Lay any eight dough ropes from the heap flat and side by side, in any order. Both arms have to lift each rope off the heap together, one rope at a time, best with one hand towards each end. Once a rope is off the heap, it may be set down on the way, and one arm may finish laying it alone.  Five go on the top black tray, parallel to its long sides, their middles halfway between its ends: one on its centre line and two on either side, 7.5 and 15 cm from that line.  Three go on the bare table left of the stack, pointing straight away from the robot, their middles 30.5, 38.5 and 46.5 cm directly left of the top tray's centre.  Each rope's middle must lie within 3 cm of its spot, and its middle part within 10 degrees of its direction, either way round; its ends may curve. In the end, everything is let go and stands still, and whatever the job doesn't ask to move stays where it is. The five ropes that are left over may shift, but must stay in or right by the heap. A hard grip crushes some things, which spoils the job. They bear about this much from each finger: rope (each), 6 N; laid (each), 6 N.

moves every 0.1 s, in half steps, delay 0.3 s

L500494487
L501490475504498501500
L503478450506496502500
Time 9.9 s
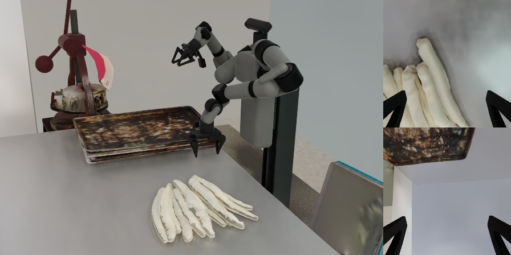C520 R477610762429564471533493406089e545631826 L512680657501600498594500534089e581592625

L508472433508494503500
L510478431504492501500e539450516
L510478431504492501500e534454519
L499466432507494505500
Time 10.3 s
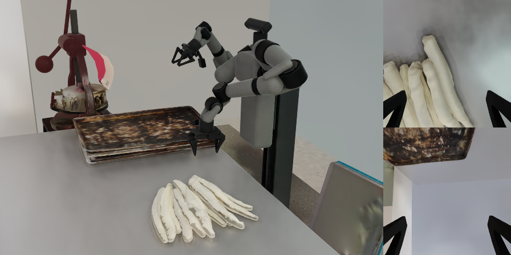C520 R477610762429564471533493406089e545631826 L511677653498600503594501533089e585588625

L496460422506494506500
L507476439504494501500
L511480447504494499500
L507472441508494503500
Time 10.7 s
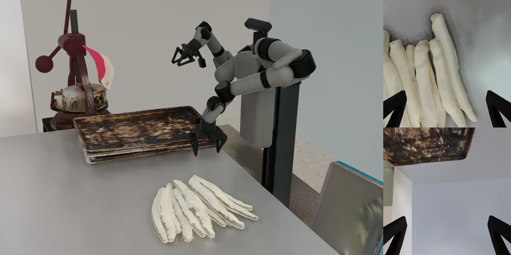C520 R477610762429564471533493406089e545631826 L511672640496600508593501536089e591581628

L505466427507494505500
L509476440504494501500
L508482456504496501500
L507484462506496502500
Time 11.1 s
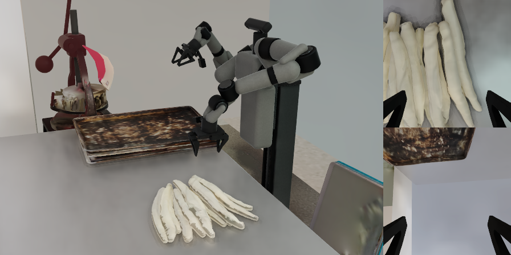C520 R477610762429564471533493406089e545631826 L511666629494599512592501539089e595577630

L506484462504496501500
L509488465503496499500
L506490477504498499500
L507492481
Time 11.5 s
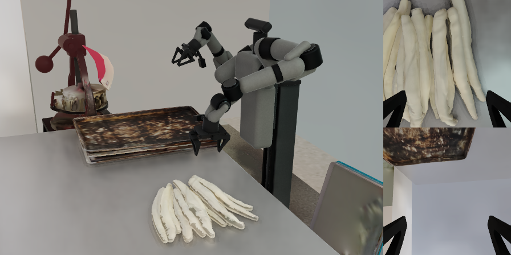C520 R477610762429564471533493406089e545631826 L511662621491598515591502541089e597576631

L507498486
L509500486
L509498488503498499500
L507498486
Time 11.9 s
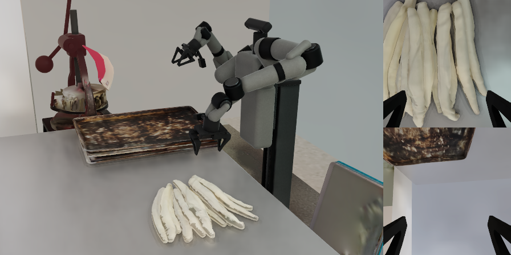C520 R477610762429564471533493406089e545631826 L511660616490598516591502541089e598575631

L507498486
L507498486503496499500
L507498488
L508500490
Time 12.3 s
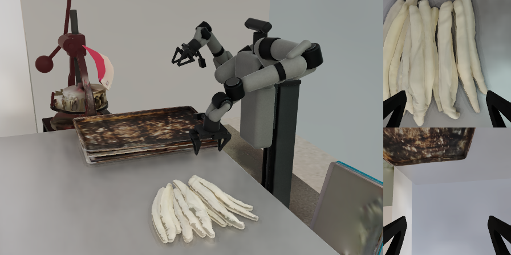C520 R477610762429564471533493406089e545631826 L511659615490598517591502542089e598575631

L508502495
L508502496
L508502496
L508504496
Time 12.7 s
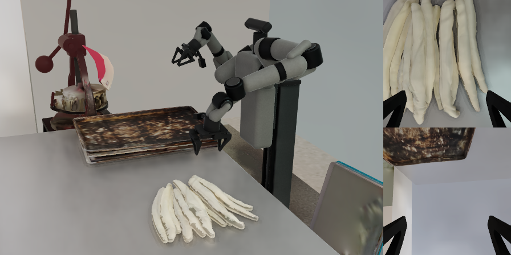C520 R477610762429564471533493406089e545631826 L511658613489598517590502543089e598575631

L506502496
L505502498
L503500499
hold
hold
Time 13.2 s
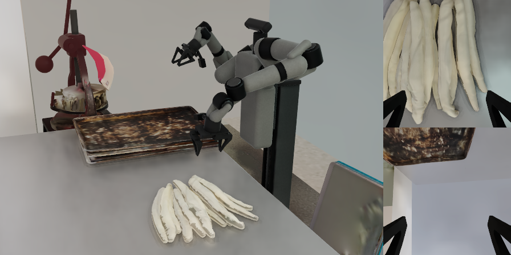C520 R477610762429564471533493406089e545631826 L512658613490598518590501543089e598575631

Re500500500
R497498497494502498500e498502499
R491496495486502493500e496504499
R486496491479504488500e492508497
R483492489473506488500e491510497
R479486488467506486500e489514496
R473484486462508482500e485514495
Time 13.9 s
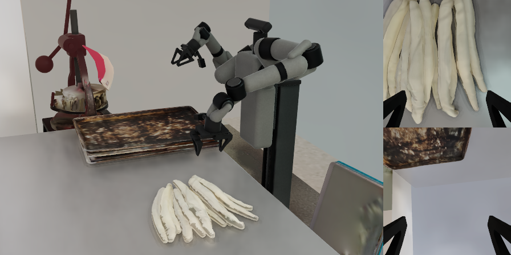C520 R476611761431565468532487406089e545632826 L512658613490598518590501543089e598575631

R468480484456508480500e481516493
R463476484453508478500e480518491
R457474484449510475500e478520490
R451472482446510472500e475520487
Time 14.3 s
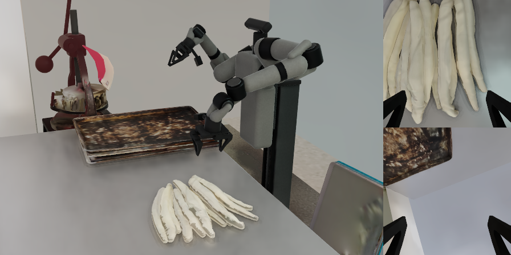C520 R472609758438564455524461411089e542634825 L512658613490598518590501543089e598575631

R447472483443510471500e471522485
R441472481441512468500e470522483
R437474479442512466500e467522479
R435478474443510464500e464520476
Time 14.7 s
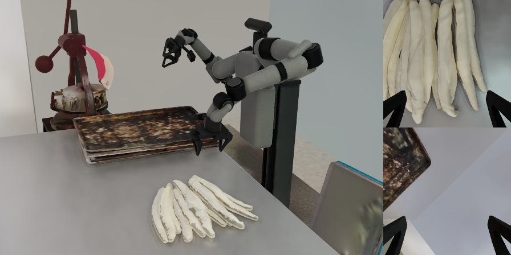C520 R463606754447556436506428431089e538638823 L512658613490598518590501543089e598575631

R434482472444510460500e461520473
R432488465447510457500e458518470
R433494456452510457500e457516467
R437504445454508456500e455514465
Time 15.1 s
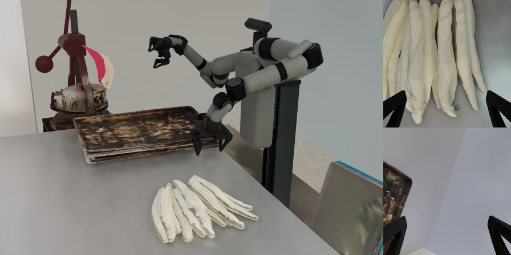C520 R450603748456540420478408466089e531642819 L512658613490598518590501543089e598575631

R443512435460508453500e456512463
R453520425467506452500e455510460
R464526412472504454500e454504458
R477534400479502454500e454502456
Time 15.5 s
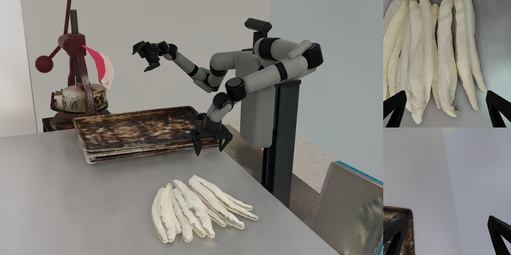C520 R437605737462526411445416499089e522646812 L512658613490598518590501543089e598575631

R492540393487500453500e455498454
R508540390495498456500e456494452
R524544387500498460500e458490453
R539548388507496462500e462488452
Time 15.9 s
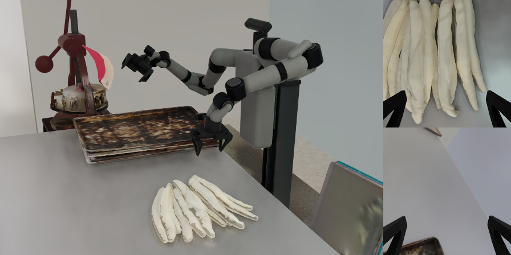C520 R431614717469523408418444513089e514647804 L512658613490598518590501543089e598575631

R553552396513494464500e464486453
R560550405517494470500e466484453
R571550415520492475500e471482457
R575552427525492479500e473482458
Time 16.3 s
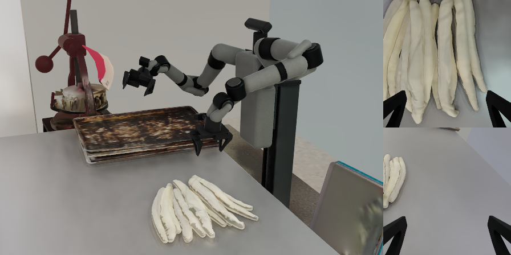C520 R439627694481534408404472509089e506645795 L512658613490598518590501543089e598575631

R574550442525494484500e476480461
R572546454526494488500e479482465
R570542466527494491500e483482466
R565538475524494494500e484482469
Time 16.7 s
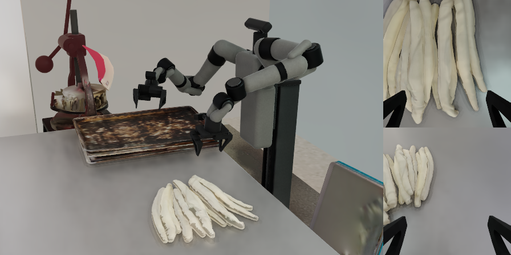C520 R455639678495551414400490500089e500642786 L512658613490598518590501543089e598575631

R553532483522494497500e488484474
R544530490520496499500e489486479
R534522493515496499500e492488482
R523514496511498500500e494492487
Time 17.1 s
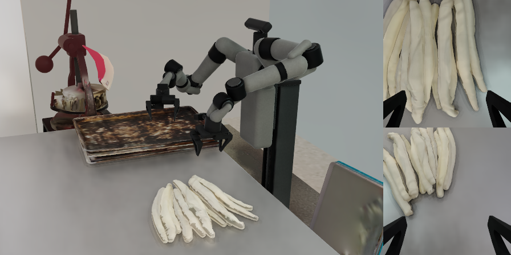C520 R469649671503566425400498494089e497639780 L512658613490598518590501543089e598575631

R515508499506498500500e496494492
R507502498e497496497
hold
hold
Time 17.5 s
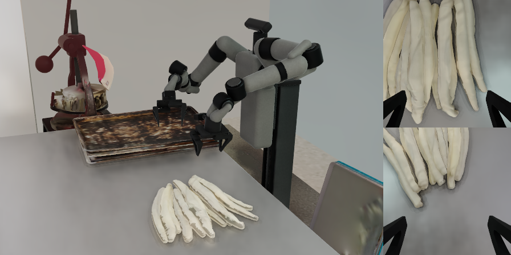C520 R476654670506573432400500491089e496637777 L512658613490598518590501543089e598575631

hold
hold
hold
hold
hold
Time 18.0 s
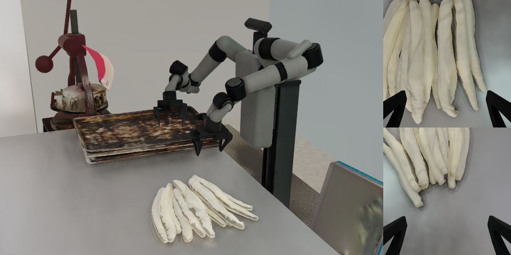C520 R476654670506574433400500491089e495637777 L512658613490598518590501543089e598575631

R506508494502496501500 L503508499
R515516488502494501500 L507514498502498501500
R526530475504488499460 L515528495504494501460
R536538464504482501460 L521540490503490503460
R527530472501484503465 L518534492502492501470
R527528472501484503485e493484485 L517532494502492501490
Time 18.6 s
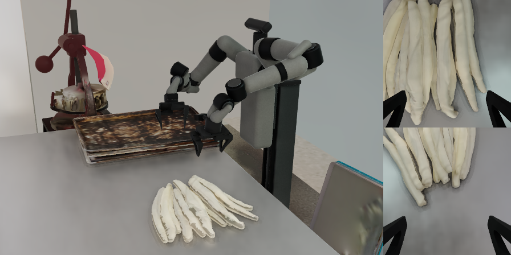C520 R479657669509575435401501488082e495636776 L513660613490598519590501544082e598575631

R529536466503484503500e492484476 L516534491503492503500
R544542461506480502500 L522544491503490503500
R530524470502486501500 L518534492502492501500
R524522470501486503500 L515530495502494501500
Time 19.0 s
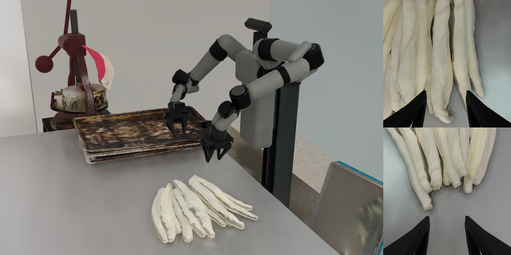C520 R486665663515577438403500476038e494635773 L516666611488597520588501548044e598576631

R530534464503482503500 L514534492503492503500
R546546461506478502500 L521544490503490503500
R532524471501484503500 L519534494502492501500
R526522469501486503500 L517530494501492503500
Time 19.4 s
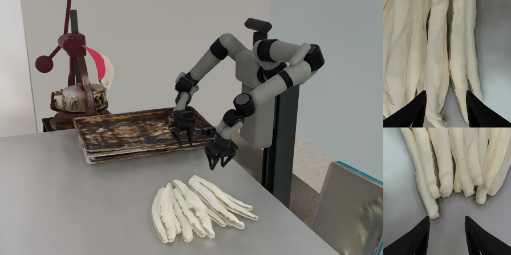C520 R493672657521579442406500466038e494633767 L520673610486597521585501553044e598577630

R532536465503482503500 L516534491502492505500
R547546460503478503500 L526544488504490501500
R532524471501484503500 L519532494502492501500
R524518470499488502500 L512532496501494503500
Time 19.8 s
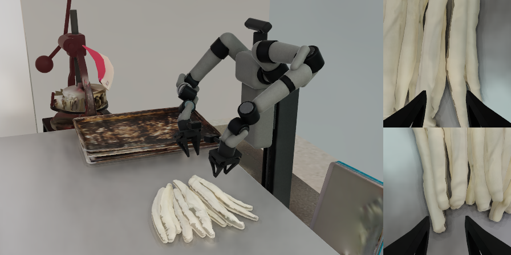C520 R500680651527581448411500455038e494633761 L523679609482596523582502557044e598579630

R523524466501490503500 L513536494503492503500
R526532469502490501500 L522540491504490501500
R525518473500490500500 L515532499504494501500
R515514478500494500500 L506526500501496503500
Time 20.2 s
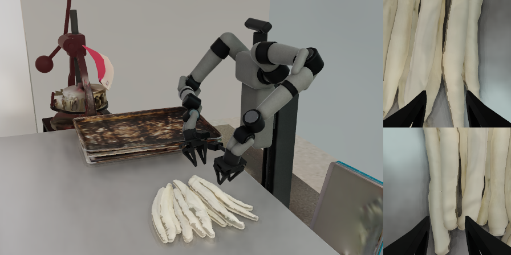C520 R506687645530582452415500447038e495633753 L527685606480595523579502562044e597580629

R512516483 L507524498501496503500
R512512485 L509524499501496503500
R511510487 L508522501501496503500
R509508488500496500500 L504518501
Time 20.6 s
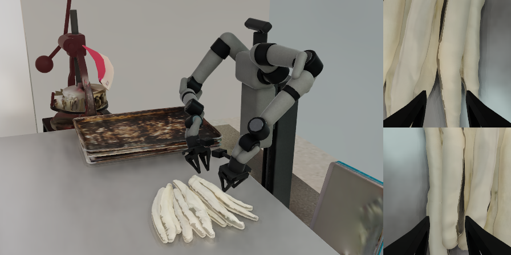C520 R509691640532583454418500443038e497634747 L530691605478595524576501565044e597582628

R508506490 L504516501502498501500
R505504493 L502514501
R504504495 L502512501499496502500
R504506495 L502512501
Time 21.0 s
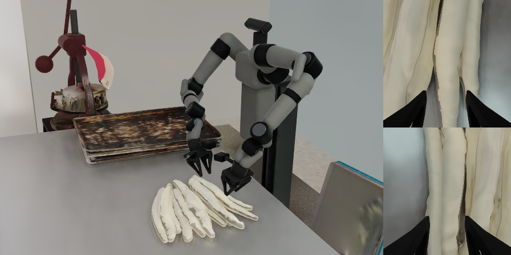C520 R510692638532583455418500442038e498635745 L532694605477594524574501567044e596584628

R505506498 L502512501
R505502498 L502508501
L499506502
L497504501
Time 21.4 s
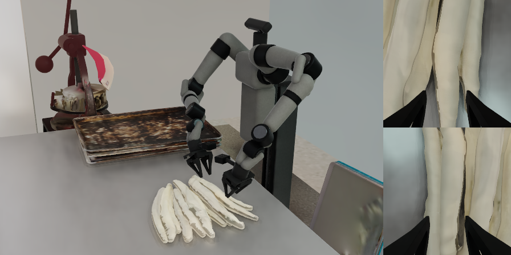C520 R511693637532583455419500442038e498635744 L533696604476594524573501568044e596584627

L499504502
L499504504
L499504502
hold
hold
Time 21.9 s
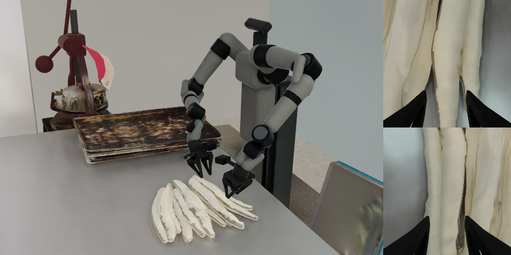C520 R511693637532583455419500442038e498635744 L533696604476594524573501568044e596585627

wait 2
R498504499 L500504500502498501500
R496508499500504500500 L498508499
R496510499 L498510499
R496510499 L498510499
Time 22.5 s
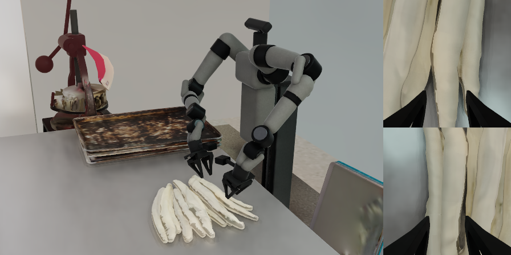C520 R511693637533583455419500441038e499635744 L533697604476594524573501568044e596585627

R492510497499504502500 L496510499
R492510497 L497510497
R495508496499504502500 L496508499500498500500
R495508496 L496508499
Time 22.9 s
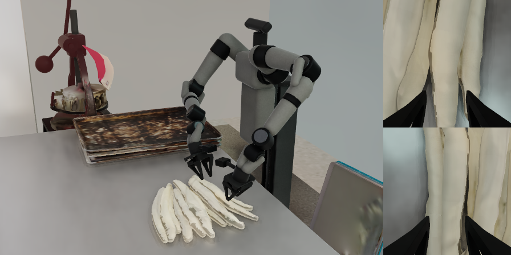C520 R511695637533583455418501442038e499636743 L533699604476594525573501569044e595586627

R496510499497504501500 L496508499
R496510499 L497510497
R496510499 L497508497
R496512501 L497508497
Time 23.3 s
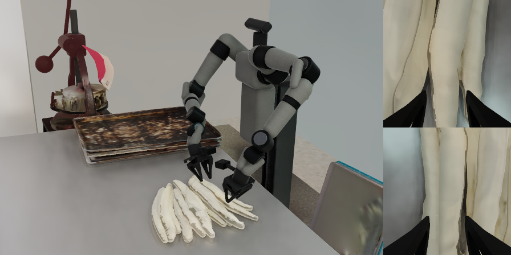C520 R511697637532583454417501444038e500637743 L533701605476594525572500569044e594588626

R496512501 L496508499
R497512501 L496510499
R496508501 L496506499
R498508499 L497504497
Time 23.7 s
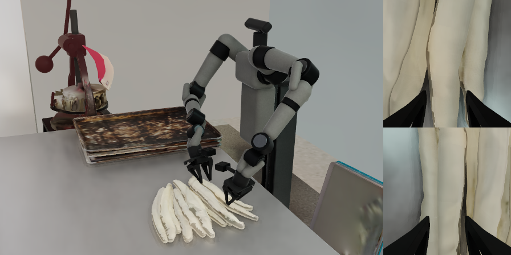C520 R511699637532583454417501444038e500638743 L533703604476594525572500570044e593589626

R496512501 L495506496
R496514501 L496508499
R496514501 L496510501
R495516502 L496510499
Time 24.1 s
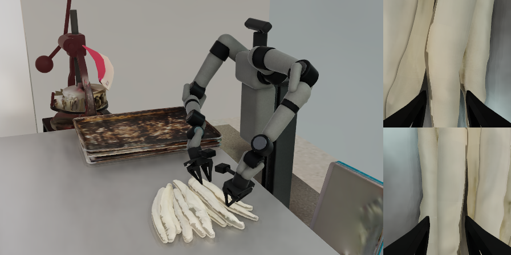C520 R511700637532582454417501444038e501639743 L533705604476594525572500570044e593590625

R495512502 L498506499
R495508502 L499508502
R495508502 L499510502
R495508502 L499514502
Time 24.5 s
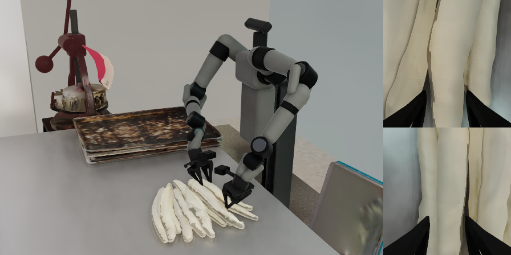C520 R511702636532582453417501444038e501639743 L533706604475594524571501570044e592592625

R495508502 L501512504
R497506501 L502508505
R497504501 L502506505
R500500500 L500500500
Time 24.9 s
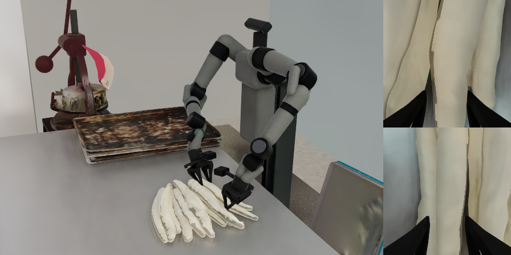C520 R511702636532582453417500444038e501640743 L532707603475594524571501570044e592592625

hold
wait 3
R501498498500500500485 L501502503500500500485
R500500500500500500485 L501502503500500500485
R502500501500500500492 L500500500500500500492
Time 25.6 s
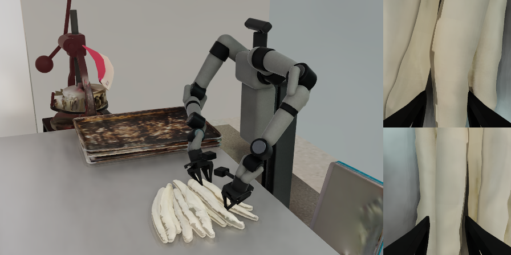C520 R511703636532582453417500444038e501640743 L532708603475594524571501570044e591593625

hold
hold
hold
hold
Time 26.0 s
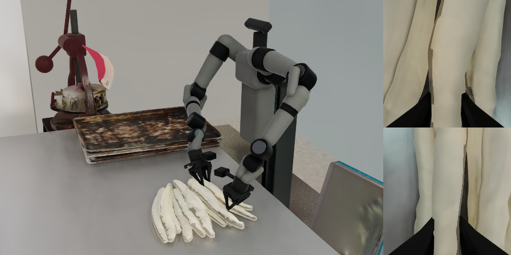C520 R511703636531583453417499444025e501640743 L532708603475594524571501570030e591593625

hold
L498498499500500500504
hold
L498498499500500500496
L500500500500500500495
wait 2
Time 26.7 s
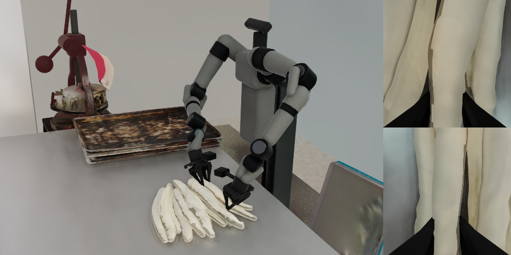C520 R511703636531583453417499444025e501640743 L532708603475594524571501570032e591593625

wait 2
R500492500 L500492500
R500486500 L500486500
R498468499 L499470502
R499456497 L498454499
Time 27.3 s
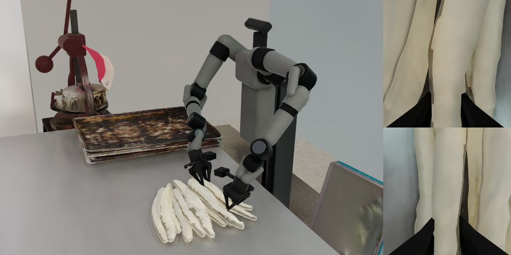C520 R511703636531583453417500444025e501640743 L532708604475594524571501570030e592593625

R495448496 L497448497
R497448497 L497448497
R497458497 L496462499
R497470497 L496472499
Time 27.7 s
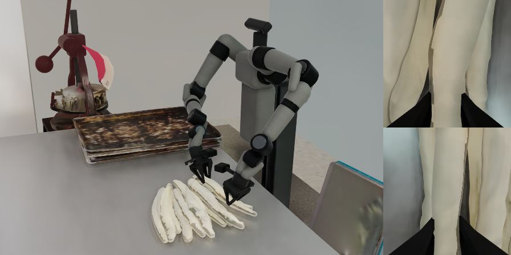C520 R511698637530583453417500445025e500638744 L533703604476594525572500569029e593589626

R498484499 L500486500
R498488499 L499492502
R496492499 L497496501
R497492497 L497496501
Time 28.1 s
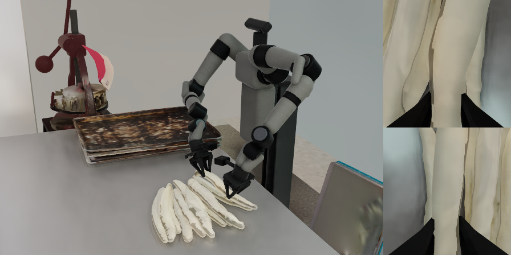C520 R511692637530583453417499445024e499636744 L533696604476594524572501569029e595585627

R497490497 L497496501
R496492499 L497496501
R496494499
R499496497
hold
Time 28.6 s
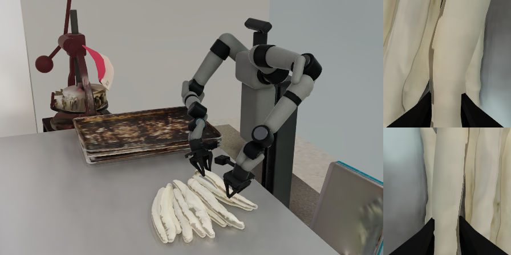C520 R511692637531583453417500444024e499636744 L533696604476594524572501570029e596585627

hold
R490500511 L492500510
R482500521 L484500520
R470500542 L468500541
R460500556500502500500 L457500553499502502500
R462504552 L460498545
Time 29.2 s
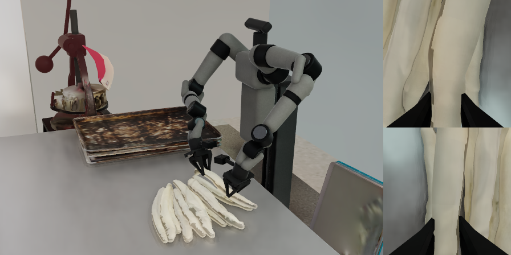C520 R511691638531583453417500444024e498635745 L532696605476594524572500570029e596585627

R464502551500504500500 L463494544
R466496558 L461492548497502501500
R462490563500504500500 L456490556497504501500
R468498548 L464492540
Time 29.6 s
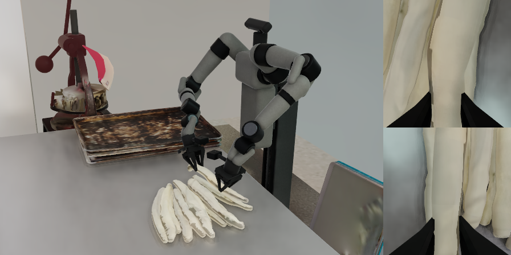C520 R504691647531583453416501446024e495634755 L525695615476594525572500569029e595585627

R472494547501504503500 L467488539499504502500
R474484554499504502500 L466484547499504502500
R464476564 L456478556
R468490548502504501500 L465482543499504502500
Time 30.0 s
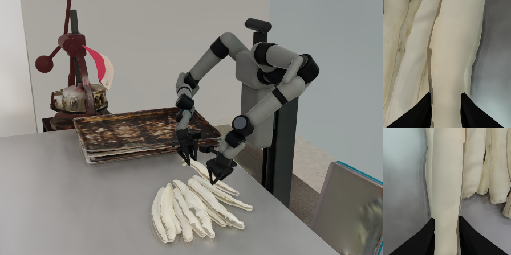C520 R498689658530583452415501448024e494632766 L519693625477594525574500567029e593586627

R474488548502504501500 L470482540499506502500
R476480553500506500500 L468478546
R468474565500506500500 L460474556500506500500
R471488551 L465480543499506502500
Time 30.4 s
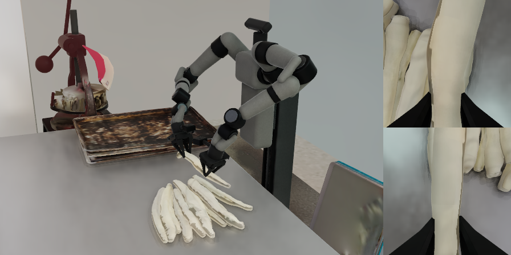C520 R492686668529583451414501450024e493628776 L512690634477594526575501566029e591586626

R476486549499504502500 L468480541499506502500
R476480555499506502500 L468476548
R467476567499508502500 L458470557499506502500
R474488552502506501500 L465476543499506504500
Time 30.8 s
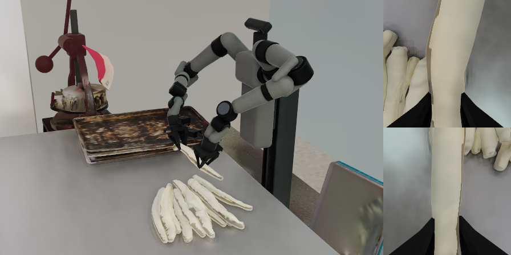C520 R488681678528582450412501452024e494623786 L507686644478594527578500563029e588587626

R480488550502506501500 L468478541499506504500
R479482556502506501500 L470478549499506502500
R471476568499508502500 L459472560499508502500
R476488553502506501500 L466476545499506504500
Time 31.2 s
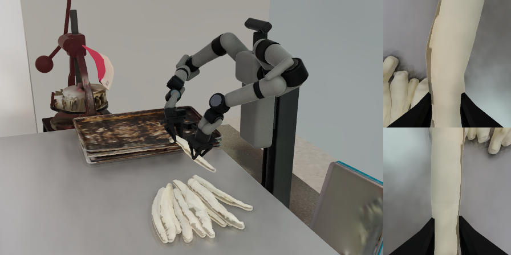C520 R483677689526582449410501456024e497617796 L502681654479594527580500560029e584588625

R480490554502506501500 L468482546499506504500
R483490560500506500500 L470484553500506500500
R473488575502510501500 L459478566499508502500
R480496554502508501500 L468482548499506504500
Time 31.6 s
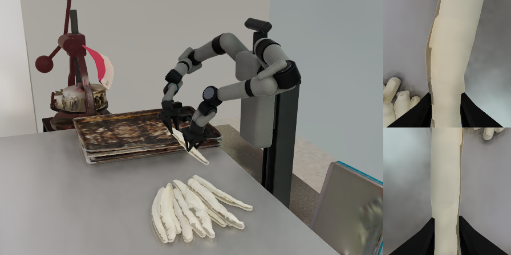C520 R479672699524582448409500459024e501610804 L496677664480594528582500557029e577590625

R485500554502508501500 L472490547499506504500
R486500563501508498500 L470494553499506502500
R478500577502510501500e538444531 L460492568501508503500
R481502557502508501500e527456518 L469494550501506503500
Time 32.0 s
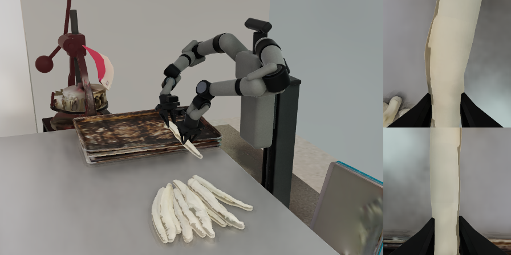C520 R475669710520582447407499463024e506603811 L491674674481594528584501554029e569594626

R486504557502508501500 L471496549499506502500
R484500560499508502500 L467498554499506502500
R481504576502512501500 L462498569501510503500
R486508557502510501500 L471498551501506503500
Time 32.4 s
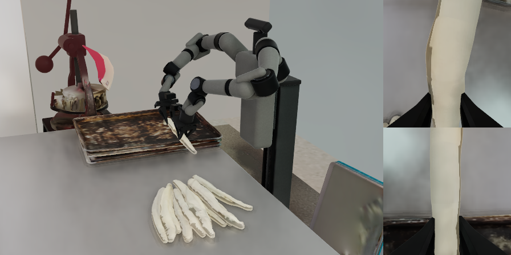C520 R473669723519582446405501468024e512595816 L487673686483594529587500549029e560598628

R488508557500508500500 L474500552499506502500
R487508565500510500500 L470500559499508502500
R485510582501512498500 L466498575501510503500
R491510560501510498500 L478498556501508503500
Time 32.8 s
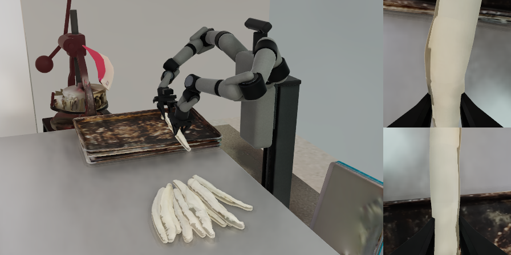C520 R469667734515582445404499472024e518588819 L482673696484594530589501545029e550602632

R493508559503510499500 L478498554501506503500
R495506566501510498500 L472502558500506500500
R492508580501512498500 L467500573499510502500
R496510563503510499500 L478498556499508502500
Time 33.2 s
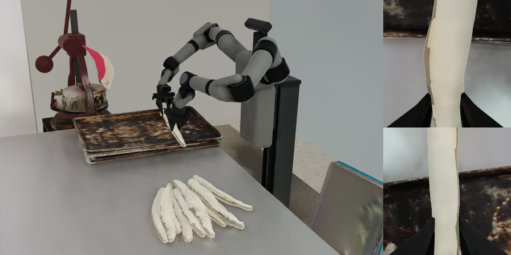C520 R467667746512582444403498478024e524582821 L478673708486594531592500540029e541606638

R500510558503508497500 L483498553500508500500
R497508567501510498500 L480502561500508500500
R497510580501512498500 L475500574499510502500
R500510564501510496500 L483498558500510500500
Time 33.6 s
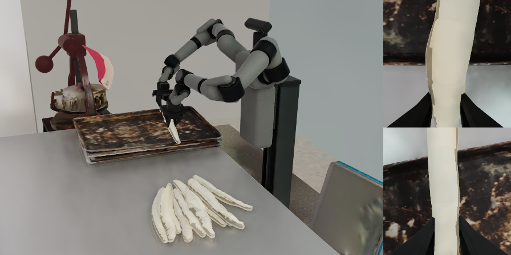C520 R465667758508582444401498484024e528578821 L473673720487594532594501535029e532608646

R502508558501508496500 L483498553500508500500
R502506565501510498500 L480500561500508500500
R502510582501512498500 L479500575500512500500
R503510563501510498500 L485496558502510501500
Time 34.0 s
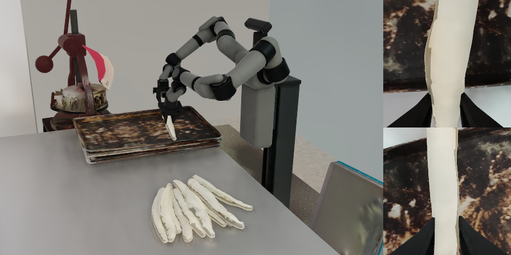C520 R463667770505582443401498489024e531575821 L470673731489594532596501529029e526609655

R503510561503510499500 L484496556501508503500
R506508566501510498500 L482500561499508502500
R507508581501514496500 L480500578499512502500
R506508564503510497500 L486496561502510501500
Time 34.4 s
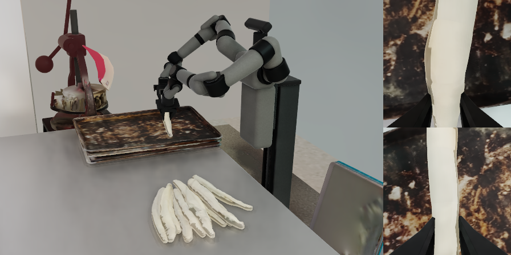C520 R463667782501582442400498495024e533573821 L467673743491594533597501524029e520609665

R507510558501510498500 L486498557502510501500
R508514565501510498500 L484504562500510500500
R512518579501512496500 L483506575499512502500
R511514553501508496500 L492500552501508503500
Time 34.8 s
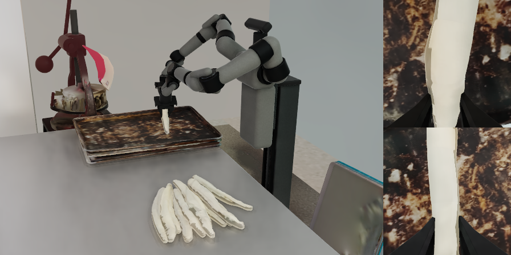C520 R462667794497582443400498502024e534572821 L464673755493594534598501517029e517608676

R510532542501508496500 L494520540500506500500
R508552541501508498500 L490546539500506500500
R511552540501508496500 L493542536
R513556524 L499542519
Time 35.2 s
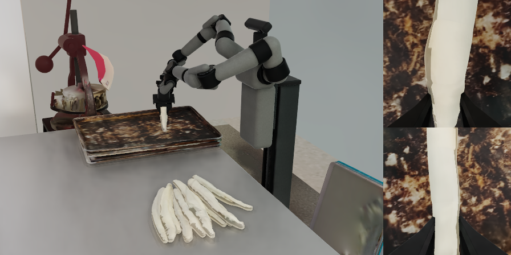C520 R463669805494582443400498508024e533573821 L462674766495594534599501511029e515607687

R505554510 L497546508
R504554508 L497550501
R508550507 L496542501
R509530505 L495522502
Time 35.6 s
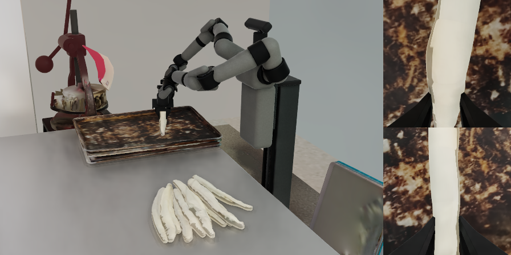C520 R463677811493582443401499511024e530578822 L461683771496594534600501508029e515610693

R507524505 L496518501
R505524504 L494520500
R506528506 L496522499
R505524504 L494520498
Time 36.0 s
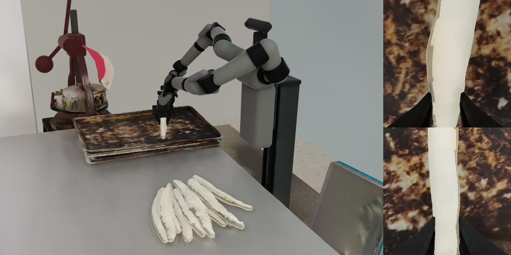C520 R464684811493581442401500512024e527583822 L461689771497594534600500509029e515614694

R505520504 L494516498
R503518503 L495516496
R504516501 L496516494
R504514501 L496516494
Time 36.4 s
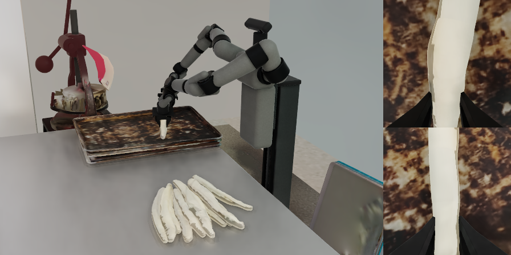C520 R464688811493582443401500512024e526585822 L461692772497594534600501508029e516615695

R504516501 L496516494
R504512501 L496514494
R504510501 L495510496
R504506501 L495508496
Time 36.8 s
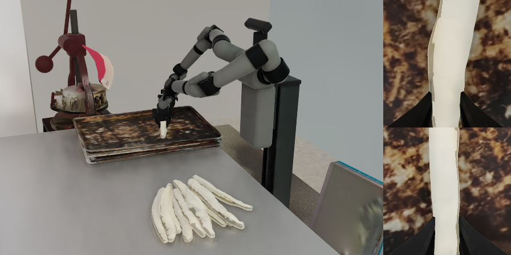C520 R464690811493582443401500512024e525586823 L461694772497594534600501508029e516616695

R504506501 L495506496
R504506501 L495506496
R504506501 L495506496
R504504501 L495504496
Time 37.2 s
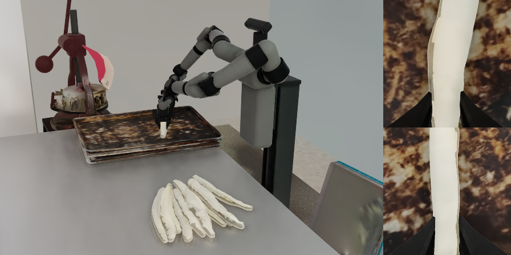C520 R464690811493582443401500512024e525587823 L461695771497594534600500508029e516617695

R504504501 L497502497
R504504501
R502504501
hold
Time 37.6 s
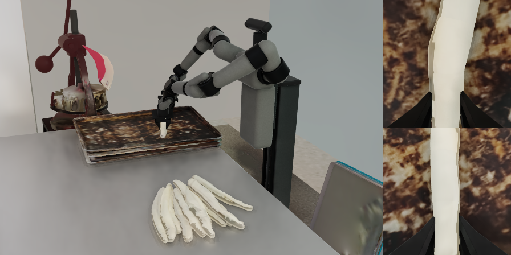C520 R464691811493582443401500512024e525587823 L461695771496594534600501509029e516617695

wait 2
R502500501500500500521 L499500502500502500517
R501500503500500500521 L500500500500502500517
R499500502500500500513 L502500501501500498510
L505498504
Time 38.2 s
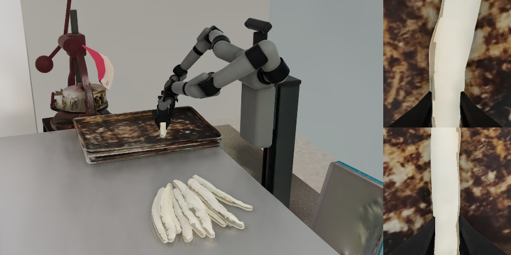C520 R464691811493582443401500512028e525587823 L460695771496594534600501509032e516617695

L503498503
hold
hold
hold
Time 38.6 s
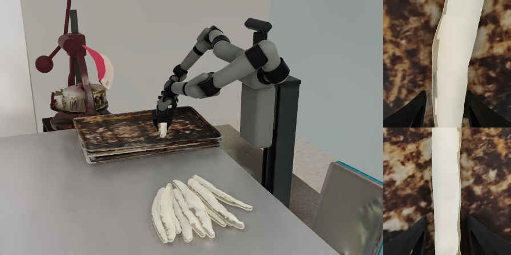C520 R464691812493582443401500512044e525587823 L460695771495594534600502509045e516617695

hold
L502498501
L502496501
R498488499 L502474501
R498478499 L501450503
R500462487 L502434488
R500448477503498499500 L508434471497496501500
R497460456506494500500 L518458445497490501500
R498482442509492499500 L520480428497486501500
R499494440506492500500 L519494426497484501500
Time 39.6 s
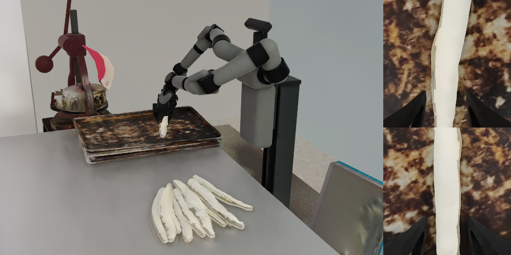C520 R464687809494582443401500511044e526584822 L462685771496594535600501508045e515613691

R496498435506490500500 L518494428497484501500
R495502432508490501500 L525492432500486500500
R490500422508490503500 L528494429500486500500
R493498450504494501500 L514502450499488502500
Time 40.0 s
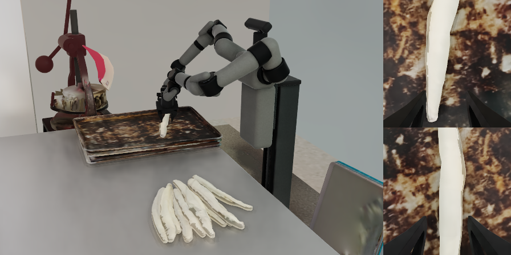C520 R464683799498585447400501506044e528580822 L467680759493594533599501516045e517613678

R493498455504494501500 L516502450500490500500
R495504445508492501500 L524494445500488500500
R493502425508488503500 L528492429500484500500
R493498444503492503500 L514502450498488499500
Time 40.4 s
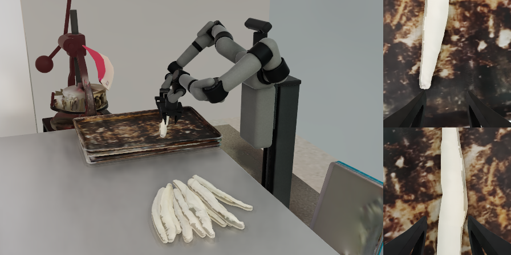C520 R464684787501587451400501500044e527581822 L472679748491594533597502523045e521616666

R495500468504496501500 L515504459498492499500
R494502481504498501500 L516496461499492502500
R496500475503496503500 L518498456500490500500e523492461
R500502472 L513502460500492500500e518484468
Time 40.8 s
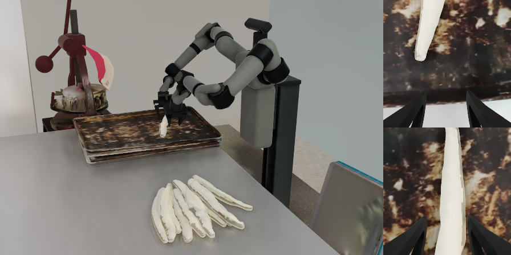C520 R463685776503589454400501495044e525583822 L476678738489594532595501530045e526619657

R497500480502496501500 L505498468499494504500
R496500488 L504494478499496504500
R497498490 L506496483
R500498494 L504498484497496501500e506482489
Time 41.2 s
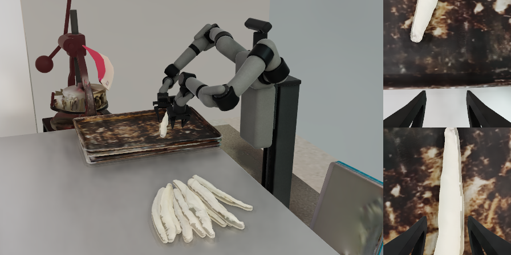C520 R462686773504590456400501493044e524584822 L480678731488594532594500535045e529618652

R501498496 L504498484e503480491
R501498496 L499496485
R499500497 L498498482499496502500
L500498487
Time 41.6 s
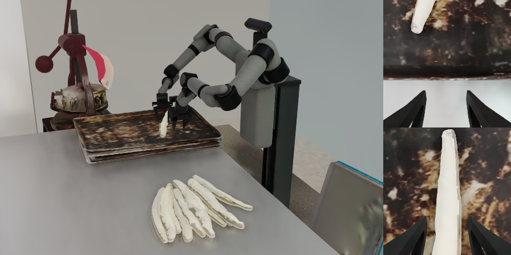C520 R462686771503590457400500493044e523585822 L482677729488594532593500536045e531617649

L501498492e505482493
L498498495e501482496
L496498492
L495500492
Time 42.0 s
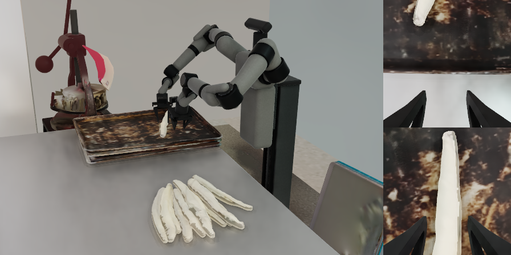C520 R462686771504590457400500492044e523585821 L482677726487594531593500537045e532615648

L494500494
L493500495
L493500495
L495500496
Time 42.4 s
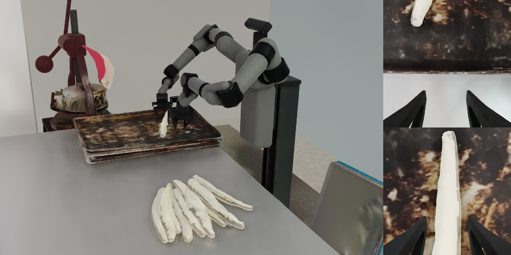C520 R462686771503590457400500492044e523585821 L483677726487594532593500537045e532614647

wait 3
R500510500502506501500
R501520498502510501500
R501530496498512499500
R506532496499510497500
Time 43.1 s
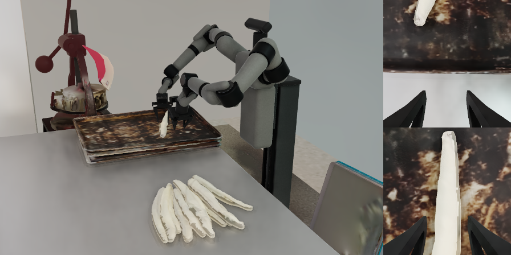C520 R462686771503590457400500493044e523585821 L482677726486594531593501538045e532613647

R509534499499508496500
R508526501499506497500
R506522502
R507520505
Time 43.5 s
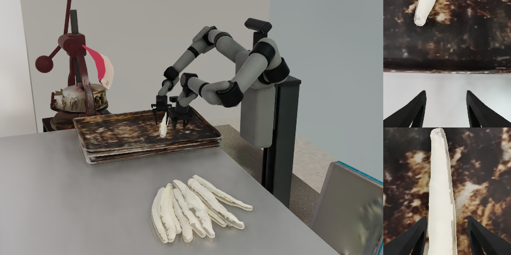C520 R460689770499591458400498498044e522587821 L482677726486594531593501538045e532613647

R508522503
R508522503
R508520503
R507516505
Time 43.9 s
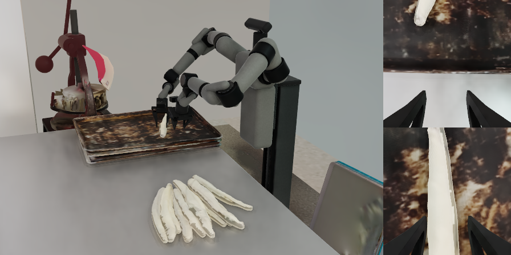C520 R460692770498591458400498500044e521589821 L482677726486594531593501538045e532613647

R505514504
R505512504
R506510502
R505508504499502497485
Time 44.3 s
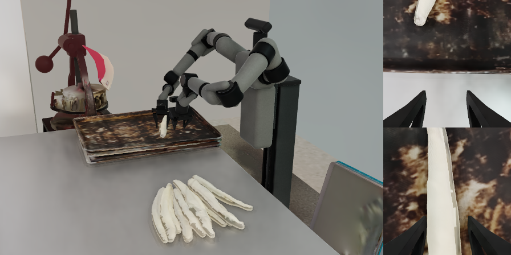C520 R460694770498591458400498500044e520590821 L482677726486594531593501538045e532613647

R505508504499502497485
R505506504501502498492
R505506504
R504504501
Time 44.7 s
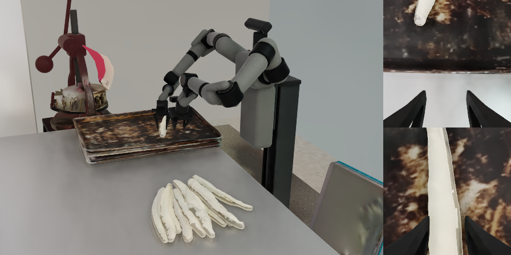C520 R460695770499590457400499500034e520591821 L482677726486594531593501538045e532613647

R504504501
R504504501
R504504501
R504504501
R504504501
R503502503
R504502501
R504502501
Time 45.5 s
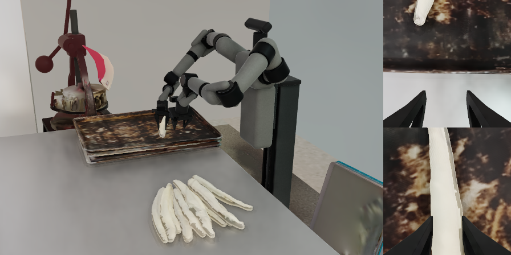C520 R460695770498590457400499501031e520591821 L482677726486594531593501538045e533613647

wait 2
R501492503494500500500 L506500489498498499500
R502480501489500502500 L512500479
R493466502482504504500 L525498456494496498500
R481452506476508506500 L534496442493494495500
R473456505482506508500 L527498450493494495500e524466475
R465468509491510507500 L523498449492494497500e526460475
R456472505492516505500 L525492443492496497500
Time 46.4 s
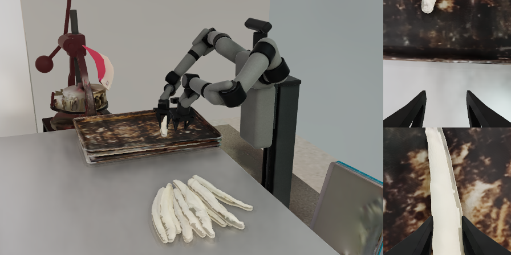C520 R462693770498586449400500503030e522589822 L484677720486595529592502540045e536612644

R447470506491520507500 L530494430491494497500
R455472501495512509500 L525498456495496496500
R457478501497514508500 L528498459498496495500
R449480505495520507500 L533496450496496494500
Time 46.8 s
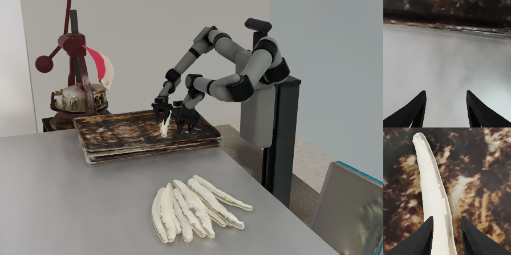C520 R458689773492582444401500513030e523587822 L489677708487597522590502544045e542605638

R441478510497522509500 L539496435492494493500
R454480504497514508500 L523496455495496496500e532462488
R458480504498514506500 L526498458495498496500e531462490
R450480509498520506500 L528498446493496495500
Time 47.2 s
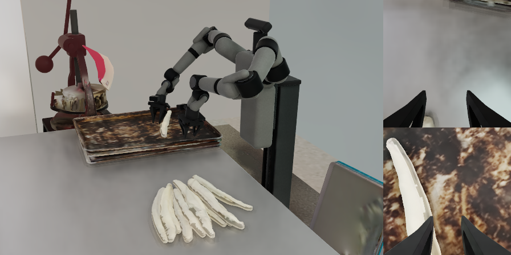C520 R452688776484581444404499526030e522588822 L495676697489598518588501548045e549600633

R441478515497524508500 L534500431491494495500
R453478506497514508500 L523500460497496497500
R457478508499514508500 L524504462498496495500
R450476514497520508500 L530508453496496494500
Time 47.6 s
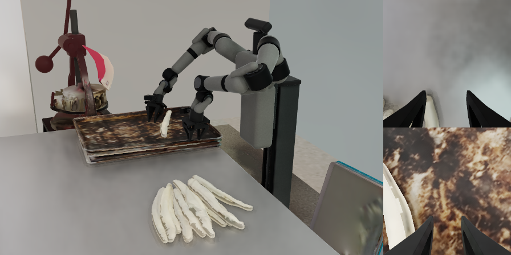C520 R446688779476581447408499540030e521589822 L500677686491599512586502551045e556593631

R444474520497524508500 L538510437492494493500
R455474511499514508500 L523504460495496496500
R461476509499514508500 L522506463496496494500
R453476517497520508500 L527512455494496494500
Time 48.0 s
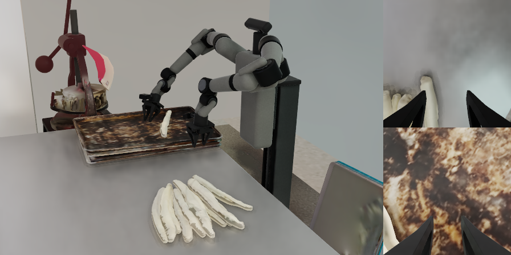C520 R440688783469581450415499552030e520590821 L505678675493600507584502554045e563589629

R446474525497522509500 L535518438492492493500
R458476515499514508500 L523512455496494494500
R465480515500516506500 L522510457496494494500e520482503
R460478522497520508500 L527514448494494494500
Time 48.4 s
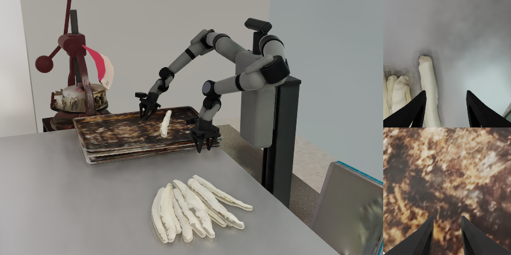C520 R434687788461580455422498563030e520591821 L510681665496600502582502557045e569586629

R453474530497524509500 L532516435492492493500
R462476518499516508500 L519508454495496496500
R467480516500514506500 L521510459496496494500
R465478521497518508500 L527514450494494494500
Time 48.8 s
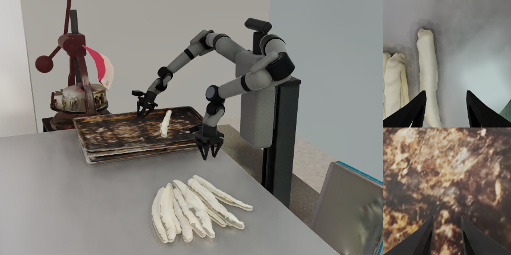C520 R429687794454580461432497573030e519592821 L515684655500600498580501560045e573584629

R458474534499522508500 L534518436493492491500
R466476522500514506500 L524512458496494494500
R471482509499510504500 L521512461498494495500
R473486505499510502500 L527516450496494494500
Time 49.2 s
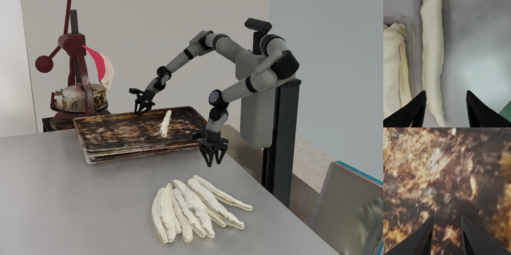C520 R425686800449579467442497582030e518593821 L520686644504600493577502563045e577582629

R471486511501510503500 L537522435495492492500
R473494503503506499500 L535524438496494492500
R476502496502502494500 L533528444498496493500
R477500487 L529526462500498494500
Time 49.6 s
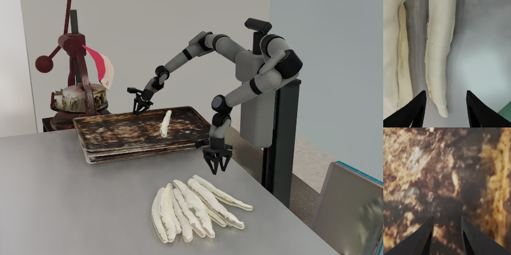C520 R423687804448581472449497586030e517594820 L524689633507599489575502567045e580582629

R477504487503498497500 L529524468
R477508492505498491500 L524526470
R477504487503496492500 L523522472
R478498484501496496500 L520518486
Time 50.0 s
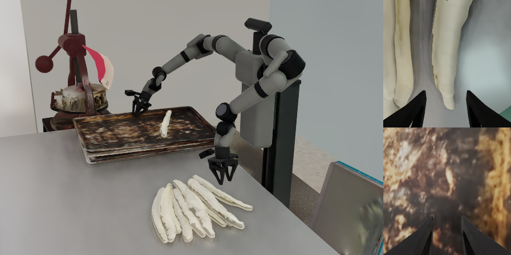C520 R422690805452584476452498588030e514597819 L529693622510599486573502568045e582582629

R478488490 L511510500
R480484491 L508506503
R482484491498498506517 L506504502
R482482491498498506517 L505504504
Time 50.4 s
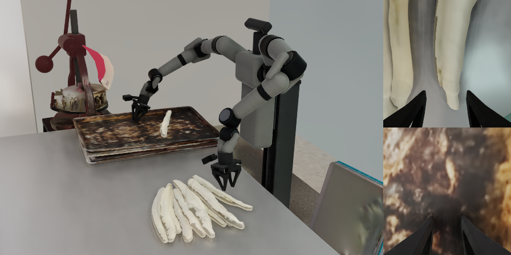C520 R422695805460589479452499588030e511602817 L531696617510599486573502568045e583583629

R481482493500498506510 L505504504
R481482495500498506500 L505504504
R482482496500498506500 L501502503
R486486497
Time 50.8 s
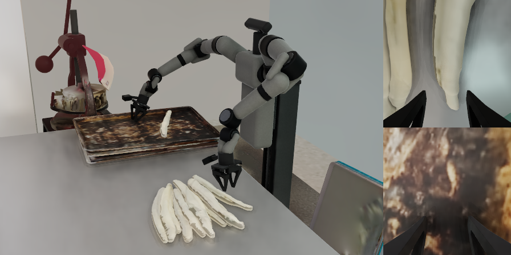C520 R421695804460589478452499588045e511602817 L532696617510599487573501568045e583583629

R492490497
R494492498
R496492499
R496492499
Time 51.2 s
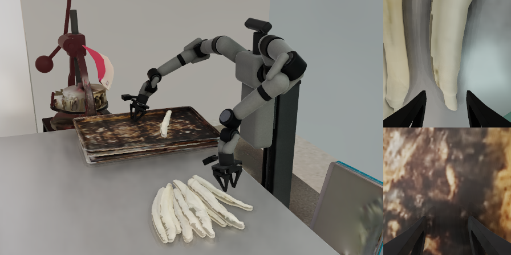C520 R420694804459589478451499587045e511602817 L532697617511599487573501568045e583583629

R499474497
R501454498
R514436503500492500500
R526432505498488499500
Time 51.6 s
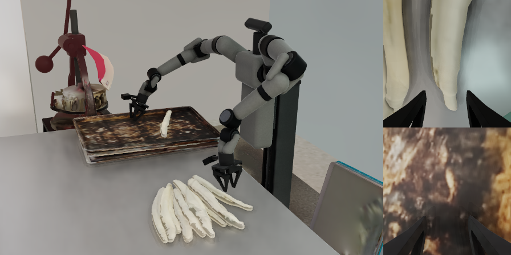C520 R420693804458588478451498587045e511601817 L532697617511599487573501568045e583583629

R530448507501488498500
R530460507501488498500
R533470503501486498500
R531476503501486498500
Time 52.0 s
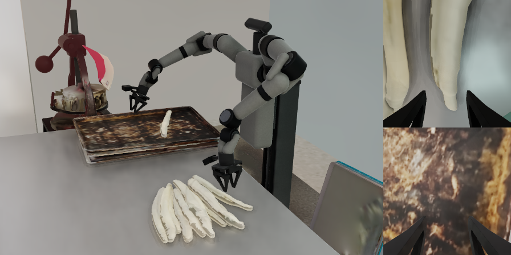C520 R421680803459588475445498584045e515593819 L532697617511599487573501568045e583583629

R525480507501488498500
R519484505500490500500
R518488502501494498500
R515496501
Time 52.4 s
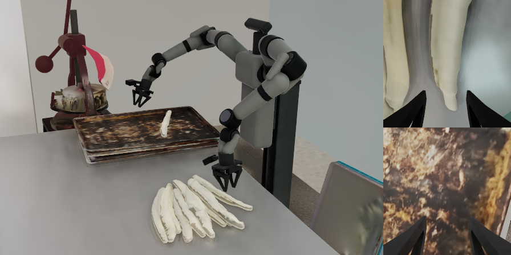C520 R426674803462588471438498578045e519587820 L532697617511599487573501568045e583583629

R511496500501496498500
R515498501
R516496504499496497500
R514496503
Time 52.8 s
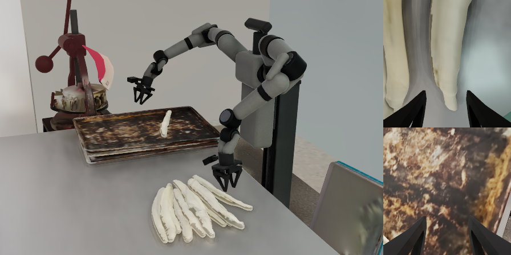C520 R428671803462587470434498575045e522584821 L532697617511599487573501568045e583583629

R512496502501496498500
R513498500
R509500499
R506502500
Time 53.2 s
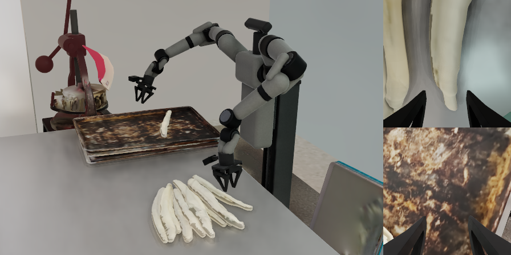C520 R430670804463588469433498574045e523582821 L532697617511599487573501568045e583583629

R506504500
R506504500
R506504500
R504504499
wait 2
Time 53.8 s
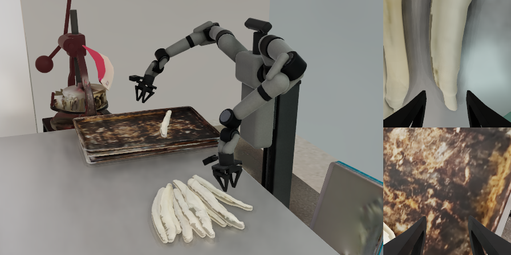C520 R431669804464588469432498573045e524582821 L532697617511599487573501568045e583583629

hold
R506500494500494500500
R513500488500490500500
R525500473500480500500
R533498463501474498500
R541498453503468499500
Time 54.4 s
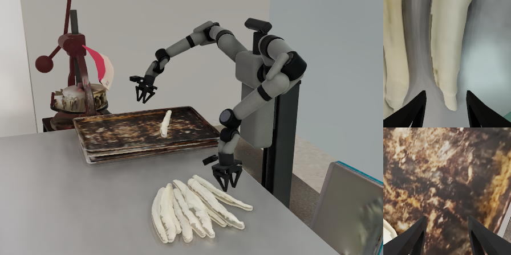C520 R432669803465588468430499571045e524581821 L532697617511599487573501568045e583583629

R544498450502464501500
R531498467500476500500
R530506470503478499500
R538510461504470499500
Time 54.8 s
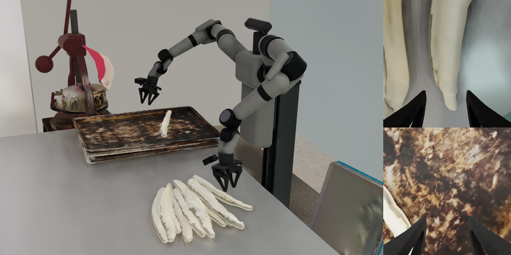C520 R439670794474589462417499556045e526579821 L532697617511599487573501568045e583583629

R531510460501476498500
R528516465500478500500
R535528462502472501500
R538528461501474498500
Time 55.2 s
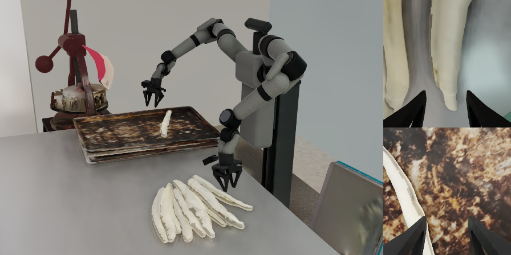C520 R447671787482589459408499539045e528578821 L532697617511599487573501568045e583583629

R533530467501478498500
R529532468501478498500
R531532462499478497500
R523524472499484497500
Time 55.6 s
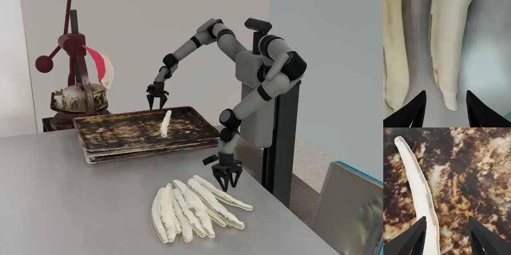C520 R452674780488590458403498523045e528578821 L532697617511599487573501568045e583583629

R517522483501490498500
R514522486500490500500
R514522484500492500500
R511518487500494500500
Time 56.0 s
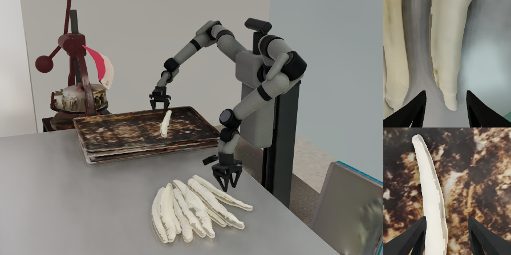C520 R457679775494590457401498510045e526580822 L532697617511599487573501568045e583583629

R506514489500494500500
R505514493
R503510492
R502512494500498500500
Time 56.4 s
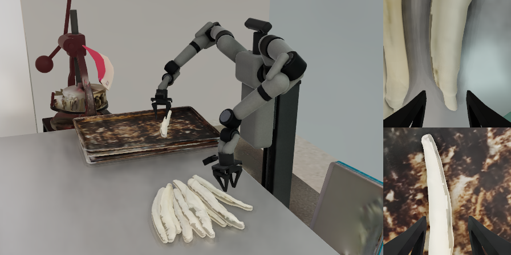C520 R459682773497590458400499504045e525582822 L532697617511599487573501568045e583583629

R502514494
R501516496
R501510498
R500506500
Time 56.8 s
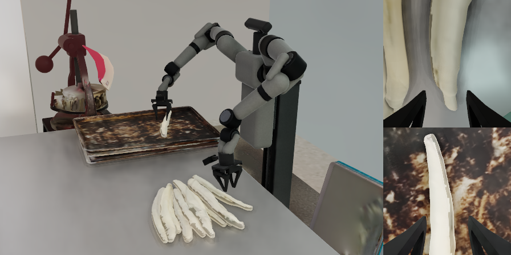C520 R460683772498591458400499502045e525583822 L532697617511599487573501568045e583583629

R497506501
R497504501
R497504501
hold
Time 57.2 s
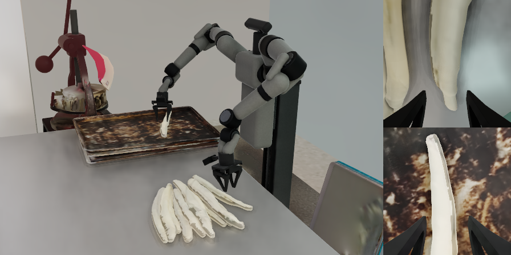C520 R461684771499591457400500502045e524584822 L532697617511599487573501568045e583583629

hold
hold
hold
hold
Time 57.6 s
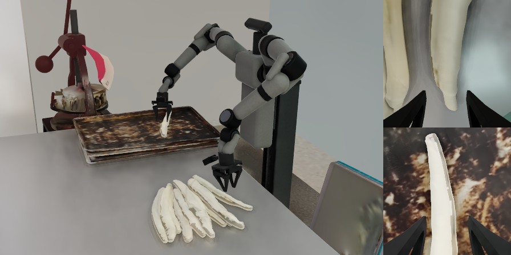C520 R461685771498591457400499502045e524584822 L532697617511599487573501568045e583583629

R503510499500496500500
R504520499500492500500
R507528498500494500500
R507528498499496497500
R504524499
R504518501500498500500
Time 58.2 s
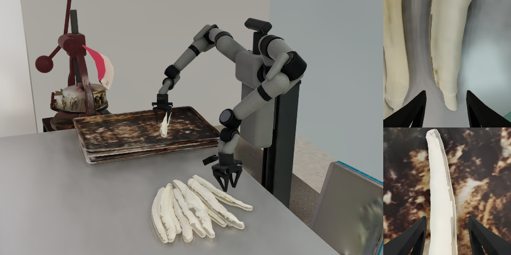C520 R461688771499591458400499499045e523585821 L532697617511599487573501568045e583583629

R503514499
R501512498
R502514501
R502512501
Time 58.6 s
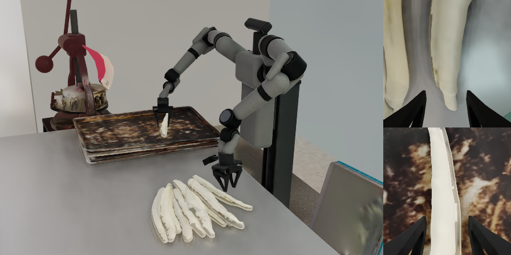C520 R462692771500590457400499497045e522588821 L532697617511599487573501568045e583583629

R500512500
R500510500
R500506500
hold
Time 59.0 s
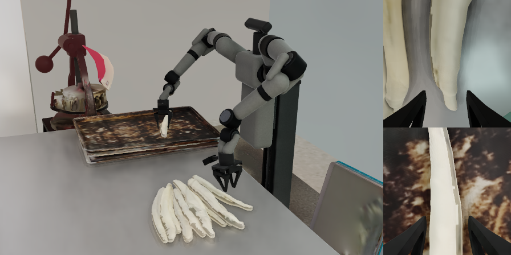C520 R462694771500590457400499497045e521590821 L532697617511599487573501568045e583583629

hold
R500500500500500500483
R500500500500500500483
R500500500500500500491
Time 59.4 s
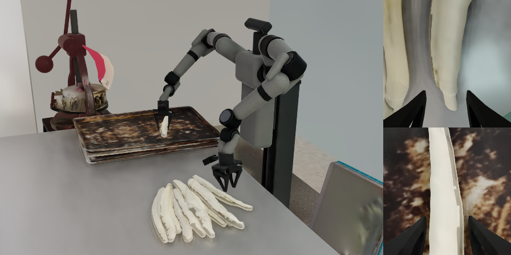C520 R462696771500590457400499497045e521590821 L532697617511599487573501568045e583583629

hold
hold
hold
hold
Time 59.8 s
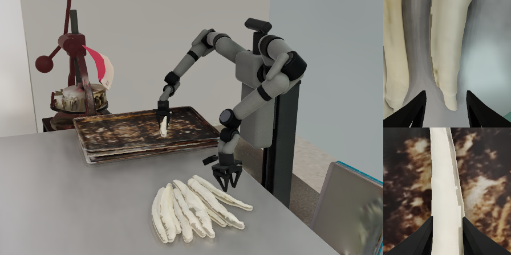C520 R462696771500590457400499497029e521590821 L532697617511599487573501568045e583583629

hold
hold
hold
hold
hold
R500500500500500500504
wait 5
R500500500500500500495
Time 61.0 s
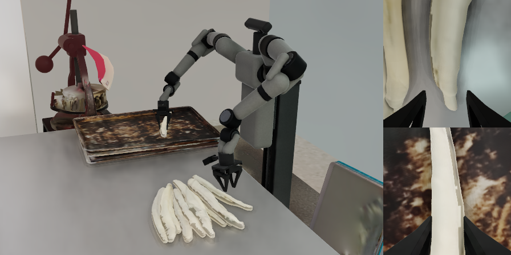C520 R462696771500590457400499497032e521590821 L532697617511599487573501568045e583583629

R500500500500500500494
hold
hold
hold
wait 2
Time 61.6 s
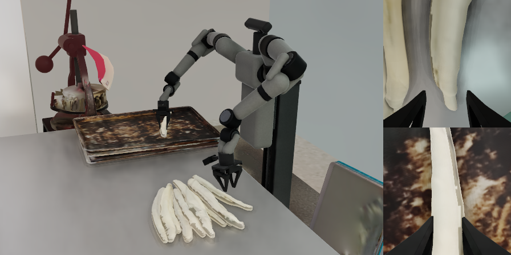C520 R462696771500590457400499497028e521590821 L532697617511599487573501568045e583583629

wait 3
R498494499496500501500
R497486501493502502500
R496472501487504502500
R490462505482506502500
R492468505484506503500
R494478506491504501500
R497488503
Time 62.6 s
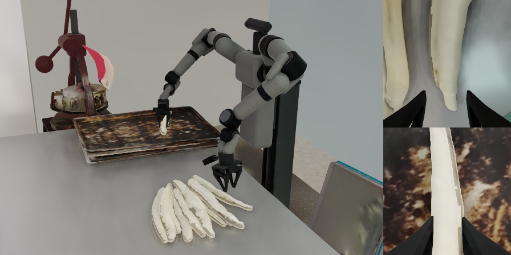C520 R462693770499587451400498498028e522589822 L532697617511599487573501568045e583583629

R497494501
R499496502
R499496502
R497496501
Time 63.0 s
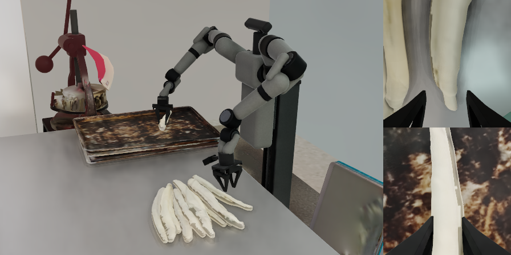C520 R461690771497584447400497500028e523587822 L532697617511599487573501568045e583583629

R497496501
hold
hold
hold
hold
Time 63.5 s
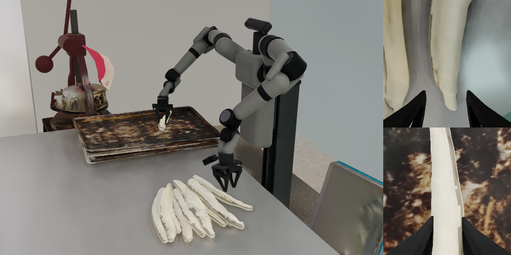C520 R460689771497584446400497500028e523587822 L532697617511599487573501568045e583583629

R490494503496506501500
R479486505493512502500
R457484512492524504500
R438484518492534504500
R425486524496538505500
R427490525498538506500
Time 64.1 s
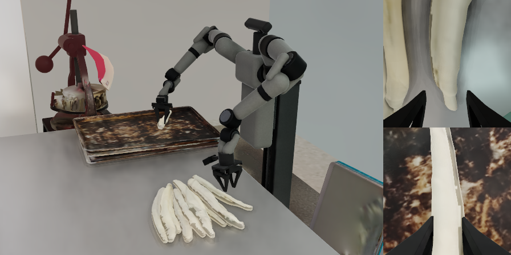C520 R459688772495582443400498506028e523587822 L532697617511599487573501568045e583583629

R429492525499538504500
R430492530499538504500
R432490535499538504500
R437490539499538504500
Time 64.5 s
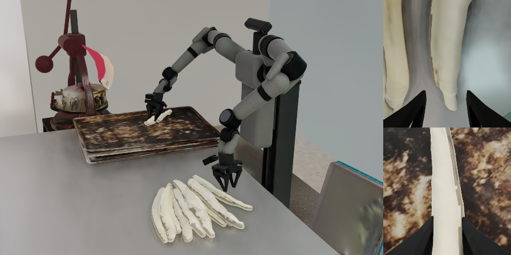C520 R446686778478581445406497533028e522588822 L532697617511599487573501568045e583583629

R439490546499538504500
R442492549501538504500
R447492553501538504500
R453492553499538504500
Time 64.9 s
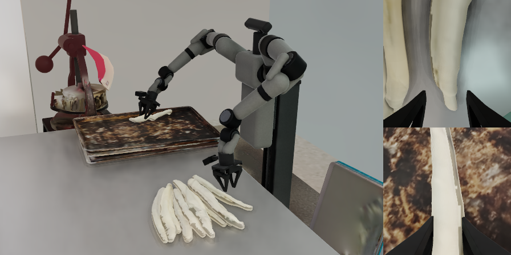C520 R434685786463580452418497558028e519591821 L532697617511599487573501568045e583583629

R458496551499536502500
R466500547502532501500
R475510529503520497500
R482518515505512493500
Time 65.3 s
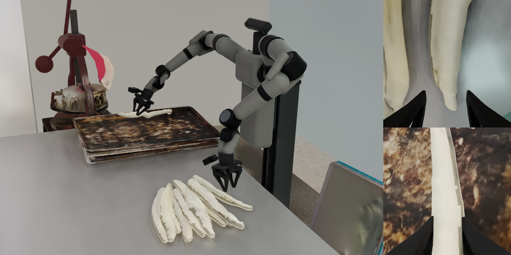C520 R424684798450579464437496578028e518593820 L532697617511599487573501568045e583583629

R487526502505504487500
R491530495507500486500
R493530491507498488500
R495528492505498487500
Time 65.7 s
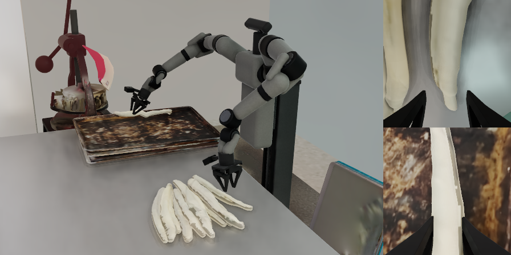C520 R419686804449581473449497586028e515596819 L532697617511599487573501568045e583583629

R495518492503498491500
R496510492
R498506493
R498504493
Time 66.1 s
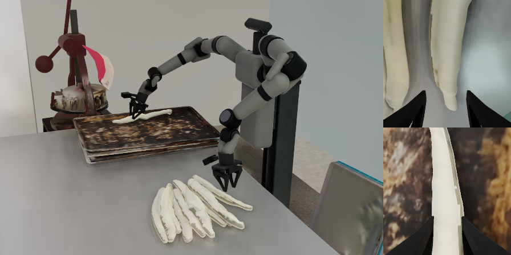C520 R419692804457587476449498586028e511601817 L532697617511599487573501568045e583583629

R498502493501498498518
R498502495501498498518
R498502495502498501511
hold
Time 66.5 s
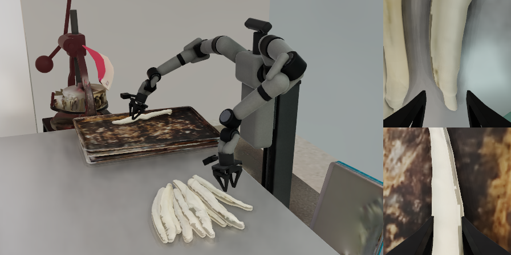C520 R418693804458587476449499586032e511602817 L532697617511599487573501568045e583583629

hold
hold
hold
hold
hold
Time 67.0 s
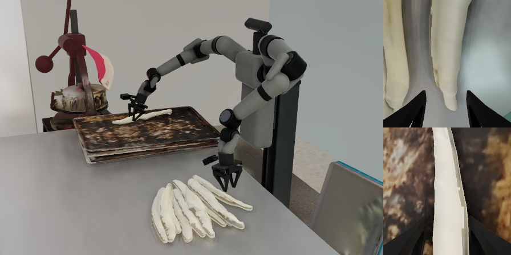C520 R418693803458588476448499586045e510602816 L532697617511599487573501568045e583583629

R500498500
R500496500
R500476500
R502456501
R516430504500492500500
R530416505499484497500
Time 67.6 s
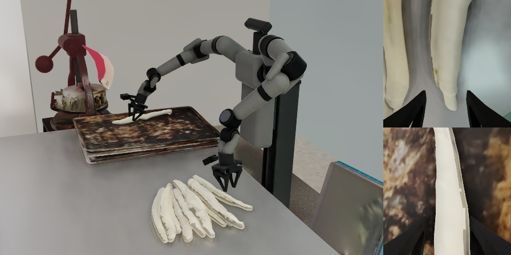C520 R418693803458588476448499585045e511601817 L532697617511599487573501568045e583583629

R550420508499474497500
R558426510500470500500
R549452511501478498500
R530470511501486498500
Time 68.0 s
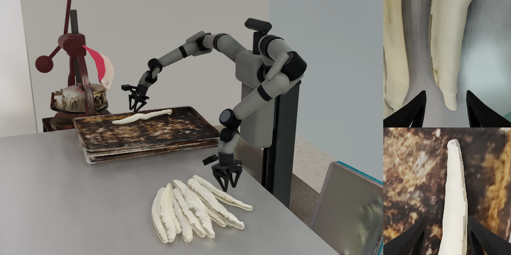C520 R422679802460587472440499580045e515592819 L532697617511599487573501568045e583583629

R515488501500492500500
R511502498
R506506500
R504504499
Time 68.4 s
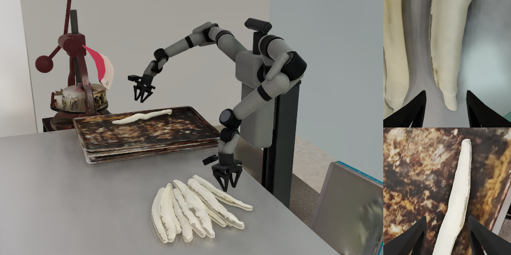C520 R429669804464587468430497571045e523583821 L532697617511599487573501568045e583583629

R504504499
R504504499
R504504499
R503502499
hold
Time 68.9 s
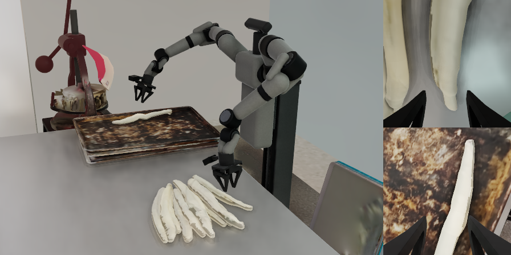C520 R429669804464588467429498571045e523582821 L532697617511599487573501568045e583583629

hold
R503502486 L499500502498498499500
R505502474498496499500 L497500501
R507500451497492501495 L496500501
R508498437497490503495 L492500504
R506500443497492503500 L494500504
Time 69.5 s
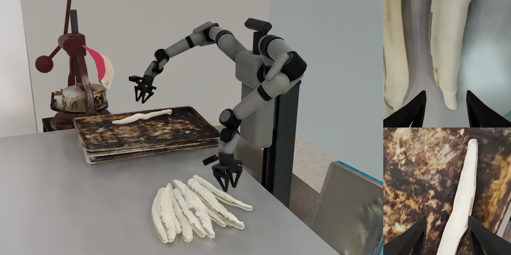C520 R430669802465588466428499570045e523582821 L533697617512598487573501569045e583583629

R505500444497492503500
R507500439499492504500
R508500424497488503500
R505500446497492501500
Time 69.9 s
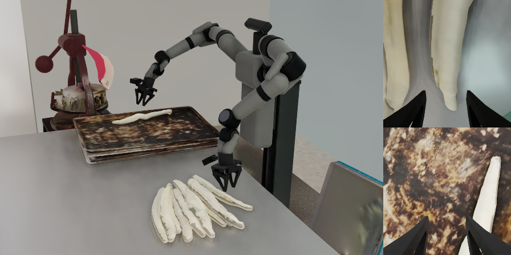C520 R432670791467586462424499565040e523583821 L532697617512598487573500569045e582584629

R504502453499494502500
R507502441499492504500
R510500427497488503500
R507502447497492503500
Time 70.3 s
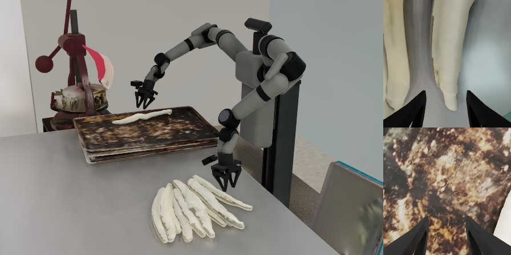C520 R434670778469585458419500559040e521584820 L532697617512598487573501569045e582584628

R504500453499494504500
R507502441499492504500
R508500424497488503500
R505500444497490501500
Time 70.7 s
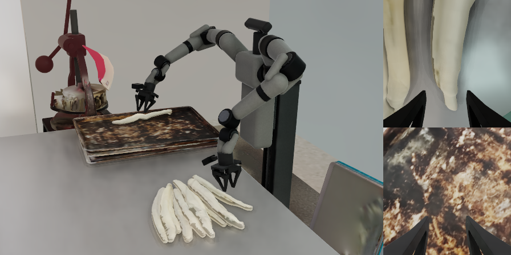C520 R436670767470584454416500554040e519586819 L532697617512598487572501569045e582584628

R503500450499492502500
R505498440499490504500
R508498424496488505500
R505498444497492503500
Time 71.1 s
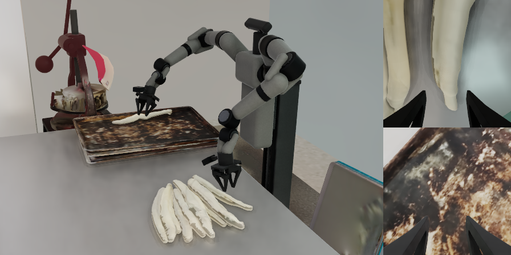C520 R438671755473582450412501548040e516590818 L532697617512598487572501569045e582584628

R501498449497494503500
R503498439497492503500
R507496424497488503500
R503496444497490503500
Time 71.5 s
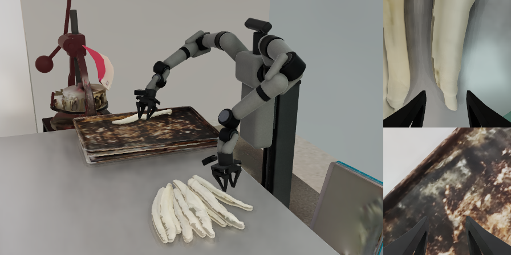C520 R440672743476581446409501542040e512593816 L532697617512598487572501569045e582584628

R504496448499492504500
R509498441499490504500
R512498426497488503500
R508496448497492503500
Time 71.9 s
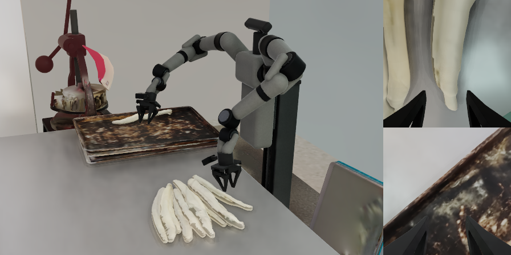C520 R443673731480580443406501535040e508598813 L532697617512598487572501569045e582584628

R511500451501490503500
R517504447503488503500
R528504429500484500500
R522506451500490500500
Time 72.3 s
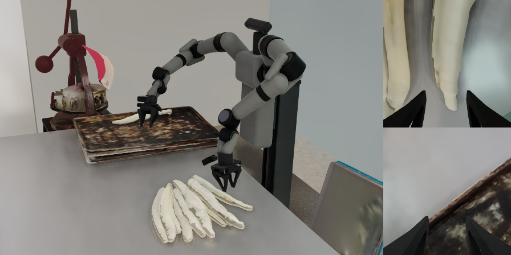C520 R446673719484579441404501528040e504603809 L532697617512598487572501569045e582584628

R520504452502490501500
R524508447504488501500
R531508433502484501500
R524504451500488500500
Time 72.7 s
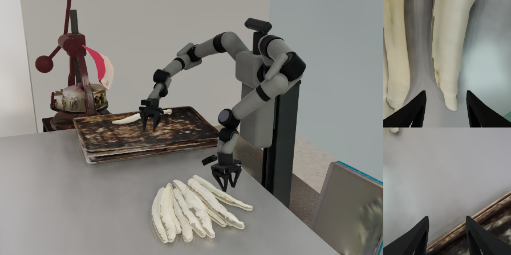C520 R450674708489579440402500519040e500607804 L532697617512598487572501569045e582584628

R520504456503490499500
R523508449504488501500
R534508431502484501500
R527504448501488498500
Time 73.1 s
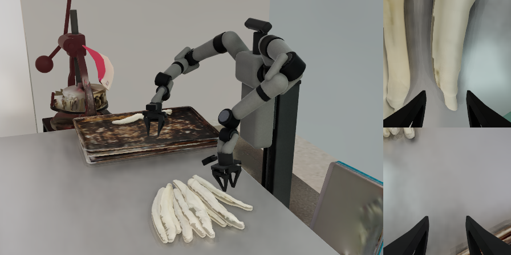C520 R456675698494580440401500510040e496610797 L532697617512598487572501569045e582584628

R519504454502490501500
R520508450504488501500
R535510434503484499500e486526446
R527502448500488500500e491522461
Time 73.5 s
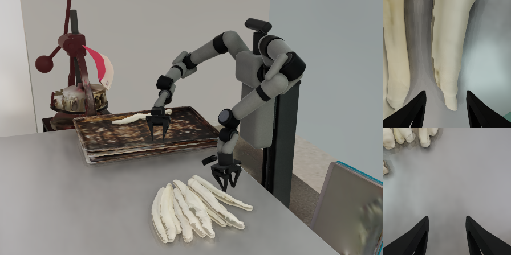C520 R461677687499581441400500501040e493614789 L532697617512598487572501569045e582584628

R527506455500488500500
R532514454503484499500
R541518447504480499500
R553512447502476501500
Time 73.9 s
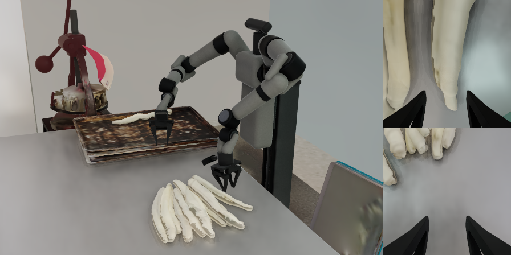C520 R466677676504581442400499491040e491617781 L532697617512598487572501569045e582584628

R553512453499474502500
R546514468500478500500
R549518477500478500500
R554518479499474502500
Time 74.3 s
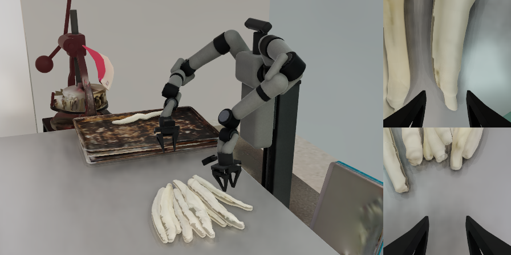C520 R476682667513583445403500477040e490618773 L532697617512598487572501569045e582584628

R551518482500476500500
R554518481500476500500
R554518479499472502500
R553518483500476500500
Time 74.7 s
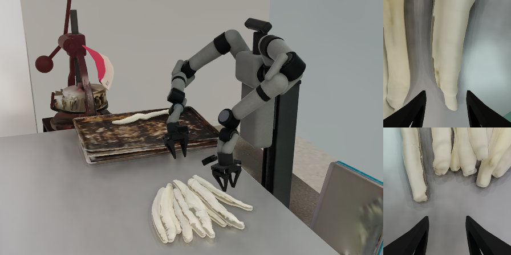C520 R487686663523583448408500460040e490619769 L532697617512598487572501569045e582584628

R544516480500480500500
R534518478499484502500
R535518479500486500500
R525512484500490500500
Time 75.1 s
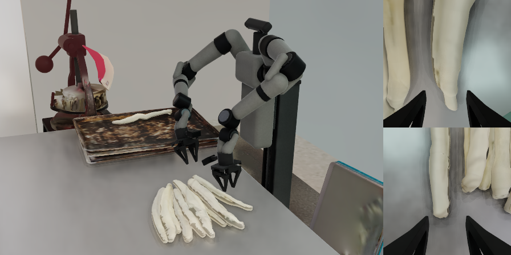C520 R498690659532582453417500444040e491620764 L532697617512598487572501569045e582584628

R516512485500494500500
R514514486
R513514488501498498500
R510512489500496500500
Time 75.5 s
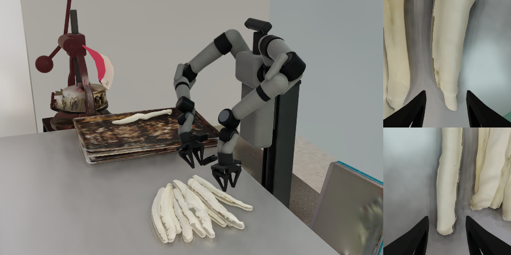C520 R503692656535583456422499437040e491621760 L532697617512598487572501569045e582584628

R508510490
R507508492
R506506496
R501508496
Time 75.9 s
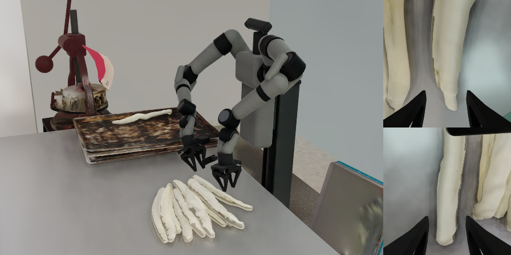C520 R505694653535583457424499435040e492623757 L532697617512598487572501569045e582584628

R501510492
R502510490
R505506493
R503504497
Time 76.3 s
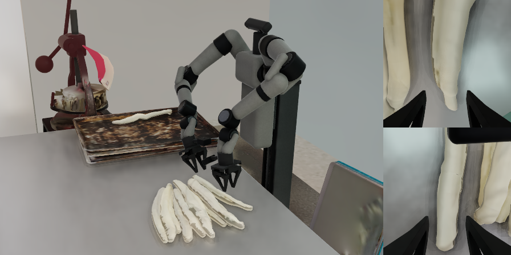C520 R506695652536583457424499435040e492623756 L532697617512598487572501569045e582584628

hold
hold
hold
hold
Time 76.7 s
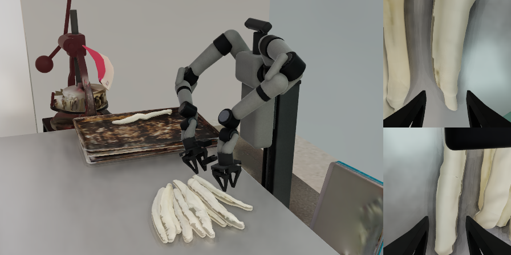C520 R507696651536583457424499435040e492624755 L532697617512598487572501569045e582584628

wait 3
R499504502 L501504498
R499508502500502500500 L501508498
R501512503 L503512499
R501512503500504500500 L501510496
R500510500 L501510496502498501500
R500510500498504499500 L499510497
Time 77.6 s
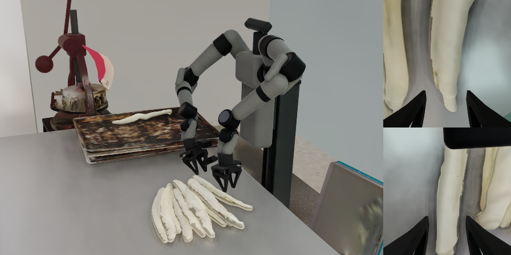C520 R507697652536583457424500435040e493625755 L532698617512598487572501569045e582584628

R500510500 L499512497
R499512502 L500512500
R497512501500504500500 L500512500
R497506501 L501508498
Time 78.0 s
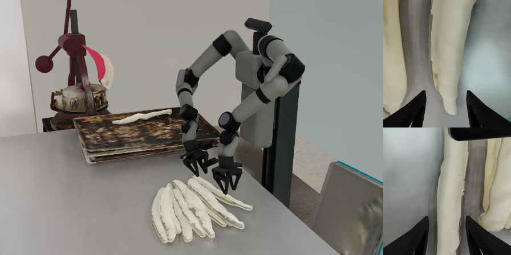C520 R508699652536583456423500437040e493626755 L532700616512598487572501570045e581585628

R499506502 L499508497
R498508499 L496508499
R498512499 L497510501
R498512499 L497512501
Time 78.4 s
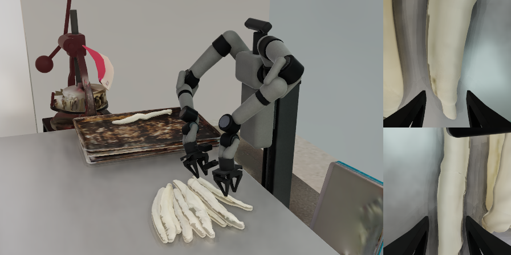C520 R508701652535582456422500438040e493628755 L533702616512598487572500570045e581587628

R501508498 L498512499
R499504497 L498508499
R499506497 L498506499
R499506497 L498508499
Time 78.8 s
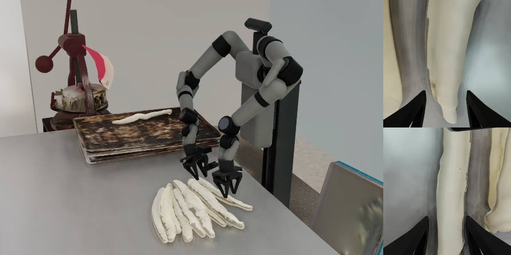C520 R507703652535583456422500438040e494628755 L533704617512598487572500570045e580588627

R501510498 L498512499
R501510498 L498512499
R501510498 L498512499
R499506497 L498506499
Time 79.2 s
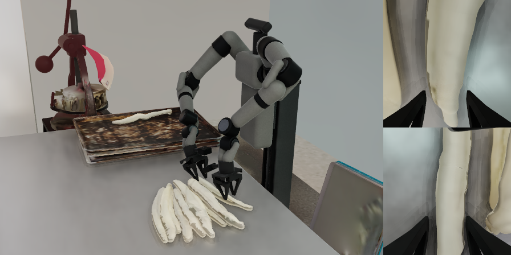C520 R507705652535583456422500438040e494629754 L533705616512598487572501570045e579589627

R499506497 L499508502
R499506497 L498508499
R501510498 L498510499
R501510498 L498508499
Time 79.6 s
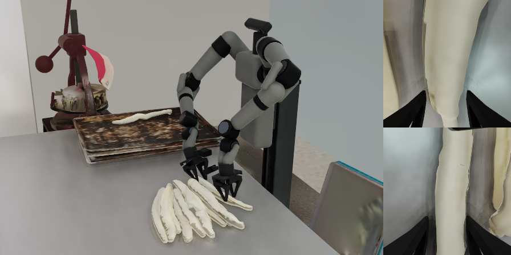C520 R507707652535583456422500438040e495630754 L533707616512598487572500570045e578590627

R500504500 L498506499
hold
hold
hold
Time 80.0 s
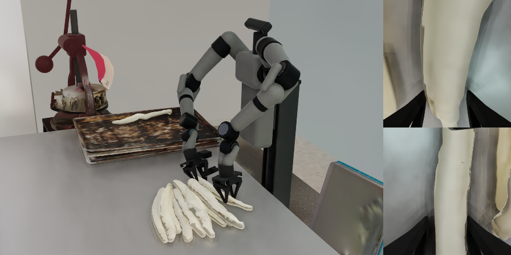C520 R507708652535583456422500438040e495631754 L533708617512598487572500570045e578591627

hold
hold
hold
hold
R501504498 L498504499
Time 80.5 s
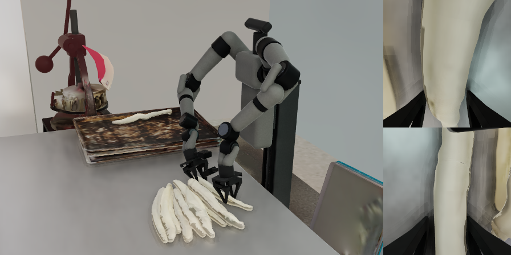C520 R507708652535583456421500438040e495631754 L533709616512598487572500570045e578591627

R501508498 L498508499
R498510499 L499508502
R500500500 L500500500
R500500500
L500498500
R499498502 L502498501
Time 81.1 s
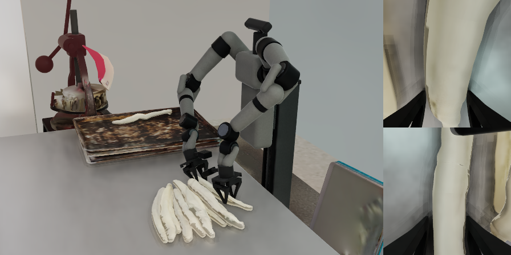C520 R507708652535582455422499438040e495631754 L532709616512599488571500570045e577591627

L501496503
L503494503
L504494501
L503496503
L504496501
L504496501
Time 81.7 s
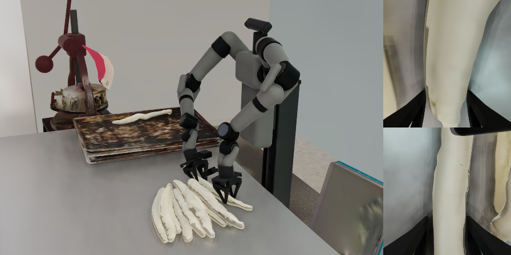C520 R507708652535582455422499438040e495631754 L532709616512599488571500570045e577591627

L504496501
hold
hold
hold
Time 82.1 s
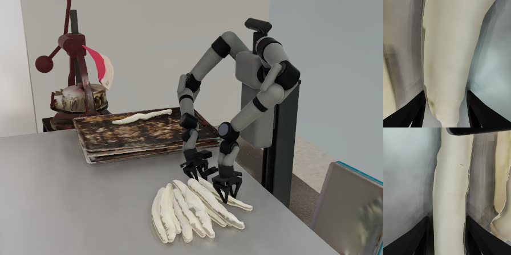C520 R507708652535582455422500438040e495631754 L532709616512599488571500570045e578591627

hold
R500498500498500499483 L499500502500498500485
R500498500498498499483 L500500500500498500485
R503498499498498499492 L500500500500500500493
R498500499
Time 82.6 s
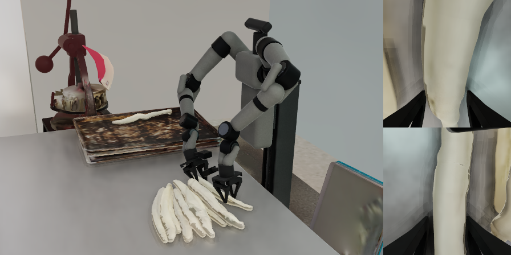C520 R507708652535582455422500438036e495631754 L533708616511599487572501570042e578591627

hold
hold
hold
hold
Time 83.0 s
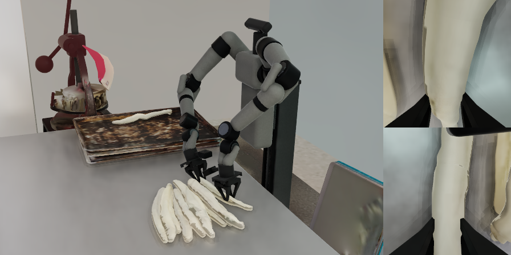C520 R508708651535582455422499438024e495631754 L533708616511599487572501570032e578591627

R500500500500500500504 L500498500500500500504
hold
R500500500500500500496 L499498502500500500496
R500500500500500500495 L498498499500500500494
L498498499500500500495
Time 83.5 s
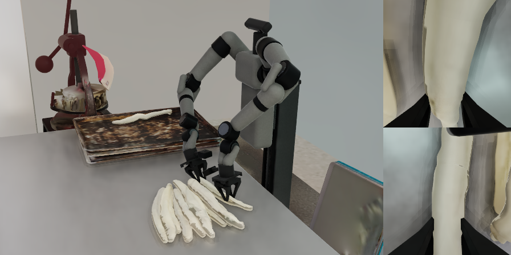C520 R508708651535582455422499438026e495631754 L533708617511599488572500570033e578591627

hold
hold
hold
R500494500 L500492500
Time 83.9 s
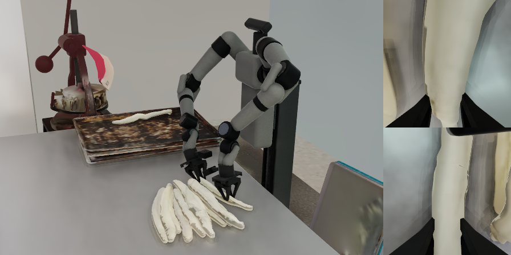C520 R508708651535582455422499438024e495631754 L533708617512599488572500570030e578591627

R500486500 L500486500
R502470501 L500470500
R503456499 L498458499
R499450497 L498452495
R499448497 L498454495
R500462500 L501466498
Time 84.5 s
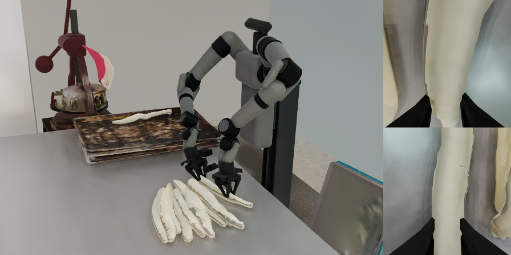C520 R508705652535582455422500438024e494630755 L533704617512599488572499570030e580588627

R501474498 L499478496
R501486498 L501490498
R503492499
R503494499
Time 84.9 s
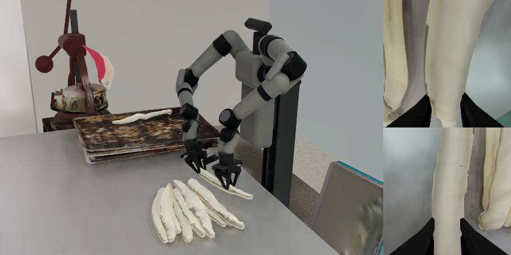C520 R508697652535582455422499438024e493626756 L532696617512599488571500570030e583583629

R502494501
R503494499
R501496498
hold
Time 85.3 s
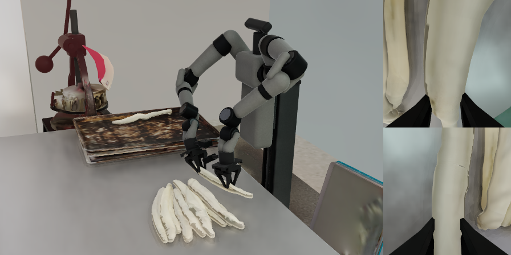C520 R508697652535582455422499438024e493626756 L532695617512599488571500570030e584583629

hold
R494498511 L491502507
R488498521 L482504515499504502500
R477500545502502501500 L465504536499510502500
R468506565502504501500 L451502552499516502500
R471506557 L456502546501514503500
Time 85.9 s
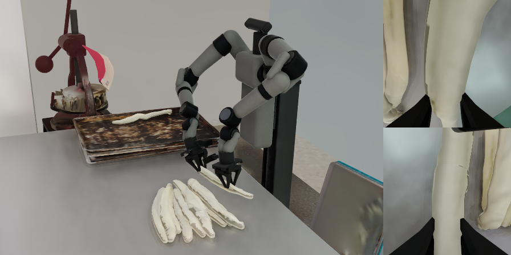C520 R508696652536582455422499437024e492625757 L532695617512598487572500570030e583583629

R473504556501508503500 L456500546502518501500
R475498563501510503500 L452496549500522500500
R474496571501512503500 L445492557500526500500
R480504550502508501500 L462494539502516501500
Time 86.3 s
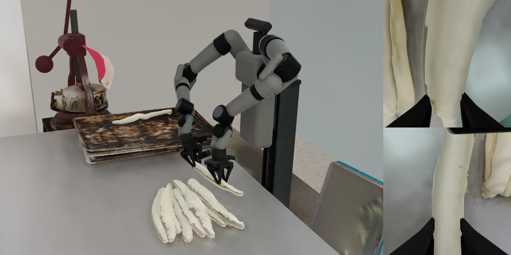C520 R503695663535582454420500439024e491622767 L525696626510599487578500563030e577585629

R487500546501510503500 L467492537502518501500
R488490555499514502500 L461488543500524500500
R485490565502516501500 L452484551500526500500
R482496568504520501500 L445484557502530501500
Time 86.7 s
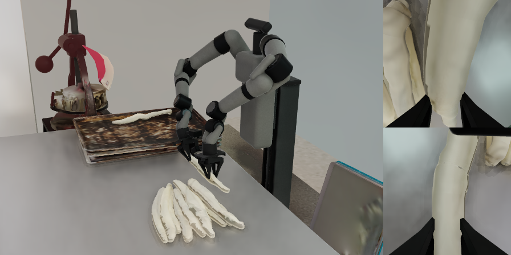C520 R499694673532582452417500445024e492618777 L517694634508599485586501552030e571585629

R486494567501522503500 L447484553502532501500
R491494554501516503500 L458490544502526501500
R492498552502520501500 L458492546503528499500
R495496554502526501500e526492552 L454494549501534498500
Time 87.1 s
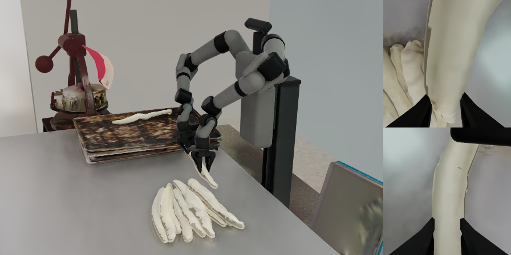C520 R497690684526582449411500454024e494614787 L508691643505599484594501535030e565584631

R497500544502520501500e521498542 L462496541501526498500
R499502544500524500500 L462494541502526501500
R500494547499532502500 L456492546501532498500e472504511
R499496538500524500500 L465494538501526498500
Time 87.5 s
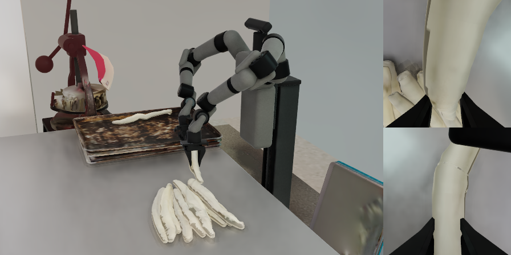C520 R496688694518583447406500467024e498610797 L499689652502599483599501516030e559583634

R497502537502526501500 L463498542502526501500
R502502541502536501500 L456500544500532500500
R502500530501526503500 L469502538501524498500
R499512532502524501500e512486513 L467506543503526499500
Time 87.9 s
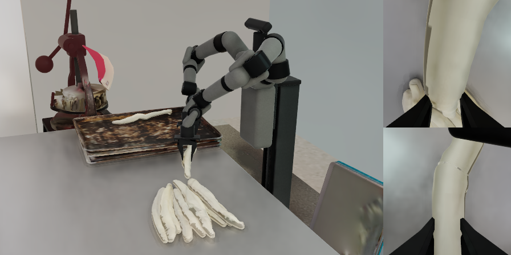C520 R496687702509583444401500484024e502608804 L492687660498599483600501496030e554584636

R502516535502534501500e514488514 L457512548503532499500
R501512526502524501500 L467510539501524498500
R500526523501520503500 L471524534500520500500
R503540522499524502500 L472542535501524498500
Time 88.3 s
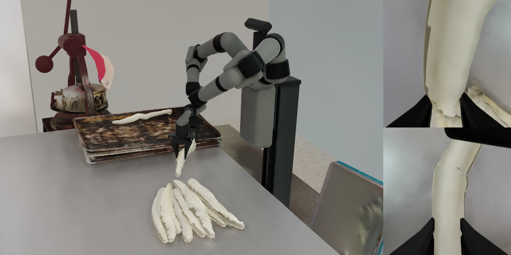C520 R498687707498583444400500505024e505608808 L485688667495599484597501477030e549585639

R506536519501518498500 L483536528503516497500
R508542514501510496500 L494538521503508497500
R504546508500508500500 L493544512502506501500
R498548510501506503500e497522490 L490546509500506500500
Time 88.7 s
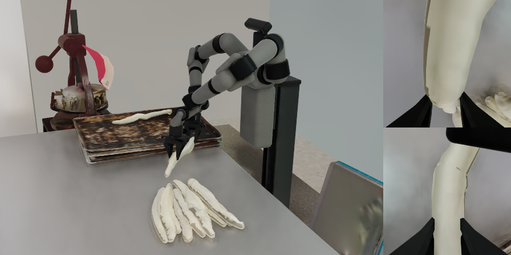C520 R497691711488582445402499520024e507610809 L478692673493599485593501462030e542588642

R503540510502504501500e496514492 L497536509
R502530507 L496528505
R499524502 L496526499
R499522502 L498526499
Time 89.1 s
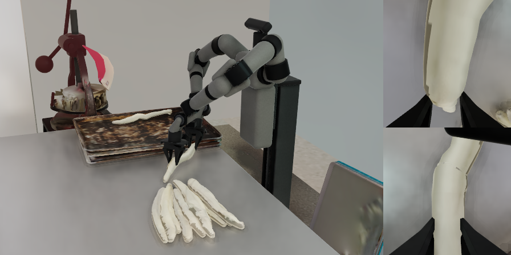C520 R498699713487583445403501525024e507614809 L477699676493599485591500458030e539593644

R501522503 L502524501
R501518503 L500520500
R499516502 L500518500
R501514503 L501518498
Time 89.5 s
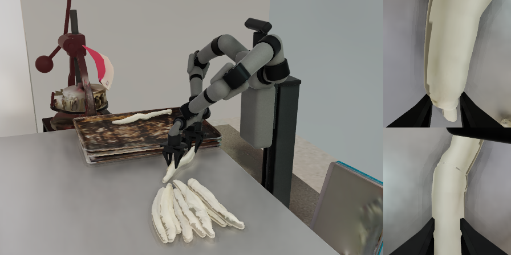C520 R497703713486583446403500525024e507616808 L477703676493599485591500458030e538596644

R502514501e507520505 L501518498
R502514501e509522505 L501518498
R503510503 L503516499
R504506501 L503512499
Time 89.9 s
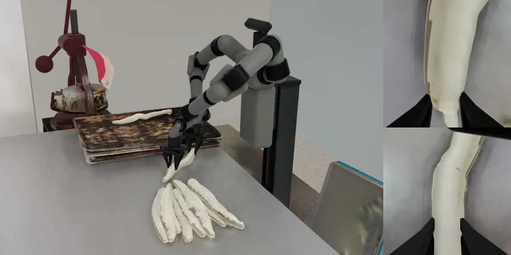C520 R497705713486583446403500526024e507617807 L477705676493599485591500458030e537598645

R504504501 L503510499
R504504501 L503510499
R504504501 L503510499
R504504501 L503510499
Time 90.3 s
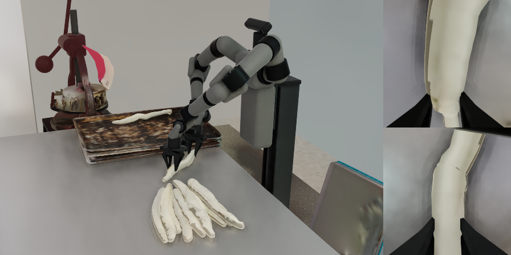C520 R497706713485583446403499526024e507620808 L476706676493599485591500458030e537599645

R504504501 L504508499
R504504501 L503506499
R504502501 L502504501
hold
hold
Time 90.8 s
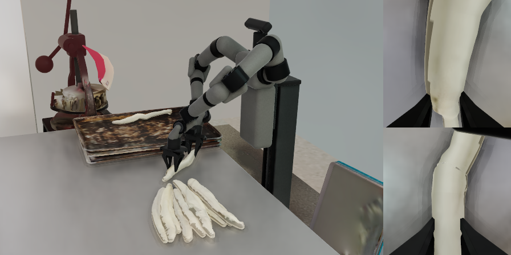C520 R497707713485583446403499526024e507620808 L476707676492599486591501458030e537599645

hold
R500502500500500500518 L502502501500502500506
R500502500500500500518 L503500499500502500506
R498500499500500500511
R495500502 L497498503
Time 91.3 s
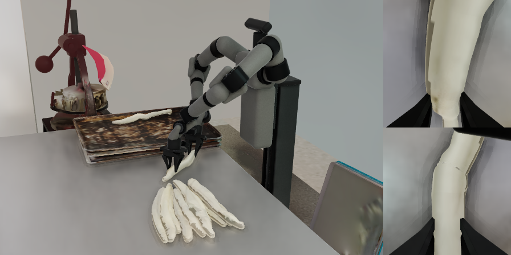C520 R498707713485583446403499525027e507620808 L476707676493599485591501458031e537599645

R495500502 L498498506
R497500503 L497498501
R497502503
R497502503 L497500501
R499496504 L499502502
R499490504 L498504499
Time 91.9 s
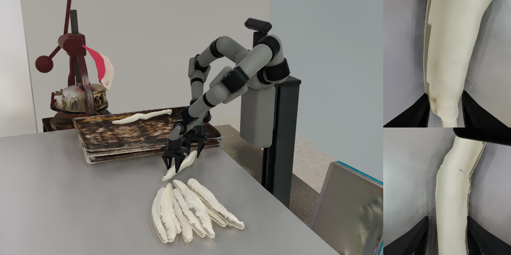C520 R498707713486583445403500525040e508620808 L477707676493599485590500457035e537599645

R499462504 L498504499
R497434501
R486424510 L498502499500498500494
R473432522 L498502499500498500494
R471448528 L500502500500500500495
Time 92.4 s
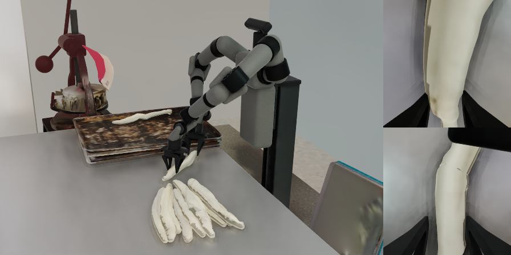C520 R498703714487583446403501525041e508617809 L477708676493599486590501457035e537600645

R467458533 L500500500
R465462536
R452460544
R466468528
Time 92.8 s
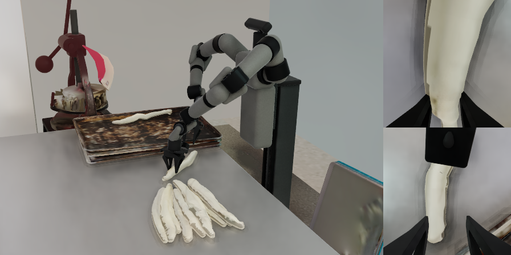C520 R493692718486583446403500525041e511605813 L477708676493599486590500457030e537600645

R468470529
R467466533e524446504
R450458544e530440505
R463468531
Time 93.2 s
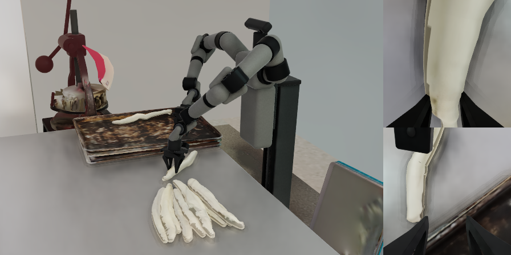C520 R486686727486583447403500526041e516595817 L477708676493599486590500457030e537600645

R465468526
R464468534
R452462544
R461470531
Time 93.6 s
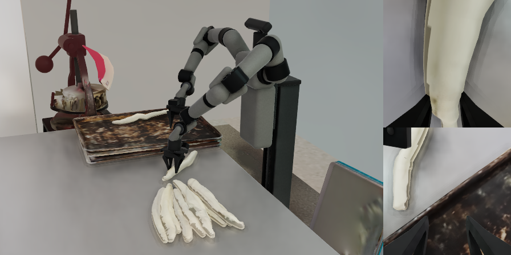C520 R478680734486583446403499525041e521586818 L477708676493599486590500457030e537600645

R472476524
R475476523
R470472523
R475478521
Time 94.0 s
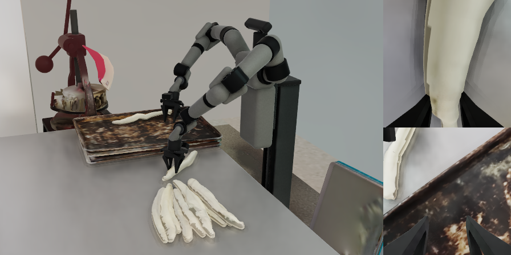C520 R471675742486583447403500526041e525582819 L477708676493599486590500457030e537600645

R483482511
R486484508
R491488501
R493490502
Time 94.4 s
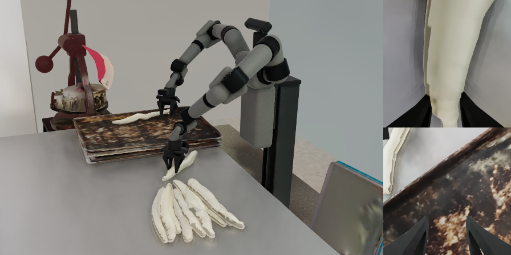C520 R466672747486583446403501526041e526580820 L477708676493599486590500457030e537600645

R493490502
R491488501
R491488501
R494488500
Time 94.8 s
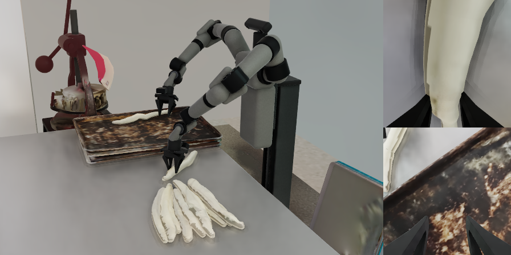C520 R464670749486583446403501526041e527579820 L477708676493599486590500457030e537600645

R493490502
R494490500
R494492498
R498492495
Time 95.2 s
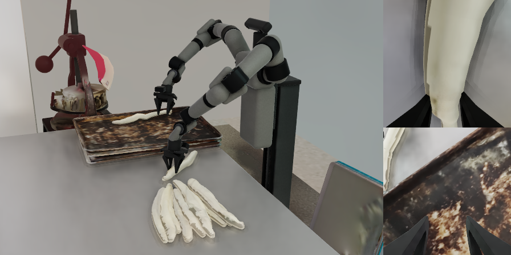C520 R463669751486583446403501526041e527578820 L477708676493599486590500457030e537600645

R500494494
R500494494
R500494494
R501494492
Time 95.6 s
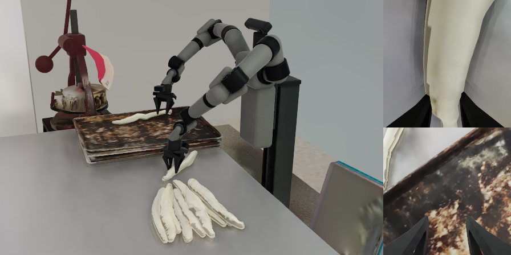C520 R462669751486583446403501526041e528578820 L477708676493599486590500457030e537600645

R500494494
R499498496
hold
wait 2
L500494500497500503500
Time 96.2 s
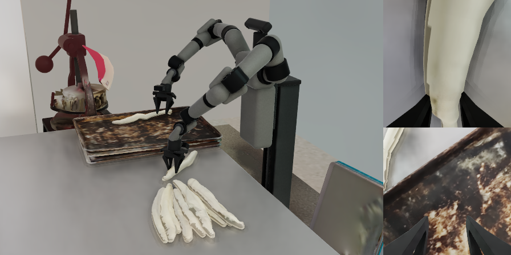C520 R461668751486583446403500526041e528578820 L477708676493599486590500457030e537600645

L502488501494500504500
L499472504484502509500
L497454509476504515500
L481448523477516515500
L469454531481526512500
L460468534488532510500
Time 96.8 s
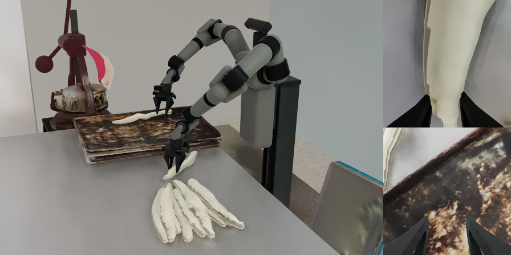C520 R461668751486583446403500526041e528578820 L478706675489597478591501458030e536598646

L458482540494538506500
L456492539497540503500
L454494539499540504500
L456492544499540502500
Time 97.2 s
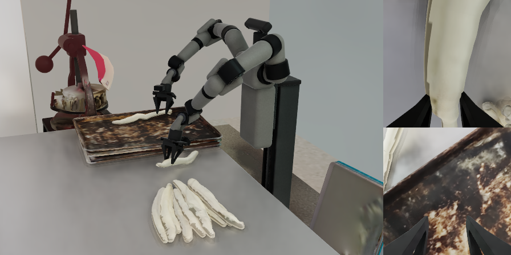C520 R461668751486583446403500526041e528578820 L472699681477593471582502442030e533593651

L458492546499538502500
L460490551501538503500
L463490555501538504500
L477490534501522504500
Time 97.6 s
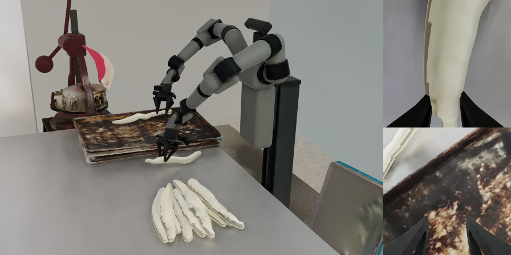C520 R461668751486583446403500526041e528578820 L465699689471593478563501422030e530593655

L482498525503514499500
L484506522505514493500
L484516515506510489500
L494524511507504486500
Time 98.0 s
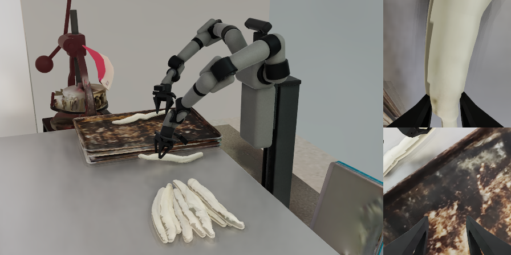C520 R461668751486583446403500526041e528578820 L460699696467593484546501411030e527594659

L497520508506500489500
L497516508505500491500
L498514510505502491500
L499512508505500491500
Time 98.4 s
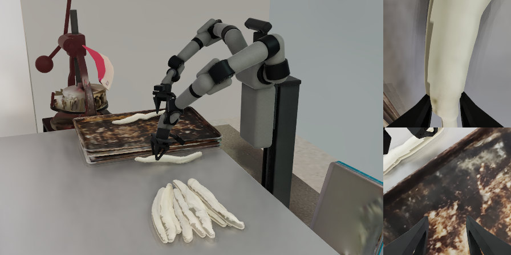C520 R461668751486583446403500526041e528578820 L457702697473596488541500409030e525597661

L499510508505500493500
L499510508504500495500
L499510508504500495500
L499508508505500493500
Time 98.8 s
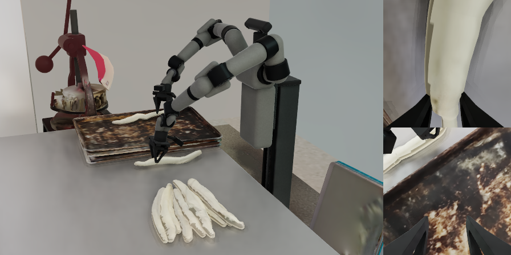C520 R461668751486583446403500526041e528578820 L457705697479597491541500409030e524600662

L499506508504502495500
L499502508
L500500506
L501500509500500500516
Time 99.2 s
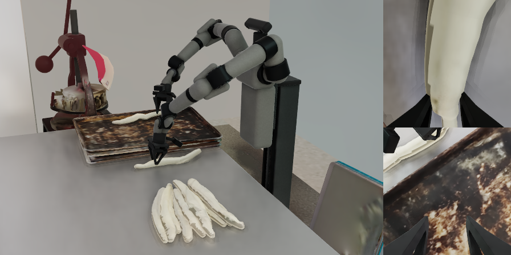C520 R461668751486583446403500526041e528578820 L456707697483598492541500409030e523602663

L502500507500500500516
L502500507502500501510
hold
hold
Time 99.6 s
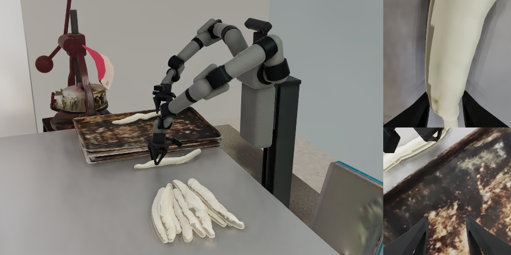C520 R461668751486583446403500526041e528578820 L456707698483598493541500409040e523602664

L501500504
hold
hold
hold
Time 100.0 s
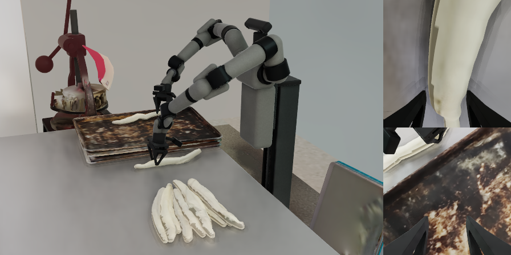C520 R461668751486583446403500526041e528578820 L456707698483598493541501409045e523602664

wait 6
L500496500
L500494500
L500474500
L500454500
L502436484498496499500
L507430464496490499500
L520448439497480497500
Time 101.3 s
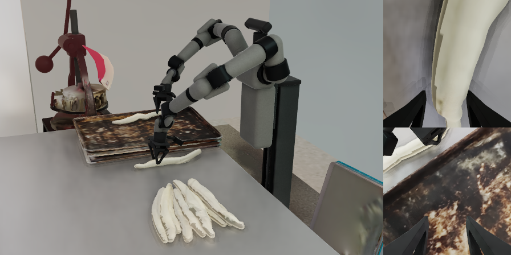C520 R461668751486583446403500526041e528578820 L458705700484599495541502409045e524600663

L526462429497474497500
L524478441497478497500
L527486437497478497500
L535490432499474496500
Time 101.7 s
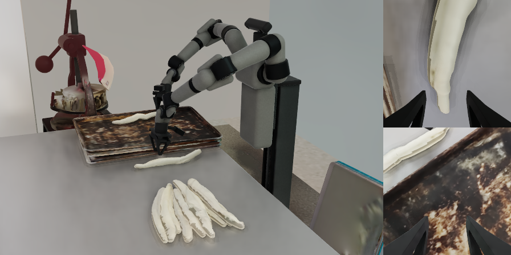C520 R461668751486583446403500526041e528578820 L460694695486599495549503413045e528592658

L537490435499476496500
L534490425498474495500
L537488428499472496500
L534490436499474496500
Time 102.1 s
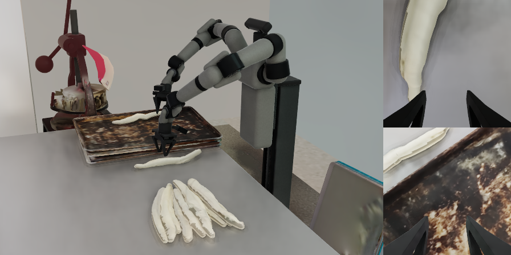C520 R461668751486583446403500526041e528578820 L466692685489599495563503422045e534587651

L535494434501474496500
L537494433501470496500
L533496440501476496500
L531496439501474498500e540496472
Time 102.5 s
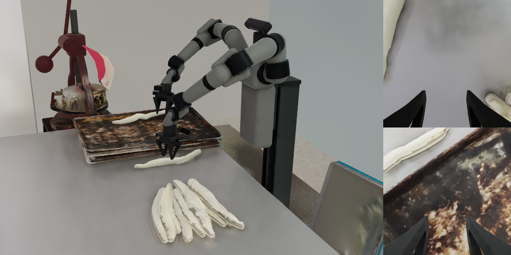C520 R461668751486583446403500526041e528578820 L473690673493600495576502435045e541584646

L536496436503470497500
L533498446503476497500
L536502443501474496500
L542502439504470495500
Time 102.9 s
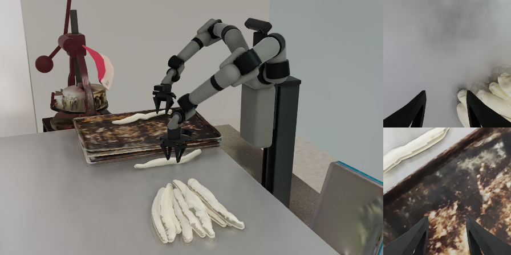C520 R461668751486583446403500526041e528578820 L479689662495600496587502450045e547583641

L535502451504476495500
L536502443501474496500
L540502438503470497500
L535502445503476499500
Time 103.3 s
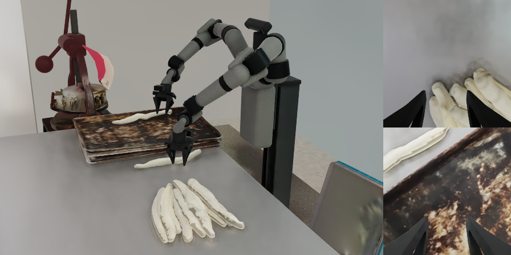C520 R461668751486583446403500526041e528578820 L485688652498600499594502467045e555581637

L536504441503474499500
L539502440504470499500
L532502448504476499500
L535502440503474499500
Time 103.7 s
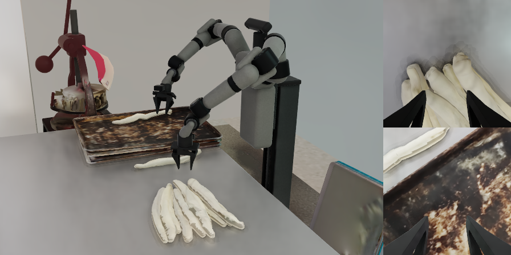C520 R461668751486583446403500526041e528578820 L491688642499600501599501484045e561580634

L538502437504470499500
L532502448504474499500
L531500437502472501500
L534498436504470501500
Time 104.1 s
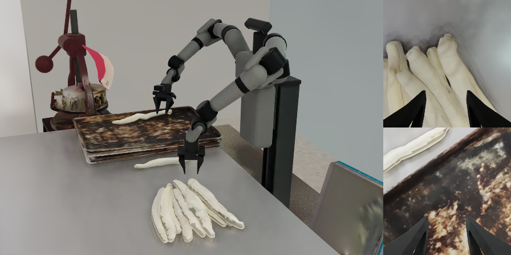C520 R461668751486583446403500526041e528578820 L497688633499600505600501502045e567580632

L530498447504476501500
L535500440504474501500
L535500440506470502500
L529500449504476501500
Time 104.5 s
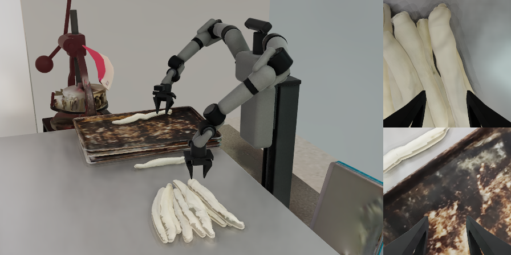C520 R461668751486583446403500526041e528578820 L504688622498600508598500521045e572580631

L536500443502474501500e531506492
L535498440503470503500e531508492
L538502448504474501500
L545510446504476499500
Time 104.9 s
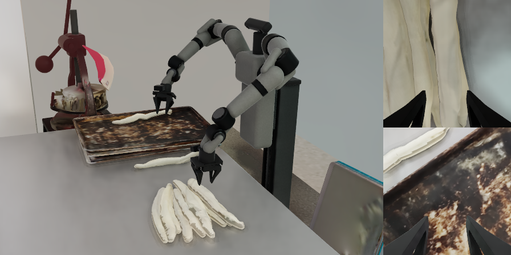C520 R461668751486583446403500526041e528578820 L509688611495599511592501539045e577581630

L541506440504474501500
L531500450502478501500
L532508454500486500500
L526512458502490501500
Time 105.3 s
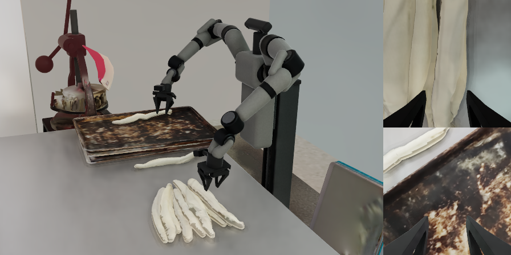C520 R461668751486583446403500526041e528578820 L515689602491599513584501555045e581582629

L527514461502490501500
L520512475
L516510480
L511508481
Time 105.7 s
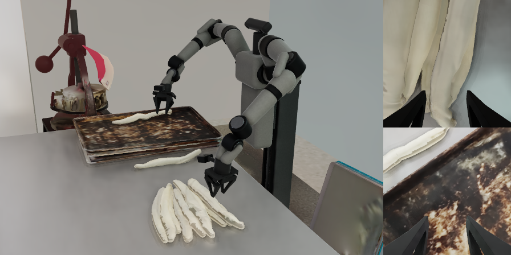C520 R461668751486583446403500526041e528578820 L520690593489599513578501563045e582584628

L514510480
L512510483
L510508484
L507506486
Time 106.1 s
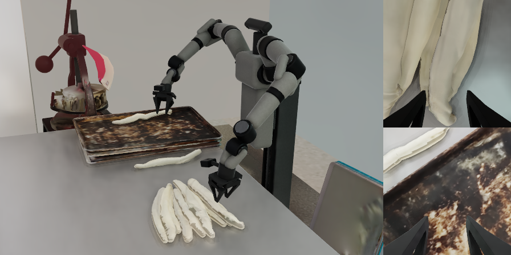C520 R461668751486583446403500526041e528578820 L523692589488598513576501565045e582585628

L505504493
L505504493
L505504491
L508506490
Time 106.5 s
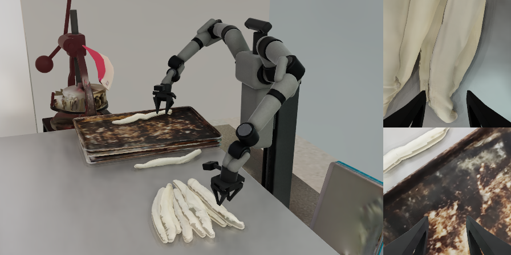C520 R461668751486583446403500526041e528578820 L525693586488598513576501565045e581586627

L508504490
L504502495
L503502497
hold
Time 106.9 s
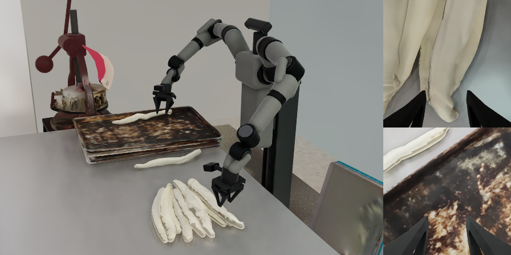C520 R461668751486583446403500526041e528578820 L525694585488598513576501565045e581587627

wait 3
R493502489 L499500497
R487502478499502502500 L499500497500504500500
R472504456497502503500 L496500499
R462510446496504501500 L498500499500504500500
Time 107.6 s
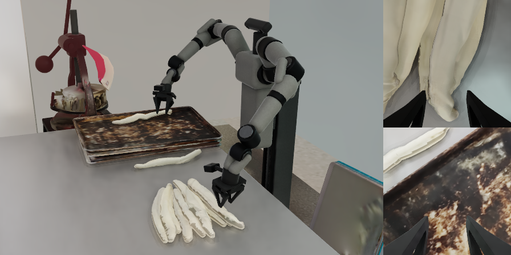C520 R461668751486583446403500526041e527579820 L526694585488598513576501565045e581587627

R467510450
R472514449496504499500
R465514445496506501500 L500500500501502498500
R461514437496504501500
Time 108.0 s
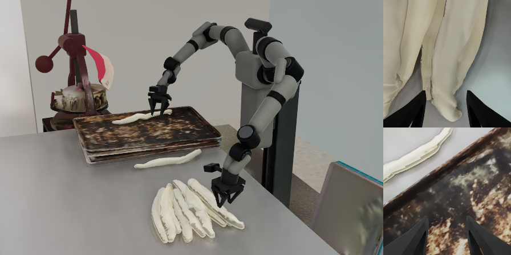C520 R455668742484581444404499526041e520583817 L525694585487598513578502563045e580588627

R477512451
R484512450498500499500
R486514439498498499500
R486514429
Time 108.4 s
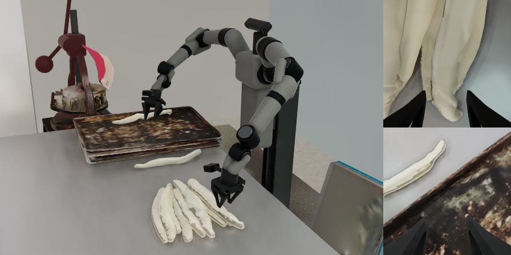C520 R449670731482580442404499528041e511589813 L525694584488598513578501562045e580588627

R506514426498492499500
R519514430500488500500
R525514430500486500500
R513512458502492501500
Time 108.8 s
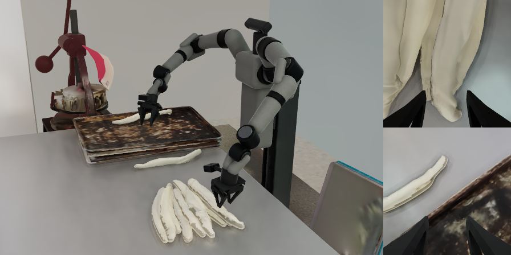C520 R446672719483579441404499526041e504595807 L525694585488598513578501562045e580588627

R517512459503490499500
R524514451504488499500
R531512437504484501500
R532510448502486501500
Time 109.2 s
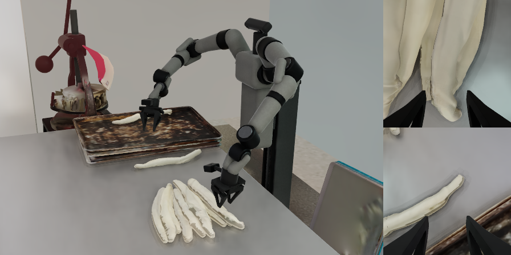C520 R450673707488579439402499518041e499600801 L525694585488598513578501562045e580588627

R528512453503488499500e485528471
R527516450504486499500e483530464
R535512434503484499500
R532510448501486498500
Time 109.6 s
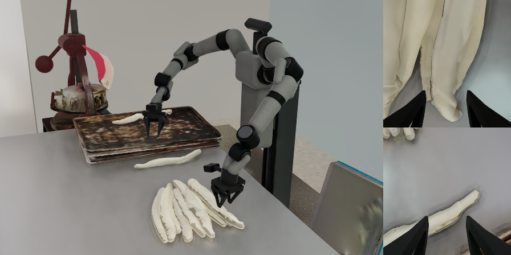C520 R456675696494580440400499509041e496604795 L525694585488598513578501562045e580588627

R528514453503486499500
R527516448504486499500
R537514435504484499500
R536508447503486499500
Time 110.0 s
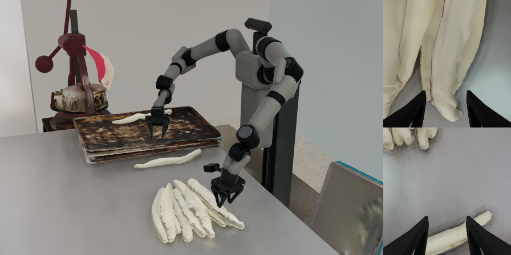C520 R461676685499580440400499500041e492608787 L525694585488598513578501562045e580588627

R532510454502488501500
R532514454504486501500
R540518442504484499500
R537508452502486501500
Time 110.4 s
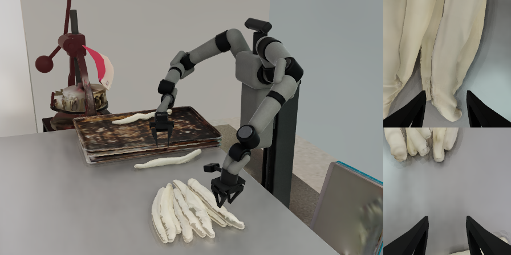C520 R467678674505581442400500491041e490611778 L525694585488598513578501562045e580588627

R537508458502488501500
R540516459502486501500
R549520452502484501500e502526454
R544512461500488500500e502522465
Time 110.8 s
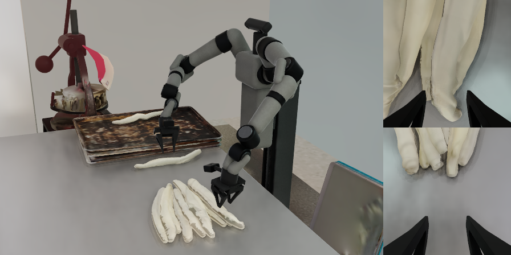C520 R474680664510582443402499482041e489614770 L525694585488598513578501562045e580588627

R545516463501490498500
R544520461503490499500
R554524456503486499500
R550516463501488498500
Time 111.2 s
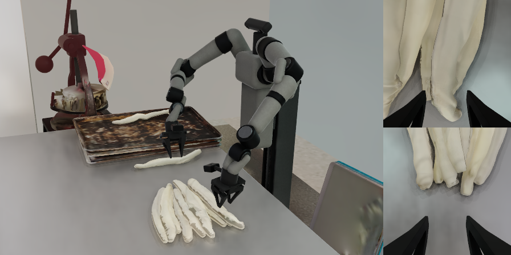C520 R482682656514582444404498473041e490617762 L525694585488598513578501562045e580588627

R543518463500490500500
R540522461502490501500
R543524463503490499500
R540512466500490500500
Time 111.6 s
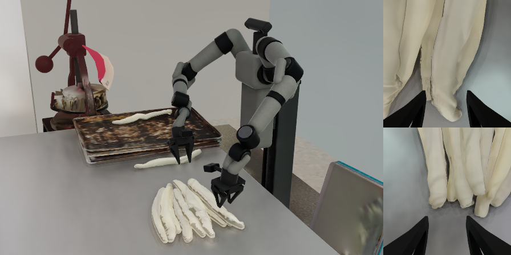C520 R491685648518582446406499466041e491619754 L525694585488598513578501562045e580588627

R527514474500494500500
R518520479
R514520484
R517514487500496500500
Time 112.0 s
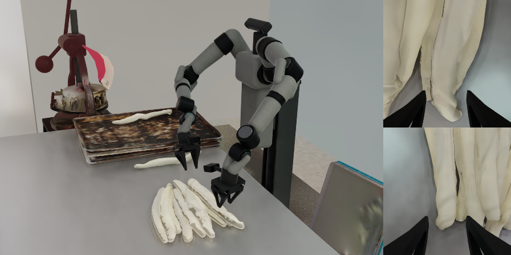C520 R497688641521583447408499461041e493621747 L525694585488598513578501562045e580588627

R515510488
R510512491
R506510494
R506510496
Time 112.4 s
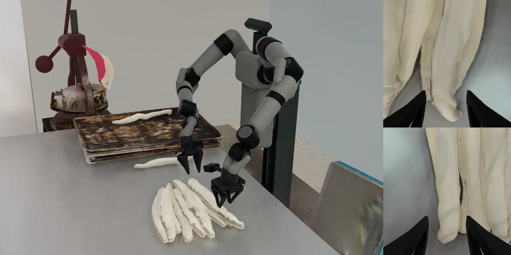C520 R499690637521582448408499460041e494623744 L525694585488598513578501562045e580588627

R506512496
R506514494
R508512495
R507508498
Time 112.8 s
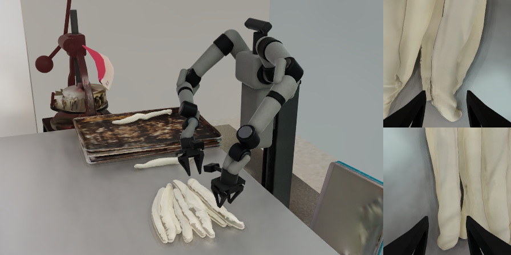C520 R500691636521582448408498460041e495623742 L525694585488598513578501562045e580588627

R504506501
R501506503
R501506503
R501506503
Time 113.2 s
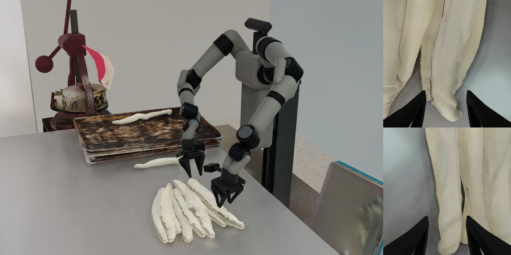C520 R501692635522582448408499460041e495624741 L525694585488598513578501562045e580588627

R502504501
R502504501
hold
hold
hold
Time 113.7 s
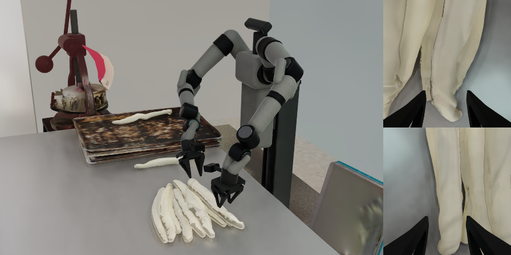C520 R501693635522583448408499460041e495624741 L525694585488598513578501562045e580588627

hold
R497504501500498500500 L500504500
R497506501500496500500 L500508500
R495510502 L500512500
R496508501500496500500 L498512499
R496506501 L498510499
R497508501 L496508499
R497508501 L496510499
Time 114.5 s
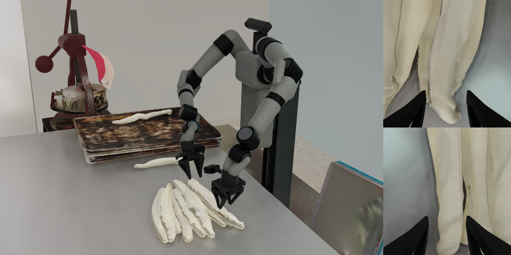C520 R500694635523583449409499458041e496624740 L525696585489598514578500562045e580589626

R497510501 L496510499
R498512499500498500500 L496510499
R500510500 L497510497
R502508501 L497510497
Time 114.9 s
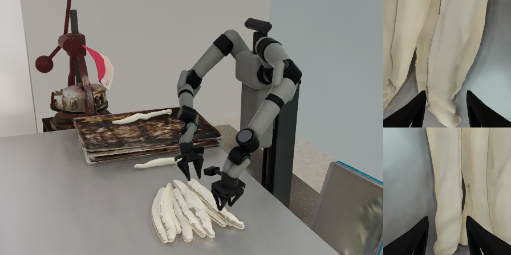C520 R500696635523583449410499457041e496624740 L526698585489598514578500562045e579590626

R500508500 L496510499499502502500
R498512499 L496510499
R500512500 L496510499
R502510501 L496512499
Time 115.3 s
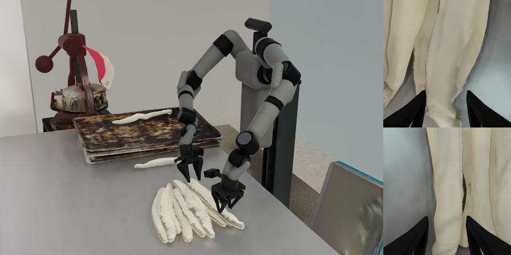C520 R499698635524583449410499456041e496625740 L526700585489598514578500562045e578591626

R502510501 L497512497
R500510500 L496510499
R500510500 L498510499
R503510499 L498510499
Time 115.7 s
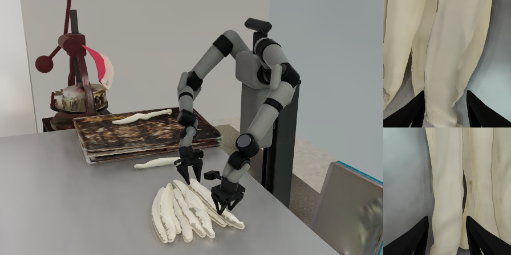C520 R499700636524583449410499456041e497626740 L525702585489598514579500561045e577593626

R503510499 L498510499
R502510501 L498510499
R500508500 L498508499
L498504499
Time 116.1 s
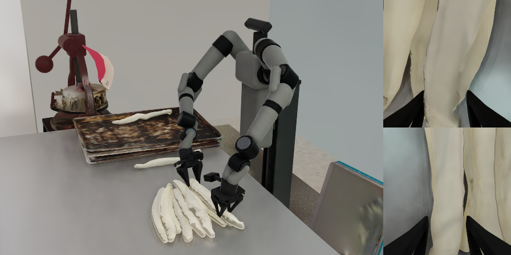C520 R499702635524583449410499456041e497627739 L525704585489598514579500562045e576594626

hold
hold
hold
hold
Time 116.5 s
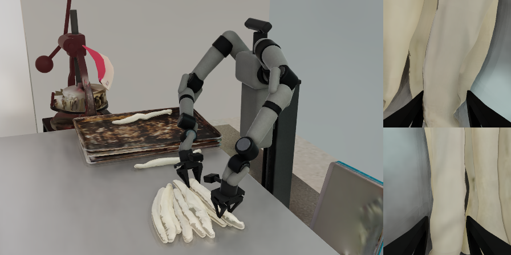C520 R499704636524583449410499456041e497628739 L525705585489598514579500562045e576595626

hold
hold
R500498500500498500483 L500500500499502502482
R500498500500498500483 L500500500500502500482
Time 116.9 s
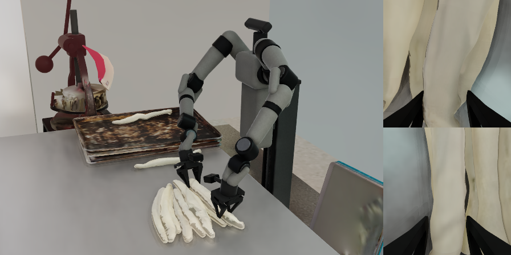C520 R499704636524583449410499456041e497628739 L525705585489598514579500562045e576595626

R498500499502500501492 L500500500500500500490
hold
hold
hold
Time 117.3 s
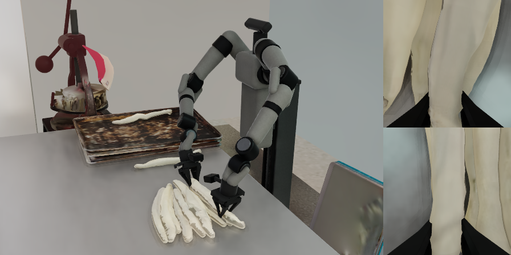C520 R499704635524583449410499456026e497627739 L525705584488598513579501561029e576595626

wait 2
R503498499500500500504
hold
R500500500500500500496
R500500500500500500495
hold
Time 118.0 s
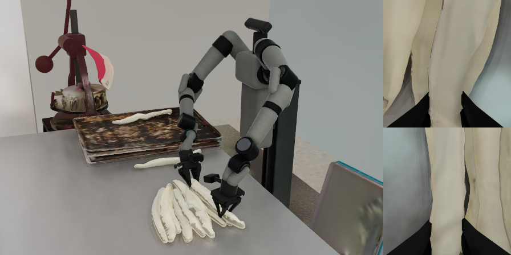C520 R499704635524583449410499456028e498627739 L525705584488598513579501561029e576595626

hold
hold
hold
R500494500 L500494500
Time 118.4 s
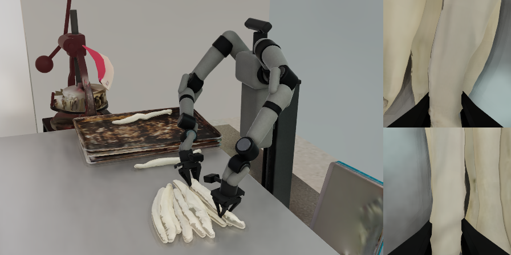C520 R499704635524583450410499456026e497627739 L525705584488598513579501561029e576594626

R500486500 L500486500
R502470501 L503470499
R500456500 L499456502
R497448497 L496446499
R493446495 L492442497
R493458495 L494456498
R494470498 L496470499
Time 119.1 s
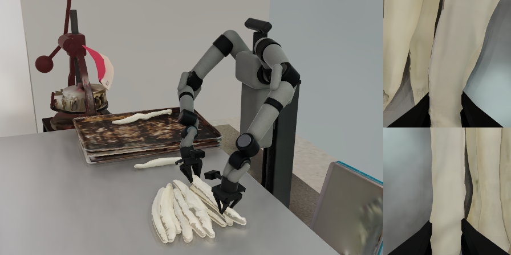C520 R501699636525584451411500455026e496625740 L526700585490599514580500560029e578592626

R496484501 L498484499
R496488499 L497490503
R494492498 L497492501
R495492496 L497492501
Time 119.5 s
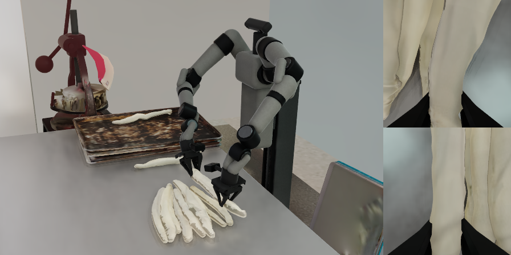C520 R501693636524583450411499455026e495622740 L525694585489599513580501560029e580588627

R495492496 L498492499
R495492496 L498492499
R496494499 L498494499
R498496499 L497496501
hold
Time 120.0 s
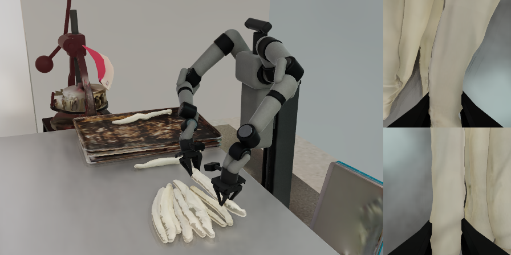C520 R500692636524583450411500455026e495622741 L525693585489598513580501561029e580587627

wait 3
R495500509 L491500512
R487500519 L484500522
R477498540 L470500542500506500500
R467500556498502499500 L458500557499510502500
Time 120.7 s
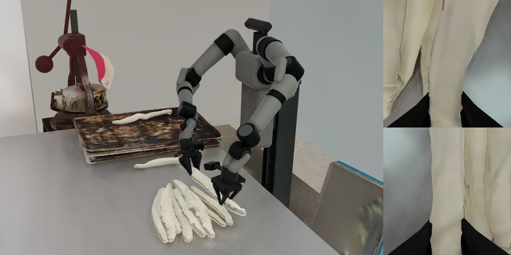C520 R500692636524583450410500456026e495622742 L525693585489598513579501561029e581587627

R470504549 L459500547499508502500
R473502550500504500500 L459496547499508502500
R476492555 L461494548497508501500
R468492565500504500500 L453492558497510503500
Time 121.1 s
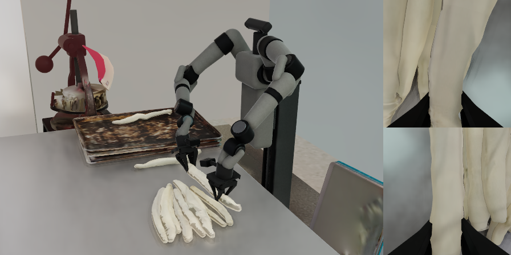C520 R495691644524583449410500456026e492620749 L521693593490598514581500559029e581585628

R475500546 L463494544499508504500
R478496547500504500500 L465490545499510502500
R483486553500504500500 L465486545497508501500
R476482566 L455480560499512502500
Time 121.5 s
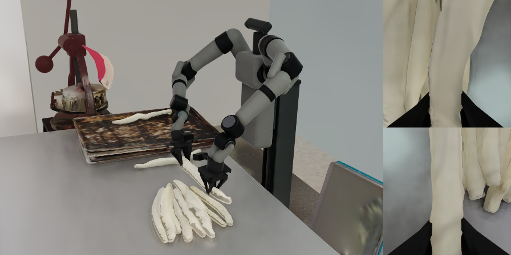C520 R490690655523583449409500459026e490617759 L514691603491599515584500555029e579584628

R476494549501504503500 L464486546499510502500
R480492548499506502500e504492548 L467486543499510502500
R486486555498506499500e507490556 L468484548497508501500
R474482565500508500500 L458478561499512502500
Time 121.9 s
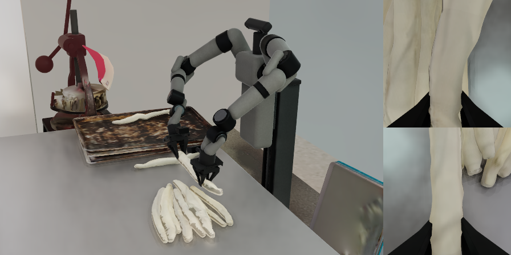C520 R486687665522583448408500461026e490614769 L507688613491599515587500550029e577582629

R475494551502506501500 L465484549501510503500
R482488549500506500500 L471484545500510500500
R485480554498506499500 L472482547498510499500
R478478566500508500500 L461476560499512502500e485500501
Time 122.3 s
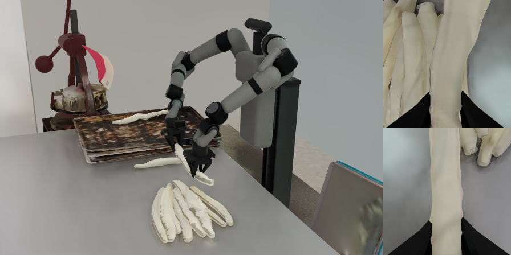C520 R482684676520583447406500465026e491610779 L501685623491598515590501544029e575581630

R476490553501508503500 L470484547500510500500e487504500
R484486550500506500500 L473488544500510500500
R488484557500506500500 L476490549498510499500
R483480570502508501500 L469484563498514499500
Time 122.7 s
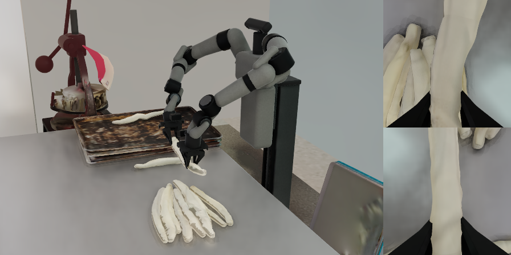C520 R479680686517583446405500469025e494605789 L495680633492598516592502538029e572580631

R482490555502508501500 L473484545500512500500
R489492553500506500500 L472484543499510502500
R493492561501508498500 L469486550497512501500
R489492577503510499500 L462482563497514501500
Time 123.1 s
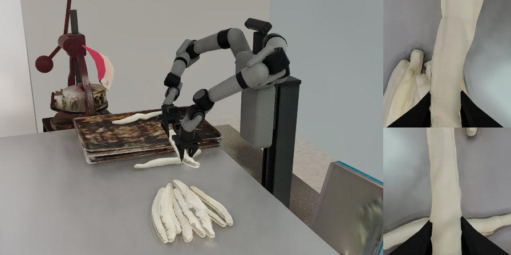C520 R476676696514582445404499474025e498599797 L490678643494598516595500532029e568580632

R488498557503508499500 L470486547499510502500
R493500555503508499500 L473490544499510502500
R496500563501508498500 L473494552500512500500
R493500578501510498500 L465492566499516502500
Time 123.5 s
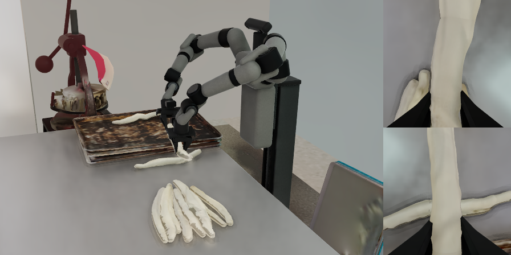C520 R473673707511582444402498479025e503594805 L485675653495599516597501524029e563579633

R490502558503508499500 L472494547499512502500
R495504556502508501500 L475498544499510502500
R498504563500510500500e538486531 L471500551497512501500
R497506580503512499500 L465500568497516501500
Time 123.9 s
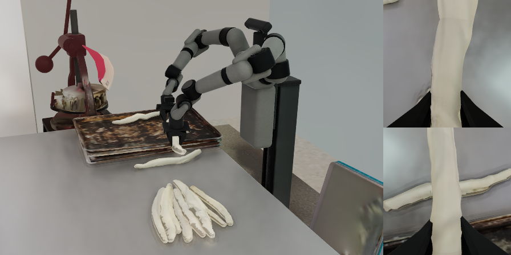C520 R472672719508582443401499484025e510589811 L480674665497598517599501516029e557580635

R493510559503508499500 L474500548500510500500
R498510557503508499500 L477502545500510500500e471520509
R503508563500510500500 L473504550497510501500e465522513
R503512580503512499500 L471506568499512502500
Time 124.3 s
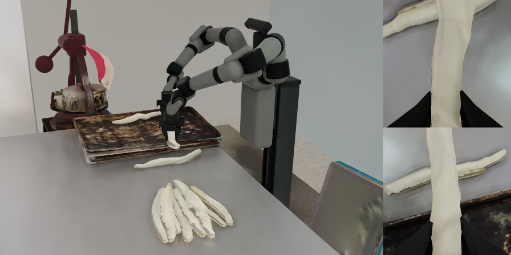C520 R470671730504582443400499490025e517585816 L476673676498598517600501507029e550581638

R501512562503510497500 L482506551500510500500
R501508556503508499500 L479504546500508500500
R504508565503510499500 L476504555500510500500
R505512580503514499500 L470504570499512502500
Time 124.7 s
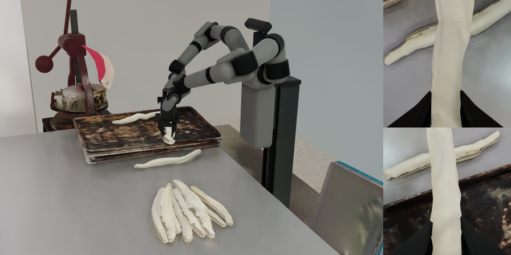C520 R470671741500582442400498497025e524581819 L471673687499599517600501499029e543584642

R503512561503510499500 L480502550499508502500
R505510557503510499500 L480502548500508500500
R506508564501510498500 L478504554500510500500
R509510580501512496500 L473504569499512502500
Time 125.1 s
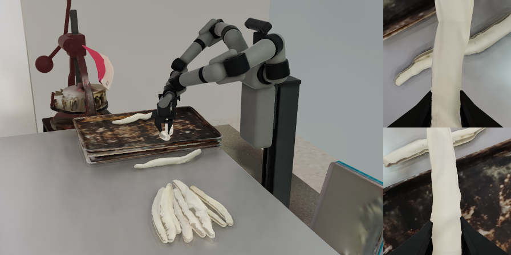C520 R470671752496582443400498503025e530577821 L468673698500599517600501492029e537586647

R507512562503510497500 L483502553500508500500
R508510558503512499500 L482502549500508500500
R511508564501512498500 L478504554499510502500
R512508577501516496500 L475504570499512502500
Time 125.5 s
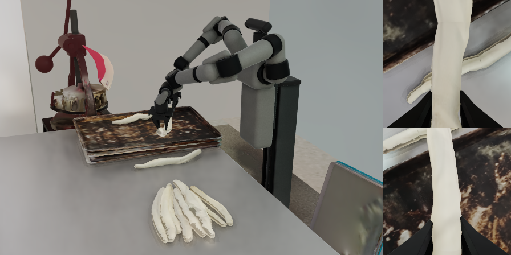C520 R470671763493582443400498509025e536574821 L465673710502599517599501485029e530588653

R508510565503512497500 L485502554502508501500
R510508559501512498500 L483502551502508501500e478522530
R515508563501512498500 L481504557500510500500
R519510577501516496500 L480504572499512502500
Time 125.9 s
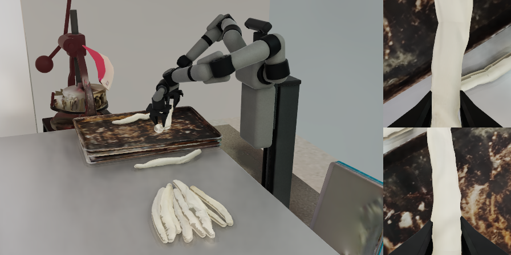C520 R471671773488582444401498517025e540572821 L461673721503599516598501478029e525591660

R513510562503512497500 L486500555501510503500
R513512558503512497500 L485504552502510501500
R516514561501512498500 L481512557500510500500
R520518569501514496500 L482514566499510502500
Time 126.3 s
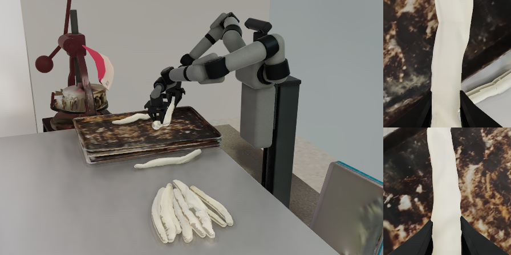C520 R472671784484581444403497524025e544570821 L459673732504599516596501471029e521594668

R520540569503514497500 L489528566502512501500
R516558555501510496500 L488548551500510500500
R517552536501508496500 L492546529
R515552518 L497548509
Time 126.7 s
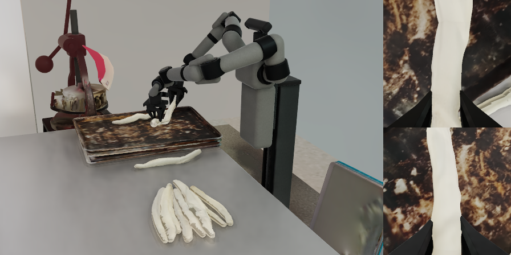C520 R474673795480581446405497531025e545569821 L456675744505599516593501464029e517597677

R509552512 L496548501
R508554514 L493550495
R512546513 L492542497
R511530510 L492526499
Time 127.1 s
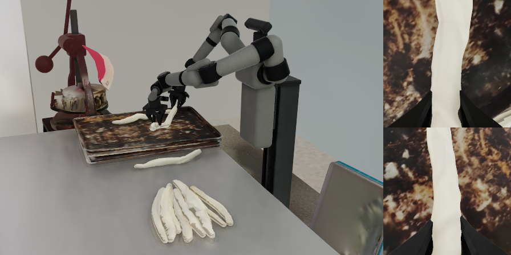C520 R475681800478581446406498535025e541573821 L456683749506599515592500461029e516602684

R511526510 L492522499
R510528512 L492522497
R510528512 L494522498
R511526510 L494520498
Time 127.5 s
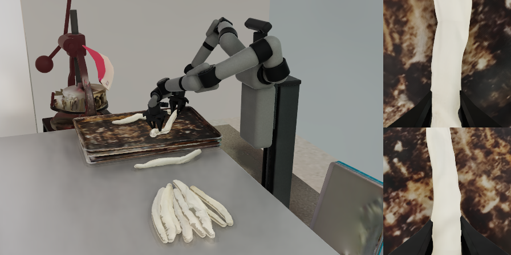C520 R475688800478581446406498535025e536577822 L455690749507599515592500461029e515606686

R511522510 L494518500
R511520510 L494516500
R512518509 L496514501
R510518508 L496512501
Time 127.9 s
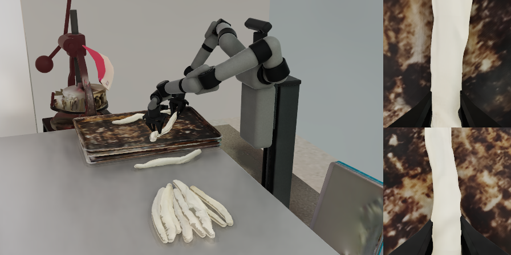C520 R475691800478581446406498535025e534578822 L455693749507599515592499461029e515608687

R510520508 L494514500
R510516508 L494512500
R510512508 L496508501
R508510507 L496506501
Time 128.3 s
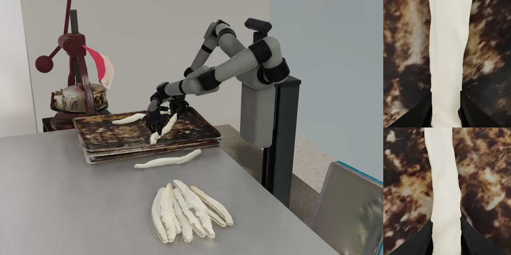C520 R475693801478581446407498536025e533579822 L455694748507599515592500461029e516609687

R508510507 L496506501
R510508508 L496506501
R510508508 L496506501
R508508507 L496506501
R506506506 L498504499
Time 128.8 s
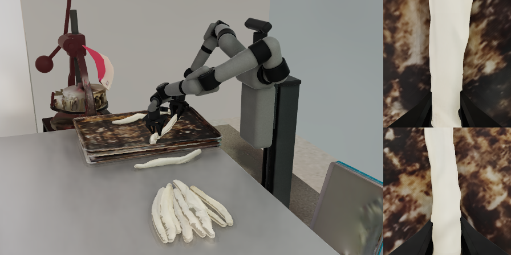C520 R475693801478581446407498536025e533580822 L455695749507599515592500461029e516609687

R506504506 L498504499
R504502506 L499504497
R503502503
hold
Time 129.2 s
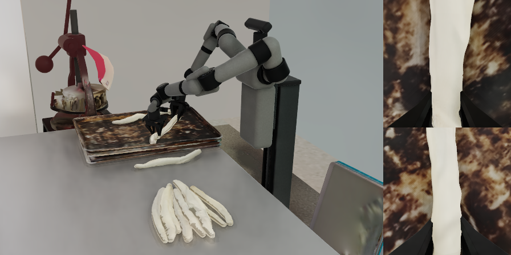C520 R475694801478582446406498535025e532580822 L455695749506599515592501461029e516610688

hold
R502502501501500498521 L499500497500500500517
R502500501500500500521 L499500497500500500517
R499498497498500499513 L500498500500500500511
R497498497
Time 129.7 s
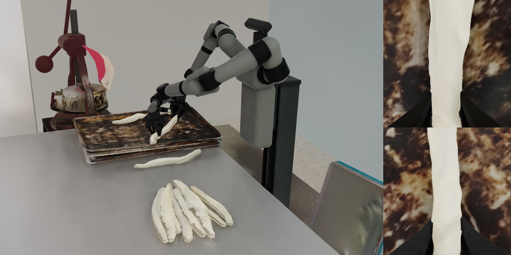C520 R476694801479582446406498535029e532580822 L454696749506599516592501461032e516610688

R494498498
R497498497
R499498497
R499498497
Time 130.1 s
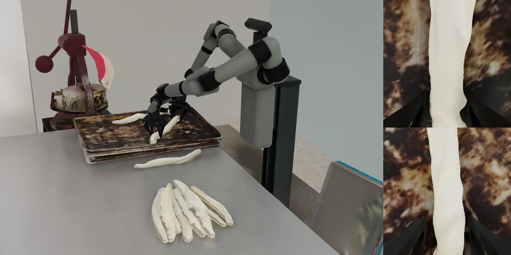C520 R476695802479582447406499535045e532580822 L454696749505599515592501461045e516610688

R499498497
R499496497 L502496501
R499494497 L502494501
R497474497 L499474502
R496456494 L497454497
R484450475504502501500 L504436484
R474454454506502500500 L511432470500494500500
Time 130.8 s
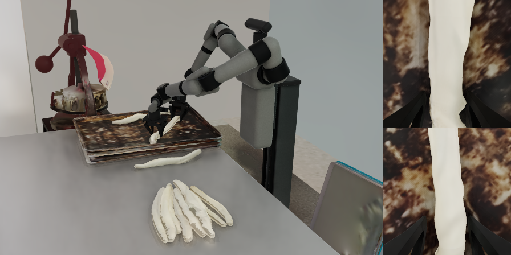C520 R477694801480582446406500535045e533580822 L455695749505599516592501461045e516609687

R476468461 L507458470498494499500
R473484456504500501500 L508480456498492499500
R474498448507504498500 L522488444499488497500
R471496423506502500500 L525486432498486499500
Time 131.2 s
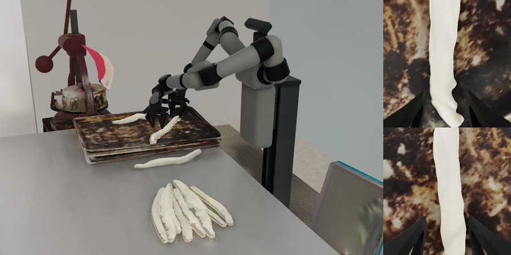C520 R475687795480583448407500536045e537575822 L456684748504599516592502461045e516603681

R472490447 L510494450497490501500
R476492455504500501500 L513494452499490502500
R471498451507504498500 L527494444500488500500
R463492425506502500500 L530492428498486499500
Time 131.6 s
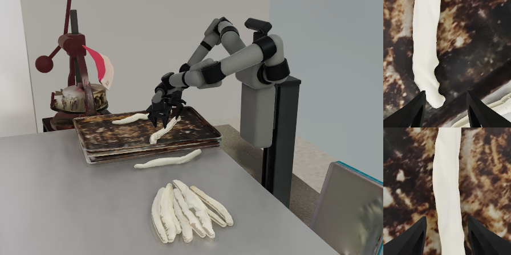C520 R471686785482586452407501537045e535576822 L460681738505599516595501468045e519599672

R476492442 L512496445497490501500
R480496455504500501500 L515494448499490502500e524494458
R472498454506502500500 L528492446500490500500
R466496435506500500500 L531492433500486500500
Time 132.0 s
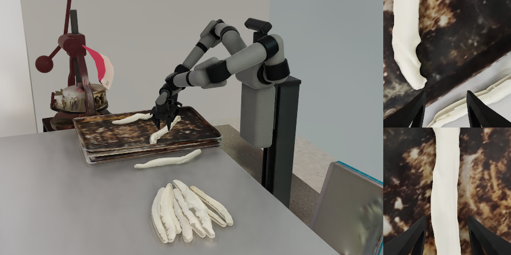C520 R467686775483588456408501538045e530579821 L465680728503599516597501475045e523596663

R478494449 L511496447500488500500
R489496471 L515496454498490499500
R490498488 L520496463500492500500
R488500487 L521494461500492500500
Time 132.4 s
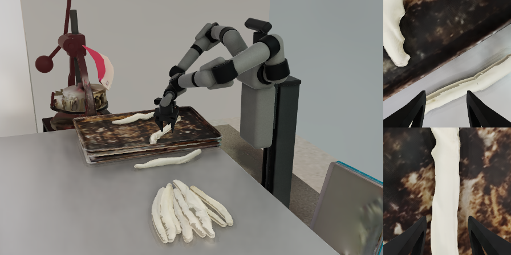C520 R463687765484590459408501539045e525583820 L469679717502599517598501481045e528594654

R486498486501502503500 L511496457497492501500
R488498491 L511496470497494501500
R491498497 L509498480
R492498499 L509498482500496500500
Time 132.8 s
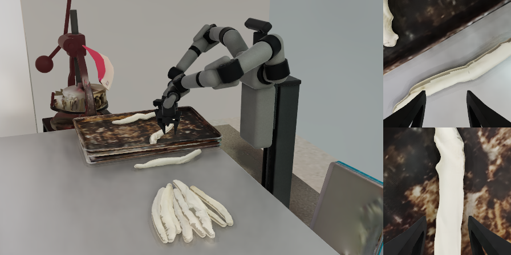C520 R462687762484590459408501539045e522584819 L473678710501599517599501486045e533592649

R493498502 L506498483
R493498502 L507498488
R493498502 L506498489500496500500
R492498504 L505498491
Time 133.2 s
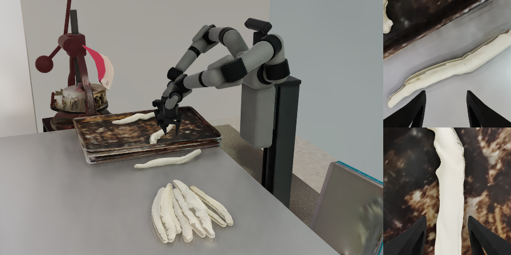C520 R462687760484590459408501539045e521585818 L474678706500599517599501489045e535591647

R495498502 L506498489
L504498489
L503498492
hold
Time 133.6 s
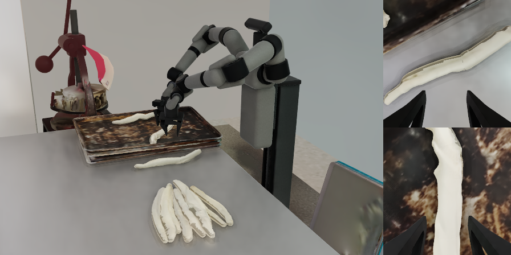C520 R461687761483590460408500539045e521585818 L475678705500599517599501490045e537591645

hold
hold
hold
hold
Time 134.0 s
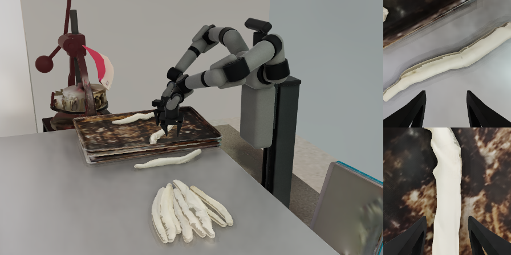C520 R461687761483590460408500540045e521585818 L476677703500599516600501491045e537590645

hold
R498510499
R498520499
R498528499
R503532499
R504530499
R503520499
R502518501
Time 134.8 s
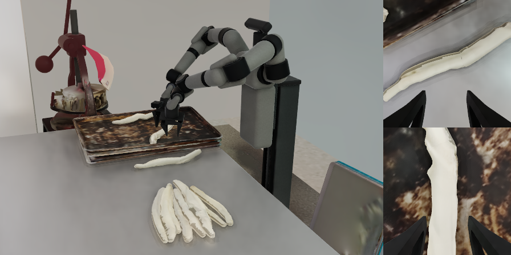C520 R460690761482590460409500540045e520587818 L476677703500599516600501491045e538590645

R502516501
R502516501
R502516501
R502516501
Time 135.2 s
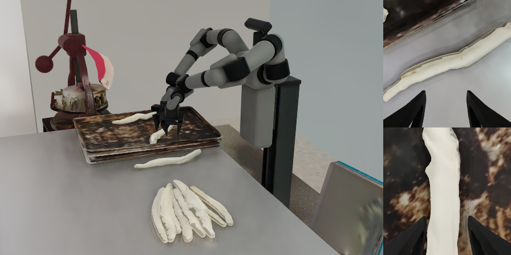C520 R460693761482590460409500541045e518589817 L476677703500599516600501491045e538590645

R502512501
R501510498
R500506500
R502504501
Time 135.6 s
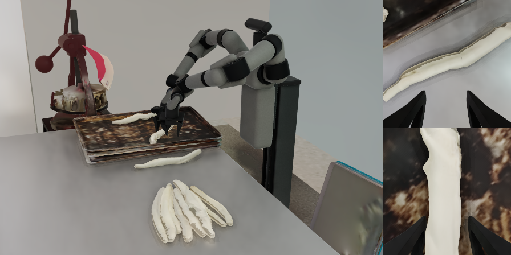C520 R460696761482590460409500541045e517590817 L476677703500599517600501491045e538590645

R502502501502498501485
R502504501502498501485
R502502501502498501492
hold
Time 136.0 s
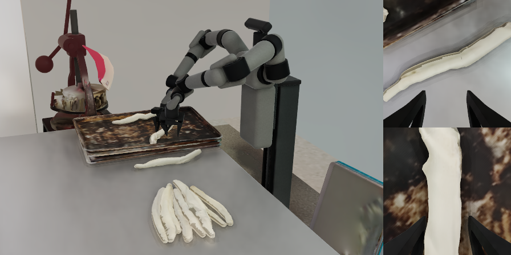C520 R460696761482590460409500540042e517591817 L476677703500599517600501491045e538590645

hold
hold
hold
hold
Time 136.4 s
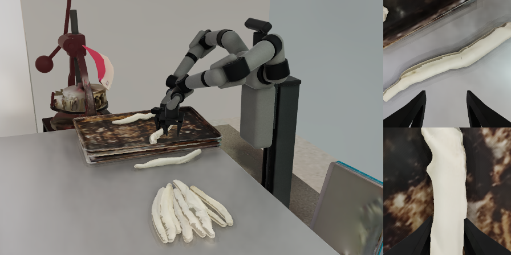C520 R460696761482590461408499540031e517591817 L476677703500599517600501491045e538590645

hold
hold
hold
hold
R500500500500500500504
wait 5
R501500498498500499494
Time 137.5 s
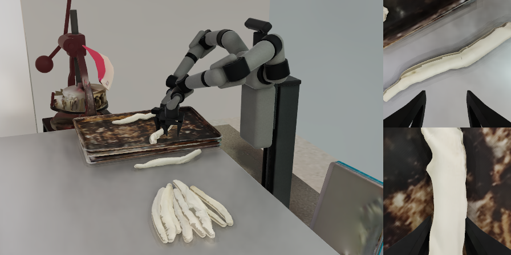C520 R460697761482590461408499540034e517591817 L476677703500599517600501491045e538590645

R501500498498500499494
R501502498500500500495
hold
hold
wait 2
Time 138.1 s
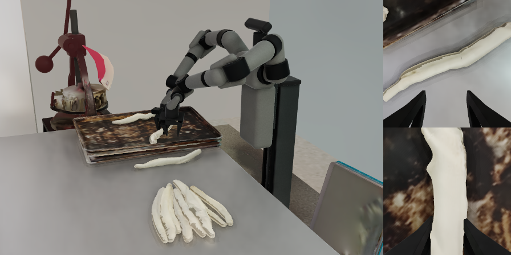C520 R460697761482590461408499540030e517591817 L476677703500599517600501491045e538590644

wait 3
R502488501493500502500 L506502489498496499500
R502478501485500505500 L510504478
R492462505477504511500 L521510454494492500500
R485454512472508513500 L526512435491488501500
R490466511478508509500 L520508446494490500500
R484480513486512503500 L518506445494490500500
R471484515488518504500 L524508441491490501500
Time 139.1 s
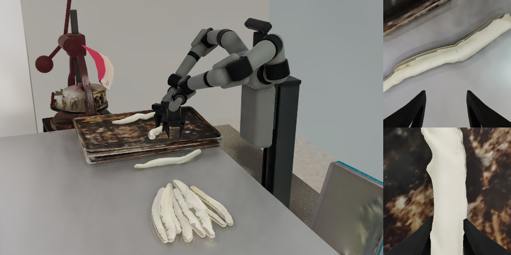C520 R458692761475584451409497541030e520589819 L479679698500599514600501493045e541589643

R461482520487522506500 L532514431491490501500
R467484514492514505500 L517508449494492500500
R462486518496516505500 L517506449494490500500
R455488520497522503500 L521506444491490501500
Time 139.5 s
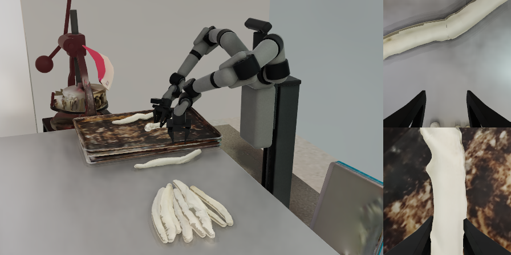C520 R455688763468577445413500550030e522587820 L484681687499600510600501500045e547587639

R448488526499526504500 L530510428489488500500
R465490513499516502500 L517506447494492500500
R468492512497514501500 L516504450494492500500
R458490521497520501500 L522506440491490501500
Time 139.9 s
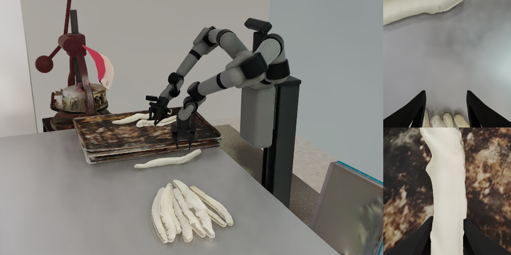C520 R447687768458575448421499562030e522587820 L489683676499600505600500506045e552585636

R451490529499526504500 L530508428489486500500
R467490516499516504500 L521504448492490499500
R469490516499516502500 L517502453492492499500
R463490525497522501500 L523506442492490499500e529502489
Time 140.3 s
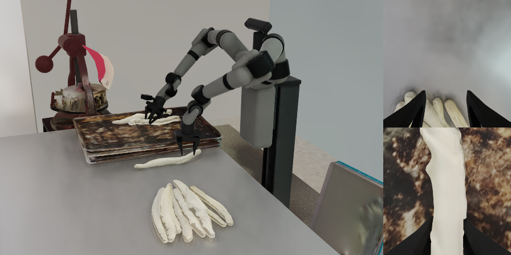C520 R441687773452575454430499572030e520589819 L494684665500600500599500513045e558583634

R457488531499526504500 L531508426490486498500e536502488
R469488521499516504500 L526510446492490497500
R472490518497514501500 L526510452493490495500
R468490524497520501500 L529512443493488495500
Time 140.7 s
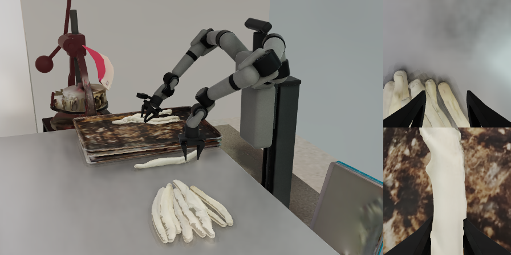C520 R435686778445574461441498581030e519590819 L498685654499600495598502519045e563582633

R462488533499524504500 L534512425491486497500
R473488520499516504500 L526510441492490497500
R480494514499512502500 L525510449493492495500
R481498512499510497500 L528510442491490495500
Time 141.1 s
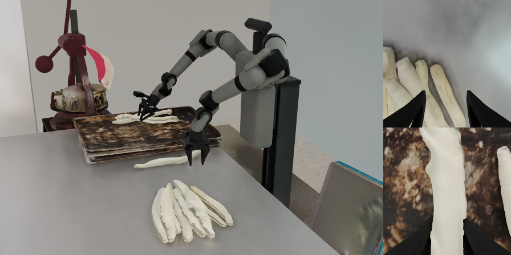C520 R430686783440574469452499588030e518591819 L503686644501600490597502526045e568581631

R478498513499512497500 L535512428491486497500
R481494510500508500500 L526510446492490497500
R486502503501504496500 L527510450493490495500
R487508500502502494500 L528512442493490495500
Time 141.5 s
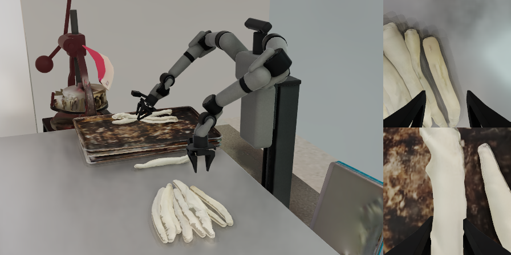C520 R427687787439575474460499592030e517592818 L507687633504599485595502532045e571581631

R490510498503500492500 L535512428491488495500
R492506497 L531510445493490495500
R491506497502500494500 L528514453495492496500
R491512497502500490500 L529518444495492496500
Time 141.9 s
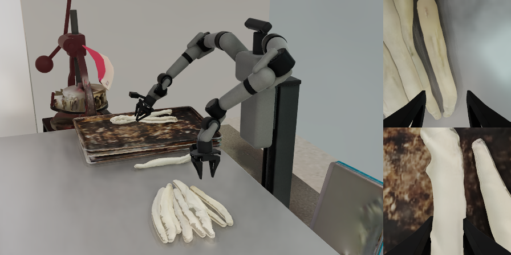C520 R426689788441578477462499593030e515594817 L512689621506598481592502539045e574581630

R489514494502500490500 L531518437493490495500
R491510495502500494500 L532522435495492496500
R492508493500500494500 L530528436497496497500
R491502495 L523520455
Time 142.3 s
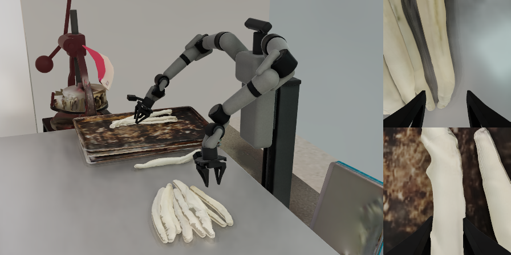C520 R425692788446582480463498593030e513596816 L517691611510597477590501544045e576582630

R491496495 L516516468
R495494496 L510518472
R493494495497498501516 L512516473
R493494495497498501516 L508512484
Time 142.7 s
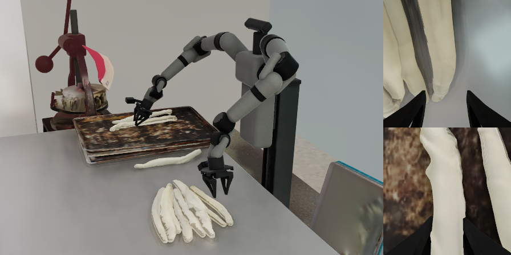C520 R425695788450584481463499593030e511598815 L523695601513596476588500547045e576584629

R495496496499500502509 L501504492
L498502493
R501498498 L499502496
R500496500 L499502496
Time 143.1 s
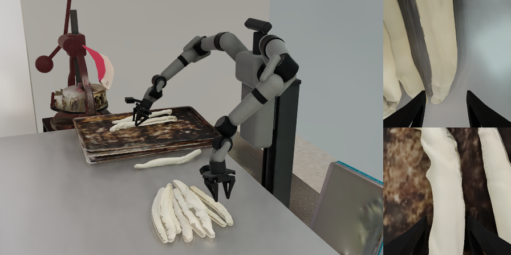C520 R424695788450584480463499593044e511598814 L524697598513596476588500547045e576585629

R502476501 L499502496
R503454499500498500500 L499500496
R512434502500492500500
R521428508502488501500
R525444507503488499500
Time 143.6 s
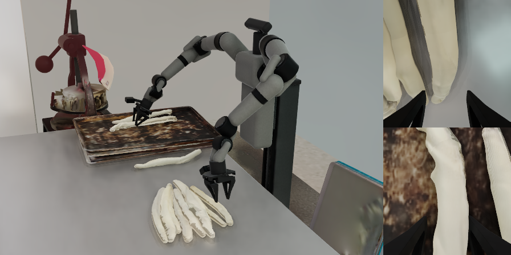C520 R424693786450584479462500592044e511597815 L524698597512596476588500547045e576585629

R527456508502486501500
R530466505500486500500
R529474508501488498500
R519476507502490501500
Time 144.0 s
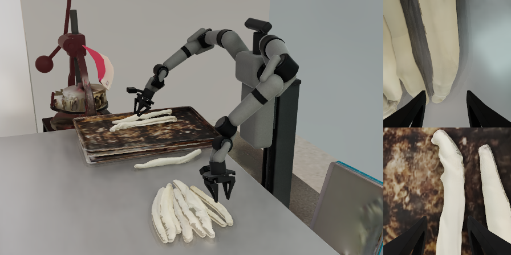C520 R428680786451584476455499589044e517589817 L524697597512596476588500547045e576585628

R516480502500490500500
R518486502501492498500
R511492504
R509492503500496500500
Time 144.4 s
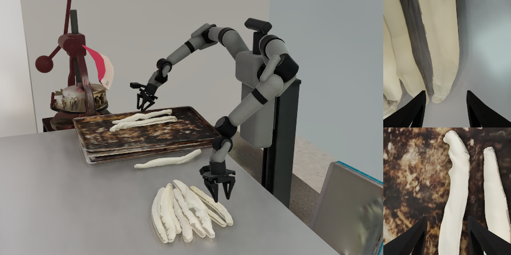C520 R432675787453584471447499585044e521584819 L524697597512596476588500547045e576585628

R512494502
R511494504503496499500
R508492501
R509490499500496500500
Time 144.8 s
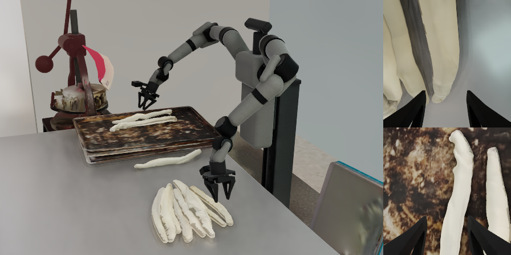C520 R434673787455584470444500583044e523582819 L524697597512596476588500547045e576585628

R510492502
R508498503
R506500502
R506502500
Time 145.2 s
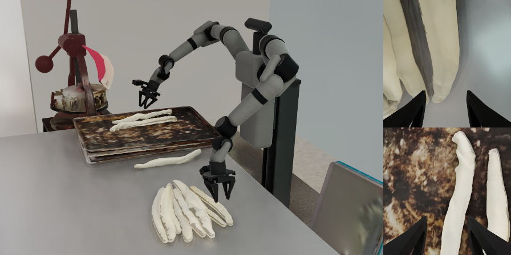C520 R435671787455584469442499582044e524581820 L524697597512596476588500547045e576585628

R504502501
R504500501
hold
hold
hold
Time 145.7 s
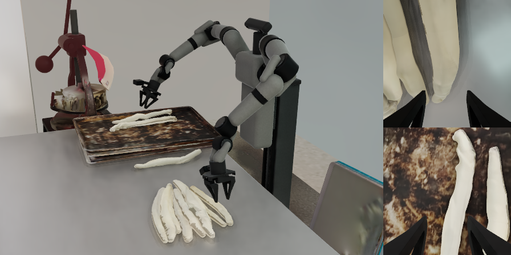C520 R436671787455584469442499582044e525580820 L524697597512596476588500547045e576585628

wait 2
R503500486500494500500 L498500499500498500500
R503502474499490502500
R504502448497486501494 L498502499500496500500
R506502432497482501494 L498502499
R504500431497484501500
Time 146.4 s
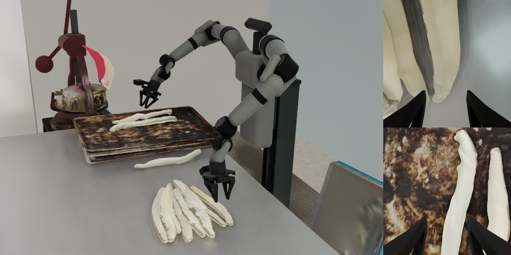C520 R436671786456584468440499580044e525580820 L524697597512596476588501547045e576585628

R503500433497484503500 L497502503
R503500433499482504500 L499502504
R505502423497480503500 L499502504
R503500439497484501500
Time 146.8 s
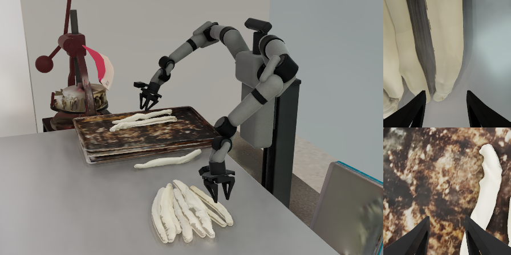C520 R438671775459583462432500573038e523582819 L524697596512596475588501548045e576586628

R502500443497484501500
R503500433497482501500
R502496420497480503500
R502496435497484503500
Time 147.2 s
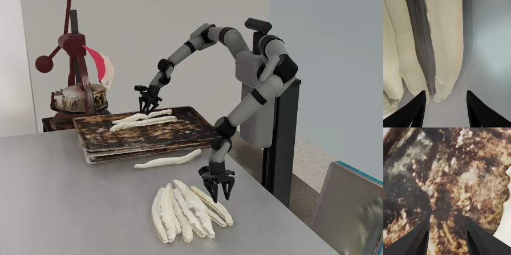C520 R439672762463582457424500564038e519584817 L523697596513596476587501548045e576586628

R503496439497484503500
R503498433497482503500
R502496420495480502500
R502496437496484501500
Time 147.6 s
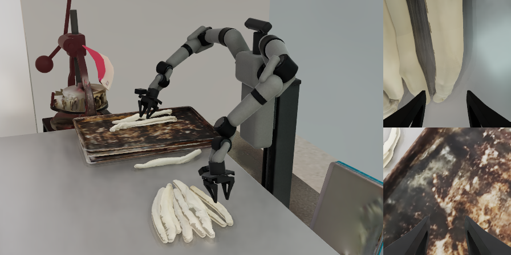C520 R440673750468581451416500555038e515587815 L523697596513596476587501548045e576586628

R504500442497486501500
R506502438499484502500
R506500426497482501500
R505498440496486501500
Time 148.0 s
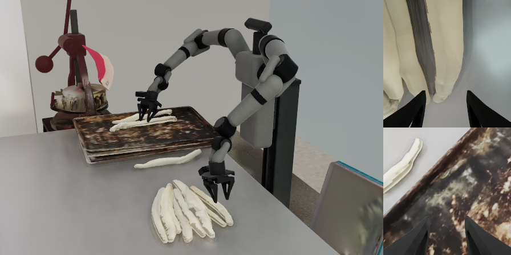C520 R442673737474580446410500544038e510590812 L523697596513596476587501549045e576586628

R507500445497488501500
R513504441500486500500
R520506427500482500500
R515500442500486500500
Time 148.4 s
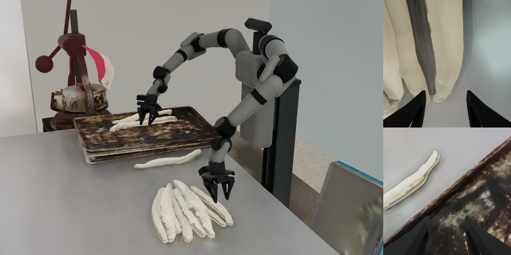C520 R444673725479579442406500533038e505594808 L523697596513596476587501549045e576586628

R515500448500488500500e482526481
R521504444502488501500e480528478
R532508431500484500500
R536514443499486497500
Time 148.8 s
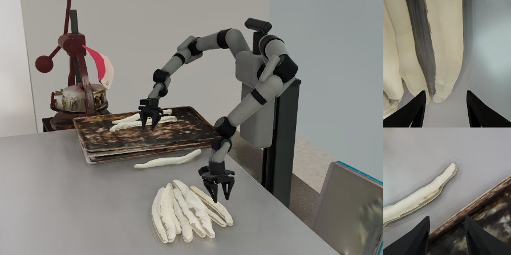C520 R448674713486579441403500523038e501598803 L523698596513596476587501549045e576586628

R529512449501488498500
R529512444503486499500
R535512432503484499500
R529506444501488498500
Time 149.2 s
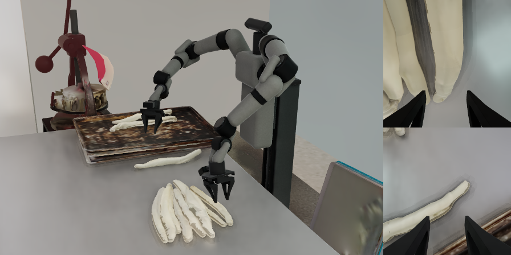C520 R452674702490579440401498514038e497602798 L523698596513596476587501549045e576586628

R527508450501488498500
R526512446503488499500
R532514435504486501500
R529504443500486500500
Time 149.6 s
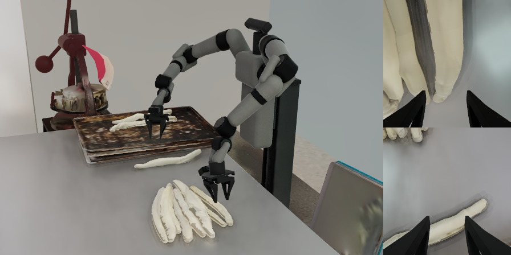C520 R459676691497580440400500504038e494605791 L523698596513596476587501549045e576586628

R528504446500486500500
R526510446502488501500
R536512436503484499500
R533506446501486498500
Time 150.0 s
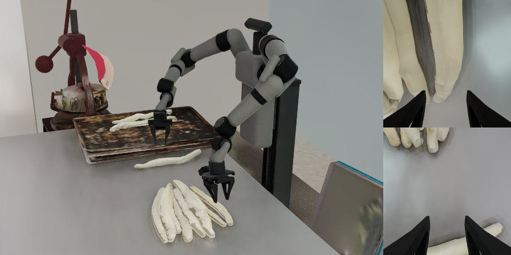C520 R465678680503581442400500495038e491609782 L523698596513596476587501549045e576586628

R530508451502488501500e495524460
R535514451502488501500e497526456
R543516439499484497500
R537510452499488497500
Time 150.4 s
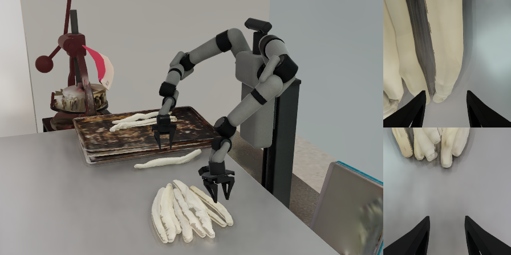C520 R471680670508582444401499485038e490611774 L523698596513596476587501549045e576586628

R539514457500488500500
R545518453500486500500
R553524449501484498500
R545514457499486497500
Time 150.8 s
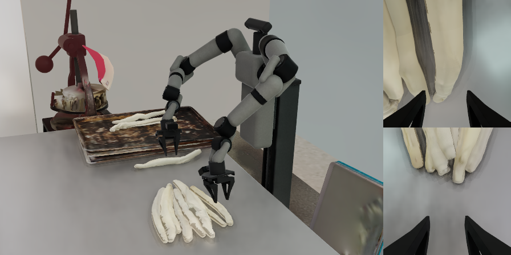C520 R477682660513583445403499476038e489614765 L523698596513596476587501549045e576586628

R543514458499488497500
R545518453498486499500
R553524449499484497500
R550512456499486497500
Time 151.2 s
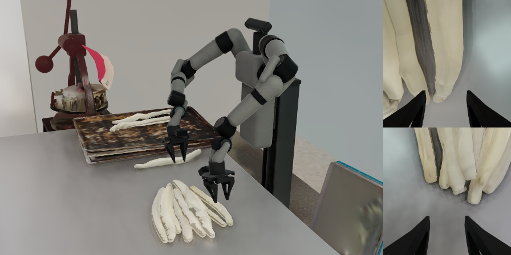C520 R485685652518583447406499466038e490616757 L523697596513596476587501549045e576586628

R542514456498488499500
R540520455498488499500
R540524459501490498500
R539512463499492497500
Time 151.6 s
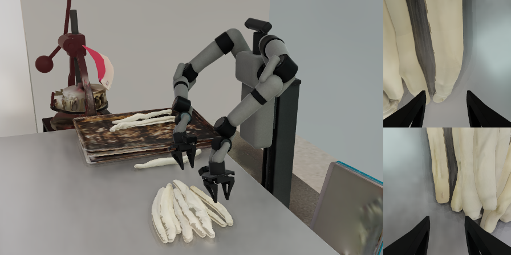C520 R494689644523583449410498457038e492619749 L523697596513596476587501549045e576586628

R527510467499494497500
R520514475
R516514480499498497500e513520481
R518510481
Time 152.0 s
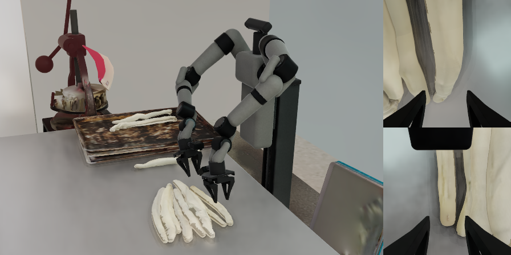C520 R500693637526583451413499451038e494621742 L523697596513596476587501549045e576586628

R512508483
R505504485498500499500
R505502487
R507504488
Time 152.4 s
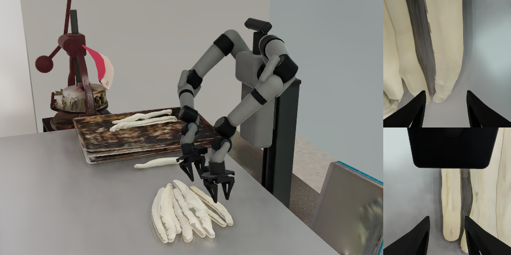C520 R503696634527583452414499449038e496624738 L523697596513596476587501549045e576586628

R506504489
R507504488
R506504489
R505502493
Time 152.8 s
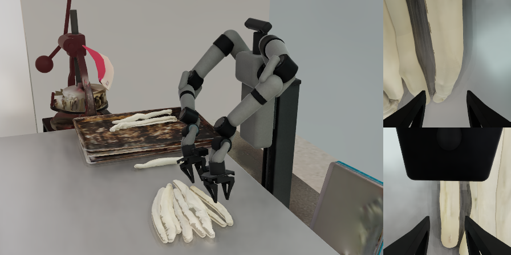C520 R503697632527583452414499449038e497624736 L523697596513596476587501549045e576586628

R504500495
hold
hold
hold
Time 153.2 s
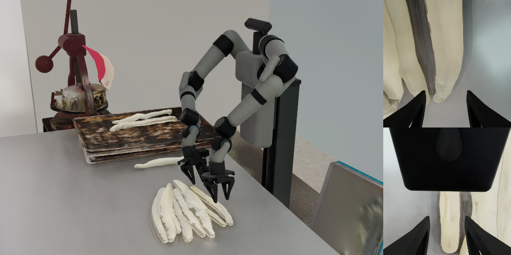C520 R504697631527583451414499449038e498625735 L523697596513596476587501549045e576586628

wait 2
R497502501 L500504500
R497506503500498500500 L500508500
R494510504 L500510500
R494512506 L500510500
R499508504 L498506499
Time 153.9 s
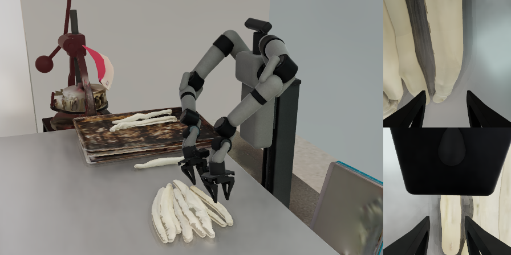C520 R504697631528583451414499449038e498625735 L524698596513596476587501549045e576586628

R499508504 L496506499
R498512506 L494508498
R498514506 L496510499
R498512506 L496512499
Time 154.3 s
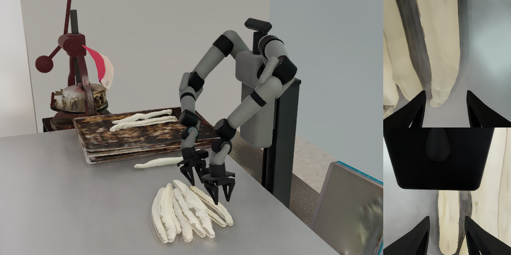C520 R503699631528583451414499449038e498625735 L524700597514596476587499549045e575587628

R498512506 L497512497
R501510504 L497506497
R501512504 L496506499
R503514503 L496508499
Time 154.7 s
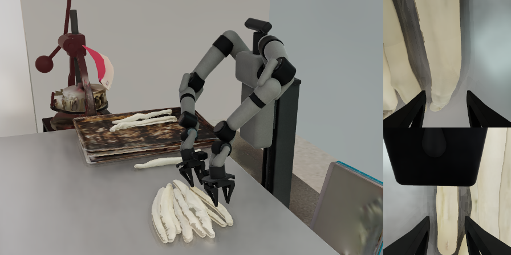C520 R502700631528582451414499449038e499626735 L524702597514596476587499549045e574588628

R503514503 L496512499
R506514502 L498512499
R504514501 L496510499
R506510502 L496506499
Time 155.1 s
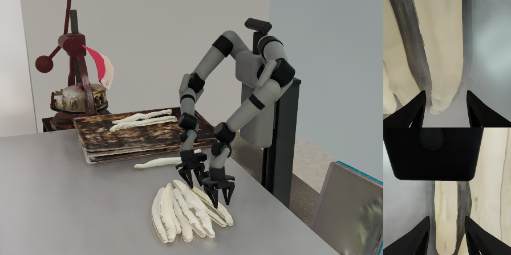C520 R502702631528583451414499449038e499627735 L524703597514596476587500549045e573589628

R505510504 L496508499
R503512503 L496508499
R501514503 L496512499
R503514503 L496512501
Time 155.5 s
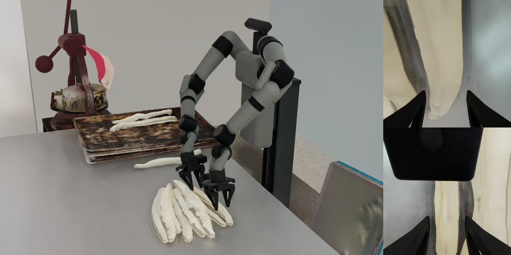C520 R502704631528583451414499449038e499628735 L524705597514596476587500549045e573591628

R506514502 L496510501
R506510502 L496508501
R503510503 L496506499
R501512503 L496506499
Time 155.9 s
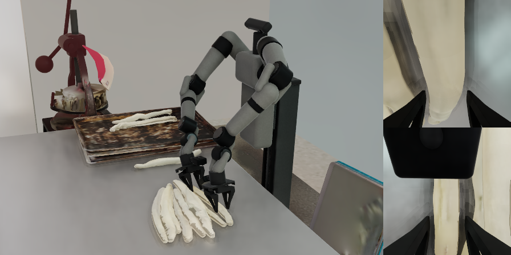C520 R502706632528583451414499449038e500628734 L524707597514596476587500549045e572592627

R503516503 L496506499
R500500500 L500500500500500500500
R500500500
hold
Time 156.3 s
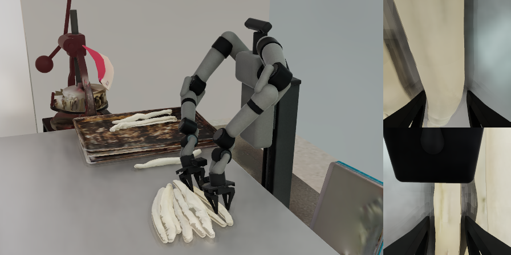C520 R502707631528582451414499449038e500629734 L524709597514596476587500549045e571593627

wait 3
R500500500500500500483 L500500500500500500482
R501500503500500500483 L500502500500500500482
R499500502500500500492 L500502500500500500491
hold
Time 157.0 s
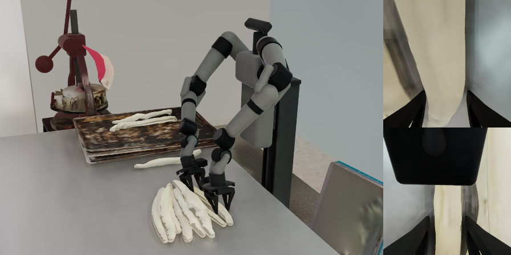C520 R503707631529582451414499449034e501629734 L524709597514596476587500549041e571593627

hold
hold
hold
hold
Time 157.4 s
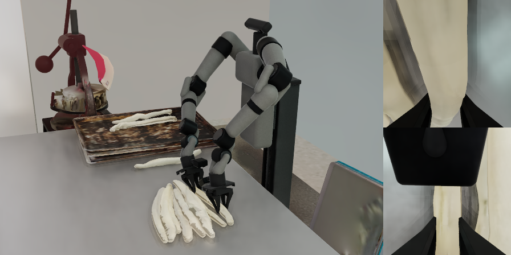C520 R503707631528582451414499449022e501629734 L524709597514596476587500549029e571593627

hold
hold
hold
hold
R503500499500500500504 L500500500500500500504
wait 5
R500500500500500500494 L500500500500500500494
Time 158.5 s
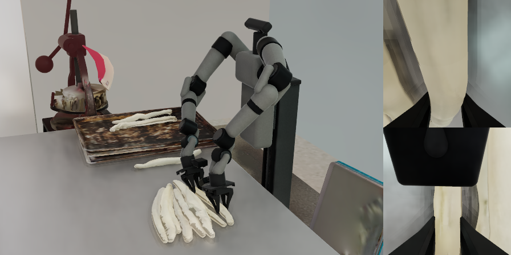C520 R503707631529582451414499449025e501629734 L524709597514596476587499549032e571593627

R499502502500500500494 L500500500500500500494
R499502502
R500500500
hold
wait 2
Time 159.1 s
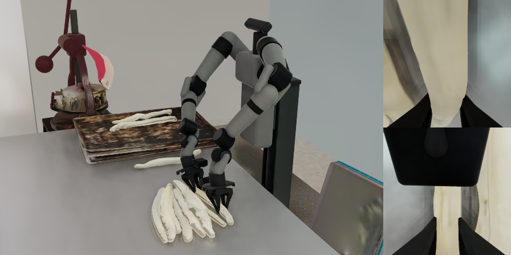C520 R503707631528582451414499449021e501629734 L524709597514596476587500549029e571593627

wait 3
R500492500 L500492500
R500486500 L500486500
R503470499 L501470498
R499456497 L498454499
R495450496 L497446497
R497450497 L497446497
R497460497 L497458497
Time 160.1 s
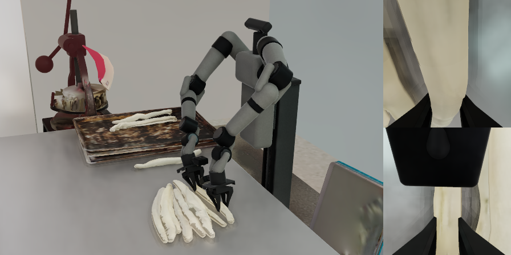C520 R503705632529583451414499448021e500628735 L525706597515596477587499549029e572591628

R495472496 L495470496
R498486499 L497484497
R501492498 L498490499
R501492496 L498494499
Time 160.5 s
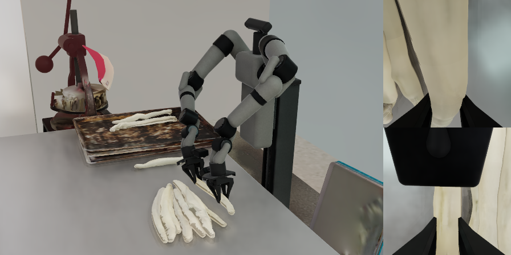C520 R503697632528583451415499448021e498625736 L525698597514596477587499549029e575586628

R499494496 L496492499
R499494497 L496494499
R499494497 L498494499
R499496497 L498494499
R499496497 L498496499
hold
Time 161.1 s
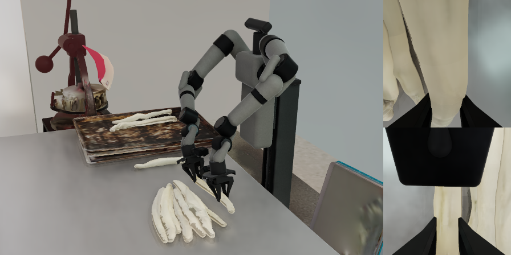C520 R503696632528583451414499448021e497624736 L525697597515596477587499549028e576585629

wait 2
R494500511 L497500509500502500500
R490500522500496500500 L491500518500504500500
R485498546 L476500542500510500500
R480500565500494500500 L467498556500516500500
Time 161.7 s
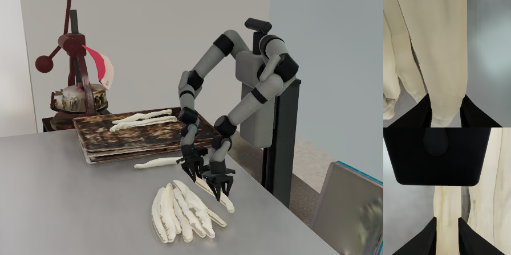C520 R503696632529582451414499449021e497624737 L524697597514596476587499549028e576585629

R481506553 L471500545500514500500
R483504553 L468496546500516500500
R487496564499500502500 L469494550498520499500
R489492571 L462490558500522500500
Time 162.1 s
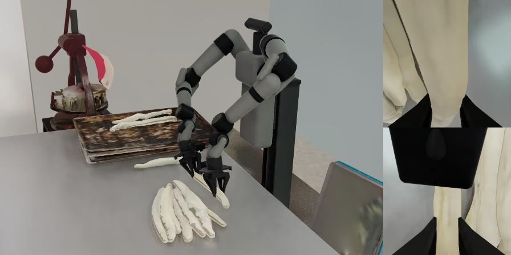C520 R500694640531582451416500446021e494622745 L520696605512596475590499543028e575584629

R483496575502506501500 L454484562500526500500
R488490574500508500500 L455480558499530502500
R492492563499508502500 L461482548499526502500
R496494564502510501500 L463486550500526500500
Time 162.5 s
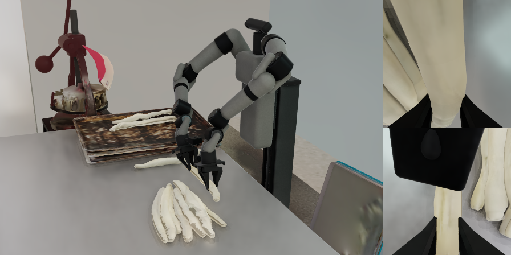C520 R498693652531582451416500446021e491619756 L515695615510596474595499530028e572584630

R498492570502512501500 L459484555500532500500
R502496554502508501500e504496553 L466488545500526500500
R502500554502512501500e508502554 L465490545500526500500
R502498558499518502500 L461492550500532500500
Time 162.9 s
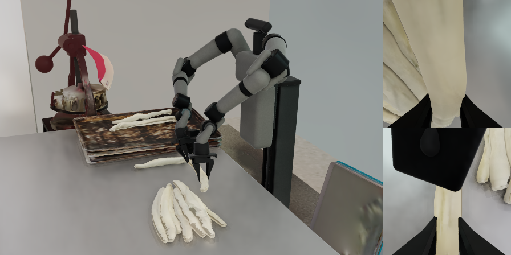C520 R497689664528581449412500452021e490616769 L507691626504596472599499512028e568582632

R503502544500514500500 L471496538500524500500
R505508544502518501500 L472498543500524500500
R513506552500526500500 L466500552500532500500
R520508563501534498500 L461500565500540500500
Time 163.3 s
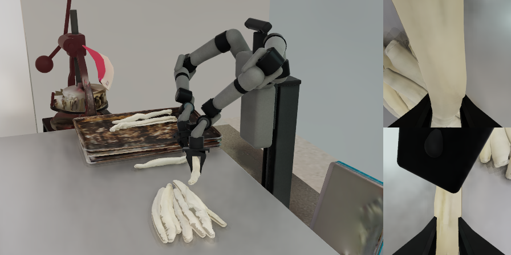C520 R496687675523581446408499460021e492614780 L500689635498596472600499492028e564580633

R518512562501536498500 L461502567500542500500
R518514556503538499500 L460504564500540500500e472512507
R519516552503538499500 L460508562501538498500e469516508
R519520547503538499500 L463514561501538498500
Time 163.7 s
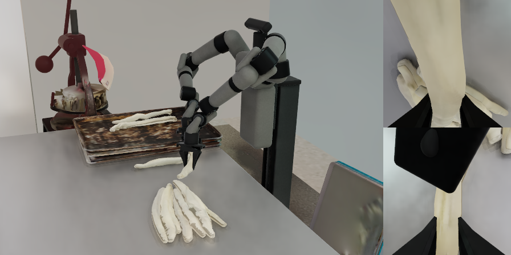C520 R498687684511581443402498479021e495615789 L494689645492596472596500470028e559581635

R523522542501538498500 L467520562501538498500
R519534535501534498500 L469532555502534501500
R518544528500528500500 L474542548502530501500
R517542519499520497500e594644528 L485532529503516499500
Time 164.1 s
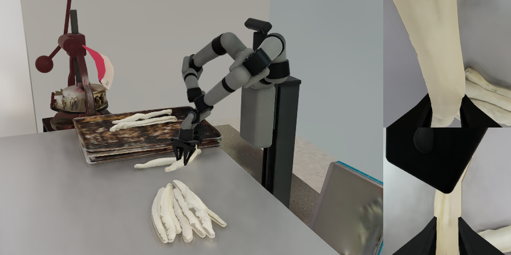C520 R501689693495581442400498506021e500621797 L486690657485595474584499445028e554582637

R527552518500514494500e569584516 L497538525503510497500
R521550512501508496500 L496542516503508499500
R509540505500506500500 L490538509501506503500
R506528502 L494530506
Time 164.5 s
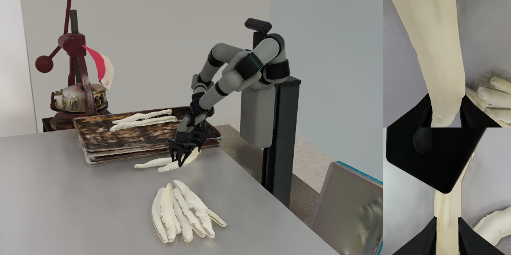C520 R502695698487581443402499521021e512641803 L482695664481595477574498432028e547586640

R508524503 L496526505
R506522502e518520498 L497524503
R506520500e522524499 L498522499
R509518499 L498518499
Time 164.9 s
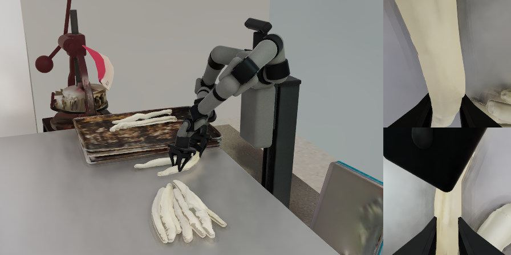C520 R503701699484581444403499525021e517645804 L481701666480595478571498430028e545590640

R507514498 L496516501
R504512499 L496514501
R503510499 L496510501
R504510499e518518498 L496512499
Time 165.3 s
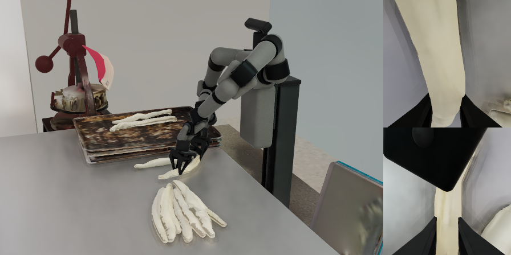C520 R503705699485581444403499525021e519648804 L482705666481596478571498430028e544593640

R504512499e520522497 L496514499
R509510499 L497512501
R507506498 L497508501
R507504498 L497506501
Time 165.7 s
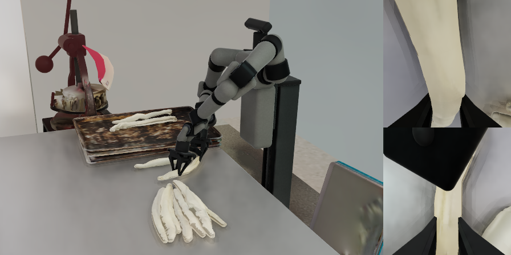C520 R503706699484581444403499525021e520649804 L481706666480595478571498430028e543594641

R507504498 L497506501
R506504500 L497506501
R506504500 L499506502
R504504499
R504502499
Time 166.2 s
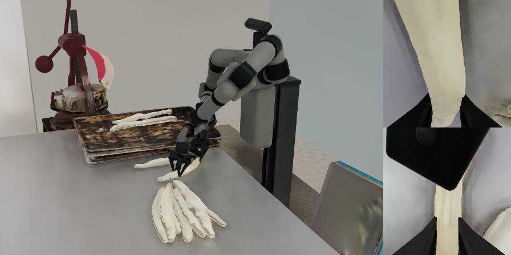C520 R503706699484581444403499525021e522650804 L481707666480595478571499430028e543594641

hold
hold
hold
R502502501501500498521
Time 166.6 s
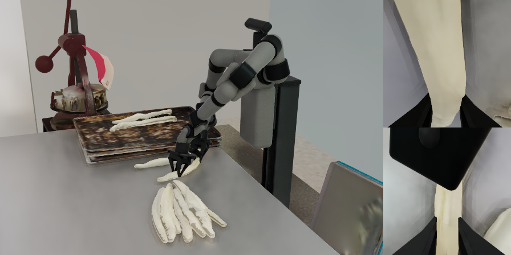C520 R503707699484581444403499525021e522651804 L481707666480595478571499430028e543595641

R502502501500500500521
R497500501502502501513
R496500501
R494498500
R495500502
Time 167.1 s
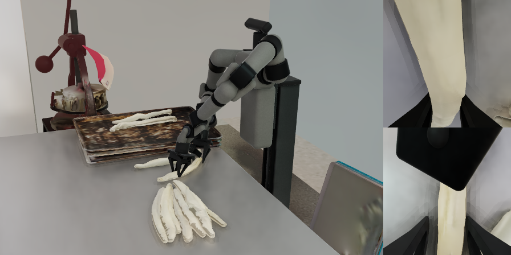C520 R504707699485581444403500524040e522651804 L481707666480595478571499430028e543595641

R497500503
hold
hold
R498494499
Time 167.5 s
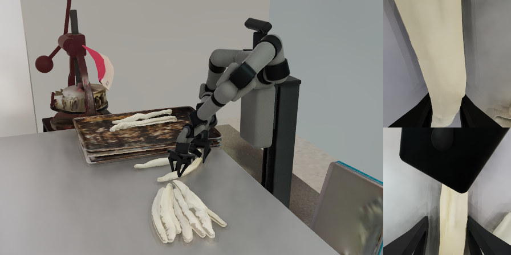C520 R504707698485581444403500525041e522651803 L481707666480595478571499430028e543595641

R497490501
R497464501
R496438501
R486428510e491486512
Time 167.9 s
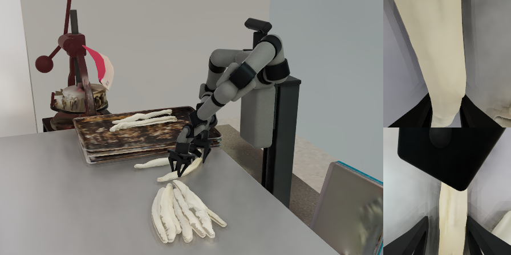C520 R504707699485582444403500525041e522651803 L481707666480595478571499430028e543595641

R473434522e463442525
R472452524
R462462533 L500496500
R456466544 L500492500497502503500
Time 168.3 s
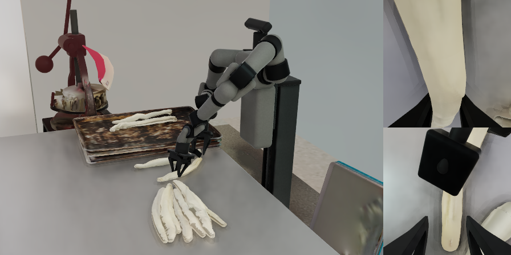C520 R504696700487581444403502525041e520649804 L481707666480595478571499430028e543595641

R451466552 L501490498494500504500
R464476534 L502490501
R471480534 L499480502492502505500
R467474537e502406524 L497470501486504510500
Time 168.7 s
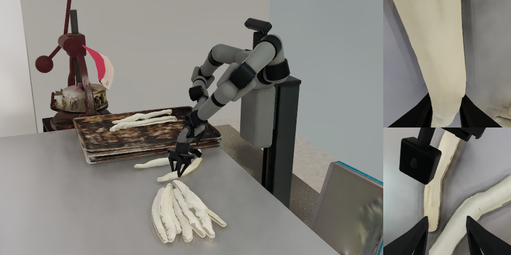C520 R496688707485581444403500526041e513631811 L481707666478595477571499430028e543595641

R449466554e507388526 L497464503483504511500
R460476539 L495474502488502509500
R465478536 L489478507491508507500
R463472538 L484478509488514509500
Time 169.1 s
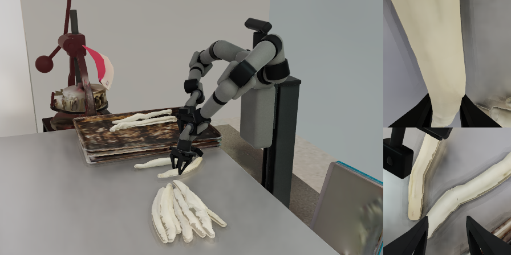C520 R489682714485581443403500526041e512615816 L481704667473592472570499429028e543593642

R449468554e526414511 L481474512488516509500
R460476539e520432503 L484480509492510505500
R464474536 L481486510494514504500
R459466536 L477490515495520502500
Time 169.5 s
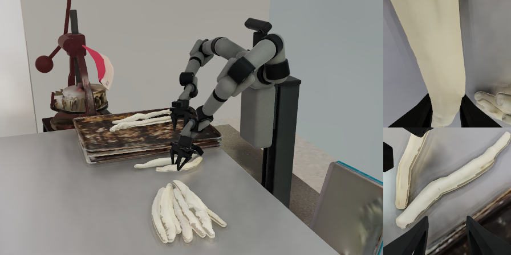C520 R481678722486581444403501525041e514601819 L479700669466589469565498424028e542591643

R452466551 L472492519497526501500
R462476535 L478492509497516501500
R477482523 L474492514497520501500
R477480523 L465494526497532501500
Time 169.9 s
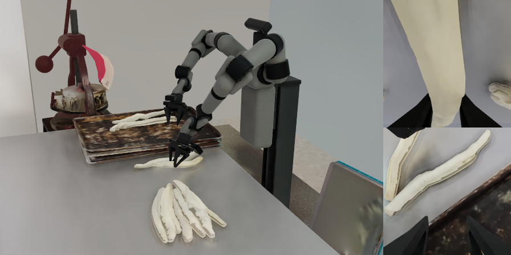C520 R474673730486582444403501525041e518591820 L476699673461587471555497417028e540589645

R480484520 L460492534499536504500
R488490510 L462492535499534502500
R503496499e505488493 L470502523501522496500
R503498497e503488491 L477508511503512491500e490514505
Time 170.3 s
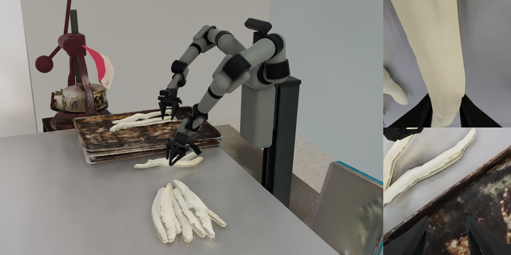C520 R468669735485582444403500526041e521586820 L472699678456587479539497408028e538589648

R496492494 L485518501505504487500
R491486490496496505500 L493524495505500485500
R499498496 L496522494505498487500
R499502502 L494514500503500491500
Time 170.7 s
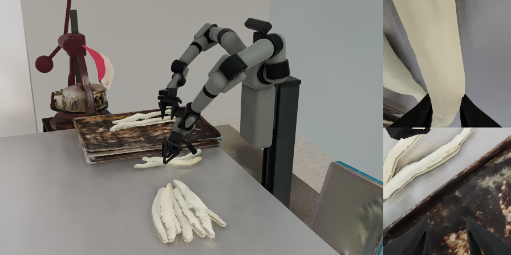C520 R468669737485582445404501527041e522584820 L467700683457589487524497403028e535590650

L494512500503500492500
L496510501503500492500
L496508499505498493500
L496508499505498493500
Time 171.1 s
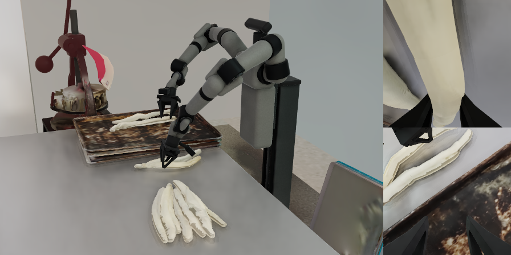C520 R467668736485581444403500526041e522584820 L466704682465593489523498403028e533593651

L496504499
L496504499
Re501490492 L496504499501500496500
Re501490492 L496502501
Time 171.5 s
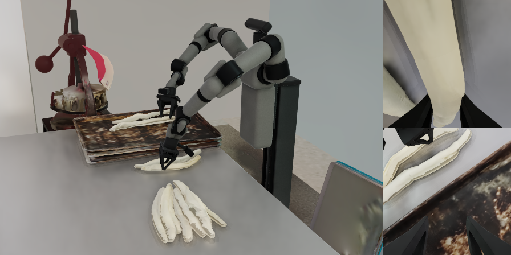C520 R467668736485581444403500526041e522583820 L466706682469595491524499403028e532595652

R495490496
R495492496 L496498499
R508506503 L496498499
R508508503 L496498499
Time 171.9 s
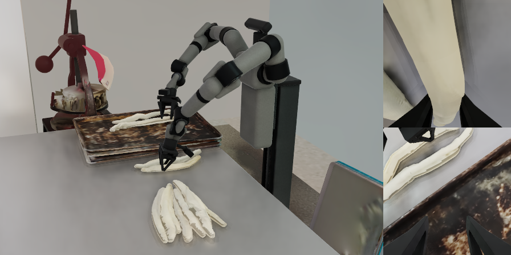C520 R467668736485581444403500526041e523582819 L466707682471595492523499403028e531596652

L496498499
R496498499
hold
hold
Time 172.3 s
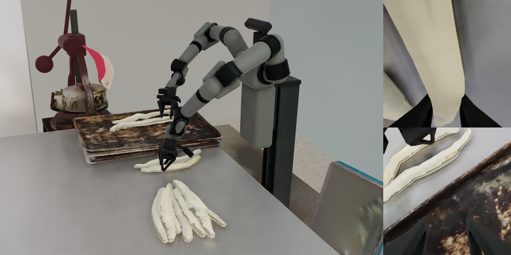C520 R467668736485581444403500526041e523582819 L465707682471595492523499403028e531596652

hold
hold
L500498500500500500523
L500500500500500500523
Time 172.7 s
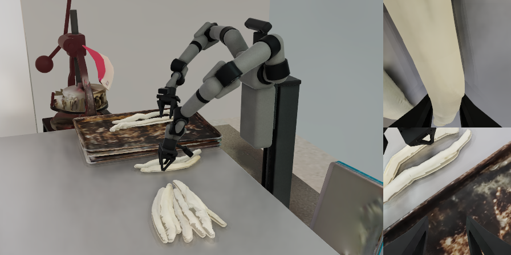C520 R467668736485581444403499525041e522582819 L465707682471595492523499403028e531596652

L503500499500500500514
hold
hold
hold
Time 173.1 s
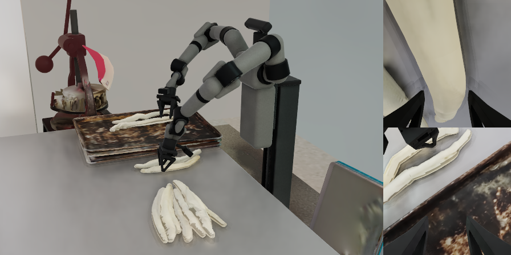C520 R467668736485581444403499525041e522582819 L465707682471595492524499403049e531596652

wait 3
L502496501
L502490501
L502466501
L499442497
L499428485498496499500
L500424477498490499500
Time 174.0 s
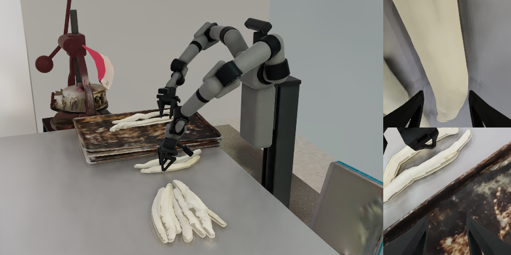C520 R467668736485581444403500525041e522582819 L466706683471596493523500403050e532595652

L499450478496492501500
L507468464497486497500
L518476449500476494500
L527482431501468492500
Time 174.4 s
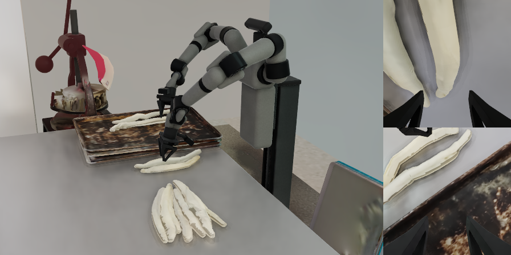C520 R467668736485581444403500525041e522582819 L466694682472596493526500404050e535586650

L522486421501464492500
L515492448501476496500
L514494450501474496500
L519494437502466494500
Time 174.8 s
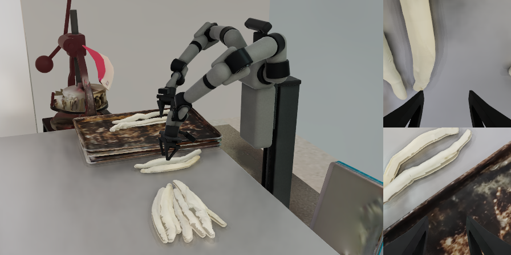C520 R467668736485581444403500525041e522582819 L470690672479597490542500409050e540583647

L526494424503460492500
Re500490494 L526494422505460493500
Re500490494 L524494422505460493500
R494492498 L527496420505460493500
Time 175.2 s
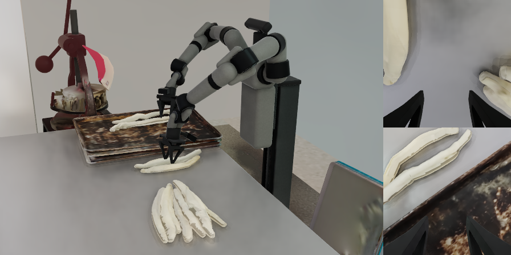C520 R467668736485581444403500525041e522582819 L474689662485598489560501420050e545582643

R497494497 L529498421506460494500
R506504502 L528498423506458494500
R506506502 L531498422506458494500
L530498424506460494500e534512476
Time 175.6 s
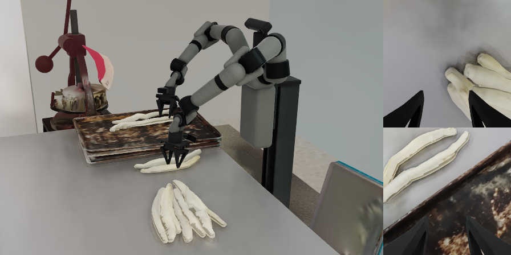C520 R466667736484581443403499526041e522581818 L479688648492599492579501438050e551581639

L531498422506460494500e534512478
L534502423508460495500
L536502424508460495500
L534498425510460497500
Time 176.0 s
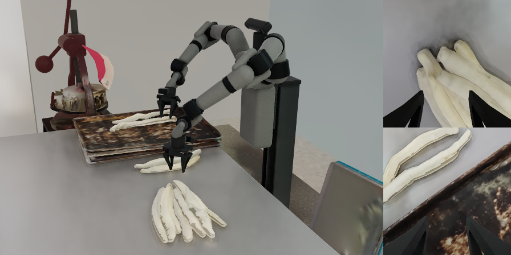C520 R467668736485581444403500526041e523581818 L483687634496600496593502462050e557582635

L532496424510460497500
L534500423508460496500
L535502428510460497500
L534500429510460497500
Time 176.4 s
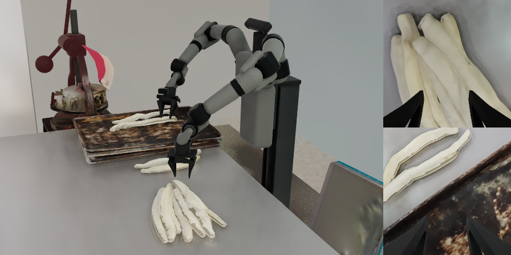C520 R467668736485581444403499526041e523581818 L489686620498600503599502489050e562584632

L535500428509460499500
L535500428509460499500
L537502428509462499500
L537504428508464501500
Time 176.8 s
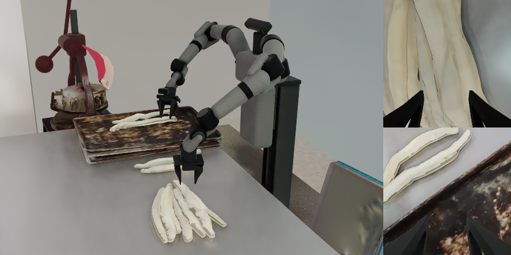C520 R467668736485581444403499526041e523581818 L494686606496599509599502517050e565586630

L534512436506474500500
L529518449505486498500
L524520464505492498500
L518518475503496499500
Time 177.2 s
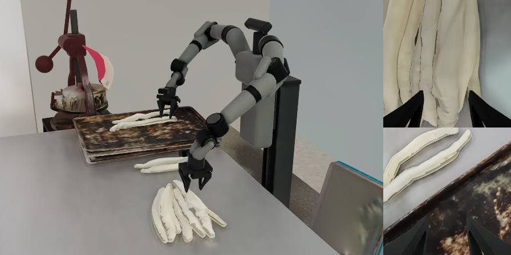C520 R467668736485581444403500526041e523581818 L499685591491599513591503541050e567589628

L511516483
L507514488
L509514488
L510512491
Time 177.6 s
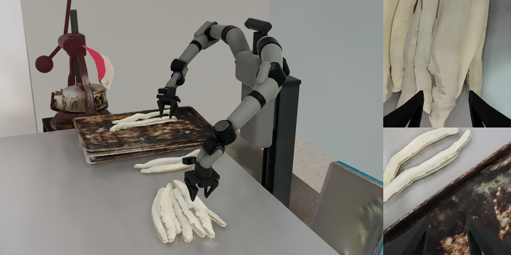C520 R467668736485581444403500526041e523581818 L503688583489598514588503547050e566593627

L509510493
L508506496
L505506498
L506506496
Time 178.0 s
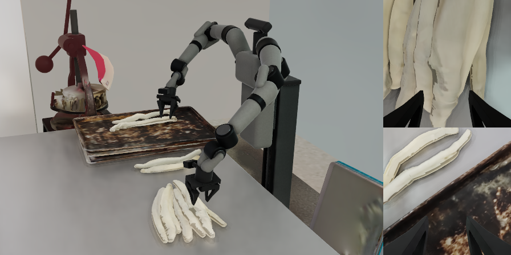C520 R467668736485581444403500526041e523581818 L504690580489598514588503547050e564595627

L507508492
L508508495
L507508498
L504504501
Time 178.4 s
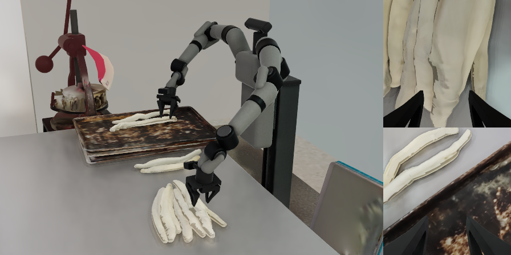C520 R467668736485581444403500526041e523581818 L505691579489598514588503547050e564596627

L504504501
L504502501
L504502501
hold
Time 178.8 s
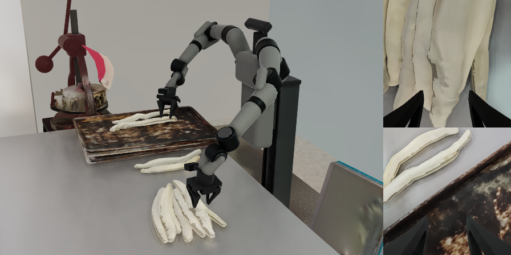C520 R467668736485581444403500526041e523581818 L505691578489598514588503547050e563597627

hold
hold
R502502490502498501500 L502500501501502498500
R501504479502496501500 L504500501501504498500
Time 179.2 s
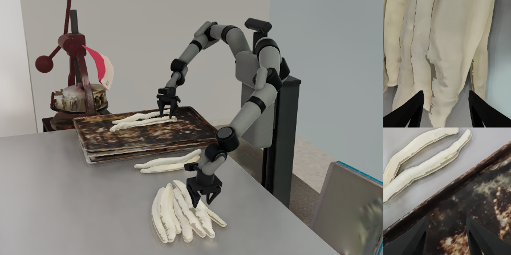C520 R467668736485581444403500526041e522581818 L505691578490598515588502547050e563597627

R503508452500492500500 L502500501500508500500
R502512435500490500500 L504502499500510500500
R502506448500492500500 L504502499
R504510448500490500500
R502514443502490501500 L502500501500502500500
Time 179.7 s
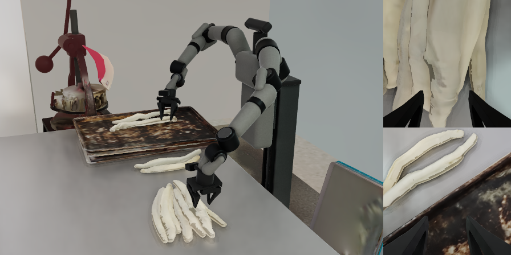C520 R467669730487581443402500522041e518583816 L506691578491598515590502543050e563597627

R502514424502488501500 L502500501500504500500
R506508449500490500500
R503510452499492502500
R498514446502490501500
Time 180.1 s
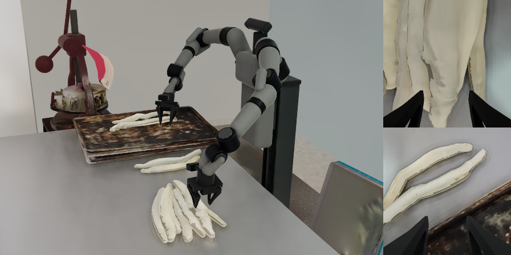C520 R468671718491582443401500515041e510589811 L506692579491598516591501541050e563598627

R505514423499486502500
R505506446499490502500
R504510453502490501500
R497514444502490501500
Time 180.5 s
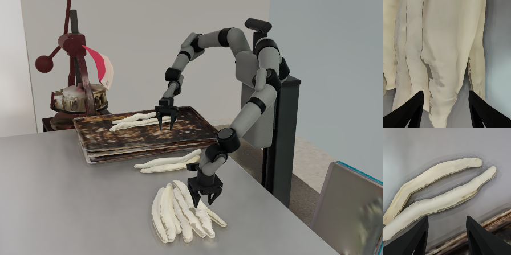C520 R469673707495582443400500508041e503594804 L506692578492598516591501541050e563598627

R501512426499486502500
R510508448500490500500
R507510451500490500500
R500512442502490501500
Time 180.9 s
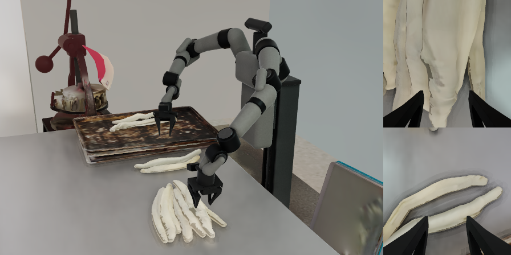C520 R469675696499582443400499502041e497599796 L506692578492598516591501541050e563598627

R503514427501486503500
R509506446498490499500e487530461
R508506450500492500500e488530462
R503514444502490501500
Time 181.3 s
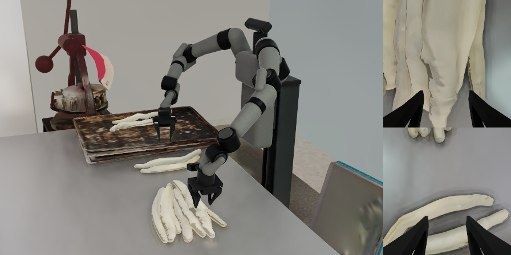C520 R469678685503583444400499495041e493604787 L506692578492598516591501540050e563598627

R512516426500486500500
R513504447498490499500
R511504451500492500500
R512508443499490502500
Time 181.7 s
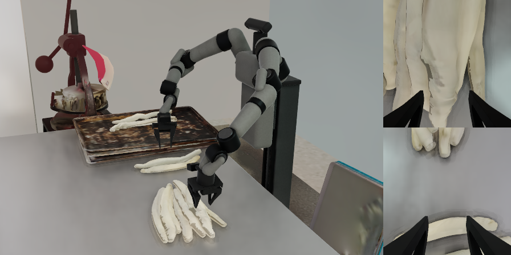C520 R471680673507583445401500488041e490609777 L506692578492598516591501540050e563598627

R519508426499488502500
R521502448498490499500
R520504452500492500500
R517510447500492500500
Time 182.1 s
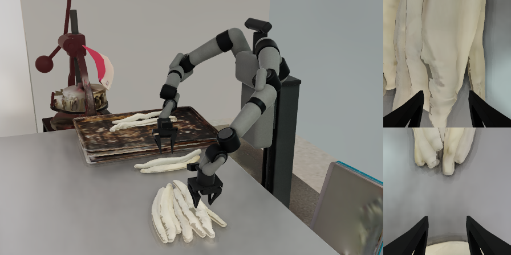C520 R473682662510583445402499481041e489612767 L506692578492598516591501540050e563598627

R525510430500488500500
R527502450498490499500
R524502451497492501500
R520510446500492500500
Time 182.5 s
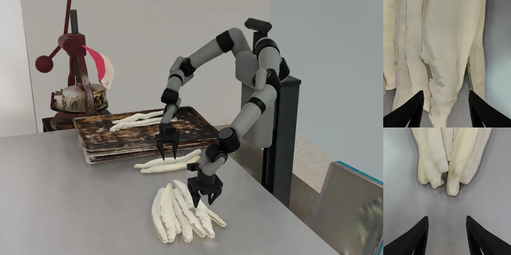C520 R476683652513583446403500476041e490614756 L506692578492598516591501540050e563598627

R527512431500488500500
R529502449498490499500
R525504456498492499500e516516461
R518514457
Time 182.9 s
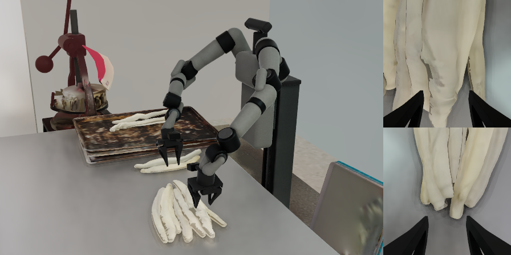C520 R480685641516583447405499470041e492615746 L506692578492598516591501540050e563598627

R515518459500496500500
R523508460498494499500
R516506468
R509510476501498498500
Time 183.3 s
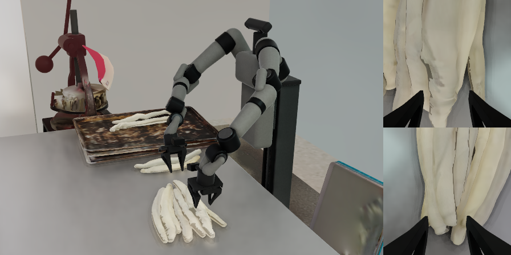C520 R484687632518583448406499466041e495617737 L506692578492598516591501540050e563598627

R505508481
R506504483
R507504486
R504506489
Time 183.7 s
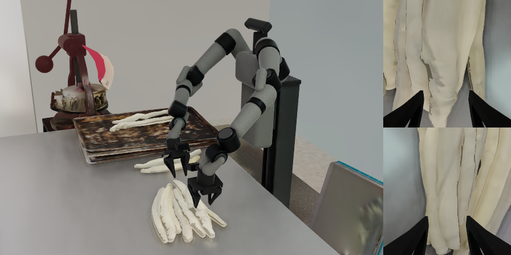C520 R486688626520583448407500464041e498618730 L506692578492598516591501540050e563598627

R503504492498498499500
R503504492
R500506494
R503506492
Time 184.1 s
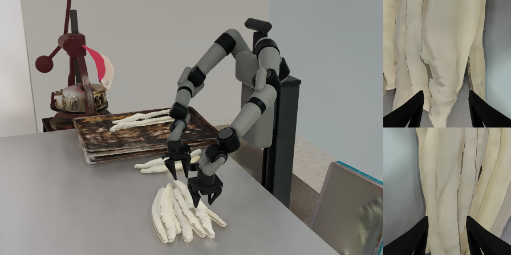C520 R488689624520583448407500463041e500618728 L506692578492598516591501540050e563598627

R502502494
hold
hold
hold
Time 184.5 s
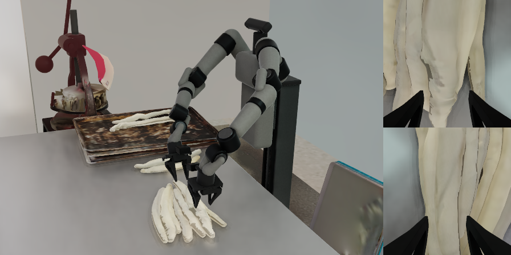C520 R488690623521583448407499462041e501618726 L506692578492598516591501540050e563598627

hold
hold
hold
R500504500 L500504500
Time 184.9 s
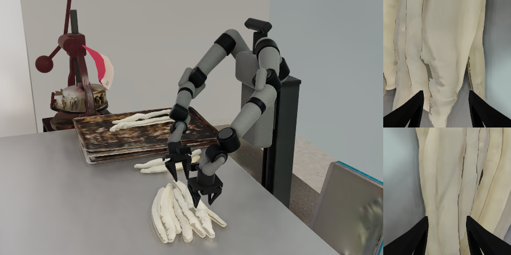C520 R488690622521583448407499462041e501618726 L506692578492598516591501540050e563598627

R500508500 L500508500
R500512500 L499512502
R501512498 L497512501
R503508499 L498510499
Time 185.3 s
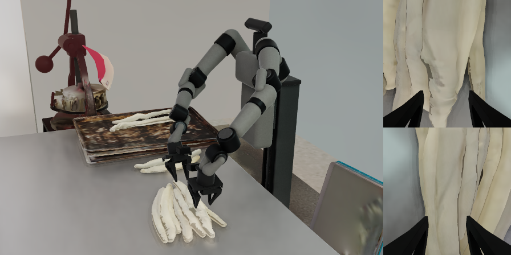C520 R488691622521583448407499462041e501619726 L506692578492598516591501540050e562598627

R503508499 L498510499
R503508499500502500500 L498510499500498500500
R503510499 L497512501
R501510498 L498512499
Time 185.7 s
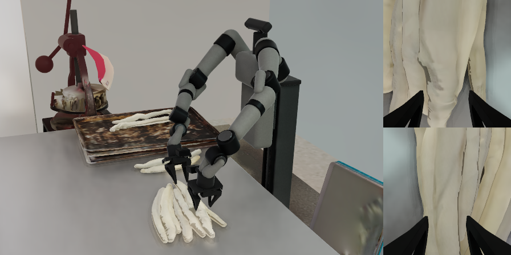C520 R488693622521583448407500463041e501620726 L507694579492598516592501540050e561600627

R498512499 L499512497
R498510499 L499510497
R501508498 L496510501
R501508498 L494510500499498504500
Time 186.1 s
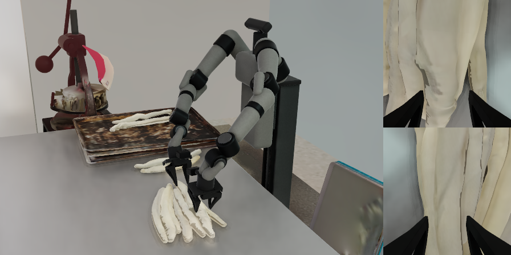C520 R488695622521583448407500463041e502620725 L507696579493598516591500541050e561601627

R501508498 L496510499
R501510498 L498512499
R499510497 L498512499
R501508498 L496512499
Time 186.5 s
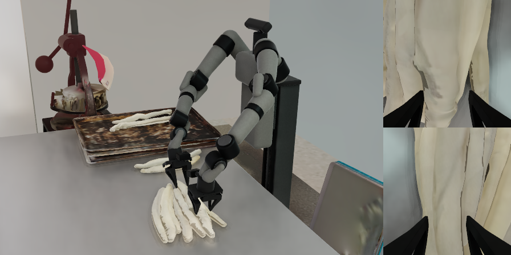C520 R488697622521583448407500463041e503621724 L507698579492598516591500541050e560602628

R499508497 L498512499
R499508497499502502500 L497512501500498500500
R501510498 L498514499
R500500500 L500500500
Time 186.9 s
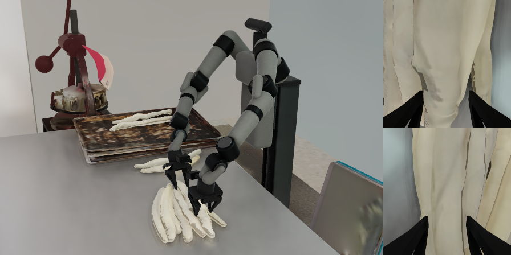C520 R488699622521583448407500463041e503622724 L506700578492598516591501542050e559604628

R500500500 L500500500
hold
hold
L496496499
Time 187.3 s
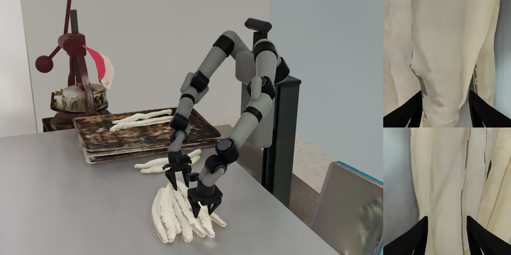C520 R488700622520583448407500463042e504622724 L506701578492598516591500542050e558605628

R500502500500500500495 L496498499
R501502498500500500495
R500506500 L496502499
R500508500 L496502499
R500508500 L499504497
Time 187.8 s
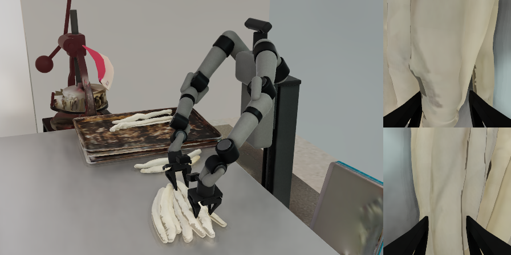C520 R488699622520583447407500463039e504622723 L506701579492598516591500542050e558605628

R502508501 L501506498
R500500500 L500500500
hold
hold
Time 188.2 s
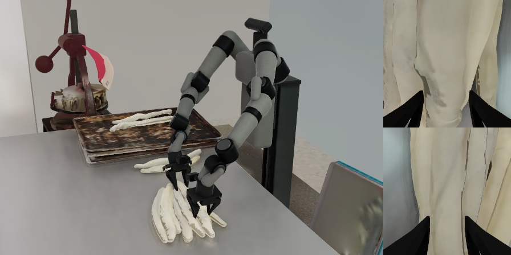C520 R488700622520583448407500464037e504622723 L505701578491598516590501543050e558605628

hold
L504504501
L504506501
L504506501
L504506499
L504506501
L504508501
L501506503
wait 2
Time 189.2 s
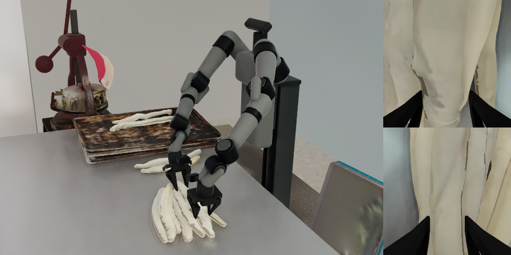C520 R488700622520583447407500464037e504622723 L506702578492598516591501542050e558605628

hold
hold
hold
hold
hold
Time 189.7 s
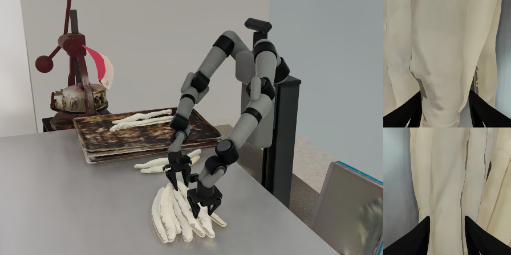C520 R488700622520583447407500464037e504622723 L506702579492598516591501542050e558606628

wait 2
R500502500500500500488 L503500499500500500484
R500500500500500500488 L503500499500500500484
R499502502500500500494 L504500501501500498491
L504502501
hold
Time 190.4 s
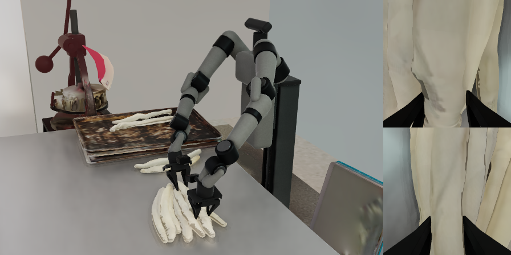C520 R488700622520582447407500464030e504622723 L506702578491598515591502542039e558606628

hold
hold
hold
hold
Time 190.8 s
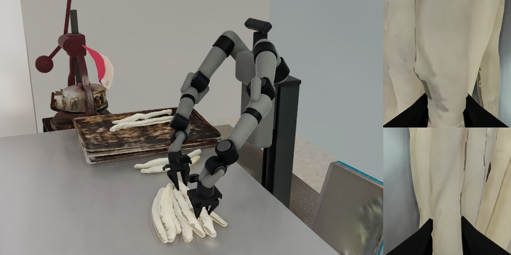C520 R488699621521582447407500464027e504622723 L506702578491598515590501543035e558606628

L502500501500500500505
L503500499500500500505
hold
hold
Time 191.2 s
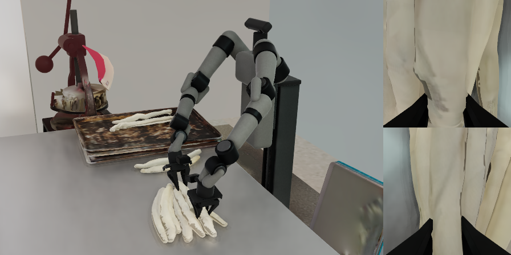C520 R488700621520582447407500464027e504622723 L506702578492598516590501543036e558606628

hold
hold
L498500499499500502493
L498500499499500502493
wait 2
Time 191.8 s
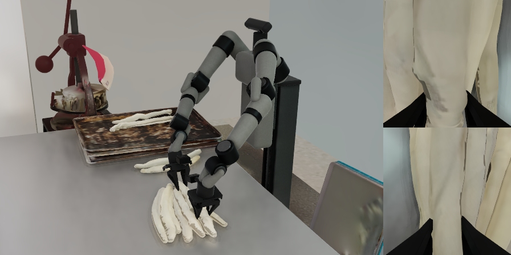C520 R488700621520582447407500464027e504622723 L506703579492598516590501543038e558606628

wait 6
L500500500500500500504
hold
hold
hold
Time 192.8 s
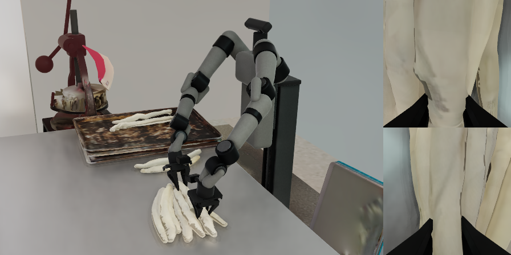C520 R488700621520582447407500464027e504622723 L506703578491598516591501542034e558606628

hold
hold
L500500500501500498495
L500500500500500500495
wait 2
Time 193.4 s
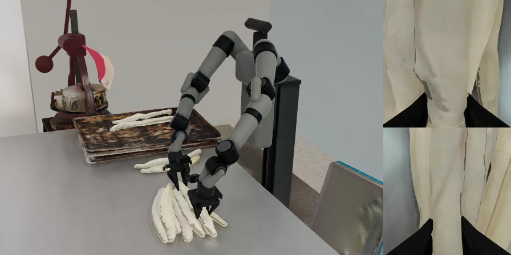C520 R488700621520582447407500464027e504622723 L506703578491598515591501542037e558606628

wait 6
R500500500500500500504
hold
R500500500500500500496
R500500500500500500495
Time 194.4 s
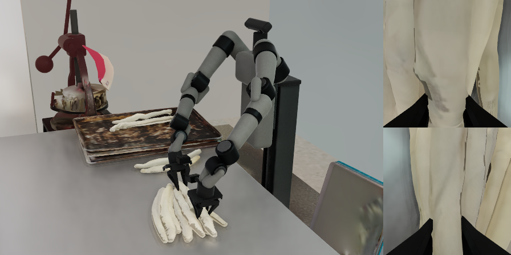C520 R488700621521582447407500464028e504622723 L506703578491598516591501542034e558606628

hold
hold
hold
hold
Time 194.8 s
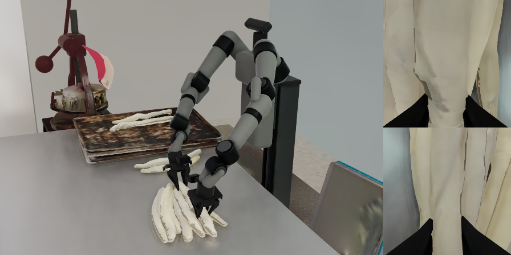C520 R488699621521582447407500464027e504622723 L506703578491598516591501542034e558606628

R500494500 L500492500
R500486500 L500486500
R498470499 L498468499
R499458502 L498454499
R496448499 L497444497
R492448497 L494438494
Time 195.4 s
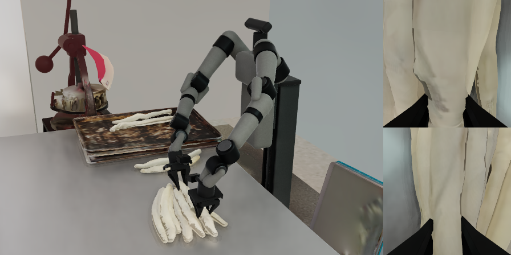C520 R489699622521582447407500464027e503622724 L507702579492598516591501542034e559604628

R492460499 L493452495
R492470499 L491464497
R494484500 L490478498
R494490500 L492486499
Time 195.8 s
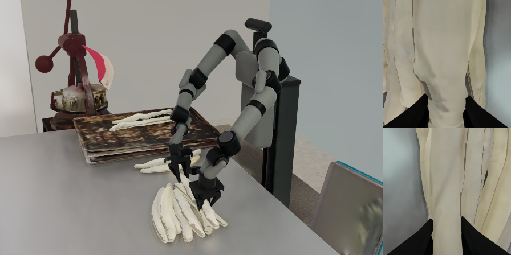C520 R490691622522582447407501463026e501620726 L508694579492598516591500542034e563599627

R496492499 L492488499
R494492498 L492488497
R494492498 L492488497
R494494498 L494490498
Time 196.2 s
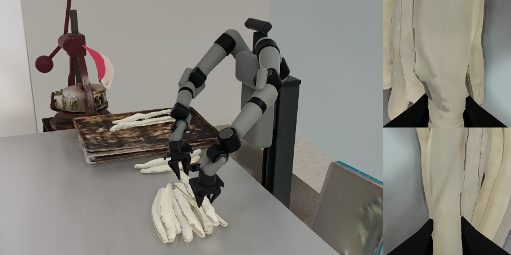C520 R489689622522582447407500463026e501618726 L507692579492598516591500542034e563597627

R496496499 L496492499
L498496499
hold
hold
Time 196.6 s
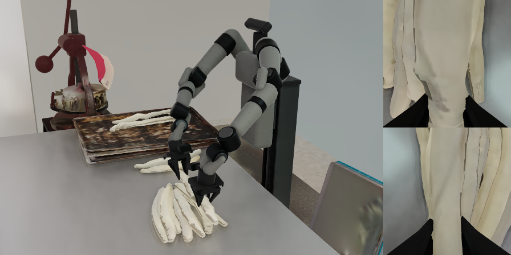C520 R489688622521582447407500463026e500618726 L507691579492598516591501542034e563597627

hold
R492498510 L490498511
R486498520 L484498520
R475500544 L472498543500504500500
R471502562 L465500560
R473504552502498501500 L470500547
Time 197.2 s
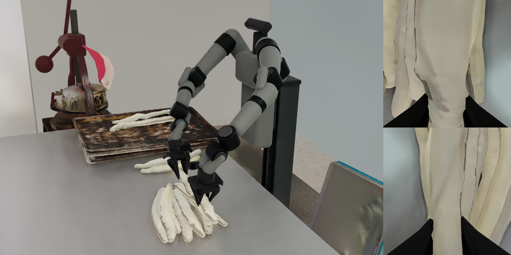C520 R488687623521582447407500463026e500618728 L506690580492598516590501543034e564596627

R472506554 L468498548499506502500
R478502560 L470500553498508499500
R474500571 L463500565499508502500
R479504552 L471498545
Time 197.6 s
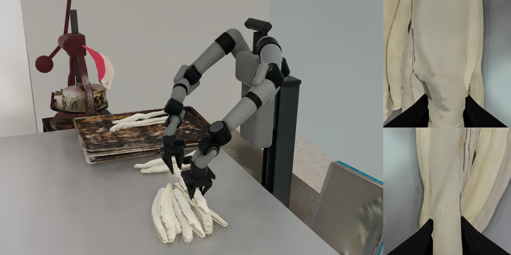C520 R482687632521582447407500464026e495618737 L500690589493598516591500541034e564593628

R481500553 L473494545499506502500
R484496560500500500500 L473494552498508499500
R480490572 L466492564500510500500
R483498553 L471492545499506502500
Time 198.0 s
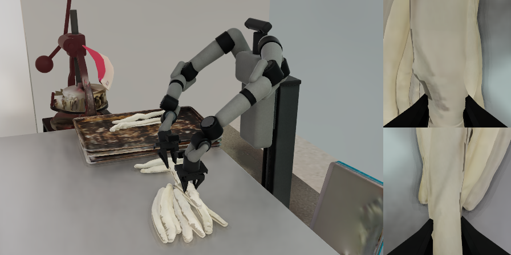C520 R478686643520582447407500464026e491616748 L495689600493598516593500537034e564590629

R485496552502502501500 L473490544499506502500
R491490560503502499500 L474488552497508501500
R487484572501504498500e498488570 L468484565499510502500
R485494554e500496551 L472488547499508502500
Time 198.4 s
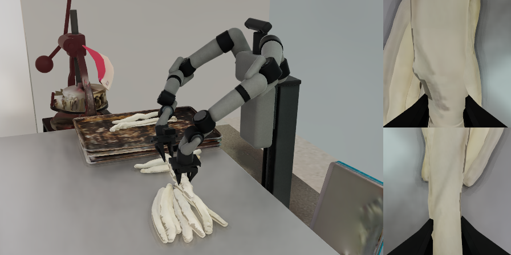C520 R474684654520582446406500465026e489613759 L490687611495598517595500532034e562588630

R487494553 L475488546499508502500
R493490561500504500500 L478488554498510499500e495498502
R490486575 L472484566500512500500e492498504
R491492554 L477488547499510502500
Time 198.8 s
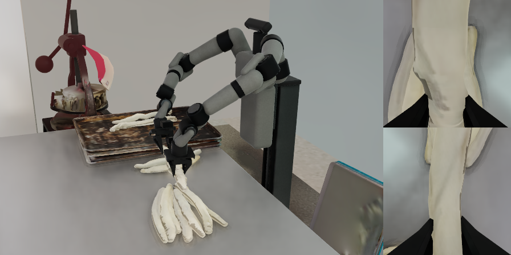C520 R471681665519582446406499467026e489610769 L485684621495599516596500527034e561586632

R494492551503504499500 L484492545498508499500
R497488561501504498500 L479488556500510500500
R496486575501506498500 L473484567500514500500
R495494556 L480490548500510500500
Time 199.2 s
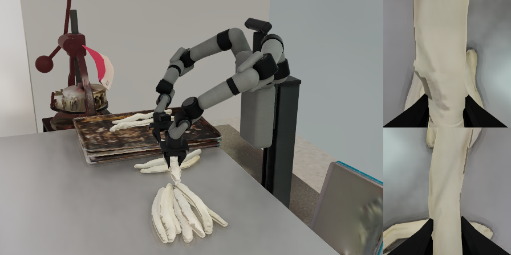C520 R469678677517582445405500470026e491606780 L480681631496599517598501521034e559585632

R495494554502504501500 L482490549498510499500
R496490563500506500500 L481488557498512499500
R496486575501508498500 L475484570500514500500
R495494556503506499500 L482490549500510500500
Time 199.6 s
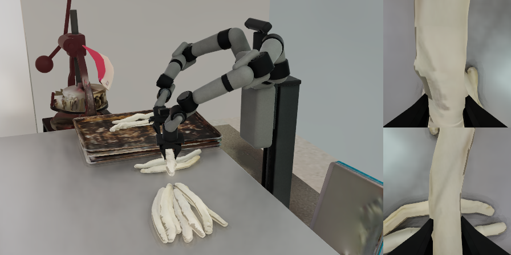C520 R468675688516582445404500473026e494602789 L476678642497599517599501514034e556583634

R499496555502506501500e524488541 L484494550500510500500
R503496563500506500500e531486550 L483494560498514499500
R500496577500508500500 L476492572498516499500
R498502557501506498500 L482492555500512500500
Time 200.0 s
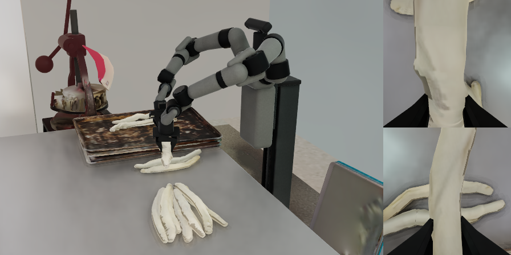C520 R468673699513582444403500477026e498597798 L472676653498599517600501507034e552583637

R503504556501506498500 L486498555500512500500e480510508
R507506562501508498500 L486502561500514500500
R508506577501510498500 L481504576500518500500
R507508556503508497500 L489508553501512498500
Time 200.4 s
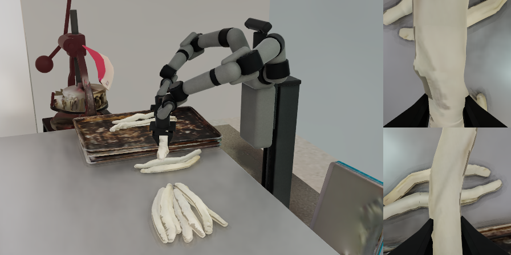C520 R467670710510582443402499482026e505592806 L468673664499599516600501499034e548583639

R506506553501508498500 L490506552501512498500
R511504557499510497500 L489508560499514497500
R511506574501514498500 L483508575498518499500
R510506555503510499500 L486506557500512500500
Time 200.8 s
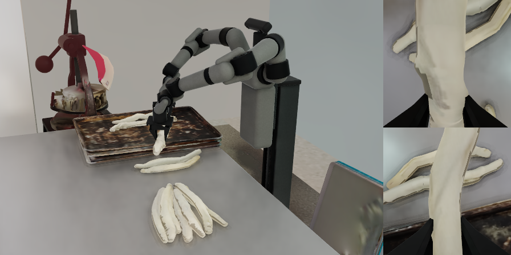C520 R467671722507582443401499487026e512588812 L465673676500599517599501489034e543584642

R509504550500512500500 L490506552500512500500
R514504556498514499500 L490508558499514497500
R516504572501516498500 L486506574501516498500
R512506553501512498500 L488506555500512500500
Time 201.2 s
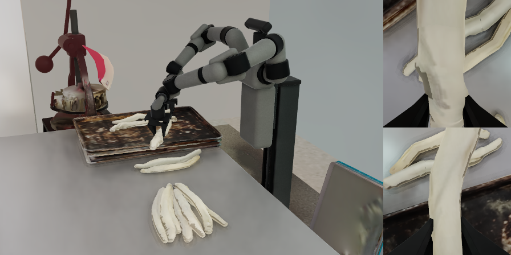C520 R469671734503582443400500495026e519583817 L463673688502599516598501480034e537585647

R514504548500512500500 L490506550500512500500
R516504555500514500500 L490506558500514500500e474524525
R520504569501518498500 L487506572500518500500
R516506550501514498500 L491506554500514500500
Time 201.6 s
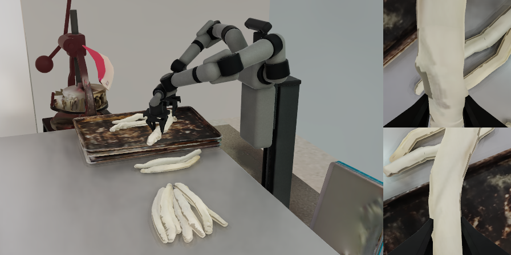C520 R471671745497582442400500504026e527579820 L461673700504599516596501471034e532587652

R515502546501514498500 L492508550500512500500
R518502556498516499500 L491506559500514500500
R520502567498518499500 L490506573500518500500
R516504549501512498500 L493504555500514500500
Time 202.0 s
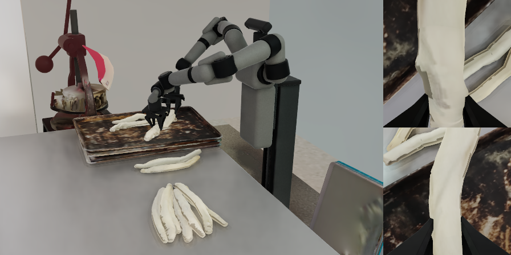C520 R474672755492582443401500514026e535575821 L459673712505599515592501462034e527590657

R515504546501512498500 L493504553500512500500
R521504552501516498500 L494506562501516498500
R525504565501520498500 L493506578500520500500
R517504547501514498500 L494504557500514500500
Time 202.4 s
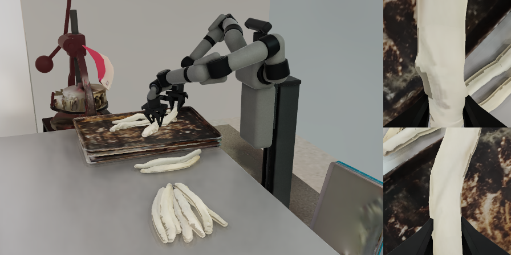C520 R476671765486581444403500523026e543571821 L457673723506599514588501453034e523592664

R516506544500514500500 L493506553500512500500
R520508550498516499500 L495512560500516500500
R526512558499518497500 L497514573502518501500
R523534555501516498500 L498530570502516501500
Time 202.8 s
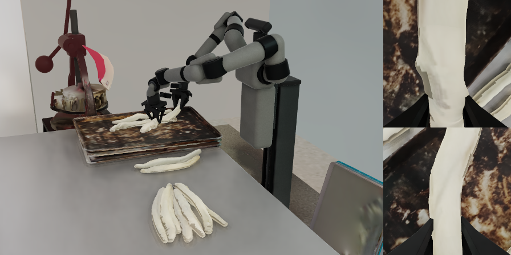C520 R480671774480582446406500533026e549569821 L456673735508599513583501444034e519595673

R518552545501514498500 L499552555501514498500
R517546530501510496500 L504548536501510498500
R513548516 L506550517
R508552503 L502550507
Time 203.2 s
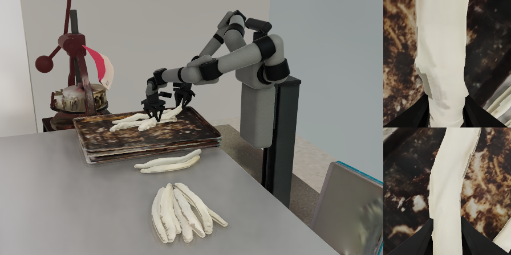C520 R482674784473581447410498543026e552568820 L454676747509599513577502436034e516599682

R507554505 L501556503
R509544503 L503548503
R508526503 L500526506
R508522501 L501522504
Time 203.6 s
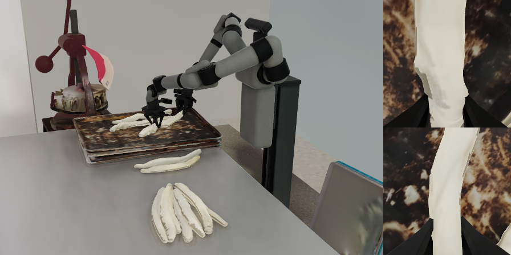C520 R483683786472581448411499546026e546571821 L455685750510599512575501434034e515604687

R508524501 L499524504
R509526503 L501526503
R509522503 L502522501
R509518503 L499518502
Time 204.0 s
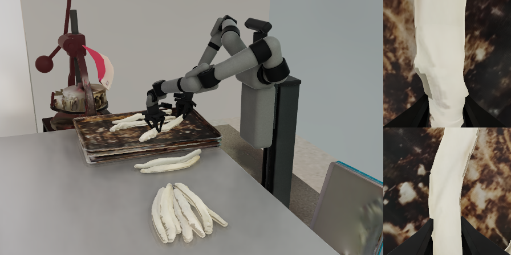C520 R483688787472581449411499546026e541574822 L454690750510599512575501434034e515607689

R508518503 L499518502
R509516503 L500518500e500518500
R510516502 L500518500e501518498
R510516502 L502518501
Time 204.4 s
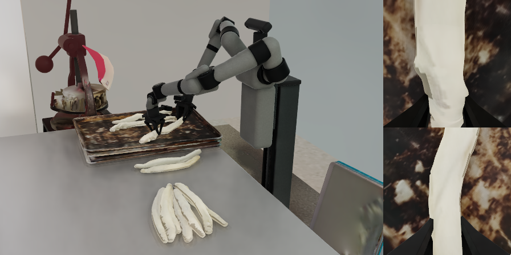C520 R483691787472581449411499546026e539576822 L455693750510599512575501433034e515609690

R511514500 L503516499
R509510499 L504512501
R509508499 L502510501
R509506499 L502510501
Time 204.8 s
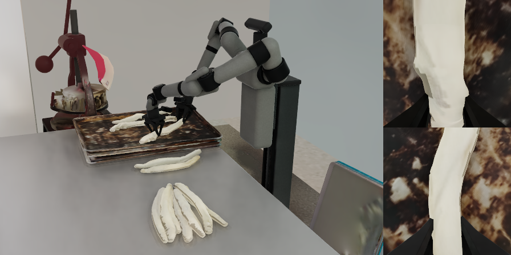C520 R483693787472581449411498546026e537577822 L454695751509599512574501433034e515611690

R509506499 L503510499
R509506499 L503508499
R509504499 L502506501
R509504499 L502504501
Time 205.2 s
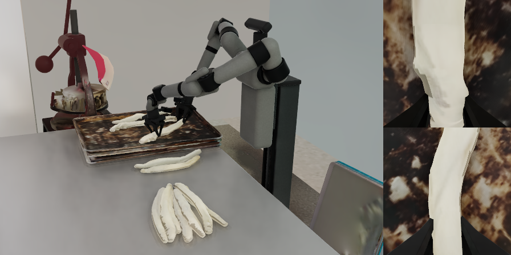C520 R483693787472581449411498546026e537577822 L454695751510599512574501433034e515611690

R507504498
R504502499
hold
hold
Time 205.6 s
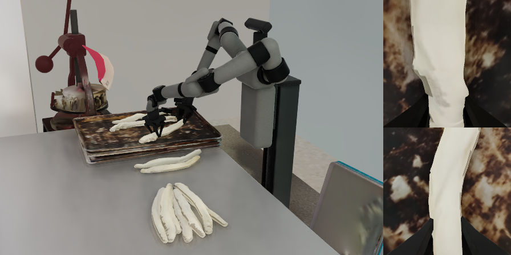C520 R483694787472581449411499546026e537577822 L455696751510599513575501433034e515612690

R502500501500500500525 L499498502500500500516
R502500501500500500525 L499498502500500500516
R500500500500500500515 L498500499500500500510
R496498501
R496498501
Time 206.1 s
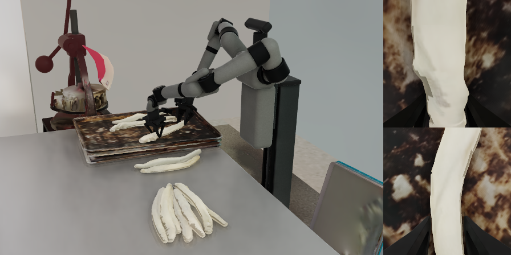C520 R484694787473581449411500546042e537577822 L455696751510599513574501433044e515612690

hold
hold
hold
hold
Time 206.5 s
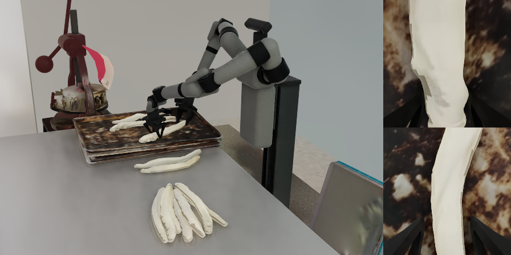C520 R484694787473581449411500546050e537577822 L455697750510599512574501433049e515612690

L500494500
L500488500
R500494500 L501462498
R500490500 L499436497
R496468492 L507430470498496499500
R493450489500502500500 L517438449497490501500
R474454473 L524464423496486501500
R462472463499504504500 L525486415496484501500
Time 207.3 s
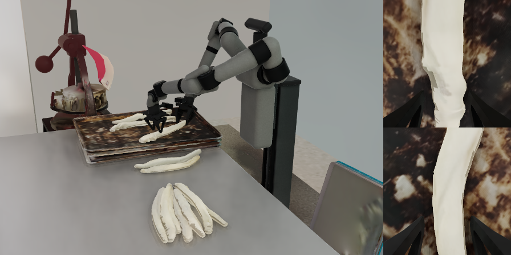C520 R485693787473582449411500546050e538577822 L455688752510599514574502433049e515608687

R463480450 L528494419498484499500
R475488463497502501500 L517494447498490499500
R468492461497504503500 L517492449498490499500
R460498451497506501500 L526492441500488500500
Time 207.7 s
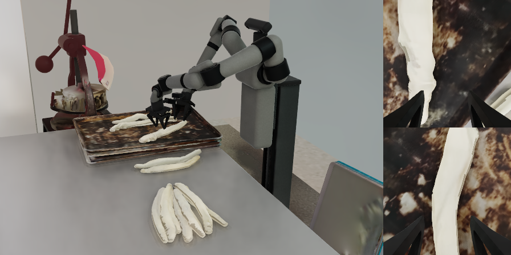C520 R481686782472582449412500548050e541574822 L461682740509599513579501439049e518601673

R452496433 L532492429500486500500
R465496449497502501500 L518496439497488501500
R468498452497504501500 L521492444497490501500e529488455
R462498448 L529490444500488500500e536486449
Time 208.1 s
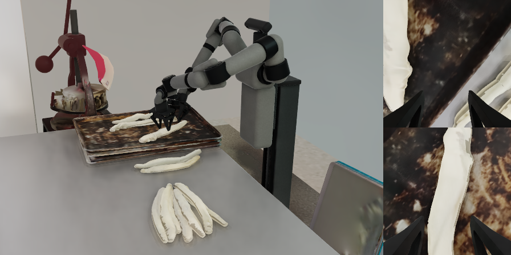C520 R474686774470581449414500550050e536577822 L466680729509599514583501444049e522597663

R451496435497504503500 L531490433500486500500
R466498453 L516494440499486502500
R474502467 L516494457500490500500
R474504471500504500500 L517494472
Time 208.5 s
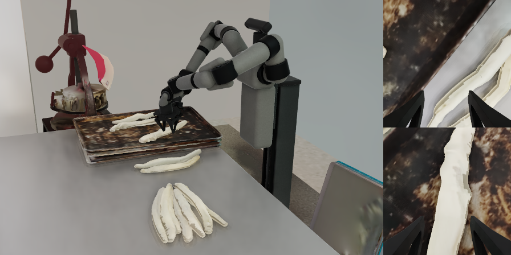C520 R466685763469580448415500552050e529581821 L471679719508599514587501450049e528595654

R471500468 L515494476500496500500
R481502470 L511496474498494499500
R482502481499504502500 L511496481
R484502486 L509496486500496500500
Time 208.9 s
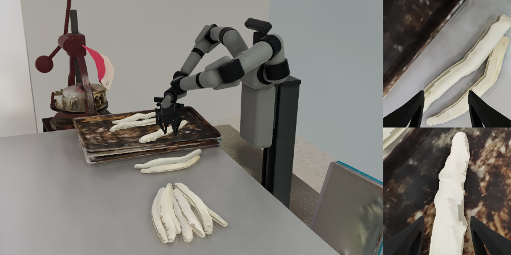C520 R460685755467579448415499553050e523585819 L474678710507599515590501456049e533592648

R491504488 L509498488
R490504492 L507498492
R492504493 L504498495
R492504493 L503498497
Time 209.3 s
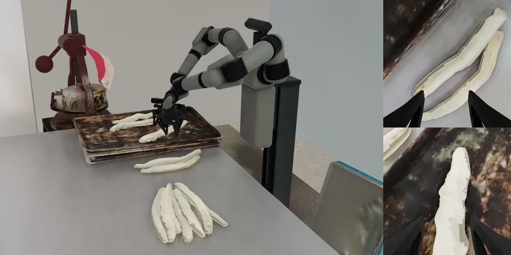C520 R457685751466578448416499554050e520587818 L475678707506599515591500458049e535591646

R492504493 L505498498
R491504495 L506498496
R493504495 L505498498
R496502499 L503498499
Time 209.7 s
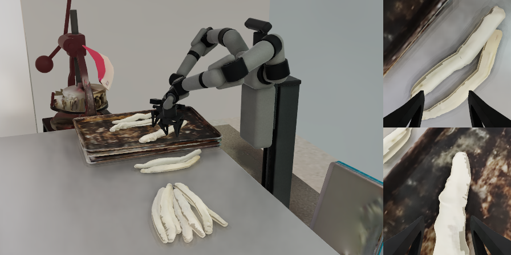C520 R456685749466578448416499554050e519588817 L475678706506599514591500458049e536591646

hold
hold
hold
hold
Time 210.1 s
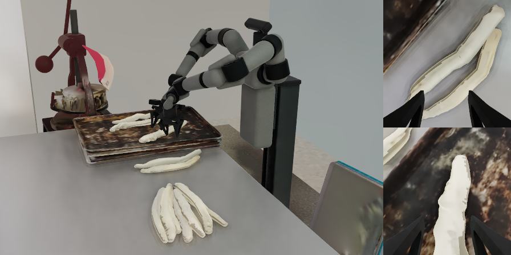C520 R455685748466578448416499554050e518589817 L476678705506599514591500458049e536590646

hold
hold
hold
hold
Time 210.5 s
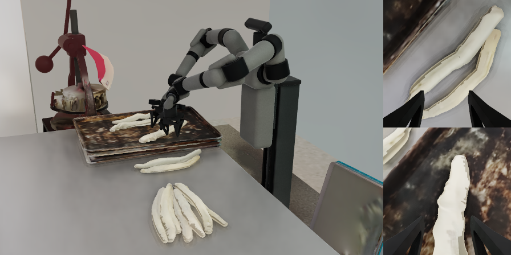C520 R455685748465578448416499555050e517589817 L476678705506599514591500458049e537590646

R501512503
R500522506
R502530507
R503528503
R502524501
R502518501
R502514501
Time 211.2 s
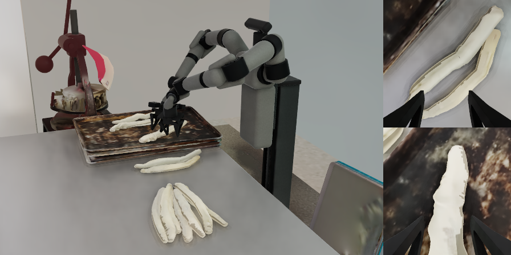C520 R455690750465579449417500556050e516591817 L476678705506599514591500458049e537590646

R500512500
R501512498
R501512498
R499512497
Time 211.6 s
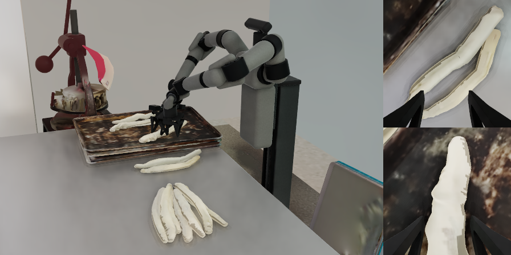C520 R455693750466579449417500556050e515593816 L476678705506599514591500458049e537590646

R498510499
R499506497
hold
hold
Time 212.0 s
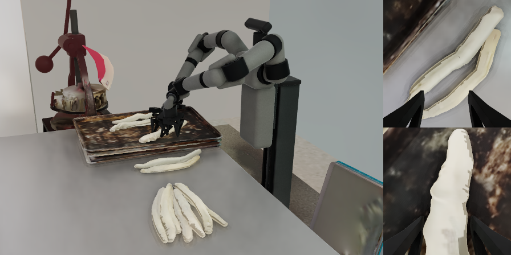C520 R455696750466579449417500556050e514595816 L476678705506599514591500458049e537590646

R498498499499498502485
R498498499499498502485
R500498500500498500492
hold
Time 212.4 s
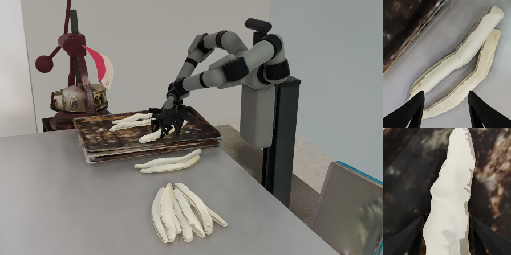C520 R455697750466579449417500555047e514595816 L476678705506599514591500458049e537590646

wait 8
R500500500500500500504
hold
hold
hold
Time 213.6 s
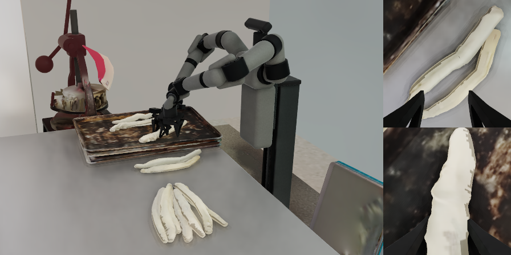C520 R455696750466578448416500555037e514595816 L476678705506599515591500458049e537590646

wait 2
R502502501500500500495
R500500500500500500495
R500500500
hold
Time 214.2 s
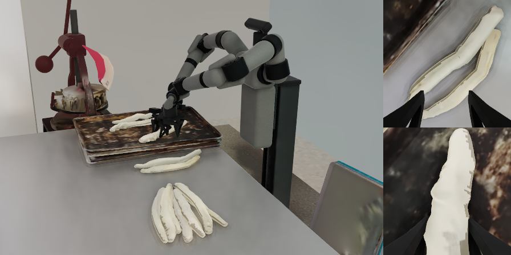C520 R455696750466578448416500555039e514595816 L476678705506599515591500458049e537590646

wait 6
R502490501494500506500 L504502489499498502500
R502478501485500512500 L506502477497496501500
R495462509477506517500 L511506451496492501495
R490456516474510518500 L514510433493490502495
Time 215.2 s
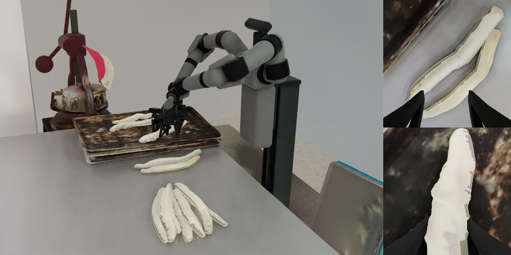C520 R455696750465578447416499555037e515595816 L476678705506599515591501458049e537590645

R493470512483508513500 L511508447495492502500
R482484515491512507500 L510506448495492502500
R473488516492518505500 L513506441494492504500
R463486520489524507500 L519510426492492504500
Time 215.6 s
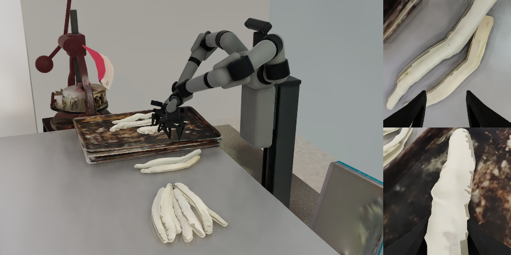C520 R453688751455564438418498558036e518593818 L479680696505599512593500463044e541588642

R471488515494516506500 L511508447495494502500
R469490516497516503500 L509504452497494503500
R462492522497522503500 L514506445495494502500
R454494526499528504500 L520510427493490502500
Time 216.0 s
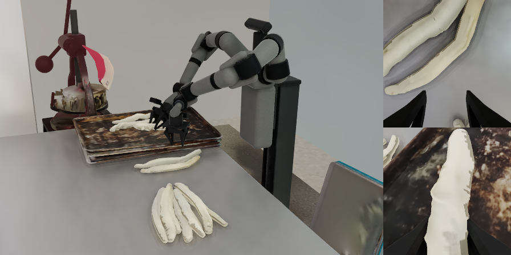C520 R449687754446559440425499566036e518593819 L482681684503600509595500469044e547586639

R470494512499518502500 L510504448495492502500
R473496509497516501500 L508502450495492502500
R466496522497522501500 L511504440493492502500
R460494528497526501500 L519510424491490501500
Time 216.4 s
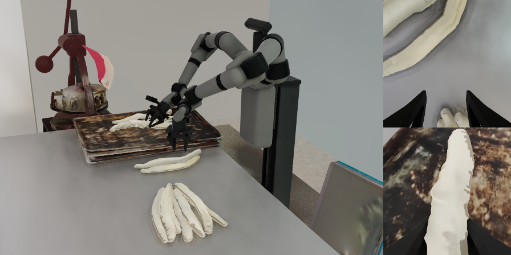C520 R442686759437558448435497576036e518594818 L485683673502600506597500474044e553584636

R473494516497516501500 L511506447495494502500
R477496515499514502500 L509504446495492502500e526502488
R475498523500520500500 L513504435493490502500
R469496527500524500500 L520508422491488501500
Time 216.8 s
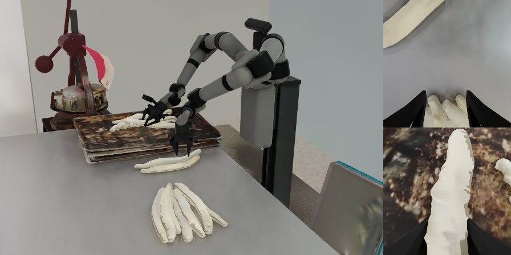C520 R437686763431557456446498584036e517596818 L488684663501600502598500479044e558583634

R478496513499514502500 L518510451494494500500
R485502505498508499500 L514510450496492501500
R487506506499508496500 L516510438496490501500
R485508507502508494500 L522512421492488499500
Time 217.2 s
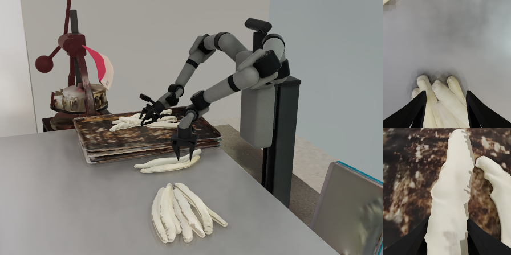C520 R433686767426557465456498590036e516597818 L490684651499600497599501485044e563582632

R490504505501506496500 L517510442494492500500
R491508501501504496500 L516510450496494501500
R492514499503502492500 L517510440494492500500
R492518497502502490500 L524514423492488499500
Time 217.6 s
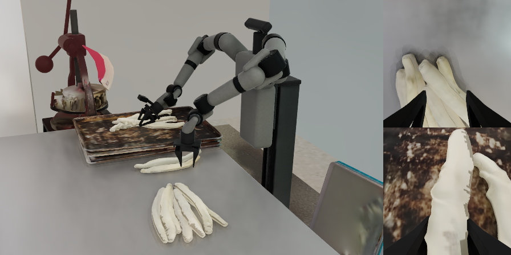C520 R431688768426560469460498591036e514598817 L493685640498600493600501491044e566582631

R494510498 L518510445494492498500
R494510498499502496500 L518510449494492498500
R492514497501500492500 L520512439494492498500
R493516495501500492500e487500484 L523514425492490499500
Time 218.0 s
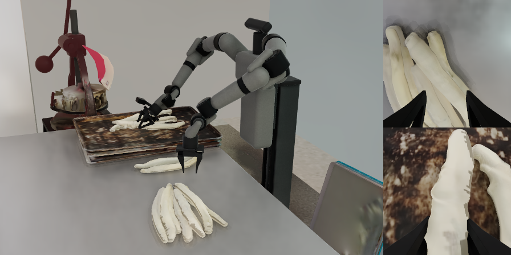C520 R430691769429564471461498592036e513599816 L496686628498599489600501497044e569582631

R493508495e490496488 L518510445494492500500
R497502497501500496500 L516508450496492499500
R496502494 L517510440494492498500
R499508497499502496500 L519510424492488499500
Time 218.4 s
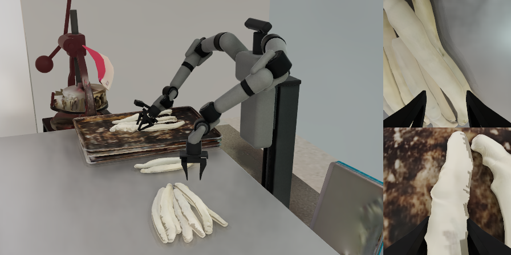C520 R430694769432568472461499592036e511600814 L499688617500599485600501503044e571583630

R498504499 L514508450496492501500
L514508450496494501500
L516510440494492500500
L522512423490488498500
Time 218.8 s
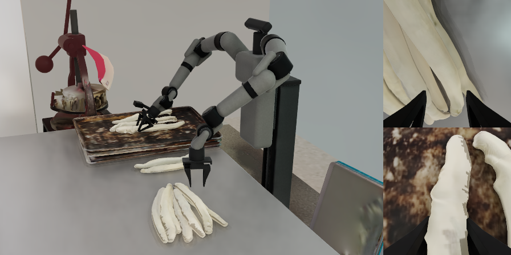C520 R429695769433569473461499592036e511600813 L502689606501598481600501509044e572584629

L517508453494494498500
R499500497500500500515 L514512456496496499500
R499500497500500500515 L515516442496494499500
R499500497500500500510 L520518435494492498500e499526491
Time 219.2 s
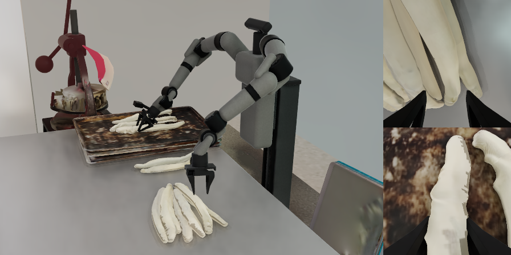C520 R429695769433569473461499592036e510600813 L506690594502597477599501515044e571585629

Re495490492 L520526446e497530490
Re495490490 L523534449
R499492497 L527534448
R498490495 L515528465
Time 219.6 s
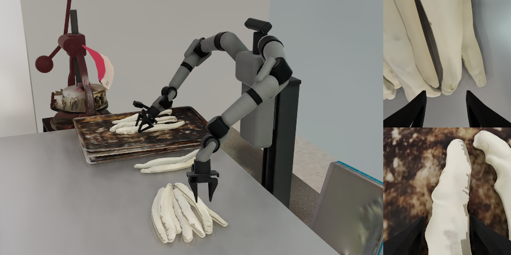C520 R429695769434570473462499592050e510600813 L507692583502597475598502518044e571589628

R503472499 L500518487
R504452499500498500500 L497512497
R513436505500490500500 L501506498
R526438510501486498500 L501504498
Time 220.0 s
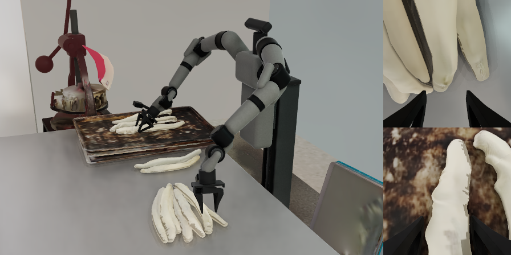C520 R429694768434570473461499592051e510598813 L511696575504597475598501519044e569593627

R529452513503488499500 L501504498
R528460510504486501500
R530470507502484501500
R529478508503488499500
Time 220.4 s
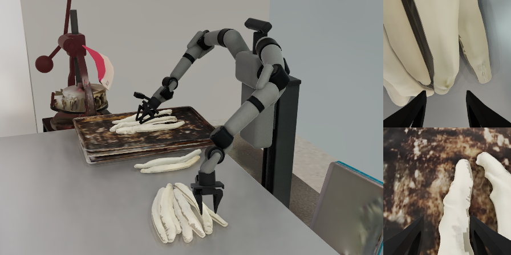C520 R432682767436569467455501589051e515590815 L511697574504597475598501519044e569594627

R522482510503490499500
R519486505502490501500
R519492507502494501500
R515498505
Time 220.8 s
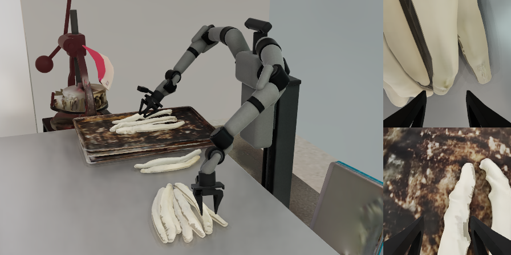C520 R436675767439569462447500585051e521585817 L511698574504597475598501519044e569594627

R511498504501496498500
R511496504
R513496505501496498500
R514498503503494499500
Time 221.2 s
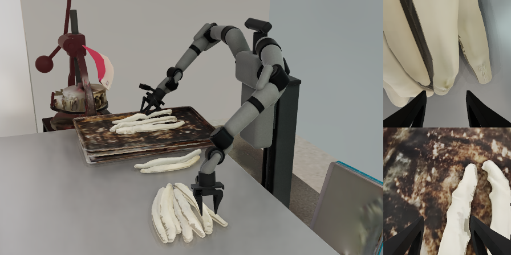C520 R438673767440569459444499583051e523582818 L511698574504597475598501519044e569594627

R515500505
R513500505500496500500
R509502505
R508506507
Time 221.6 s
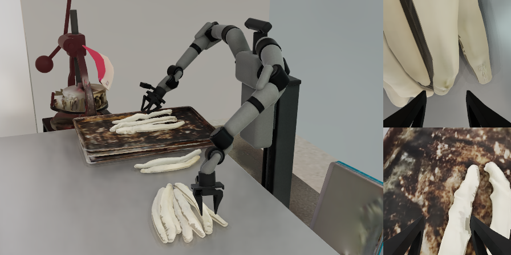C520 R440671767441569458441499581051e525581819 L511698574504597475598501519044e569594627

R507506505
R507506505
R505506504
hold
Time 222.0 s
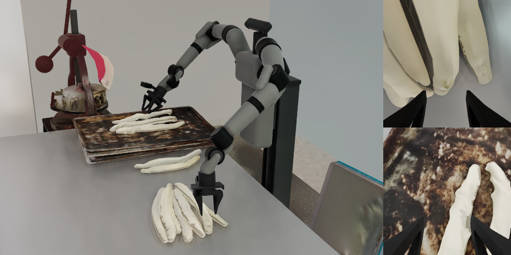C520 R440671768442569457440500580051e526581819 L511698574504597475598501519044e569594627

hold
hold
hold
hold
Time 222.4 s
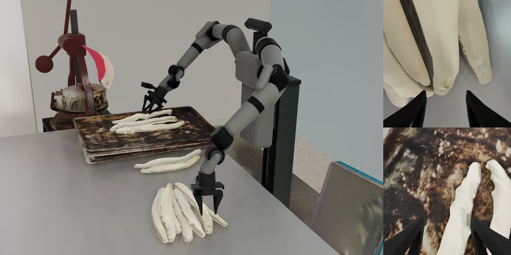C520 R441671768442569457440499580051e526580819 L511698574504597475598501519044e569594627

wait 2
R500500487501496498500 L497498508500496500500
R502500477503492499500 L495498515
R501500449503482497491 L490496535500494500500
R502500430504474495491 L488494551501492498500
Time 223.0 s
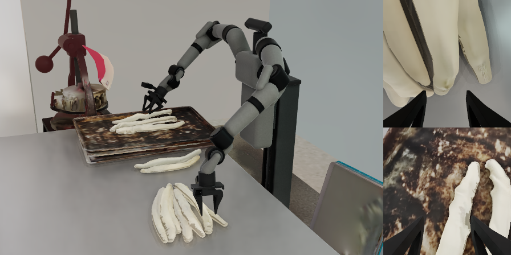C520 R441671768442569457440499580051e526580819 L511698574504597475598501519044e569594627

R498496442501480498494 L489490536
R494494447503482499500 L493490525500496500500
R499500440503478497500 L497492526500492500500
R498496425503474497500 L495494537501494498500
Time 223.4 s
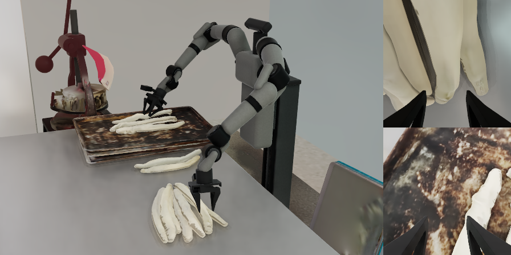C520 R442672759450572451430500571041e522582817 L509698581505597475598501522044e569593627

R500496419503472497500 L496494524
R498500423505472498500 L499494515501496498500
R499498427505474498500 L502496511
R502498424503474497500 L502498511
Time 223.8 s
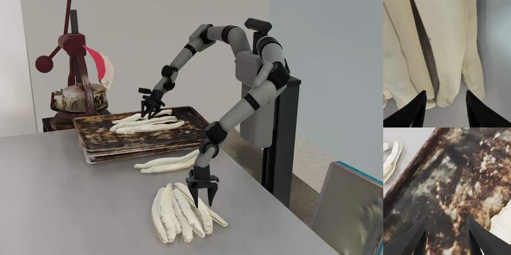C520 R442673747460574446420500560041e517584814 L507697586505597474597502525044e569592627

R503498422503474499500 L502498507
R506498426504476499500 L502498505
R515502424504478499500 L502498505
R519502426503478499500 L502498505
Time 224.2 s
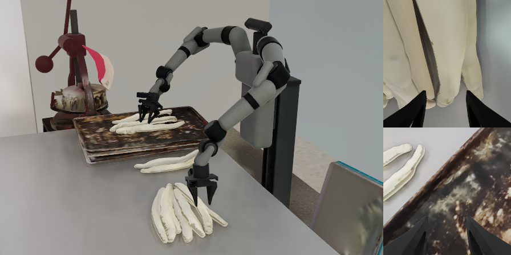C520 R443673733472577442410500543041e509587809 L507696587505597474596502527044e569591627

R521502425503478499500 L502498505
R511500453502488501500e482520485 L502500505
R515500452500490500500e484522486
R526506446501488498500
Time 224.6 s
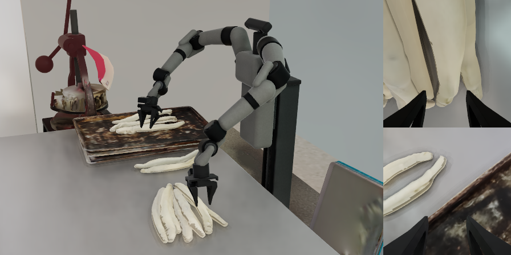C520 R446674718482579441404500528041e503590802 L507696587506597475596501527044e569591627

R543520435503484497500
R533512446501486498500
R529512451503488499500
R530514447504488499500
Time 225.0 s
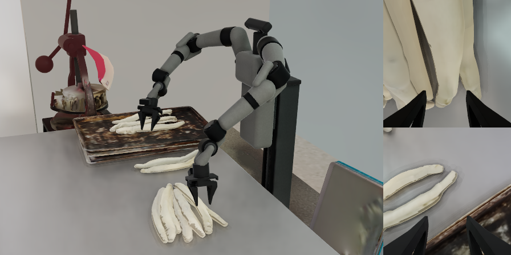C520 R449673708487579440402498519041e500592798 L507696588506597475596501527044e569591627

R537514435503484499500
R533510446501486498500
R528512453503488499500
R532514448503488497500
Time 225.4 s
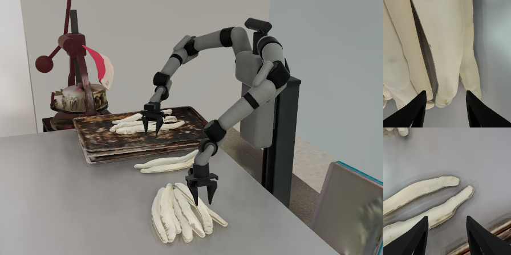C520 R454675697493580441401498510041e496595792 L507696588506597475596501527044e569591627

R539514435503484497500
R535510445501486498500
R529510449502488501500e489528466
R531514445503486499500e489532460
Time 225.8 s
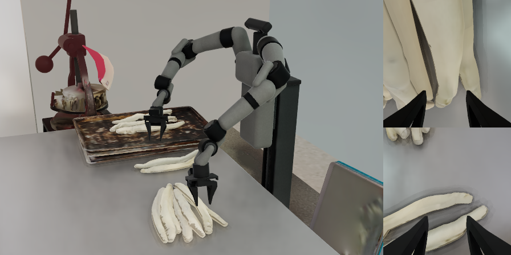C520 R460677686498581441400498501041e493598784 L507696588506597475596501527044e569591627

R535514434501484498500
R533506444501488498500
R530508447501486498500
R529514443501482498500
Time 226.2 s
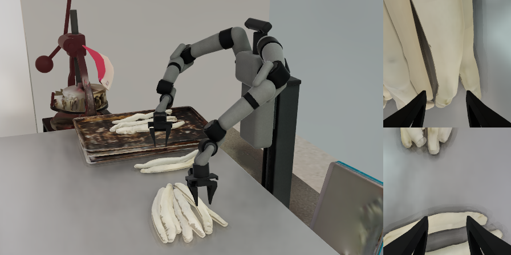C520 R466680676504582443401498490041e490602776 L507696588506597475596501527044e569591627

R534518436500480500500
R537510445499484497500
R536514449499482497500
R533524446500478500500
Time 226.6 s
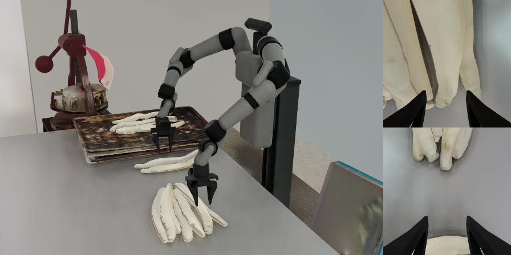C520 R471682665510583445402498479041e489605766 L507696588506597475596501527044e569591627

R536530441501478498500
R540516449499482497500
R536516449499484497500
R531522450499484497500
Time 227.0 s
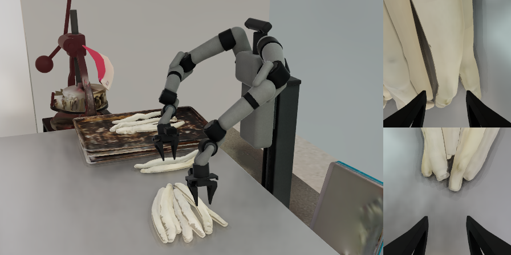C520 R476685654517583447406498466041e490608756 L507696588506597475596501527044e569591627

R530526453501486498500
R532516459499486497500
R526512465499490497500e511524470
R518514475e510522478
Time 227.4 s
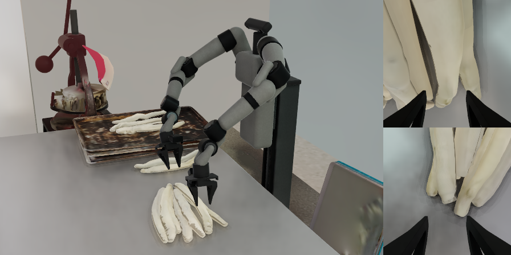C520 R481689645524583450410499456041e491611746 L507696588506597475596501527044e569591627

R515514478499500497500
R511510483499498497500
R511508483
R509506486
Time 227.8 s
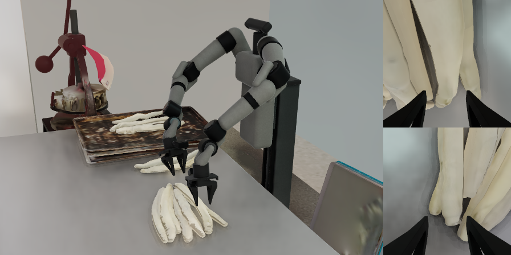C520 R485692639527583451414499450041e494615740 L507696588506597475596501527044e569591627

R509502488498498499500
R507502488
R505504487
R507506488
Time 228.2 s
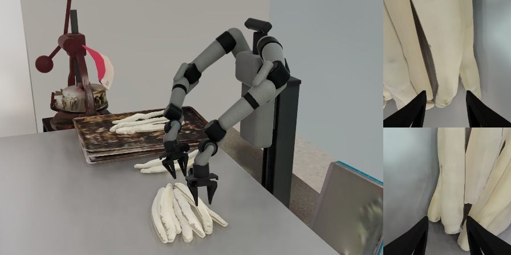C520 R486694637528583452414499449041e495616737 L507696588506597475596501527044e569591627

R506502489
R505498491
R504498495
R503498497
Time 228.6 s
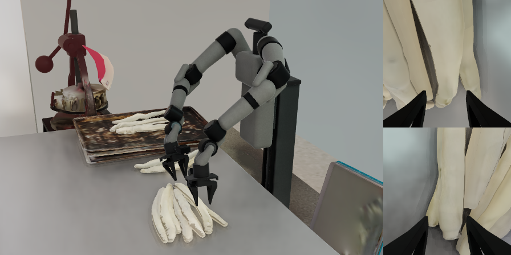C520 R487695635528583452415499448041e496617736 L507696588506597475596501527044e569591627

R503498497
hold
hold
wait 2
R496504501 L501502492500502500500
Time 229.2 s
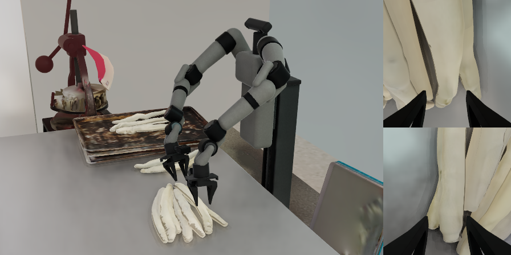C520 R487695635528583452415499448041e496617735 L507696588506597475596501527044e569591627

R491510501 L504504484500504500500
R489516502500500500495 L510510465500510500494
R489518502502500501495 L512512455499512502494
R494512500 L514514462497508501500
L510514474500506500500
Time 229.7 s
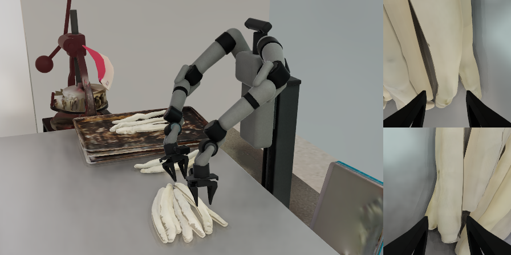C520 R486696635528583451414499448040e496618735 L507696587506597475597500525043e569591627

L505510474500508500500
L506508472499506502500
L504510482499506502500
L501510485
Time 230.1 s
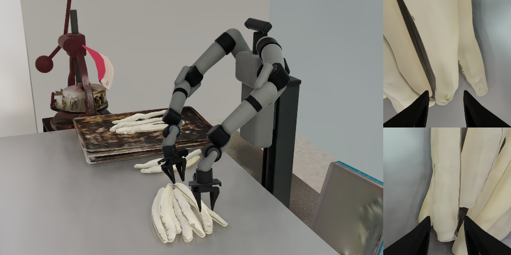C520 R485698635528583452414499448036e497618734 L510698580505597475598500519038e569593627

L500508487499504502500
L498506493
L500506494
L500506489500504500500
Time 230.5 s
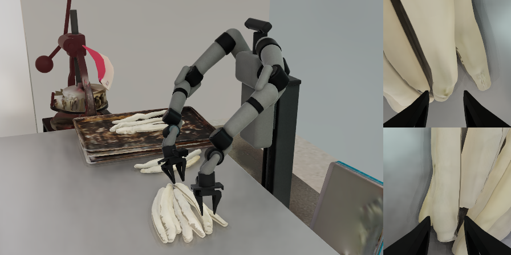C520 R485698635528583452414499448036e497618734 L511699576504597474599500516038e569594627

L500506487
L502506490499504502500
L499506496
L499504496
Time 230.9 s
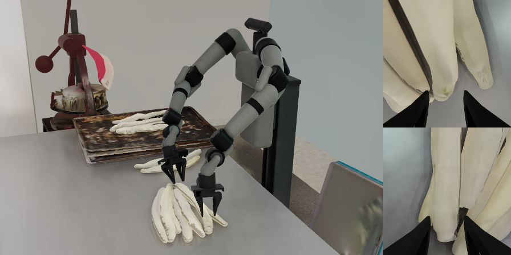C520 R485698635528583452414499448036e497618734 L511700575504597474599500515038e568595627

L499502496
L499502497
hold
hold
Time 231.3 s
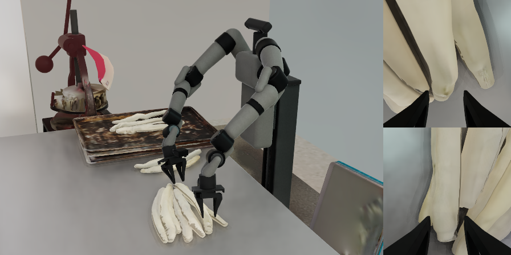C520 R485698635528583452414499448036e497618734 L512700574503597474599500514038e568596627

hold
hold
hold
hold
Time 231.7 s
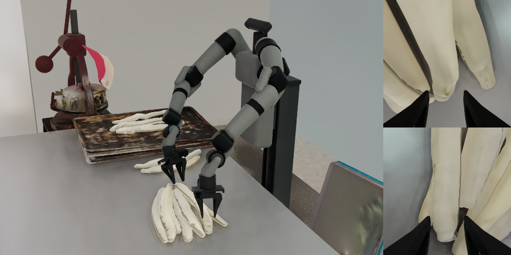C520 R485698635528583452414499448036e497618734 L511700574503597474599501513038e568596627

hold
R500506500 L501504498
R499510502 L500508500
R502512501 L499512502
R502510501 L497512503
R502508501 L497510501
R500510500 L497508501
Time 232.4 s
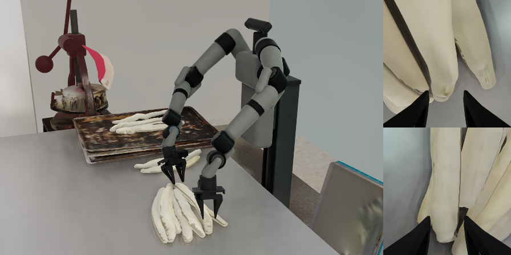C520 R484699635528583452414499448036e497619734 L512701574503597474599501513038e568596626

R500512500 L497510501
R502512501501498498500 L497512501
R503510499 L497512501
R501510498 L498510499
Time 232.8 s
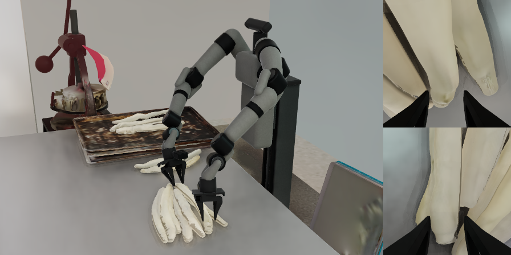C520 R484701635528583452414499448036e498620733 L512703574503597474599501513038e567598626

R503510499 L498510499
R503510499 L497512501
R500510500 L499512504
R500510500 L499512504
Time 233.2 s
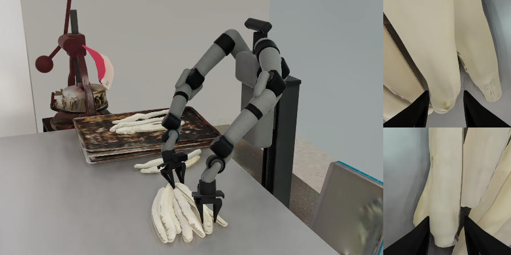C520 R484704635529583452415500447036e498621732 L511705574503597474599501513038e566599627

R502508501 L497510503
R501506503 L497510501
R501506503500498500500 L497512503
R499506502 L499508502
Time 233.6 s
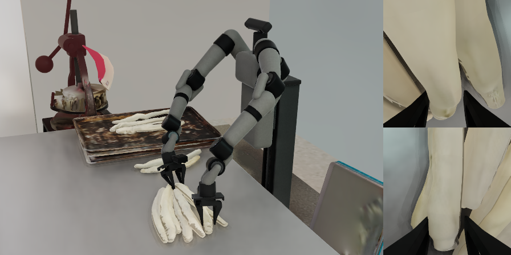C520 R484705635529583452415499447036e499622731 L511707574503597474599501513038e565601627

R499506502 L499506502
R501504503 L499504502
R500500500 L500500500
hold
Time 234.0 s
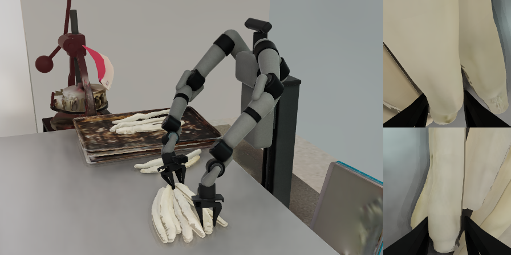C520 R484705635530583452416499446036e499622731 L511709573503597474599501513038e565602627

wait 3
R499500502500500500491 L500500500500500500489
R500500500500500500491 L500500500500500500489
R500500500500500500495 L500500500500500500494
hold
hold
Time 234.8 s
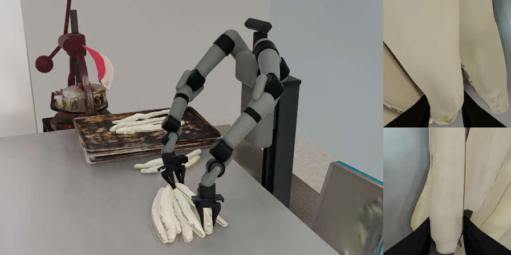C520 R485705634530583452416499446030e499622731 L511708573502597474599501513030e564602627

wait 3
R499500502500500500505 L500500500500500500505
R500500500500500500505 L500500500500500500505
R500500500500500500496 L500500500500500500496
R501500498500500500494 L500500500500500500494
hold
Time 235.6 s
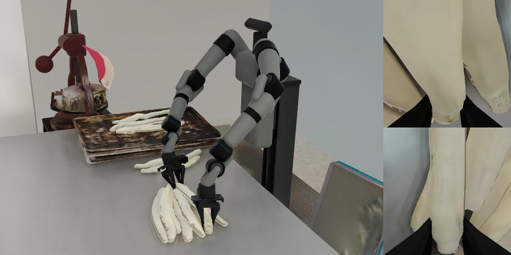C520 R485705634530583452416499446030e499622731 L511708573502597474599501513030e564602627

hold
hold
hold
R499500502500500500505 L500500500500500500504
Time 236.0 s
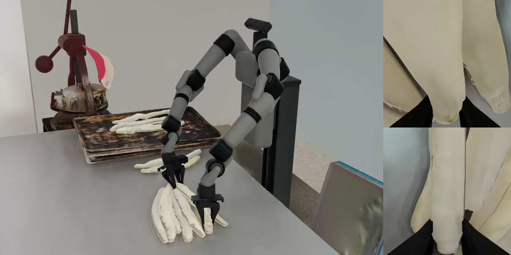C520 R485705634530583452416500446026e499622731 L511708573502597474599501513027e564602627

R499500502500500500505
R500500500500500500496 L500500500500500500496
R501500498500500500494 L500500500500500500495
hold
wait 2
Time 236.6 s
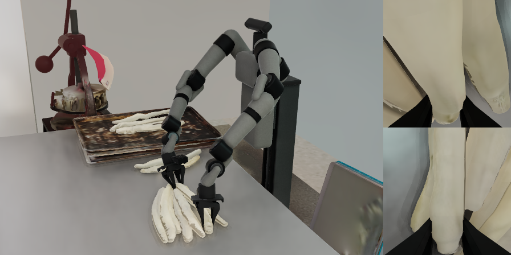C520 R484705634530583452416499446027e499622731 L511708573502597474599501513027e564602627

hold
R499500502500500500504
hold
hold
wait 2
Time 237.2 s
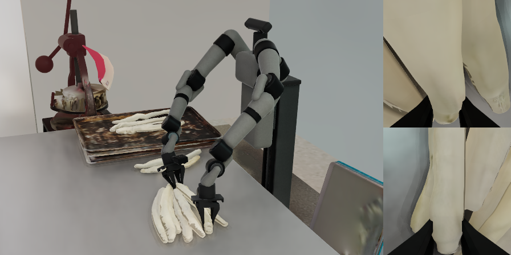C520 R484705634530583452416499446027e499622731 L511708573502597474599501513026e564602627

hold
R501500498500500500495
R501500498500500500495
hold
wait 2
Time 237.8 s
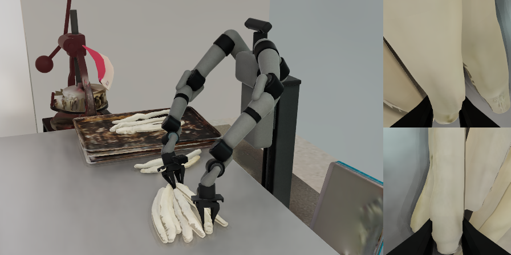C520 R484705634530583452416499446026e499622731 L511708573502597474599501513026e564602627

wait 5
R499492502 L500494500
R499486502 L500486500
R503468497 L499470502
R504454495 L499456502
R501446496 L495444496
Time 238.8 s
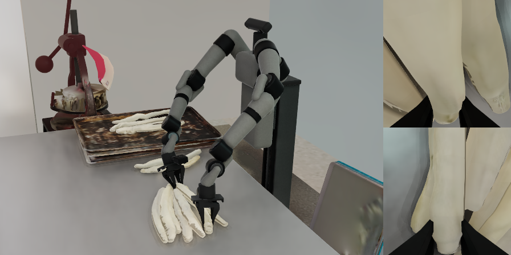C520 R485705635530583453416500446025e499622731 L511708573502597474599501513026e565601627

R501448498 L495444496
R503462497 L496458499
R503476499 L496470501
R502488501 L497484503
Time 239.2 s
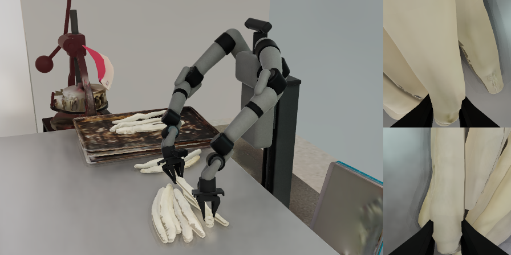C520 R485697634530583452415500447025e497619733 L511702573503596474599501513026e567597627

R503492499 L497490503
R504494499 L499494502
R504494499 L499494502
R504496499 L499494502
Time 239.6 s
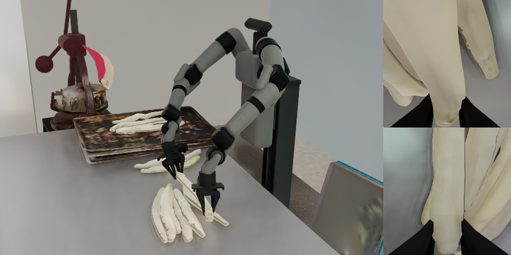C520 R485694634530583452415499447025e496616734 L511697573502596474599501513026e569594627

R504496499 L497496501
R503498499
R503498499
hold
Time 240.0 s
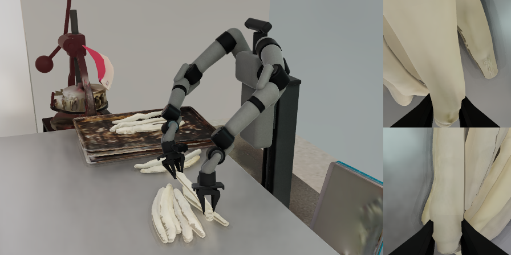C520 R485693634530583452415500447025e496616735 L511697573502596474599501513026e569594627

hold
hold
hold
hold
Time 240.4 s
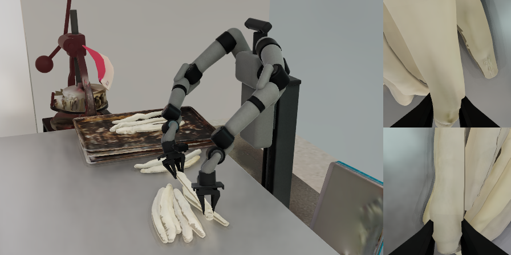C520 R485693634530582452416500446025e496616735 L511697574502597474599501513026e569594627

hold
hold
R499496508500496500500 L494496511
R498494518498494499500 L485492522500502500500
R491492543498494499500 L469490540500508500500
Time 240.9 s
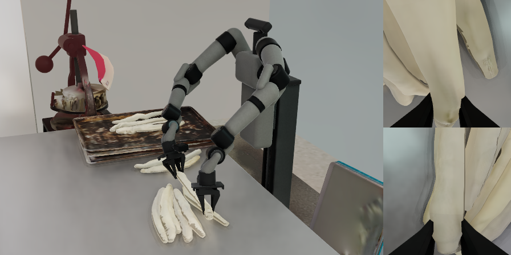C520 R485693634530582452416500446025e496616735 L511697574502597474599501513026e569594627

R488494562501494498500 L458488551498514499500
R485498554 L466490541497512501500
R488498555 L460492541497514501500
R498496559498502499500 L457494542498518499500
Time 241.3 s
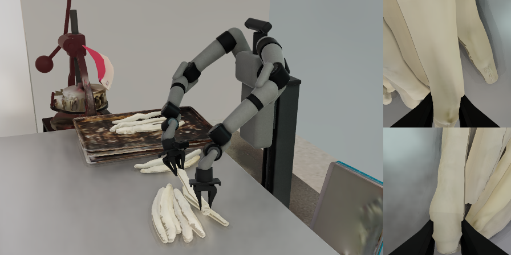C520 R485692639533582453418500443025e494615740 L508695579502597474600500510026e569592627

R500496564 L452494549498522499500
R487502546 L464496536497516501500
R492504544499506502500 L464498536498518499500
R504500548497508501500 L458498538498522499500
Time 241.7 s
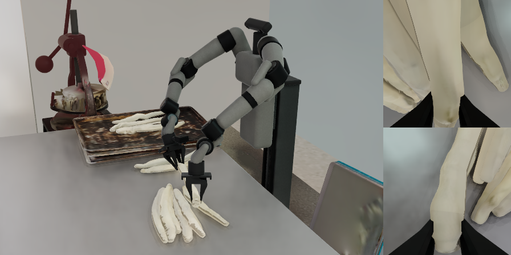C520 R486691651534581453418501442025e491612750 L500694589499596474600501499026e567591628

R509500557498508499500 L451498546498526499500
R500506558500514500500 L447500553497528501500
R504506555502516501500 L448502555497530501500
R510506548502512501500 L452502549500528500500
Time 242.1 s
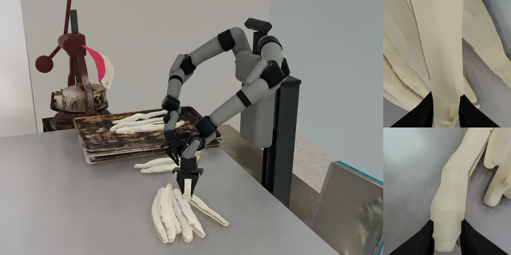C520 R487691660533581451417500445025e490610760 L492694597496596473599500485026e564591629

R512504543499514502500e506504549 L452500551499528502500
R513502541497520501500e507508551 L447498553499530502500
R514502533498518499500 L452496544499526504500
R516506533500520500500 L452500551501528504500
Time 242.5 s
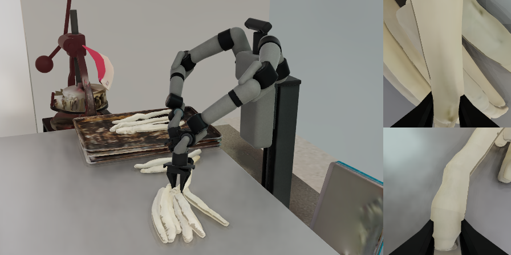C520 R489692670528581449412500452025e490608770 L483694608492596474594499466025e559592631

R520508533500526500500 L450502554499532502500
R523508525499522497500 L459500543499526502500
R521510525498524499500 L457502548501526504500
R523510525497532501500 L455504554501532503500
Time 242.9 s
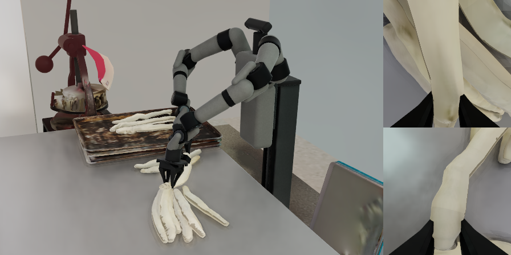C520 R492691677519581445406499466025e491609778 L475695618487596475586499448025e554593632

R522512521501524498500 L465504545501524503500
R525516520501524498500 L464506551503524503500e480518508
R523512519500530500500 L462512557501532503500e477522511
R526512516499522497500 L473512545501524503500
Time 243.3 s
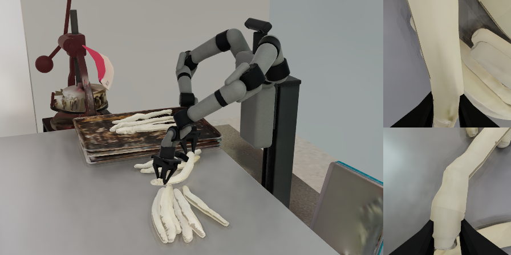C520 R496693682508580441401499484025e493612784 L468695628482596478574499432025e549595635

R525518518501524496500e517550519 L475516551502524501500
R525514513500532500500e566656546 L469512557502532501500
R524512509499524497500 L473508544502524501500
R527524514499528497500e640710530 L472510554501524503500
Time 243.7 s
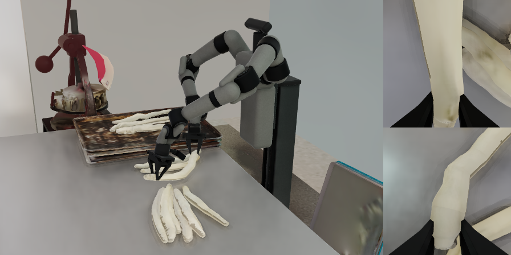C520 R500695685498580441400498501025e496620787 L462696637477596482560500420025e545597637

R534532517501532496500 L475516557502528501500
R535528510500528494500e647642488 L478516547502524501500
R533526502496524492500e612586484 L484520537502518501500
R522524499498516495500 L486520527502514501500
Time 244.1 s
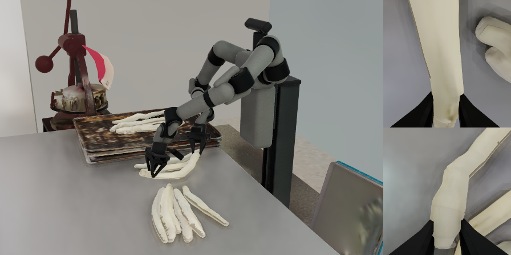C520 R502696687486580442402496518025e510646793 L457697646473595486544499410025e540599640

R513520500499514497500 L487520519501510503500
R506516502500510500500e548526490 L488516515501508503500
R503518503500508500500 L491516512502506501500
R501518503 L495518509
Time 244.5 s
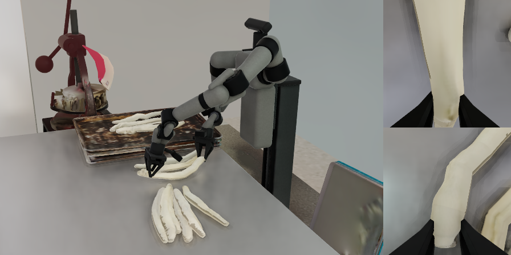C520 R508701687481580443405500531025e530664791 L455701654472595490532499405025e536602643

R501518503 L495516507
R499516502e530514494 L498516506502502501500
R497516501502504501500e538516490 L498516506
R499512502 L499516504
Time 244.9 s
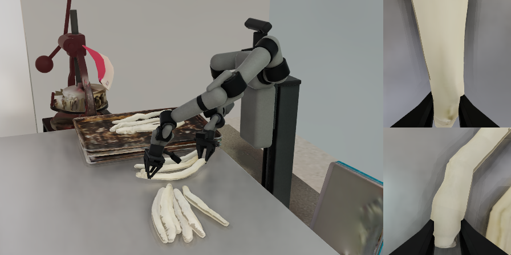C520 R508703687478580444406500535025e537667790 L453703655471595490529499404025e535604645

R500510500 L501518504
R497514503 L501518503
R497514503e522508497 L501514503
R495510502e521508495 L501512503
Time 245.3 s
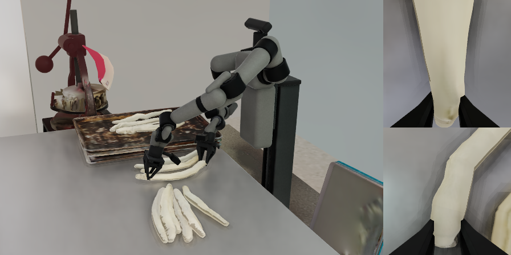C520 R509705687479580444407500536024e541669789 L453705656471595490528499404025e534605646

R497504501 L501510503
L503508503
R496500501 L503508503
R496500501 L503508503
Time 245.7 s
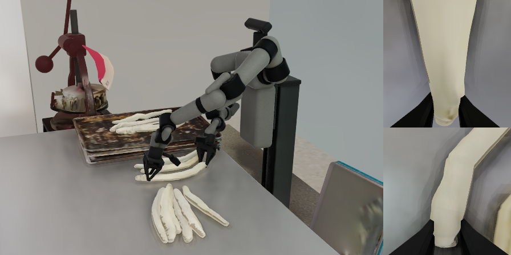C520 R509707688478581445407499536024e543670788 L452706656471595490528499404025e534606646

R496500501 L503506503
L504506501
R497500501 L502504501
hold
hold
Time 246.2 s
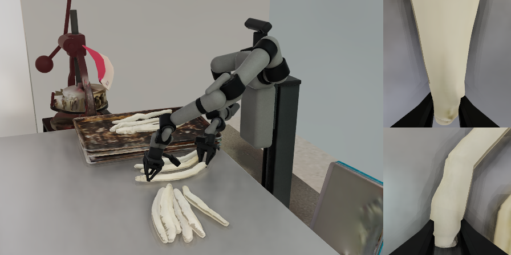C520 R509707688478580445407500537024e543670788 L452706656471595491528499404025e534606646

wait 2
R498496499 L501498503500504500500
R501494496499504502500 L501494504
R506492494499508502500 L500492506500508500500
R512494491500508500500 L500492506500510500500
R508494490 L502494507499508497500
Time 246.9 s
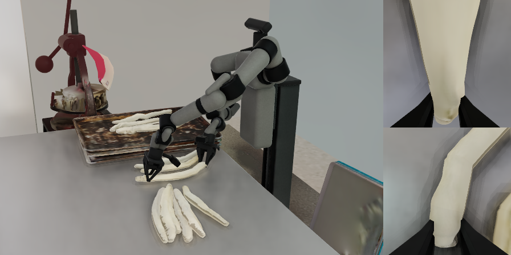C520 R509707688478581445407499537024e544670788 L452707656470595492528500404025e534607646

R508498490500504500500e535510481 L502498505498506499500
R507504492499506502500e542512479 L500500506498508499500
R513504488496506499500 L499500504498506499500
R514506490 L499500504
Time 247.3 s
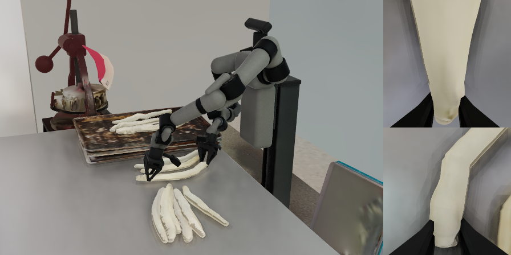C520 R510706687475581447409499541024e547672785 L453706657470595494524501403025e534607646

R511506493 L498502499498504499500
R506504496
R506502496e513502494
R506502496e513502494
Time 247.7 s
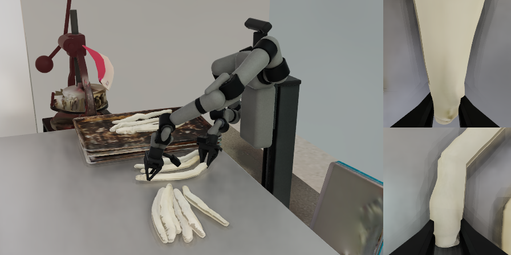C520 R510707686473580447410499544024e552673783 L452707658470595494521501402025e533607647

R508502496
R510500497
R510500497
R508500496
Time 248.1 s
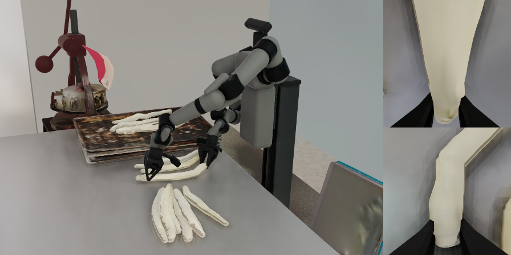C520 R510707686472580447411498545024e554674782 L452707659470595495520500402025e533607647

R507500498
R503502499
hold
hold
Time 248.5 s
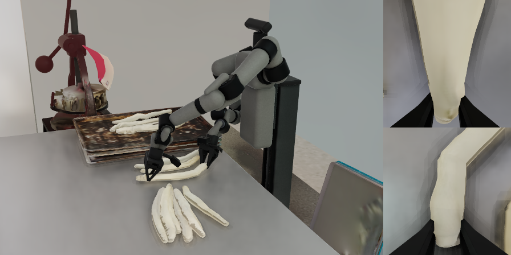C520 R511707685472580447410499545024e554674782 L453707659471595494519500402025e533607647

R500500500500502500516 L500500500499500502518
R500500500500502500516 L500500500499500502518
R500500500500500500510 L499498504502500501511
L496498505
L497498503
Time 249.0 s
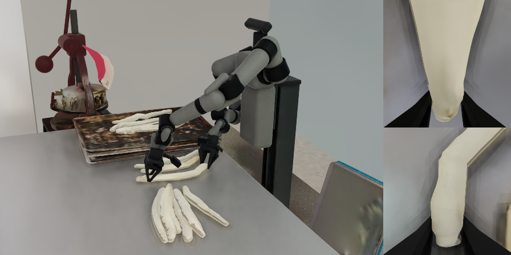C520 R511707685473580447410499544034e554674782 L453708658471596494519500402037e533607647

L497498503
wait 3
R499498502 L499496502
R500496500 L500492500
R500482500 L500472500
R500472500 L500450500
R496456499 L501430492497496501500
R494448498e496504477 L506422483496494499500
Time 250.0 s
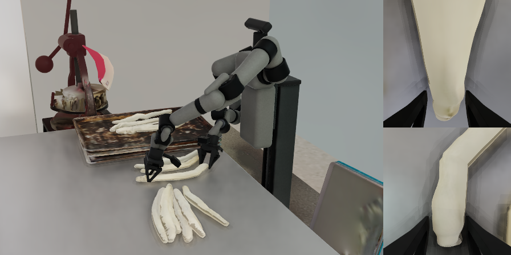C520 R511707685473580447410499544039e554674782 L453707659471595495519500402042e533606647

R489452494499498502500e489504477 L516440468497484497500
R491464490 L520458456499476497500
R484476490497494501500 L529482444499468497500
R484480486497492503500 L535496438499462496500
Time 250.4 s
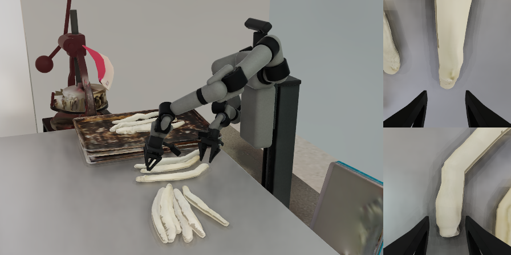C520 R511699685473580447410499544039e553674779 L453693658471595495522501402042e536598644

R482484485497490503500 L538502437499460496500
R485486484497490501500 L536498436499460496500
R483492488498490499500 L537500439500460494500
R483492488498490499500 L535498438499460496500
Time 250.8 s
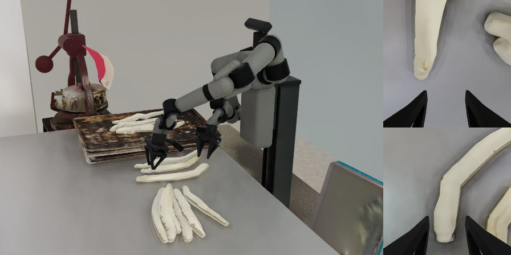C520 R509694683475579444408499540039e549674777 L458690649474596489544502410042e542594640

R483490488497492501500 L536500441501462496500
R483490488497492501500 L538500442502462494500
R484490486498490499500e454488503 L539500440502460494500
R481490487498490499500e452484504 L538500442501460496500
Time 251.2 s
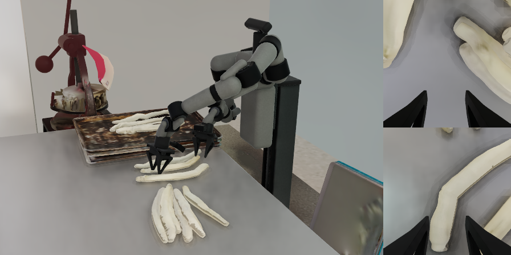C520 R506692680478578441406499534039e542673777 L463689637480597484567502426042e547593636

R476488489499492504500 L538502442501460496500
R478490490499492504500 L540502444503460497500
R485490488498490499500 L540504442504460495500
R481490489498490499500 L540502442504460495500
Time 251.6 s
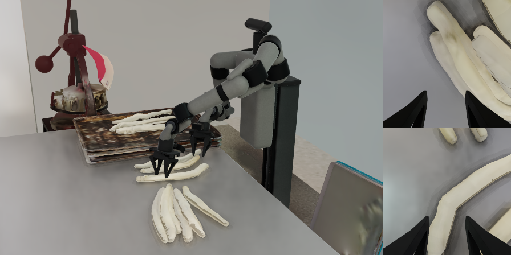C520 R503689677482577439404500528039e534671777 L469688625486597481585502447042e552591634

R480490484497490501500 L538502442503460497500
R481492482497490501500 L540504438503460497500
R481496463497488501500 L542504439503458497500
R478498443497484501500e437466473 L541504440503458497500
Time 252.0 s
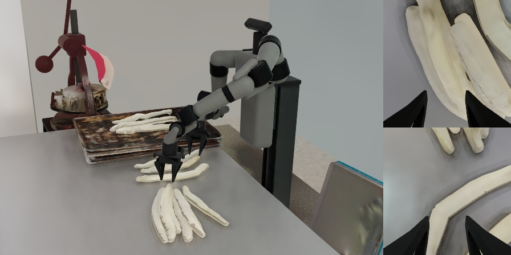C520 R499687674485576436402499521039e528668776 L475687614492598481596502471042e556591632

R479496429497482503500e435462461 L535504451503464497500
R473492428495486507500 L531504456503470497500
R482496425496486505500 L530504464505474498500
R491498454499490504500 L522504476503482497500
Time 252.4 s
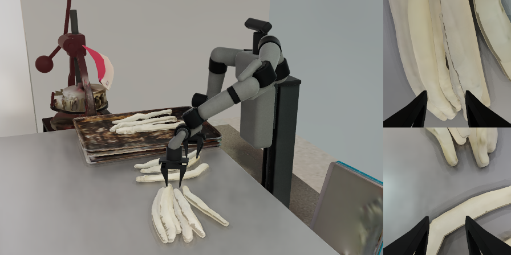C520 R496688666492575434401500512039e520664773 L481687603497598482600502499042e559591630

R488494451497490503500 L522504474501482496500
R487500438497486503500 L524504470503478497500
R482502427496484505500 L528504465503474499500
R489492447496488505500 L525506473503480499500
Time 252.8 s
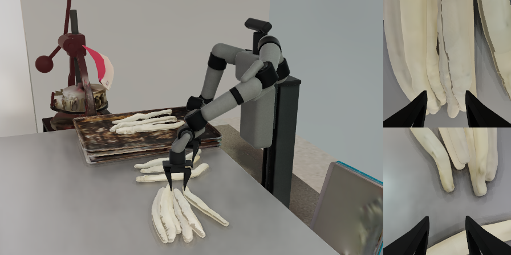C520 R492688654495573432400497504039e512659765 L485687596500599483599502514042e560592630

R487494448497490503500 L524508475503486497500
R487502436497486503500 L524510470503486497500
R482502425497484503500 L528514465503482497500
R492492446497490503500 L523514478503488497500
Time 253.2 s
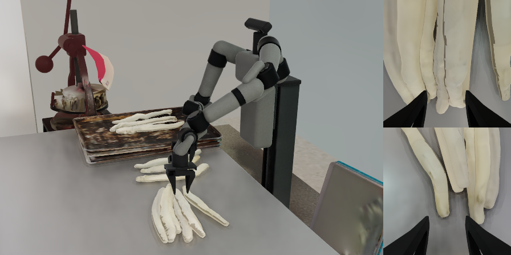C520 R489689643500572430400495495039e508654756 L488687590502599485596503527042e560593629

R494494447497490503500 L523518478503494497500
R491502443497490503500 L522520476
R489506447497490501500 L525522473501496498500
R495496456496492501500 L519520482
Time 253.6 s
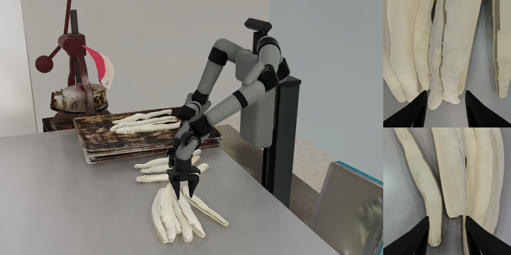C520 R487690631505570429401493486039e506649747 L491688584503599486594502535042e560594629

R494498464 L511514487
R498504471499498502500 L509510486
R501504475 L508510490
R499500478 L510512491
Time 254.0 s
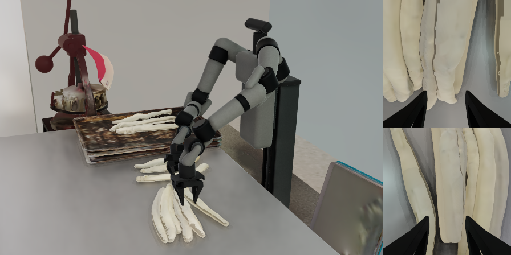C520 R486692622509570429402492480039e506645739 L495691580504599487593501537042e560596628

R498498482498500499500 L506510494
R498500487 L503508497
R496502492 L503506499
R498502493 L502506501
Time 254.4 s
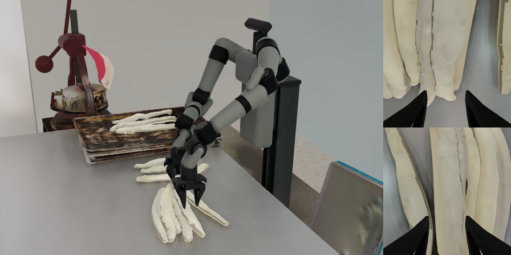C520 R486693618509570429403491479039e507644734 L497692577504599486593501537042e560597628

R499502491 L502506501
R502502490 L503506499
R499502491 L503506499
R498500495 L502504501
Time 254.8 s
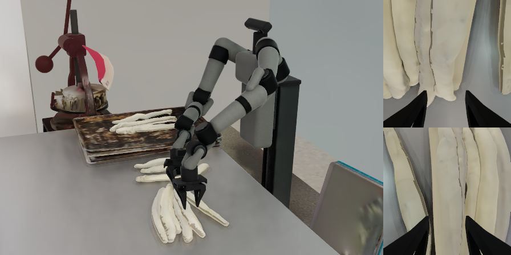C520 R486694616509570429403491478039e507643732 L497693577504599486593501537042e560598628

hold
hold
hold
hold
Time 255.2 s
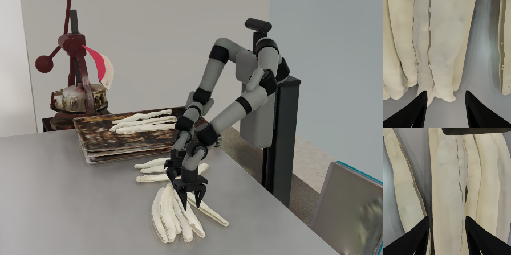C520 R487694615509570429403490478039e508642731 L497693577504599487593501537042e560598628

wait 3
R498504499 L499504497
R496508499 L497508497
R497510497 L497510497500502500500
R497508497500498500500 L497510497500504500500
R498506495 L498508495
R497506497 L497508497500502500500
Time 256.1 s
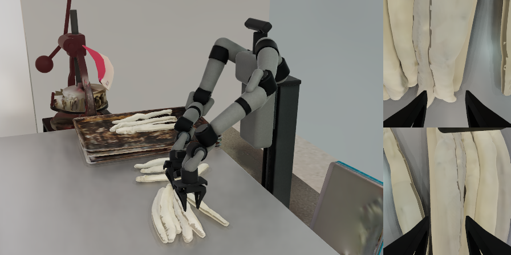C520 R486695614509569429403491479039e508642730 L497694576504599487593501537042e559599628

R499506497 L498508499
R499506497 L498510499
R500510500 L499510497500502500500
R501510498 L497510497
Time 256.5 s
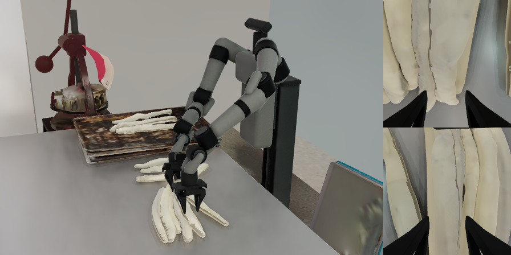C520 R485697614509569429403491478039e508642729 L497696575504599486594501535042e558601628

R501510498 L496508499
R501508498 L497508501
R503508499 L499510502
R502510501 L500510500
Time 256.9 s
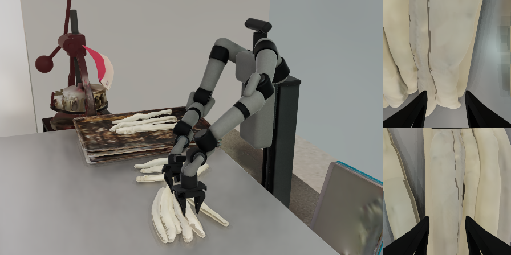C520 R485699614509569429403490478039e509642728 L496698575504599486594501534042e557602629

R502510501 L500510500
R500510500 L498510499
R501510498 L498510499
R501508498 L498510499
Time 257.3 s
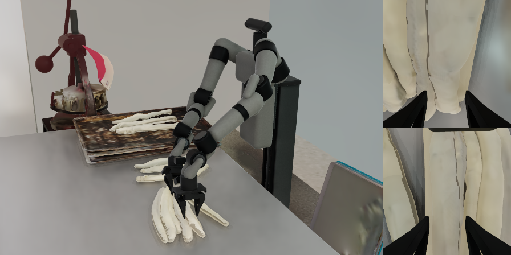C520 R485701614509569429403490478039e509642727 L496700575504599486594501534042e556604629

R502510501 L500510500
R501512503 L499510502
R501516503 L499510502
R501516503 L498508499
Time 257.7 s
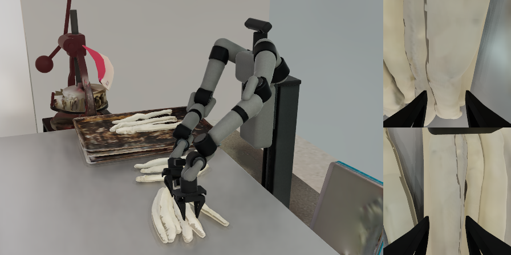C520 R485702613509569428403490478039e510641727 L496702575504599486594501534042e555605629

R500500500 L500500500
R500500500 L500500500
hold
hold
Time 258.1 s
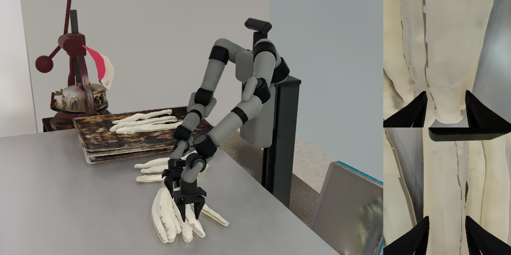C520 R485703612510569428403490478039e510641726 L496704575504599487594501534042e554606629

R499504504500500500495
R501506504499500502495
R501506504
R502508507
R501510509
R501512509
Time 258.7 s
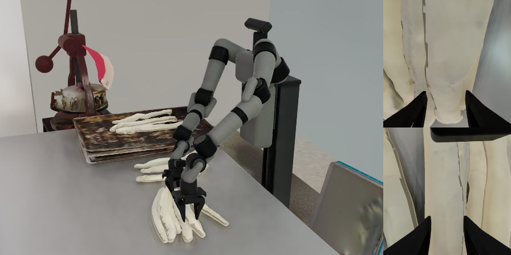C520 R485703612510569428403491478035e510641726 L496704575504599487594501534042e554606630

R500510506
R501510504
R501510504
R500510506
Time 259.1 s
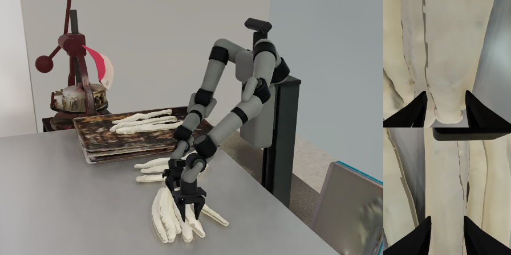C520 R485703613510568427403490477035e510642726 L496704575504599487594501534042e554606629

R502508505
R502508505
R501506504
R501506504
R501504504
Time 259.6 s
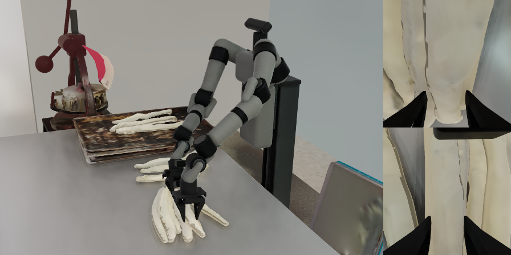C520 R485703613510568427403490478035e510642727 L496704575504599487594501534042e554606629

R501504503
R499504502
hold
R499502502503500499489 L500500500500500500481
R499502502503500499489 L500500500500500500481
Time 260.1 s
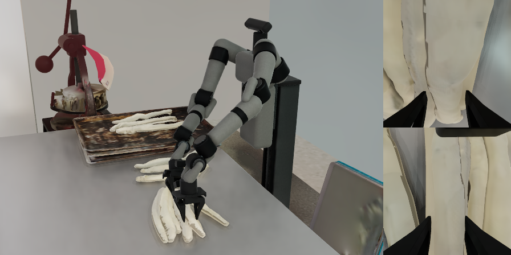C520 R485703613510568427403489477035e510643727 L496704575504599487594501534042e554606629

R497502501500500500493 L504500501501500498490
R497500501
R497500501
hold
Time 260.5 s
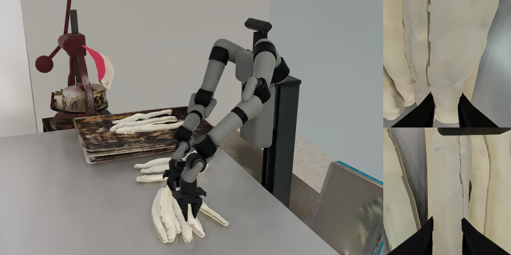C520 R486704613510568427403490477026e510642727 L496703574503599486594501534024e554606629

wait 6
L500500500500500500505
L500500500500500500505
hold
hold
hold
hold
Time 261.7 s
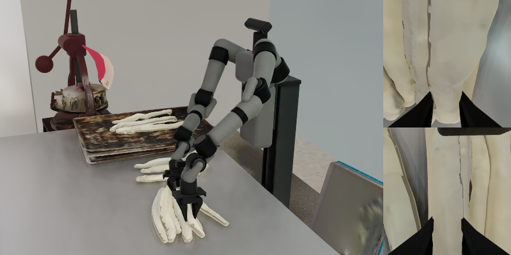C520 R486704613510568427403490477026e510642727 L496703575503599486594501534028e554606629

L501500498500500500493
L501500498500500500493
L501500498500500500495
hold
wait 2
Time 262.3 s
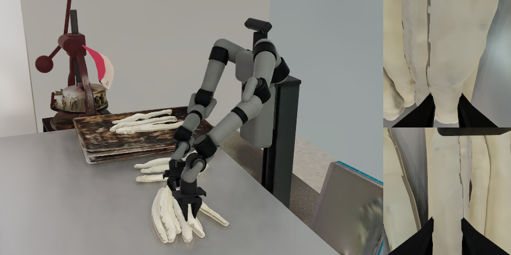C520 R486704613510568427403490477026e510642727 L496703575504599486594501534024e554606629

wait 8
R497494501 L500494500
R497486501 L500486500
R496470501 L500470500
R496456499 L500456500
R498444495 L499444496
R500434489 L502440488
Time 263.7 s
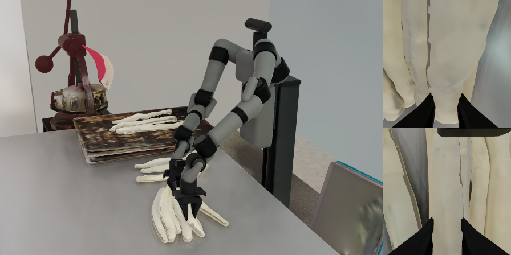C520 R486703614510568428403491478026e510643728 L496703575504599487594501533023e555605629

R502444488 L505454487
R502460490 L506468489
R505474491 L507484492
R505480491 L508490490
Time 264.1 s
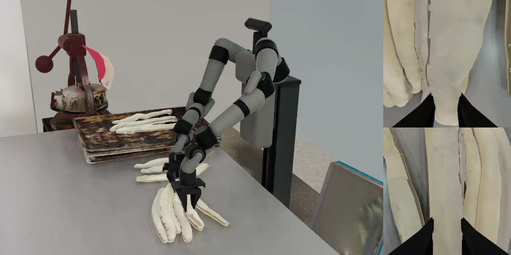C520 R485696615509569428403491479025e508643730 L495695576503599488595501532023e557600629

R503482491 L507492492
R503482491 L505492493
R503482491 L505490491
R503484491 L505490491
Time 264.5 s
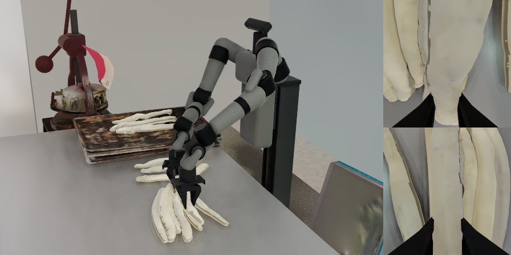C520 R485694615509569428403491479025e508642730 L495693576503599487595501532023e558599628

R503488492 L505494493
R501494496 L503498497
R501496496 L503498497
R501496498
hold
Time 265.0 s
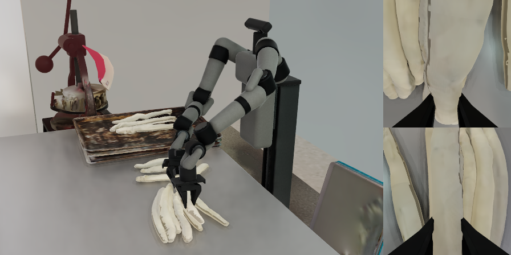C520 R485693614509569428403490478025e508642730 L495692576503599487595501533023e559598628

hold
hold
hold
R495500507 L495502513
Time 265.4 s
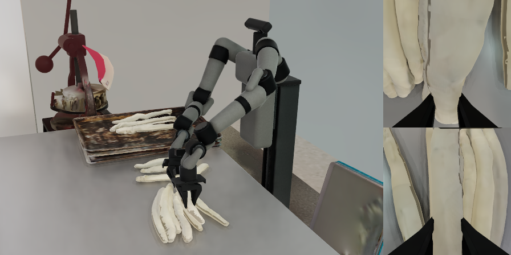C520 R485693614510569428403490478025e508642730 L496692575503599487594501533023e559598628

R490498516 L488502527
R479500541 L471502549502504501500
R469502561502500501500 L456502569502508501500
R471508557 L460502562502508501500
R471508557 L460500562502508501500
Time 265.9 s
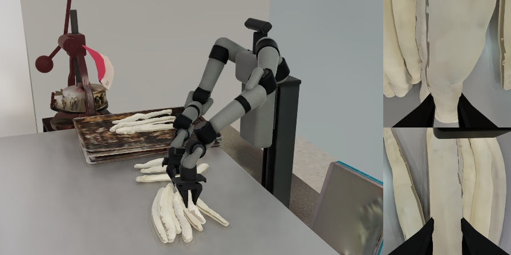C520 R485691616510568427403490477025e507642733 L496692577505599486594500534023e559597628

R472506564 L458500570504508501500
R470504572 L456498575503510503500
R476508555 L463500561501508503500
R476506555504504499500 L463496561501510503500
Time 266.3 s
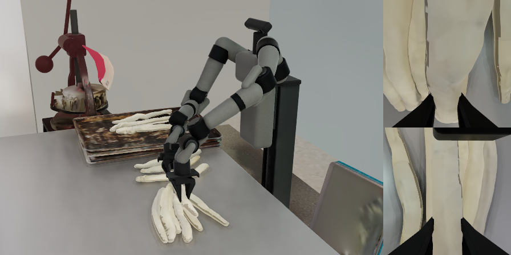C520 R480691626510568427403490477025e503645743 L490692588505599486595500531023e558596629

R475498563502506501500 L458494568501510503500
R474492571 L453492577503512503500
R475502557 L463494561504510501500
R479502556503506499500 L469492561502510501500
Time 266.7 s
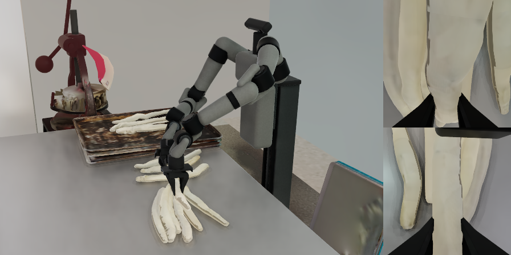C520 R476691638510569428403490477025e501646753 L485692599504599485596500527023e557595630

R481492563501508498500 L468488569502512501500
R478486571500508500500 L461484577502514501500
R479496556502506501500 L469486561502512501500
R484498556503506499500 L473488563502512501500
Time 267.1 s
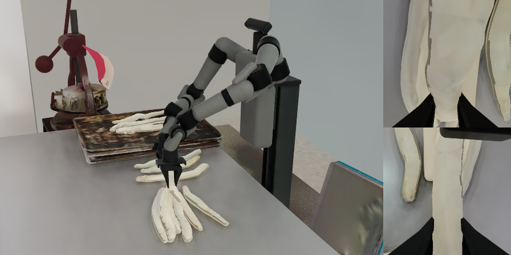C520 R473689649509569428403490479025e500645764 L479690609503599485598501521023e554594632

R486490563501508498500 L472484571502512501500
R483482570500510500500 L466478577502514501500
R484494556502508501500 L471482562502512501500
R488496555502508501500 L475486563502514501500e487502506
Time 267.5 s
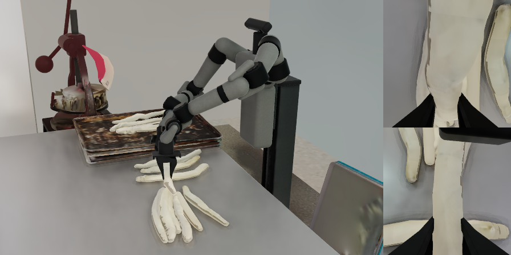C520 R470686660507569428402490482025e500644775 L474687620502599485599501515023e552592633

R489490564502510501500 L474484571503516499500e485504507
R485482571502510501500 L470480583504516499500
R485492554502508501500 L477488562502512501500
R487492553501510503500 L477484564502514501500
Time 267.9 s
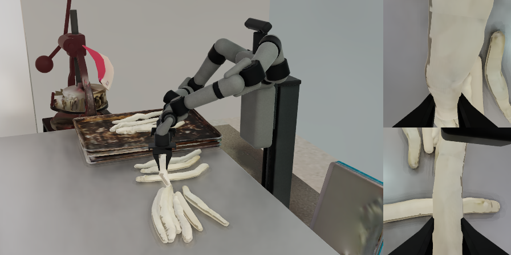C520 R468682671504569428401491486025e501642785 L469683631501599486600500508023e549591635

R492490563500510500500 L473480573502516501500
R490484573500510500500 L472478583502518501500
R490494556502510501500 L476484566501514503500
R495496554502510501500 L481486563500514500500
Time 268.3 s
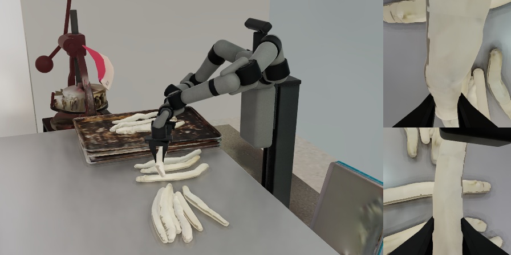C520 R467679682500569428401490491025e504639794 L465680642500599487600500501023e547591637

R497492561502510501500e517460553 L480484573500518500500
R495490573502512501500e519442560 L473480586502520501500
R494498557502510501500 L480484567502516501500
R493494555501510503500 L480488565502516501500
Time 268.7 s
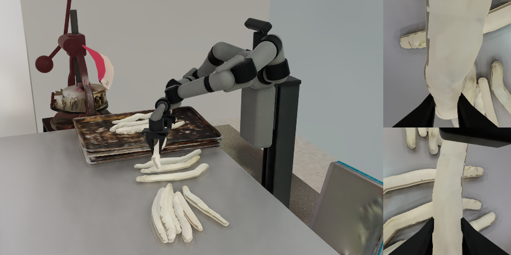C520 R466676693496569427400491497025e507635804 L462677654499599487600500492023e543590640

R499498561502512501500 L483492575502518501500
R500500575504514501500e523414549 L477490585501520503500
R499504555504512501500e514422533 L482490568502516501500
R500506558504512499500 L485492571502516501500
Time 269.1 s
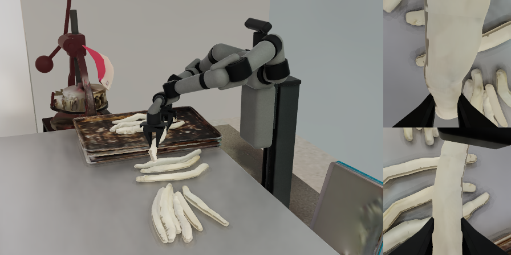C520 R466673704492569428400491503025e511625814 L459675665498599487599500483023e539590643

R499498561501514503500 L482492579502518501500
R504502572502518501500 L481496587502520501500
R501506556504514501500 L485498569502516501500
R504506555504514501500 L489498571502518501500
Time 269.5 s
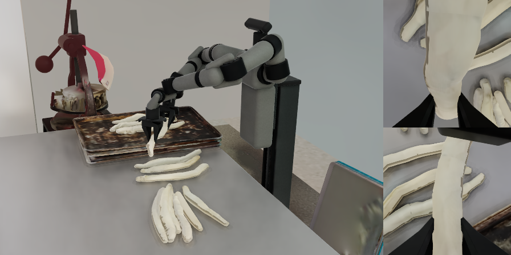C520 R467673716486569429401491511025e514611820 L456674677496599487596500474023e534590647

R506506560502516501500 L490500579503520499500
R508506571503518499500 L488500591503522499500
R504506555502514501500 L490500573503518499500
R506504553504514501500 L491500571502516501500
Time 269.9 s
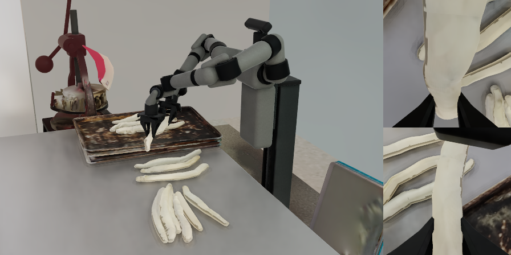C520 R467672726478569431403490521025e518595823 L453673689495599487593500464023e530591653

R508502558502518501500e535460498 L492500576503518499500
R509500569504520501500e542456496 L489500588502522501500
R495494549504512506500 L489498566501516503500
R494492545502512507500 L492498563502514501500e483516530
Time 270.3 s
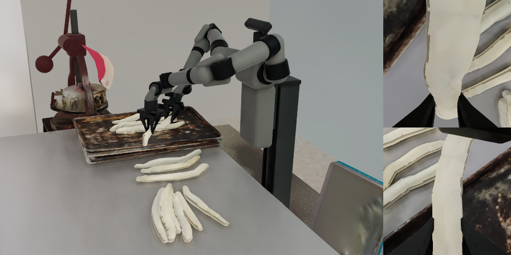C520 R471673737472569433405492531025e523583822 L451673702494599488589500454023e525593659

R505498555501516504500 L494500574503518499500
R511502570504518501500 L496502592503522499500
R506502553506514502500e532482499 L497500571503518499500
R505504551504514501500e533490502 L498500570504516499500
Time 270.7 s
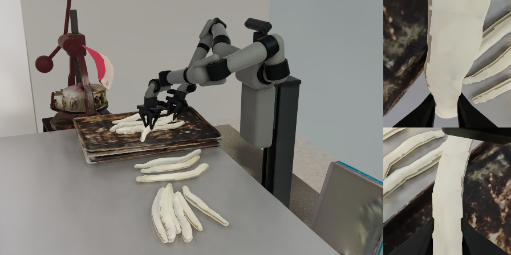C520 R472673746465569436409492541025e529576821 L449673714492599488584500446023e522595665

R502502552502514505500 L497504573503518499500
R504502559502516505500 L495508583502520501500
R507506545504512501500 L502504565503516499500
R505526538504510501500 L504522555503512499500
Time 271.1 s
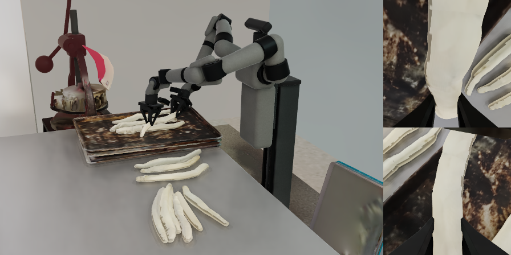C520 R475673757459569441414492551025e535572820 L448673727491599489577500436023e518597673

R505544538501512503500e494530511 L502544554503514499500
R509544533503510499500e496530511 L507544551503514499500
R505548521 L505544538504508499500
R491542507 L497542520
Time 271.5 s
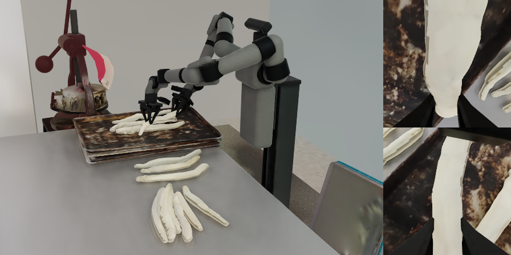C520 R476675765453569445419491558025e536570820 L447676736490599490572500430023e516600680

R497548503 L501548515
R503542503 L505542517
R501524504 L501522515
R501520504 L502516518504506501500
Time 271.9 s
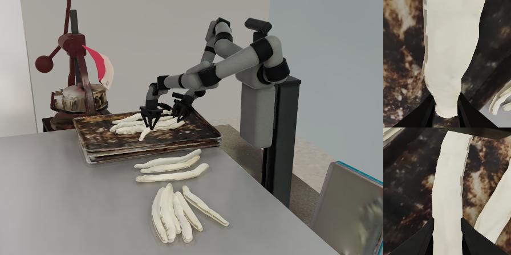C520 R477685768452570447421491560025e533577822 L448685741491599491569500428023e515605685

R499520504 L501518515
R498524506 L502522511
R499518504 L502518511
R497514501 L502516513
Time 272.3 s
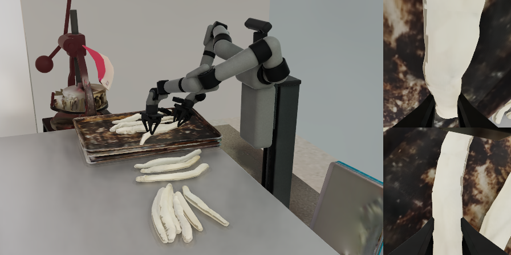C520 R477690769452570447421491560025e531581822 L448690741491599491569500427023e515608687

R497512501 L502514513
R499510502 L502512511
R499510502 L504512512
R499512502 L502514511
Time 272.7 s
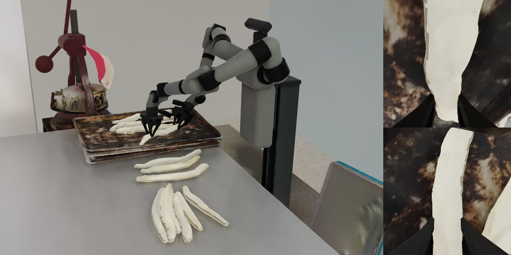C520 R477693769452570447421491561025e529584823 L447693741491599491568500427023e515610688

R497508501 L502512511
R497504501 L502506511
L502504511
L502504511
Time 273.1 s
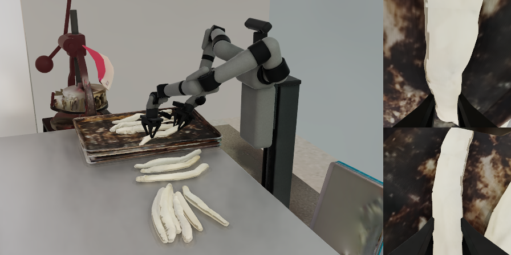C520 R477695769452570447421491561025e528586823 L447694741490599491568500427023e515610688

L502504511
L502504511
L503504510
L502504507
L504504508
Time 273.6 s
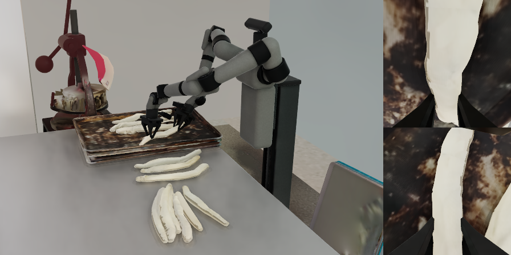C520 R477695769452570447421491560025e528586823 L447695742490599491568500427023e515611689

L502502505
L502502505
L504502506
R500500500499502502516 L502502505500500500518
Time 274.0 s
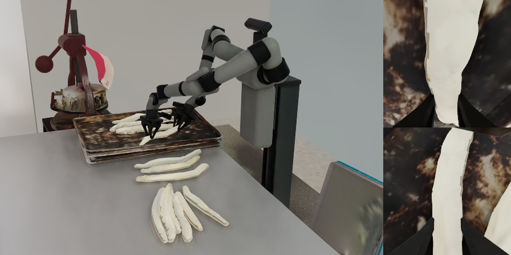C520 R477695769452570448421490560025e528586823 L447695742490599491568500427023e515611689

R500500500499502502516 L502500505500500500518
R502502501500500500509 L502498505500500500511
R504502501 L499494502
R504502501 L497496501
R504502501
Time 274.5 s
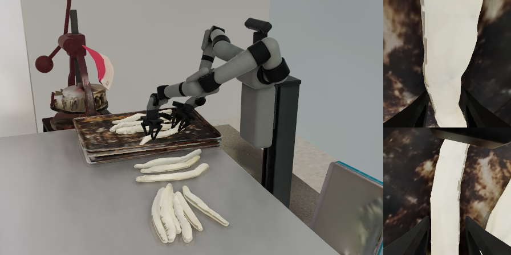C520 R476695769450569448421490561039e528587823 L448696742490599492568500426039e516611689

R504502501
hold
hold
L501496498
L501492498
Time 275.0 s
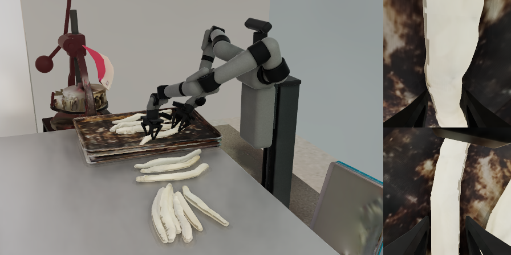C520 R476695769450569448421490561040e528587823 L448696742490599492568501426040e515611689

L500466500
L499442496
R500488500 L504432476500496500500
R500474500 L513438458498492499500
R501476498 L509466457496492499500
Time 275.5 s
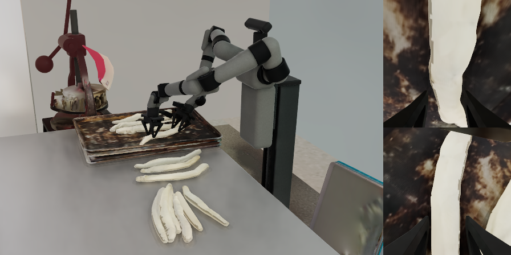C520 R477695769450569448421490561040e528586823 L448692744490599492567501426040e516609687

R491474490501502498500 L512484445497490501500
R485468484502504494500 L525490437500488500500
R477458477499504496500 L532490424498488499500
R479470488 L512494445497490501500
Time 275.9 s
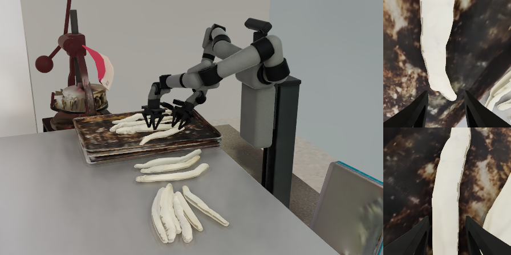C520 R477692769451570448421489561040e529584823 L451682738490599492570501429040e517603679

R470484476501506496500 L514494450499490502500
R459490462503510491500 L526492448502490501500
R445482442500508494500 L532492431500488500500
R463484457 L515496442497488501500
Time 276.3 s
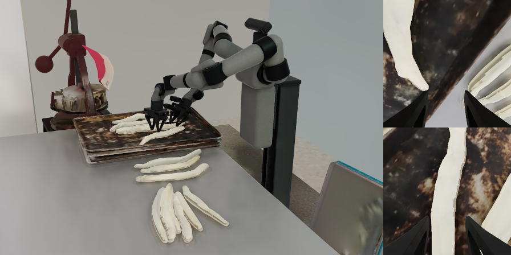C520 R474688767452572451422491562040e530581822 L455680727491599490575500434040e520599669

R464492459500506494500 L518494445499490502500
R454496458503510491500 L526492446502490501500
R439486439500508494500 L531492433500488500500
R461490456499506496500 L516496440497488501500
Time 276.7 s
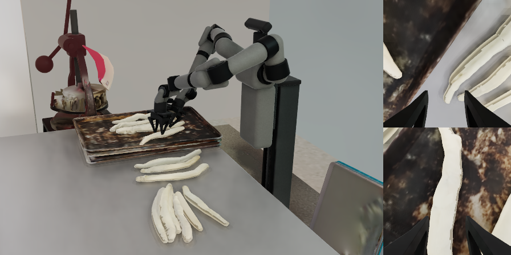C520 R466687759454576454425494566040e526586822 L460679716492599490580500440040e524596660

R470496466500506494500e471518481 L516496457500492500500
R470498470501506492500e471514479 L515494471502494501500
R464488465501504498500 L517494472
R468484465498504499500 L510496467499494502500
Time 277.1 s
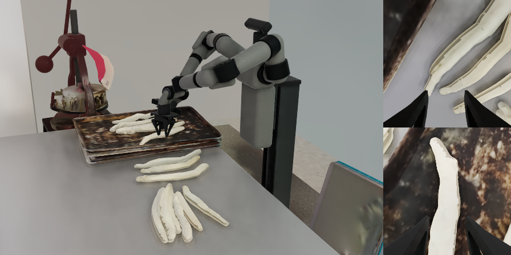C520 R457686751455579458428497569040e519593820 L465678705493599489584500446040e530593653

R480494478 L509498476
R484498486501504496500 L508498484500496500500
R486494486 L507498486
R486492486 L504498489
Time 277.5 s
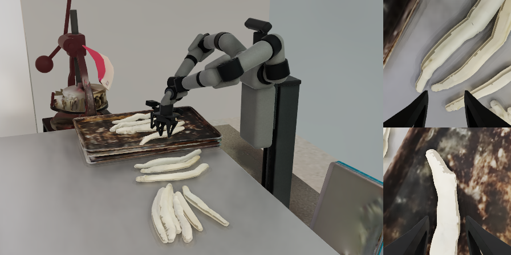C520 R452686746457581460430498572040e515596817 L468677701493599489586501448040e533591650

R489496490 L503498491
R491498490501504498500 L505500493
R491496490 L504500495
R489496490 L504500495500498500500
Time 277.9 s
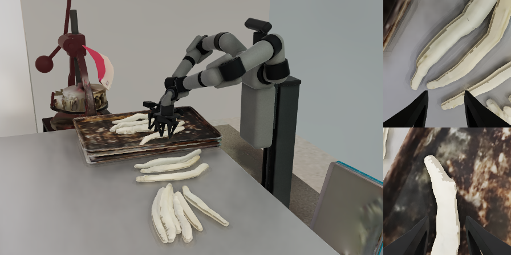C520 R450686744458582461431499572040e512598816 L469677698493599489587500450040e534590648

R490494492 L503498497
R495494496
R497494497e498490495
R497494497e498488495
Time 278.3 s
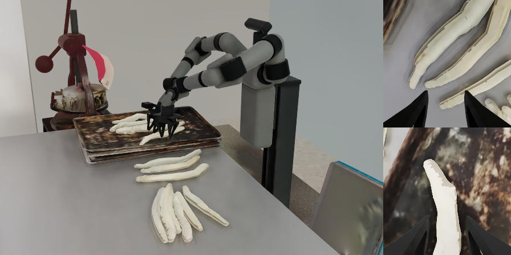C520 R449687743458582462432499573040e511599815 L469677697493599489587500451040e535590648

R498494495
R498492493
R499496497
hold
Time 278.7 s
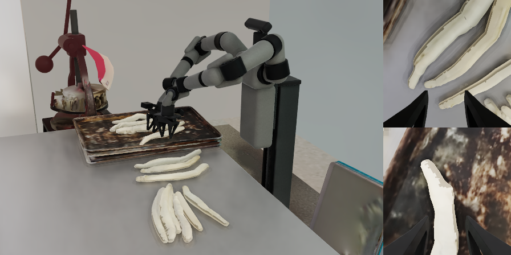C520 R448687743458583463432498573040e511598814 L469677697494599489587500451040e535590648

hold
hold
hold
R504502501
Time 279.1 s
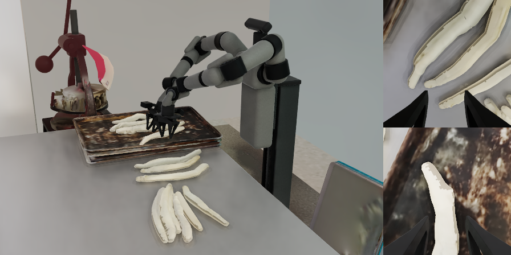C520 R448686743457582463432498573040e510598814 L470677697493599489587500451040e535590648

hold
hold
hold
hold
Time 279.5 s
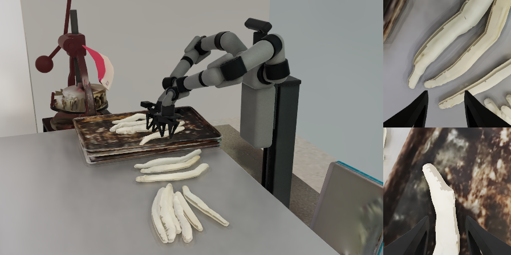C520 R448686742458582462432499573040e510598814 L470677697493599489587500451040e535590648

R504510501
R507520505501498498500
R508530507
R506534506
R509534503
R506524502
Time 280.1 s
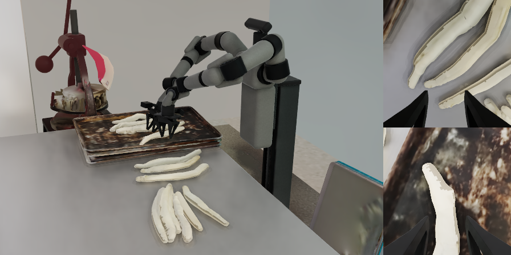C520 R448687743457582462432499574040e510598814 L470677697493599489587500451040e535590648

R502518501
R503518499
R503518499
R502518501
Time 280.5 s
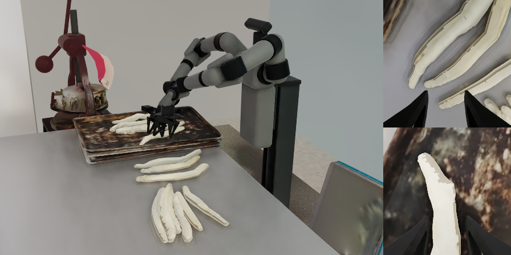C520 R449691743458582462432499574040e510600814 L470677697493599489587500451040e535590648

R502518501
R502516501
R503512499e496498494
R503508499e498494495
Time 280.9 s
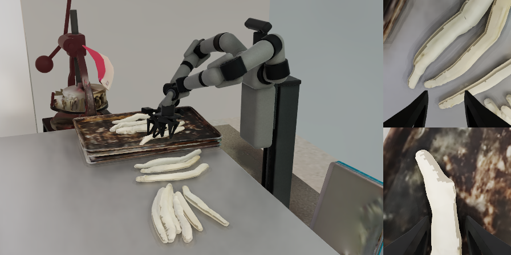C520 R449694743458582462432499574040e509602813 L470677697493599489587500451040e535590648

hold
R499498497497498501485
R500500500500498500485
R499502502500498500492
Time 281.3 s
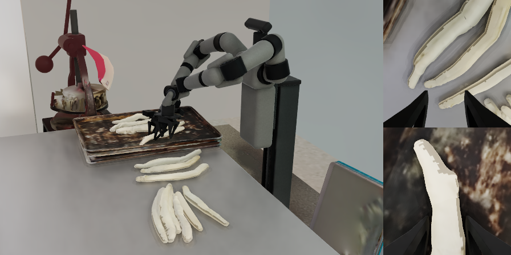C520 R450697744458583463432499573040e509602813 L470677697493599489587500451040e535590648

hold
hold
hold
hold
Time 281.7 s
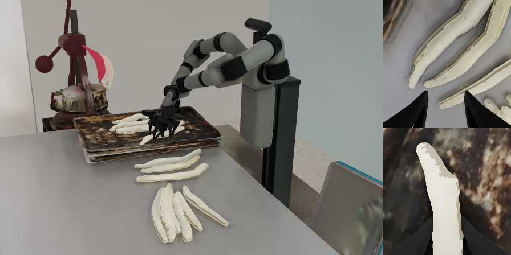C520 R450696743458582461432500573026e509602812 L470677697493599489587500451040e535590648

hold
hold
hold
hold
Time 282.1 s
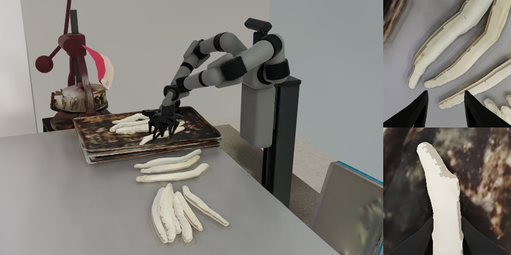C520 R450696743459582461431500573026e509602812 L470677697493599489587500451040e535590648

hold
R500500500500500500504
hold
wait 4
R500500500500500500495
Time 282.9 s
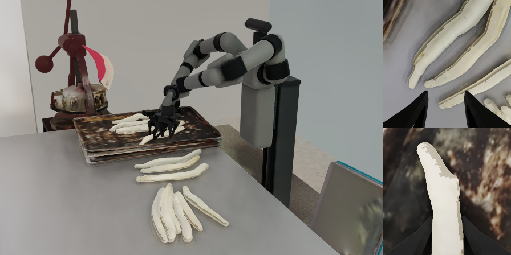C520 R450696743459582461431500572029e509602812 L470677697493599489587500451040e535590648

R500500500500500500495
hold
hold
hold
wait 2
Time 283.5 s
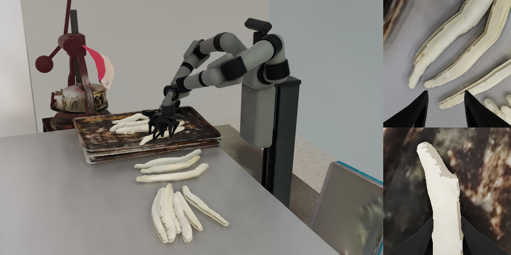C520 R450696743459582461431500572026e509602813 L470677697493599489587500451040e535590647

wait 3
R500492500494500506500 L503502491
R502484501488500515500 L506504483500496500500
R498468506481504523500 L516508461497488501500
R497464509478508526500 L524510447497484501500
R484470515484514520500 L530512436497482501500
R473480520493518512500 L528510429495480502500
R473486516495518507500 L526508439496482501500
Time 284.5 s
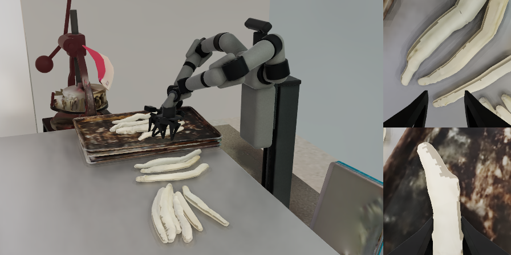C520 R448691743448572454432499573026e512601815 L472678693493599488589500455040e537589645

R466488517496520505500 L524508441497482501500
R458492521497524501500 L525508437497480503500
R460496522499524502500 L528510436496480501500
R466490507501518503500e458438427 L527510437496480501500
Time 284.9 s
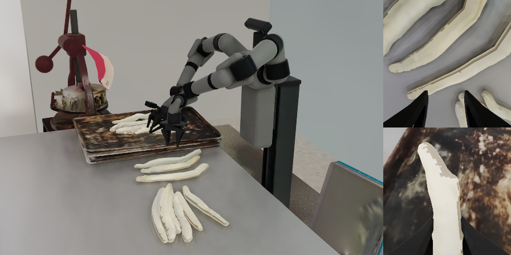C520 R444688747438565456440497580026e513600815 L477680680494599485594500467040e544588641

R455474494502512505500e465454438 L527508437497480501500
R452470487500508506500 L531510439497480501500
R470488489500506500500 L530510436496478501500
R489512500503504491500 L531510437496478499500
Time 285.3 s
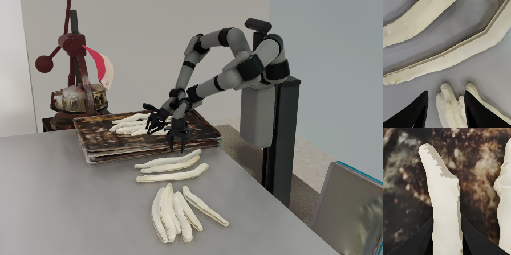C520 R441693753435568466453499588026e508594808 L482682667496598481598501480040e550587637

R496516499503502491500 L528510440496480499500
R492512497501502492500 L531512437496480499500
R493514495502502490500e487494476 L532514435496478499500
R494512494501502492500e486492474 L532512435496478499500
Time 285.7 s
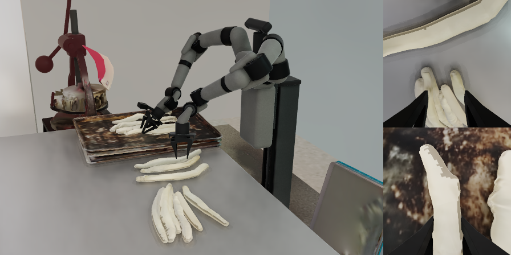C520 R436692752435570470456497590026e505593803 L488683654498597478600501495040e556585634

R495506490501500496500 L531514433496478499500
R496504492499500496500 L534514431496476499500
R498502495 L533514433496476499500
R499500496 L531512433496478499500
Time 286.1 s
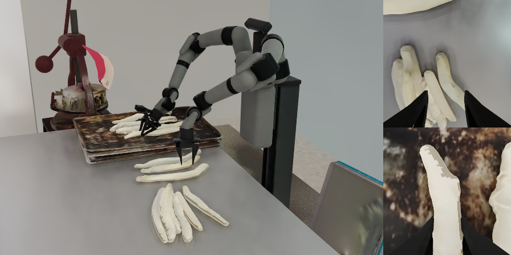C520 R435695752439574472457498590026e503592800 L493685643501597475600501508040e561585632

R499500496 L531512433496478499500
R499500496e494488483 L528510434496478499500
R499498496499500497518e494486481 L528510434496478499500
R498496493500498500518 L531512433496476499500
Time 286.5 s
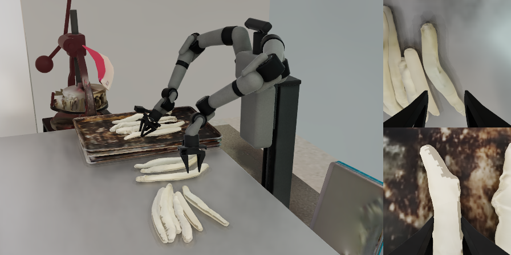C520 R435696752440575472456498590026e503592799 L500687630506596473597500523040e565585630

R499498497500500500511 L530512434494478498500
L530512434494478498500
L530512434496478499500e517516489
Re495488483 L528512440496482499500e516516491
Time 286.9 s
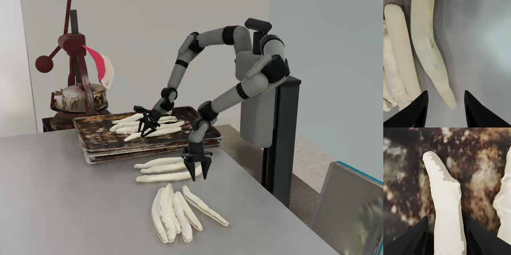C520 R435695751440575472456499590042e502591797 L505688617511595472593501537040e568586629

Re496488482 L537520439497484497500
R495496496 L537526439499484496500
R493494495 L525516454499490497500
R497490501 L520518463501494498500
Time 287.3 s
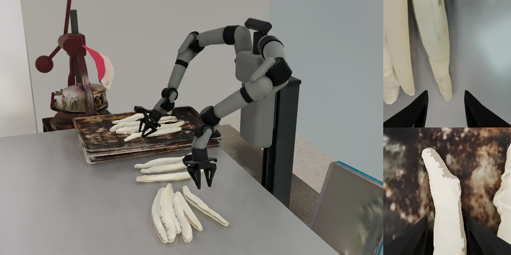C520 R436696752441576472456499590043e502590796 L510690605514594471587502549040e571588628

R501482503 L518526462
R506458502500498500500 L520526458
R516444504501496498500 L518522468
R524436511501488498500 L509514482
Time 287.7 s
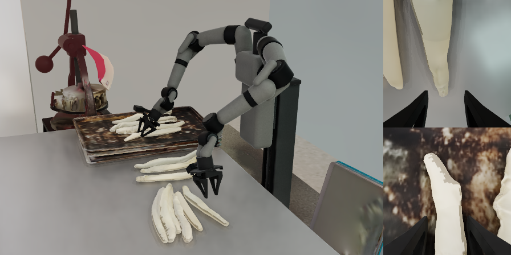C520 R434694751440575471456499590043e502589796 L515693595518594471584501554040e572590627

R529442508500484500500 L504506489
R528456510502486501500 L500504494
R527468508502486501500 L500502494
R526474505500486500500 L500502494
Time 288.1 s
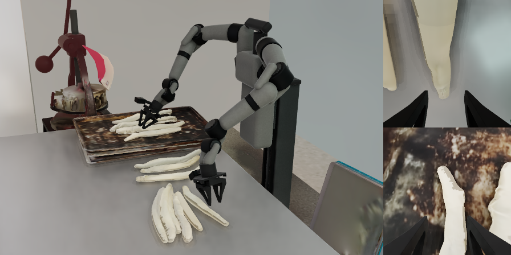C520 R437683750442575467450500587043e507581799 L517697591518594472583500555040e572592626

R523482508501490498500 L499502496
R519486507503492499500 L499502496
R518490504503492499500e518496519
R518494504501494498500e516500521
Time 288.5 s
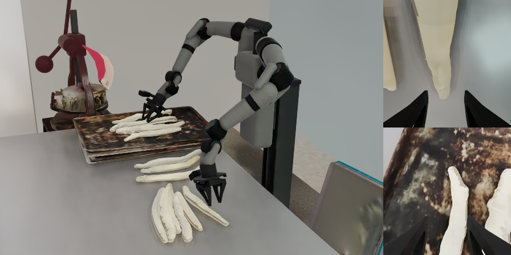C520 R442676750445574462442500582043e513575802 L517697590518594472583500555040e572592626

R511496506
R514504507501498498500
R513502505503494499500
R515502505501494496500
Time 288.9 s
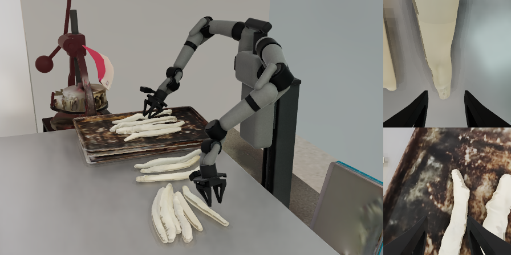C520 R443671750446574459439499579043e516574805 L518697590518594472583500555040e572593626

R513498505
R512498502500498500500
R511504504e507504509
R509508505e504506508
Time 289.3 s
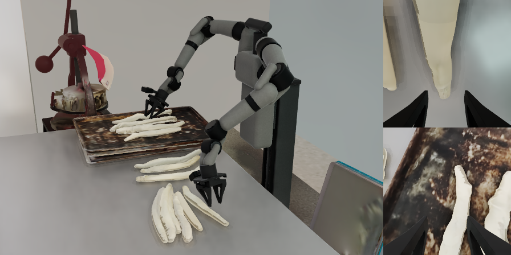C520 R445671750448574458437499577043e517573806 L518697590518594472583500555040e572593626

R504506506
R509510505
R507508505
R506506502
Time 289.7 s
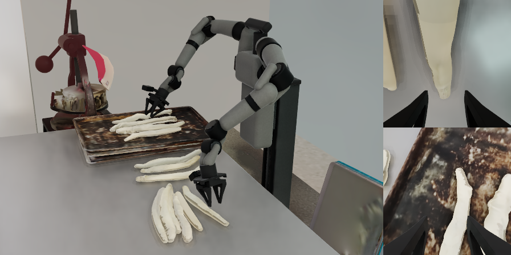C520 R446670750448574457436499577043e519573807 L518697590518594472583500555040e572593626

R504504501
hold
hold
hold
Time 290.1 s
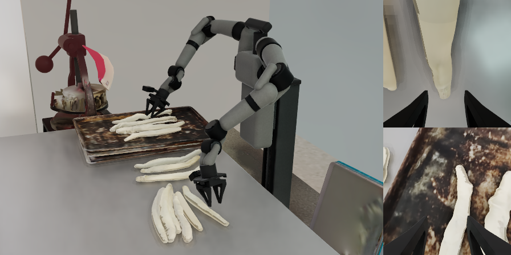C520 R446671751448574457436499577043e519573807 L517697590518594472583500555040e572593626

hold
R498500493503496499500 L499500496
R497500486503492499500 L499500491
R493500466501482498496 L500500487500498500500
R489498454501474498500 L500500487
R483496434500466500500 L501502492
R484498426503462499500 L501502498
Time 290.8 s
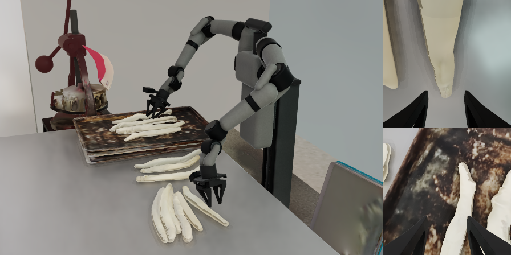C520 R447672749451576457433499575042e517573806 L517697588518594472583501555040e572593626

R485500424503460499500 L501502504
R488500423503460499500
R496504424503462499500
R503506422503464497500e467520467
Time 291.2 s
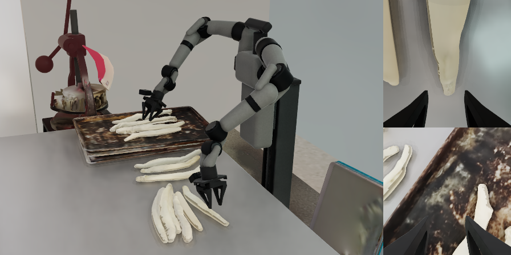C520 R444671737462577448418499557039e512574800 L518697586518594471583501556040e572593626

R505504446501478496500e477516481
R513508452501484498500
R522512444503480499500
R523510438503480499500
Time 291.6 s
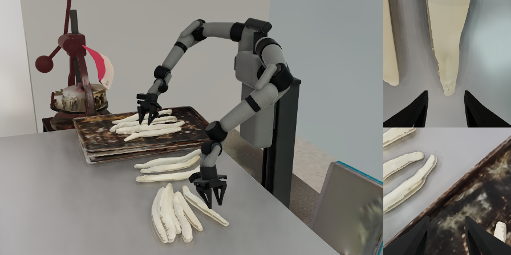C520 R443671722477578441406498535039e505576793 L518697586518594471583501556040e572593626

R531510433503480499500
R528508436503482499500
R531508433503482499500
R522504453501488498500
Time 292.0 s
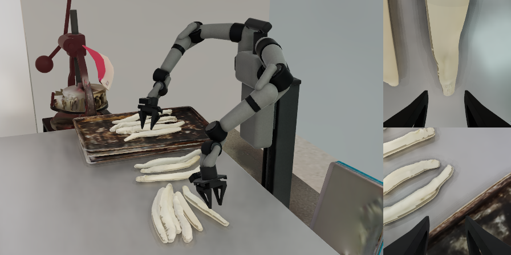C520 R448673712484579441403499523039e502578788 L518697586518594472583501556040e572593626

R524506451500488500500e485516482
R527508444502486501500e483520477
R535510434503484499500
R527506448501488498500
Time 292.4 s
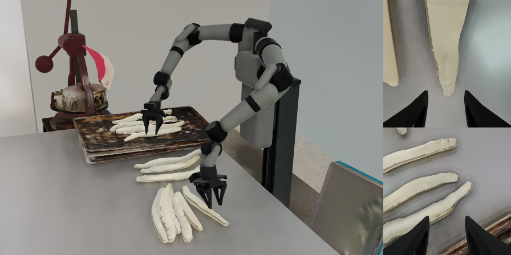C520 R453675701491580440401499513039e499579782 L518697586518594472583501556040e572593626

R523504449500488500500
R522508446502486501500
R530510434502484501500
R526504446500488500500
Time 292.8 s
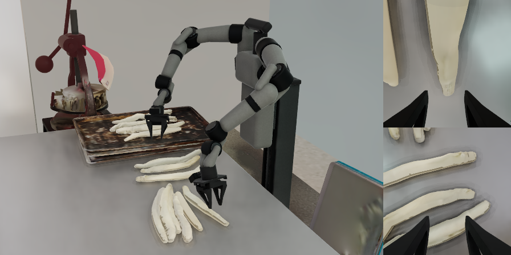C520 R459676690498581441400500504039e496582776 L518697586518594472583501556040e572593626

R524506451502488501500
R524508447502488501500
R533508433503484499500e488528457
R530504447501486498500e491524471
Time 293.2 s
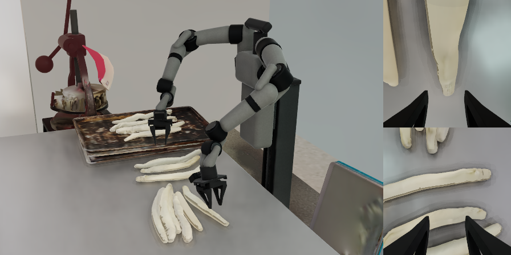C520 R464678680502581442400499495039e494585769 L518697586518594472583501556040e572593626

R528510453499490497500
R527518450501492498500
R535520438503488499500
R532506448498490499500
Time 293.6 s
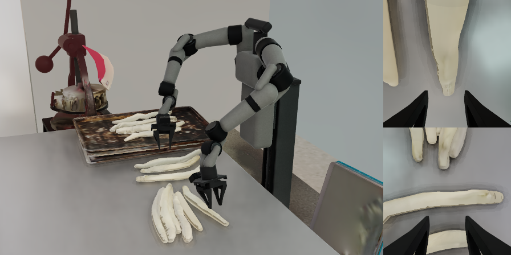C520 R470679669507582443401498486039e492588762 L518697586518594472583501556040e572593626

R530508451498492499500
R527518450500494500500
R536522436500492500500
R534510448498492499500
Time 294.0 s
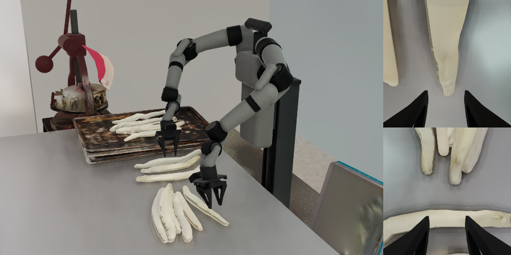C520 R476683660511582444402499480039e492592754 L518697586518594472583501556040e572593626

R530510451498494499500
R525516449500496500500
R533522440500494500500
R535510451499494497500e508532467
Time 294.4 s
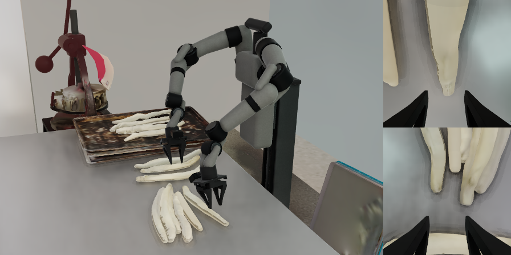C520 R482686650514582445403499475039e493597746 L518697586518594472583501556040e572593626

R532510452499494497500e510532467
R522520457
R526524458501496498500
R531514462499494497500
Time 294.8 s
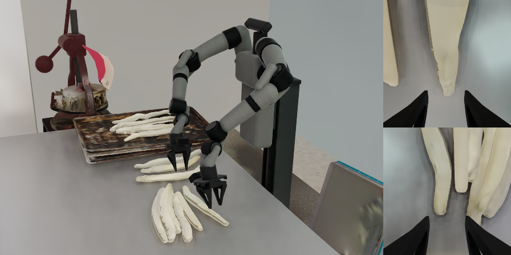C520 R487689640514582445404498472039e495602738 L518697586518594472583501556040e572593626

R522510470
R513512475
R510512478
R511508481501498498500
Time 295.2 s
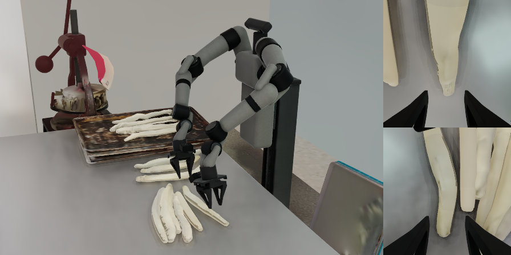C520 R491693633516583446405499470039e498607731 L518697586518594472583501556040e572593626

R510504484
R507502488
R503502491
R503504491
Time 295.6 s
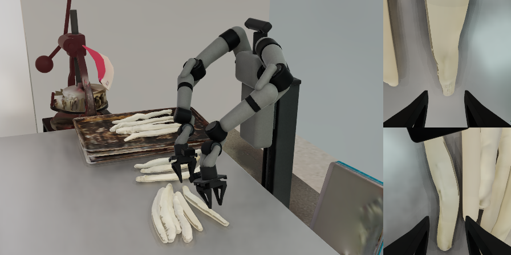C520 R493696630516583446405498469039e500609728 L518697586518594472583501556040e572593626

R503504491
R505504491
R505502491
R502500494
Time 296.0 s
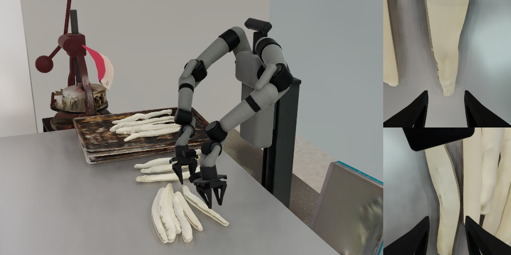C520 R493696628516583446405498469039e501610726 L518697586518594472583501556040e572593626

hold
hold
hold
hold
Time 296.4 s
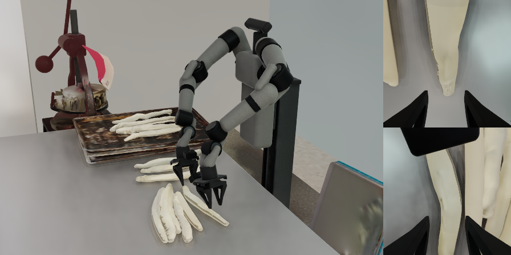C520 R494697627516583447405499469039e502610725 L518697586518594472583501556040e572593626

hold
hold
R499502504 L497504501
R498506506500504500500 L499508502
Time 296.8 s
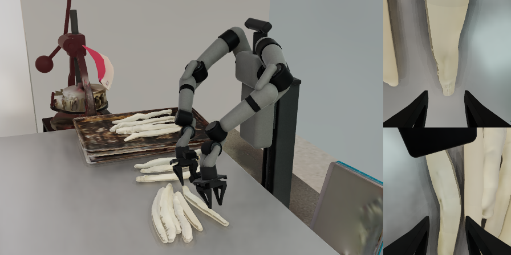C520 R494697627516583446405499469039e502611725 L518697586518594472583501556040e572593626

R497508508500506500500 L496512505
R498508510500508500500 L499512502500498500500
R496508511500508500500 L500510500
R497508509500508500500 L499508497
R497510509500508500500 L499510497
R498510510501508498500 L499512497
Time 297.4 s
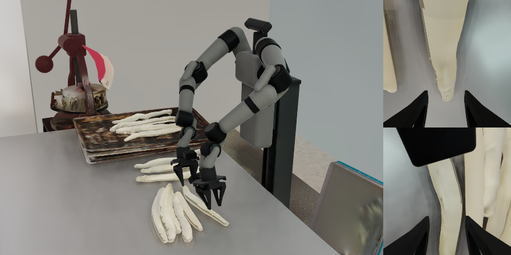C520 R494698628515583446404499472039e502611726 L517699588519594472583500556040e571594626

R498510512501508498500 L499512497
R496510511500508500500 L497512497
R497508509500506500500 L497508497
R500510506 L497508497
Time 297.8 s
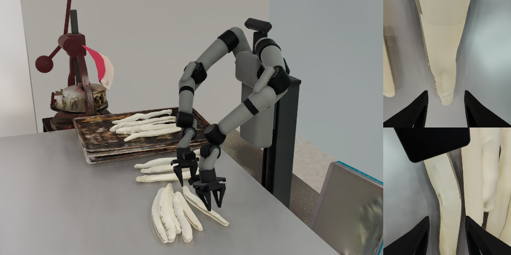C520 R493699629513583445403499476039e501612727 L517701588519594473583499556040e570595626

R501512504 L498510495
R499512502 L499512496
R496514505 L499514496
R499512504 L499512496
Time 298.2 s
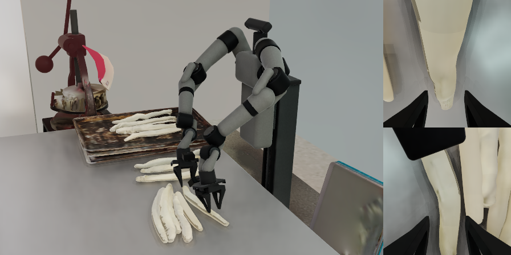C520 R493700630511582444402499479039e500613728 L517703588519594473583499556040e569597626

R502512501 L498510495
R502512501 L498510495
R502512501 L498510495
R502512501 L499512497
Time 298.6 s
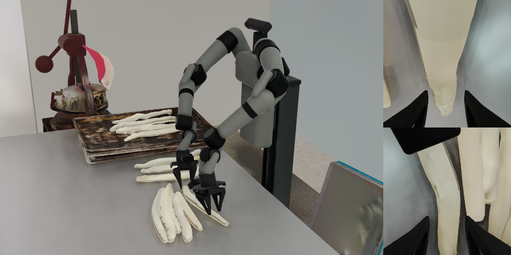C520 R492703631511583445402500480039e501615728 L517705588519594473583499556040e569598626

R499512502 L499512497
R501514503 L497512497
R501514503 L498512495
R502512501 L498508495
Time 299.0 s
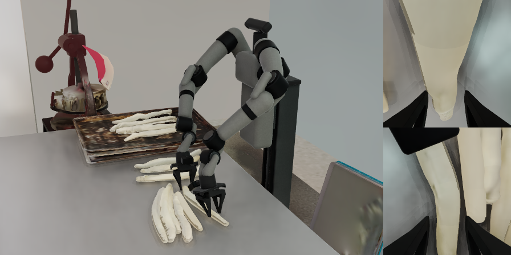C520 R492704630511583445402499480039e501616727 L517707588519594473582499557040e568599626

R502512501 L499506497
R502512501 L497504497
R504514501 L497504497
R504512501 L497504497
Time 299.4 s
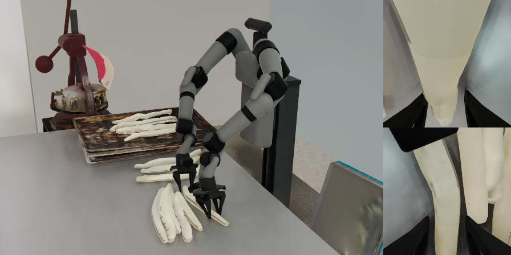C520 R492707631510583445402499481039e502617727 L517708588520594473582499557040e568601626

R504508501 L497504497
R500500500 L500500500500500500500
hold
hold
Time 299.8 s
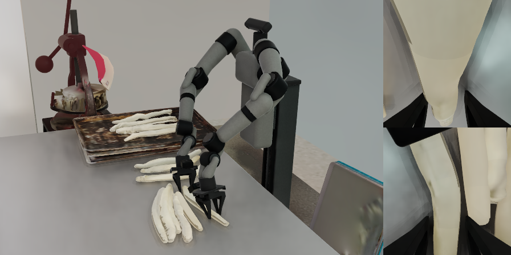C520 R492708630510583444402499481039e502618726 L517708588520594473582499557040e567601626

hold
R500500500500500500482 L500500500500500500482
R500500500500500500482 L500500500500500500482
R500500500500500500491 L500500500500500500490
hold
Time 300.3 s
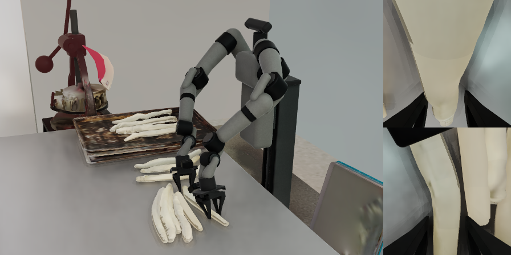C520 R492708630510583445402499480034e502618726 L517708588519594473582500557036e567601626

hold
hold
hold
hold
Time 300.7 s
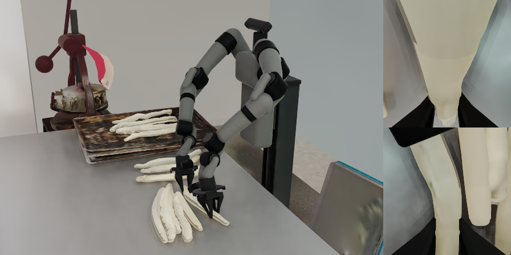C520 R492708630510583445402499480022e502618726 L517708588519594473582500557024e567601626

R500500500500500500504
hold
R500502500500500500496
R500502500500500500495
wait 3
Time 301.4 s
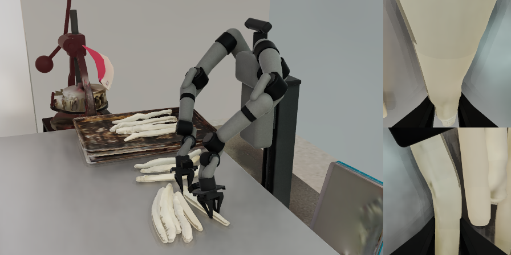C520 R492708630510583445402499480023e502618726 L517708588519594473582500557024e567601626

hold
R500494500 L500494500
R500486500 L500486500
R500470500 L503470499
R501456498 L499456502
R497448497 L495446496
R495446496 L495446496
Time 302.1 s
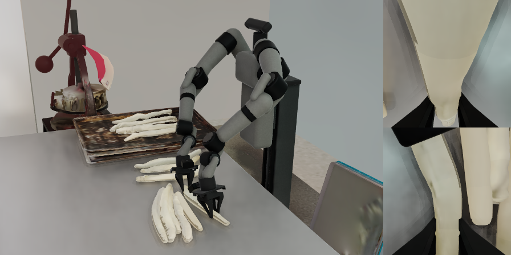C520 R492707631511583445402500480021e502617727 L517708588520594473582499557024e568600626

R495458496 L498460499
R495470496 L500472500
R497484497 L501486503
R499488496 L499492502
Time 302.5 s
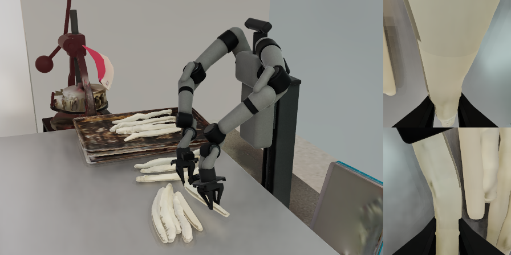C520 R493699631512583445402500479021e500613729 L517699588519594472583500556024e570595626

R499490496 L499496502
R499490496 L499496502
R498492495 L499496502
R498490493 L499496502
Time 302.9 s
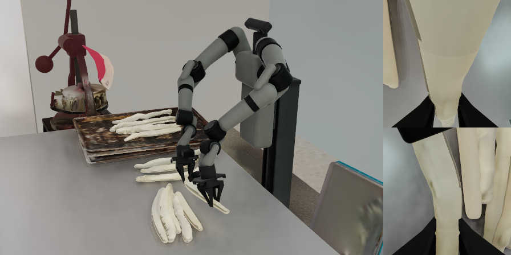C520 R493697631512583445402500479021e499611729 L517697588519594472583500556024e571593626

R498492495
R498496499
hold
hold
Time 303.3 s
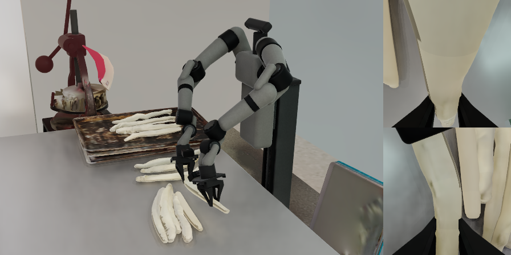C520 R492697631511583445402500480021e499611729 L517697588519594472583500556024e571593626

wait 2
R494500506 L493498508
R486500514500496500500 L485498518
R472498535500492500500 L465500538500506500500
R458502557500488500500 L450502556500510500500
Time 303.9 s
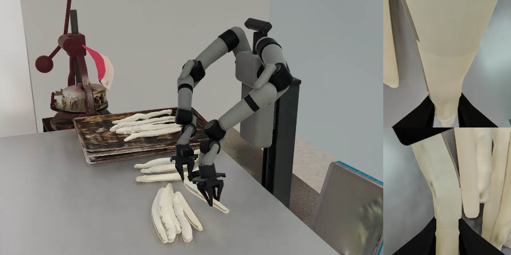C520 R492696631511583445402500480021e499611730 L517696588520594472582500557024e571593626

R463506548501490503500 L454504549502512501500
R468506548501492503500 L453500547502512501500
R474500552500490500500 L451496546500512500500
R466500564502490501500 L444494554499514502500
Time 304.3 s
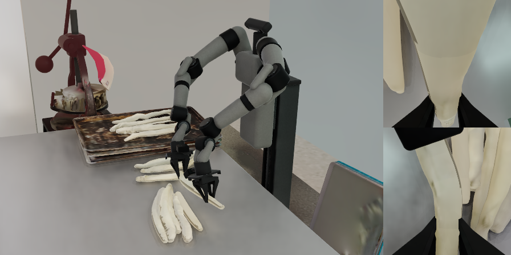C520 R486695637514582444403500476021e496608735 L512696595519594472583499555024e568593627

R470504549501494503500 L455498547501512503500
R477500547502494501500 L458494544500514500500
R485492554501492498500 L456488544498514499500
R474488565502494501500e488482557 L444482554499518502500
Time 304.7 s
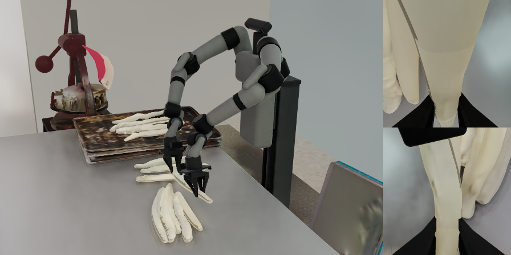C520 R480695647515582445404499472021e493605743 L503696604517594471587499549024e564594628

R474494548e491492542 L454488545501514503500
R481492546 L457484542499514502500
R488484551 L458480544498516499500
R481478563 L447474553497520501500
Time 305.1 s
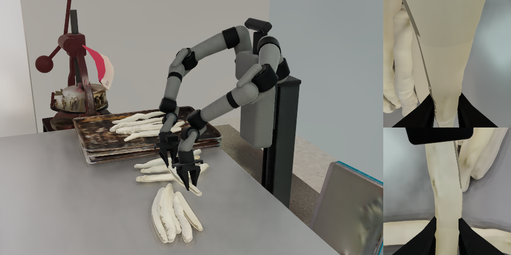C520 R475693657517582445405499469021e491601751 L496693612515594470591499542024e559594630

R480488550 L456482546501516503500
R489490549 L460482545502516501500
R495484554 L461480548500520500500
R490478562 L448472555497524501500
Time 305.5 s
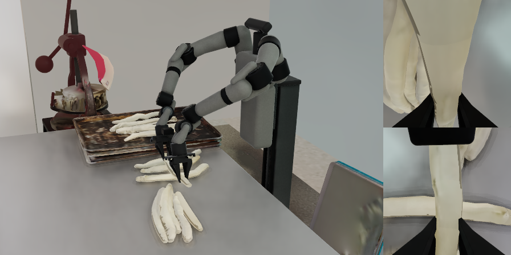C520 R471689666516582445405499469021e491597759 L488690620512594468594499533024e555593632

R485486548 L459482547499518502500
R491488548501502498500 L462484546500518500500
R498486552e508484548 L460482551500522500500
R494480562501502498500 L451474559499524502500
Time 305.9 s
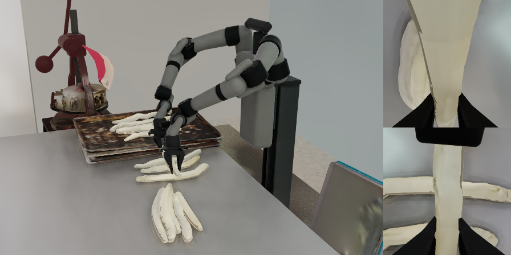C520 R468685676516582445405498469021e492592767 L481685629508594467597499522023e551591634

R489488547 L462482546501518503500
R492486546501502503500 L465482545499518502500
R498486552500502500500 L462480552500522500500
R496482563500504500500 L453474564500526500500
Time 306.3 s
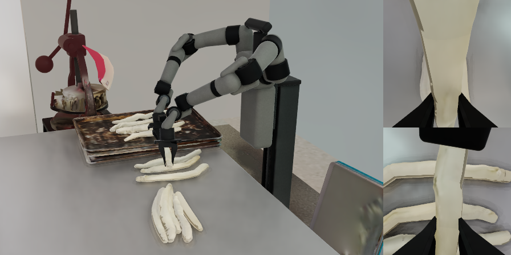C520 R467681686516582445404500472021e493589775 L474682638504594466599499510023e547590637

R494488547 L464482546499518502500
R499488542501504498500 L464484546499518502500
R504486548501504498500 L462484552500522500500
R505482557501506498500 L453478564499526502500
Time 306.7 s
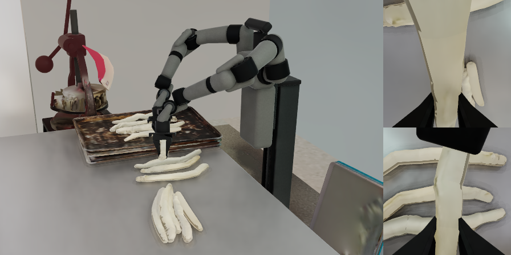C520 R465678695513582444403498474021e497584782 L468678648500594466600499497023e543589640

R499492544 L466482547501520504500e483506511
R503494539501508498500e519494535 L468488546499520502500e483508511
R510496548501512498500e524494541 L469494550500522500500
R505496562500516500500 L463498565501526498500
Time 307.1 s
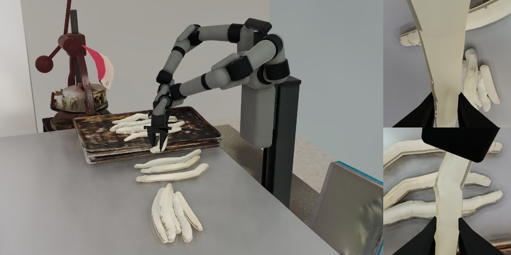C520 R465675704511582444402498478021e501580789 L462675658495594466599499483023e539589644

R501502566502520501500 L460498575502528501500
R506504564501524498500 L463500574500528500500
R509502557501524498500 L465502566500526500500
R509502557502526501500 L466502569500526500500
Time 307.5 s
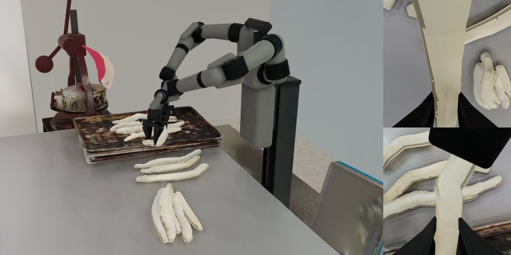C520 R466673713507582443401499486021e505578796 L455672668489594467595500468023e536589647

R512502555502526501500 L468502571502528501500
R512504553501526498500 L471504568502526501500
R513504552501526498500 L473504569501526503500
R512504553500528500500 L471504573499528502500
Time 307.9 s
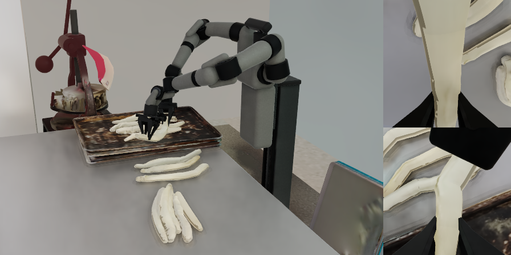C520 R468673723497582442400499504021e512576803 L449672681484594469587499451023e530591653

R511504551502526501500 L472502571502528501500
R512504549502526501500 L473502573502526501500
R515502546500528500500 L473502573501526503500
R515504546501526498500 L476502572503526503500
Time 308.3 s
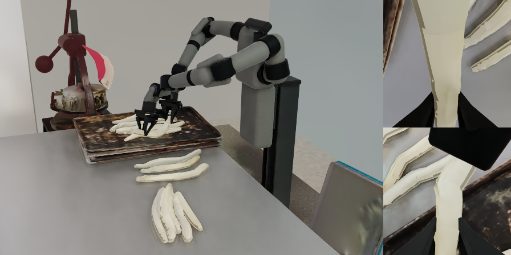C520 R471673732487581443402499522021e519574809 L445672695479594472577498436023e526593659

R516506544501526498500 L479502575504528501500
R514504543501528498500 L480502573502528501500
R517506542501526498500 L482504572502526501500
R515510542503526499500 L481508574504526501500
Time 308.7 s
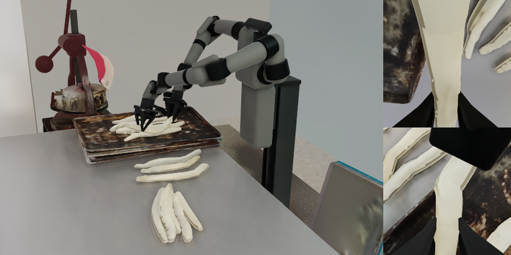C520 R473673740476581447408499539021e526574813 L440672708474594476564499423023e521595666

R517514540501526498500 L483512577504528501500
R516516533501522498500 L488512562502522501500
R514538526501518498500 L490532550502516501500
R513558522501514498500 L491554543502516501500
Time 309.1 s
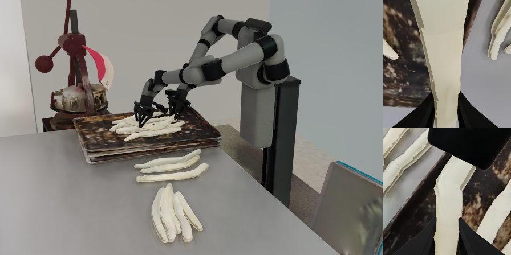C520 R475673747467581452417498555021e531574816 L437673722470594482548499412023e518597674

R517552519501510496500 L498548533503512499500
R516554514501504496500 L501546520503506499500
R508552507e470532500 L495546509
R511556506e468534499 L497548503
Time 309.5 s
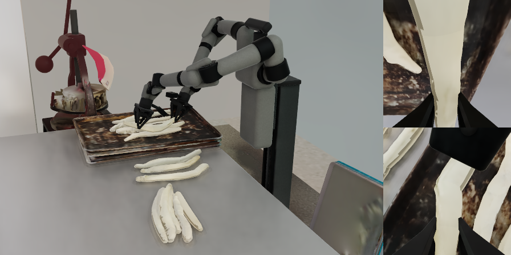C520 R476678752460581457424498565021e530576817 L435679731468594486538499407023e516601682

R517550506 L501542503
R514536509 L498524506
R508528507 L497520503
R508526507 L497520501
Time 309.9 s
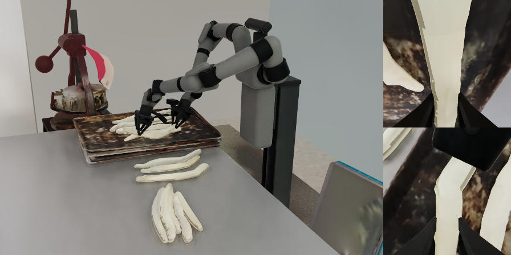C520 R476687752460581457425498566021e525580816 L435687732468594486537499407023e515606685

R511528506 L498520499
R509524505 L498520499
R509522503 L500520500
R509520503 L501520498
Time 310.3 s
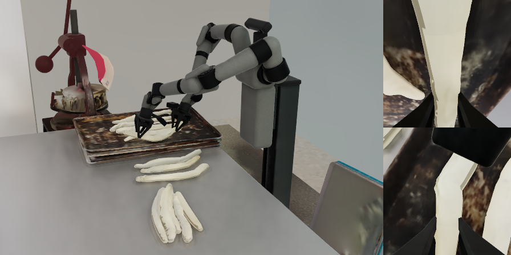C520 R476690753460581457426498567021e522583815 L434690732467594487537500407023e515608687

R509516503 L503518499
R508516503 L503518499
R508518503 L503518499
R509516503 L503516499
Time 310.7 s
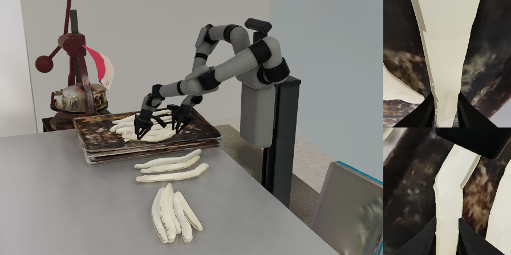C520 R477693753460581457426498567021e521584815 L434692732467593487537500407023e515609688

R508510503 L504512499
R508508503 L504510499
R508508503 L504510501
R508508503 L503508503
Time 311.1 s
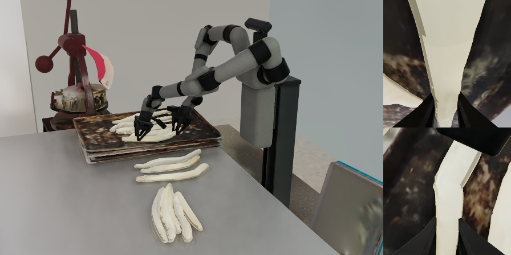C520 R477695753460581457426499567021e520585815 L434694732467593487537500407023e515610688

R508508503 L504510501
R506506502 L502506501
R504504501 L502504501
hold
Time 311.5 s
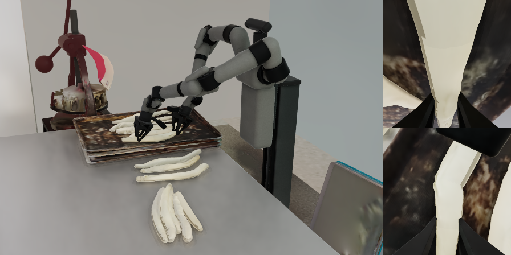C520 R477695753460581457425498566021e520585815 L434694732467593487537500407023e515610688

hold
hold
hold
R502502501501500498520 L500500500500500500517
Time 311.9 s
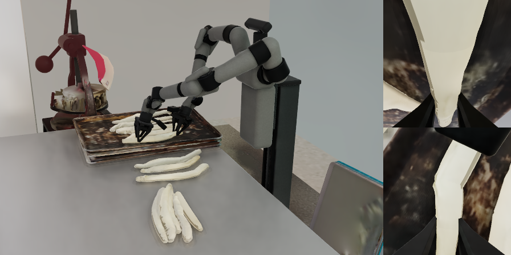C520 R477695753460581457425498566021e519585815 L434695732467594487537500407023e515610688

R502500501501500498520 L502500501500500500517
R500500500500502500512 L500500500499500502510
hold
L497496501
L497496501
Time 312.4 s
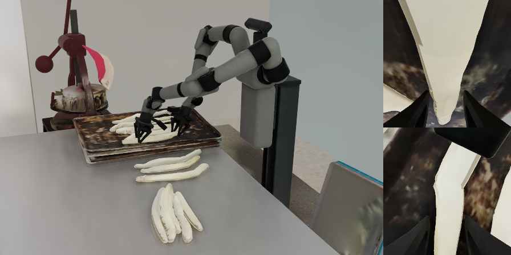C520 R477695753460581457425498566039e519585814 L434695732468594487536499407038e515610688

hold
hold
hold
R499498502 L500496500
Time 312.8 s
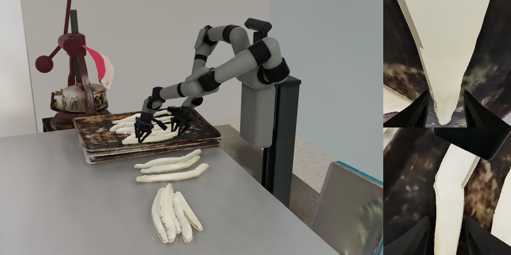C520 R477695753460581457425498566039e519585814 L434695732467594487536499407039e515610688

R499496502 L500494500
R500482500 L499474497
R501470498 L499454496
R497456501 L500426489498496499500
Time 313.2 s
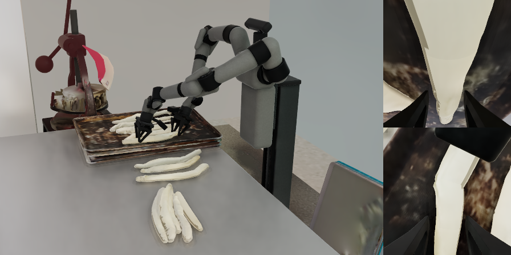C520 R477695753460581457425498566039e520585815 L435695733467593487536500407039e515610688

R493446502 L502414482498494499500
R496450499 L511422464497486501500
R497458501 L520436450497480501500
R500472500 L520458452496482499500
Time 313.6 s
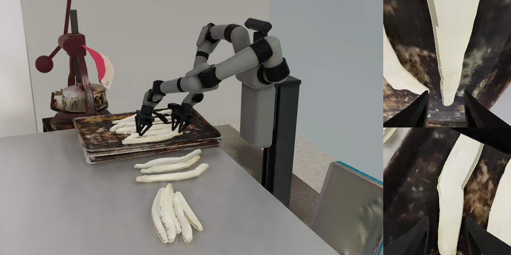C520 R478690753461582458425498567039e523582816 L436685734468594488536501407039e516605684

R498476499 L522466444496478499500
R501478498 L532464441496474499500
R499476497 L534464442496476499500
R492474497500496500500 L531462437496474501500
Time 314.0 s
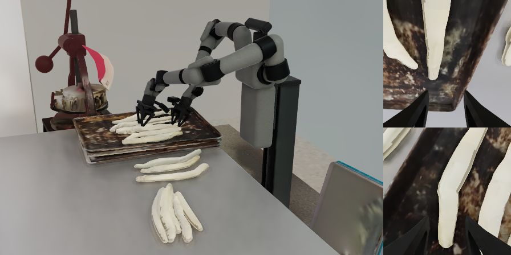C520 R478683753460582458426498567039e529578817 L439673727469594485547501412039e518597675

R489472496498492499500 L536464436496472499500
R487474495497492501500 L532468448498478499500
R472470494499484502500 L524474458498482499500
R462468493499476502500 L523480461497482497500
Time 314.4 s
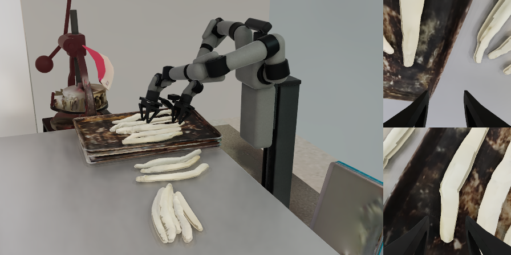C520 R478680753462582458424499565039e531576818 L446666717472594479562501421039e522591666

R447462493500472506500 L516488474496490499500
R458470493501474503500 L507496486
R467476492501478503500 L504500495
R479484494501486503500 L501500496
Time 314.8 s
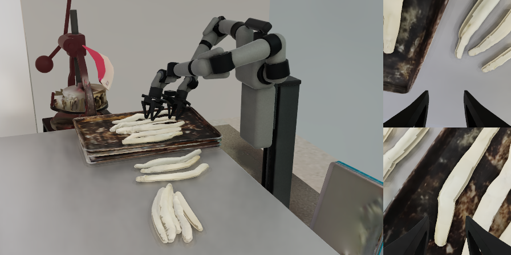C520 R473675752468582452417501556039e533574818 L450661710475594476571501430039e526587661

R482488496499488502500 L501500496
R482486496499488502500 Le502486507
R477484498501488503500 Le502484507
R482486496501490503500 L498496499
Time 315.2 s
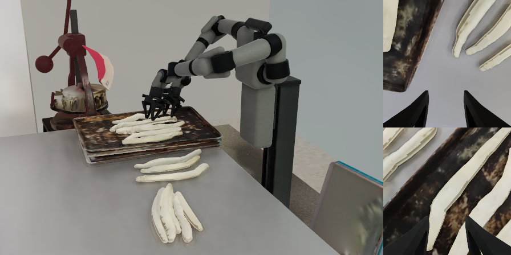C520 R468671751474582449411501546039e531574817 L451660709475594475571501430039e526586660

R484486496501492503500 L496498501
R486488497501492503500 L499500504
R484488496501490503500
R486488497499492502500
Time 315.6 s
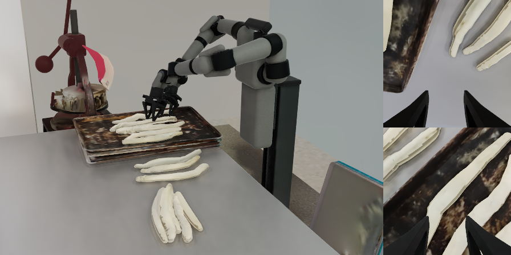C520 R466670751477582447409501541039e530573816 L452661708476593474572499430039e527585661

R486488497499492502500
R490490498501494503500
R492492497
R494494498
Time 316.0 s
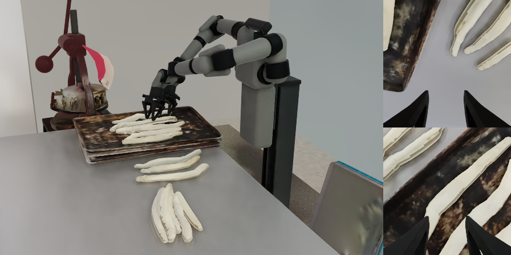C520 R464669751480582446407501537039e529573816 L451660709475593474571500430039e527585661

R494494498
R496494499
R496494499
R498496499
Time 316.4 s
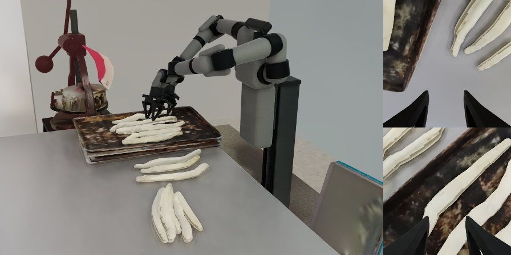C520 R464669751480582446407501536039e529573816 L451660709475593474571500430039e527584661

hold
hold
hold
hold
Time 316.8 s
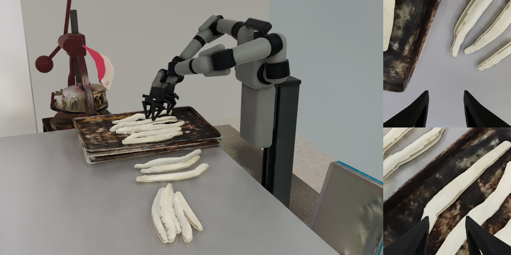C520 R463668751480582446406500535039e529573815 L451660709475593474571500430039e527584661

hold
hold
hold
hold
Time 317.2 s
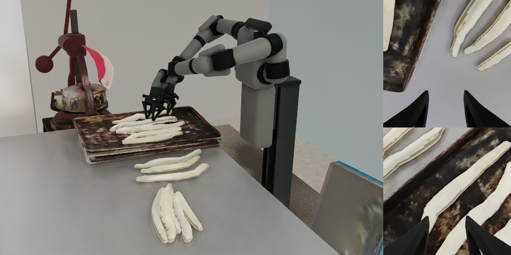C520 R463668751480582446406500535039e529573815 L451660709475593474571500430039e527584661

hold
hold
hold
hold
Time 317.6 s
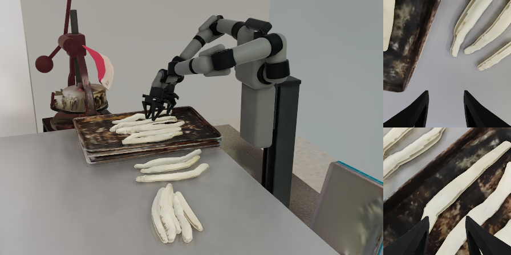C520 R463668751480582446406500535039e529573815 L451660709475593474572500430039e527584661

hold
hold
hold
hold
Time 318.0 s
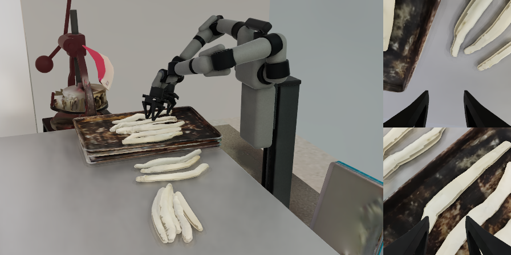C520 R463668751480582446406500535039e529573815 L451660709475593474572500430039e527584661

done
